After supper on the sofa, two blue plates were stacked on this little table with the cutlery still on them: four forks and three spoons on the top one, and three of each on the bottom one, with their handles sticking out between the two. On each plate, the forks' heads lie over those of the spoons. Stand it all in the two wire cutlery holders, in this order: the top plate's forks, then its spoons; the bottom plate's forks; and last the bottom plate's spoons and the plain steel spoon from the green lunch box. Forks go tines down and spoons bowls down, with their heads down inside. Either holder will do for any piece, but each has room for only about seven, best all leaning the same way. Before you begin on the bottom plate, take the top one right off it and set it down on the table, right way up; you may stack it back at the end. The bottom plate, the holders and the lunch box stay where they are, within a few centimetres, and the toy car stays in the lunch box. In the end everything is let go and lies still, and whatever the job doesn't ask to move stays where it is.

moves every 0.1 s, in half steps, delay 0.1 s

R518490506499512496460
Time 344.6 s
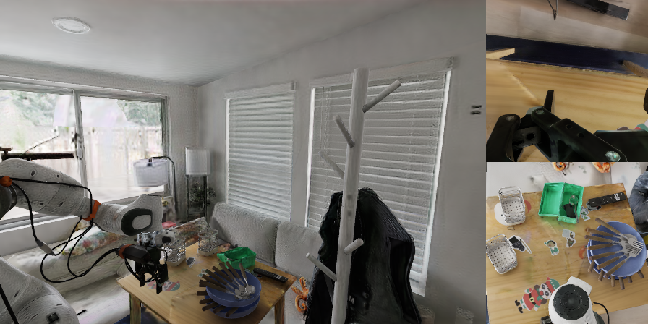C506 R421640451502599488413507548088e364530361

R536478514498524490460
R556466522494538485460
R574456528492546481460
R581454531489550480468
R581454533488552482477
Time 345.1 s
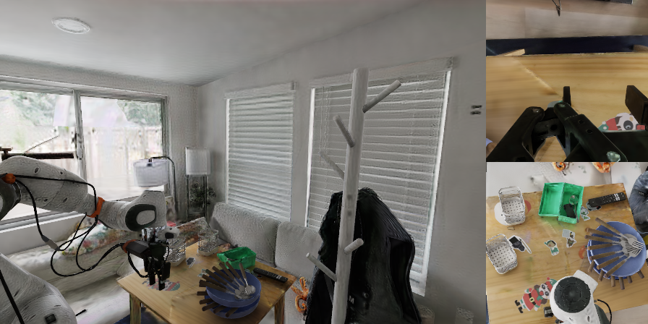C506 R428636453506599488423512562054e365530365

R581454533488552482487
R579456533488552482500
R579456533488552482500
R579458533488552482500
R579458533488554482500
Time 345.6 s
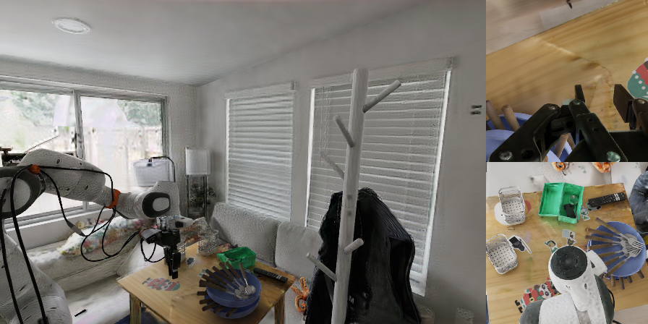C506 R442628459512597481448522582036e370527376

R579460533488554482500
R579462533488554482500
R579464533488554482500
R582466535490554482500
R582466535490554482500
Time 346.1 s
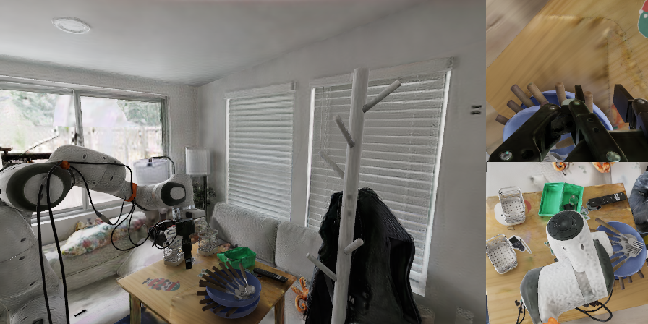C506 R455622464515595472480531593036e380526387

R582468535490554482500
R582470535490554482500
R582472535490554482500
R582474535490554482500
R581476533490554482500
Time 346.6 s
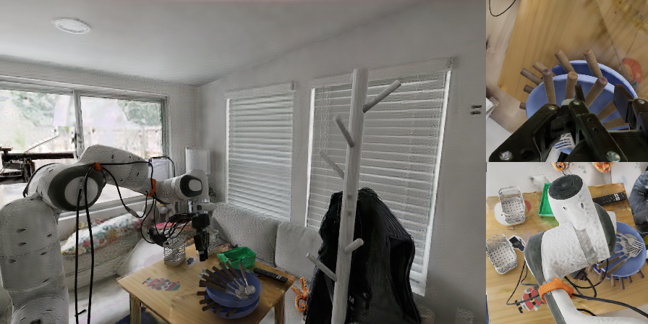C506 R469617469516592463515535593036e393529397

R583478532490554482500
R585482532490554482500
R585484532492554481500
R587486531491554479500
R585488532491552479500
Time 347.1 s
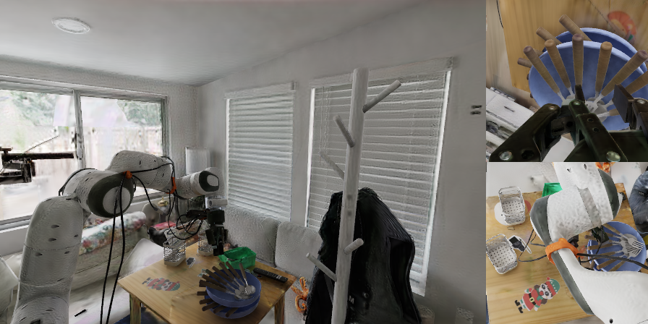C506 R483614473513588454547535581036e408535408

R583490532489552480500
R581490533489552480500
R560492527491538486500
R555494526493536487500
R548494524493532487500
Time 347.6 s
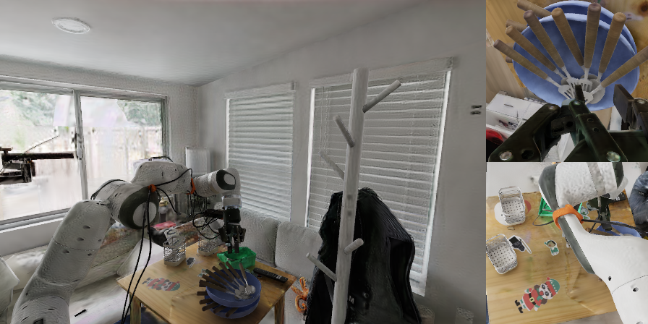C506 R496614476508585448572532562036e420546419

R548492520493532487500
R539492518493526489500
R535494517494522491500
R528494514496518491500
R525492513496518491500
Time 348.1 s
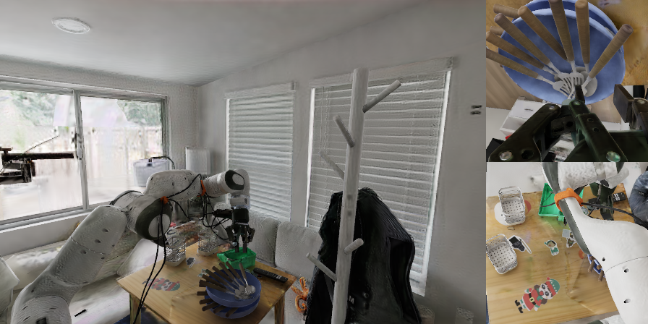C506 R503614479504583444582529550036e427557427

R523492511496516493500
R523492509496516493500
R523494509496516493500
R518494508496512493500
R512496508497508495500
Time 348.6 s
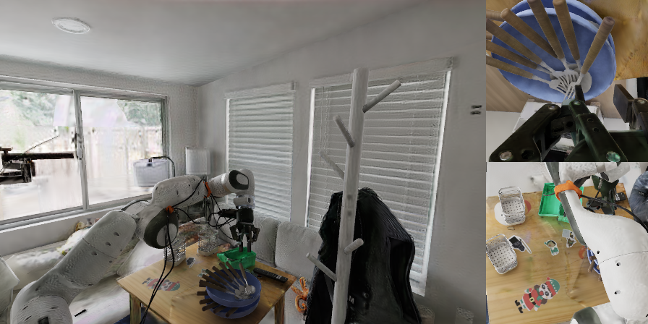C506 R507614480502582443587527542036e430566433

R505496505497506497500
R500492502
R500490500
R500490498
R500492498
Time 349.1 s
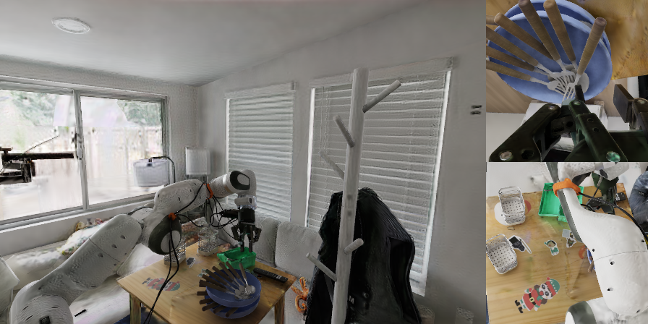C506 R508614481502582443588526539036e431572436

R500496498
hold
hold
hold
hold
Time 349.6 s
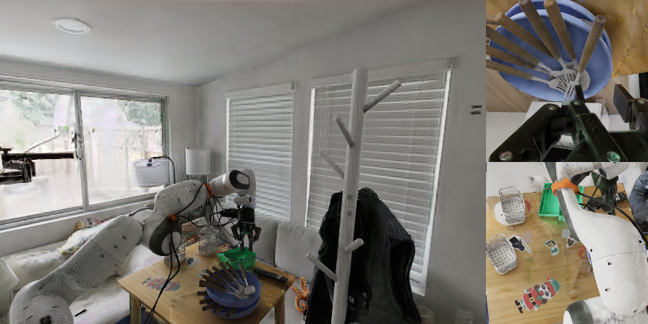C506 R508613481502581442589525539036e431573437

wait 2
R495512503500504492500
R487526507498510482500
R480540511498518472500
R469548509498522466500
R466548506498522464500
R465546500498522464500
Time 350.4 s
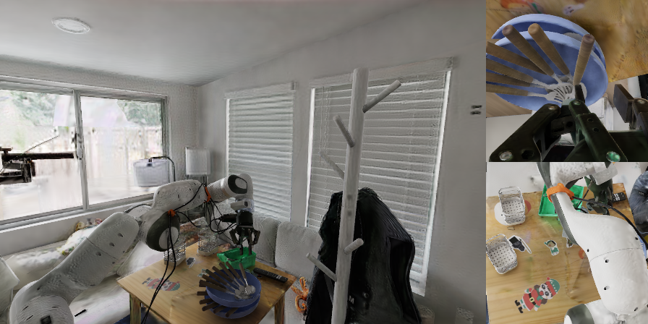C506 R508620484507581441594515531036e429569435

R472544494500516473500
R479542490500512482500
R485536487501508487500
R491522488502506489500
R492518492502504491500
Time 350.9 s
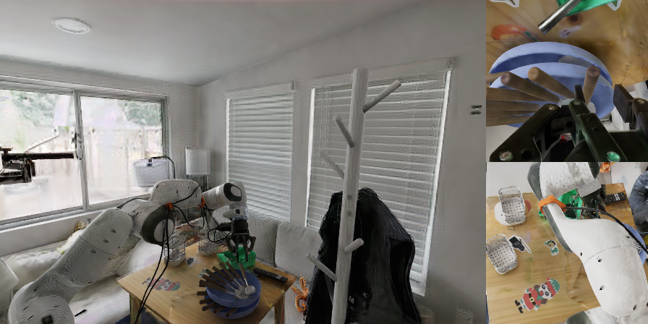C506 R504628485512578439597504524036e426563434

R493516495505502493500
R493516497505502495500
R493518497505502495500
R491520498503502495500
R491518498505502495500
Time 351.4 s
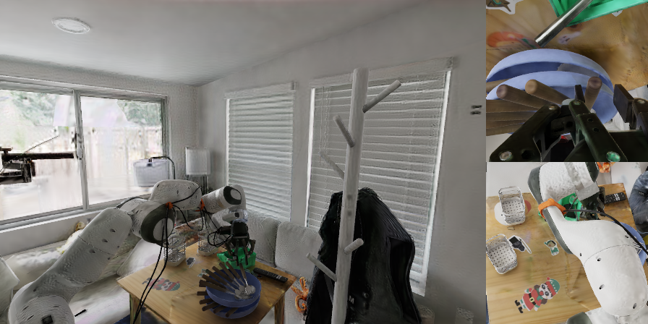C506 R504632484513578438597503524036e426563433

R491512498505502495500
R493506497505502495500
R493502497505502495500
R493500497505502497500
R491500496
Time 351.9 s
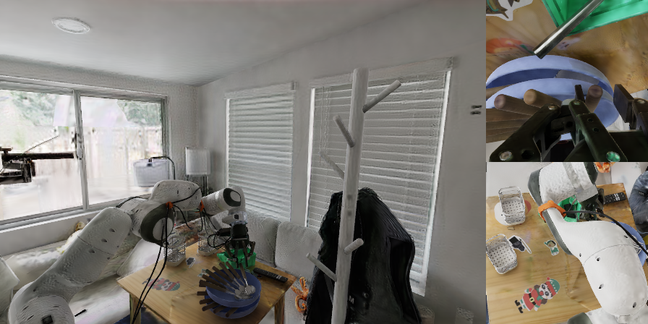C506 R504633485514578439597501524036e426562433

R490502494
R493508495
R495510497
R498510498
R498506502
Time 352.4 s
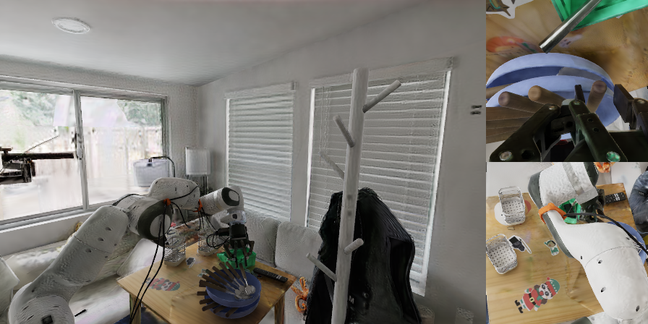C506 R504633484515578440597500523036e425559431

R499502504
R497500507
R499500506
R499498506
R501498504
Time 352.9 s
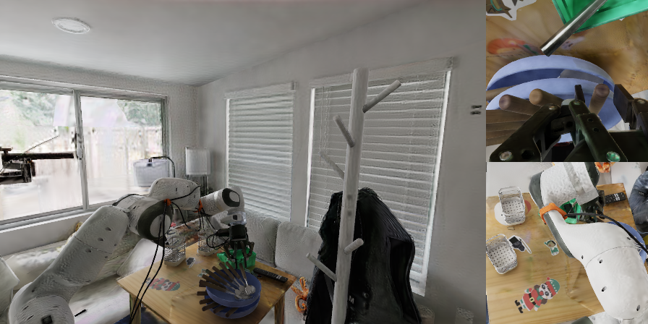C506 R503634483514579440597500523036e425559431

R501498504
R501498504
hold
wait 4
R500502500498500500465
R500502500498500500465
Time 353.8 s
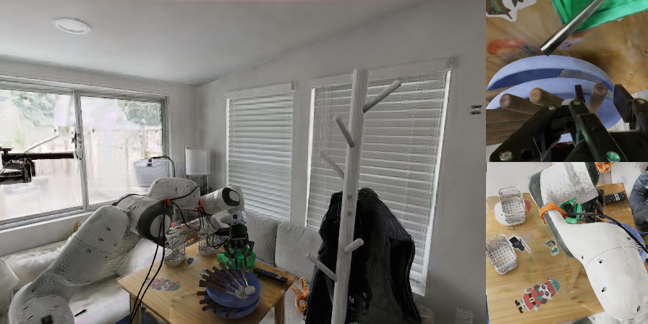C506 R503633484514579441597500523035e425559431

R500502500498500500467
R500502500498500500476
R500500500498500500486
R500500498498500500486
R500500498498500500486
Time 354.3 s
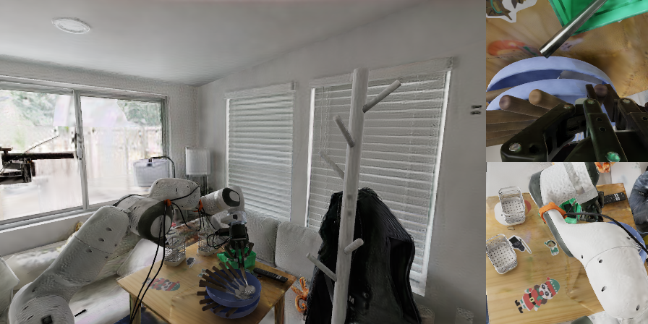C506 R503634484514579440597500523014e425560432

hold
hold
hold
hold
R500476500
R500454500
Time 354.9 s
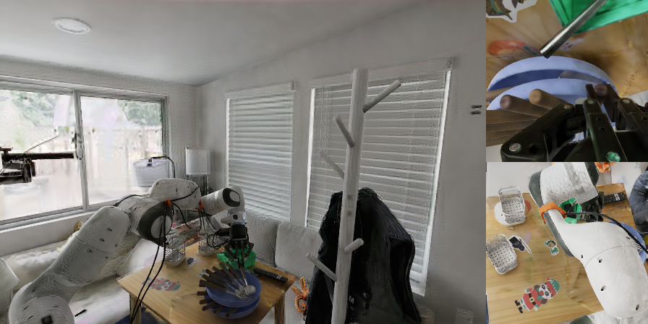C506 R503634484513579440597501522014e425560432

R502434502
R502422502
R504440501
R504462499
R503480497
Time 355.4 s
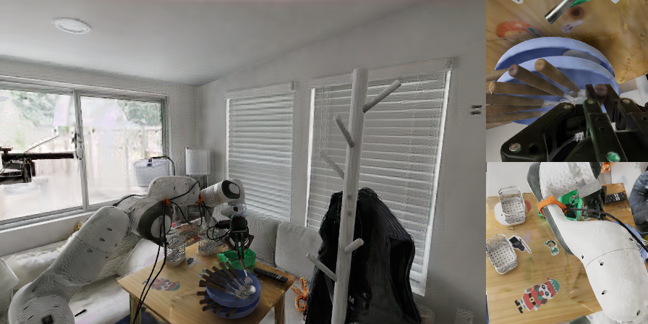C506 R503625484512579440598502522014e425560432

R503490495
R503492495
R503492495
R503492495
R503492495
R502494498
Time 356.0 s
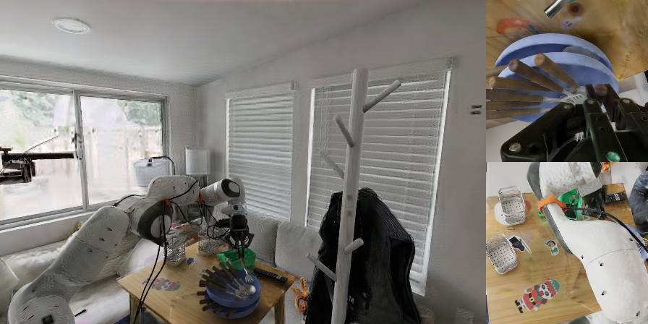C506 R503623484513579440597501522014e425560432

R502494498
R500496498
hold
hold
hold
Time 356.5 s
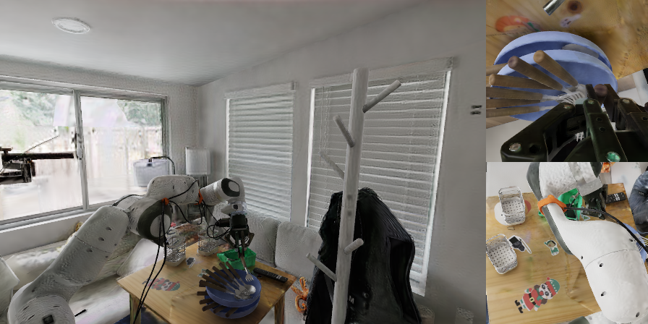C506 R503622484513579440597501523014e424560432

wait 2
R481488517507494505490
R463472537514490509490
R457466545519488510490
R445460558523486513490
R440460563526486517490
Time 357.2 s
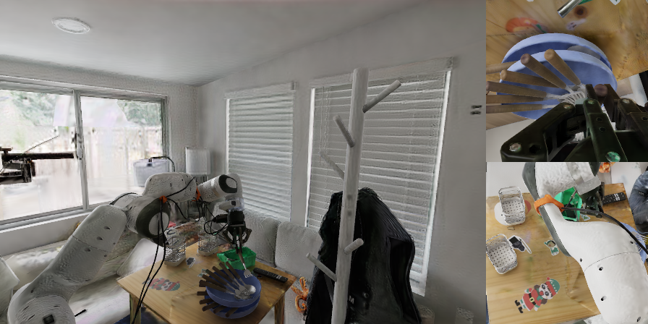C506 R500618488514581443596502527014e422558432

R438462570529484518490
R455476553524488515490
R455474555523488513490
R452472560526486515490
R444468570528484516490
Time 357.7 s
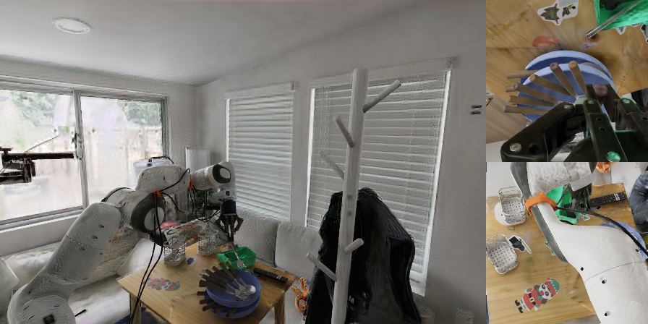C506 R490610497512588455593506536014e419553430

R458474557523488513490
R456470557523488513490
R453468564526488515490
R447464574528486516490
R460470560523490513490
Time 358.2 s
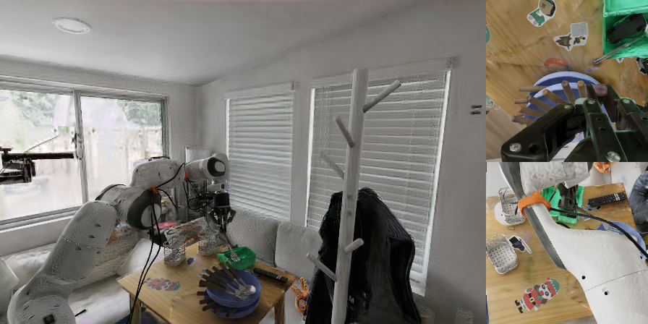C506 R482605505509593465589508545014e417551428

R459466563525488513490
R456464567528488514490
R447460576530486516490
R458468561523490513490
R459464563525488513490
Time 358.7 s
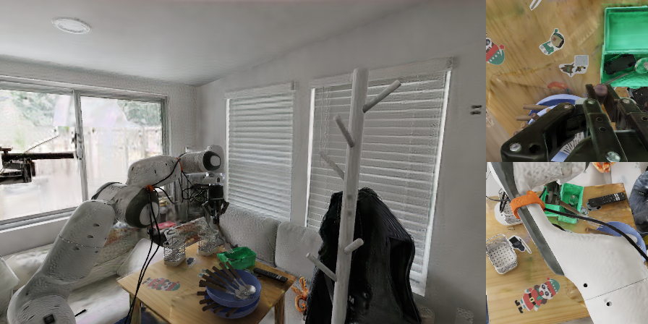C506 R472598516505598480584507555014e415549428

R456464567528486514490
R448458577530484516490
R460466560523490513490
R459462563525490513490
R454462570528488514490
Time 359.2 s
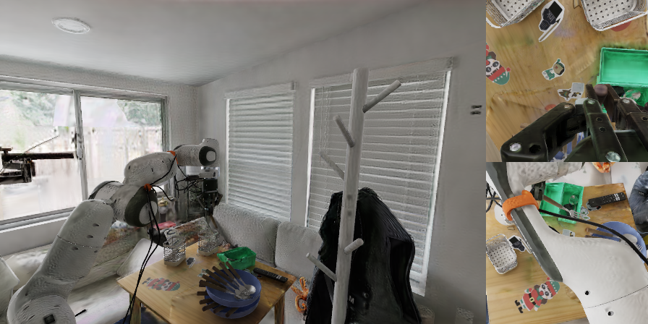C506 R464591525501600492578505563014e413548428

R448456577530484516490
R460464560525488513490
R459462563525488513490
R456460567528486514490
R451456573530486516490
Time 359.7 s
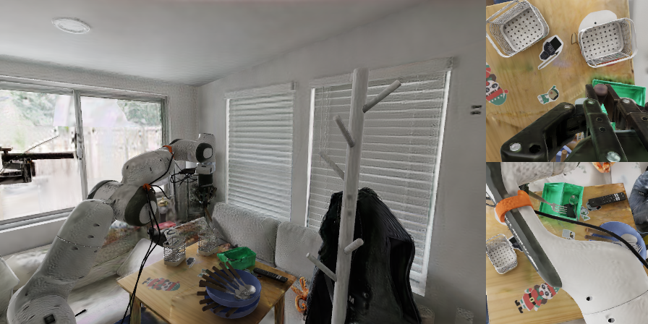C506 R456586534496600503572501570014e412548428

R446454578533482519490
R444452580535482521490
R453458574533484519490
R453460574534480521490
R453460574536478525490
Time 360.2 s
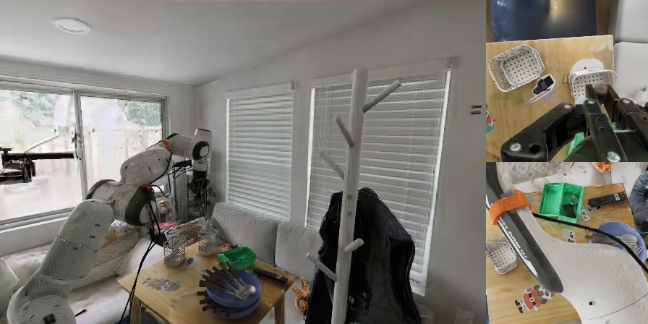C506 R444578546486597520561493579014e411548428

R466484565532480525490
R481510553528484524490
R501544533521490520490
R512566516514496515490
R518580496509500512490
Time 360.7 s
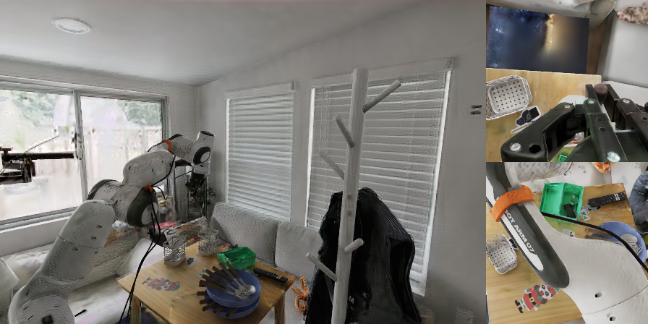C506 R438577555474592531552486584014e413548428

R518584481507502511490
R515568474504504509490
R512564473504506509490
R509556475506506509490
R508550480506506509490
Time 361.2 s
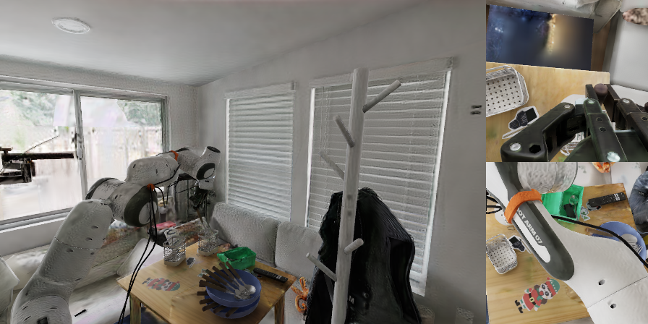C506 R442594553470590531551487585014e414546423

R505532485506506507490
R506524488506506507490
R505518493506506507490
R505516497506506507490
R506514499508506506490
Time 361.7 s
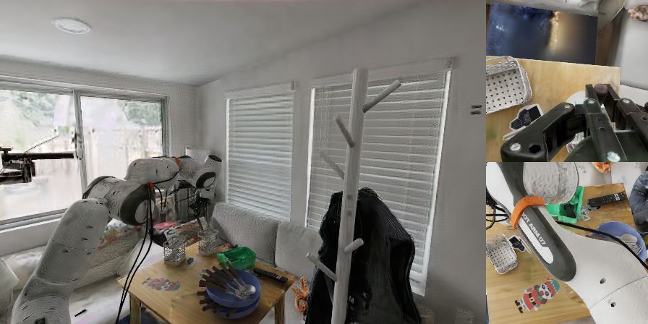C506 R442603550468589532551488585014e414544420

R506510501508506506490
R506508501508506506490
R506506501506506507490
R506504501506506507490
R505500503506506507490
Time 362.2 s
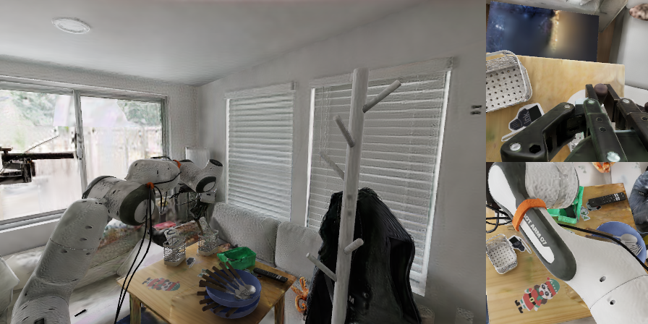C506 R443608549468589532551488585014e414543420

R505494505508506506490
R505490505508506506490
R505488505508506506490
R503486505506506507490
R503486505505506505490
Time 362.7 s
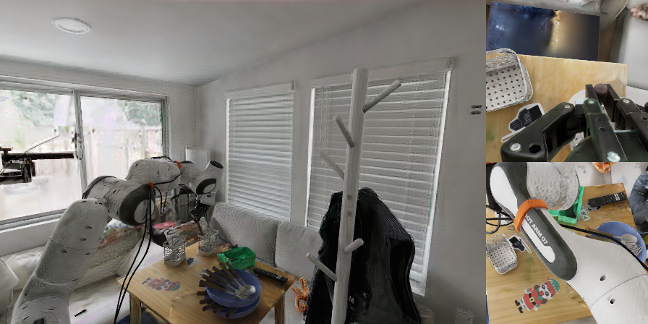C506 R443609549467589532551488585014e415543419

R503488505505504505490
R501492504
hold
hold
hold
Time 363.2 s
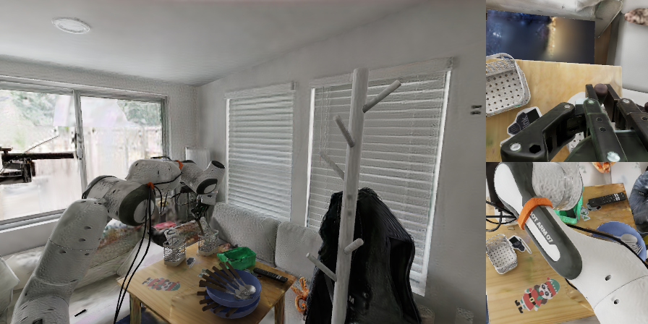C506 R444607550466587535554487583014e415543419

hold
hold
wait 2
R502500500500500500514
R502500500500500500511
R502500500500500500511
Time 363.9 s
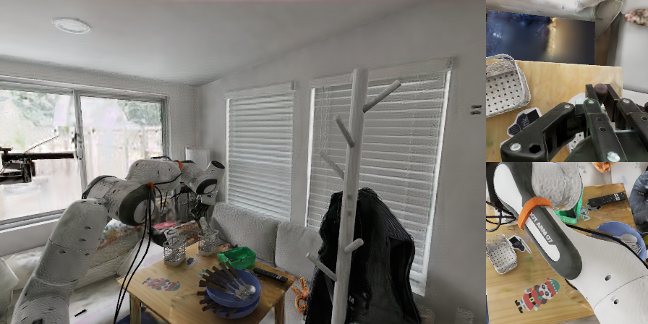C506 R444608550465587535554487583018e415543419

hold
hold
hold
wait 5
R488476501494500493500
R476452501491502486500
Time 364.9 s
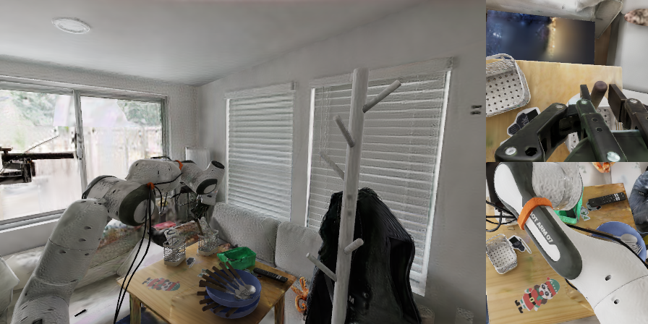C506 R444608550466587535554487583025e415543419

R484452485478506476500
R498462464468510468500
R523482439461516466500
R544498424459518464500
R557510415459520466500
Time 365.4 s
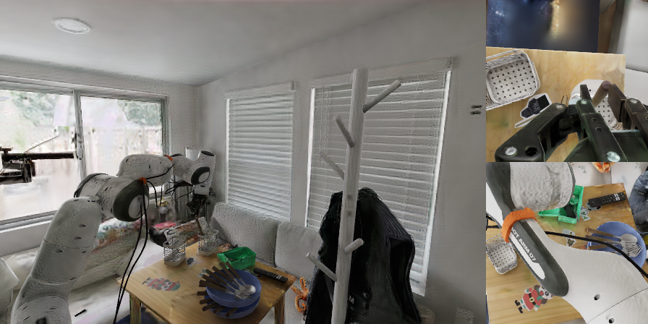C506 R442601545479595525554489584025e410540418

R560514412462518468500
R549512427467516473500
R548514423469516474500
R547516419469516472500
R547516418471516474500
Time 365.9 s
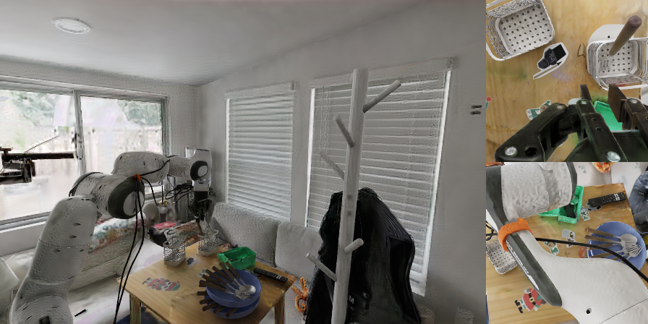C506 R451603533495599509559496581025e408539417

R546516414471514472500
R549516411471514472500
R549516409471514472500
R549516409471514472500
R549516407471514470500
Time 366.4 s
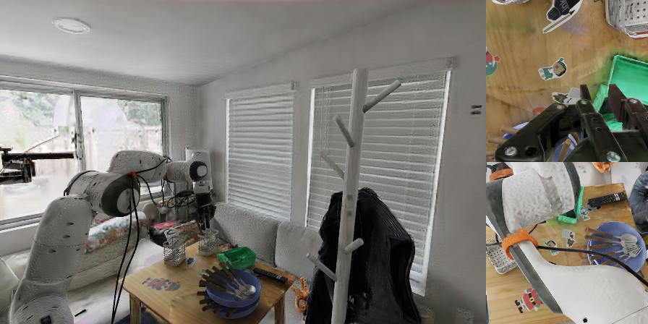C506 R461607517510599491564500577025e405537415

R550516406471514470500
R550516406471514470500
R551516408473514469500
R551514408473514469500
R551514408473514469500
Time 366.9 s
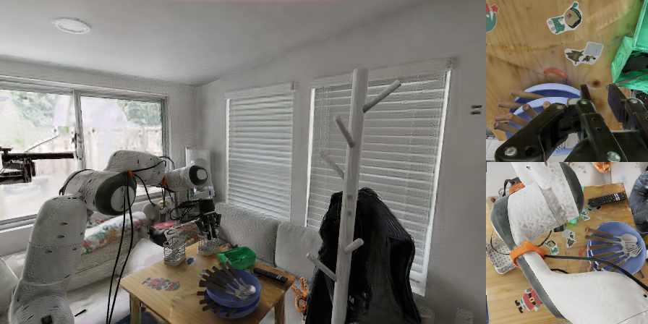C506 R471612501523594474569503572025e404535412

R548512413474512469500
R544510422477510470500
R535506437480508476500
R527502449483508477500
R523498458485508479500
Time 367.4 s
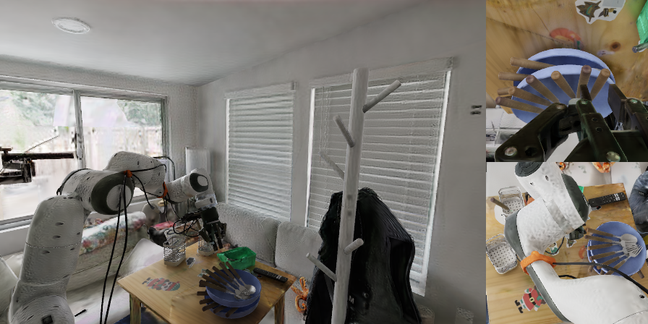C506 R479616488532587462573503568025e403535411

R520496463487506480500
R518494469488504482500
R517492474490504484500
R516490478490504484500
R514490480491504486500
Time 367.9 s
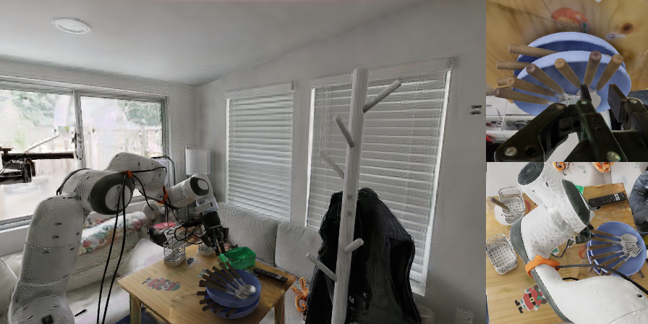C506 R483618481536582455575503566025e403534410

R514490480491504486500
R514490482493504485500
R511488487493502485500
R508486492495502487500
R505486497495500489500
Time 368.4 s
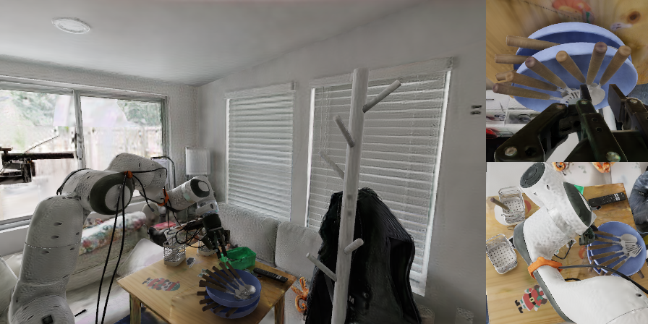C506 R485619478537579452576503565025e403534410

R504484499495500489500
R504484499495500489500
R506486499495500489500
R504488499498502492500
R502492500
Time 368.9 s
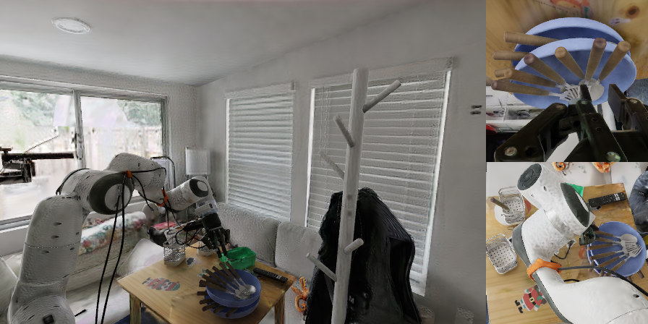C506 R485618478540578451576502565025e403534410

R502496500
hold
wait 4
R497526505
R494544510
R494550512500502500500
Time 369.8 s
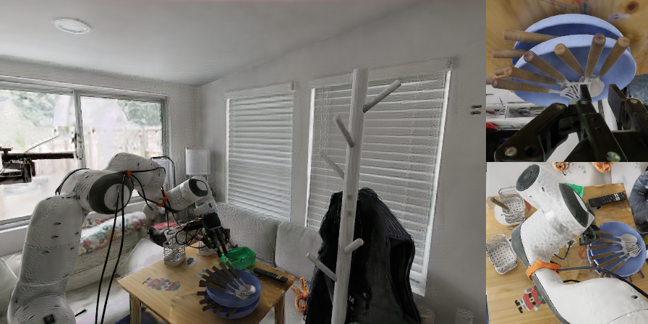C506 R485618478541577450577500564025e403534411

R497558515
R500556518
R504550518
R506538515
R506532515
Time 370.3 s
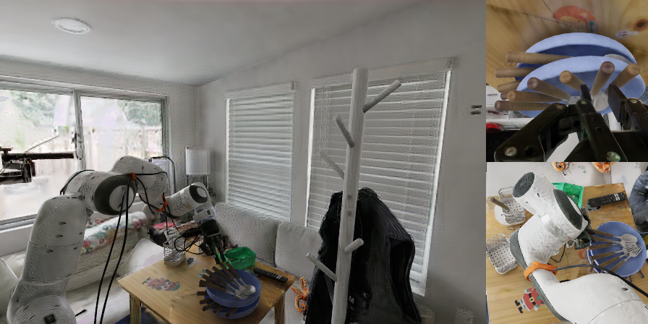C506 R483625478540576449578501563025e404536413

R506530515
R505530513
R503532514
R503536514
R503534514
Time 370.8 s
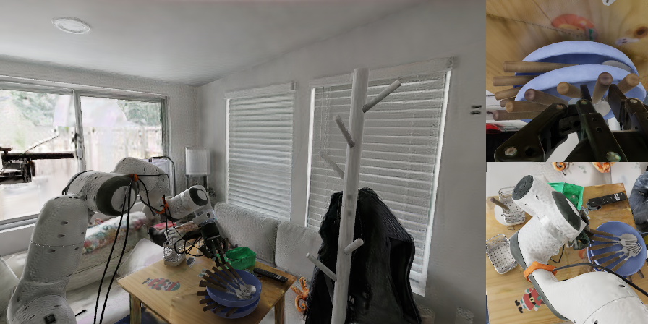C506 R483629479540576449578501563025e405536414

R505526513
R505518511
R507514511
R507512511
R506510509
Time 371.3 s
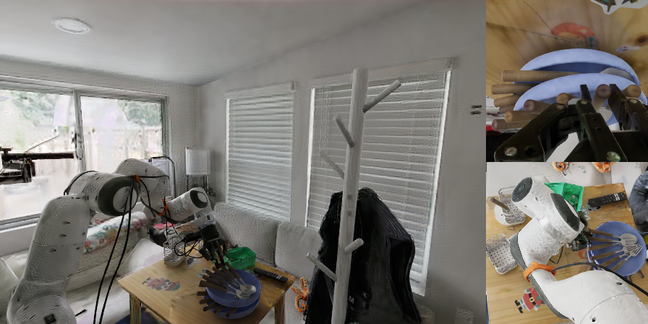C506 R483631479540576449578501563025e405537414

R503508505
R503504503
hold
hold
hold
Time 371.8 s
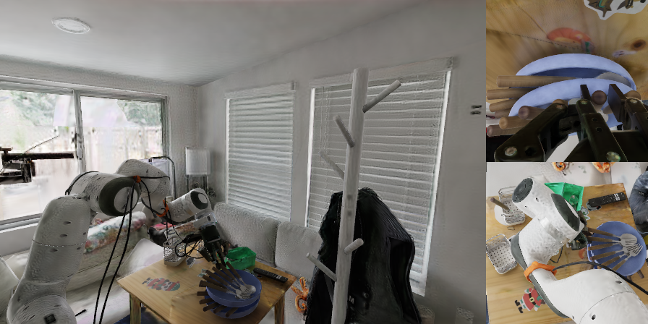C506 R483632480541577450577500563025e406537415

hold
R500498500500502500476
R500498500500502500476
R500498500500500500478
R500498500498500500486
R500498500498500500486
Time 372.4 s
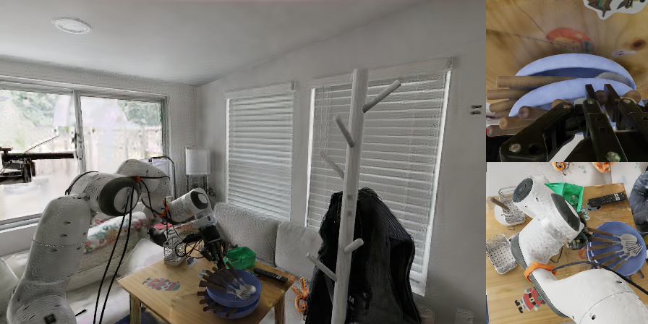C506 R483632480541577450578500563015e406537415

R500498500498500500486
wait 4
R500476500
R498454500
R498434500
R496422499
R495440497
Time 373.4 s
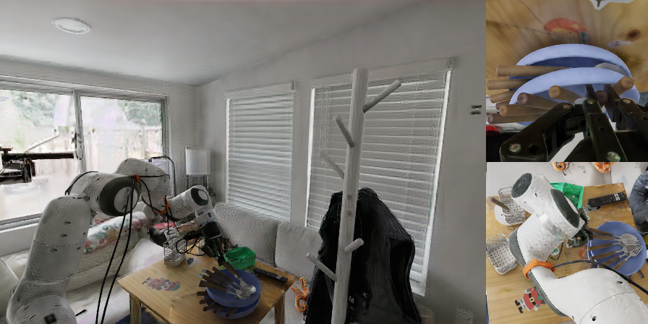C506 R484627481541576449578500562015e405537415

R493462495
R490484494
R488494492
R488498492
R488498494
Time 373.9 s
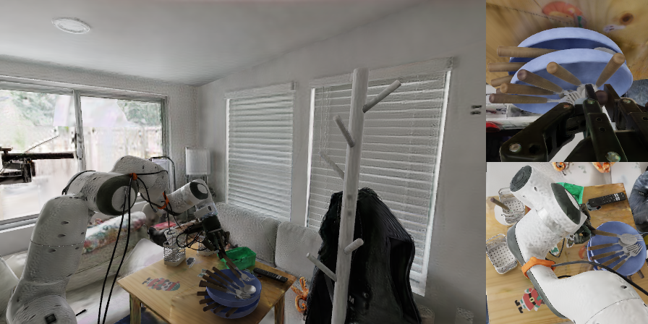C506 R485621481542575449578499563015e404536414

R488498494
R491498496
R493498495
R495500495
R497502497
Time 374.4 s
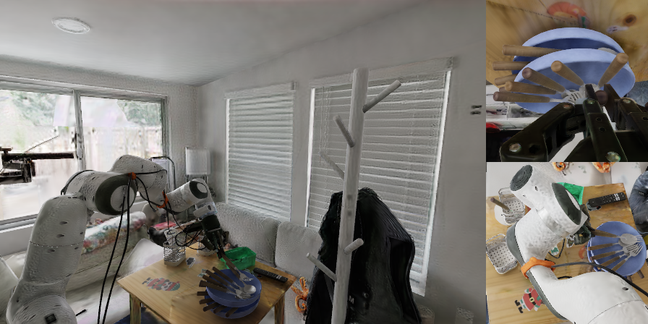C506 R484621481540576449578501563015e404536413

hold
hold
hold
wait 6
R489480531511502504490
R475458561518504506490
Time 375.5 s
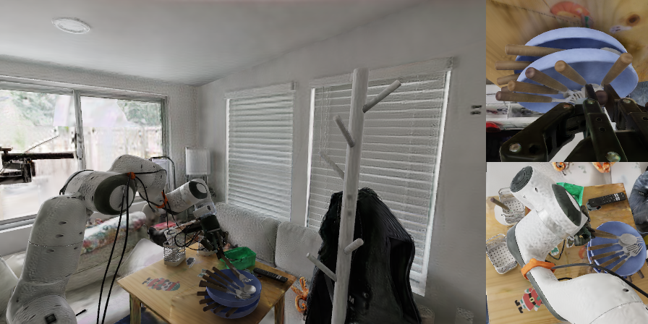C506 R483621480540576449578501563015e404536413

R460434595527504508490
R452416615531504511490
R448412623534506513490
R448412623534508515490
R448416625532508515490
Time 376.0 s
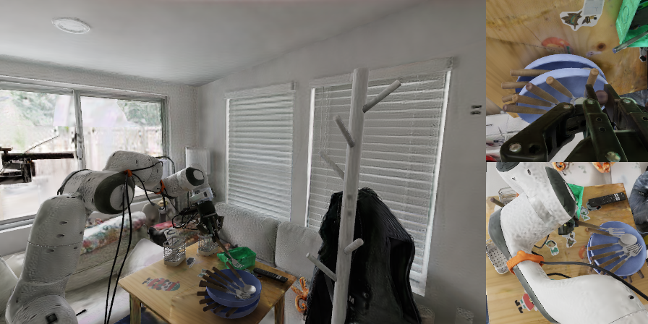C506 R476610495536586463578494562015e402535413

R451422628532508515490
R452430632535510517490
R453434634537510518490
R458444622533512517490
R465452608528510516490
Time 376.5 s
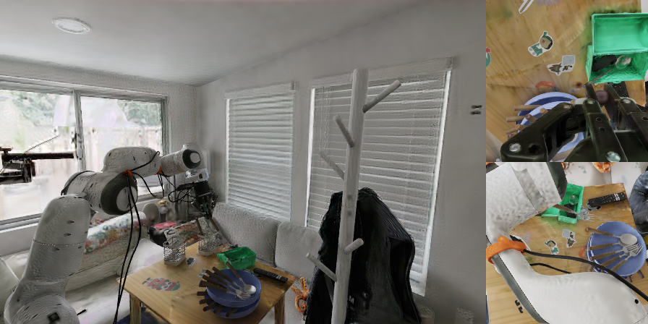C506 R464592519527596488580485558015e402538418

R469460599526510515490
R480476574517510512490
R480476572520510514490
R477474577522510516490
R472468586526510517490
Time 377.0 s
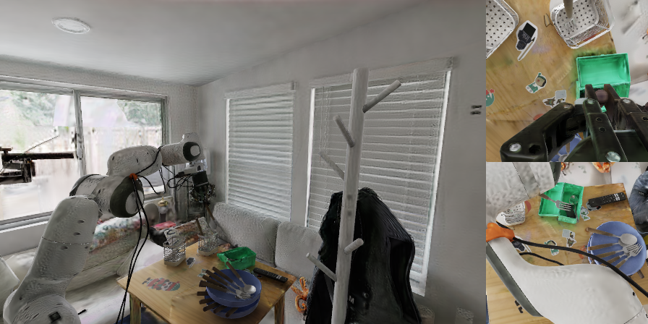C506 R458584533520598501582482554015e404541423

R480476572521508512490
R479476579523508513490
R476474585526510517490
R474472592529510520490
R473470596532512523490
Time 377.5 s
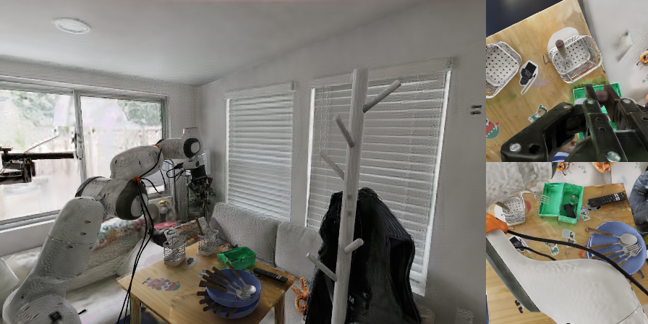C506 R451576546512598517585481549015e406544427

R474470600535512527490
R482480582528510524490
R491504568524510523490
R496528554520510524490
R506556536515510519490
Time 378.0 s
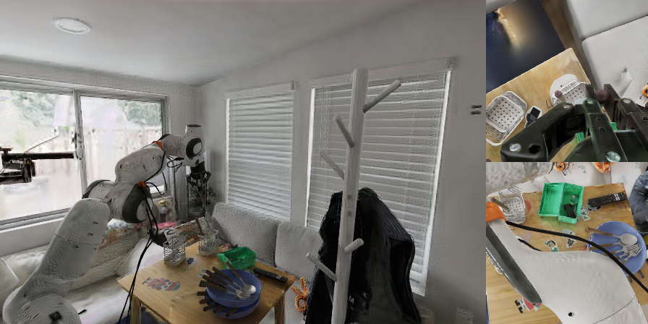C506 R446571559500594534589484543015e407547430

R514580517507508513490
R522598499504508509490
R524604486502506508490
R522590479501502506490
R519586473
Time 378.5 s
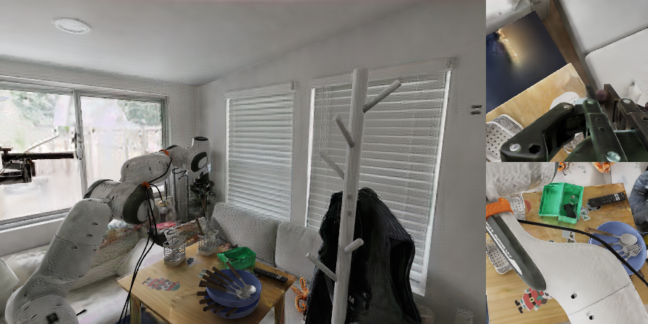C506 R449585564495591540591488539015e410547428

R515578474501500504490
R511570477
R508552480
R506544482503502503490
R505538485
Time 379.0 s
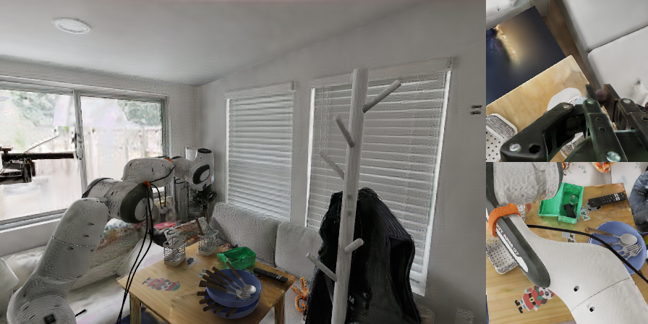C506 R452597563494591541591489539015e410545425

R505536485
R505534485
R505530487
R506526488
R506524488
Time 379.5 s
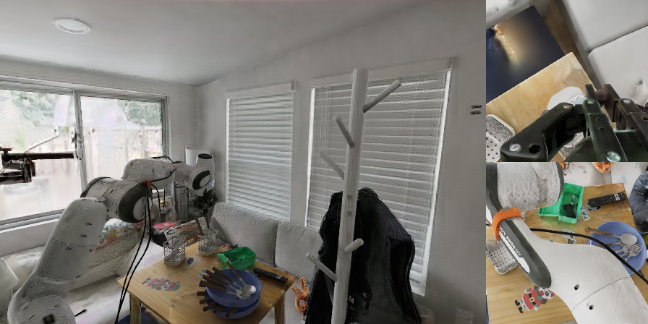C506 R452602562494591542592489538015e410544424

R506524490503500503490
R504520491
R504516491
R502510491
R500506492
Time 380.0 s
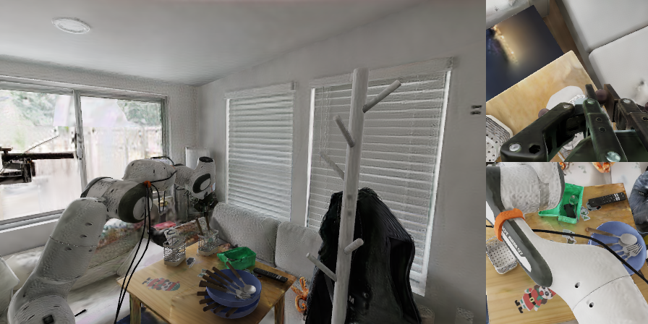C506 R453605561493590542592489538015e411544424

R500504492
R501504494
R501504496
hold
hold
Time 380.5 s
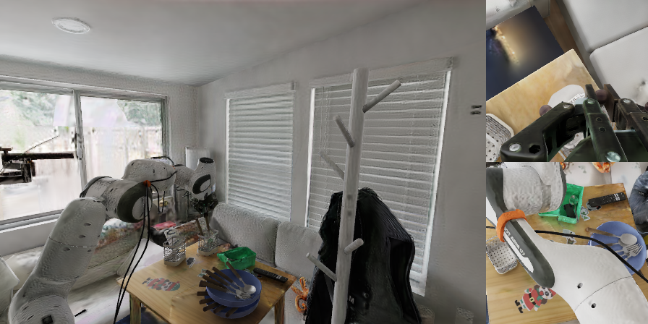C506 R453606560492590543592490538014e411543423

hold
hold
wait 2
R500500502500500500515
R500500502500500500515
R500500502500500500515
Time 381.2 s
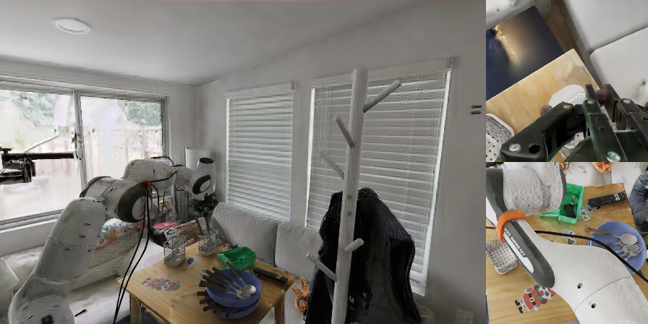C506 R453606560492590543592490538018e411543422

R500500502500500500508
hold
hold
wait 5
R495474503494498491500
R489450507488496484500
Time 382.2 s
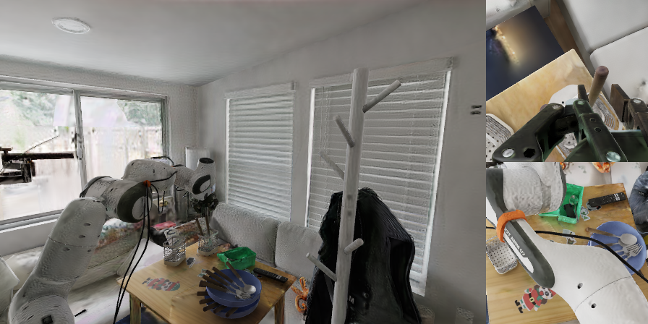C506 R453606560492590543592490538030e411543423

R496454474476488477500
R507468441467484471500
R516488443472490478500
R525502429473488480500
R530510417473486480500
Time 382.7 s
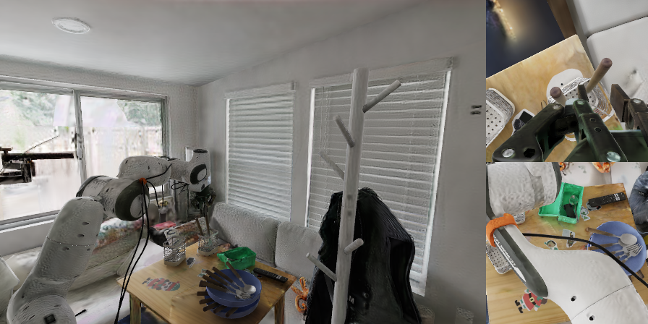C506 R452600556500595532587484547030e408542422

R534516404470484476500
R531518392470484476500
R527518385470484476500
R526516379470484478500
R522512399478488483500
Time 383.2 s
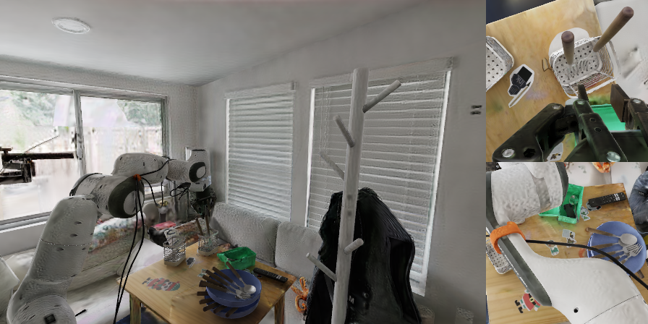C506 R456602542507598519579483558030e406539419

R524512396478488483500
R527516391476486483500
R528518381473486481500
R524514400478488484500
R524514398480490484500
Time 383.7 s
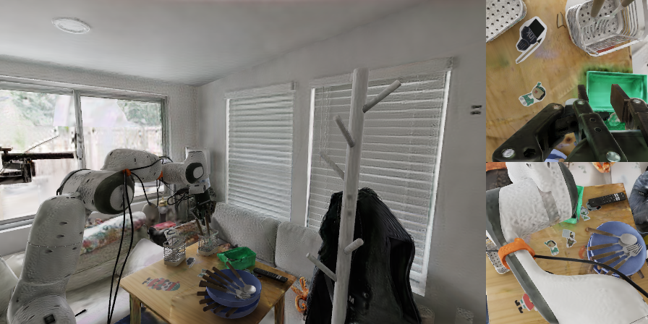C506 R460604528514599509573484566030e402535413

R525514394478488484500
R529516385478486483500
R525512402480490486500
R524510400482490486500
R526510398480488484500
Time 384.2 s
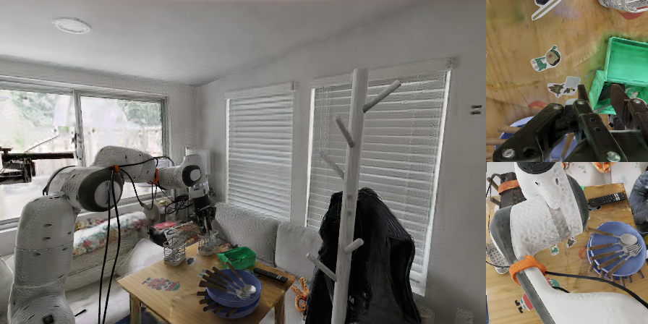C506 R464608512520598499566487574030e398531405

R530512389480486482500
R526510408484488485500
R526510408484488485500
R528512405484488485500
R532514396482486484500
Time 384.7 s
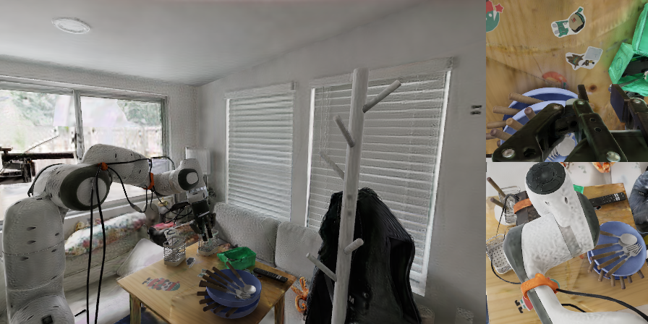C506 R466610498525596492561491578030e394529399

R528510414484488485500
R527510412484488485500
R529510409484488485500
R530510407484488485500
R528508416487488487500
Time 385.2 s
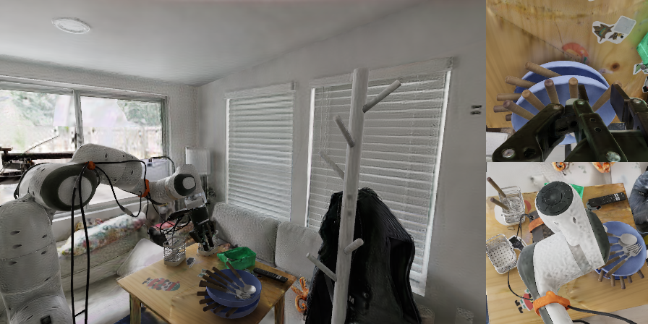C506 R470613483532593484556496583030e389527394

R524506427489490486500
R523502437491490488500
R521500446491492490500
R520500452491492490500
R520498461494492491500
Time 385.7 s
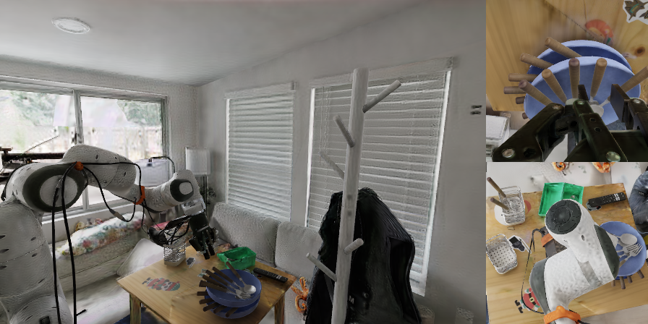C506 R473616471537591479552499586030e385526388

R519498465494494491500
R518496469496494491500
R518496469496494491500
R518496471494494491500
R519494473494494493500
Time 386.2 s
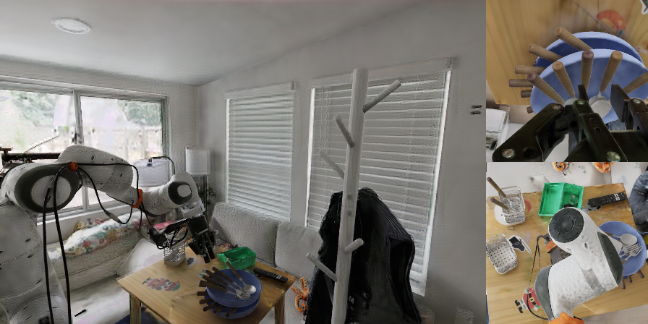C506 R474617466539589477550500587030e383526386

R518494480496494493500
R517492486499496494500
R516492488499496494500
R514492491499496494500
R514492491499496494500
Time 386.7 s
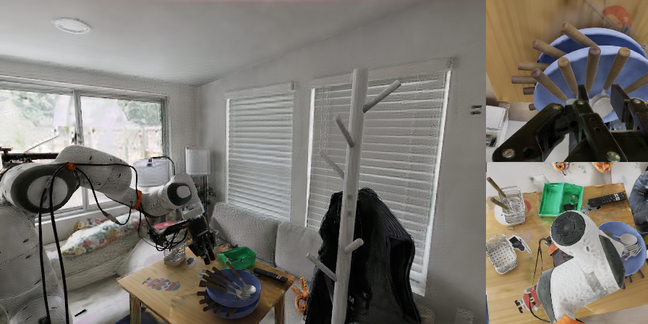C506 R474617465539589477549501587030e383526385

R512494491
R509496494
R503498497
hold
hold
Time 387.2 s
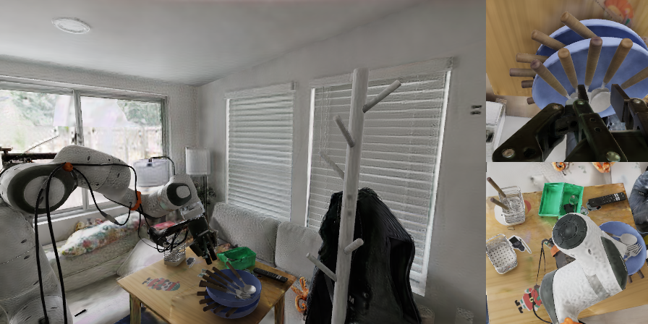C506 R476616463542588477548500588030e382526384

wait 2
R494524508
R488542511
R486548511500500502500
R485552514
R487548515
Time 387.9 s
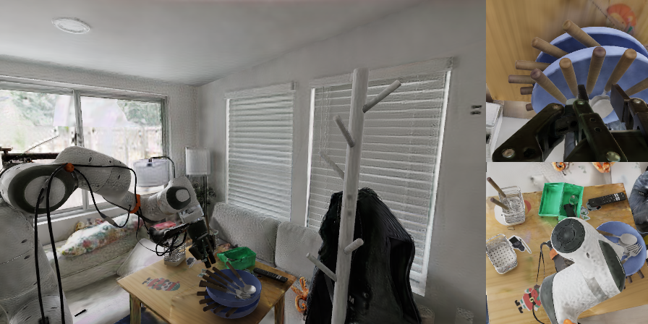C506 R475619463542588478546500589030e382526385

R488544517
R491534516
R493528514
R493526514
R492526512
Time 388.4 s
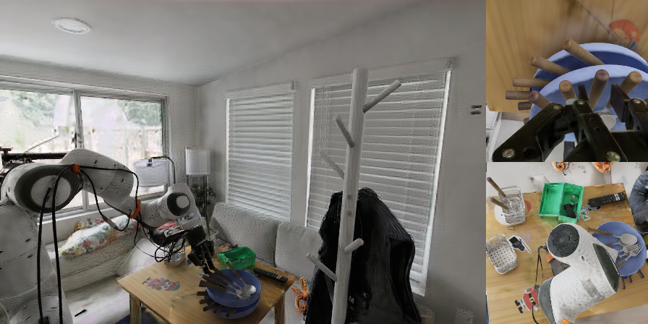C506 R473626464541588478546501589030e384526386

R492526512
R492526512
R494524512
R496518511
R496512511
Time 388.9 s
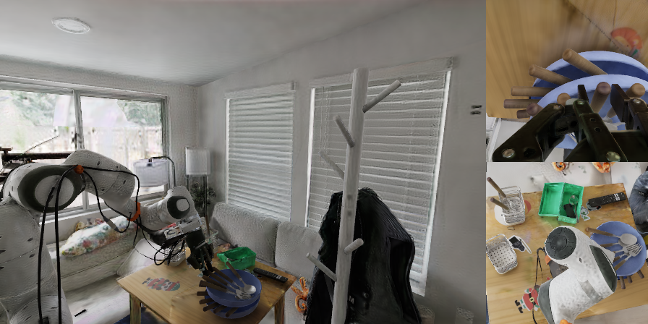C506 R473630465541588478546501589030e384526387

R496508511
R498506511
R498506511
R500504508
R501500506
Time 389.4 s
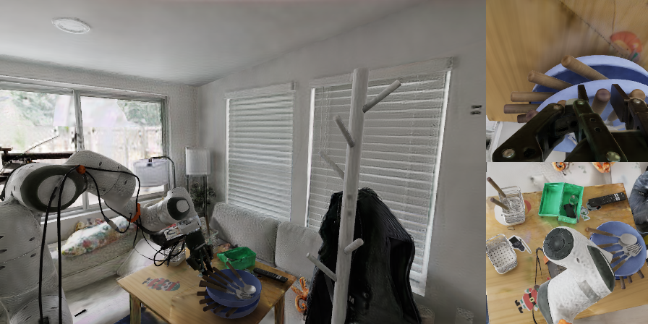C506 R472631465542588477547500588030e385526388

R503498505
R503496503
R502496502
hold
hold
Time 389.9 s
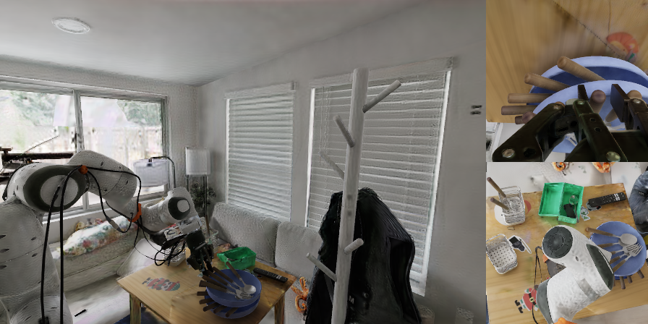C506 R472631466542588478548500588030e386526389

hold
hold
hold
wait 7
R498500500500498500471
R498500500500498500471
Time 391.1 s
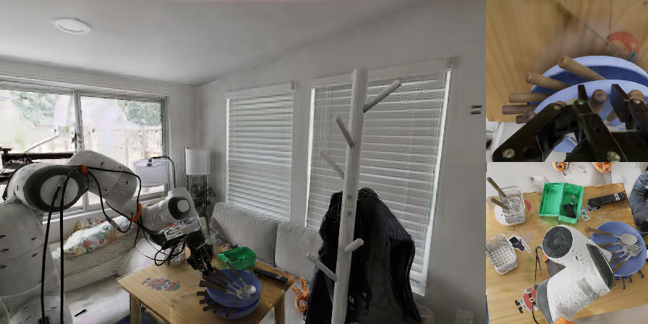C506 R472631466541588477548500588028e386526389

R500500500500498500473
R500500500500498500483
R500500498500498500486
R500500498500498500486
R500500498500498500486
hold
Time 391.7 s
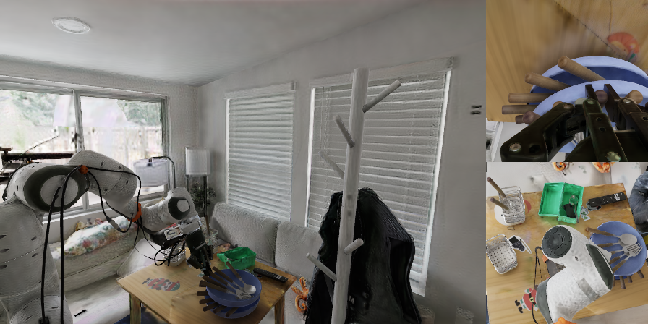C506 R472631466542588477547500588014e386526389

hold
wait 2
R500478500
R500454500
R500434500
R498420498
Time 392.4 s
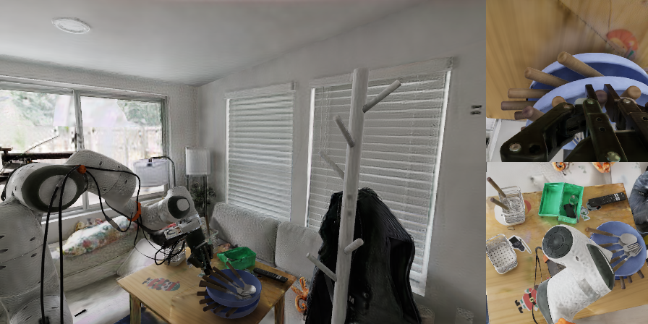C506 R473629466543588478546500589014e385526388

R494438501
R490464502
R488486503501504506490
R488498503499504506490
R490502502499504506490
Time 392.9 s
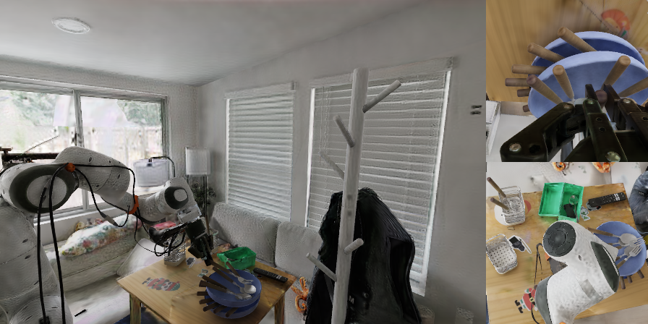C506 R474620466544587478546499589014e382526385

R491500504501504506490
R493500506
R497498505
R499500504
hold
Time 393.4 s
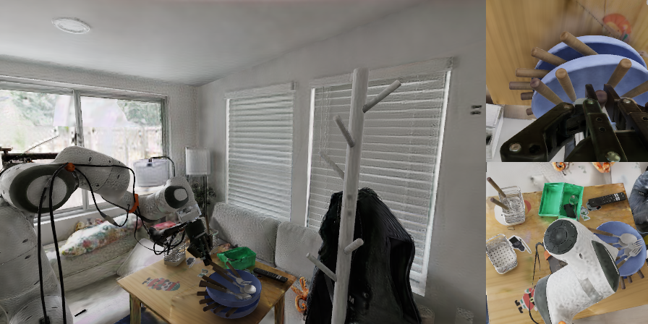C506 R472619466542588478547500588014e382526385

R500502502
hold
hold
hold
hold
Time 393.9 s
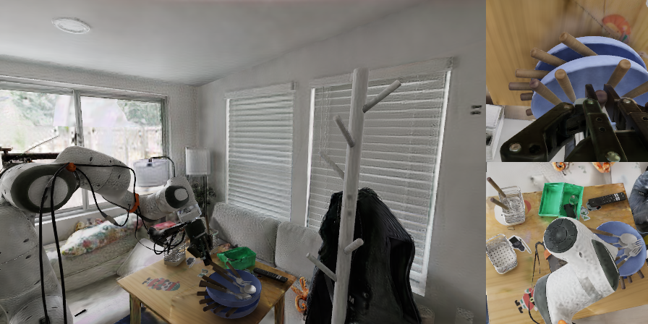C506 R472620466542588478547500588014e382526385

hold
R489480533503502505490
R480460566508502508490
R470438603513504513490
R465426625516506515490
R470432620514506517490
R478442610514506515490
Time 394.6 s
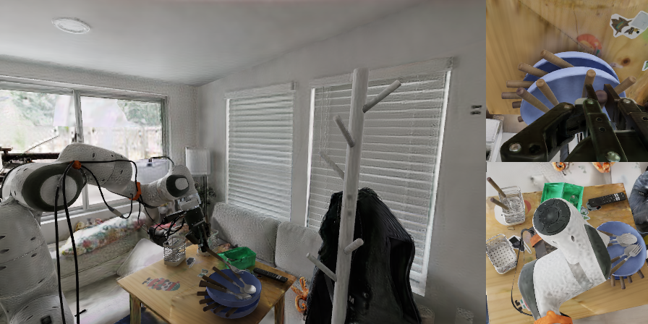C506 R468612477536591482549497587014e384526388

R485454598511508514490
R494468571509506510490
R492470572510508510490
R486466575511508512490
R482458582513510513490
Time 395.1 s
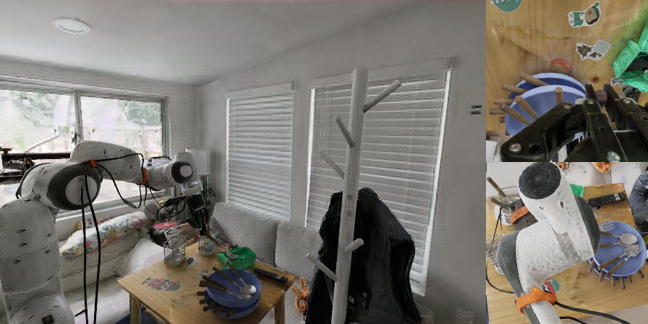C506 R462602495527596490551495586014e390528396

R487464569510510510490
R488464573513512511490
R487464577515512513490
R482460584516514515490
R489468570513512511490
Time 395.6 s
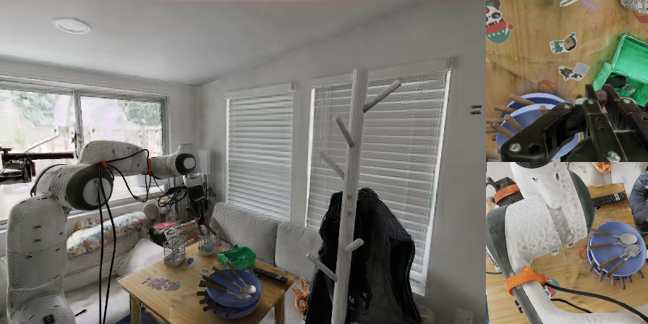C506 R458595508519598497554492584014e394530402

R488466573513512511490
R487464577515514513490
R483460586518514516490
R488466573515514513490
R488466574516514515490
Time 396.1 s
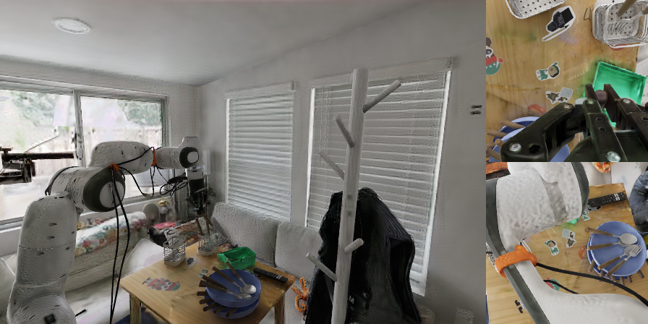C506 R454589520511599505557490582014e398532408

R487464579516516517490
R485460588519516518490
R490468574516514515490
R491468576516514517490
R488466581519516520490
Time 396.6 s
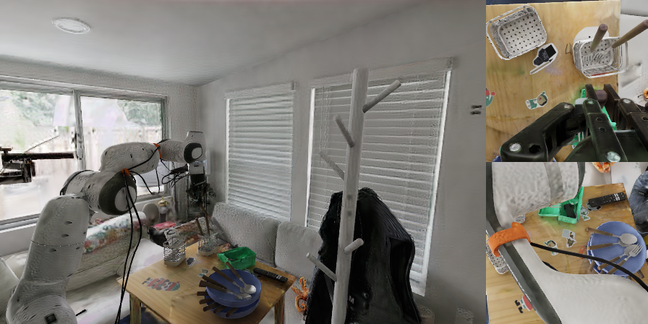C506 R449581534500599516562487578014e403537416

R484460590521516522490
R492468572517514519490
R491468576519516520490
R488468583522516526490
R490468580522516526490
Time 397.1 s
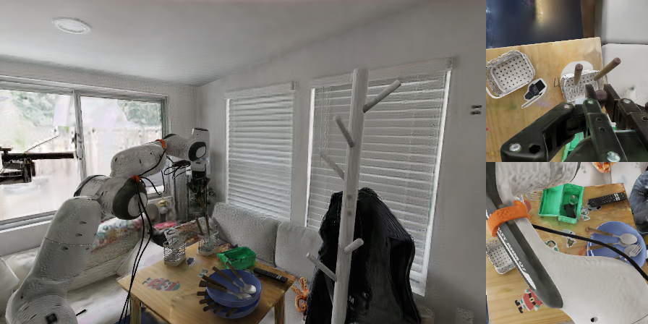C506 R445576547489596527567487573014e407542423

R493480577524518525490
R499494576527518527490
R507528556521516520490
R517556531513514513490
R526580504508512508490
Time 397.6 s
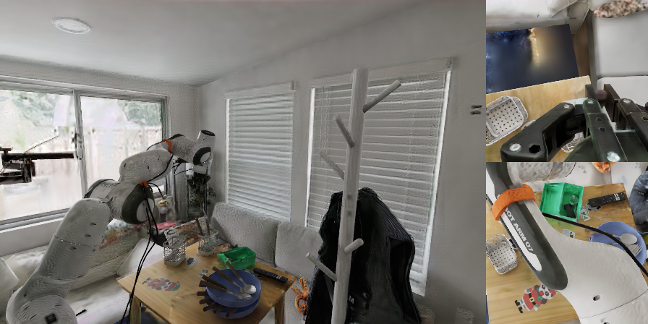C506 R442575559477588541572487569014e411546427

R526592488505510505490
R524578478503508503490
R522576470502506502490
R520568469504506501490
R518564469504506501490
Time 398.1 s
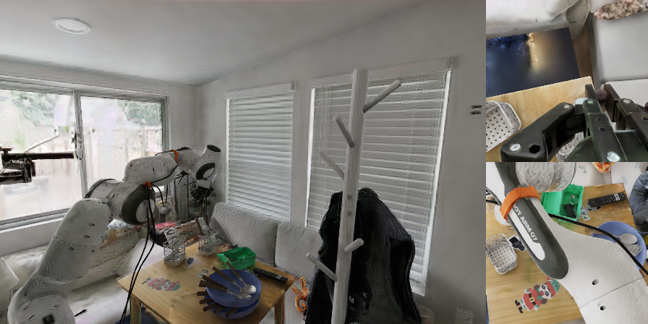C506 R445590561473586543573490567014e412546425

R516548472504508499490
R514540472502508500490
R513532477502506500490
R511528477504506499490
R514526480504506499490
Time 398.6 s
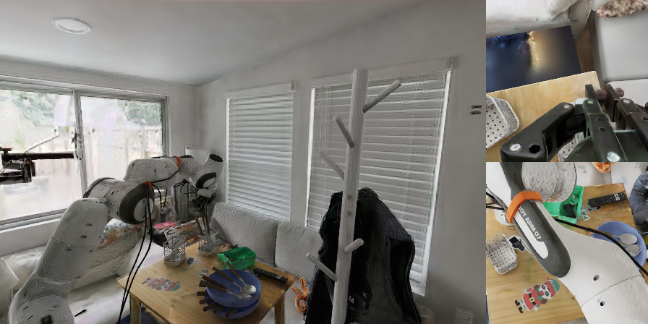C506 R446599559471585544574491567014e413544423

R514524480504506499490
R514522480504506499490
R512520483503508497490
R512518483502508498490
R511516483502506498490
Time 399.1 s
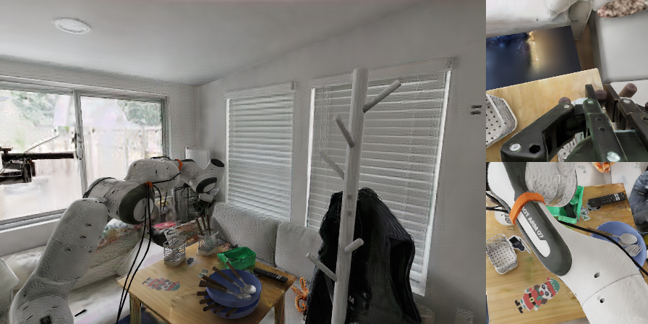C506 R447604558471585544574491567014e413544422

R511510483502506498490
R511504485503506497490
R511502487503506497490
R511500487503506497490
R509500488502508498490
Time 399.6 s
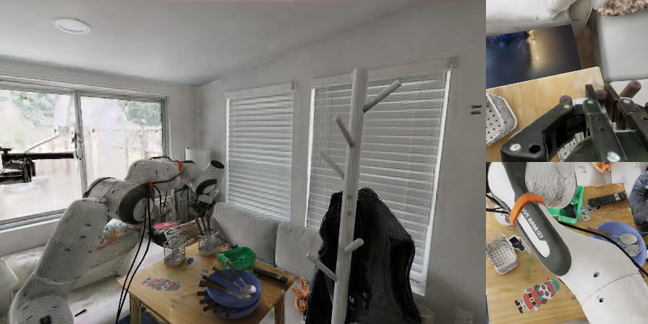C506 R447605558471585544574491567014e413544422

R507502486502506500490
R503504487
R500504490
R499504494
hold
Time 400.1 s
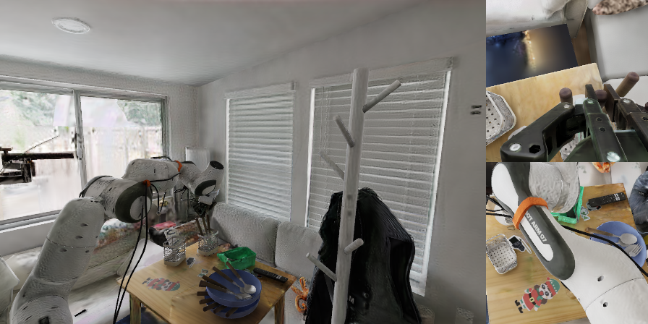C506 R449605556473584546576489564014e412542420

hold
R501500504
R501500504
R501498504
R501500504
R501500504
R501500504
R501500504
R501500504500500500514
R501500504500500500511
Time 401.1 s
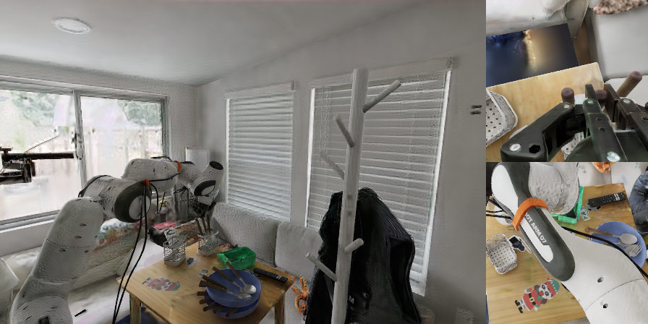C506 R448605556473584546576489564014e412542419

R501500504500500500511
R501500504
R501500504
R501500504
R501500504
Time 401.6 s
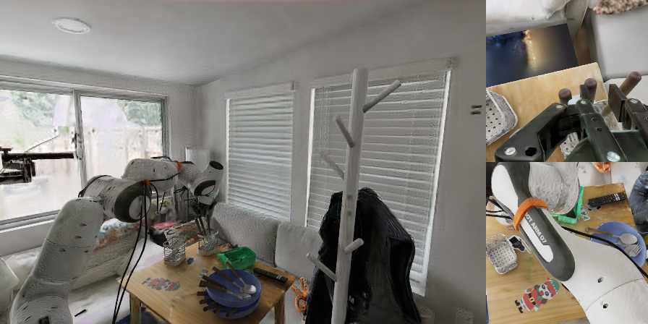C506 R448605556473584546576489564025e412542419

hold
hold
hold
hold
R490476500494498491500
R482450500490498482500
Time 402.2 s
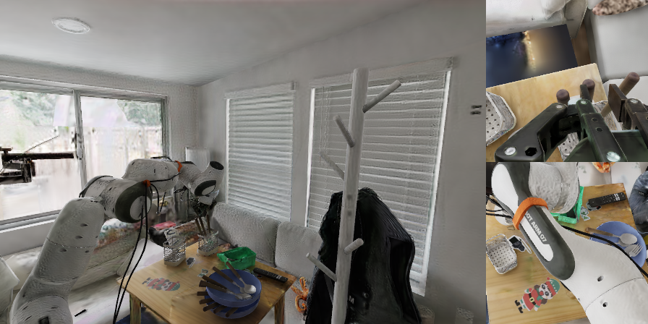C506 R449605557473584547576489564025e412542420

R491448469481494470500
R504454436475494463500
R519470403475494461500
R529482385475494461500
R528494381478496466500
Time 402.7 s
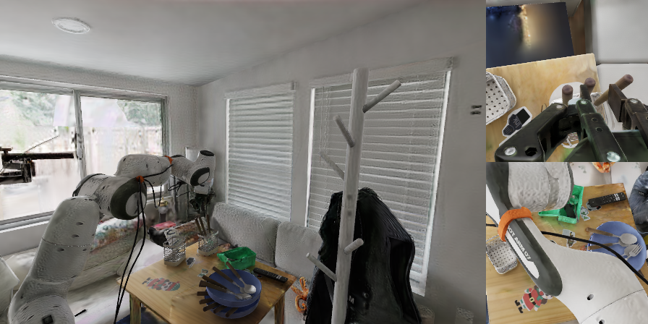C506 R448597553486591538569481570025e407540419

R527504375478494468500
R524510370480492468500
R525514365480490468500
R516512392486494474500
R518512391488494474500
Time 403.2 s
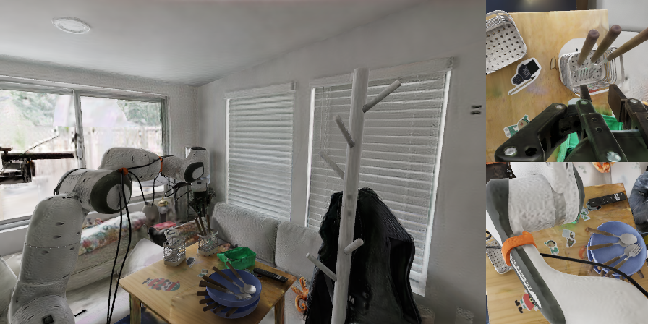C506 R453597537500596528562478575025e401534410

R522512388490492474500
R526516379489492470500
R520512399490494476500
R521514395491494477500
R522514390490492476500
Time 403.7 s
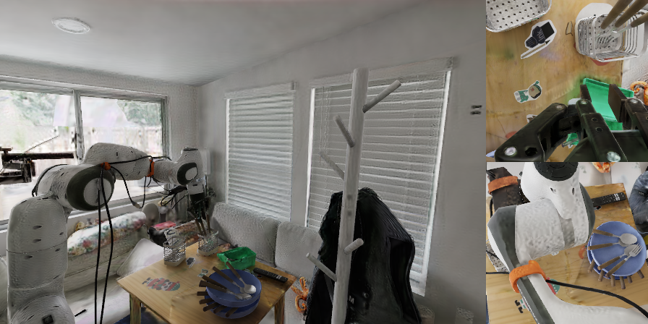C506 R455599524511597523556475579025e395530402

R530518380490492474500
R522514401493494477500
R522514397493494477500
R523514392493492477500
R526518381490490476500
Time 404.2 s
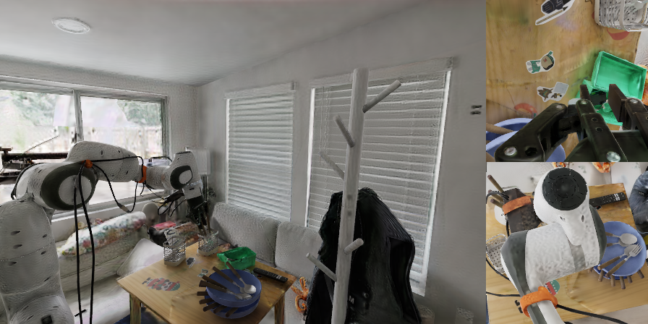C506 R459601509521596519550473583025e387527393

R521514401493492479500
R520516397493492479500
R521516395493492477500
R525520384490492476500
R519516403494494481500
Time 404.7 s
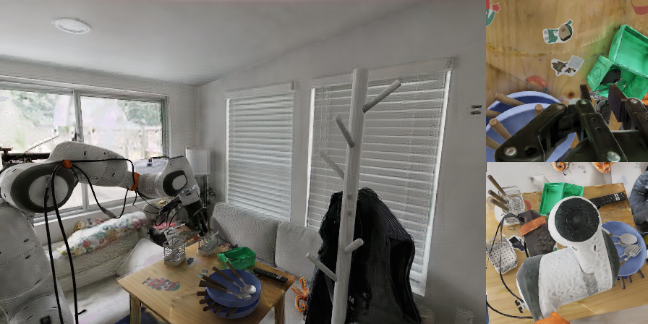C506 R463604495530594515543472586025e381526384

R518516399494494481500
R520516397493492479500
R523520386490490476500
R518516406494492481500
R517518402494492481500
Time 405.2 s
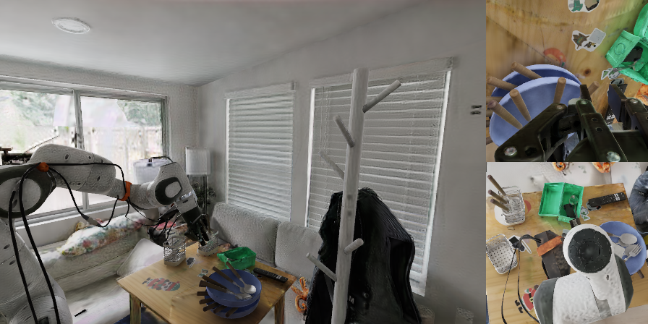C506 R467607481538592513537472588025e374527377

R518518398491492479500
R521522386491492477500
R516518406492494481500
R513518405494492481500
R515518404492492481500
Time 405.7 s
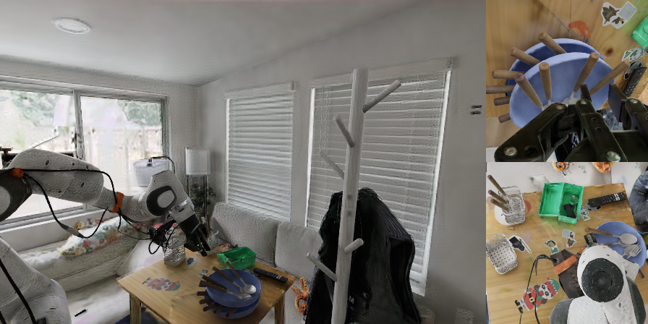C506 R470610467546588510532473591025e367528370

R517520402492492481500
R514520409492492483500
R510518420494492485500
R508514428494494485500
R506512437495494487500
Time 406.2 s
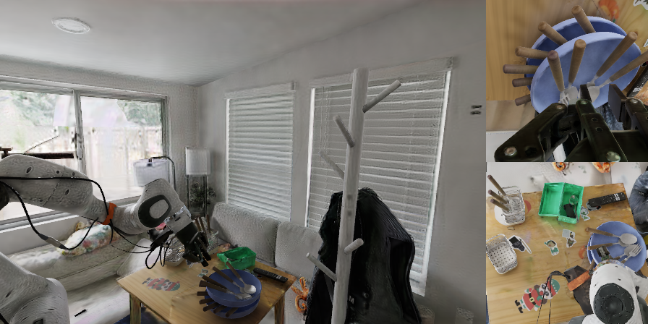C506 R473613455552585509527474593025e361530366

R506510445495494489500
R505510452495494489500
R504510456496496491500
R505510458496496491500
R505508458496496491500
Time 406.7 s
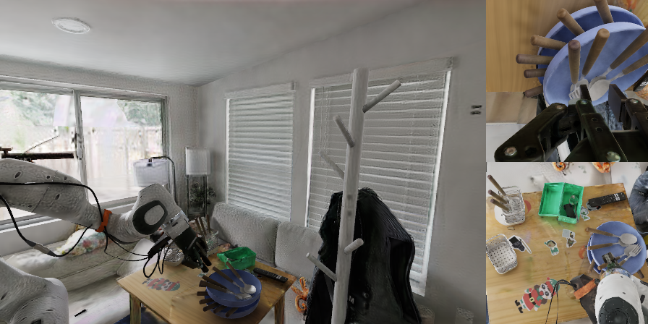C506 R474614449555583508525475593025e357532364

R505508458496496491500
R504506464496496493500
R502506471497496495500
R501504475497496495500
R501504479499496494500
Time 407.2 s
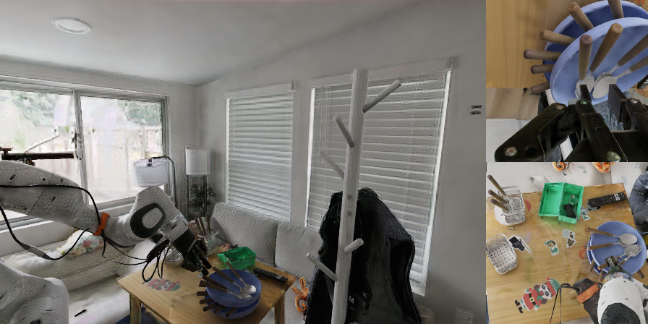C506 R475615446556582507524475594025e355533363

R501504479499496494500
R501504479499496494500
R499504480
R499502486
R498500492
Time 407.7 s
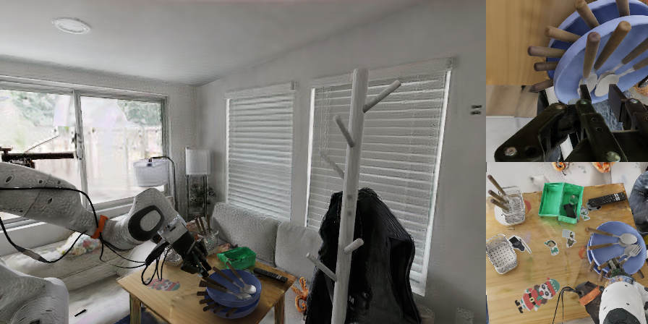C506 R475615444558581508522475594025e354534362

hold
hold
hold
R503500503
R503502503
R503502503
R503502503
R503502503
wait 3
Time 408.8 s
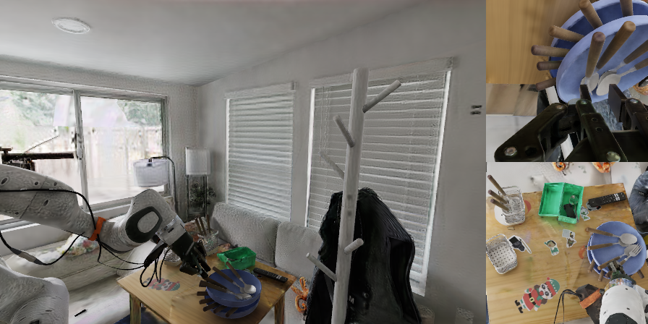C506 R475615443559581508521475594025e352534362

hold
R502496502
R500496502
hold
hold
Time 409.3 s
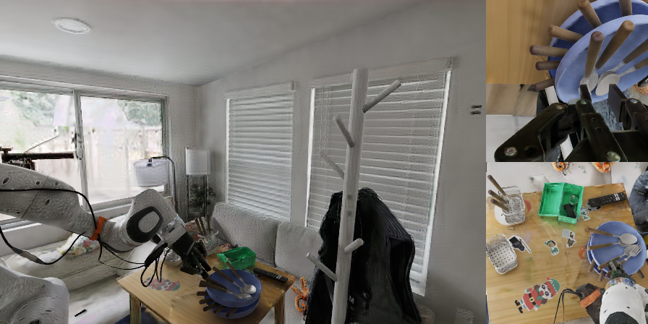C506 R475615443559581508521475594025e353534362

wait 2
R494524508
R489540513498498500500
R487546515
R485550516
R487546513502500498500
R486542511
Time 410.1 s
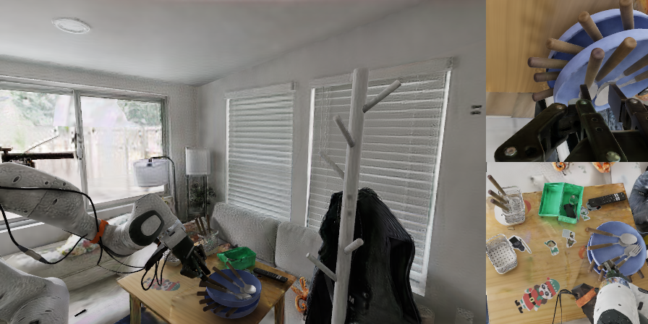C506 R474621446558581508520476595025e355532365

R489532507
R489528505
R491524504
R491524504
R491524504
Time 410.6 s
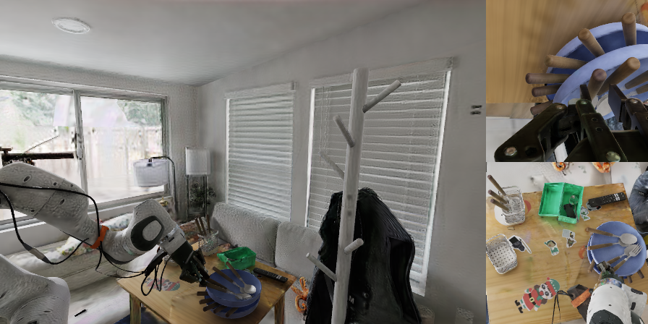C506 R473626447558581508519476595025e356531368

R491524504
R491520504
R492516502e504498499
R492510500e503500495
R492506500
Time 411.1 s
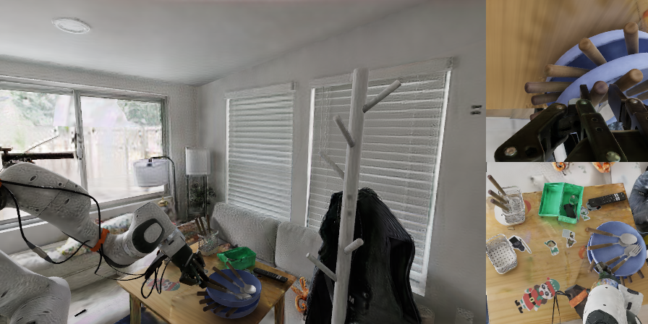C506 R472628448559581508519476595025e357531370

R492504502
R490504502
R490504502
R490504502
R494502501
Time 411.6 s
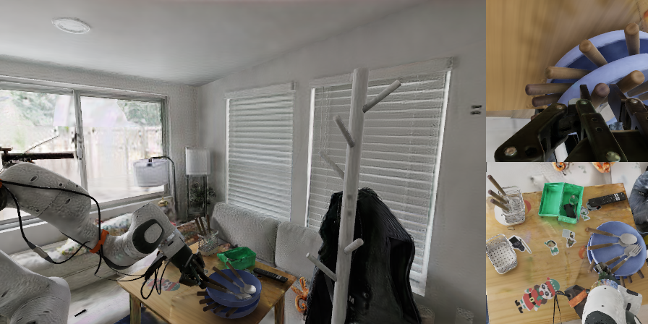C506 R472629448559580508520476595025e358531370

hold
hold
hold
hold
hold
R500498498500500500475
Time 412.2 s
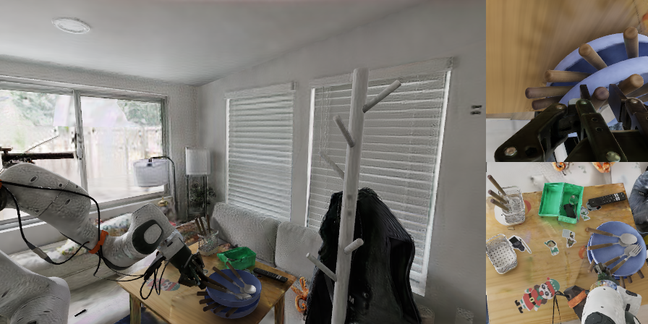C506 R472629448559580509520475595025e358531369

R500498498500500500475
R500500498500500500478
R500500498500500500486
R500500500500498500486
R500500500500498500486
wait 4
R500478500
R500456500
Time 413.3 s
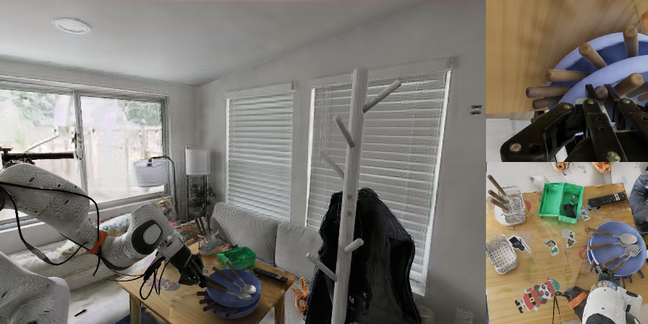C506 R472629448559580509520475595014e357531368

R500434500
R500420498
R500438498
R498460498
R498484498
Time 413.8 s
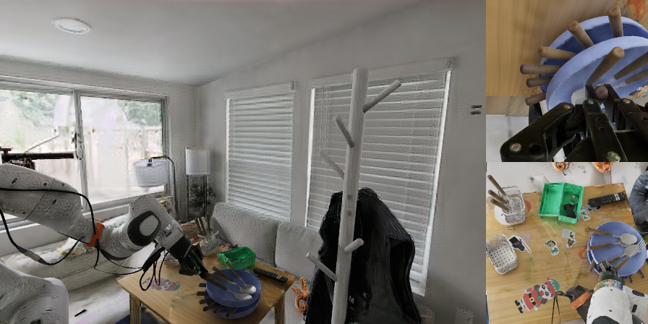C506 R472619448560579511518473595014e355533363

R498496498497504505490
R500498498497504505490
R500498500497504505490
R500496502
R501496504
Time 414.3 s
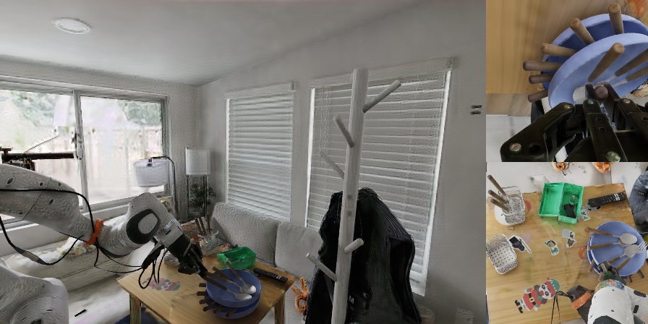C506 R471618447560580510519474595014e354534362

R501498504
R501502504
R501502504
hold
hold
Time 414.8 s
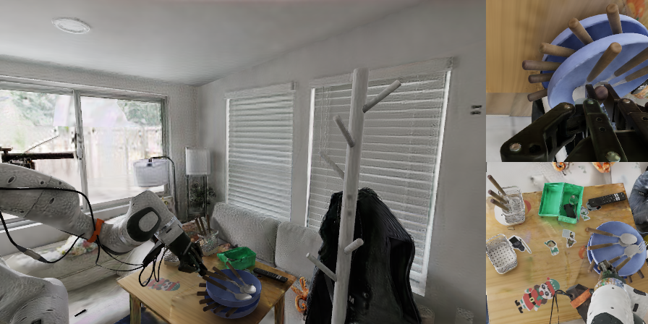C506 R471618448559580509519475595014e354533362

hold
hold
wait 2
R495488524503502503490
R489474550506504509490
R486468565507504511490
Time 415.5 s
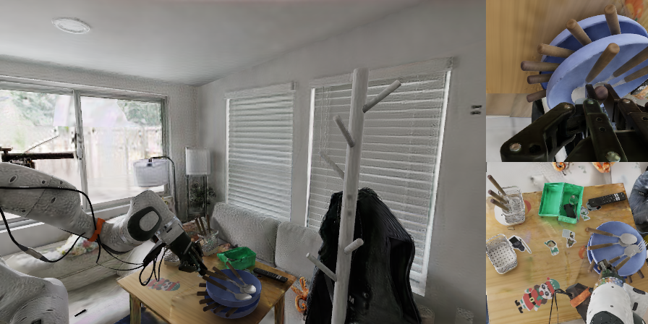C506 R471617449558581509520475595014e355533363

R481464580507504513490
R481464586507506515490
R482464590508506517490
R488474573507506515490
R488474573507508515490
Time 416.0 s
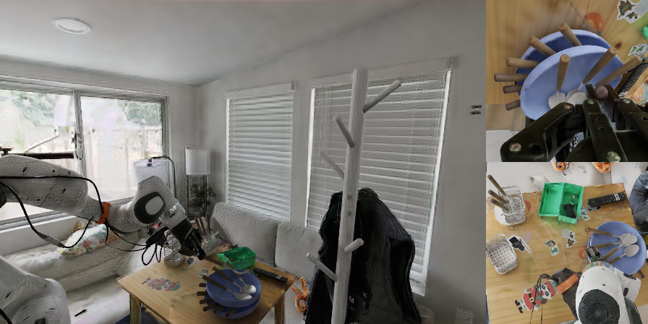C506 R467610463552585512524472593014e360531365

R488472574509510514490
R485466586510510516490
R487472571507508513490
R488470573507508515490
R488470574510510516490
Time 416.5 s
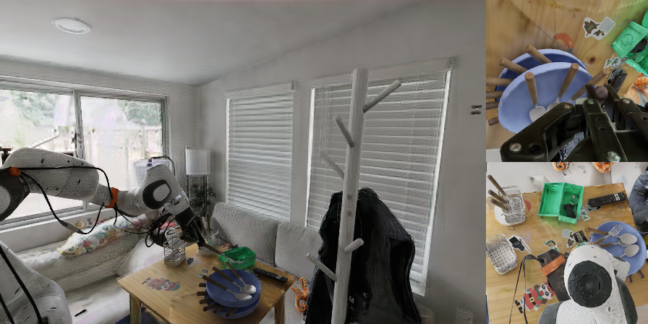C506 R464604476545588515529470591014e367528370

R486464583510512518490
R491470568507510515490
R490470572507510515490
R491468576510512516490
R487464585510512518490
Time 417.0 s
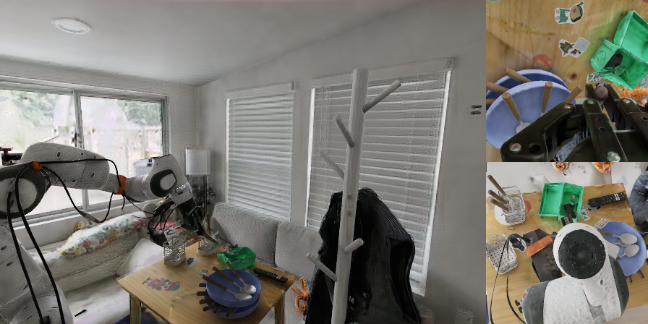C506 R461598489537591518535468588014e373527377

R493470569507510515490
R494470571507512515490
R493468576508514517490
R489462585511514520490
R493468569508512517490
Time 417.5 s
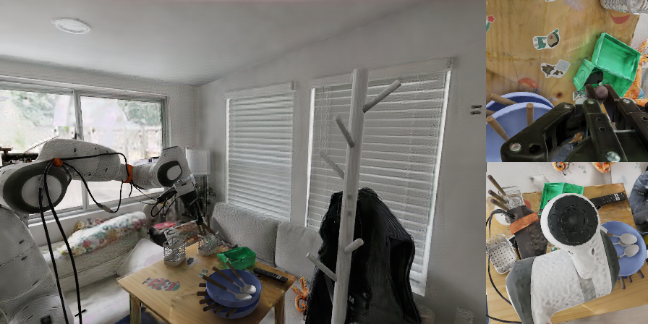C506 R457592502529593521543468584014e379526384

R494468573508512517490
R495468577508514519490
R491462586511514520490
R496470571508512517490
R496470573508514517490
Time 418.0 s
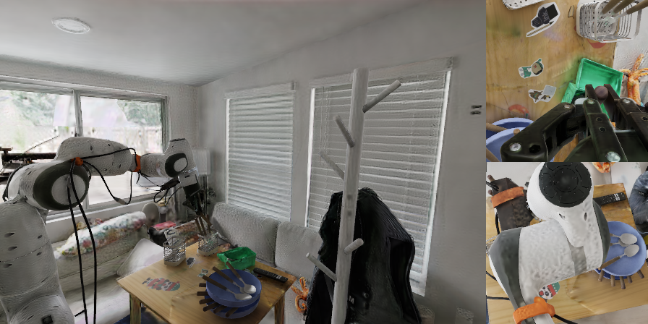C506 R454586515519595526550468581014e386527392

R495468577509516521490
R491462588511516522490
R496468573508514519490
R499470576509514521490
R496468581509516523490
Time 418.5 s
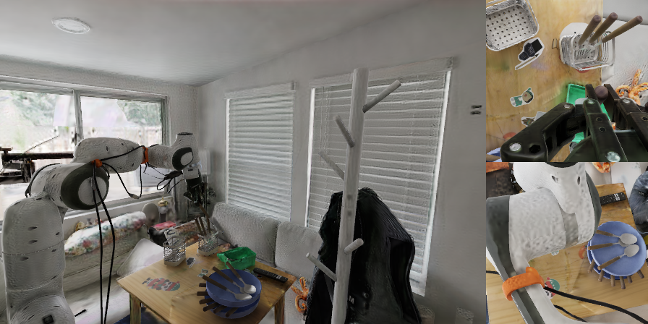C506 R450580528509595531558470576014e393529401

R494464590512518526490
R498472572509516521490
R499472576510516524490
R496472583511518528490
R498470580511518530490
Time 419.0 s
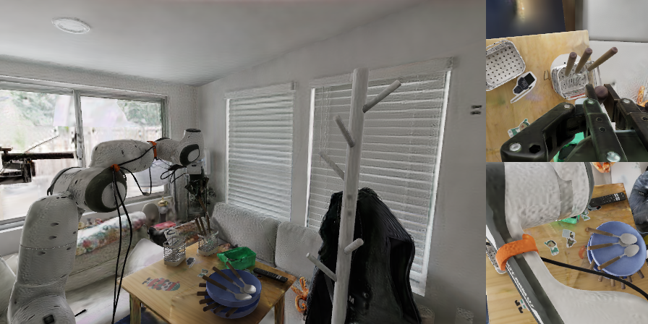C506 R448575540499593536565473571014e399533409

R500484580513518532490
R503498575514520534490
R508530554510516524490
R515554531506514515490
R523574511504512507490
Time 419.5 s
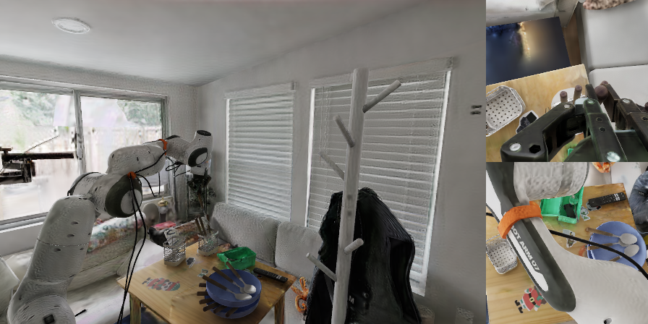C506 R445575553483588543575483564014e406539418

R525586494503510505490
R523574484503508503490
R523574476502506502490
R522570472502506502490
R520566471502506500490
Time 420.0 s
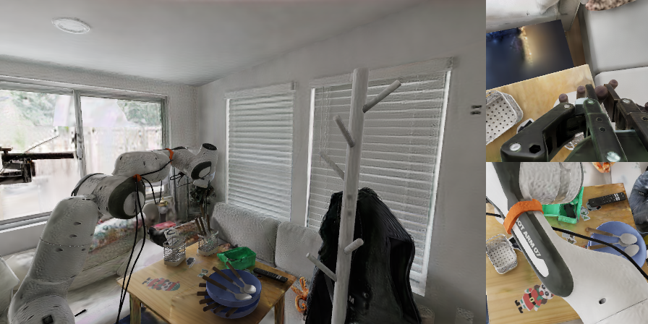C506 R447589555479587545577486562014e408540418

R516550472502506500490
R514542472503506497490
R513534475503504497490
R513532475503504497490
R513528477
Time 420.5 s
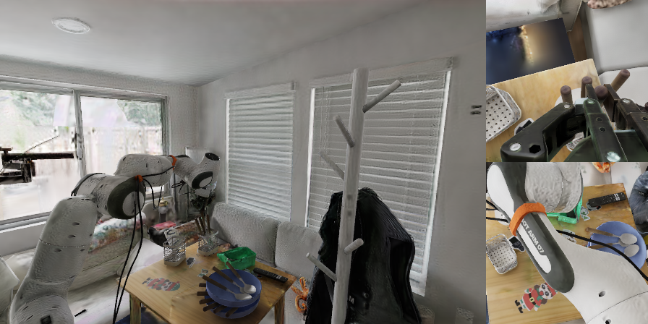C506 R449597553478586545577487562014e408539417

R511526477502506498490
R512524479502506498490
R510522479
R510522479
R510518479
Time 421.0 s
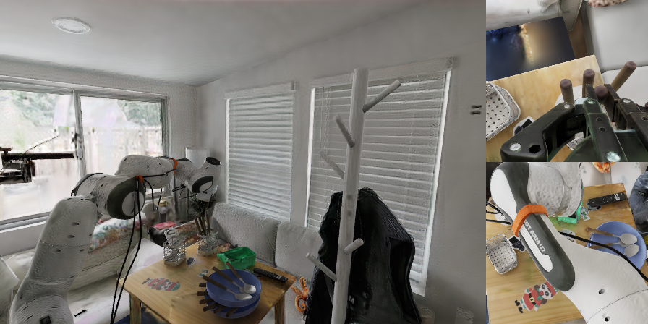C506 R449602552478586546578488562014e409539417

R508512482
R508506482
R509502484
R509502484
R509502484
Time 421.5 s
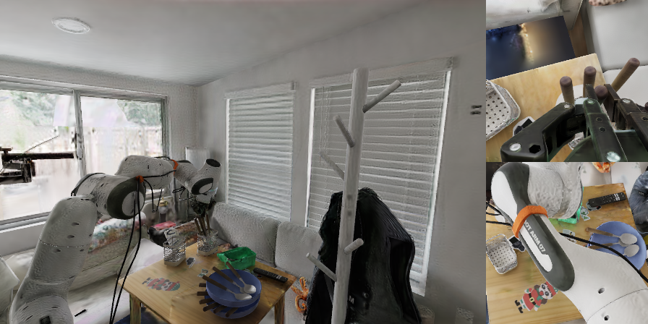C506 R450604552478586546578487562014e409539417

R509502484
R505502487
R502502491
R503502495
hold
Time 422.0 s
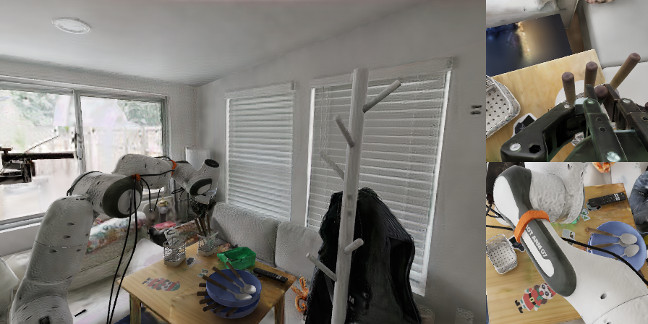C506 R450604550480586547579486560014e407538415

hold
R503500503
R501500504
R501500504
R501500504
R501500504
R501500504
R501500504
R501500504500500502514
R501500504500500502511
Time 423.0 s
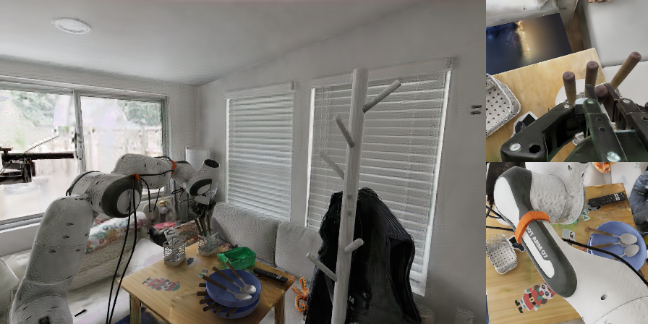C506 R450604550480586547579486560014e407537414

R501500504500500502511
R501500504
R501500504
R501500504
hold
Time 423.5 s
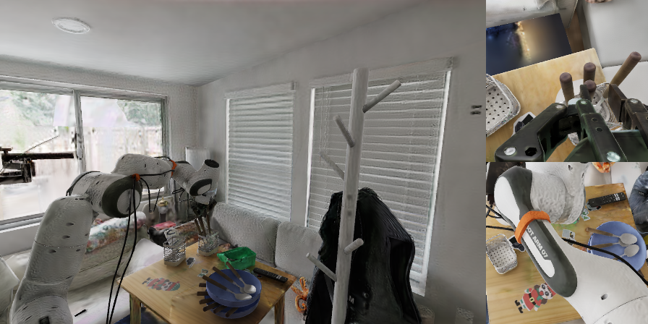C506 R451604550480586547579486560025e407537414

hold
hold
hold
hold
R489474498494498493510
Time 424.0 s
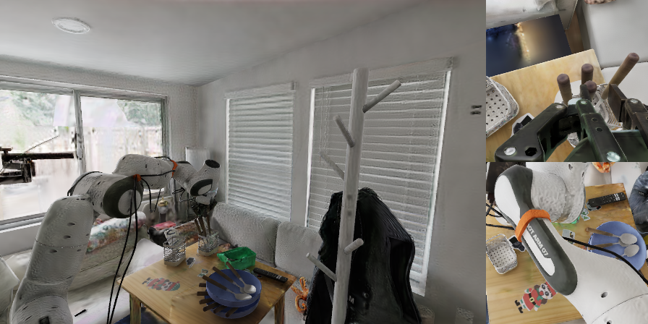C506 R451604550479586547579486560025e408538415

R480448501489498488510
R492450483476498483508
R507464466463500480500
R530488444456500477500
R551506435452502476500
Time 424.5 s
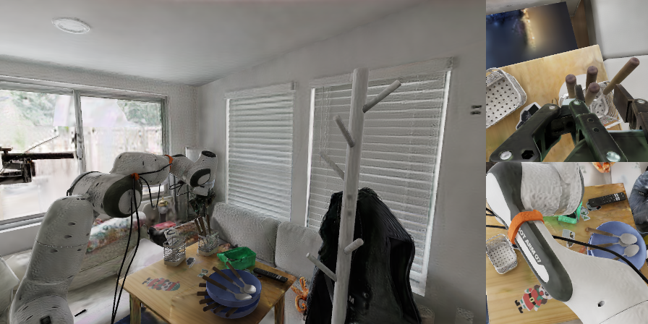C506 R449598549482590540576487564035e407538415

R564520430452502478500
R568526429454504480500
R557522446463504482500
R555522444465504483500
R556520438465504481500
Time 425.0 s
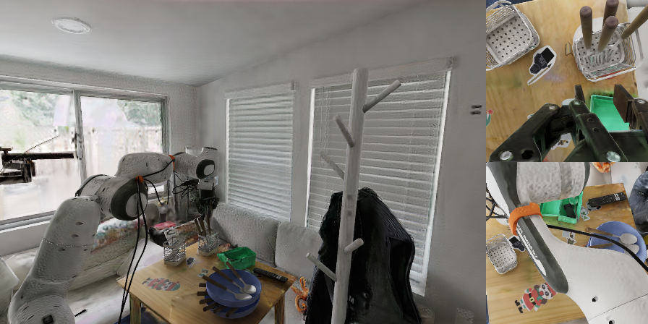C506 R458600534492599511573498569035e410541420

R554518439467502481500
R557518434467502481500
R558518431466500479500
R560518429467500481500
R561520427465498481500
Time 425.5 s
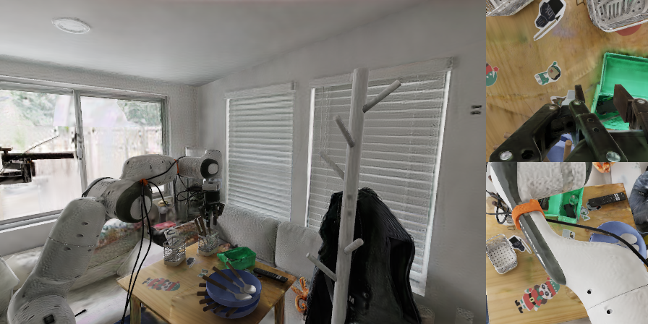C506 R467604523499600494573505569035e412544422

R563520424465498481500
R563520426465496479500
R563520426465496479500
R561520425465494479500
R560520423465494481500
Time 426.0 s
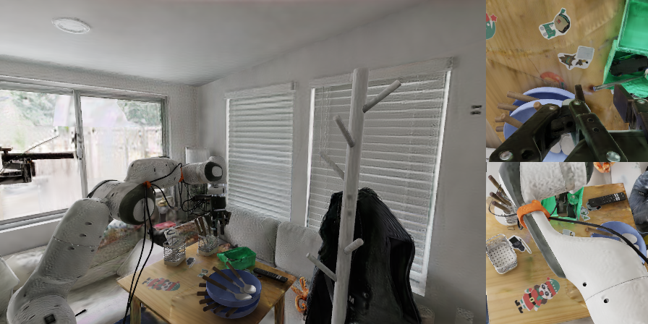C506 R477610509507596474573513568035e413546424

R562520420465494481500
R558520421465496481500
R553518426467496481500
R542512439472496484500
R533506447476494485500
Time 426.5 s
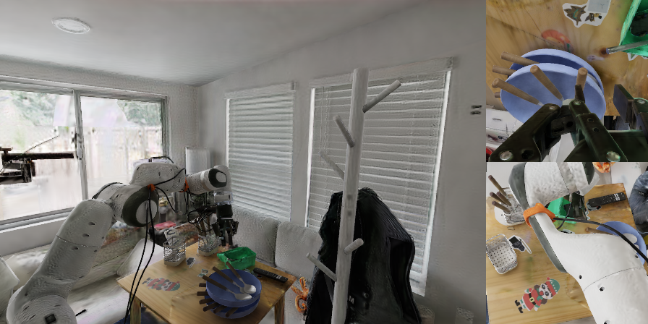C506 R489616494514588455573522565035e416548426

R529502455478494486500
R526498459481494488500
R521496465483496488500
R520496469485496489500
R516494472485496489500
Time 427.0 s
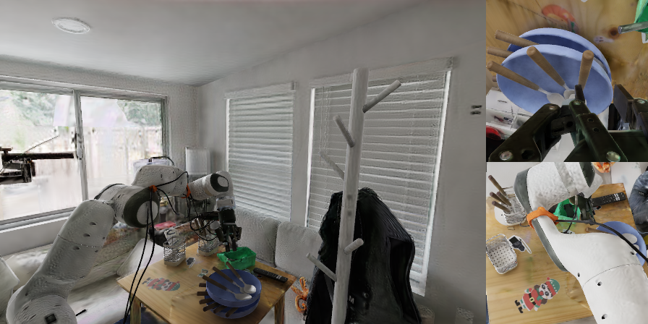C506 R493618488518583447573525564035e416549427

R517494474487496489500
R517494474487496489500
R517494474487496489500
R514492480490496490500
R509490486490496492500
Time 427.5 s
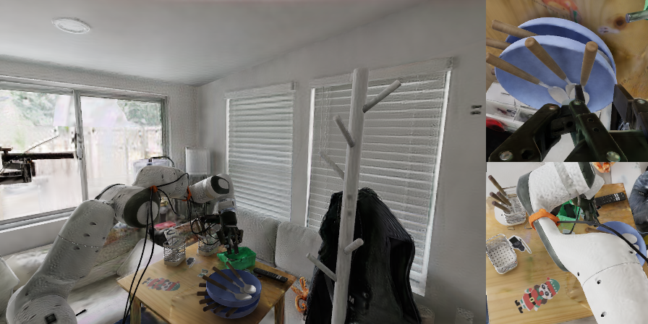C506 R495619485519580444573527563035e416549427

R508488488492494492500
R506488490492494492500
R506486490492496492500
R506488490494496491500
R504490491494496493500
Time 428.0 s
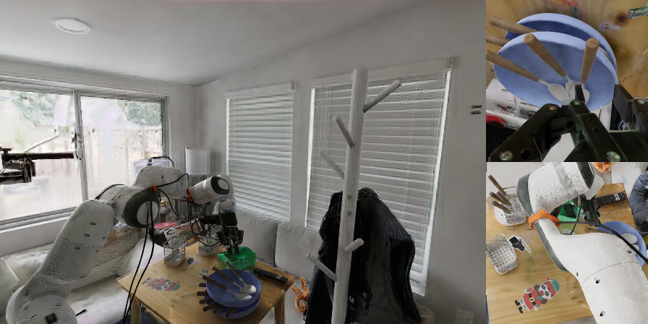C506 R496619484521579442573527563035e416549427

R503492493497498495500
R501494494
R499494496
R499494496
hold
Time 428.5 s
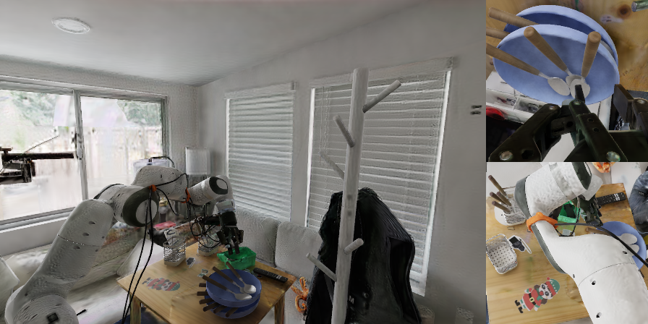C506 R496619484523577441573527563035e415549428

hold
R500504502
R501506504
R501506504
R501504506
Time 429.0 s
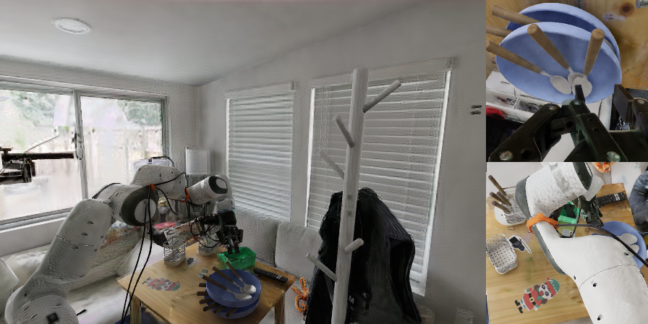C506 R496618483524577441573527563035e415548427

R501502504
R501502504
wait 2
R492526500
R487544499
R485548497
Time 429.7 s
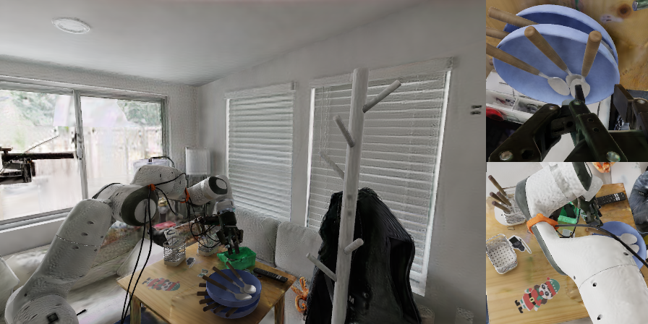C506 R496619483524577441573526564035e415548427

R481548496
R481542498
R481536498
R484526500
R484522500
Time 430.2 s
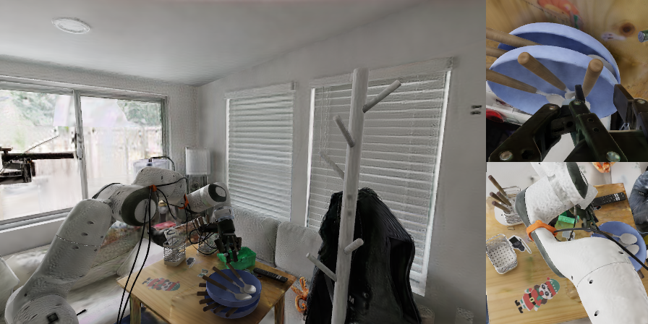C506 R494628483524577441573526563035e415548427

R484518502
R484518502
R484518502
R485518499
R486514501
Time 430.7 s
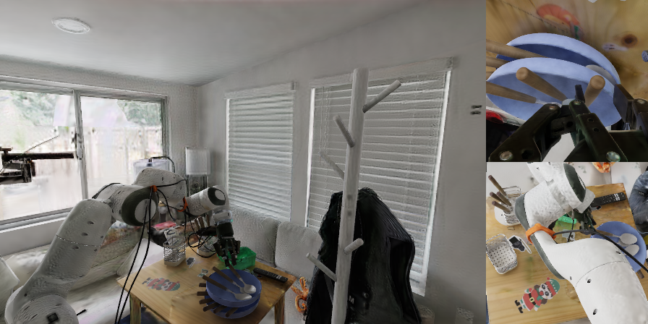C506 R493631483524577441573526563035e415548427

R488508501
R490502502
R490500502
R490498502
R492498502
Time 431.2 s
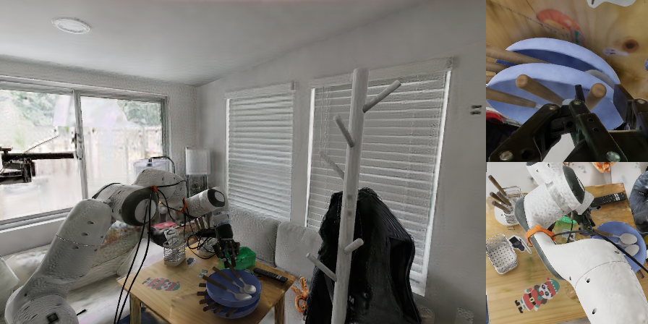C506 R492633483524577441573526563035e415548427

R494500499
R496500499
R496502499
hold
hold
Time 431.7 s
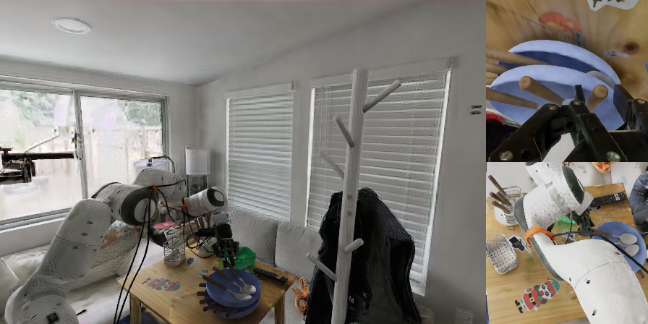C506 R491632483524577441573526563035e414548427

hold
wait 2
R502500500500502500465
R502500500500502500465
R502500500498502500468
R502500500498500500477
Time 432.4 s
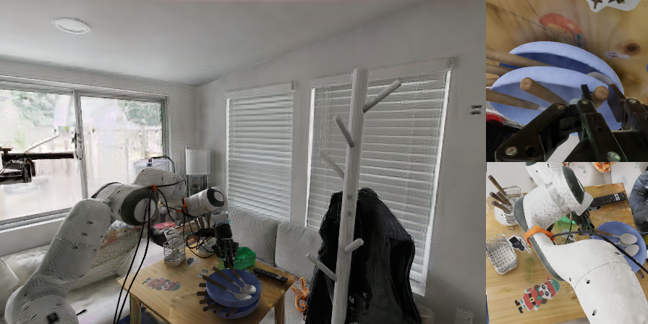C506 R491633483524577441573526563019e414548427

R502500500498500500486
R502500500498500500486
R502500500498500500486
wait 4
R502476502
R502454502
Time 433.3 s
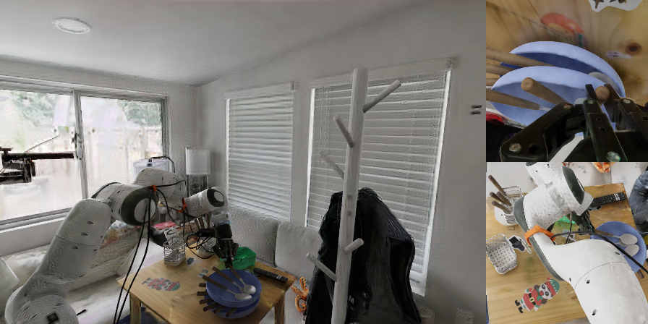C506 R491633483523577441573526563014e414548427

R503434503
R503422503
R499438504
R497460503
R497480503
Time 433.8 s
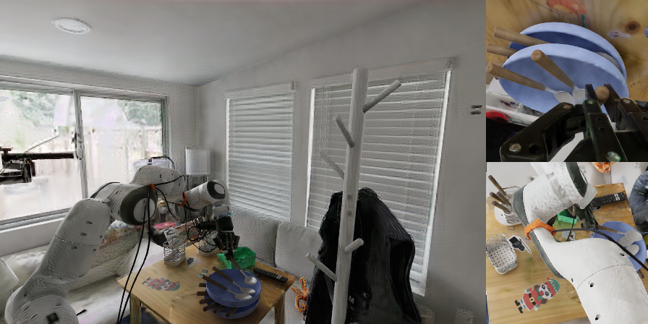C506 R492623483523577440574526562014e414547426

R496490501
R496492501
R496492501
R496492501
R496492501
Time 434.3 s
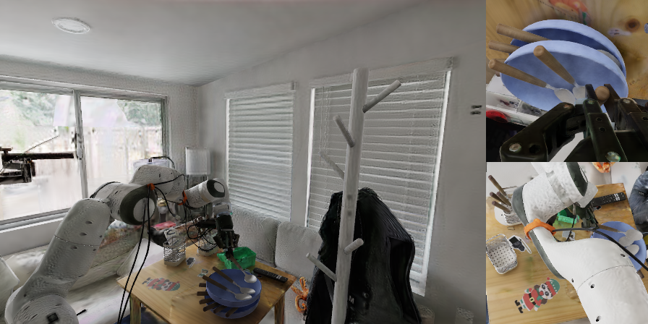C506 R492622483523577440574526562014e414547426

R498494500
R498496498
R500498498
hold
hold
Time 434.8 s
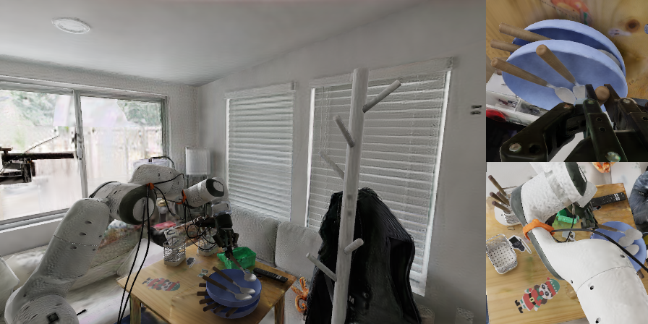C506 R491621483523577441573527563014e413547426

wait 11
R484478530513502501490
R468458559525506502490
R448436594538508506490
R435422619547512508490
R430416633551512509490
R430418635552514511490
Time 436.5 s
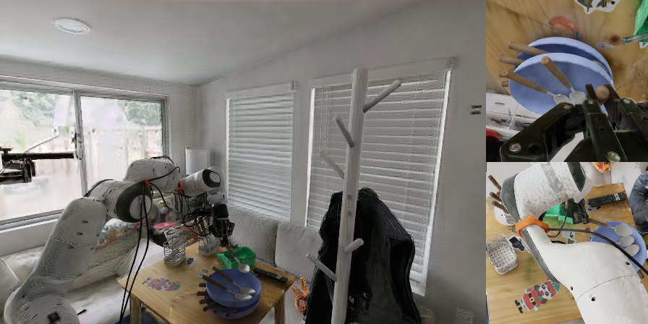C506 R484612494521586453574518565014e411545425

R430422635552514513490
R433426636550516513490
R435426638552516513490
R436426642553516515490
R439428645553516517490
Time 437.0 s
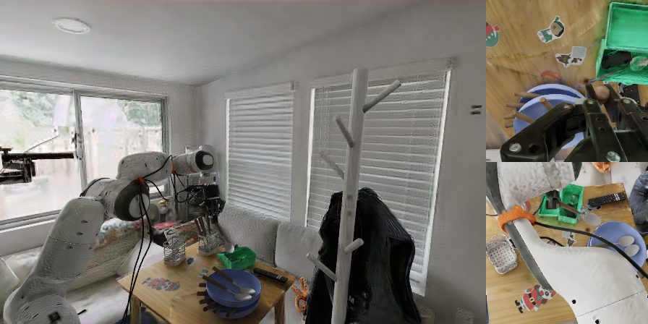C506 R472597513515596477576504565014e409544425

R439428645553516517490
R442430649553518519490
R440430649556518520490
R447440637552518523490
R456448621548516524490
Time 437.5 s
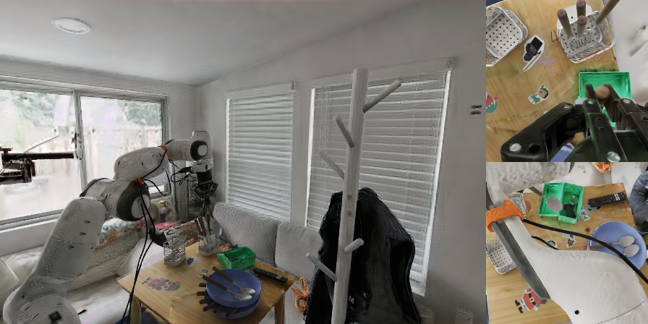C506 R459582536507599507580490559014e408545426

R465458600540514524490
R470466593541516526490
R473470590542516530490
R485506569535514527490
R497542542526512523490
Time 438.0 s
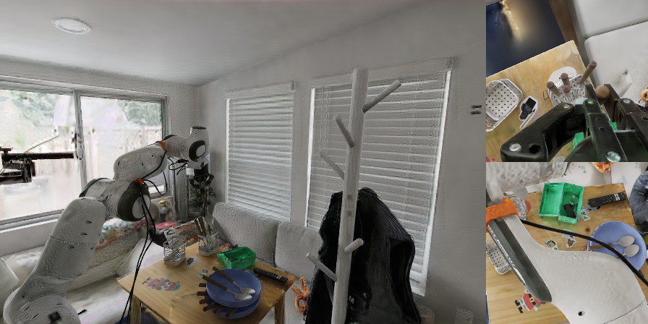C506 R450573554499595532585484551014e408545427

R510576516514510517490
R514590499509508514490
R508566492507506511490
R509562488506504509490
R508556488508504508490
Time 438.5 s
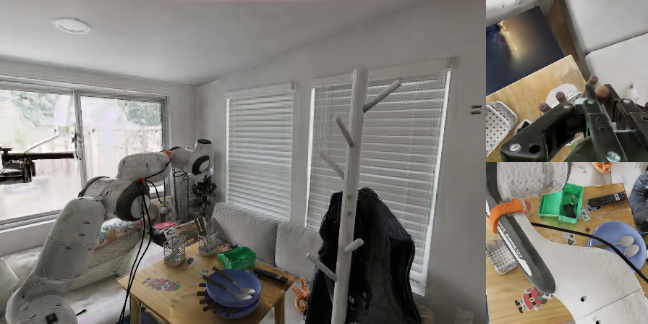C506 R452587559493591541588486546014e409543424

R510556490509502510490
R508544492509502510490
R509538494508502508490
R505528497508502508490
R504524499508502508490
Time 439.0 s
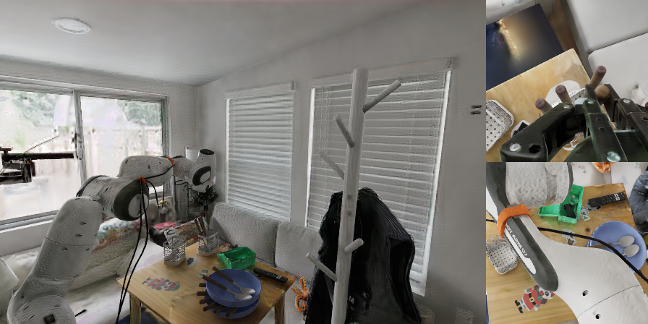C506 R453596558492590542588487545014e409542422

R502518500508502508490
R504514501508504508490e497496495
R504512501508504508490
R504510501508504506490
R503512503506504507490
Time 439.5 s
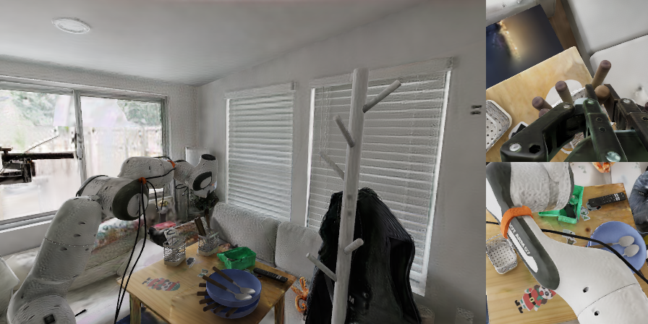C506 R454602557490590543588488545014e409542421

R501510504505504505490
R501506504505504505490
R501502506505502505490
R501498506505502505490
R501496506505504505490
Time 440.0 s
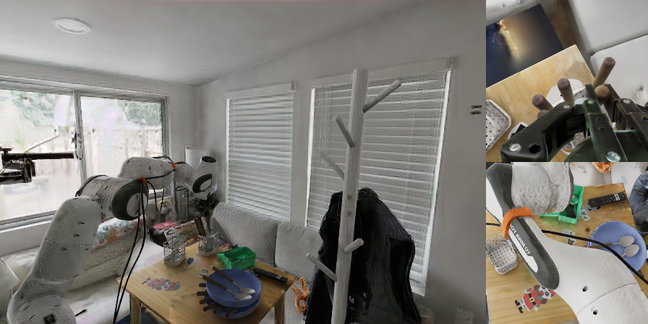C506 R454604557490590543588488545014e409542421

R501496506505504505490
R501496506505502505490
R499496504
R499498504
hold
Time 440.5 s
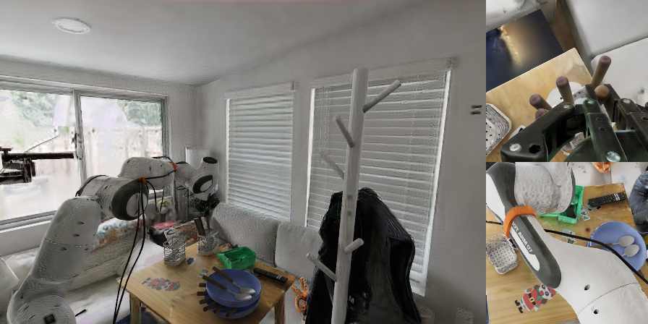C506 R455604557488588545589489544014e409541421

hold
hold
hold
R500500500500500500514
R500500500500500500511
R500500500500500500511
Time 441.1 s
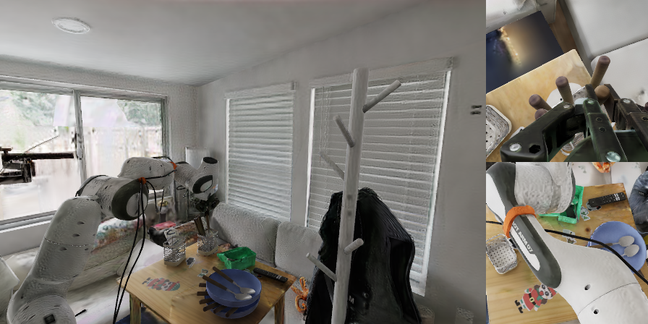C506 R455603557488588546589489544018e409541421

hold
hold
hold
hold
hold
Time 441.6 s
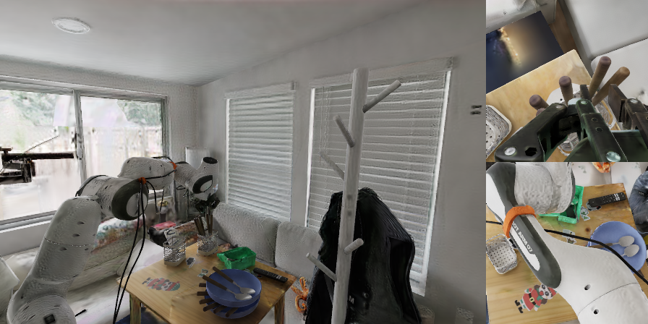C506 R454603558488588546589489544025e409541421

hold
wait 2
R493472504494498493510
R485444507491498486510
R490442484479488478508
R497450460468482477500
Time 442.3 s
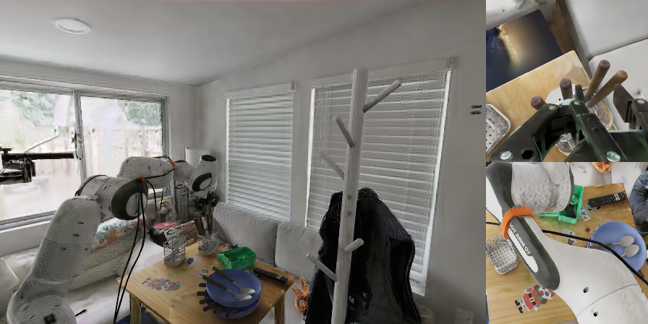C506 R453600558490589544588487546035e408541421

R513472431462478476500
R528490416461478474500
R531500429470482478500
R532506425471480480500
R530510417471480480500
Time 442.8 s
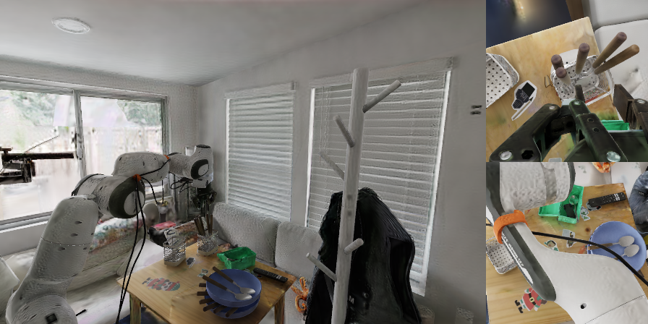C506 R454596548497596528579485559035e407540420

R528510416471480480500
R528512405472480478500
R528514397472478478500
R527516391470478476500
R527516385470478478500
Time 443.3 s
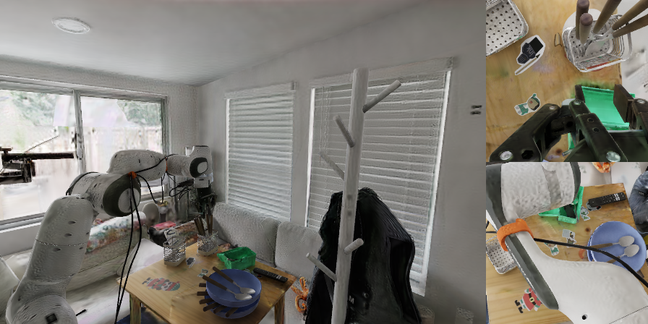C506 R459598533506599513568487573035e405538417

R529516383470480478500
R528516381470480478500
R524510406478484483500
R524510406478484483500
R527512404478482483500
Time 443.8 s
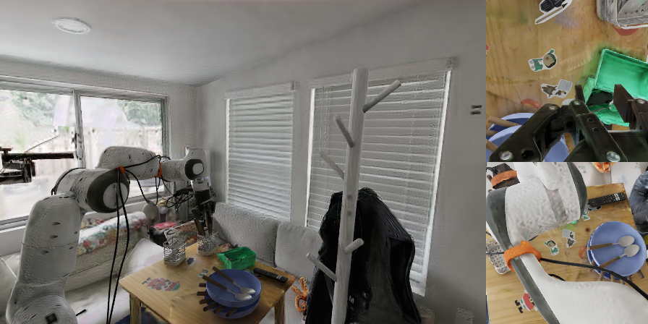C506 R462602517516599499556492582035e400533410

R531514394475482481500
R527510412480486484500
R529510411482484484500
R531510409481482482500
R535514402479480480500
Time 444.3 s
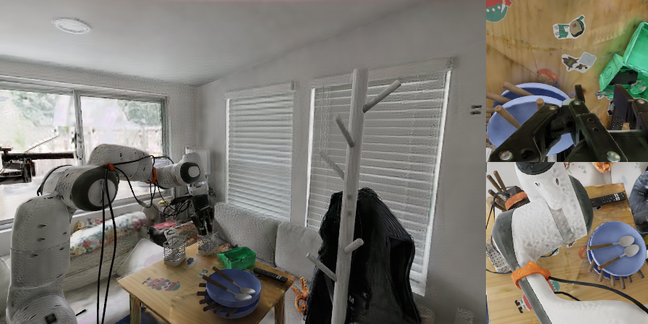C506 R465605502524597489547499588035e396530403

R531510419482484484500
R530510417482482484500
R534510414481480482500
R536512406479478480500
R531506421482482484500
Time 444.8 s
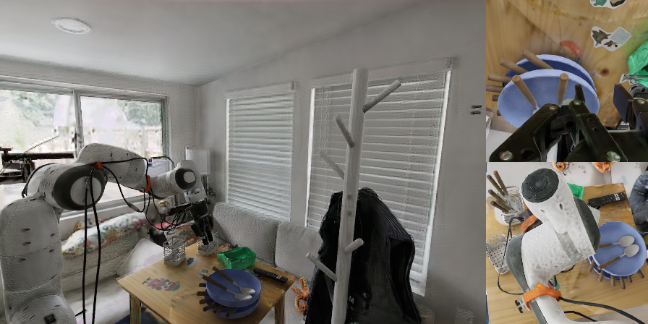C506 R469610487533592480538507592035e391528397

R531506419482482484500
R532506417481482482500
R534508414480480482500
R532506423482482484500
R528502434484484485500
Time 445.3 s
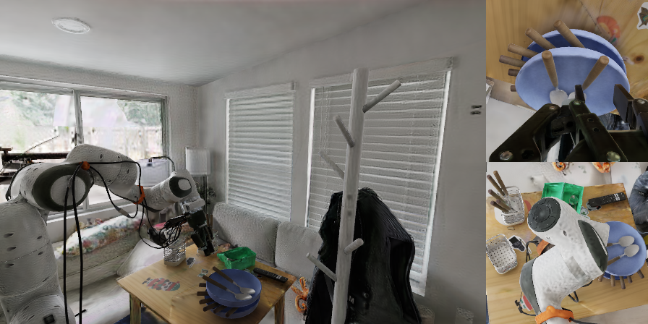C506 R473614472542586472529516594035e387527390

R527498447489486486500
R525494455489488488500
R525492464491490490500
R524490472492490492500
R525490476494492491500
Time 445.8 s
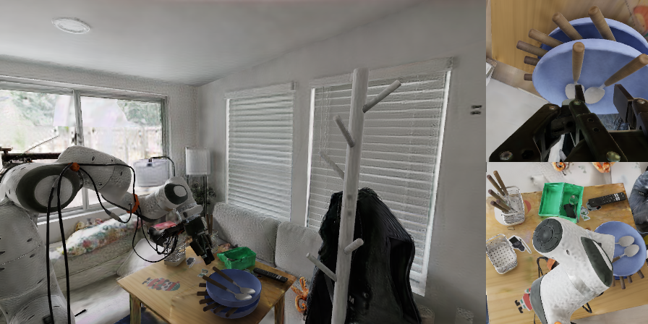C506 R475616463548582469524522594035e383526386

R524488480494492491500
R524488480496492491500
R525488482496492493500
R523486484496494493500
R523484491497494495500
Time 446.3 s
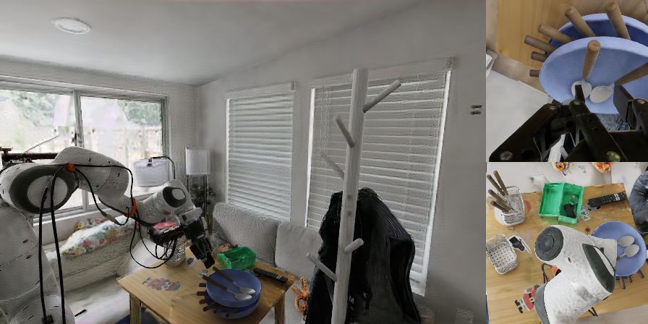C506 R476617458551580467522525594035e382526384

R521484495499496494500
R520484499499496494500
R521482501499496494500
R521482501499496494500
R521482501501496494500
R517486502
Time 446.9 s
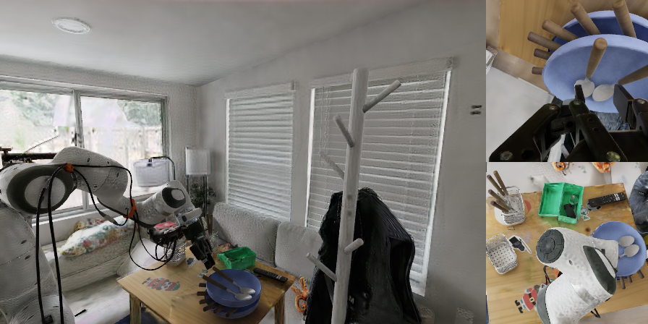C506 R476617457552579467521526594035e381526384

R511490502
R505494503
R503498503
hold
hold
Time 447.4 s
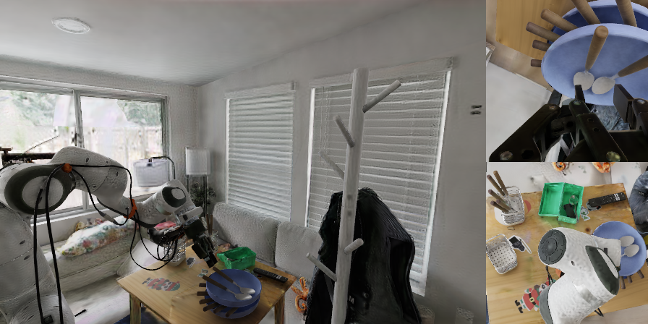C506 R478615457554578468520525595035e382526383

hold
R517524494500502508500
R532544489501504514500
R536554486502506516500
R526564488502506518500
R513562493504506516500
R502556500505506513500
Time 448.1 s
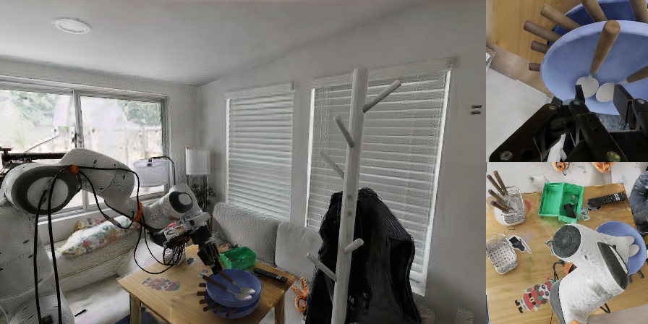C506 R483620454550580468520526595035e384526385

R496542501505504511500
R490536500504504509500
R485534497504504507500
R483532496501504506500
R483534496503504505500
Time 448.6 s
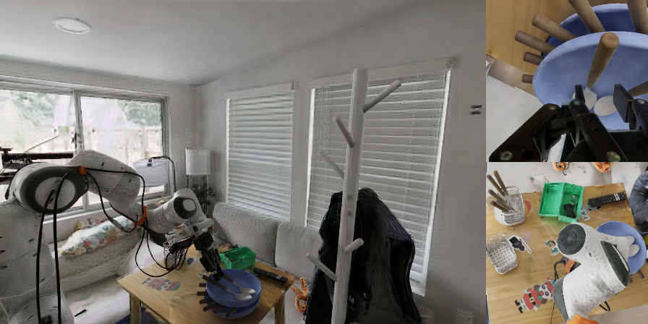C506 R484627454547582468519526595035e387526387

R483532496503504505500
R483532496503504503500
R485530495503506503500
R487524497503506503500
R491518498502506502500
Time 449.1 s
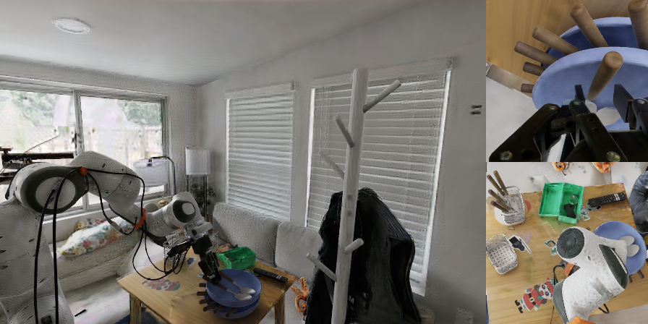C506 R483630453546583468518526595035e387526387

R492514500504506501500
R492512500504506501500
R492512500504506501500
R493512497502506502500
R494508499
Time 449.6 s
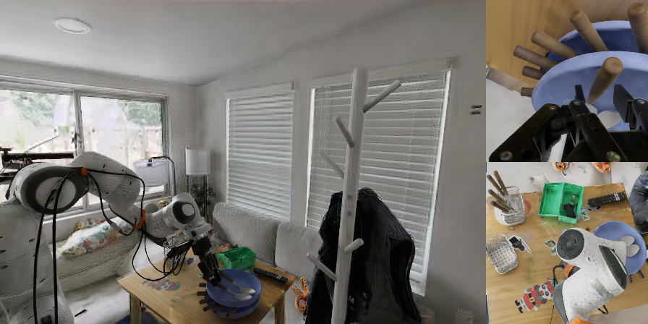C506 R482632453546583468519526595035e387526387

R494506501
R497502503
hold
hold
hold
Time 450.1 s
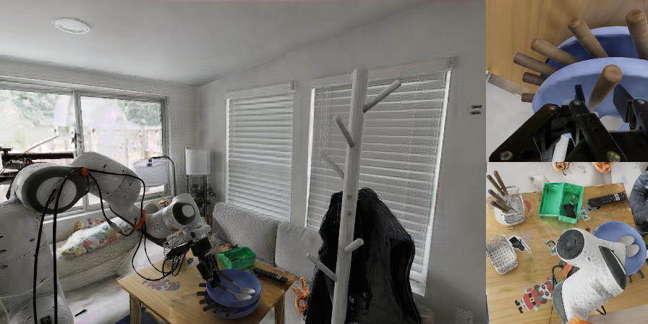C506 R481633453545584468520525595035e387526388

hold
R500498500500500500465
R500498500500500500465
R500498500500500500468
R500498500500500500477
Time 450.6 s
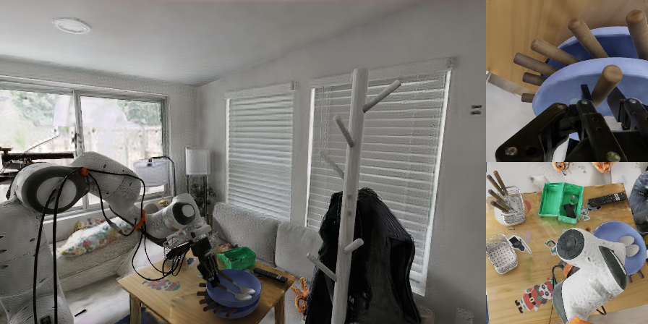C506 R481633453545584468520525595024e387526388

R500498500500500500486
R500498500500500500487
R500498500500500500487
R500498500
R502498500
R502498500
hold
R502476502
R502454502
R500432500
R499420494
R496436491
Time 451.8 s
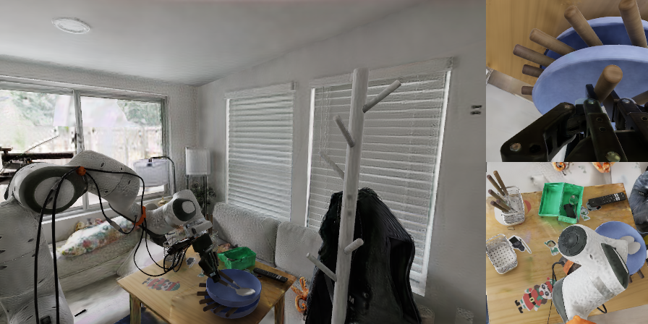C506 R482628454545584469521523595014e387526387

R494460491
R492482492494498501490
R492494492495498503490
R492498492495498503490
R494498491495498503490
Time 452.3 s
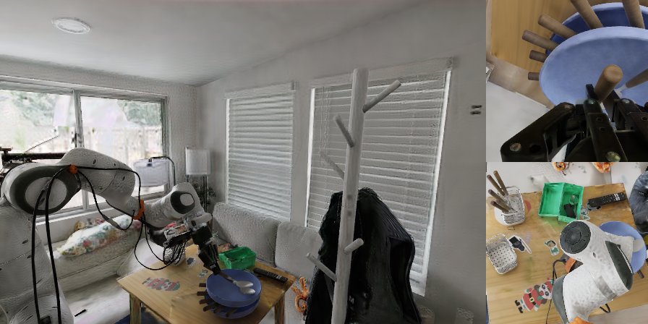C506 R482621454545584470522523595014e384526385

R494496493
R497496497
R498496500
R498496502
R498498502
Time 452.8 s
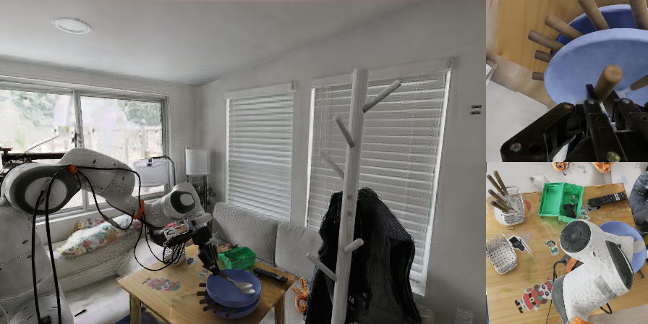C506 R482621453544584468520525595014e384526385

hold
hold
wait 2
R491486525507504503490
R484472549512510508490
R481464562514512507490
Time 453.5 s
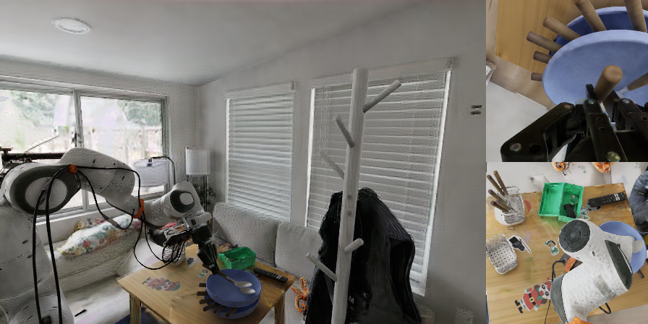C506 R481620455543585469521524595014e384526385

R482460576514512509490
R482462584515514511490
R484466590517516512490
R490478574512514509490
R493478576512514509490
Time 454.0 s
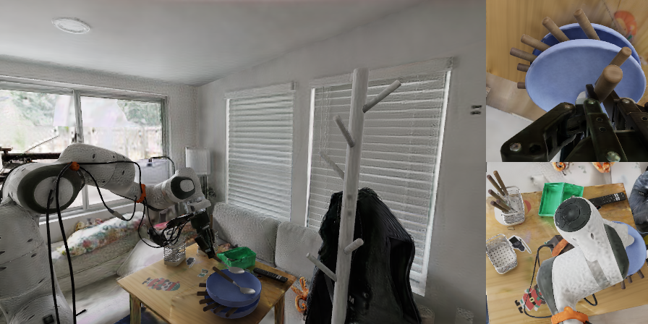C506 R475611467535591476526515596014e386526387

R489478578512516509490
R487472589515518511490
R492478574512516509490
R491478578512516509490
R490478580515518511490
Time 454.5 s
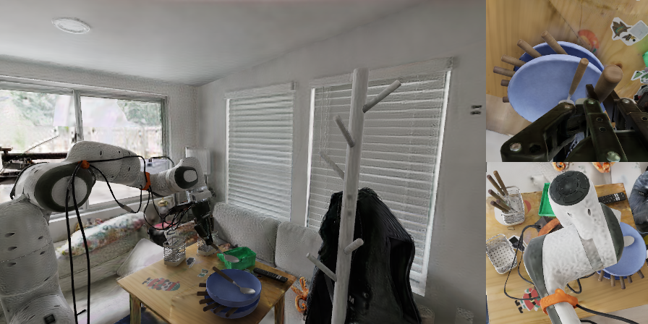C506 R472606479528594482530509595014e389527391

R488474591515520513490
R493480576513518511490
R493480577513518511490
R492480584513518513490
R490476592516520515490
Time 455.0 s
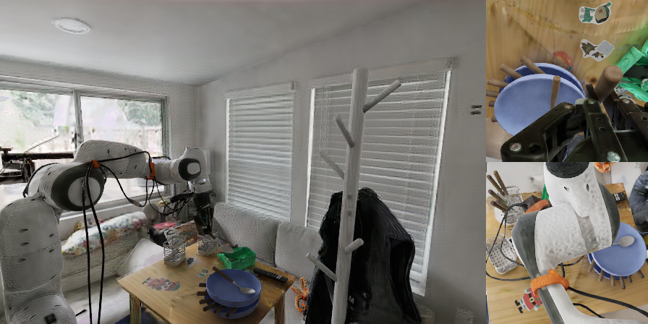C506 R467599493519598491536502593014e393528397

R495482577513518511490
R495482579513518513490
R494480583514520515490
R490476592516520517490
R495482579511518514490
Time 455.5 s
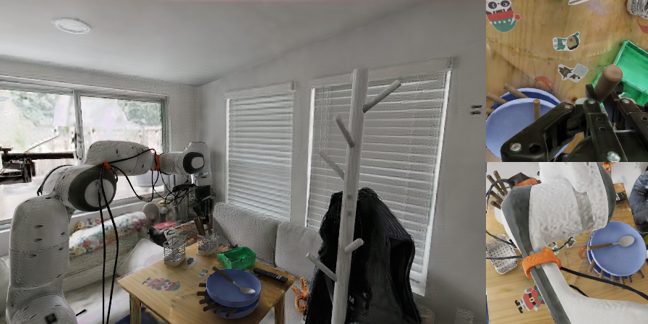C506 R463593506509600500542496590014e397531403

R496484581511518514490
R495484587514520515490
R491480596517522519490
R498486580514520515490
R498486582514520517490
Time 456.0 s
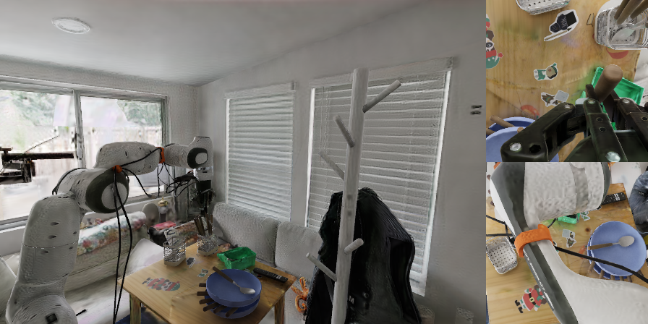C506 R458588520499600509549492587014e401534410

R497484587515520519490
R493480596517522523490
R499488578512520518490
R500490582515522521490
R498488589517522523490
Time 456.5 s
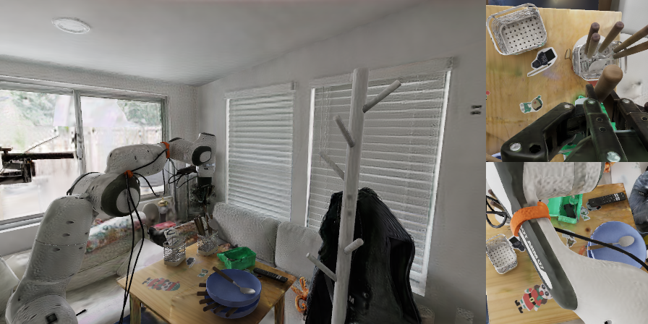C506 R454583534489597520556489582014e406538417

R496488591518524525490
R499492595523526528490
R502496598526528531490
R513528577520526526490
R525558554515522519490
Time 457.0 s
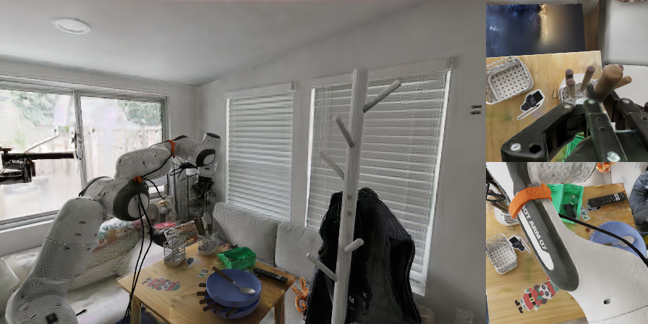C506 R449579548477591534564488576014e410543423

R532586525507518513490
R532604507504514509490
R526584498503512505490
R524582488503510505490
R523578484503508505490
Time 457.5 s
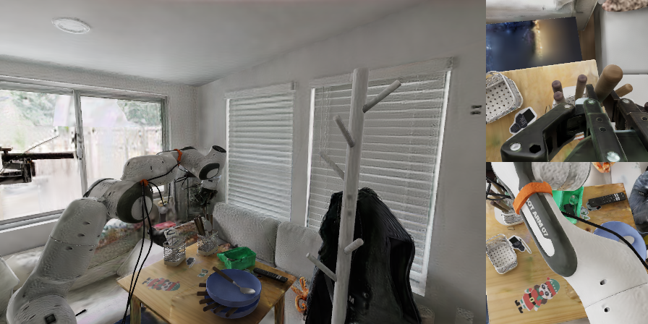C506 R451591553472588539569490572014e412545424

R522576479503508505490
R522564479503508503490
R520556479503508503490
R516548482502508502490
R515542484502508502490
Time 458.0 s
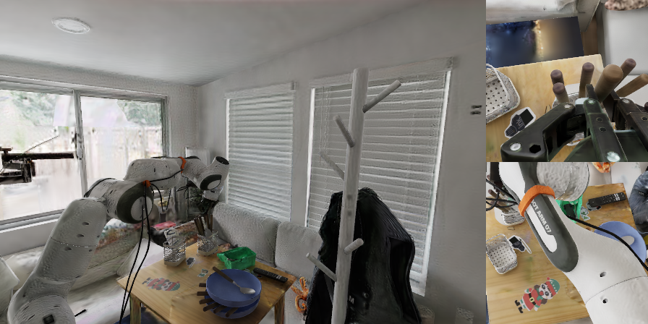C506 R452603552470587540569492572014e413544423

R515538484502508502490
R515536486502508502490
R517534486502508502490
R517532486502508502490
R517532486502508502490
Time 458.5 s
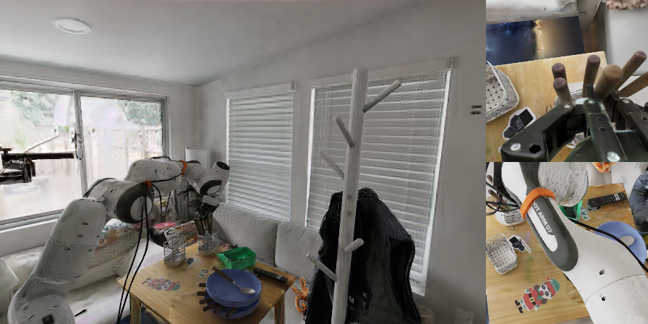C506 R453608552469586540570492571014e413544422

R515528486500508502490
R515522486500508502490
R514518489500506502490
R514516491502506500490
R512514491500506500490
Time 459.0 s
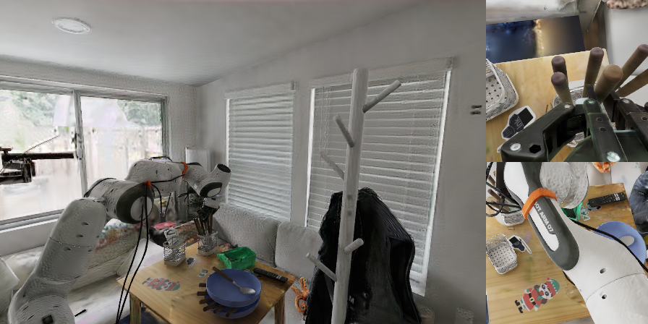C506 R453610551468586541570492571014e413544422

R514514491500508500490
R512512491500506500490
R508508492
R503502495
hold
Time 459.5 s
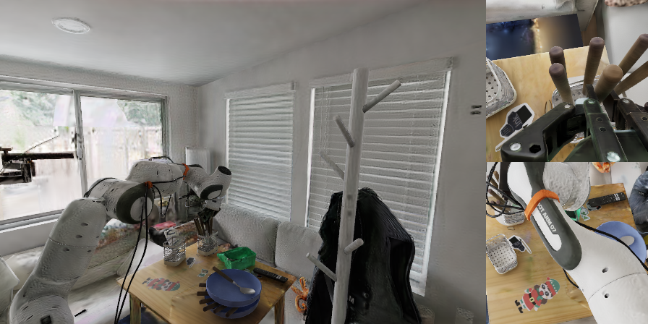C506 R455612550469586541571492570014e414544421

hold
hold
hold
hold
hold
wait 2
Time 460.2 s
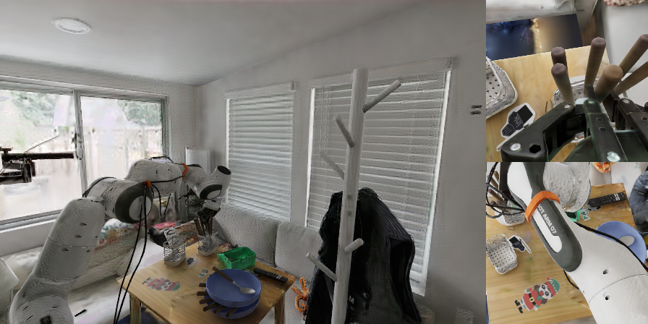C506 R454611550469586542571492570014e413543420

hold
hold
R502502502500500500514
R502502502500500500511
R502502502500500500511
hold
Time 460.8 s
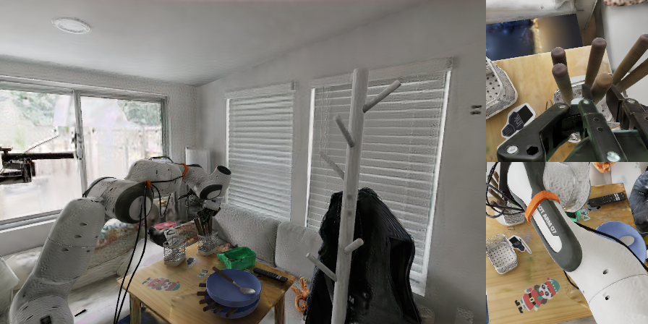C506 R454611550469586542572492569023e413543420

hold
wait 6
R508472492499500496500
R516442482496500491500
R524430460488498482511
R527428437478496474511
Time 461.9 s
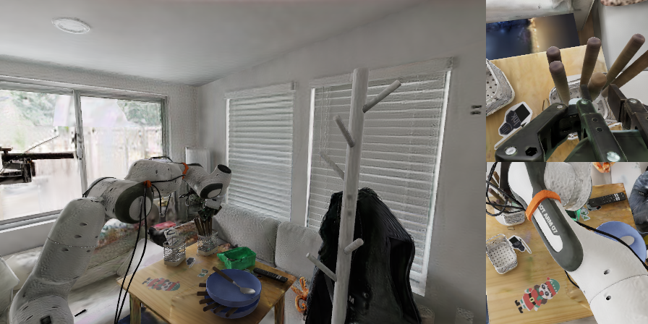C506 R456609550471586542572490569025e413543420

R525450419470494468509
R523472411465492465500
R521494403463492463500
R522506399463492463500
R515508414471494472500
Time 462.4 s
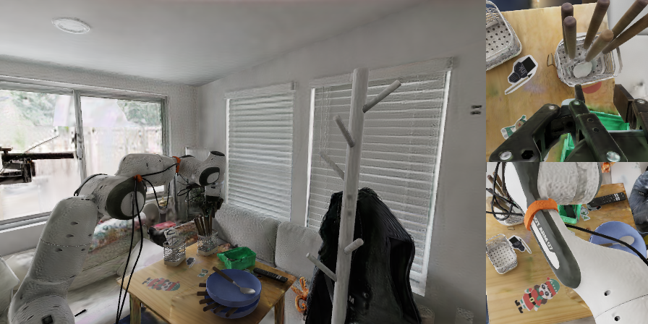C506 R462601538487595528567488573036e410540417

R514510409471494474500
R516512400471494474500
R513510403472494476500
R511512397471494474500
R512512393471494474500
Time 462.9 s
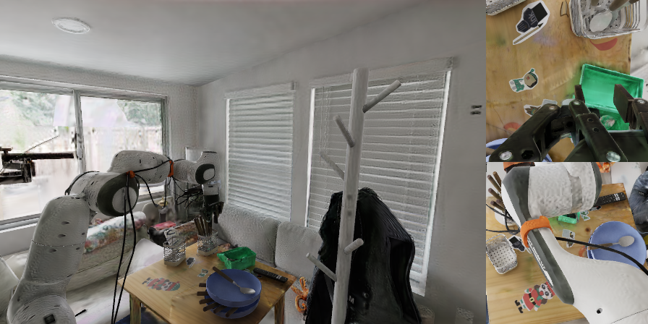C506 R468604524505599511562489578036e405536413

R513514395473494473500
R514514390473494473500
R515516388473494473500
R516516390475492473500
R516518392475492473500
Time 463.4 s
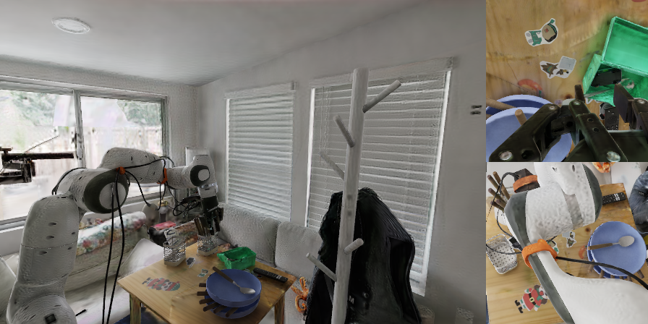C506 R474608508520598495558493581036e401533408

R518518391477492470500
R518520391477492470500
R518520391477492470500
R517520394477492472500
R515516402480492476500
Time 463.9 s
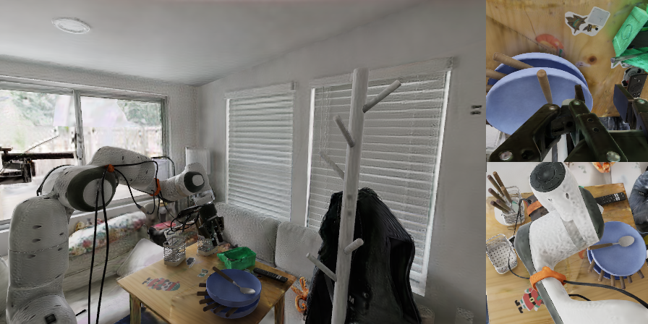C506 R479612490536591481554497584036e396530402

R510512420485492479500
R509508432488492482500
R507504441488494484500
R507502449491494486500
R506500455493494487500
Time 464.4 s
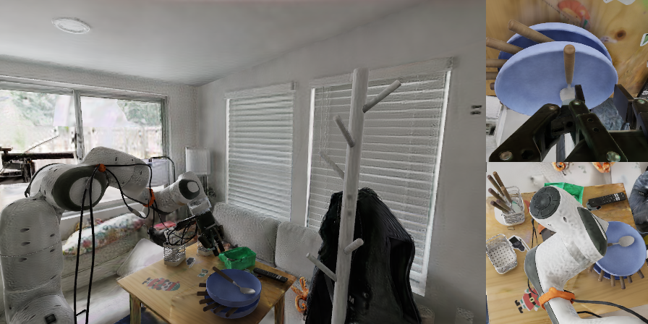C506 R482616478546585473551500586036e393528397

R506500462493494489500
R505498466494496491500
R505498468494496491500
R505496470496496491500
R507498470496496491500
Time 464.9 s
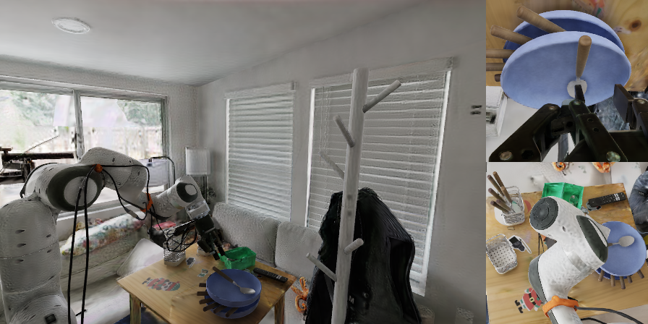C506 R483617474550582470550501586036e392528395

R504496474496496493500
R504494481497496495500
R503492485499496496500
R503492487
R504492489
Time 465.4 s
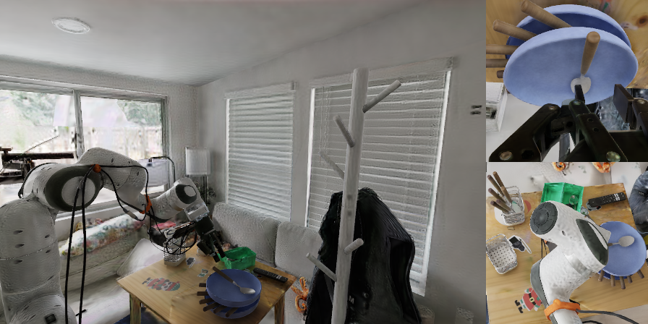C506 R483618471551580469550501587036e391528394

R502492489
R502494489
R500496492
R501498496
hold
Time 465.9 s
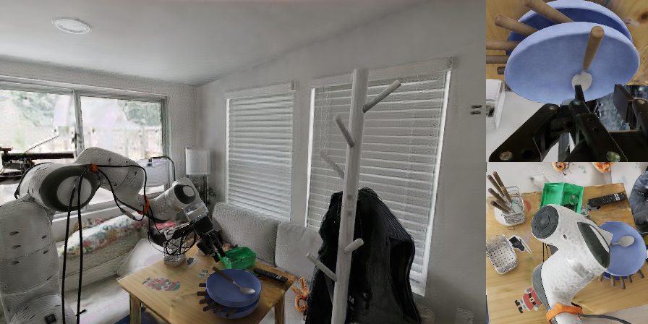C506 R484617470553579470549500587036e390527393

hold
hold
hold
R519524492498500498500
R531544485498502498500
R537552481
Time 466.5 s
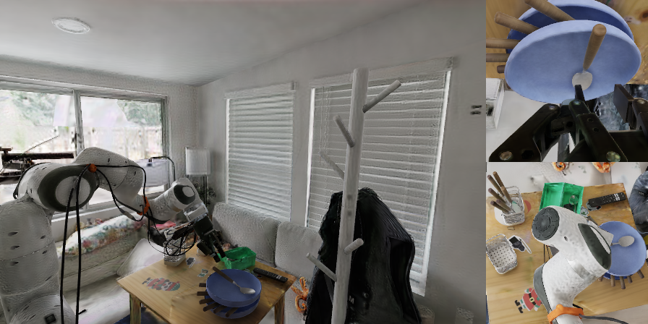C506 R484617469554579470549500587036e390527392

R530562487
R520558498
R511554504500504498500
R506538507
R502532508
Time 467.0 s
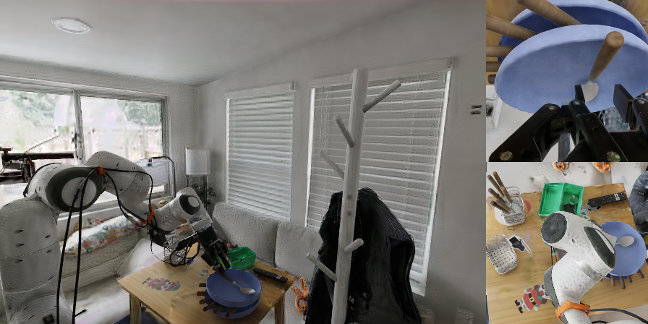C506 R489626466554578469549501587036e393528395

R498526509
R498526509
R496526509
R496526509
R494526510
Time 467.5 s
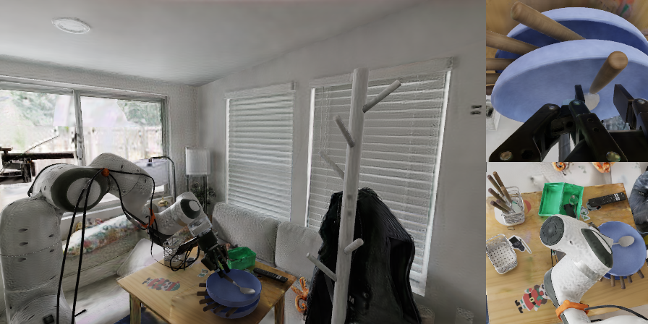C506 R489631466554578469549501587036e394528396

R494522512
R496516511
R496510511
R498506511
R498504509
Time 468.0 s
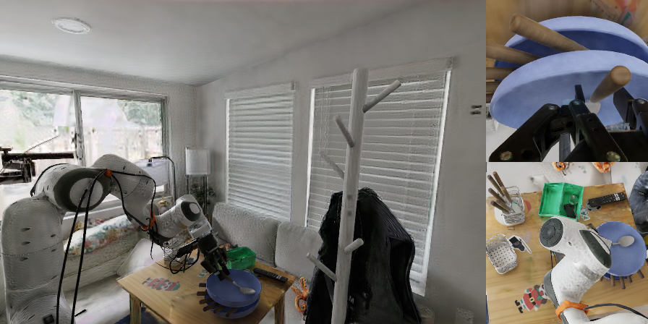C506 R488633466554578469549501587036e395529397

R498504509
R500502508
R501500506
R501498504
R503496503
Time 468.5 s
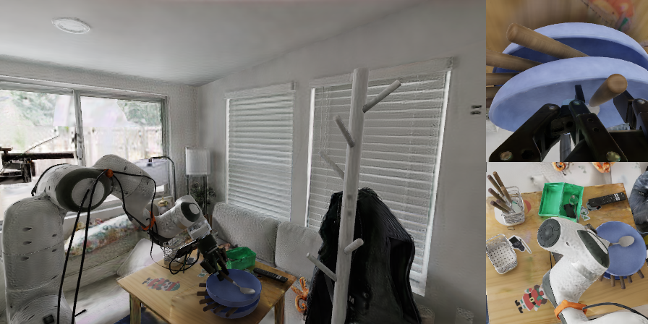C506 R488634467554578469550501587036e395529398

hold
hold
hold
R499500496
R499500496
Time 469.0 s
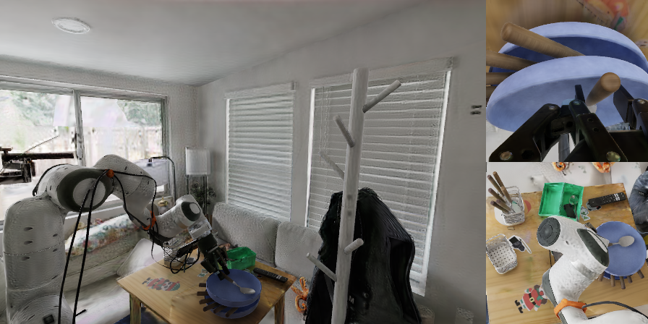C506 R488634468554578469550500587036e396529398

R499500496
hold
hold
hold
hold
R500498500500500500465
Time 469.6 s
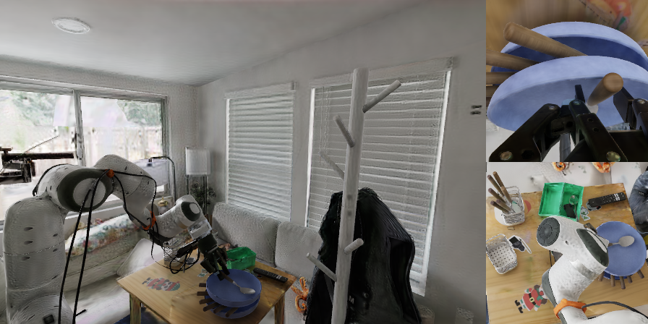C506 R488634468554578468550501587036e396529399

R500498500500500500465
R500500500500500500468
R500500498500500500477
R500500498500500500486
R500500498500500500487
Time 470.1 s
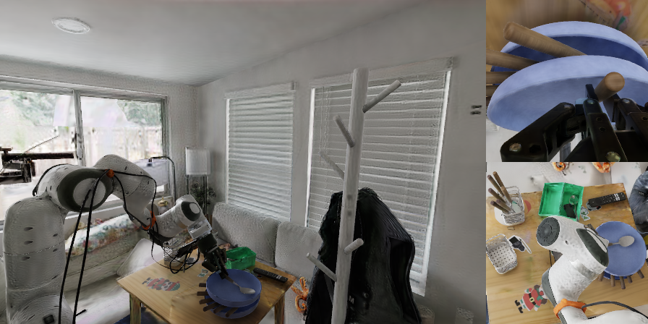C506 R488634468554578468550501586014e395529398

R500500498500500500487
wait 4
R498478500
R498456500
R498434500
R498420500
R494438499
R491462498
R489484498501500506490
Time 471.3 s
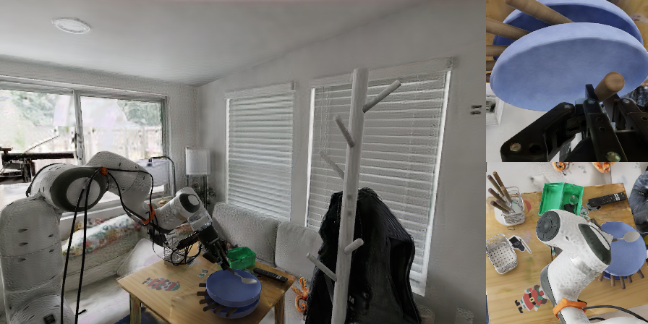C506 R489625468556576467551500586014e394528396

R489496498501500506490
R492498500
R494498499
R498496498
hold
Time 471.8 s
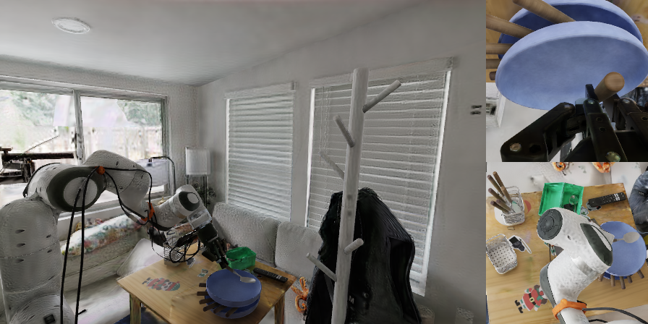C506 R488623468554578468551500586014e393528395

hold
hold
hold
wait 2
R487482532510506508490
R473462563520510516490
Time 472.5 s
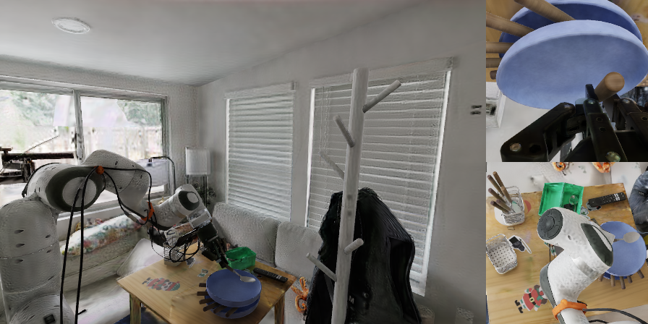C506 R488622468553578468551500586014e392528395

R461436601532516522490
R459420624536518525490
R462426620534518523490
R468440612529516520490
R476456602525516519490
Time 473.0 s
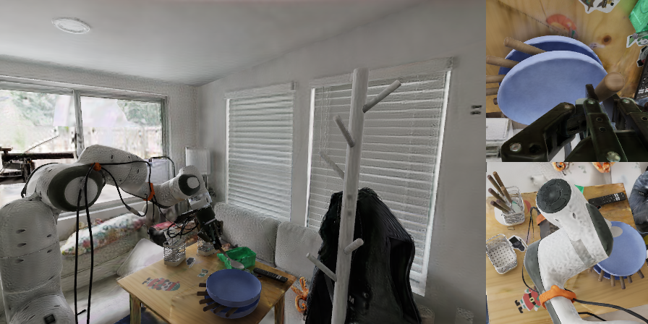C506 R479610484540590482560490580014e392528396

R487476579518512514490
R487478579516514515490
R484474582518514516490
R480468591520516518490
R485472577518516514490
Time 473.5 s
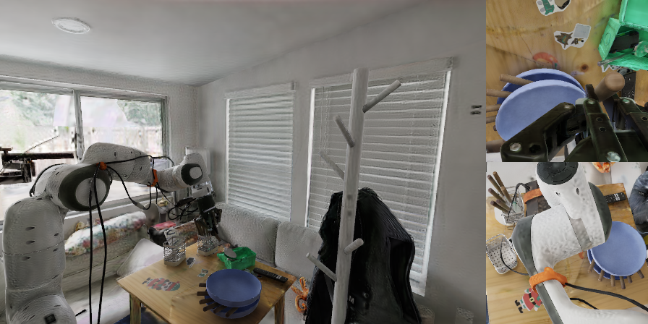C506 R474602497528596493565486575014e395529400

R485472579518518514490
R482470584520520516490
R478468593521520520490
R485474577516518515490
R485474579518518516490
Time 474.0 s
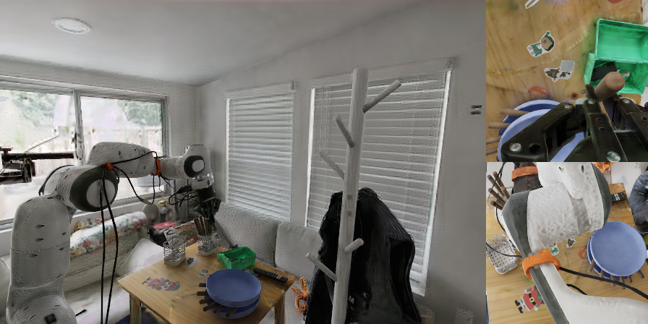C506 R469596509519598503571484569014e397530403

R484474584520520518490
R480470593523522519490
R488478573516518515490
R487478577516520517490
R484476582519522520490
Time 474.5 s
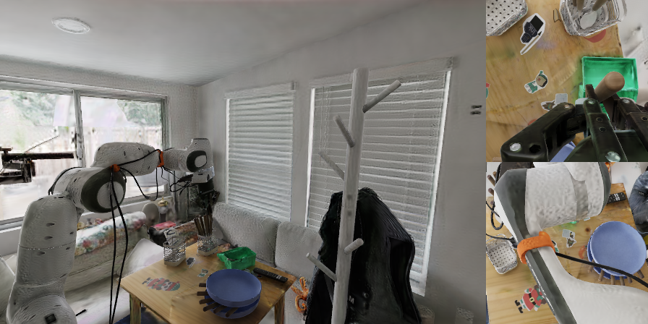C506 R463588523508598516578484561014e400533408

R483474588521522522490
R482472594526524523490
R481472599529526526490
R487478587526524523490
R491482586528524524490
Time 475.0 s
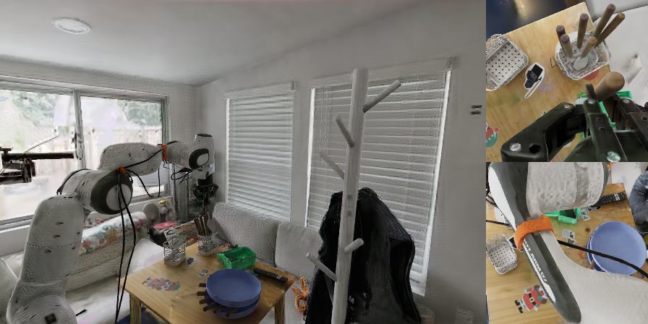C506 R458582535498596529584487552014e403535412

R493484586532526525490
R500512572530526524490
R510542553523524519490
R518578525513518513490
R522598505506514509490
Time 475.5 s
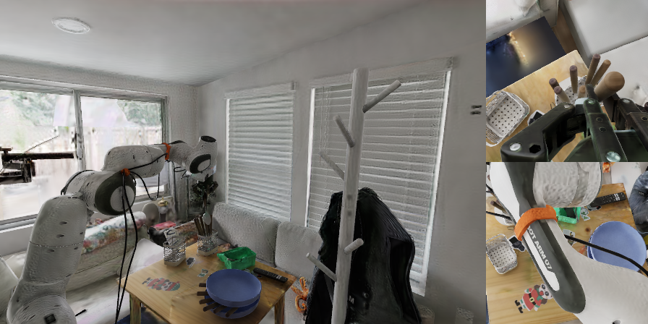C506 R454580548487587547591491541014e404536413

R521606491504510507490
R519602483503508505490
R518590481503508505490
R514570482503506503490
R511556485502506502490
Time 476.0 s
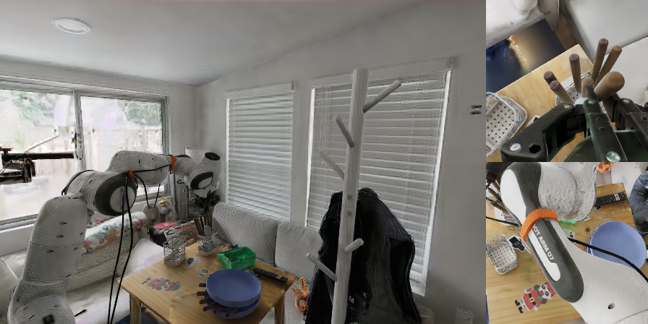C506 R456597547484586549592495538014e405536413

R508546488504506499490
R508540490504506499490
R506538490502506500490
R508534490502506500490
R508530492502506500490
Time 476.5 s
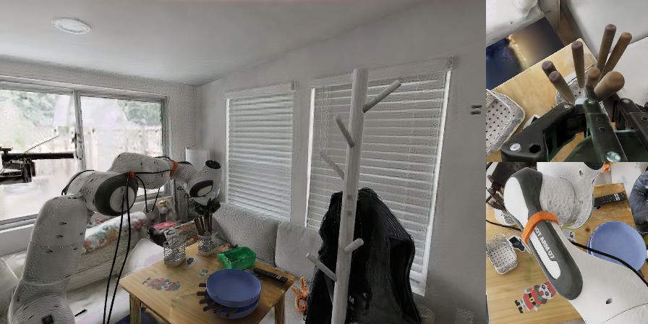C506 R456604546484585550592495538014e405536412

R508528492502506500490
R510528491502506500490
R511526493500506500490
R511520493500506500490
R509516496502506500490
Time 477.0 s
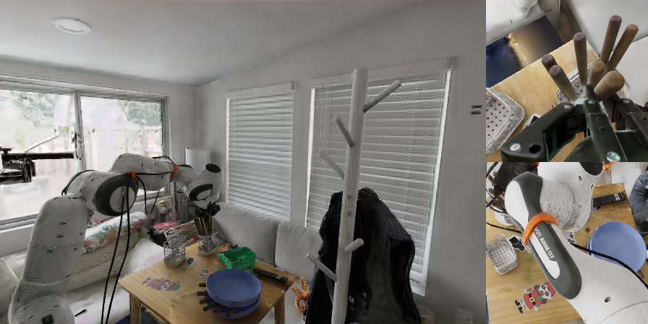C506 R456607546483585550592495538014e405536412

R510512498502506500490
R510512498502506498490
R509512496
R511512495
R509510494
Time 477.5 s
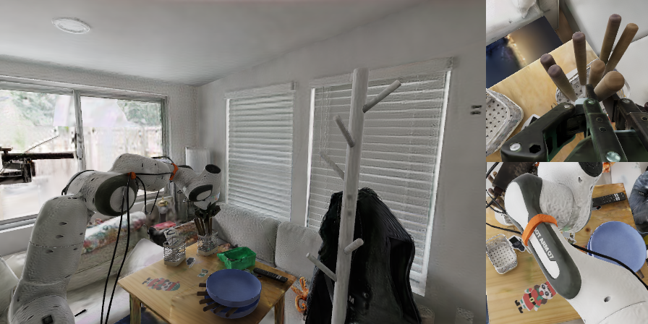C506 R456608546484585551593495538014e405536412

R505506495
hold
hold
hold
hold
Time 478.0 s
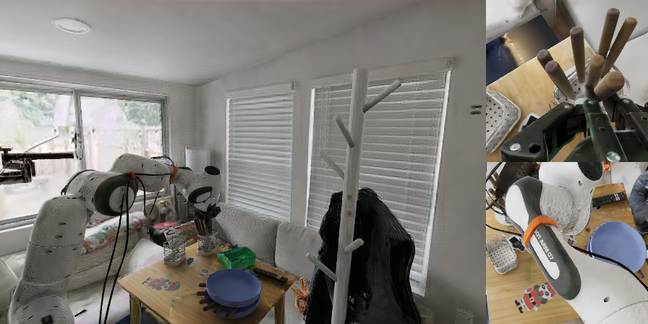C506 R457609545485585551593494536014e405536412

hold
hold
hold
R500500502498500502514
R500500502500500500511
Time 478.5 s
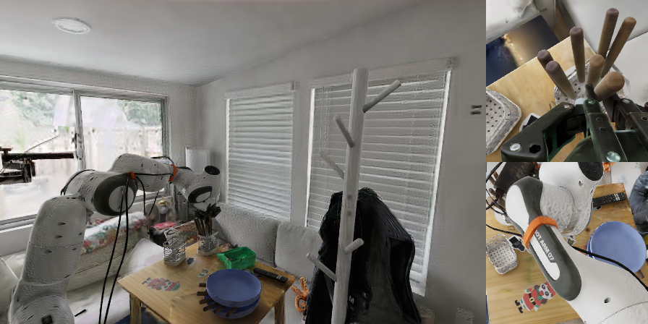C506 R457609545486585551593494536014e405535412

R500500502500500500511
hold
hold
hold
hold
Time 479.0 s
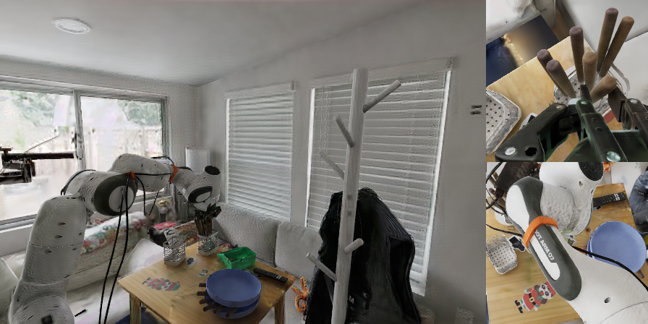C506 R457609545486585551593494536025e405535411

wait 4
R504472489
R509444475
R522436452492490500507
R535438430484482500507
R551468417477472497505
R563496416476466495500
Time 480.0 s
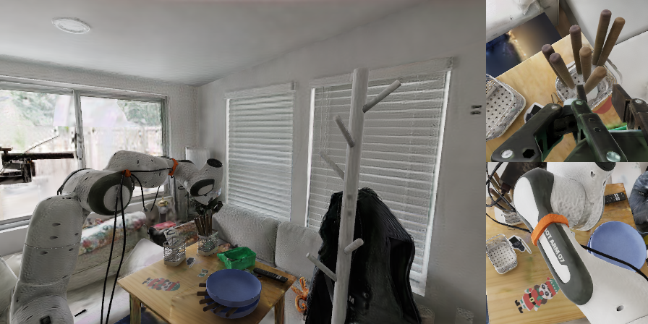C506 R460600539484586548592496539032e404534409

R560514429478468495500
R561528437478468495500
R562534439478466493500
R564536438478466493500
R567536435478466495500
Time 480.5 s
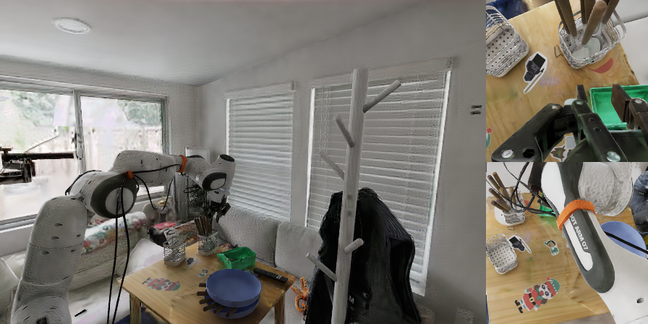C506 R470602525480592532584499554032e409536409

R569536433478466495500
R570536431476466495500
R554526451483472498500
R554528451483472498500
R555530446483470498500
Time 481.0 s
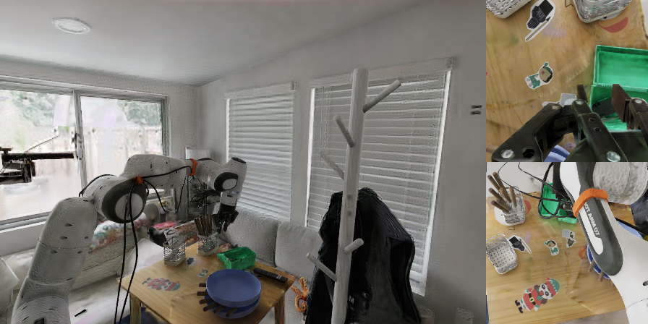C506 R480608513479596518574504567032e415540412

R563534436481468496500
R552528451485474497500
R554530449483474498500
R557532444481472498500
R563536434479468497500
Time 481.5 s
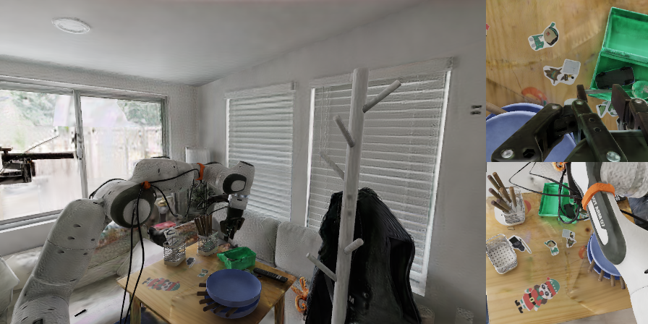C506 R489613503480598505564509576032e420543414

R552528449484474500500
R554530447484474500500
R555532444482472500500
R556532440482470500500
R550530450484474500500
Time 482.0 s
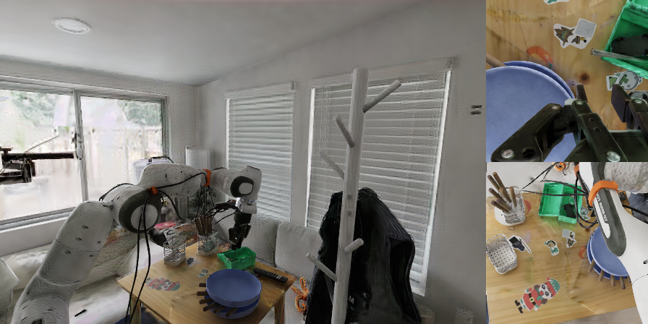C506 R498618493481598493554516583032e425547416

R543526455486476501500
R537522463486480501500
R533518466488482501500
R528514471488484501500
R525512474490484500500
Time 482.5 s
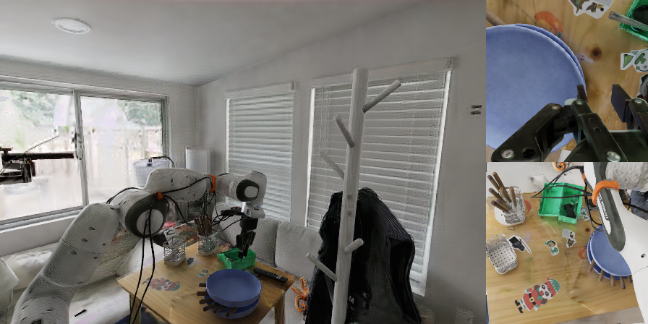C506 R505623486483597484546522586032e428551418

R521510477490486502500
R519510477492486502500
R519508477492488502500
R519510477492488502500
R516508480492488502500
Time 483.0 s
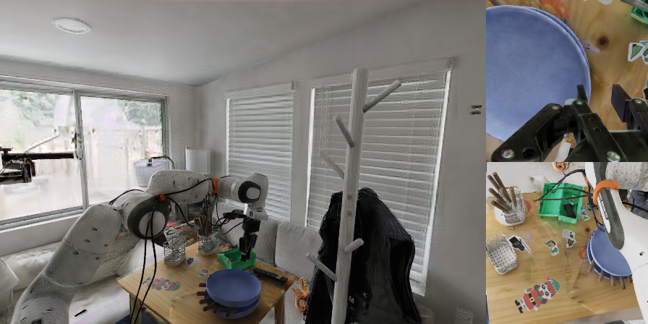C506 R507624483484597481542524587032e429552418

R513506485494490501500
R509504488494492501500
R508502490494492501500
R508500490494492501500
R508502490494492501500
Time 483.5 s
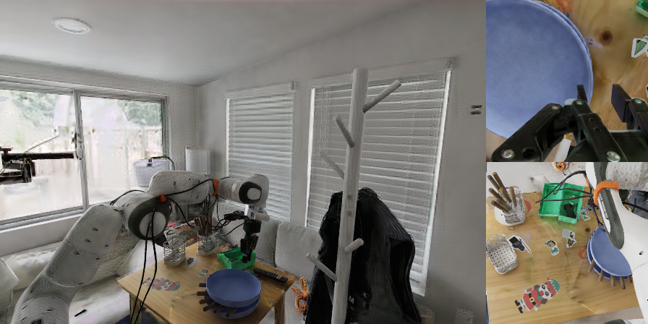C506 R508625482485597479541525588032e430553418

R507502494496494501500
R503502497
hold
hold
hold
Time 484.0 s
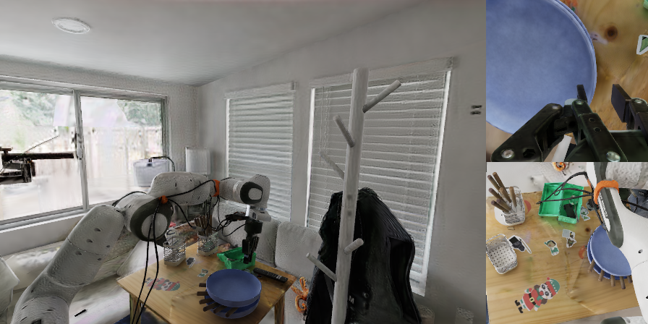C506 R509626481485596477537527589032e431554419

hold
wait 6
R495524497498500498500
R491544496495500497500
R491546496
R491552498495502497500
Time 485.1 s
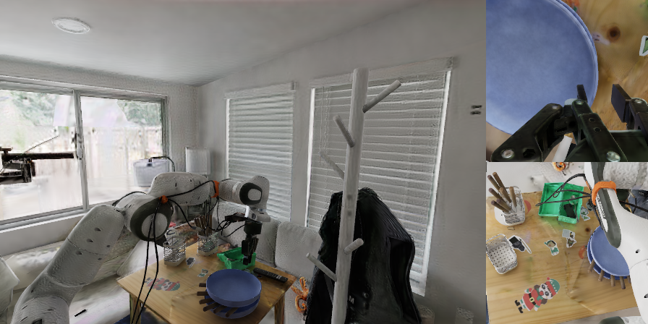C506 R509628480485596475537529588032e430554420

R493548497497502495500
R495544497497504495500
R496534499499504494500
R496530499501504494500
R498526498501504496500
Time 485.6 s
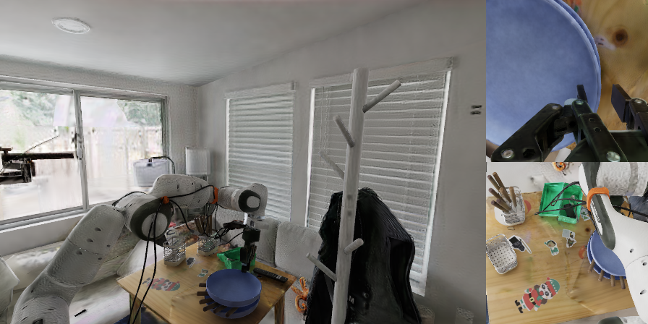C506 R508635479485595472536531588032e430554420

R497524497501504496500
R497522495501504496500
R495522497501504496500
R495518497501504496500
R496512499501504496500
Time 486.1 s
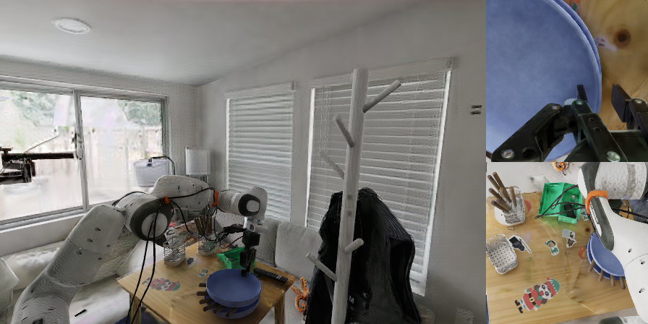C506 R507638479485595472536532588032e430554420

R498506498503504493500
R498504500503504493500
R498502500503504495500
R496500499501504496500
R496500499
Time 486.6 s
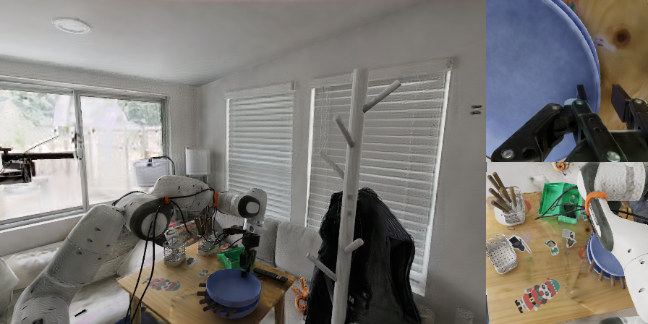C506 R507640479486595472536531588032e430554420

R496498499
hold
hold
hold
hold
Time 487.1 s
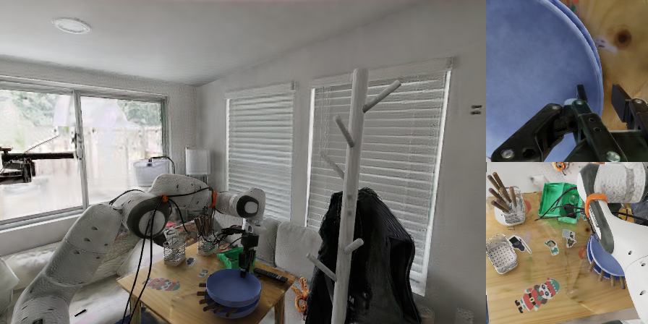C506 R507640478487595473538530587032e429552419

hold
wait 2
R502502502500500500469
R502502502500500500469
R502502502500500500471
R502502502500500500481
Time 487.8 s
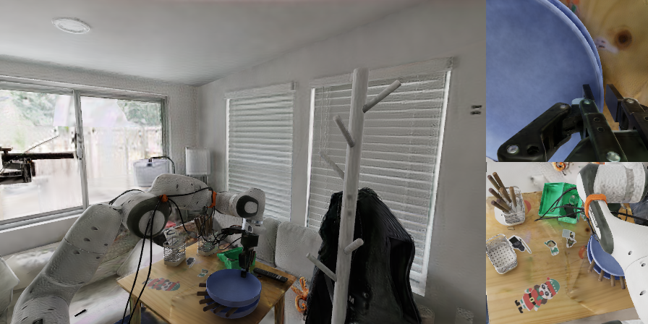C506 R507640478487595472538531587020e429552419

R502502502500500500490
R502502502500500500495
R502502502500500500495
R502502502500500500495
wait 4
R502476502
R502452502
R500428500
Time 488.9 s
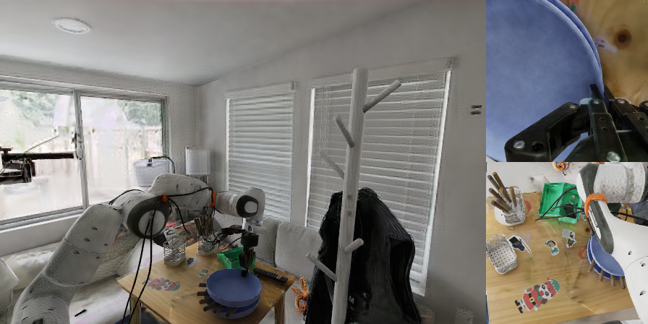C506 R507639478487595472538530587006e429552419

R498412498
R493428495
R488448494
R486470493
R486480491
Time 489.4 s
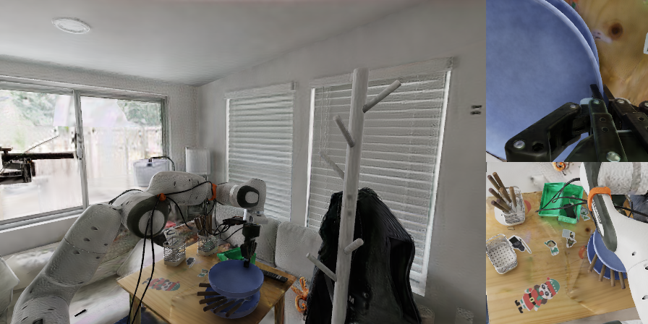C506 R509630479489596474540529587005e428552419

R486484491
R486484491
R488484494
R493486495
R495490497
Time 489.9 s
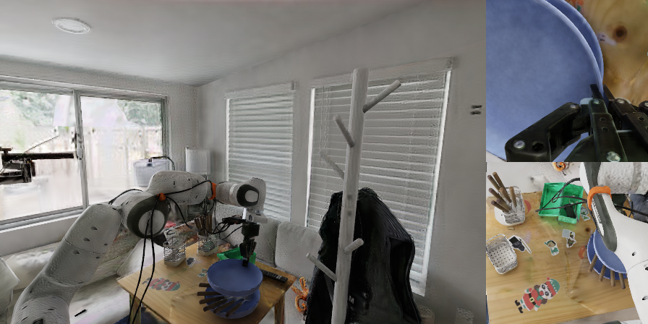C506 R508629479487595472539530587005e428552419

R498494498
hold
hold
hold
hold
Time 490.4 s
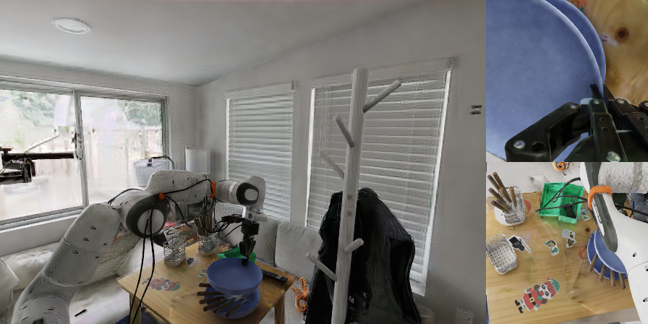C506 R507627478487595472538531587005e428551419

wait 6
R471498509
R442494517
R427490521502500500495
R411484524
R403482524505504495495
R401484525505506493495
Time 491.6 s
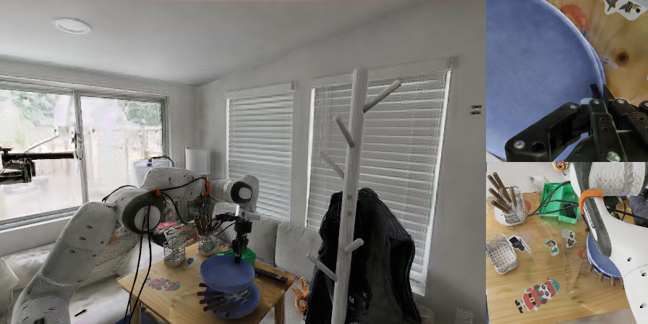C506 R498626482486595471535532588005e424548418

R422488516505506493495
R421492514505506495495
R418496517505506495495
R410496520505506495495
R426496519505506495495
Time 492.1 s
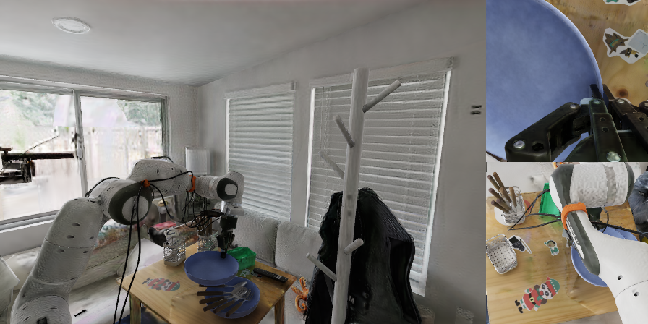C506 R484624485488595472536531588005e416542415

R422498520505506495495
R419500523505508495495
R411502524505508495495
R429502520505506495495
R425506521507506494495
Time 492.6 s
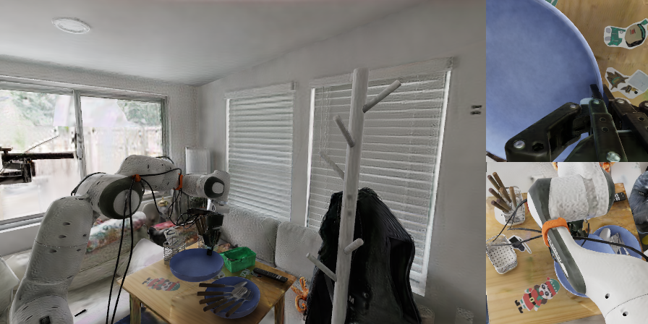C506 R468623490489595472536530588005e409537413

R423510522507506494495
R413514524507508494495
R429512520505506495495
R429520520505506495495
R427530521505506495495
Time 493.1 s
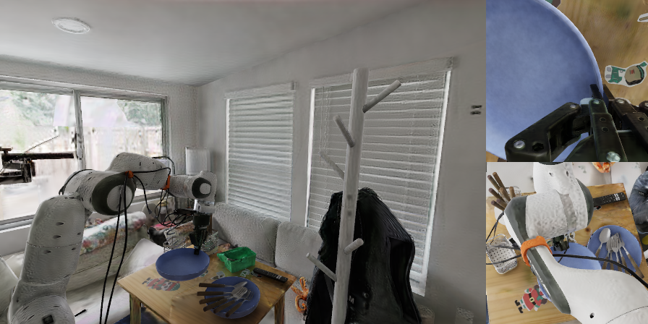C506 R454625494491596473536529589005e404535411

R431534522507508496495
R446552516505508497495
R465560510505508497495
R483556506505508497495
R493552506506506499495
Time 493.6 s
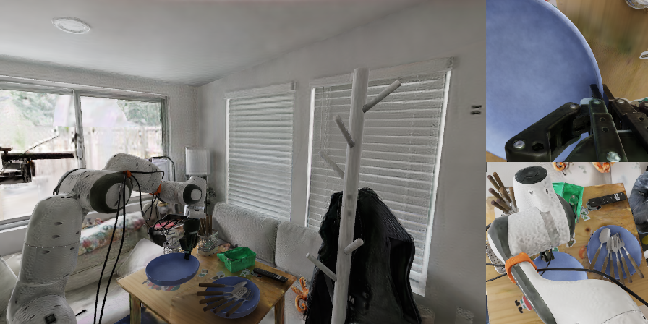C506 R444632496492596473537528589005e401534411

R497546507506506499495
R500540510506506499495
R500536510504506499495
R503530512504506499495
R503522512503506497495
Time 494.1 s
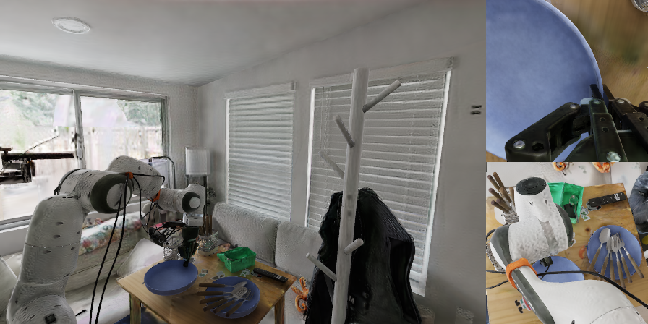C506 R442641496492596474537528589005e401534412

R505520513503506497495
R505520513503506497495
R505522511503506497495
R505524511503506497495
R505520511503506497495
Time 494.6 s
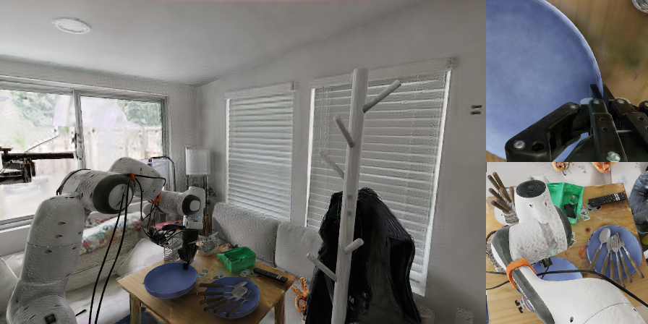C506 R442644496491596474537528589005e402535412

R507514511503506497495
R507508511503506497495
R507506511505506497495
R507506511505506497495
R507504511503506497495
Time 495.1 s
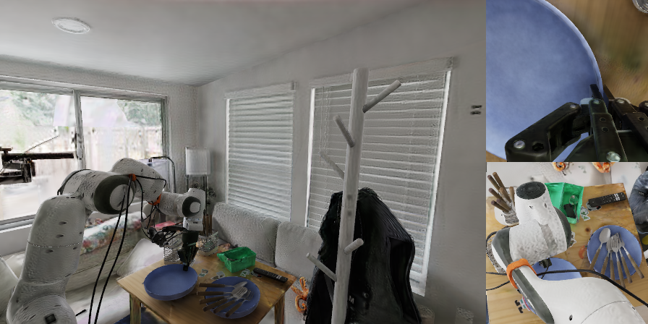C506 R442645496491596474537527589005e403535413

R506504507502506498495
R503502505
R501502504
hold
hold
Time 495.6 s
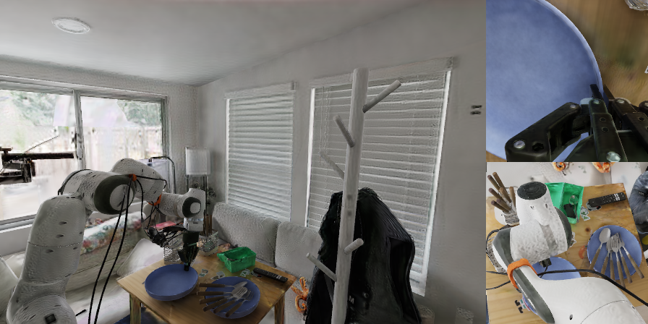C506 R443646497492597475540526588005e403535413

hold
hold
R500500502500500500522
R500500502500500500522
R500500502500500500521
R500500502500500500512
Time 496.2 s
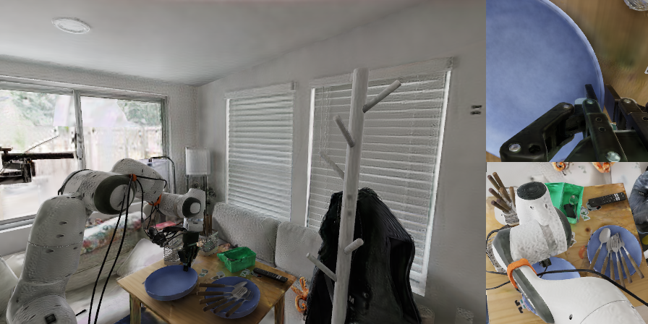C506 R443646497492597475540526588015e403535413

hold
hold
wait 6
R502470508
R505440513502498500500
R514422499511492495508
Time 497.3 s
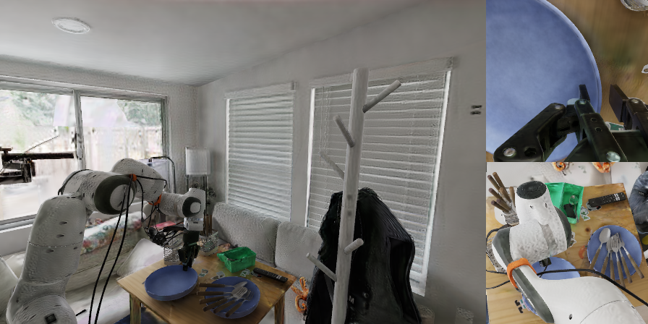C506 R443645498492597476540525588027e402535412

R518414481521484493508
R525418449529476491506
R530428425536470488500
R531440403538470487500
R530450391538470485500
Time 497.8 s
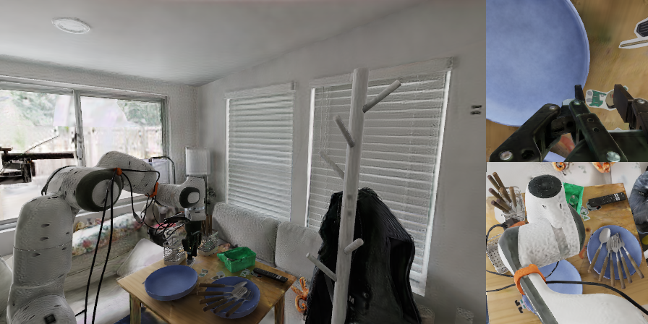C506 R450631498499600490532510594035e396531403

R519466401530476489500
R519472401530476487500
R519476403530474487500
R519480412528476487500
R523480404528476487500
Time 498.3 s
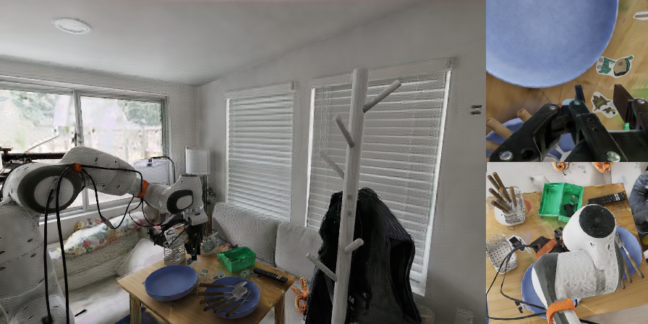C506 R457624484506599511519488598035e384526385

R527480402529476485500
R526484406527476486500
R527488404527476486500
R525490404529476485500
R524494408527476486500
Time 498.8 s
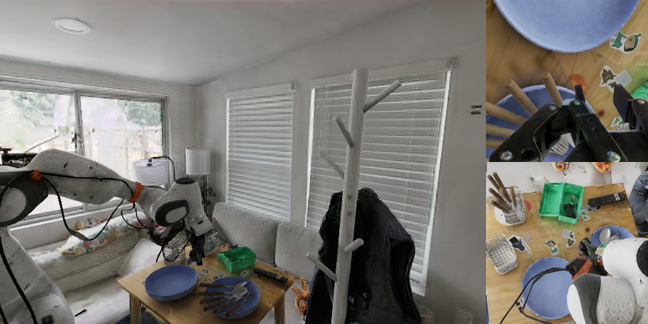C506 R465620469510595528505471596035e376527371

R522498409529476485500
R523502413529474485500
R519504420529476485500
R521510421529476485500
R522514425531474483500
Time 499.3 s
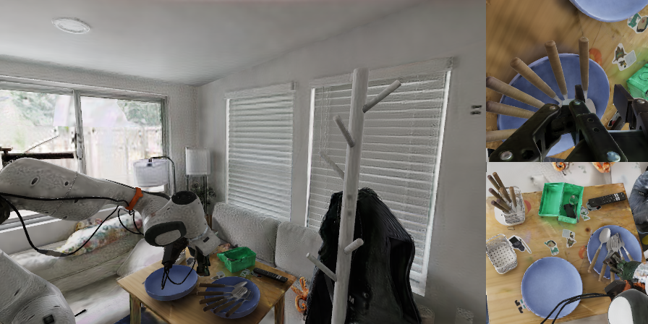C506 R474619453512588545492455589035e372530358

R521516430531476483500
R521522432531476483500
R521524438531476483500
R519522447529478485500
R512516462524482486500
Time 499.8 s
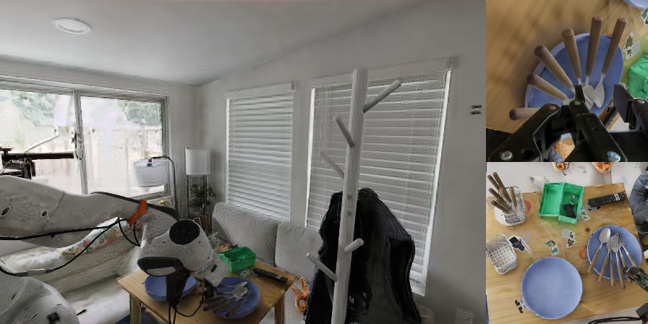C506 R481624438512578562478442578035e374534346

R510514473520484487500
R506510480516486488500
R505510485514486489500e509514475
R505506487514488489500
R504504489512490491500
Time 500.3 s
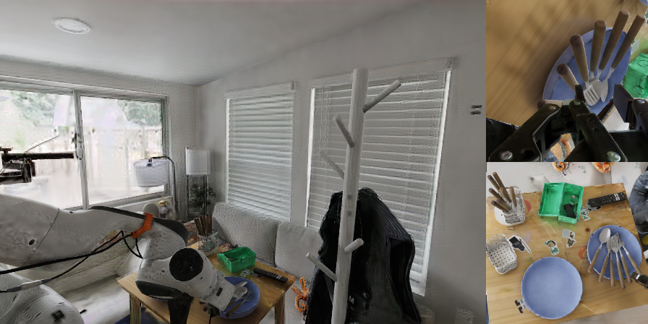C506 R485628431511571570471435570035e378537339

R504502491510490491500
R505498493510490491500
R505496495508490492500
R503496495509490494500
R500494498507492494500
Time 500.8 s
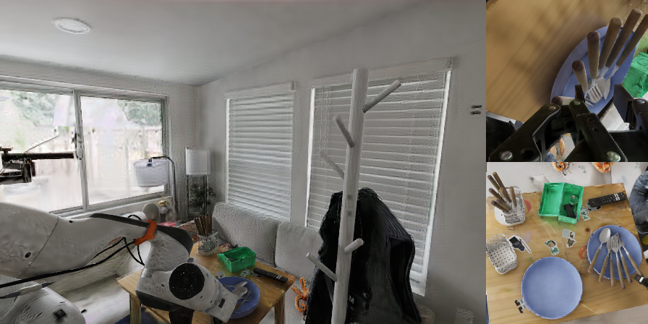C506 R486630428511568573468433567035e379538337

R496492501507492494500
R495490505505494495500
R493490506505494497500
R494490508505494497500
R493490506505494497500
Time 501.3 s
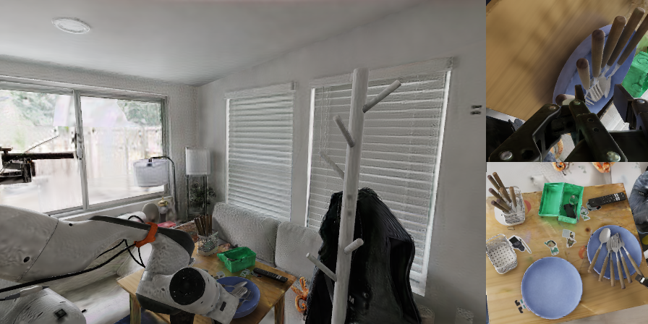C506 R487630427511567574466432566035e380539336

R495492505503494497500
R497494503
R498496500
hold
hold
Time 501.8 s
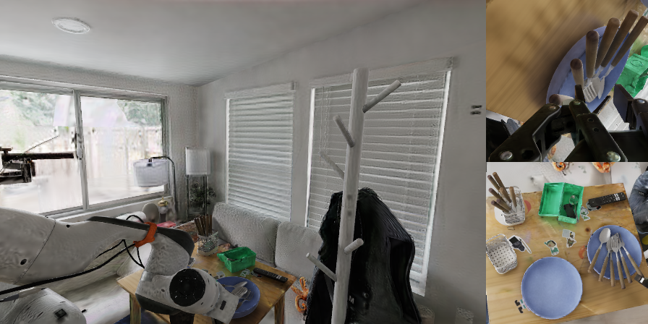C506 R486629428509565575464432563035e380540335

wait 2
R477516497500490502500
R458528495500480502500
R458528495500480502500
R459534499500482502500
R463536506498484500500
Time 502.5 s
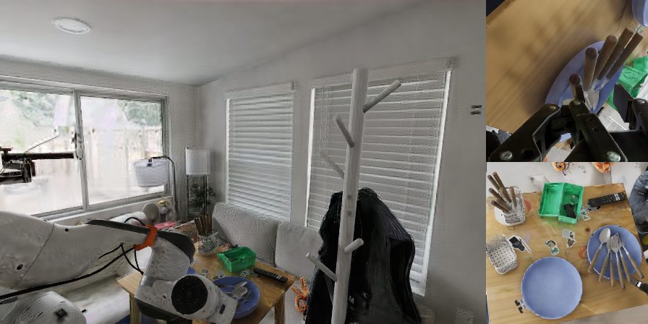C506 R482631427503563577460430559035e380540335

R463538510496486501500
R471532507496490499500
R479530507496494499500
R485528507496496499500
R490528509
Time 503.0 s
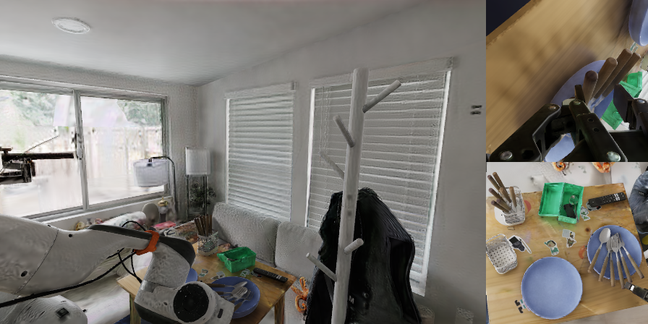C506 R477635430497562578457429555035e382541334

R492528510494500499500
R496528511493502497500
R498530511493502497500
R497528507493502497500
R500524502495502497500
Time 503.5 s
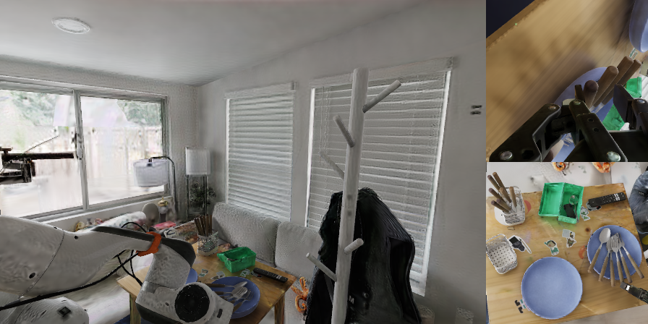C506 R476637432495562578456429554035e384541334

R502518498495504497500
R503516497495504497500
R502514498495504497500
R502514498495504497500
R500514498
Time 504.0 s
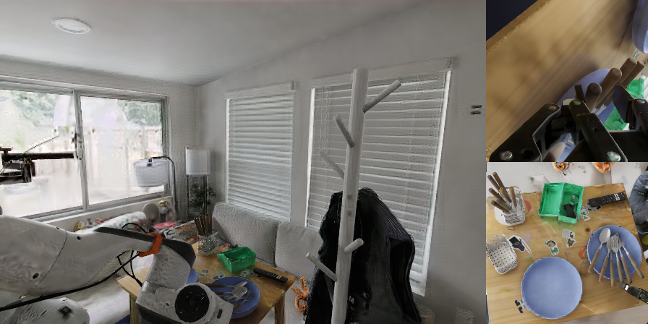C506 R476638432496563578456429555035e385541334

R500510498
R500504500
hold
hold
hold
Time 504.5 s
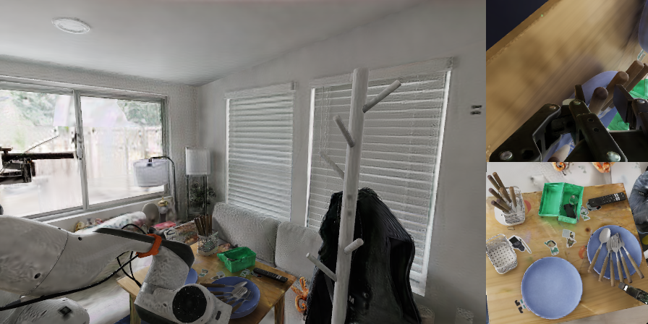C506 R476640432497564577456430557035e385541334

hold
hold
hold
hold
R502500498500500502465
R502500498500500502465
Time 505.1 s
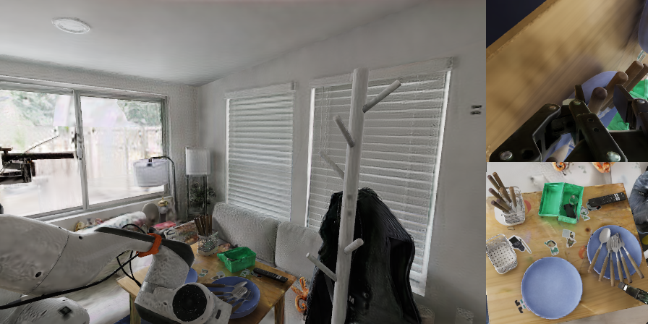C506 R476640432497564577455431557034e385540334

R502500498500500502468
R502498498500500502477
R502498498500500502486
R502498498500500502486
R500498498500500502487
hold
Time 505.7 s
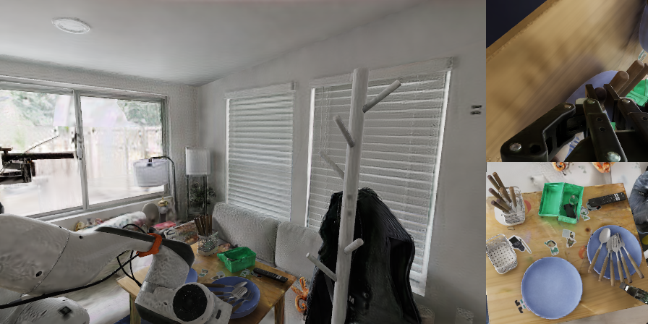C506 R476640432497565576455431557014e385540334

hold
hold
hold
R498476500
R500454500
R500434500
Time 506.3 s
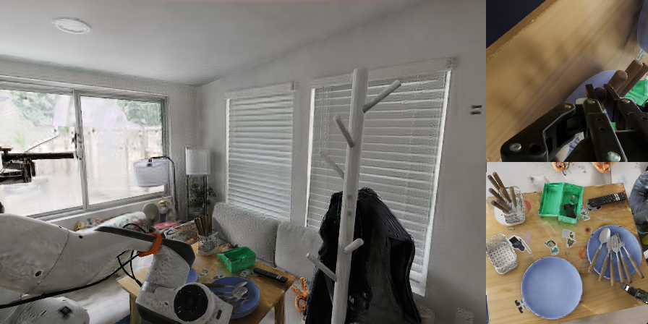C506 R476639432496564577456430557014e385540335

R500422500
R496442501
R496464499
R494484499
R492492500
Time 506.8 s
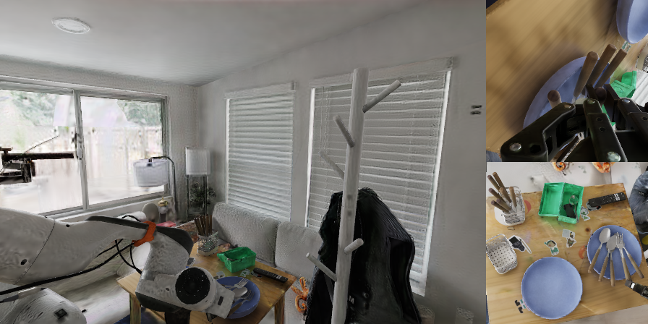C506 R477629432496564577457430557014e380540335

R492494500
R492494500
R494494501
R494496501
R494500501
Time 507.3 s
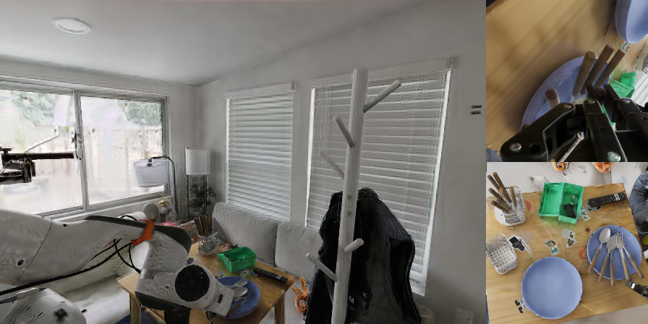C506 R476628432496564576456430557014e379540334

R494502501
hold
hold
hold
hold
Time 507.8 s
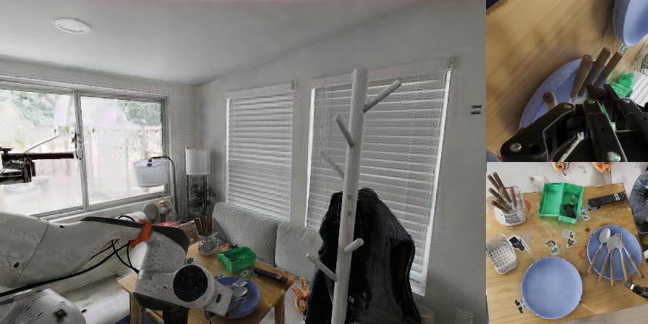C506 R475628432496564577456430556014e378541334

R504502499
R504502499
R504502499
R504502499
R504502499
R483478522495498503490
R462456548489494507490
R439432573484490512490
R421418586481486515490
R416410589480486519490
R417406587478486519490
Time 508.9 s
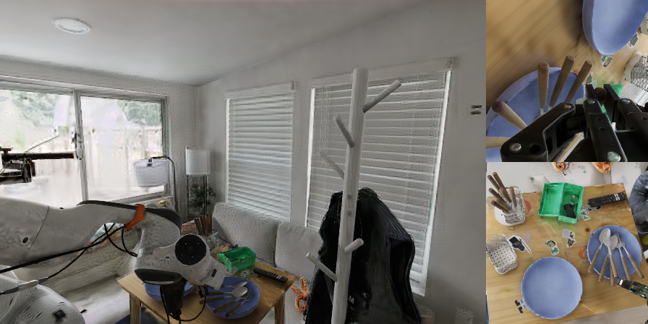C506 R467619444490569571457432560014e375539337

R417406587476484522490
R418408590477484524490
R419410596473482525490
R421412602471482527490
R422414608470480529490
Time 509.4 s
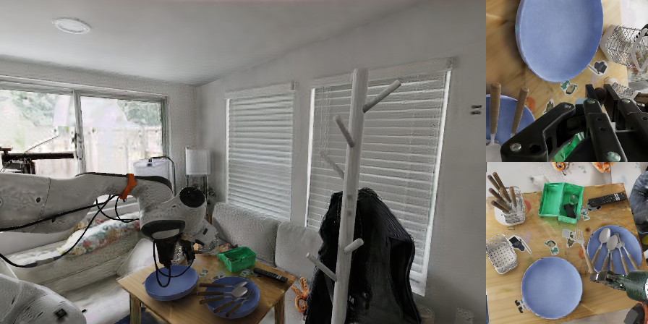C506 R450602459476577560460436566014e376536342

R421414612468480530490
R420414619469480534490
R419412621467480536490
R427422613469480534490
R437432603470480531490
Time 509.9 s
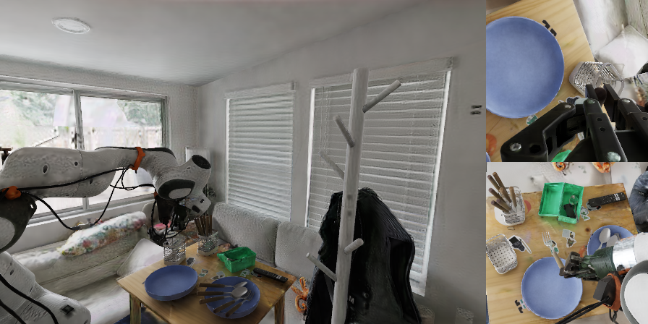C506 R434587477457581541463443574014e385530358

R444438595472480529490
R463454570481486523490
R463454570481484523490
R454452570478482528490
R457452563479482525490
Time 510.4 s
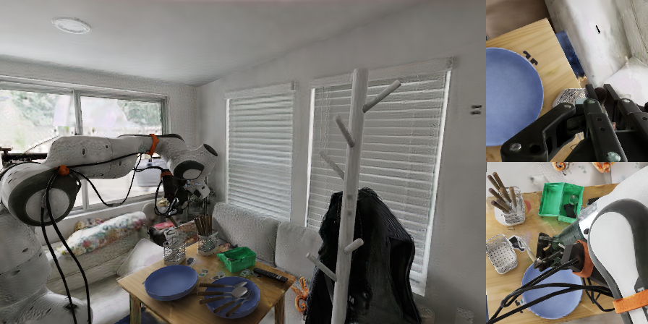C506 R425580489443579524464450579014e391527378

R463476564481482523490
R469500562482482520490
R479530552488486517490
R489552543492490512490
R498566535496492509490
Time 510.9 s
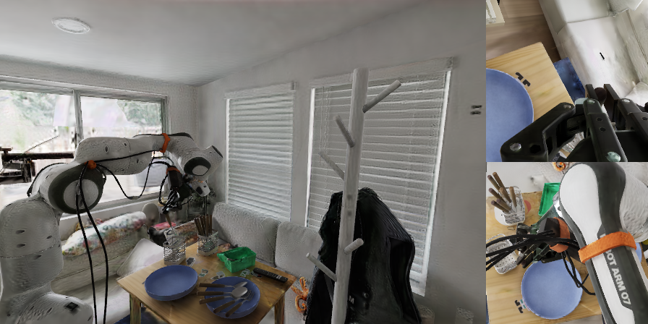C506 R420581497434574510463457582014e395528395

R501572533500494508490
R501564531502494508490
R499566533504496507490
R497562531506496507490
R495558532505496505490
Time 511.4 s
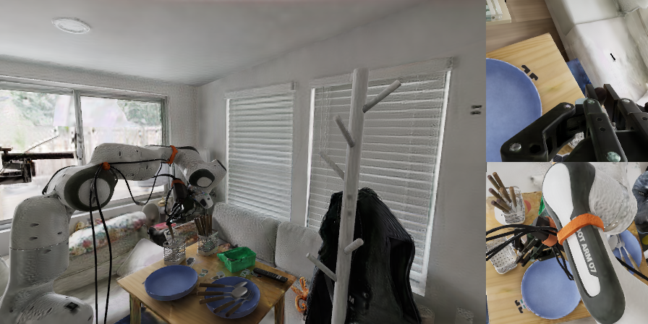C506 R422594500433574505463461584014e397530403

R492538527506496507490
R491530525506496507490
R489524523508496506490
R491524523507496505490
R491522523507498505490
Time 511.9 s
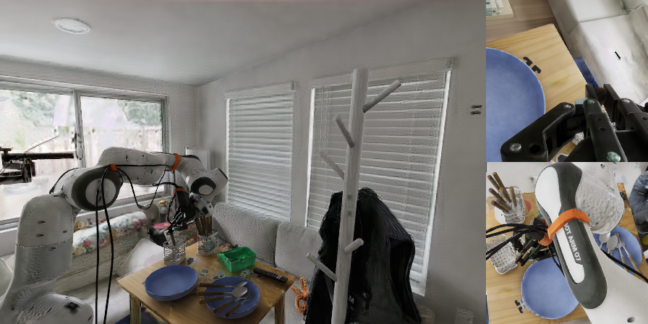C506 R423604502433574503463463585014e398532408

R488518521508498506490
R488518521508496506490
R488516519508496506490
R488516519507496505490
R488514519507498505490
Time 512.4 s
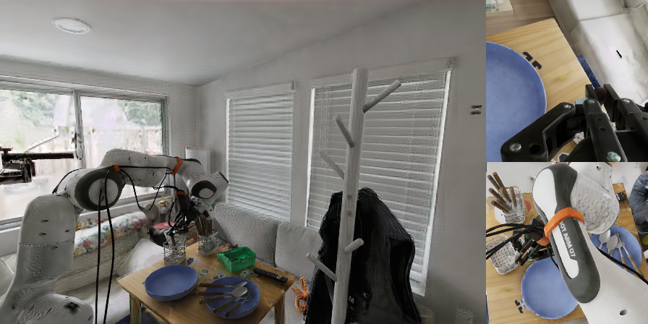C506 R423608503433574503463463585014e398533410

R488508517508498506490
R485502516508496506490
R485500516508496506490
R485498516508496506490
R485496516507496505490
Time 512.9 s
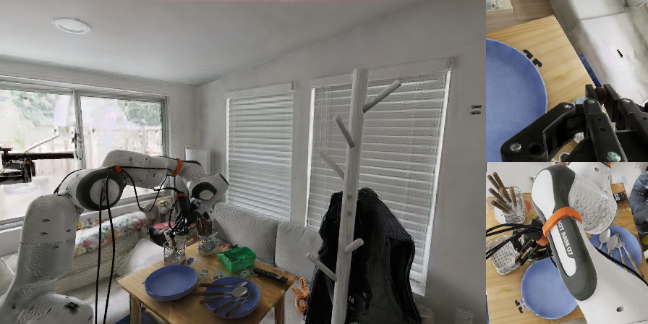C506 R424609504433574502463463585014e399533411

R489498513507498505490
R492498508
R497498505
hold
hold
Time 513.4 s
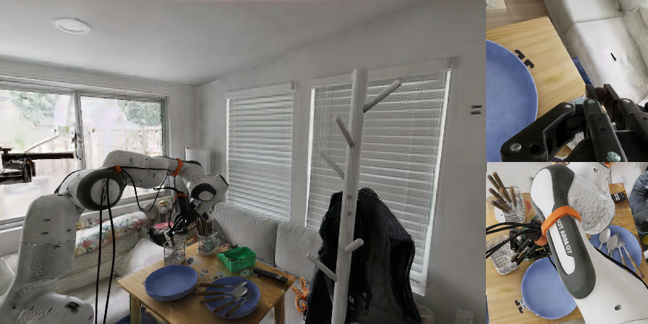C506 R422609506431572504463459583014e398534412

hold
hold
hold
R500500498500500500514
R500500498500500500511
R500500500500500500511
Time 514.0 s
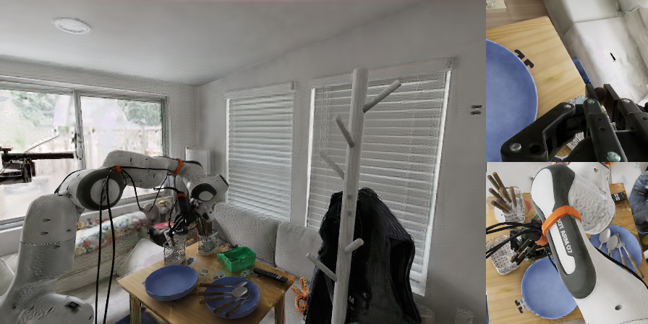C506 R422609506431572504463459583018e398534412

hold
hold
hold
hold
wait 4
R501476479507500494511
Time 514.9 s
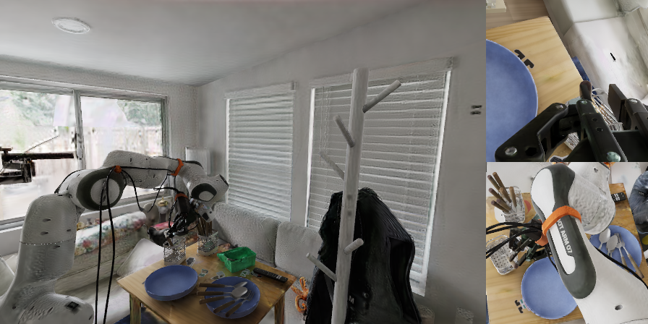C506 R422609506431572504463459583025e398533411

R505454458514500491511
R522454434520502481509
R538462413522502470500
R534476416520502471500
R536492414518502471500
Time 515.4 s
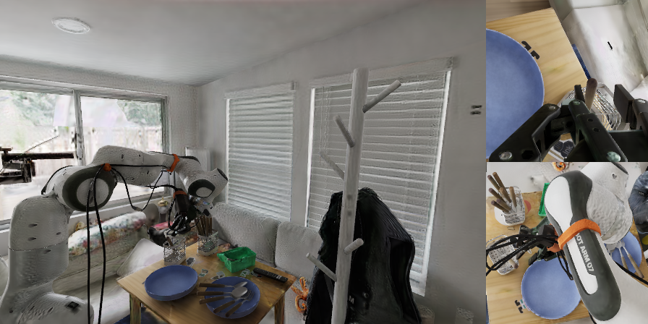C506 R426604501436576511461455580036e397530403

R540506415518502469500
R544516416517500467500
R550518415517500467500
R556518413517500467500
R560518412519502465500
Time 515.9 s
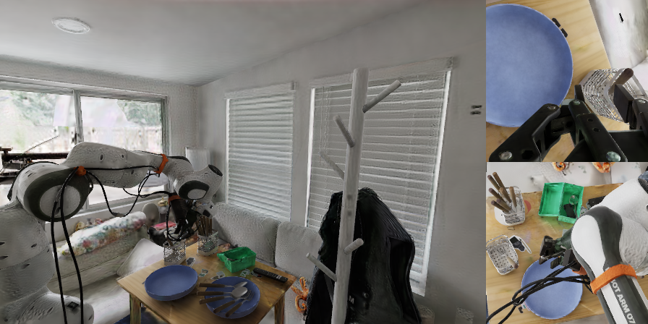C506 R436604487453585523454454576036e393527381

R542512431513502475500
R542514431513500475500
R548516432512500473500
R563520424515502466500
R549516436510500473500
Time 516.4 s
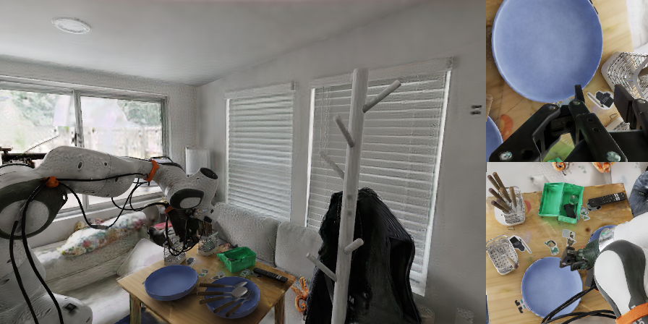C506 R445607477465588531448454572036e390527367

R548516434512500473500
R554516430514500470500
R565522424515502466500
R551516435510502473500e460516450
R550516433510500473500e458518452
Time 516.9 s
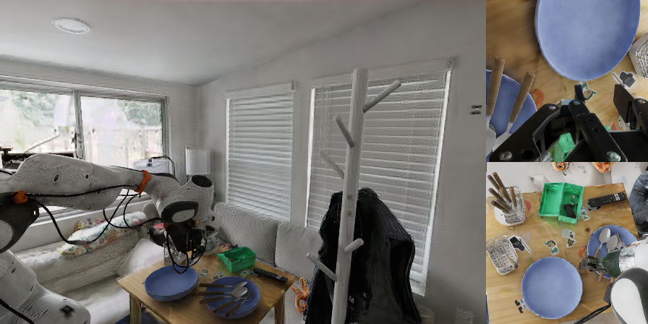C506 R456611466482590540442457569036e385530355

R557518434512500471500
R566522428513500466500
R551518437508500473500
R551518435510500471500
R557518434511502469500
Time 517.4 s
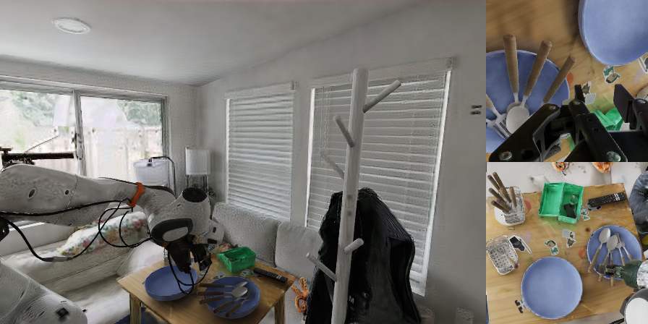C506 R466616456495588548437460567036e380533348

R566522428513502466500
R552516439508500473500
R551516437508500472500
R556516438509500469500
R561518435511500469500
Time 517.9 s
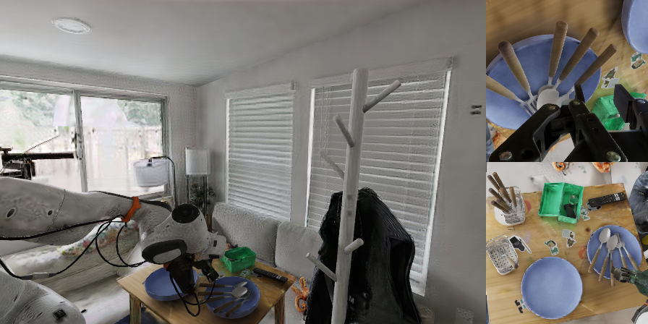C506 R476620446509583555433464565036e377536343

R552518439508500473500
R545514447507500476500
R537508457505500478500
R533504464503500479500
R530502471504498481500
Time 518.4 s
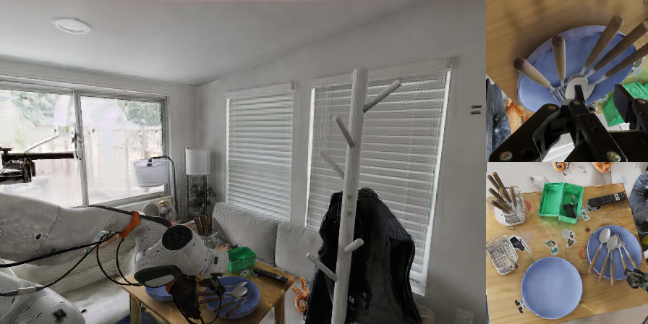C506 R484624437520578560430468564036e377538339

R525498476502498483500
R522498481503498485500
R521496483501498487500
R521496485501496487500
R521496485501496487500
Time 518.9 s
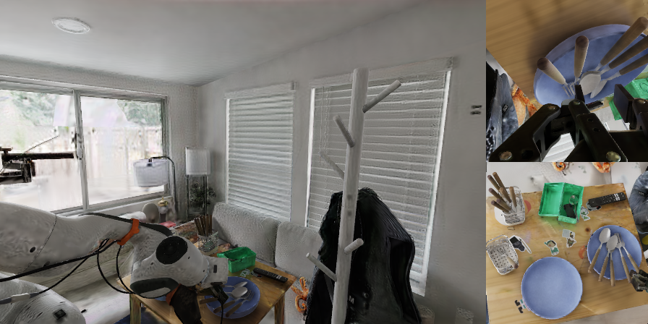C506 R487626433526574562429471564036e377539336

R520494487501496487500
R514492491500498490500
R511490495500498492500
R509490496498498492500
R509490496498498492500
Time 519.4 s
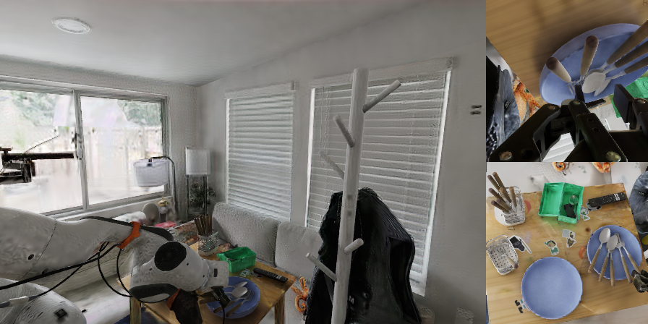C506 R489627432527573563428472564036e378540335

R511490495498498492500
R509492496499498494500
R505494497
R504496499
hold
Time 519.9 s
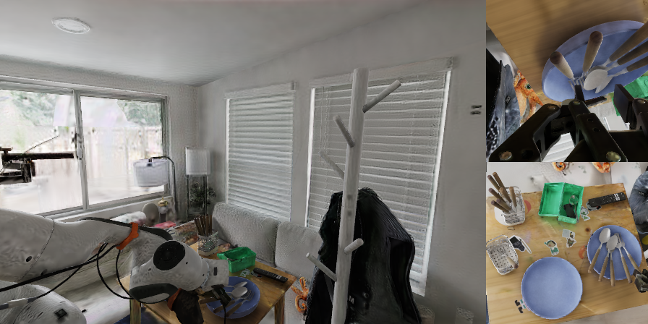C506 R490626431529572563427475563036e378541334

hold
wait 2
R493522497498500500493
R487540497498500502493
R483546498498500502495
R481550498
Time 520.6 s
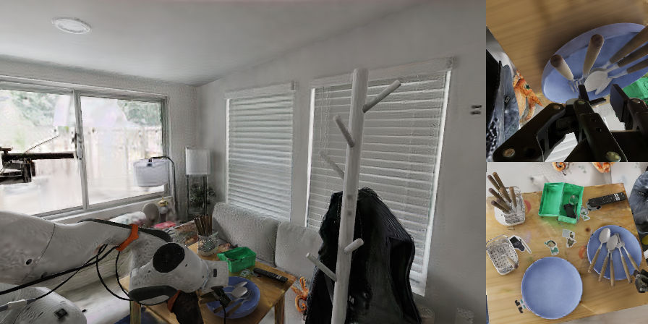C506 R489628431529572563427474563029e378541333

R481548498
R483544498
R487534499
R489530498
R493526497
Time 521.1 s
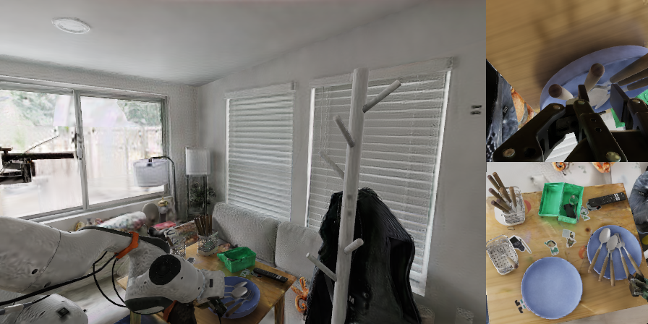C506 R487634431528572563427474563029e381542333

R493528497
R493528497
R491528498
R493524497
R495518495
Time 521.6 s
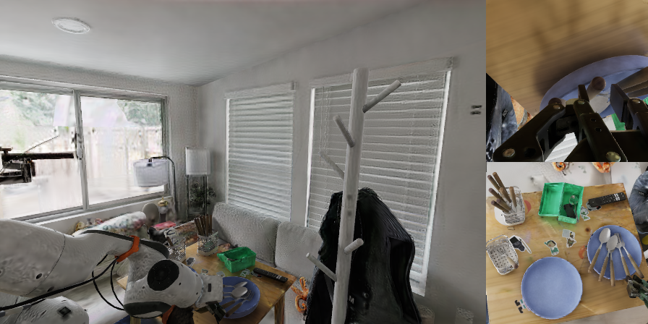C506 R485638431528572563426474563029e383542332

R497512495
R497510497
R497508497
R497508497
R499508496
R499506496
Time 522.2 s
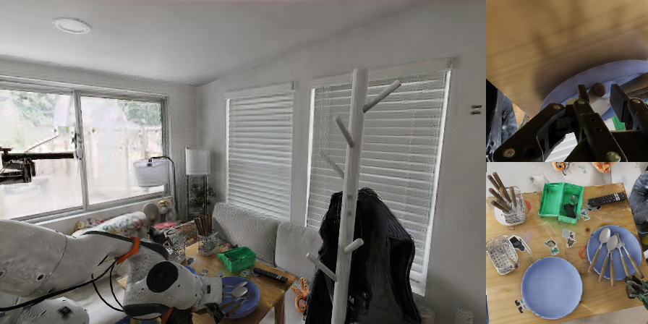C506 R485639431528572563426474563029e383542333

R499504496
hold
hold
hold
hold
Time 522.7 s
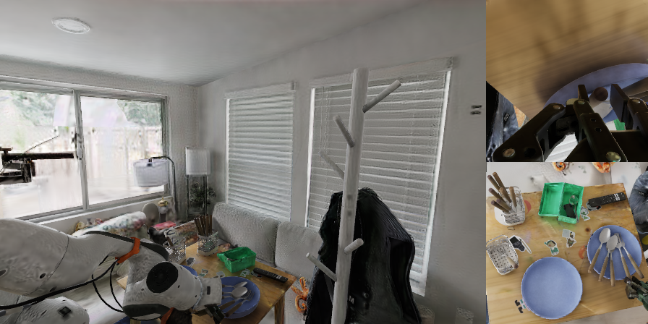C506 R485640431528573562427474563029e383541333

hold
R500498500500500500471
R500498500500500498471
R500498500500500498474
R500498498500500500483
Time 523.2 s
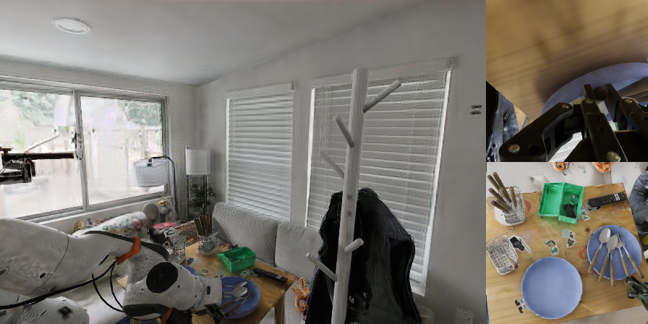C506 R485640431529573562427475563016e383541333

R500500498500500500486
R500500498500500500486
R500500500500500500486
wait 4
R489494486
R477488470
R468474460
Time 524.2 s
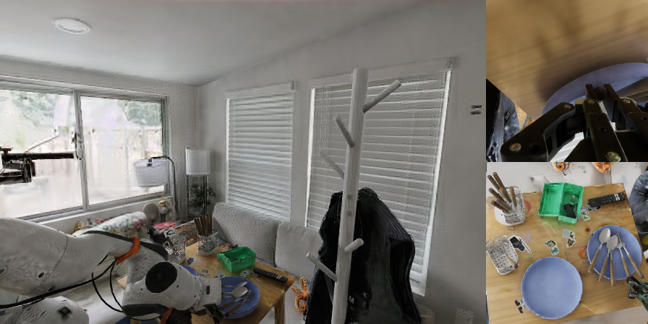C506 R485640430529573562427475564014e381541333

R462460457
R466432469
R473406481
R482422494
R487446499
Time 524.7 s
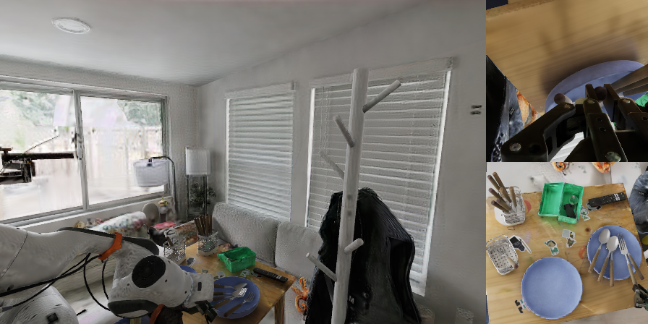C506 R481633424529573561427476564014e367543333

R492474502
R494488501
R496494501
R496494501
R498492500
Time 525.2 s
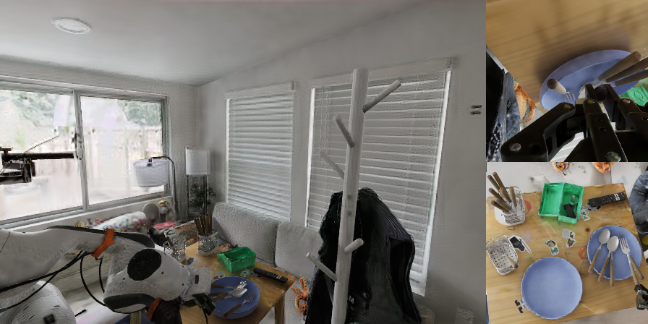C506 R479628424530572562427476563014e361546331

R500492500
R502494500
hold
hold
hold
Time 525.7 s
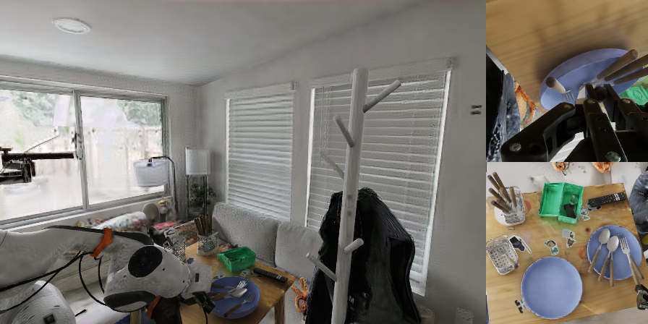C506 R479626423529573562427475564014e361547331

hold
R480482527494496501490
R459460552489494505490
R439436582482492504490
R427424595479492505490
R422420598476492503490
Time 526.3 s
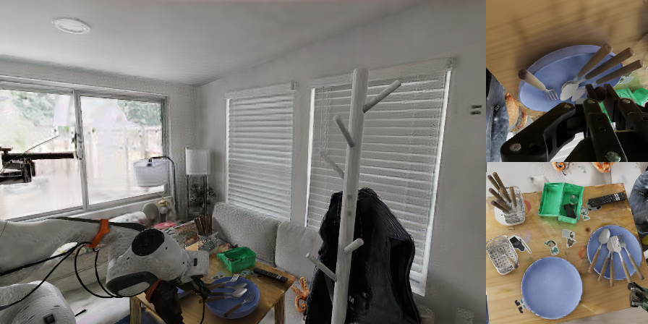C506 R473621432525577559425476562014e359546332

R420420598474492504490
R418420601475492506490
R418420607473490506490
R428432598475490508490
R439444592477490507490
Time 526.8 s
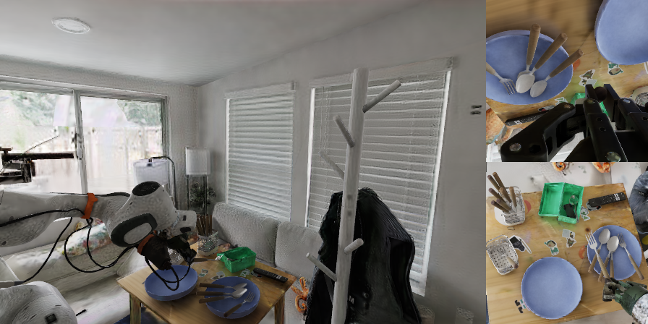C506 R457605449520586547422485561014e357544337

R450454585477490509490
R466470567483492508490
R465470570483492508490
R459468573481492508490
R451462581479490509490
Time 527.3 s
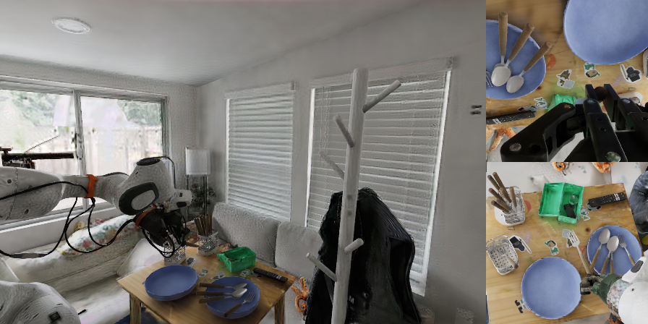C506 R449596460516591538420490559014e361539342

R459470571483492508490
R458470575481490508490
R454470576479490509490
R447464584477490509490
R456472576481490508490
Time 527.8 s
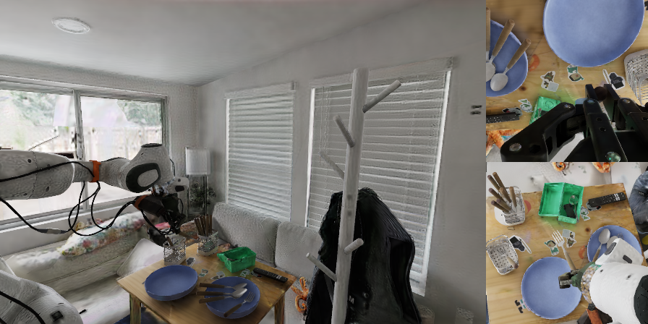C506 R440589470512596526417495556014e366533352

R456472578481490508490
R455472580478488511490
R448466586474488512490
R456474576479490509490
R455474582477488509490
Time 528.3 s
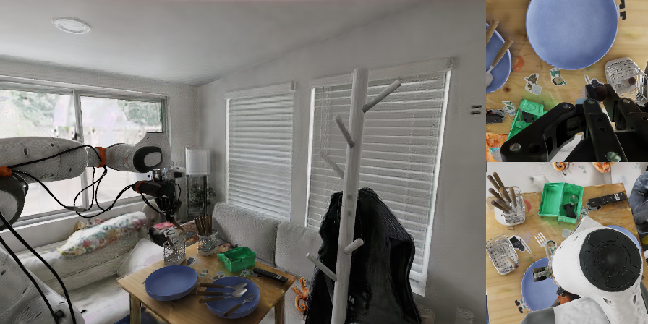C506 R432582479508598516415498553014e372529362

R453474582474486510490
R446468588470484513490
R459476579476488510490
R456478584474486512490
R452480587468484513490
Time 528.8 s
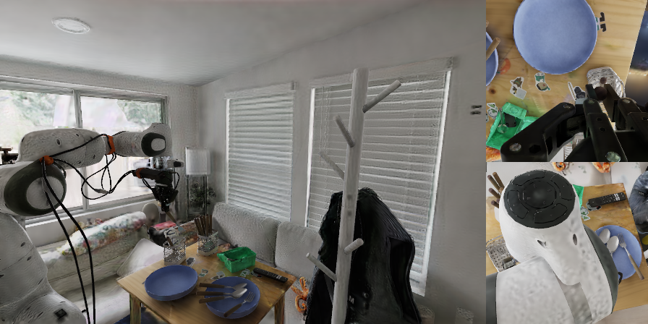C506 R424576489502600501412502547014e379526379

R453480582470484513490
R458500585470484513490
R463522582472486513490
R475552569480488511490
R485574559488492509490
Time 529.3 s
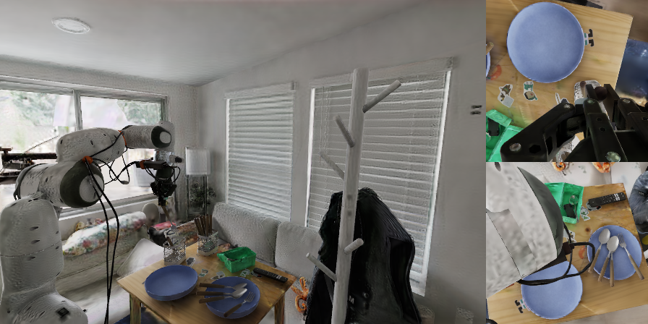C506 R417573498498599483409505541014e388528399

R490590547492494508490
R491596541495494505490
R490590539499494504490
R488594536499496504490
R487590532499496504490
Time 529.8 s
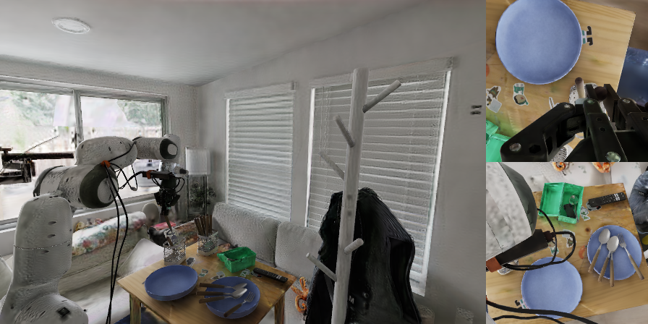C506 R417586505495597475408505539014e391532409

R486586530501496504490
R487566525
R487558523
R486552522501496504490
R486550522
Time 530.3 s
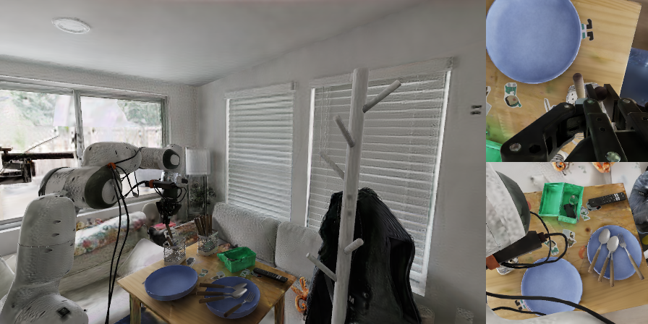C506 R417598508494596473408505538014e393533412

R486548522
R486546520
R486544520
R486542518
R486542518
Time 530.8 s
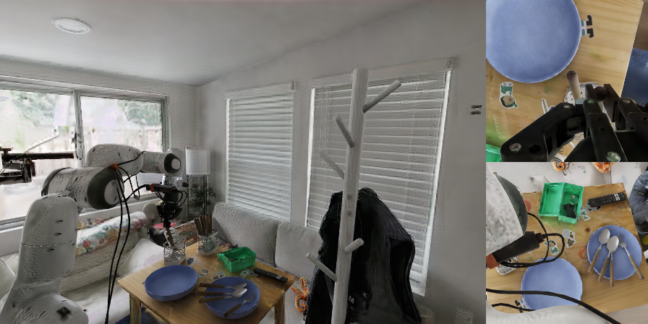C506 R417602509493596473408504538014e393533413

R485538516
R487534515
R487528513
R486526511
R486524511
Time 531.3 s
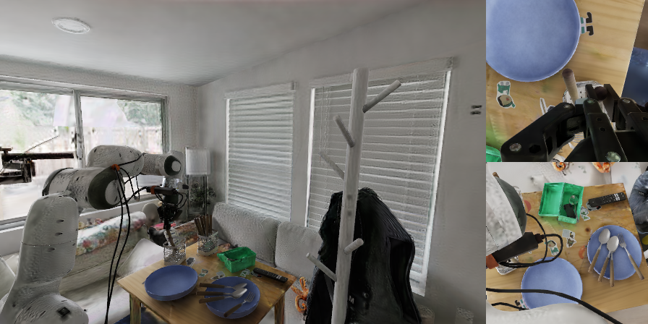C506 R417604510493596473408504538014e393534414

R486524511
R488520511
R491514506
R495506505
hold
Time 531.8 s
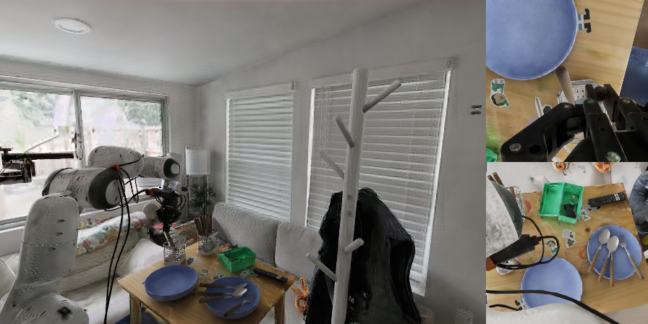C506 R416608511493596473407504537014e393534414

hold
R498496500
R496496501
R496496501
R496496501
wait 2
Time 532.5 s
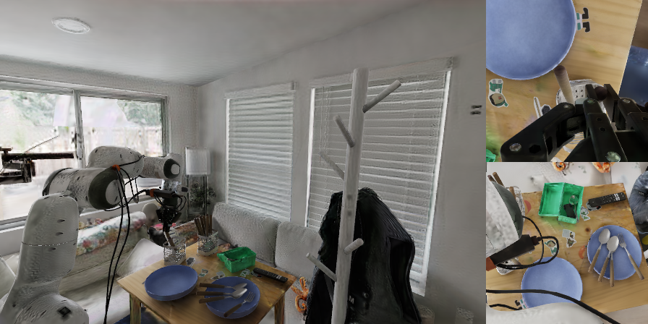C506 R416608512493596474407503537014e393534414

hold
hold
hold
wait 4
R502500498498500500514
R502500498498500500511
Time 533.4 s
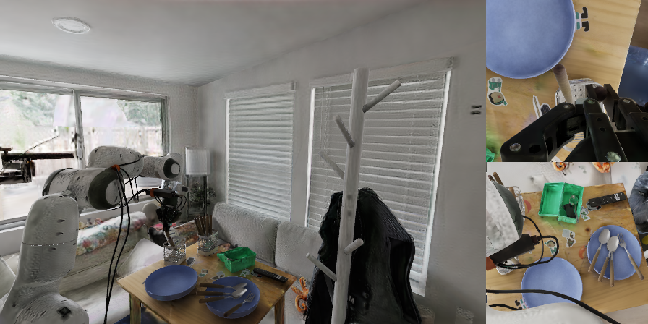C506 R416607512493596474407503537014e393534414

R500500498498500500511
hold
hold
hold
hold
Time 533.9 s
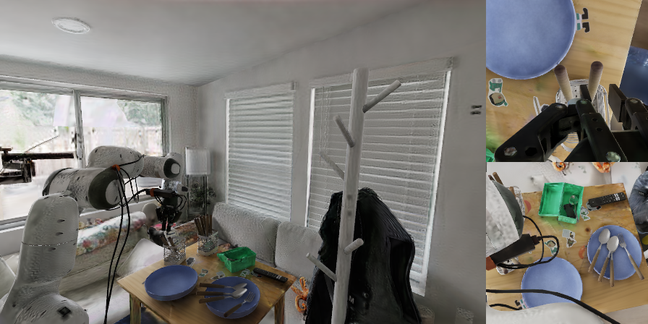C506 R416607512492596474407503537025e393534414

hold
hold
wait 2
R497476486508500498510
R496450472516502496510
R513450450527504492508
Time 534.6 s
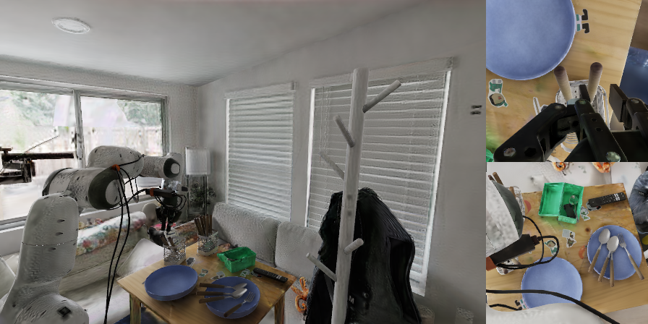C506 R416607511492596473407503537027e393534414

R533460427539508489500
R535482428535508490500
R544502416533508491500
R550518415535510490500
R557526415535510490500
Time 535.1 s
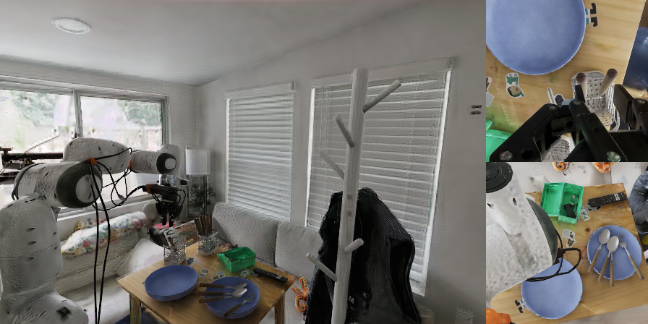C506 R420598505496599489409501540035e388528398

R560530411535510490500
R561530408534508488500
R562530410534508488500
R541524429527506492500
R540524431525506492500
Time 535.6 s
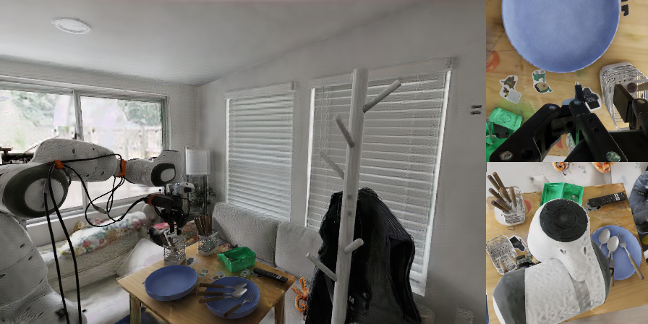C506 R434601491501600510411497546035e381526377

R545524434527506492500
R556528430528506489500
R544524441523504491500
R545524436523504491500
R547522438524504490500
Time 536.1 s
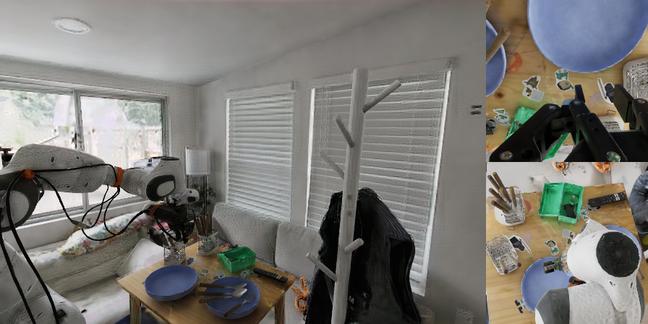C506 R443604481505598521413494549035e377528365

R556526432526506490500
R542522443521504493500
R544524441521504493500
R546522442523504491500
R557526436524506490500
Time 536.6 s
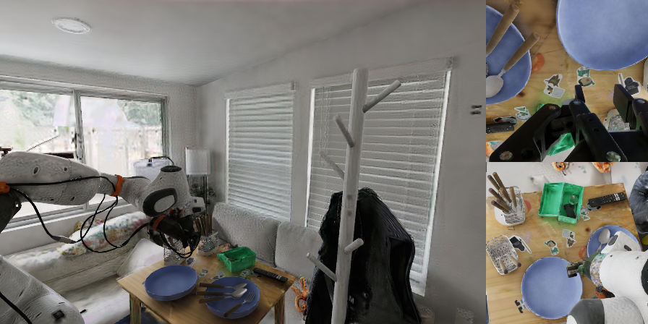C506 R453608471508594533415489551035e374530356

R543522447521504491500
R542522443521504491500
R546522442520504489500e474518465
R555524436522504489500e476518466
R541520448518504490500
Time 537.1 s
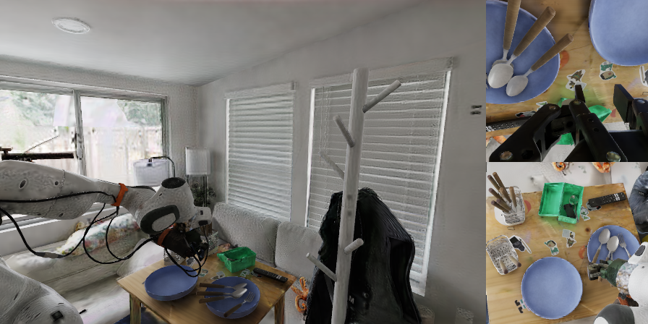C506 R464611462512589543416485552035e372532351

R543522447519504492500
R547522446521504491500
R558526438522504489500
R542520451516504490500
R540520452516504490500
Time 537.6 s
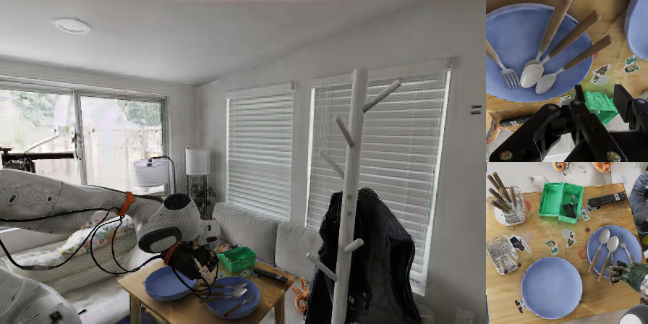C506 R475616451515584552418482553035e373534347

R543518455519502492500
R552522447521504491500
R539518462517502492500
R539518462517502492500
R541518464518502490500
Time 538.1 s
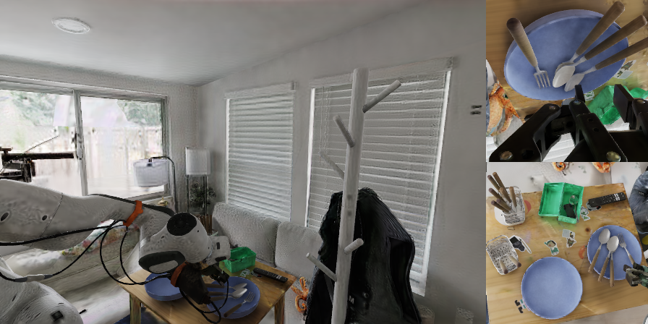C506 R484619441518579558419479554035e375535343

R546518461518502490500
R541514466516502490500
R537508471515502493500
R532502480512502491500
R529500485510502491500
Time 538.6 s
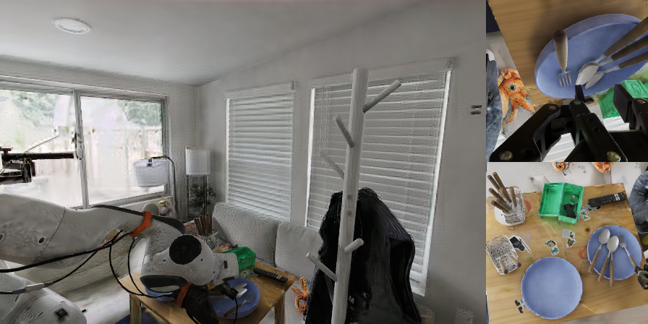C506 R493624432521573565419475554035e380538339

R524500488508500492500
R521500491508500492500
R519498494506500492500
R517498494507502494500
R517498494507502494500
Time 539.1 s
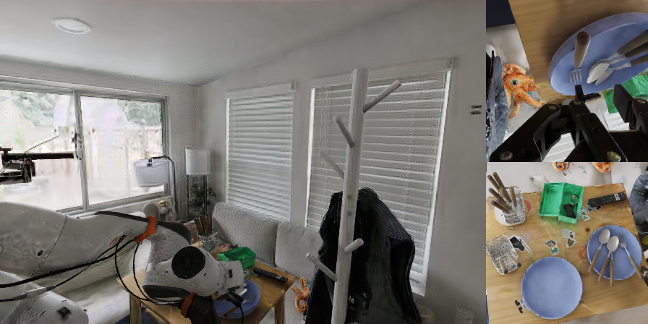C506 R497625429522570567419474553035e383539336

R517498494506502492500
R514496497506500492500
R509496502505500493500
R505494505505500493500
R503494505503500493500
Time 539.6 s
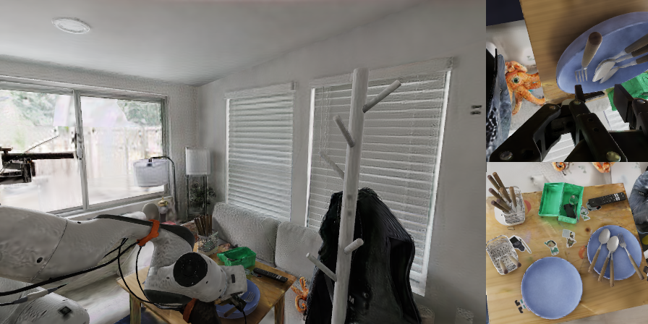C506 R499626427523569569420474553035e385540335

R503494505503500493500
R503494505503500493500
R501496506
R499498504
R496500501
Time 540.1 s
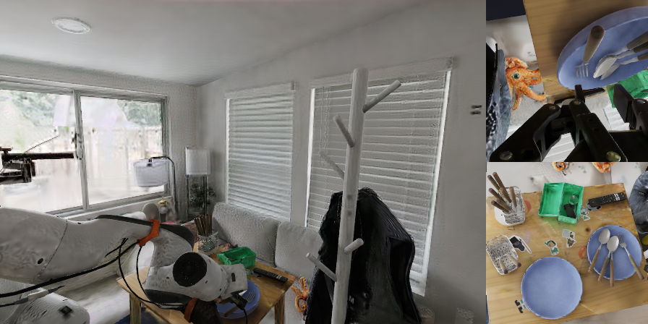C506 R499625428524568569419475553035e385540335

R494502501
R496502499
hold
hold
hold
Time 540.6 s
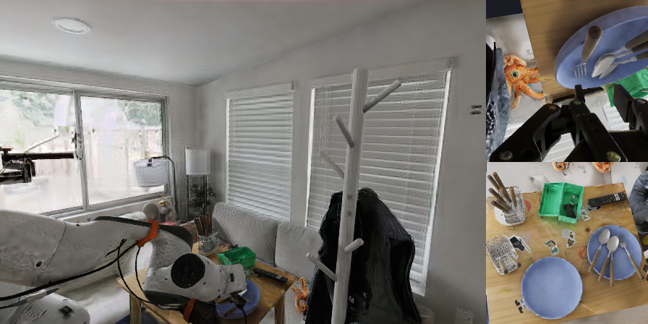C506 R499625428525567570419475553035e385541334

hold
R495526497
R489546496
R487550499
R486548501
R489540505
R491534504
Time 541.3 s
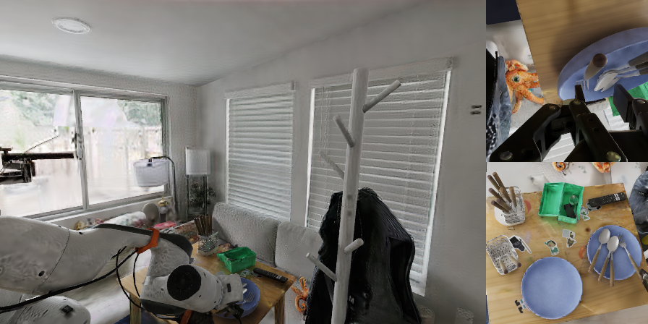C506 R497632427525568569419475553035e386542333

R495524505
R495518503
R495516503
R495516503
R495516503
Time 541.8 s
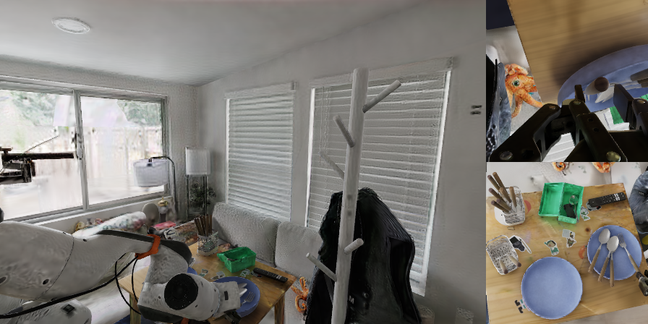C506 R495637427525568569419476553035e388542332

R495516505
R497512505
R499506504
R501500504
R503498503
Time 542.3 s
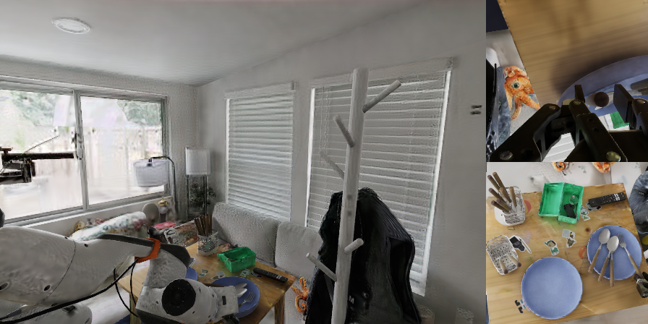C506 R494640427525568569419475553035e389543331

R503498503
R503498503
R503498503
R503498503
hold
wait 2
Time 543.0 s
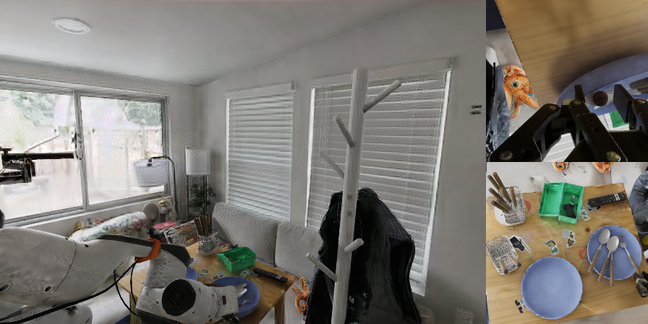C506 R494640427525567570419475553035e390543331

hold
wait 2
R502500500500500500465
R502500500500500500465
R500500500500498500468
R500500500500498500477
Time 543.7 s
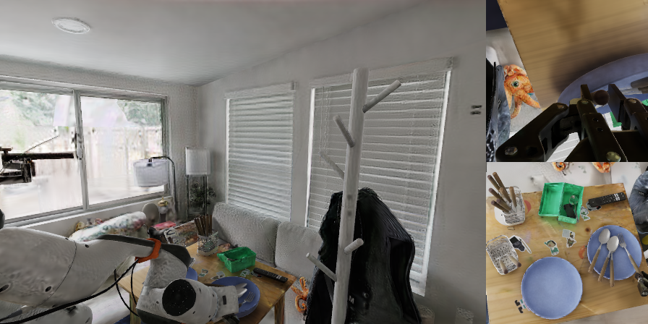C506 R494640427525567570419475553019e390543331

R500500500500500502486
R500500500500500502486
R498500500500500502486
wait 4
R498478500
R498456500
R500434498
R499422494
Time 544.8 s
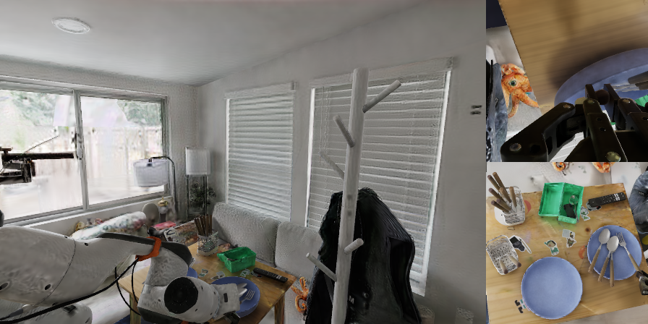C506 R495637428524567571418475552014e389543331

R498444492
R496468491
R494490491
R492498492
R492498494
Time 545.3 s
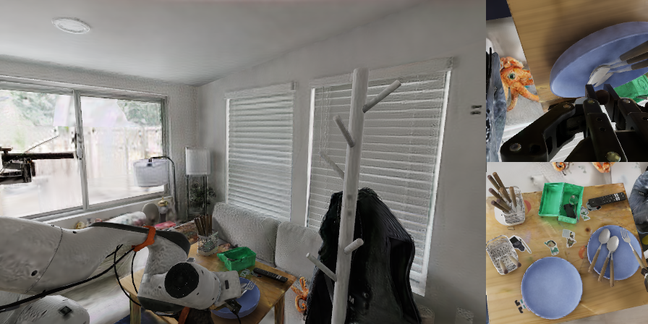C506 R495629428524566571418474552014e384542332

R494498493
R494500493
R494502493
R495504495
R494504499
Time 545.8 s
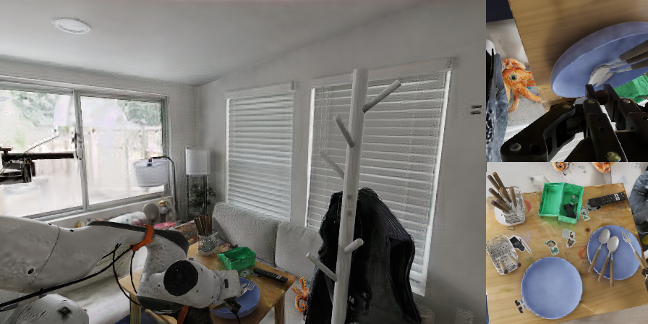C506 R495628427524567570419475553014e383542332

R496502501
hold
hold
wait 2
R484484518
R463470537498498500490
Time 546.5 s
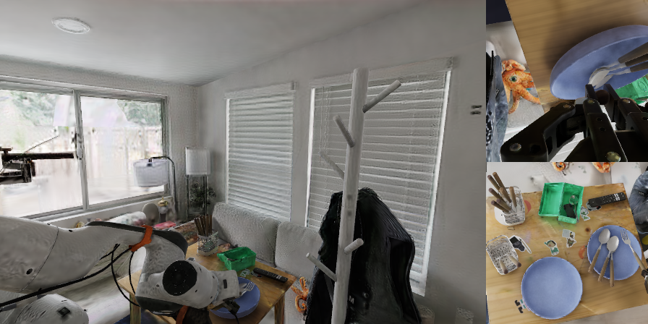C506 R494628427524567570419475552014e381542332

R453464548
R446460551494498501490
R442460552492500502490
R438458553493500504490
R452468540495500503490
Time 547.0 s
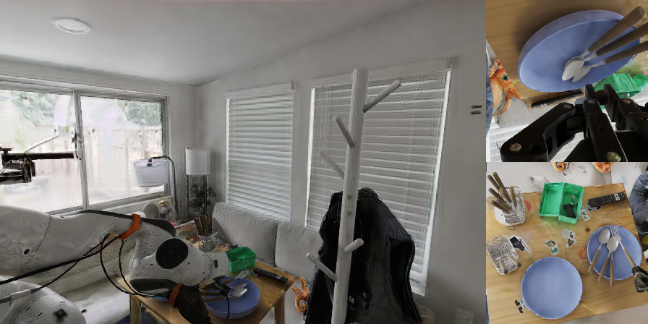C506 R486621437523569568418476552014e376541334

R452468540495498503490
R448466543493498504490
R442460550491498506490
R452468542493498504490
R453466544493498504490
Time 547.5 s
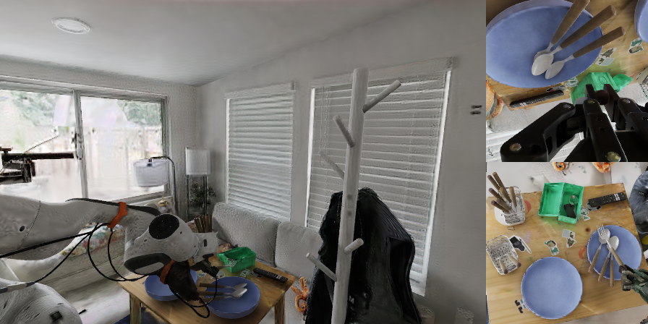C506 R476613446521573565418477553014e369540337

R451464546491498504490
R444458552489498507490
R456462543491498506490
R459460544489498507490
R458458549487498507490
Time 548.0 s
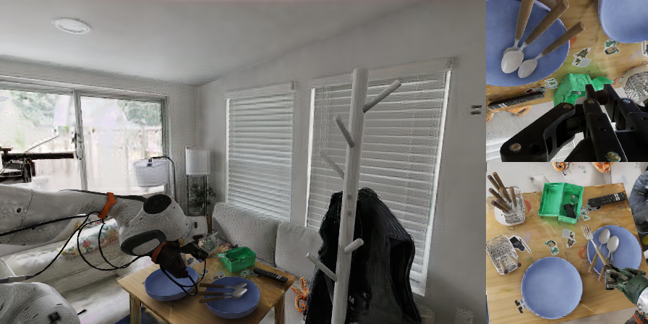C506 R465607455519577561418478553014e364540339

R451452556485498507490
R462458548489498505490
R462460550487496505490
R459460554485496507490
R453456562481496508490
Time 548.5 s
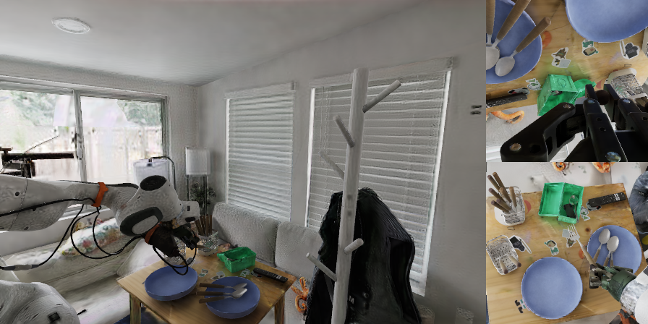C506 R457601463516581556418480553014e362539342

R464462557485496507490
R461460562483496508490
R457460565482494510490
R449456573480494511490
R458462567484494510490
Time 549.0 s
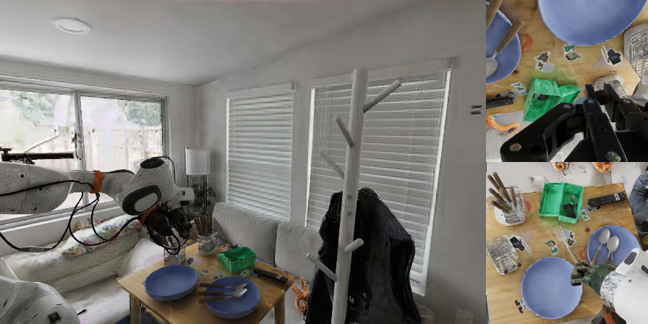C506 R447593471512587547418483554014e362536347

R455460572484492510490
R451460575480492513490
R442454581478490513490
R453460574482492512490
R450460577480492513490
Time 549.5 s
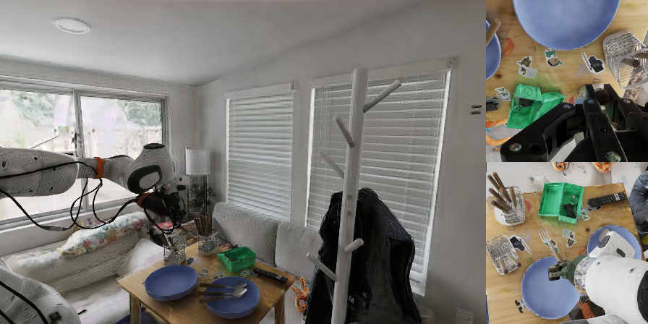C506 R437586480507593537417485554014e366532355

R448462577476490514490
R439458584473488514490
R450464577478490513490
R449464581475490516490
R447464582471488517490
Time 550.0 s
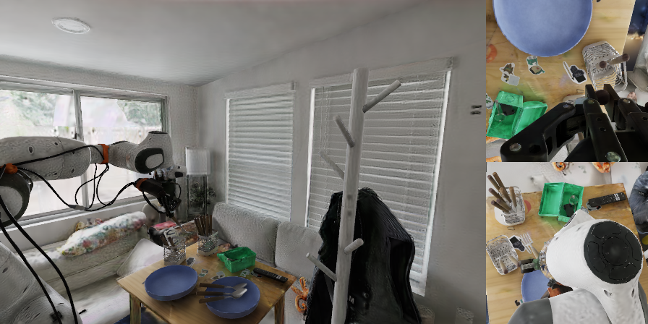C506 R428580489501597524416488553014e372528367

R443464583469488517490
R444476587468486520490
R446492588466486520490
R462526576473488516490
R478554566482492512490
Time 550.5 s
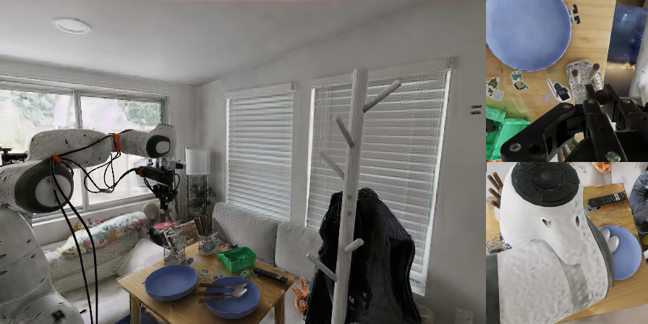C506 R419576497492599507415490551014e381526383

R490576554490494509490
R493586543493494506490
R494572538497494505490
R492576537498494502490
R490576535498494502490
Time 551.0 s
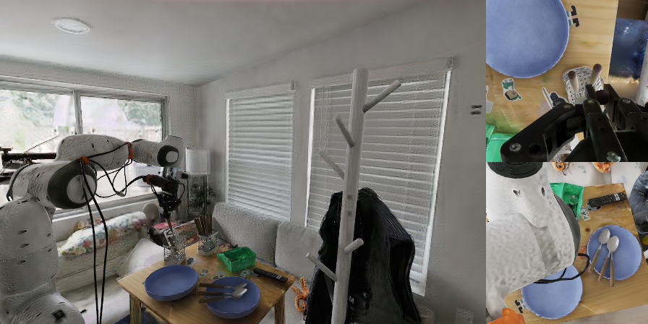C506 R420589504487599496414491551014e387527395

R490574535500494502490
R487558532501494504490
R486550530501494504490
R486542528503494503490
R486538528502494502490
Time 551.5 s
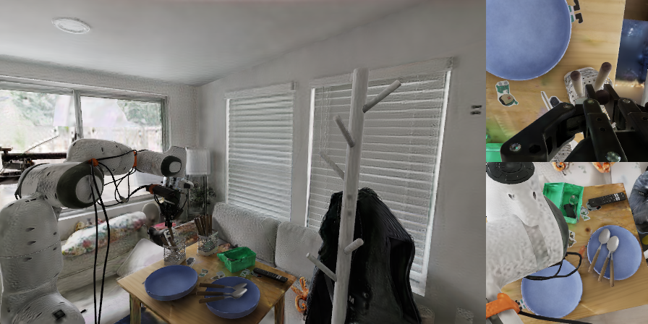C506 R420600506487599494414492551014e389528398

R485536526502494502490
R485532524502494502490
R484532522501494504490
R484530522501496504490
R484532522
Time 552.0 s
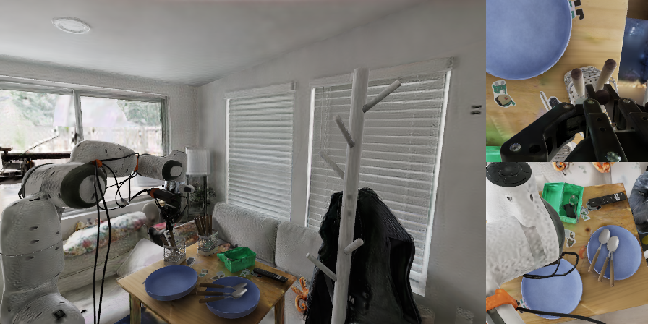C506 R421604508487599493414492551014e390529400

R484530522
R484524520502494502490
R482518519502494502490
R481514517502494502490
R481512517502494502490
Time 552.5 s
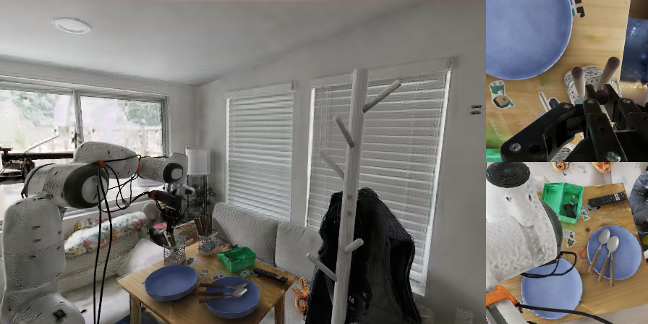C506 R421607509486599493414492551014e390529401

R483512516
R485510516
R492506512
R497502507
hold
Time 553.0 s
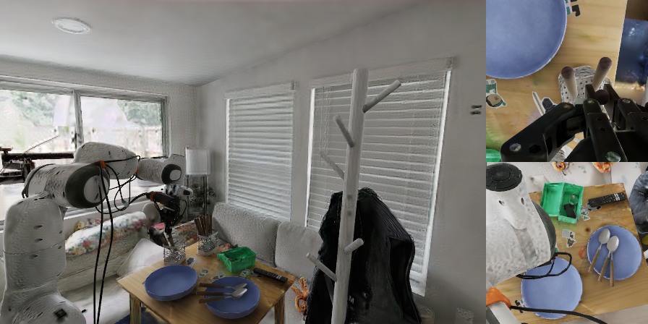C506 R419609510487599493413492549014e390529402

R502496502
hold
hold
R496496501
R496496501
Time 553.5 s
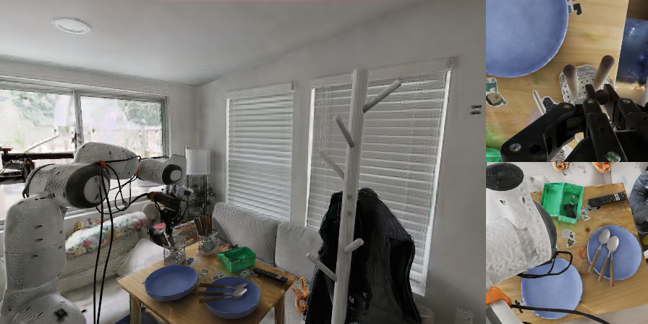C506 R419609510487599493413492549014e390529402

R496496501
R496496501
hold
hold
hold
hold
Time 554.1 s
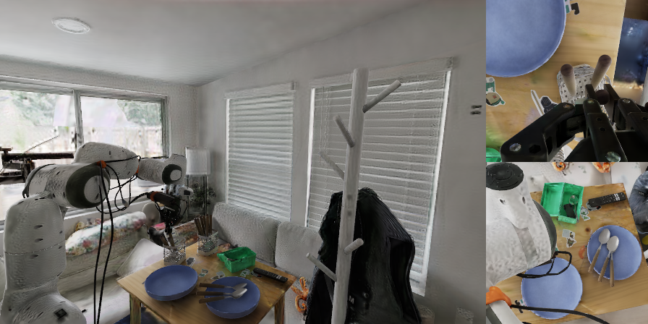C506 R419608511486599494413491549014e390529402

hold
R500500498500500500514
R500500498500500500511
R500500498500500500511
hold
hold
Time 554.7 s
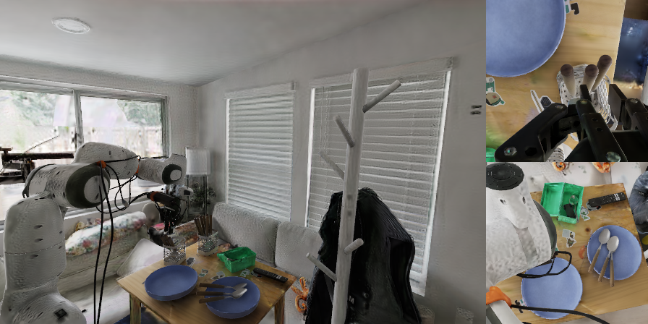C506 R419608511486599494413491549025e390529402

hold
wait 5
R498476484504502499500
R495450468510502498500
R510442446516510488510
R524444427520518481510
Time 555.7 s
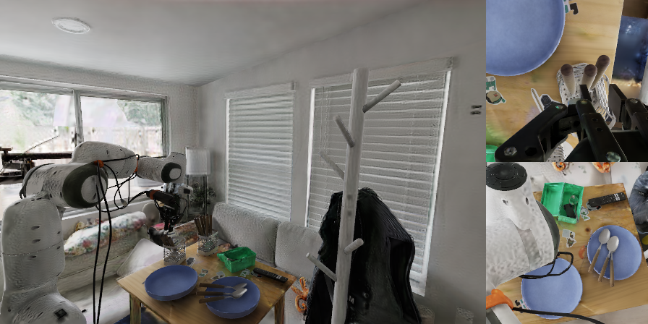C506 R419606511486599495413490549025e390529401

R542468415519524475508
R557492409516530470500
R556510422512526471500
R559524427507526470500
R564532428507526468500
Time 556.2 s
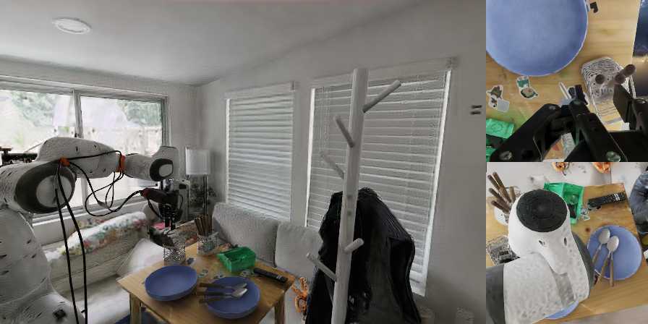C506 R425598498497600507418493557035e381526382

R566534432505526468500
R570536431505526466500
R572536428503526467500
R572536430503524467500
R570540431503524467500
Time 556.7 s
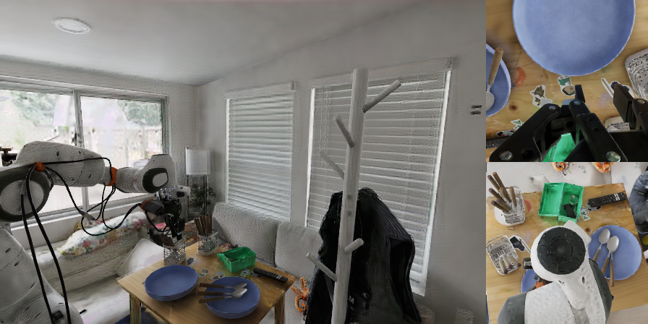C506 R437604485515598509428505569035e375527372

R571540433502524465500
R569542433502524465500
R569542435504522464500
R569542435504522464500
R567542435504522464500
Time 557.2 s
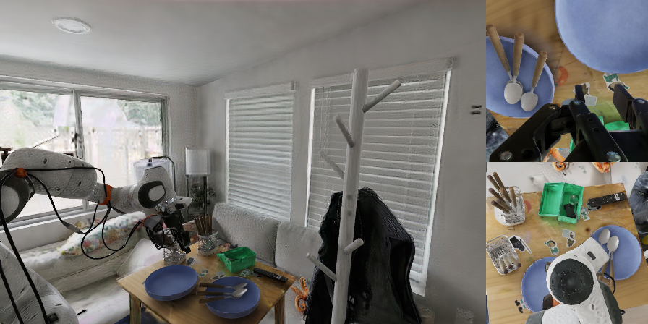C506 R450613473533594508439515578035e369528367

R567542435505522466500
R564540440505520466500
R557536446505518470500
R548528458504516474500
R540522466503514477500
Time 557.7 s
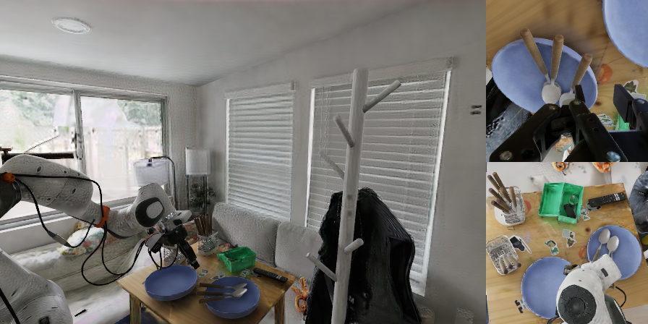C506 R461621462548587505452522585035e364529367

R535516474503510479500
R530512479502508481500
R527510482502508483500
R524506486503506485500
R522506489501506487500
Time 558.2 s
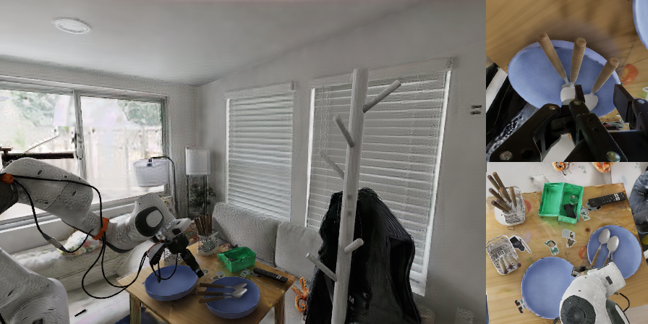C506 R466625457555583503460524588035e361530369

R520504489501504487500
R521504491501504487500
R519506492501504487500
R515504494502504489500
R510500500500502492500
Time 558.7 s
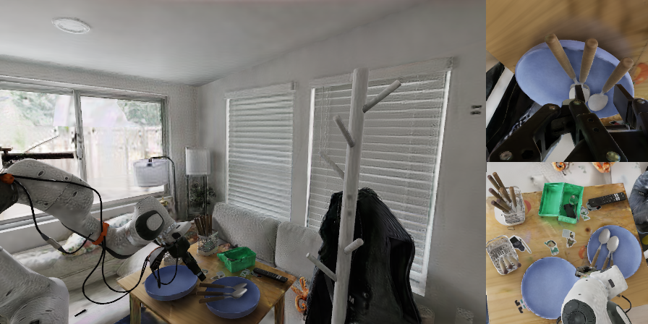C506 R469627455559581502463524590035e360530371

R509498502500500492500
R507496505500500492500
R509496504501500494500
R509496502501500494500
R507498503
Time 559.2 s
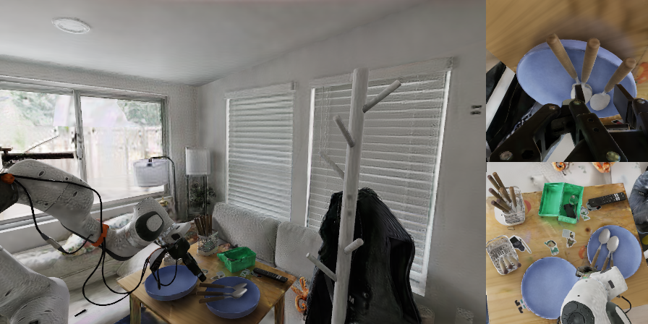C506 R469627454560580502464525590035e359530372

R504498501
hold
hold
hold
hold
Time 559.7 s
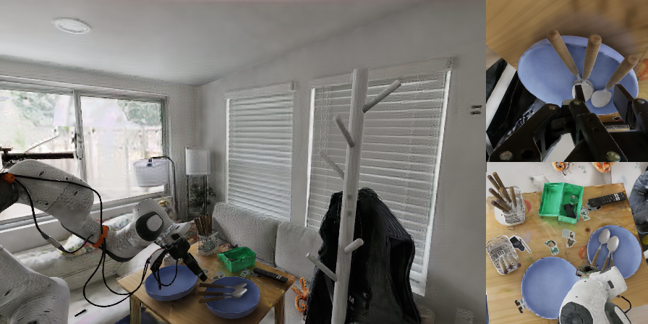C506 R470627455561579502465525590035e359530373

R494522493
R491540486500500498500
R488544484
R490548482500500498500
R491542486
R493536489
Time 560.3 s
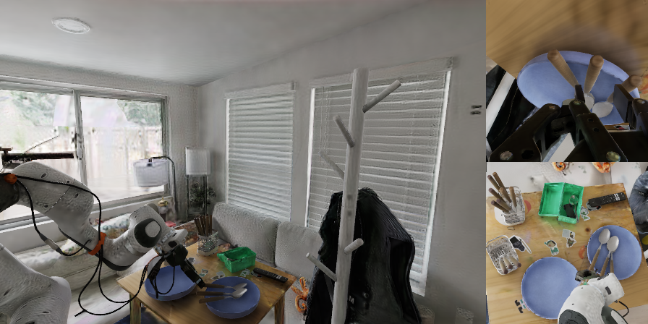C506 R468633452563578502465526590035e358530375

R497526495
R499522496
R500520498
R500522498
R500524500
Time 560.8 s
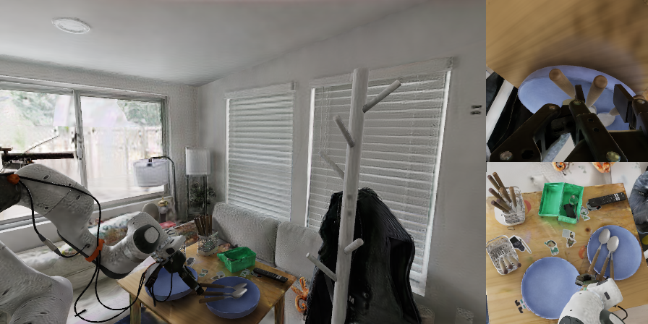C506 R467637450563577502465526590035e357530377

R500524500
R500520500
R500514502
R501508504e520494498
R501504506e518494496
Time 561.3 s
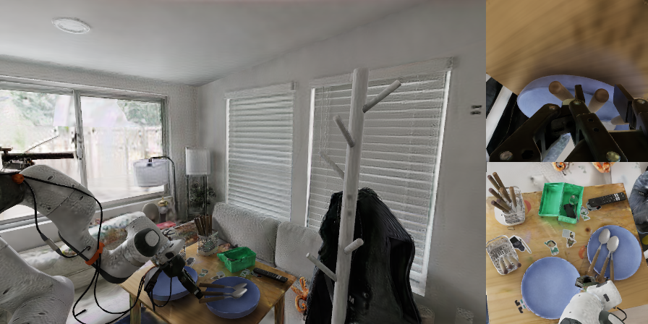C506 R467640449563577502465526590035e358530378

R501504506
R500502508
R500500508
R500498508
R501498506
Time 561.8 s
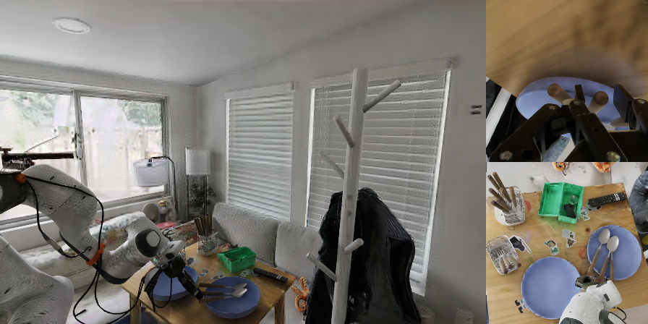C506 R467641449563578502465526590035e359529378

hold
hold
R501498496
R501498496
R499498496
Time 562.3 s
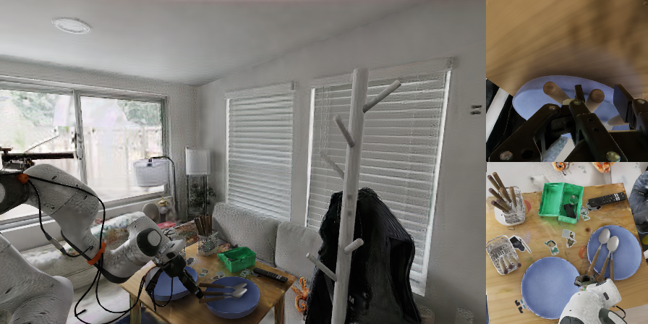C506 R467641450562578503464525590035e361529378

hold
hold
hold
hold
R500498498502500498465
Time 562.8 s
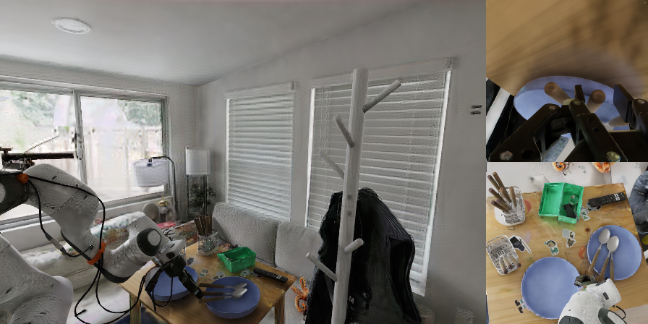C506 R467641450562578502465526590035e361529378

R500498498502500498465
R500498498502500498468
R500498498500500498477
R500500498500500500486
R500500498500498500486
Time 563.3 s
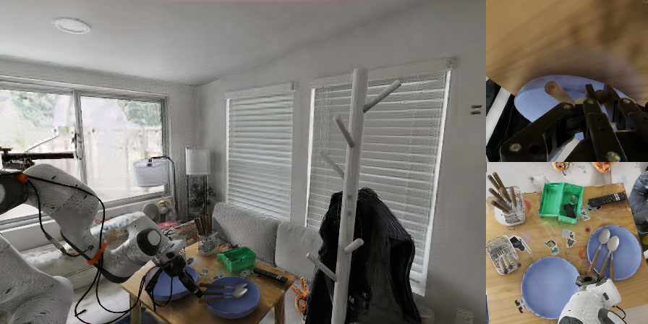C506 R467641450563578502465526590014e360529378

R500500498500498500486
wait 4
R500478500
R500456502
R500436502
R498424500
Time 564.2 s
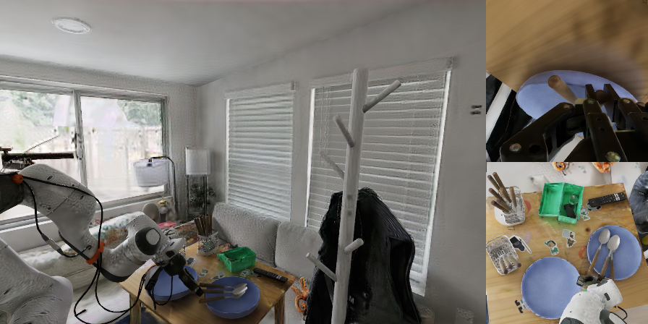C506 R468639450563577503464526590014e359530377

R496442499
R494464499
R494486499
R494500499497502505490
R496504499497502507490
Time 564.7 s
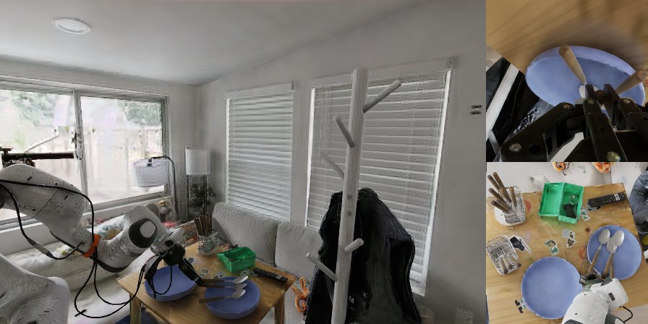C506 R468629450565576504464526590014e354532370

R494504499497502507490
R497504503
R499502504
R501500504
R503500503
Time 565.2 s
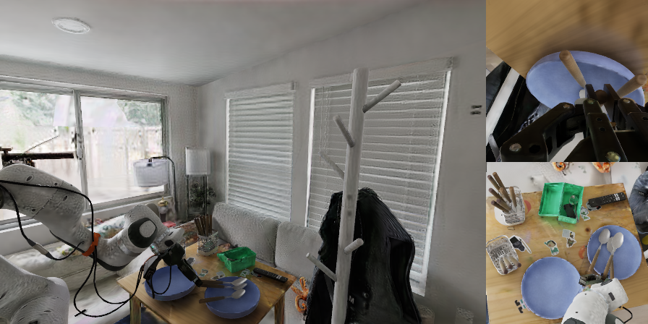C506 R467629449563577503465526590014e355532369

R503502503
R503502503
hold
hold
hold
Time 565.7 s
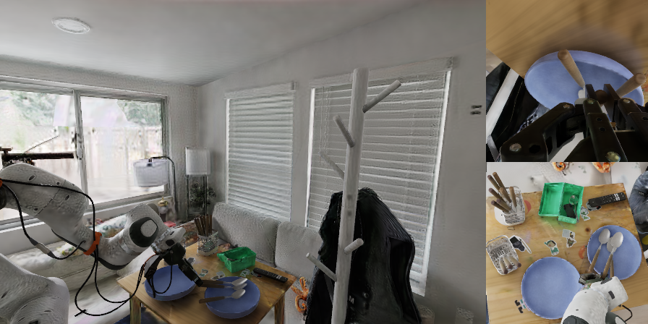C506 R467630450563578503464526590014e356531369

hold
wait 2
R482474519495494507490
R462450539489486515490
R441422565481478525490
R430402580478472530490
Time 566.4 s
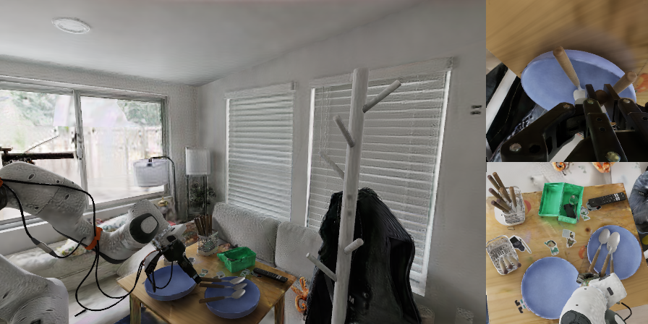C506 R464627453559581501460527588014e358531367

R425396587477470532490
R426396589477468534490
R428404590475468534490
R433408593474468537490
R436410597474468537490
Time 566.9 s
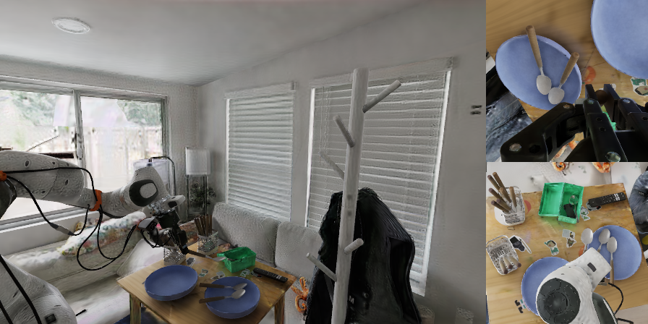C506 R450609466543590499441529576014e364530363

R437410601474468539490
R439412600476470538490
R439412602476470538490
R441416600475470536490
R443418599475470536490
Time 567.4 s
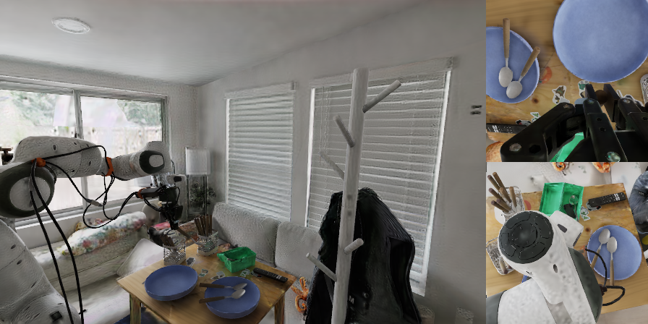C506 R434590482520598491419522555014e376527378

R446424598475470536490
R450426595475472536490
R457436590475472536490
R462442587475472536490
R473468578479474534490
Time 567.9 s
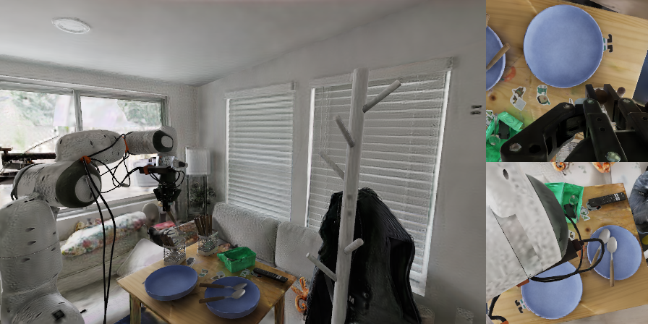C506 R422576495500597477406509534014e388529400

R483490570482478529490
R496526556488486519490
R504552544494494512490
R512572534497500505490
R514580527
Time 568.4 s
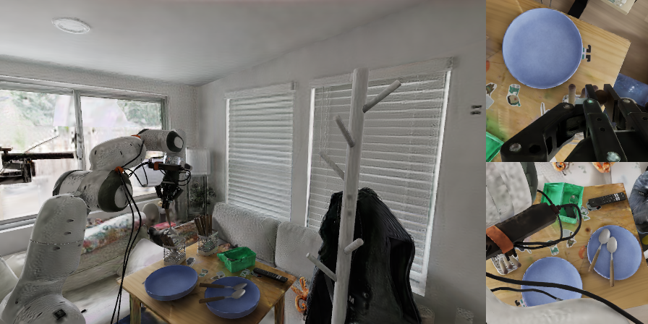C506 R418579504489593466402497522014e397537418

R515568521500502500490
R516570517
R518568514500504498490
R520566514
R519552510
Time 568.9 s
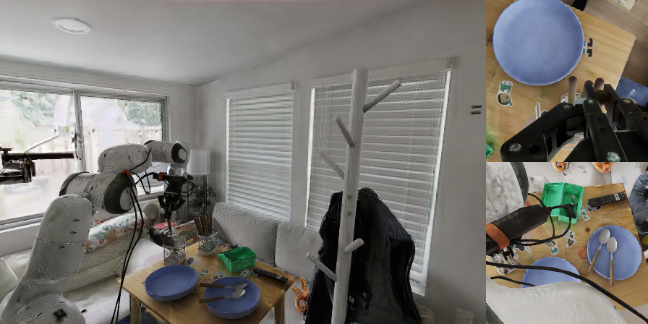C506 R419591508488592463402495521014e398539422

R519544510501504496490
R516538509501504496490
R516534509503504493490
R518532508503504493490
R518530506503504493490
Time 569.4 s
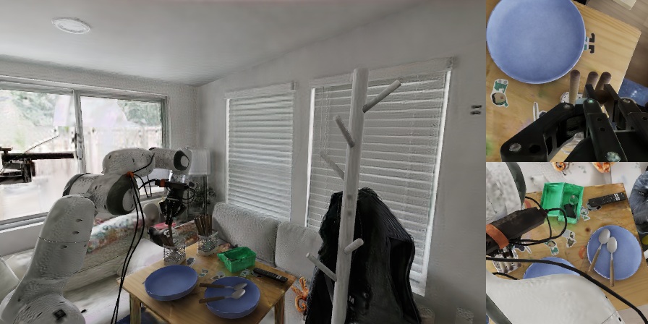C506 R420599510486591461402494521014e399540423

R518528506501504494490
R518526506501504494490
R520526506501504494490
R519524504503504493490
R517518502503504493490
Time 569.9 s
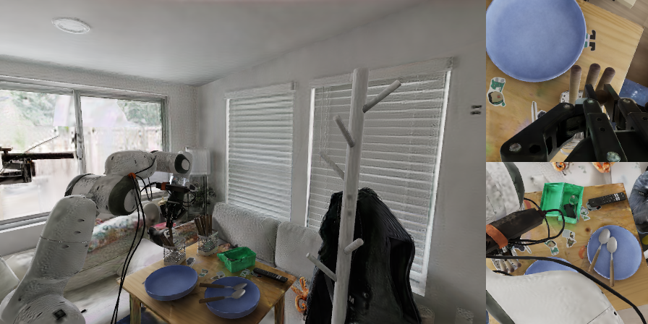C506 R420603511486591461402494521014e400541424

R516512500502504491490
R516508500502504491490
R516508500502504491490
R516508500502504491490
R514506499503504493490
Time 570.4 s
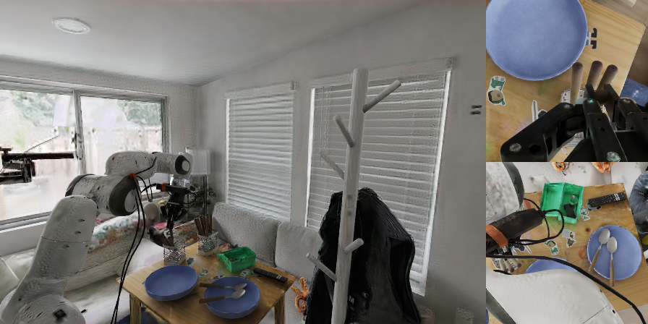C506 R420604511486591461402494521014e400541425

R510504498501504496490
R505500497
R501496496
R499494496
R498496498
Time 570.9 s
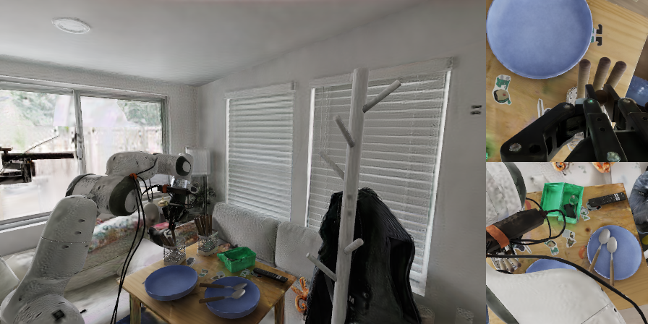C506 R422605511488591462403496523014e401541424

hold
hold
hold
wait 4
R502500502500500500514
R502500502500500500511
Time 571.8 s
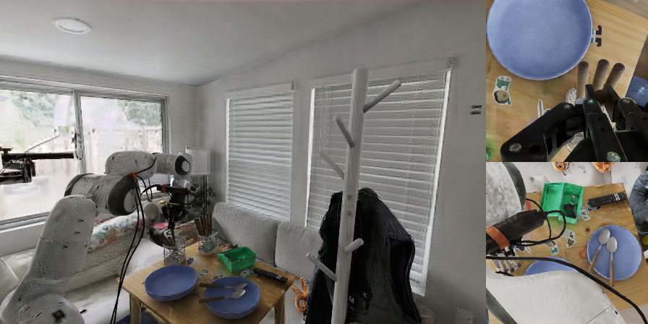C506 R422605511488592462403497523014e400540423

R500500502500500500511
hold
hold
hold
hold
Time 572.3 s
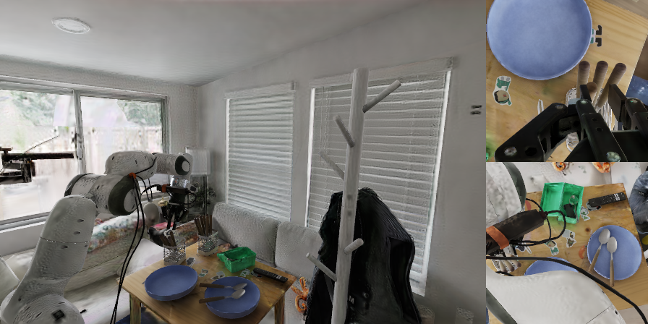C506 R422605511488592462403497523025e400540423

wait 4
R501474487507502496510
R502446471516504490510
R513444458522512481508
R522450442526522471500
R532472431525528466500
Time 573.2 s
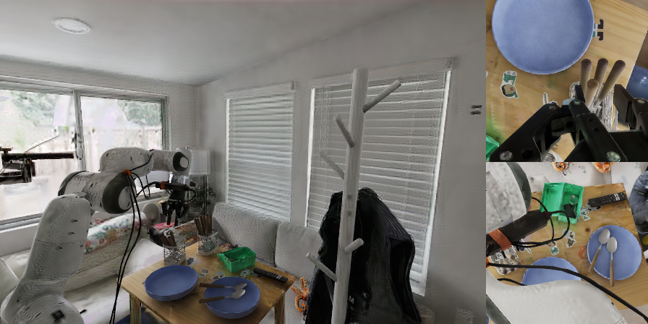C506 R424599511492595469403500526035e398537418

R538492424524532462500
R545512418524534462500
R551524417524534462500
R558536411524534462500
R561540408524534462500
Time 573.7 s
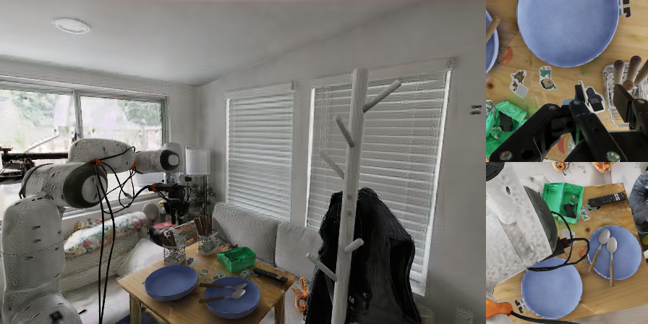C506 R433596503510598485412516545035e388528399

R542534425518524471500
R540536425517524474500
R547538428518524471500
R543534437517522476500
R548540434517522476500
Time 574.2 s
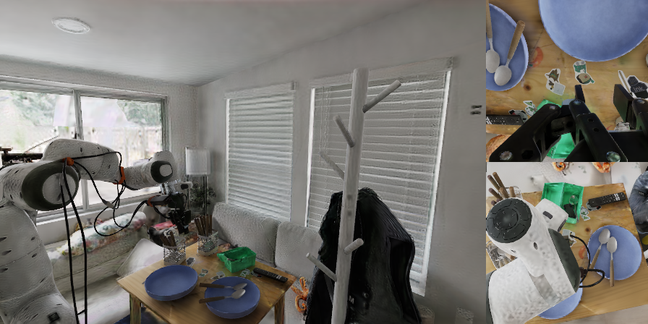C506 R442602493526596494424524560035e381526386

R552544431519524473500
R551542435517522476500
R552546431517522476500
R554548430519524473500
R552546433519522475500
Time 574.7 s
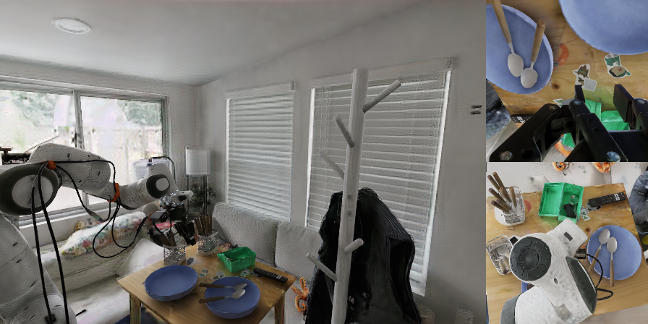C506 R452609485540592499437528572035e375526379

R552550433519522475500
R549548436517522476500
R545546438515522476500
R534536449512516481500
R527530457511514485500
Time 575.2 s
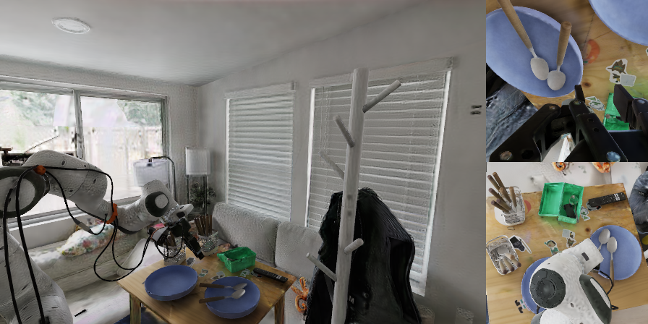C506 R463619474555584502453528584035e371527376

R525522464509512488500
R522518468509512488500
R520514471508510488500
R515512474506508490500
R513510475504506491500
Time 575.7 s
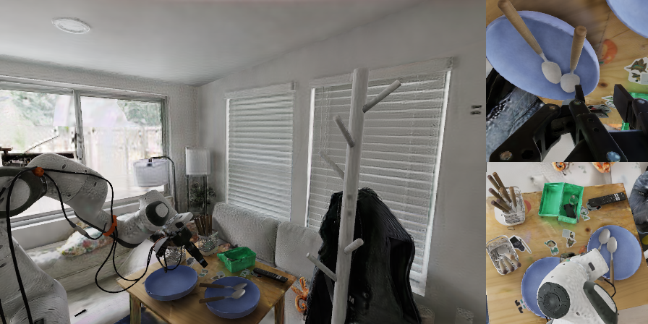C506 R468624470561579503461526588035e369527377

R513510477505506493500
R513510477505506493500
R513510477505506493500
R510506481503506493500
R505502485501504496500
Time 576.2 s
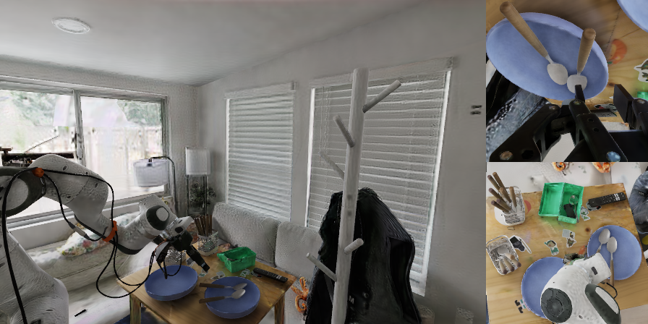C506 R470626468564577504464525590035e368527378

R502500489
R502498489
R502498489
R504498489
R502498489
R500498492
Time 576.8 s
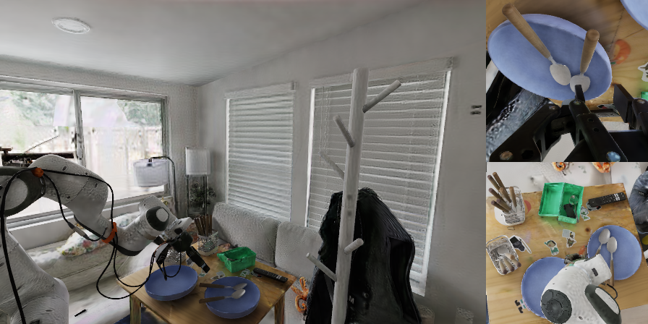C506 R470626467564577503465525590035e368527378

R499500496
hold
hold
hold
hold
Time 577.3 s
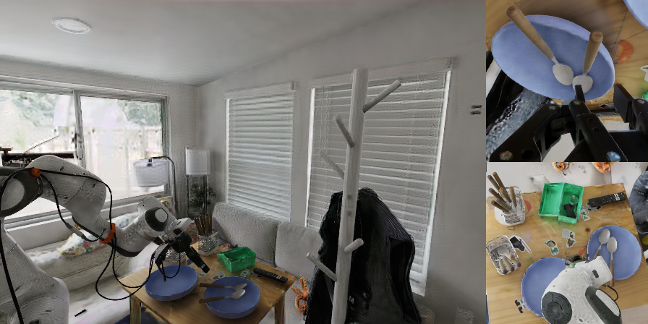C506 R470626466565576503466526590035e367528378

hold
R498522492
R495540487
R493546485
R491548486
R494544491
R494540493
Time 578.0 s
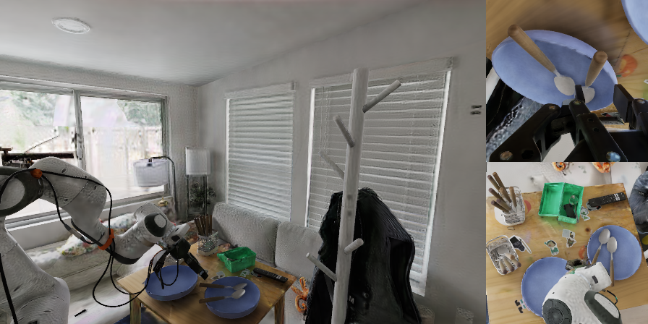C506 R469631463565576503466526590035e367528379

R497530497
R498526498
R498524500
R498524500
R498524498
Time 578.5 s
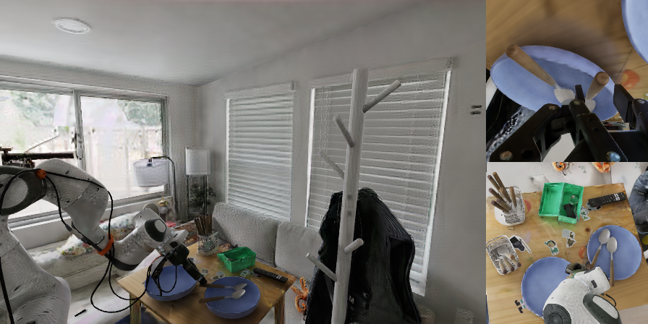C506 R469636462565576503466526590035e367527380

R498524498
R500520500
R500514502
R501508504
R501506506
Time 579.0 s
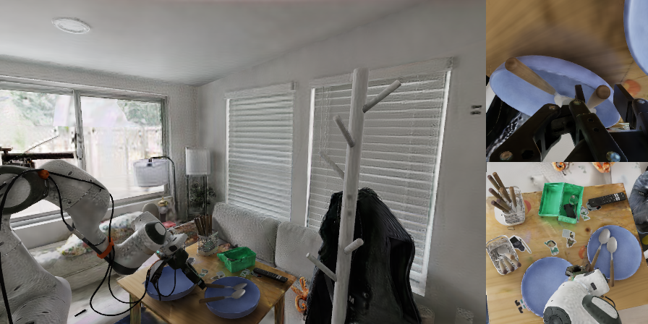C506 R468639461565576503466526590035e368527381

R501506506
R501506506
R501504506
R503502505
R503500505
R503498505
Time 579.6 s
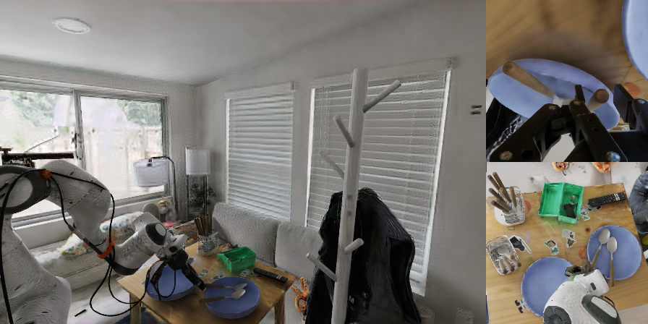C506 R468640461565576503466526590035e369527382

R503498505
R503498503
hold
hold
hold
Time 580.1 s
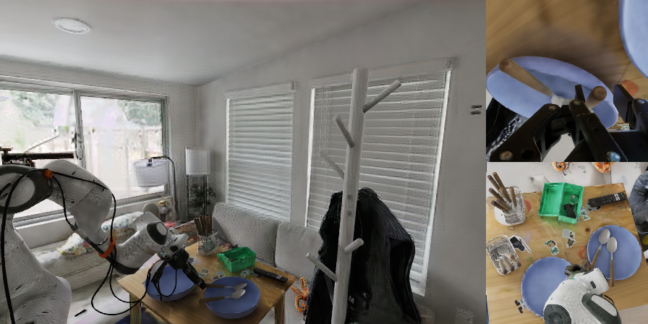C506 R468640462565576503466525590035e369527382

hold
R500500498500500500465
R500500498500500500465
R500500498500500500468
R500500498500500500477
R500500498500500500486
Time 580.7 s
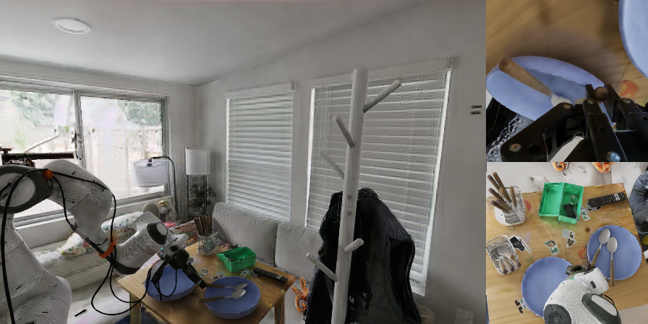C506 R468640462565576503466525590014e369527382

R500500498500500500486
R500500498500500500486
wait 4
R500476498
R500454498
R500432498
R496416499
R491434498
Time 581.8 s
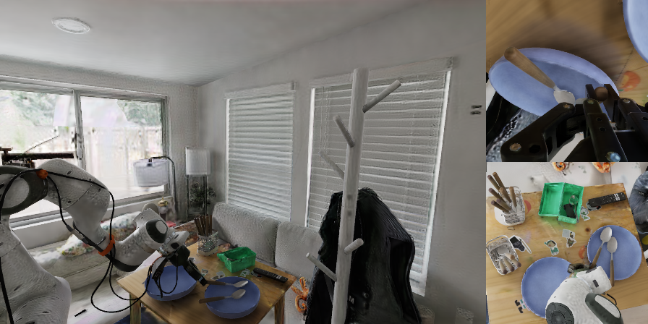C506 R469635462565576504466524591014e367527380

R489458496
R489480496
R488494494
R488498494497500505490
R488498494497500505490
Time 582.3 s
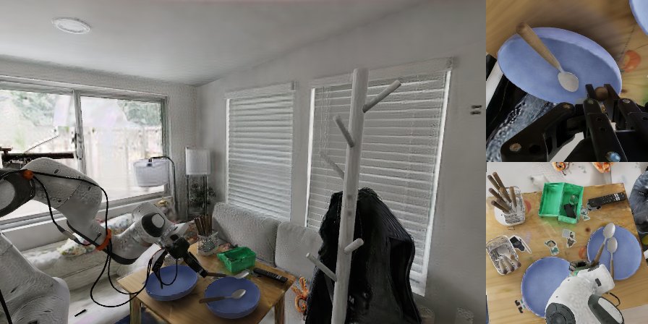C506 R469629462566575504466525591014e364528376

R491496496
R493496497
R498496498
hold
hold
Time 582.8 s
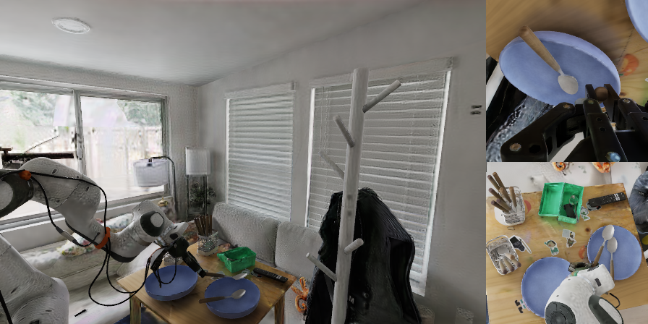C506 R468628462565576503466525591014e364528375

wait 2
R480470511491492506490
R460440523480484511490
R439404540473476516490
R428380555470472519490
R422374565470468523490
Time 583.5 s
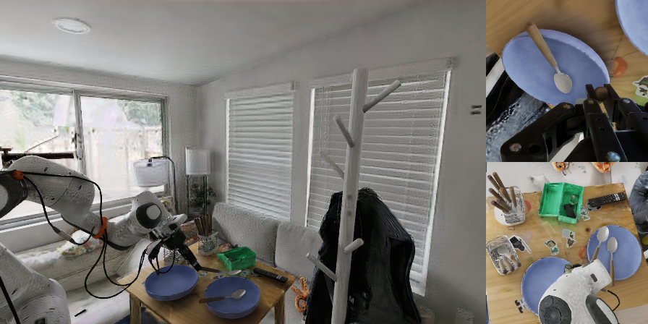C506 R462621464559581500457531585014e363529370

R423378569469468526490
R425386577469466527490
R426394582470466529490
R429404592473466533490
R430410600473468533490
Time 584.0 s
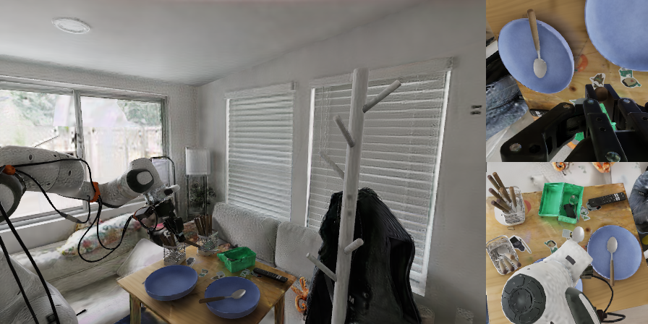C506 R445600473547588496437537568014e365529366

R432416606473468535490
R433420610473468535490
R435428611475468534490
R437432613475468536490
R444442607477470534490
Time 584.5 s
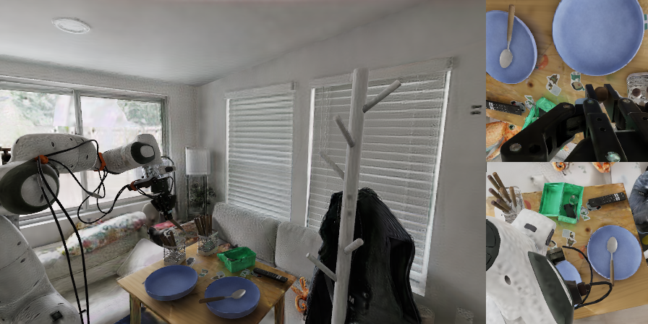C506 R427582487527596490414529543014e376527380

R452448603477472534490
R474466584483480526490
R481480578483482524490
R484490573483482524490
R492520565486486520490
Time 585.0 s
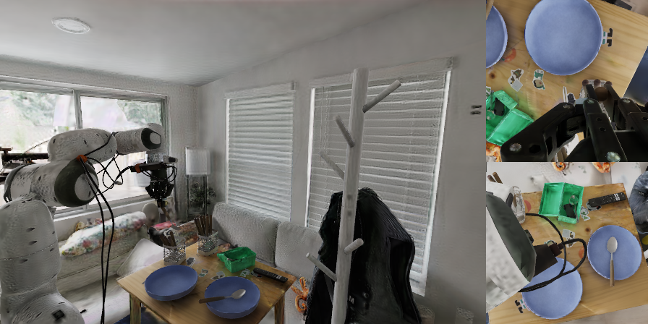C506 R415574499512597480404516522014e385528398

R503548559491492512490
R515576550494498508490
R520592541495502503490
R521572536
R520576534
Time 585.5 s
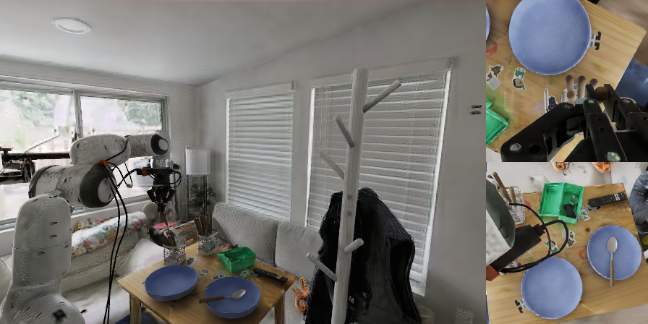C506 R413582505505596474401509514014e390531408

R520574532502506498490
R519574530502506498490
R521562528502506498490
R520556526502508498490
R520548526502508498490
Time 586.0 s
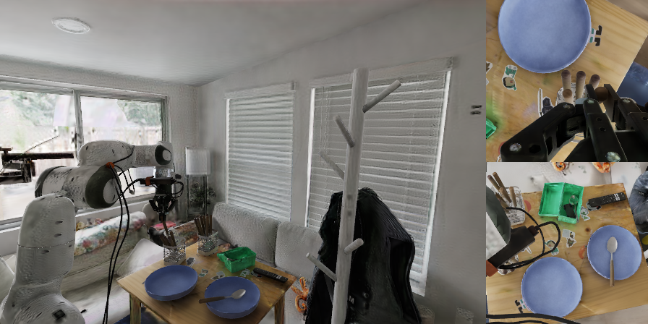C506 R414594508504596471401508513014e391532411

R520544524503508495490
R520542524503508495490
R520538524503508495490
R522536524503508495490
R522534524503508495490
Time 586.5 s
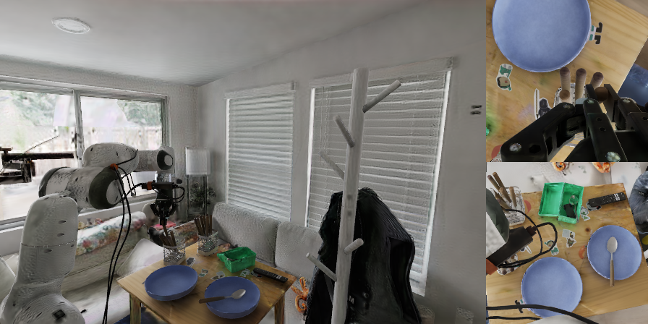C506 R414599509503595470401507513014e392533413

R522534524503508495490
R521532522503508495490
R521526520505508493490
R520522518505508493490
R520518516505508493490
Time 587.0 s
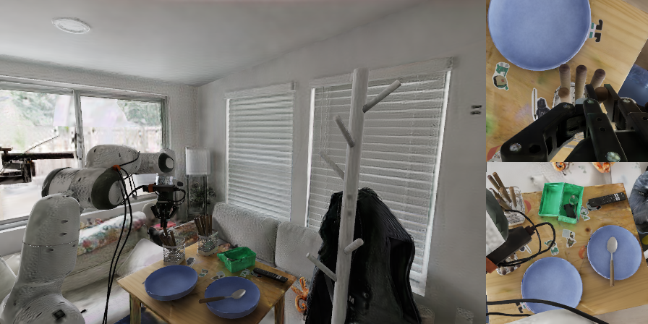C506 R414602510502595470401506513014e393534414

R520516516505510493490
R520514516505510493490
R520514514503508493490
R518510508501504496490
R512506506
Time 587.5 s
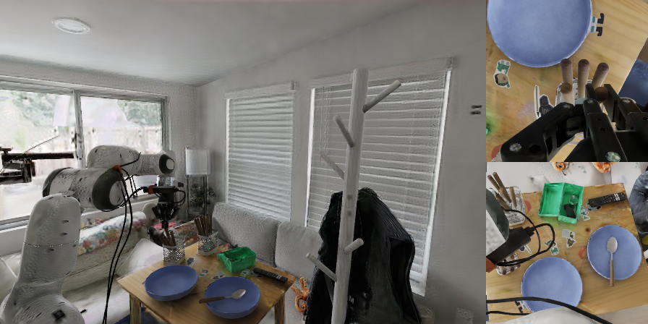C506 R415604512503596471402508516014e393534414

R507500503
hold
R500496500
R498496500
R500496500
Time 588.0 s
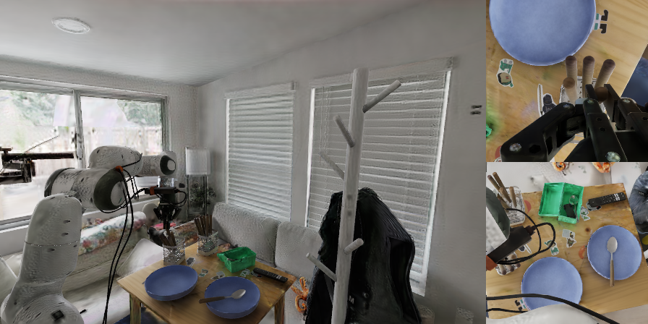C506 R416605512504596471402509516014e394534415

R500496500
R500496500
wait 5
R500500498500500500514
R500500498500500500511
R500500498500500500511
hold
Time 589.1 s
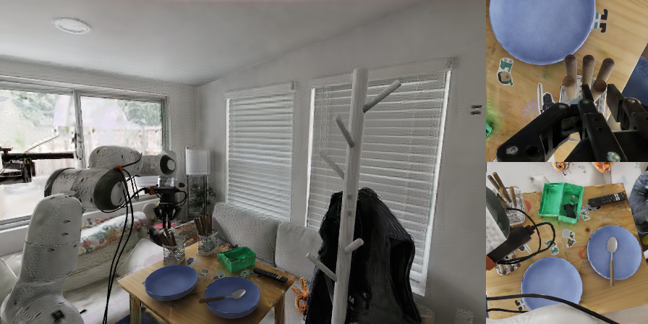C506 R416604513504596472402509516023e394534415

hold
hold
hold
hold
hold
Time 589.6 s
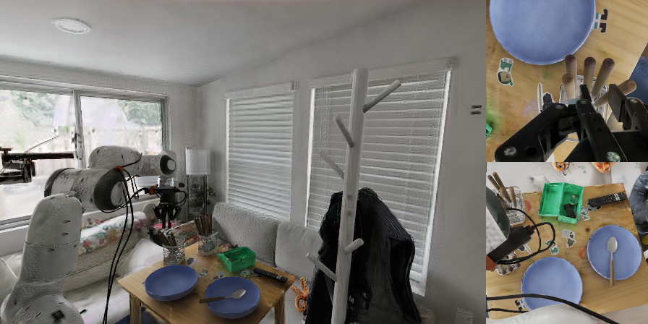C506 R416604513504596472402509516025e394534415

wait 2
R496474482506502499500
R493448469512504497500
R508442445520514496510
R522448425526524498510
R522470434522522499508
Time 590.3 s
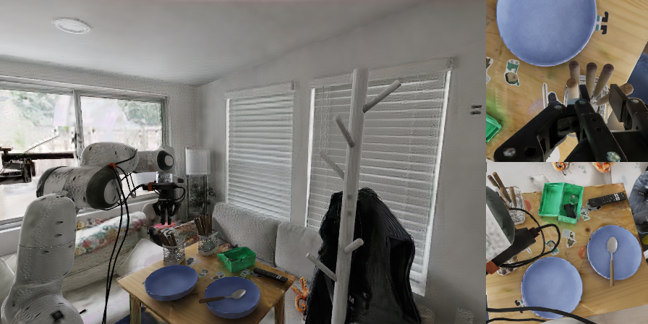C506 R417598509505597476402510519031e391532409

R533494429522526499500
R539512430522528499500
R540522433522530499500
R546528430522530497500
R547530428522532497500
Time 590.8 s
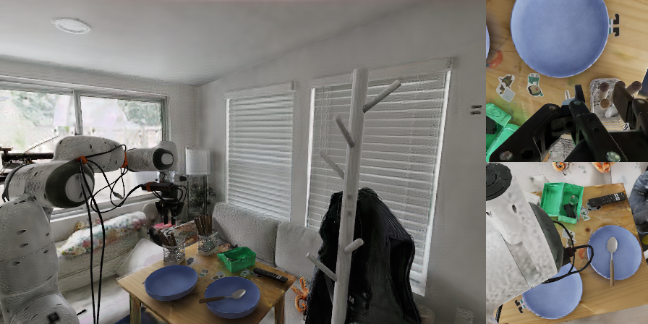C506 R426594497505599487407509535035e384527393

R549532425521532495500
R533526445516524498500
R533528447516522496500
R537532448516522496500
R546536442518526496500
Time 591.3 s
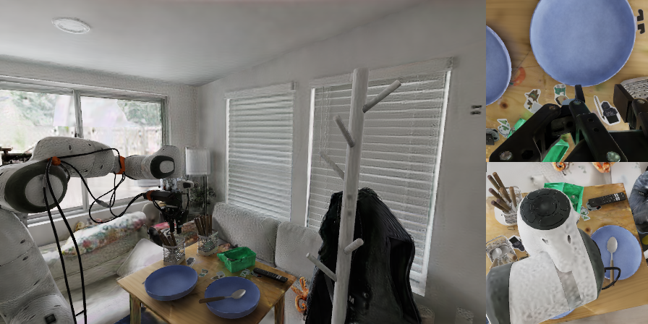C506 R436598485507600494414509550035e378526382

R535530455514520499500
R536530453516520498500
R539532454516520496500
R549538446517522494500
R536532459514518497500
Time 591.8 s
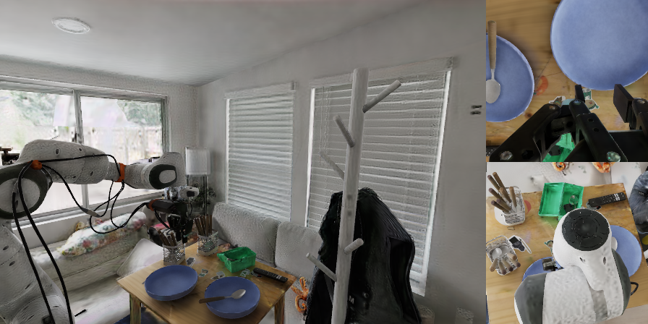C506 R445603475509600499421508561035e373527375

R539534456514518497500
R543534453513518495500
R552540447513520495500
R540530458511516495500
R542532458511514495500
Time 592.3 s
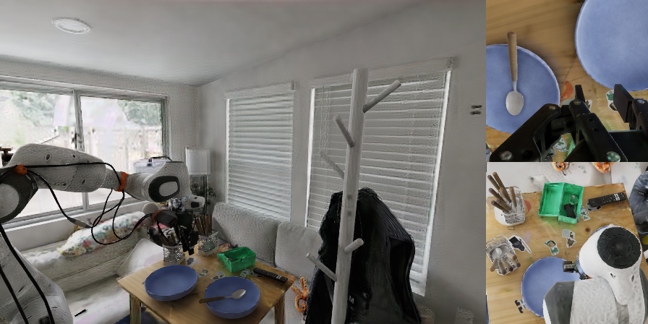C506 R454610466512599504428506569035e370528371

R547534454511514493500
R555540446513516493500
R546532457509512494500
R547534454509510494500
R549534454509508494500
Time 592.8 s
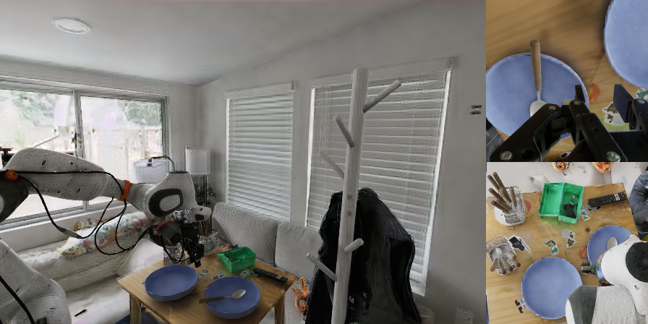C506 R461616458514599508435503576035e369528369

R554534451509508494500
R549532454507506494500
R542526460505504495500
R536522469505502495500
R533520474503502495500
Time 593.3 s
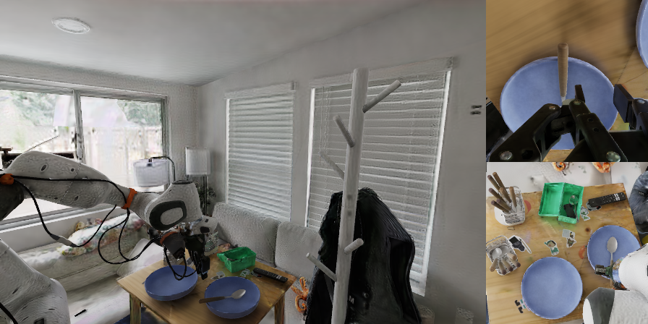C506 R469621450516598511440501580035e369528368

R530518479
R527516482
R526514486503498495500
R526514488
R526516486501500496500
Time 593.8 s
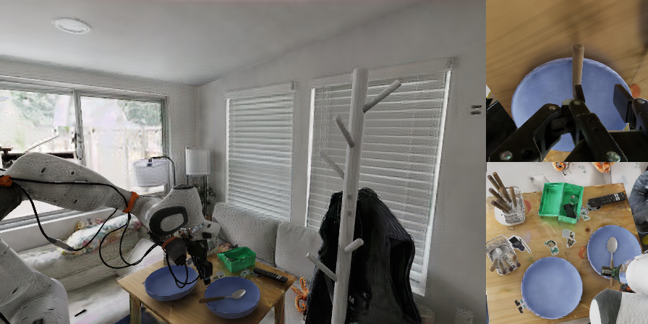C506 R473624446517598512442500582035e369528368

R526516486
R523512491
R519510494
R518508496
R516506498
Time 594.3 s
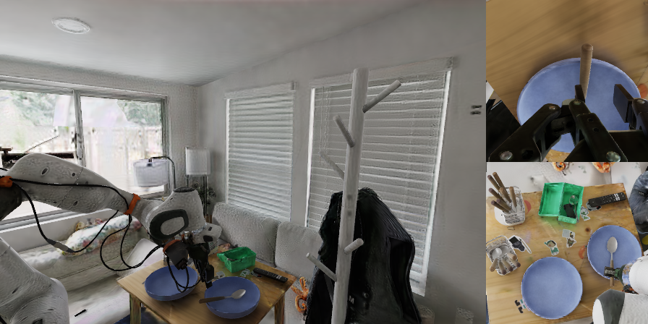C506 R474625444518598513443500582035e369528368

R516506498
R516506498
R514506497
R508504498
R504502499
hold
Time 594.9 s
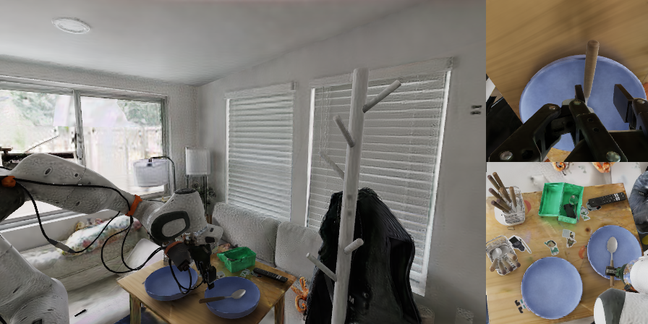C506 R476626444519597513442500582035e370528369

hold
hold
R488520494
R481536488
R478542486
R476544485502500500500
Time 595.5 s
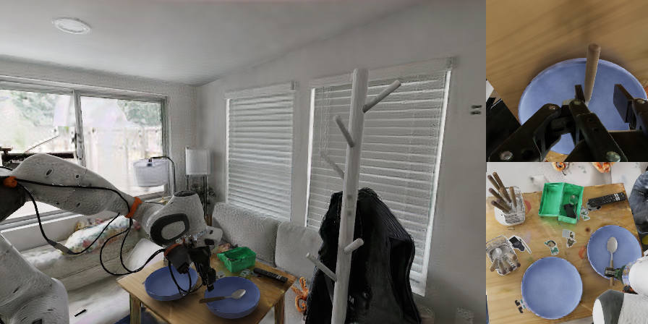C506 R476628443519597513442501581035e370528369

R480538486
R483532488
R486522491
R488518492
R490516494
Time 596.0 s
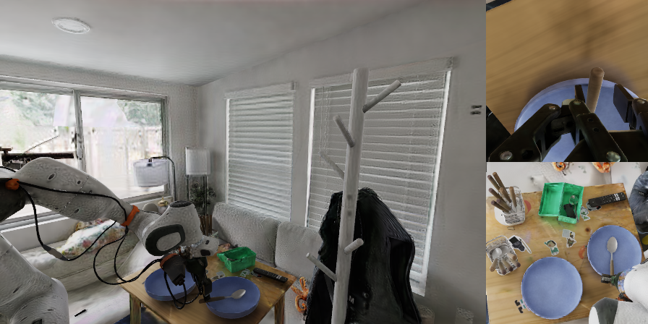C506 R473636441519597513442500581035e370528369

R490516494
R492516494
R492518494
R495516495
R495510495
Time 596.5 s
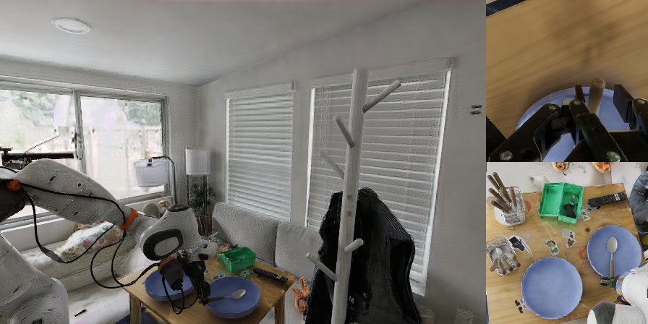C506 R471639441519597513442500581035e371528369

R497506497
hold
hold
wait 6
R500498500500500500465
R498498500500500500465
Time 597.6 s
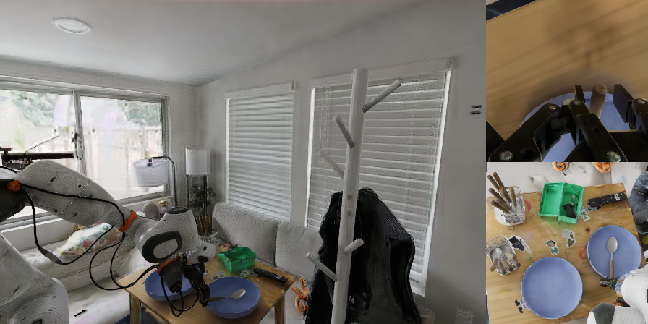C506 R471640440519597513442500581034e371528369

R498498500500500500468
R498498502500500500477
R498498502500500500486
R498498502500500500486
R498498502500500500486
R498498502
R498498502
R498498502
R498498502
R498476502
R500454502
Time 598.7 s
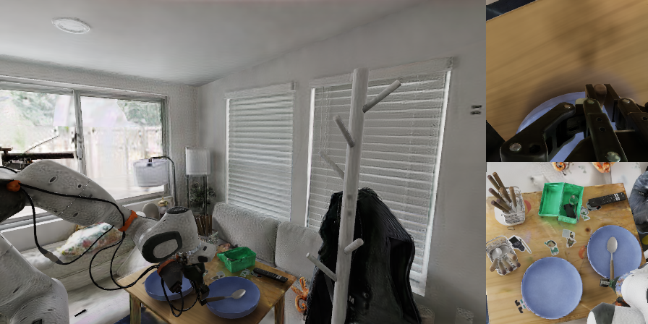C506 R471640440519597513442500581014e370528369

R498434500
R498420500
R496440501
R494462501
R494486499
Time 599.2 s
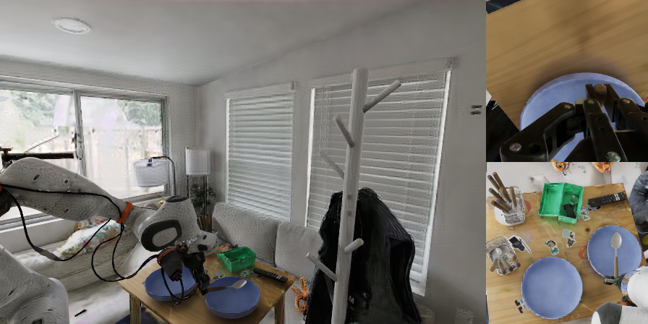C506 R472630440520597514442500582014e366529366

R494498499
R496500501
R496500501
hold
hold
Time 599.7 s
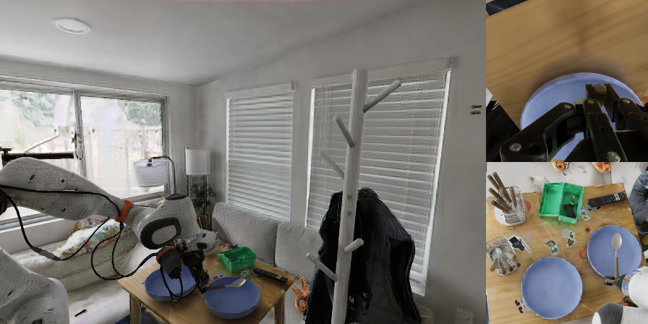C506 R471629440520597514442500581014e365529365

hold
hold
hold
hold
hold
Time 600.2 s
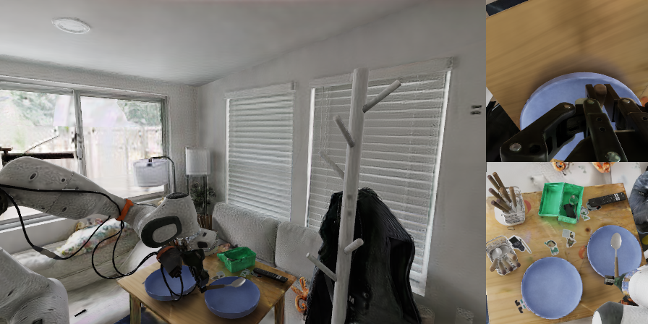C506 R471628440519597513442500581014e366529365

hold
hold
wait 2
R479476523499502506490
R460454548498502511490
R439428575498502519490
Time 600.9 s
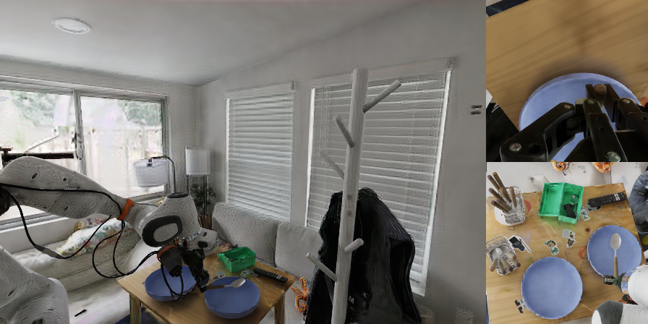C506 R470628441518598512442500581014e366529365

R427410593499504523490
R420404600498504529490
R419406603499502531490
R421410604498502535490
R424414606496502538490
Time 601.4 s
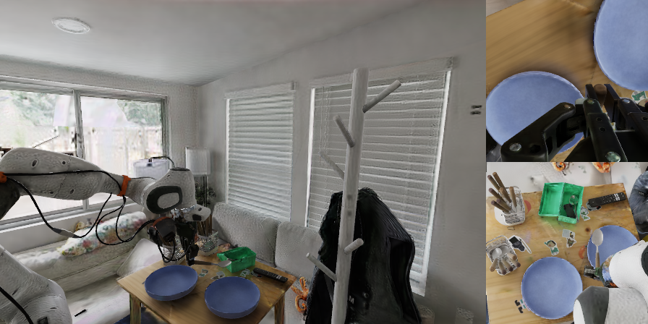C506 R457613455506599510443496582014e367529366

R424416608497502540490
R425416611497502540490
R423418612495500542490
R421416612496500544490
R421416614495500548490
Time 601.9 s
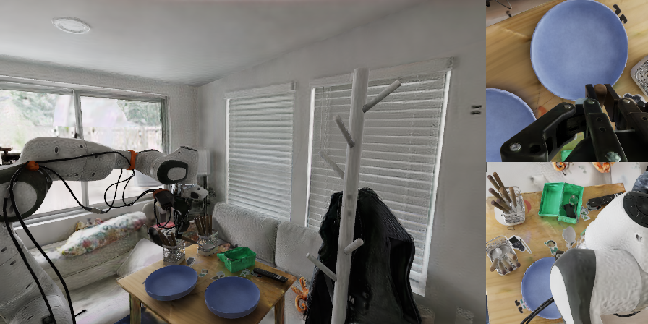C506 R440595474483598506446485583014e377526376

R422416616493502549490
R432426606492502547490
R440434598491502543490
R446440588493502541490
R466456565496502530490
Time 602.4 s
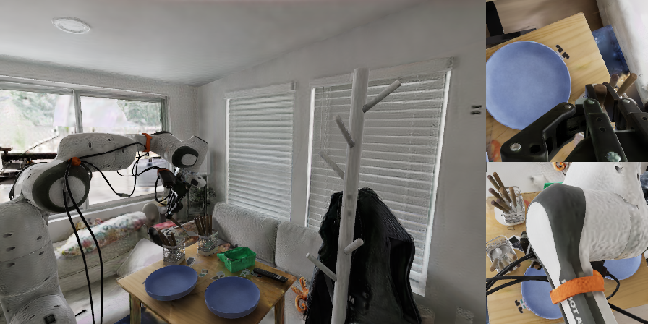C506 R424582491457590501452476584014e389527392

R465458561493502532490
R457454563490502535490
R456454561492502535490
R459466563488504536490
R461476562484504537490
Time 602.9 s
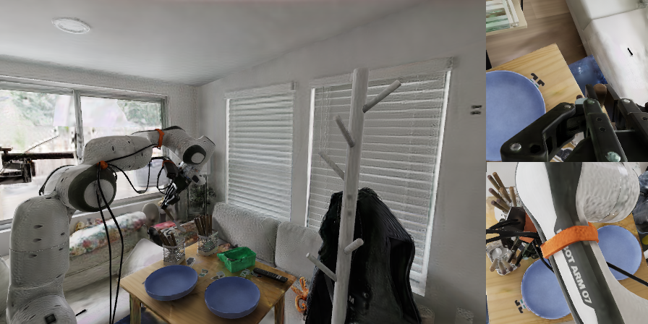C506 R417576500443582496457474586014e397530403

R473508553486504530490
R485538544491502523490
R499562541495502515490
R507572539496502511490
R506552536502504508490
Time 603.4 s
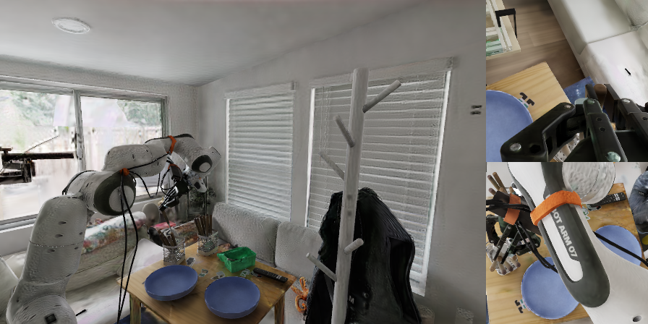C506 R412581508431571489462477589014e405536413

R508556535503504505490
R509556531505502505490
R509556529505502503490
R509548523
R508546517
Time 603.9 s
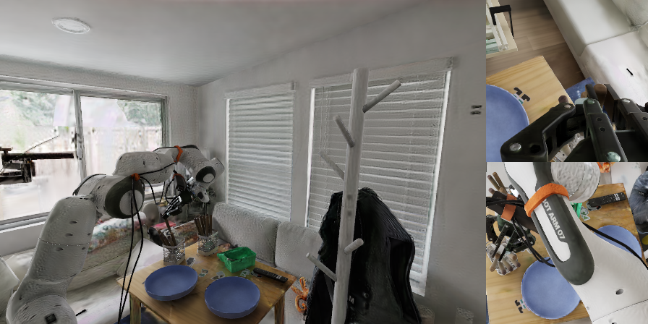C506 R414592512429569488464479591014e408540418

R507542511506500501490
R504538507506500501490
R503534503508500498490
R503530503508500498490
R503528503508500498490
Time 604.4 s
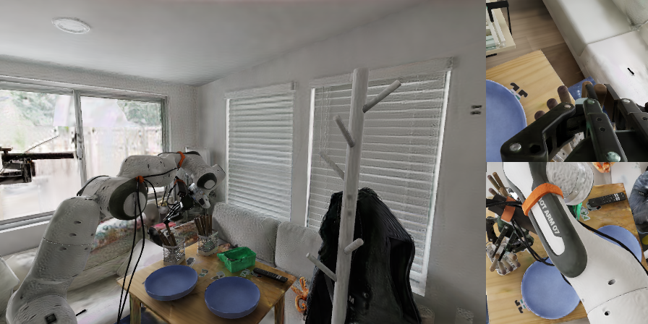C506 R414598514428568487464479591014e410541420

R502526502508500498490
R504526501508500498490
R504524501506500499490
R504518501506500499490
R504512501506500499490
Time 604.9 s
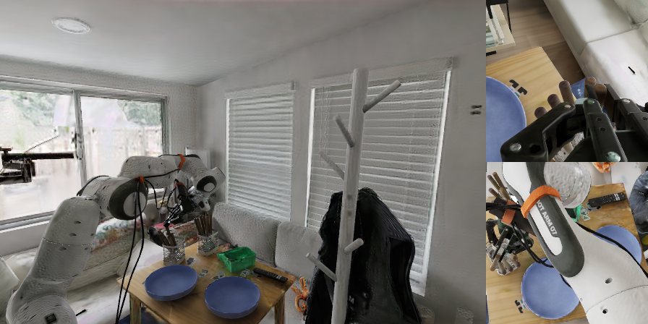C506 R414602514428568487464479591014e410541420

R505510503508500498490
R504510501508500498490
R502508500506500499490
R502502498
R499498496
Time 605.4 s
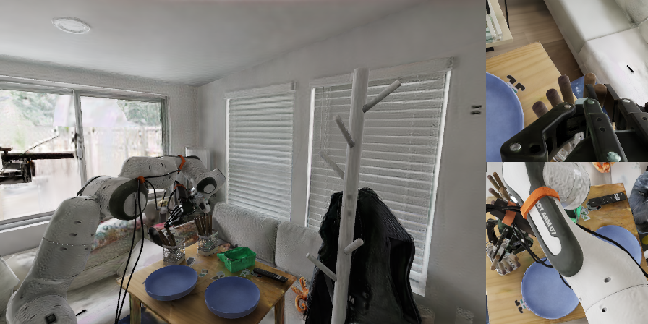C506 R414603515428569489464477590014e410541420

R501494496
R501494496
R501496496
hold
hold
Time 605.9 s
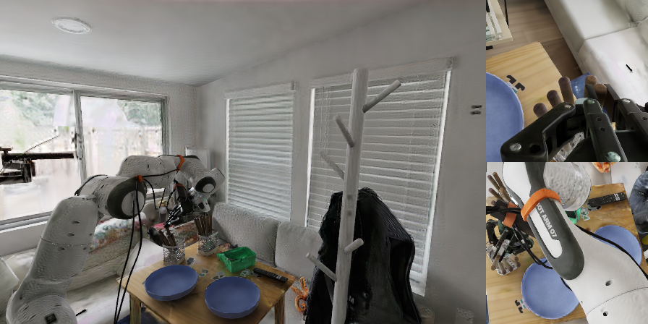C506 R414603514429569489463476590014e409540419

hold
hold
hold
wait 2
R499500504500500500514
R499500504500500500513
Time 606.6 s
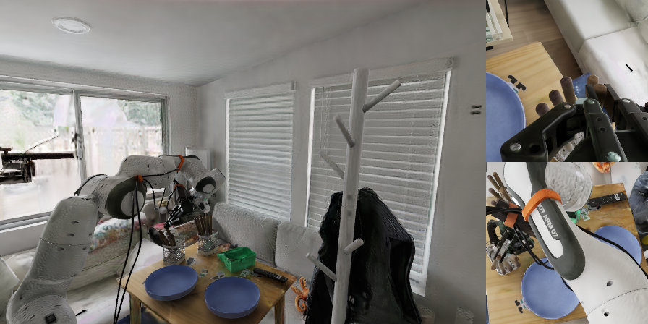C506 R414603514428569489464476590014e409540419

R499500504500500500513
R500500502500500500506
hold
hold
hold
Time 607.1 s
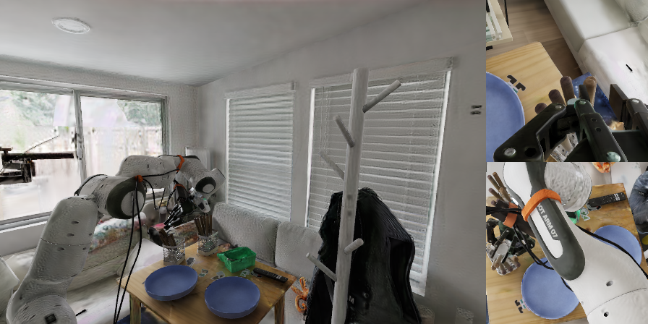C506 R414603514429569490464476590027e409540419

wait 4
R519476504
R536450506
R557444506504498491500
R570448502508496480500
R573472498511494469500
R570490494514490462500
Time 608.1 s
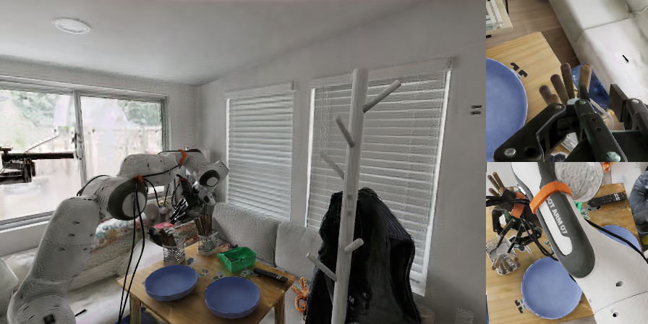C506 R423597515433574493462474589027e410541418

R572508492517490457500
R575516489518490455500
R576524483520490454500
R577530476520488454500
R551524474513492466500
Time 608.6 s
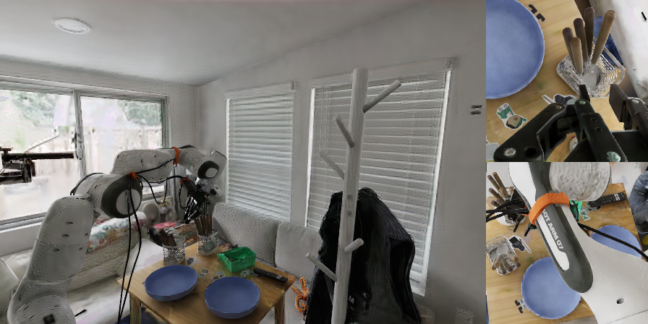C506 R439598516456590500451476584027e408538415

R553528470513492468500
R563532469515492466500
R555530471512492471500
R560532468512492471500
R567534468513492468500
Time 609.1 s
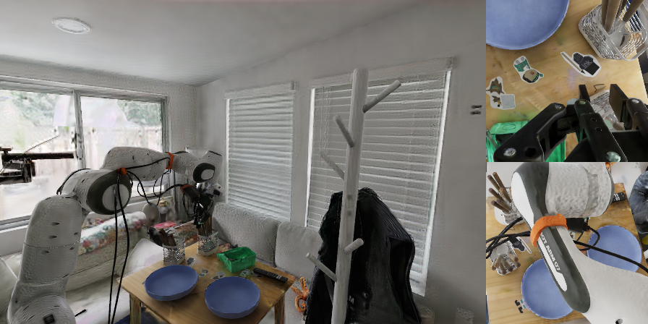C506 R452603515476597508443480580027e403534409

R563532469512494471500
R566534466514494470500
R572536465513494468500
R568534466514492470500
R570538464511492469500
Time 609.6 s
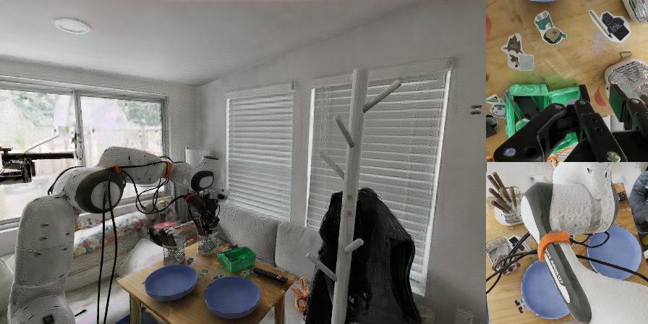C506 R466609514495599516437485576027e401532405

R574538465513492468500
R570538466511494469500
R574538465511494469500
R571536468512494471500
R565534469510494473500
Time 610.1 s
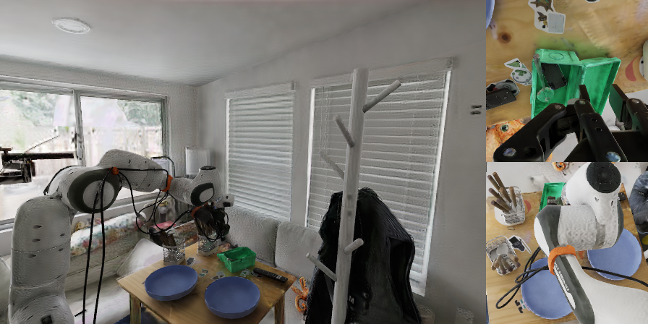C506 R480615512513596524432491573027e400531402

R551526470507494478500
R541522474506494482500
R534518478505496485500
R532514480505496487500
R529514481503498487500
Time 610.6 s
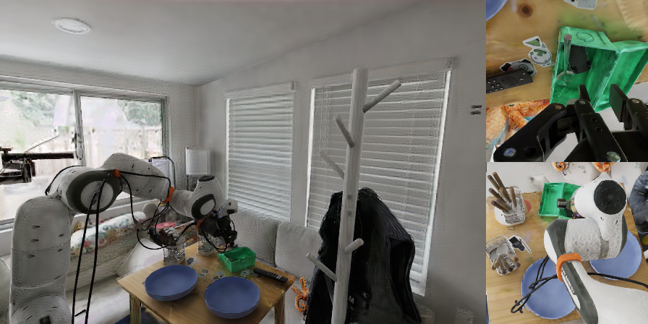C506 R491621509526591531429496570027e401531401

R525514482502498489500
R523514484502498491500
R521514485502498491500
R524514486502498491500
R522516487500498492500
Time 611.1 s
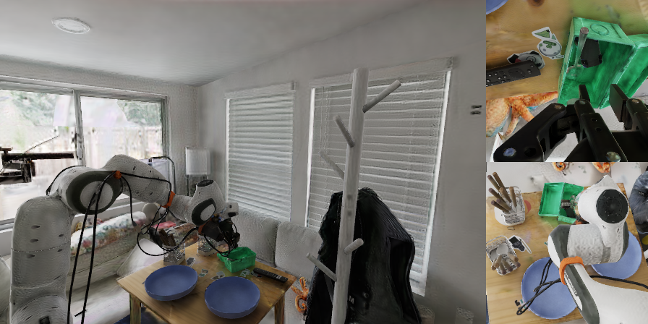C506 R494622508530589534428498570027e401531401

R516514488
R512510489
R508508490
R508506490
R508506488
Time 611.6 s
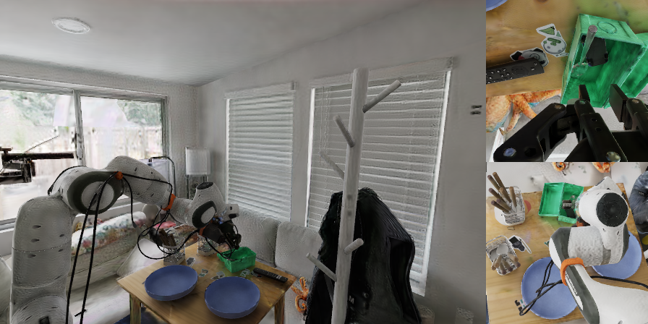C506 R496623508533588535428499569027e402531401

R508506488
R506506490
R503504493
hold
hold
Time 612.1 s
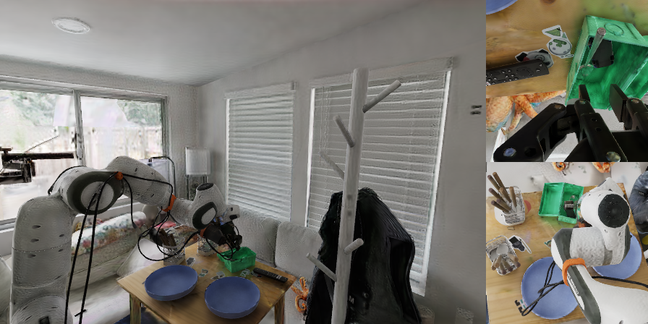C506 R497624506533588534428500569027e402531401

hold
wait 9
R484512485502502500500
R473522473502504500500
R468526468
R468528466500506500500
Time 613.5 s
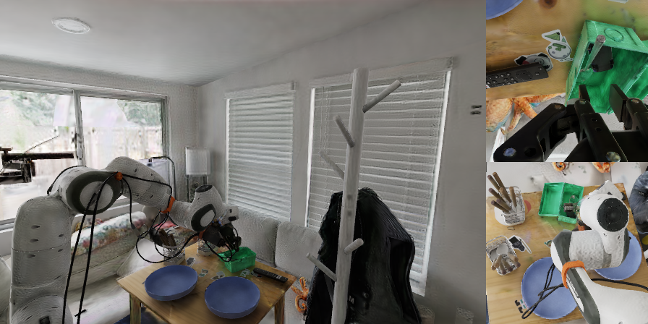C506 R496625506534588535427501569027e401531401

R471526470502508500500
R474524475502508502500
R480516482502506502500
R484514485
R487510489
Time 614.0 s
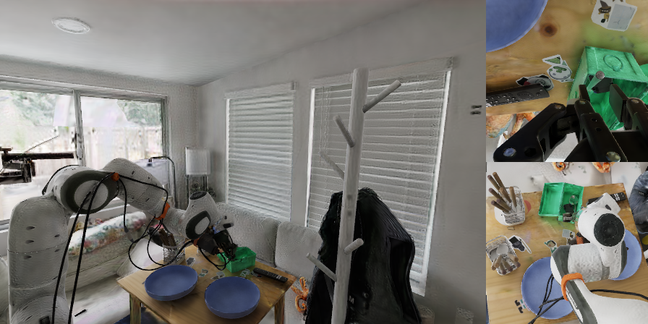C506 R492631501534588534428501570027e400530399

R489512488
R489514488
R489514488
R490512490
R492506492
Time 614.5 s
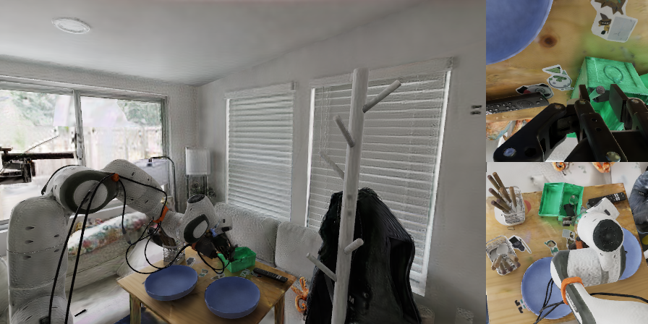C506 R491634500534587534428501570027e399530399

R495502495
R497498497
R497496497
R497496497
R497496497
R497498497
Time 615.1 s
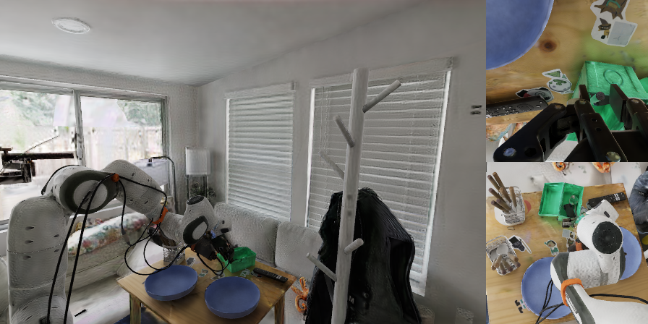C506 R490635499534587534429500570027e399530399

R497498497
hold
hold
hold
hold
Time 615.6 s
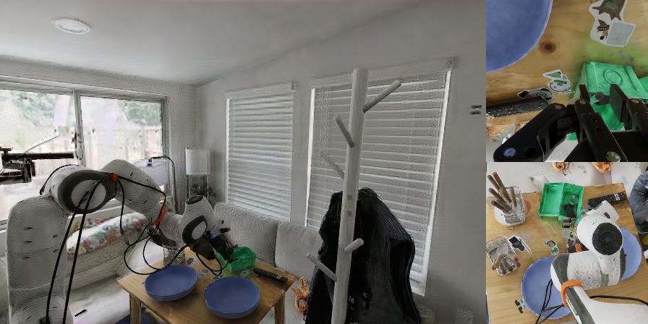C506 R489634499535587534430500571027e399529398

hold
R500500502500500500473
R500500502500500500473
R500500502500500500476
R500500502500500500485
R500500502500500500492
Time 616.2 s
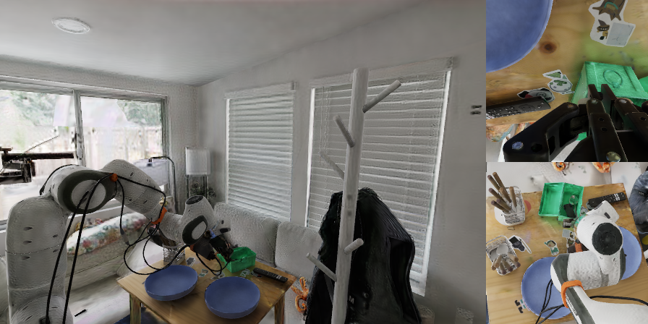C506 R489634499535587534430500571009e399529398

R500500502500500500492
R500500502500500500492
R500500502
R500500502
R500500502
R500500502
R502470502
R502440502
R500412500
R498396498
R495422497
R495454497
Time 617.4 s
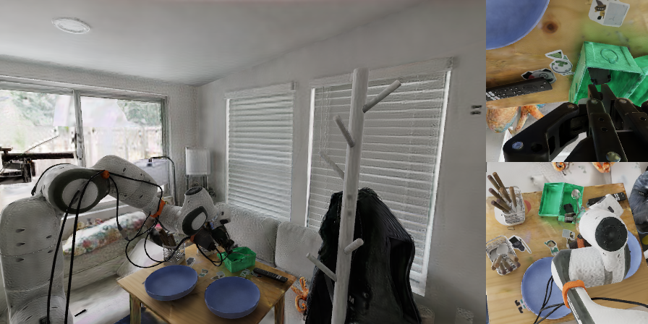C506 R490625499536587535430501571009e396528395

R495484497
R496502499497498507492
R496504501497498507492
R496504501
hold
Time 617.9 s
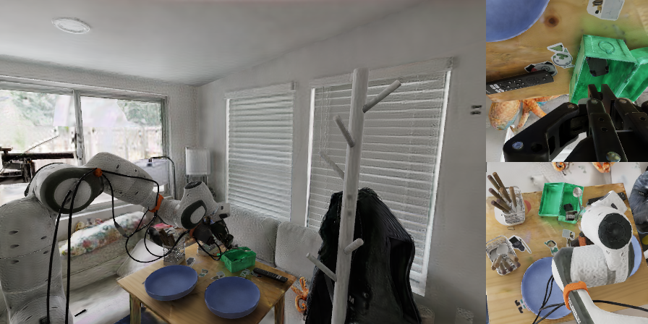C506 R490619499536587534431501572009e393528393

hold
R505500503
R504500501
R504502501
hold
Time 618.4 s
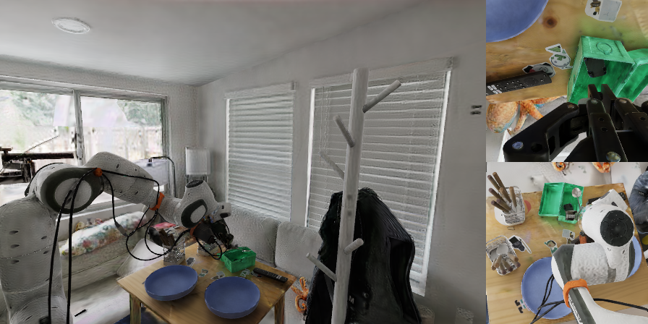C506 R489619499534588534430500571009e394528393

hold
hold
hold
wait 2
R469478507497500503492
R436458515494502508492
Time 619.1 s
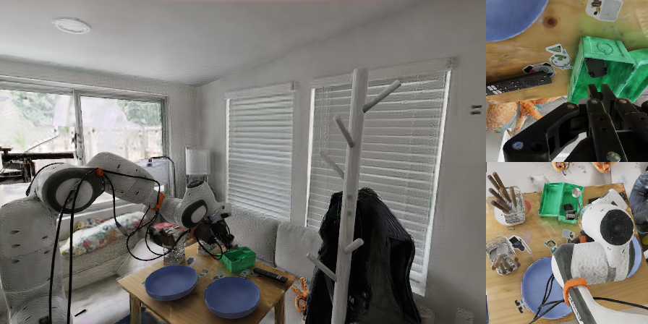C506 R489619499534588534429500571009e393528393

R400434521489502515492
R378416522488504517492
R365406520486506520492
R363408519486508522492
R363412519483508524492
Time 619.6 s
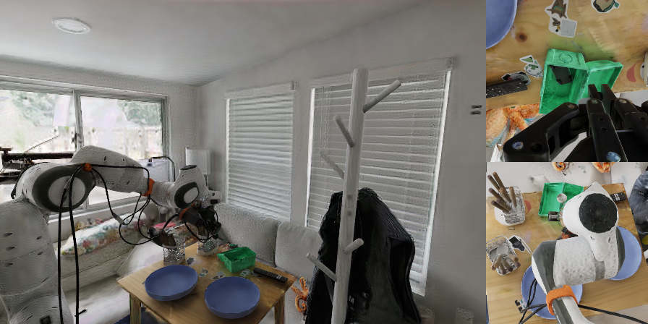C506 R474610504526593527428499570009e389527391

R367418520481508527492
R386430520483508526492
R402440520483508524492
R417450521484510522492
R445468519487510515492
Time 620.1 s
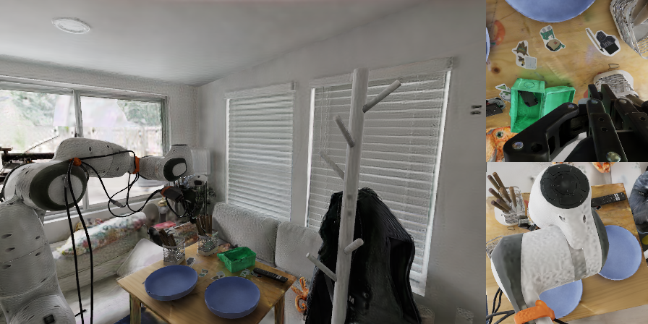C506 R449594507511598517429496571009e385526390

R446470523486508518492
R439470522484508520492
R428462525481510525492
R446468523486510518492
R442468525484510520492
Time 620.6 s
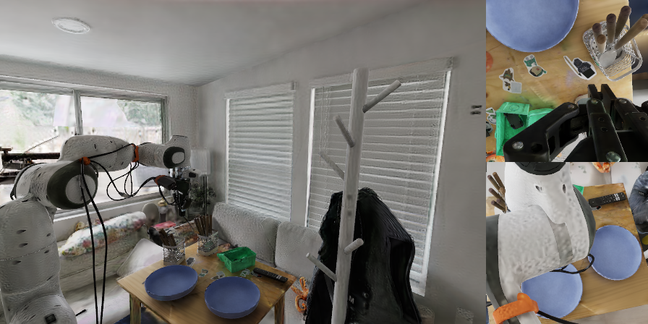C506 R435587509498600507431494572009e388527395

R436468525481510525492
R434468525479510525492
R435472529478508528492
R435480531474508531492
R456516531479508523492
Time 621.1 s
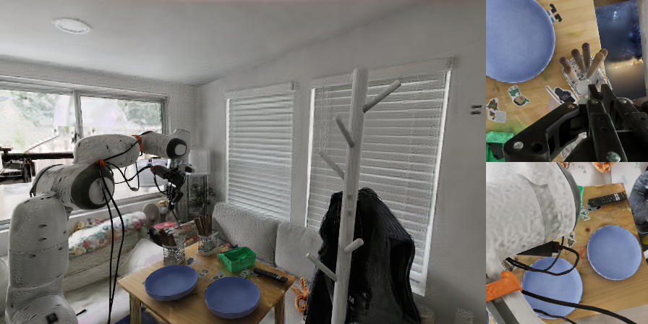C506 R421580512481598495432490573009e393530405

R477548532485508516492
R497578533487508507492
R505590532488510503492
R506568527494510499492
R509570529495510497492
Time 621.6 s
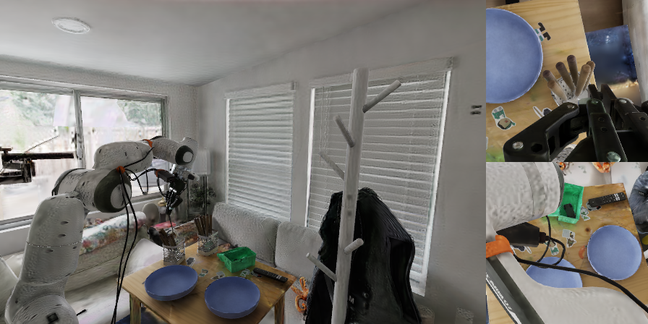C506 R417589516470594487433489574009e400535414

R510568524495510495492
R509568523495508495492
R508560519495508495492
R507556513496508493492
R506550507498508492492
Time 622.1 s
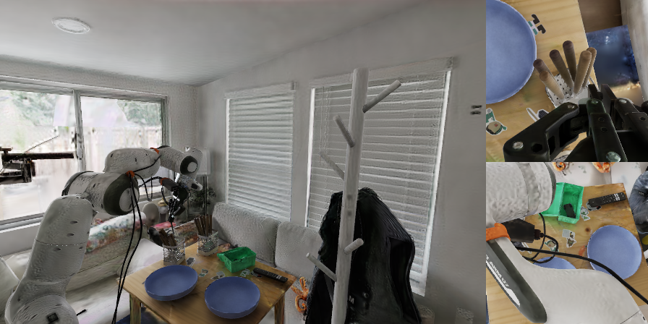C506 R418600520467593485434488574009e402538418

R505544503498506490492
R504540499498506490492
R506536499498506490492
R506534499498506490492
R506534499498506490492
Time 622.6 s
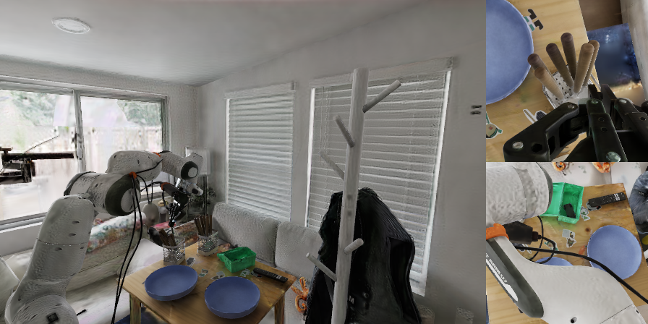C506 R418605521467593485435488575009e403538419

R508534498498504490492
R508532498498504490492
R507526496498504490492
R507522496498504490492
R507518496498504490492
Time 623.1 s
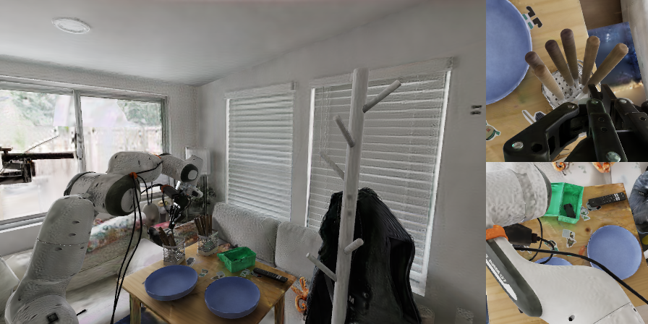C506 R418608521467593485435489575009e403539419

R507518496498504490492
R507518496498504490492
R507514494498504490492
R503508495498504492492
R503502493499504494492
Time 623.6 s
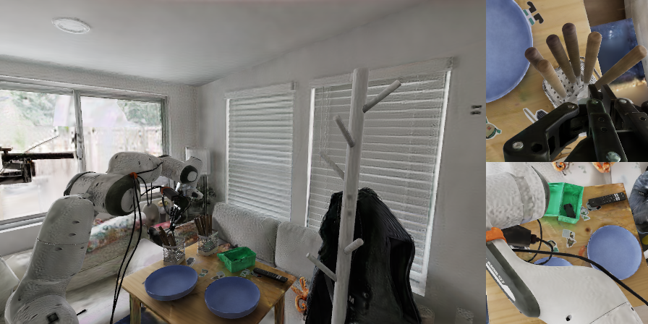C506 R419610522469594485435490576009e403538419

R503496493
R503496493
R503496495
hold
hold
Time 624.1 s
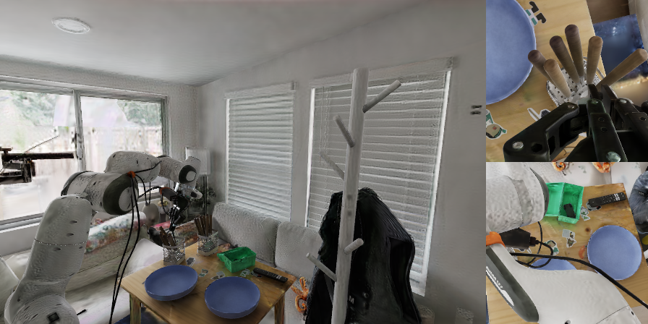C506 R419610521471594485436492577009e402538418

hold
R499500504
R499500504
R499500504
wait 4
R499500504500500502514
R499500504500500502511
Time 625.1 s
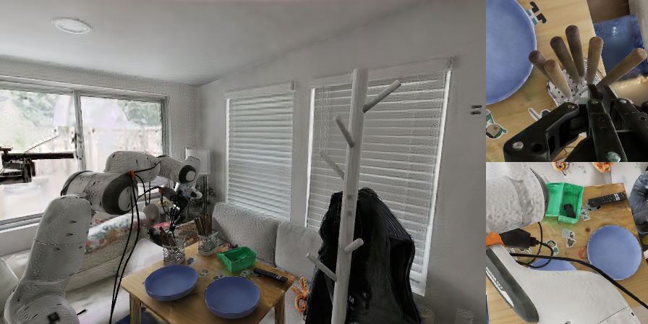C506 R419610520471595485436492577009e402538418

R499500504500500502511
R499500504
R499500504
R499500504
hold
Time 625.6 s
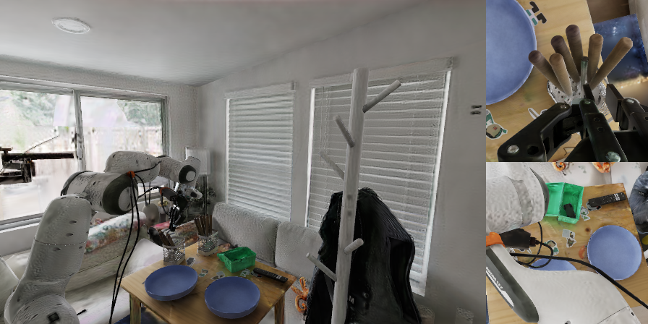C506 R419610520471595485436492577020e402538418

hold
hold
hold
hold
R493474489
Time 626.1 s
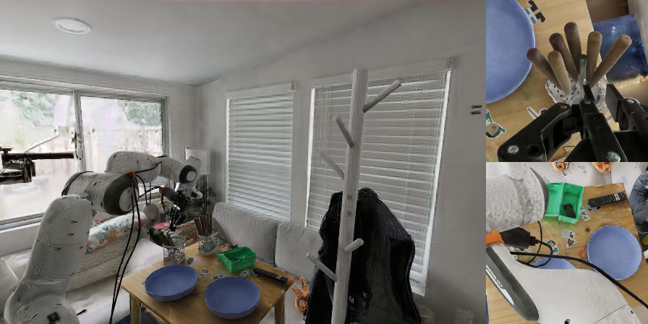C506 R419610521470594486436492577020e402538418

R489448480
R485416471498500500540
R481390461498500500540
R481380461498500498540
R483380463498500498540
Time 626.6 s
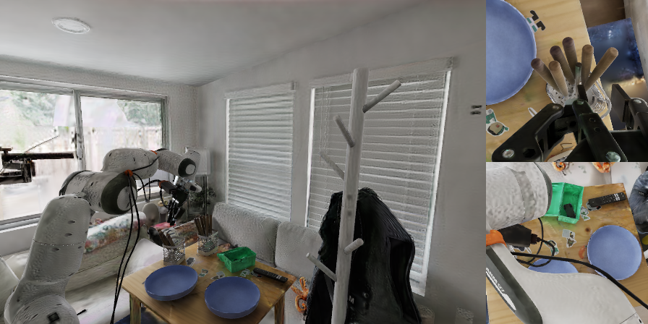C506 R418602520470594486436491576031e401537417

R487418472498502498540
R491454479496502501540
R494484485496502501531
R497498486494502501523
R497502488496502501514
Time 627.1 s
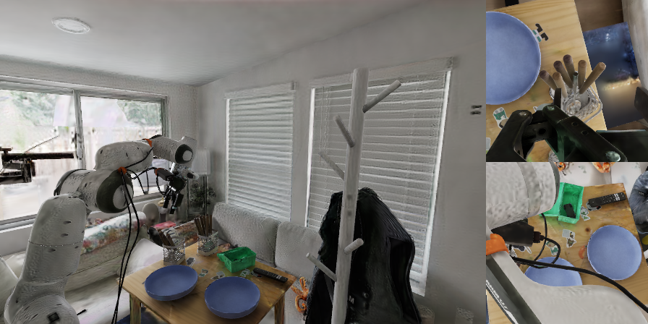C506 R416587517471595487435491576074e400536415

R497500488496502501506
R498500490
R500500492
R501500494
R501500496
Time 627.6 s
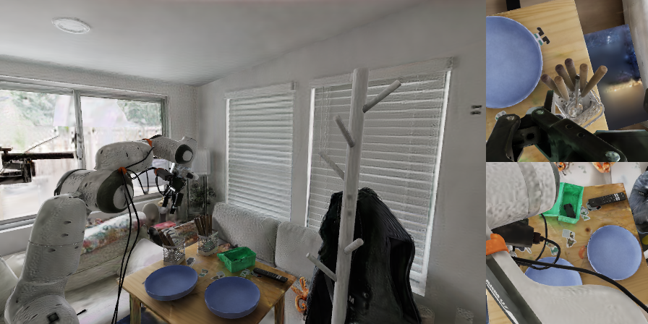C506 R416587516470594486436492576088e400536415

hold
hold
hold
hold
hold
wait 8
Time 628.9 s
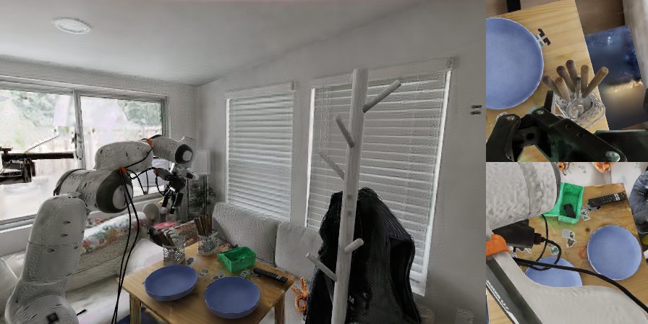C506 R416587515470594485436492576088e400535415

done
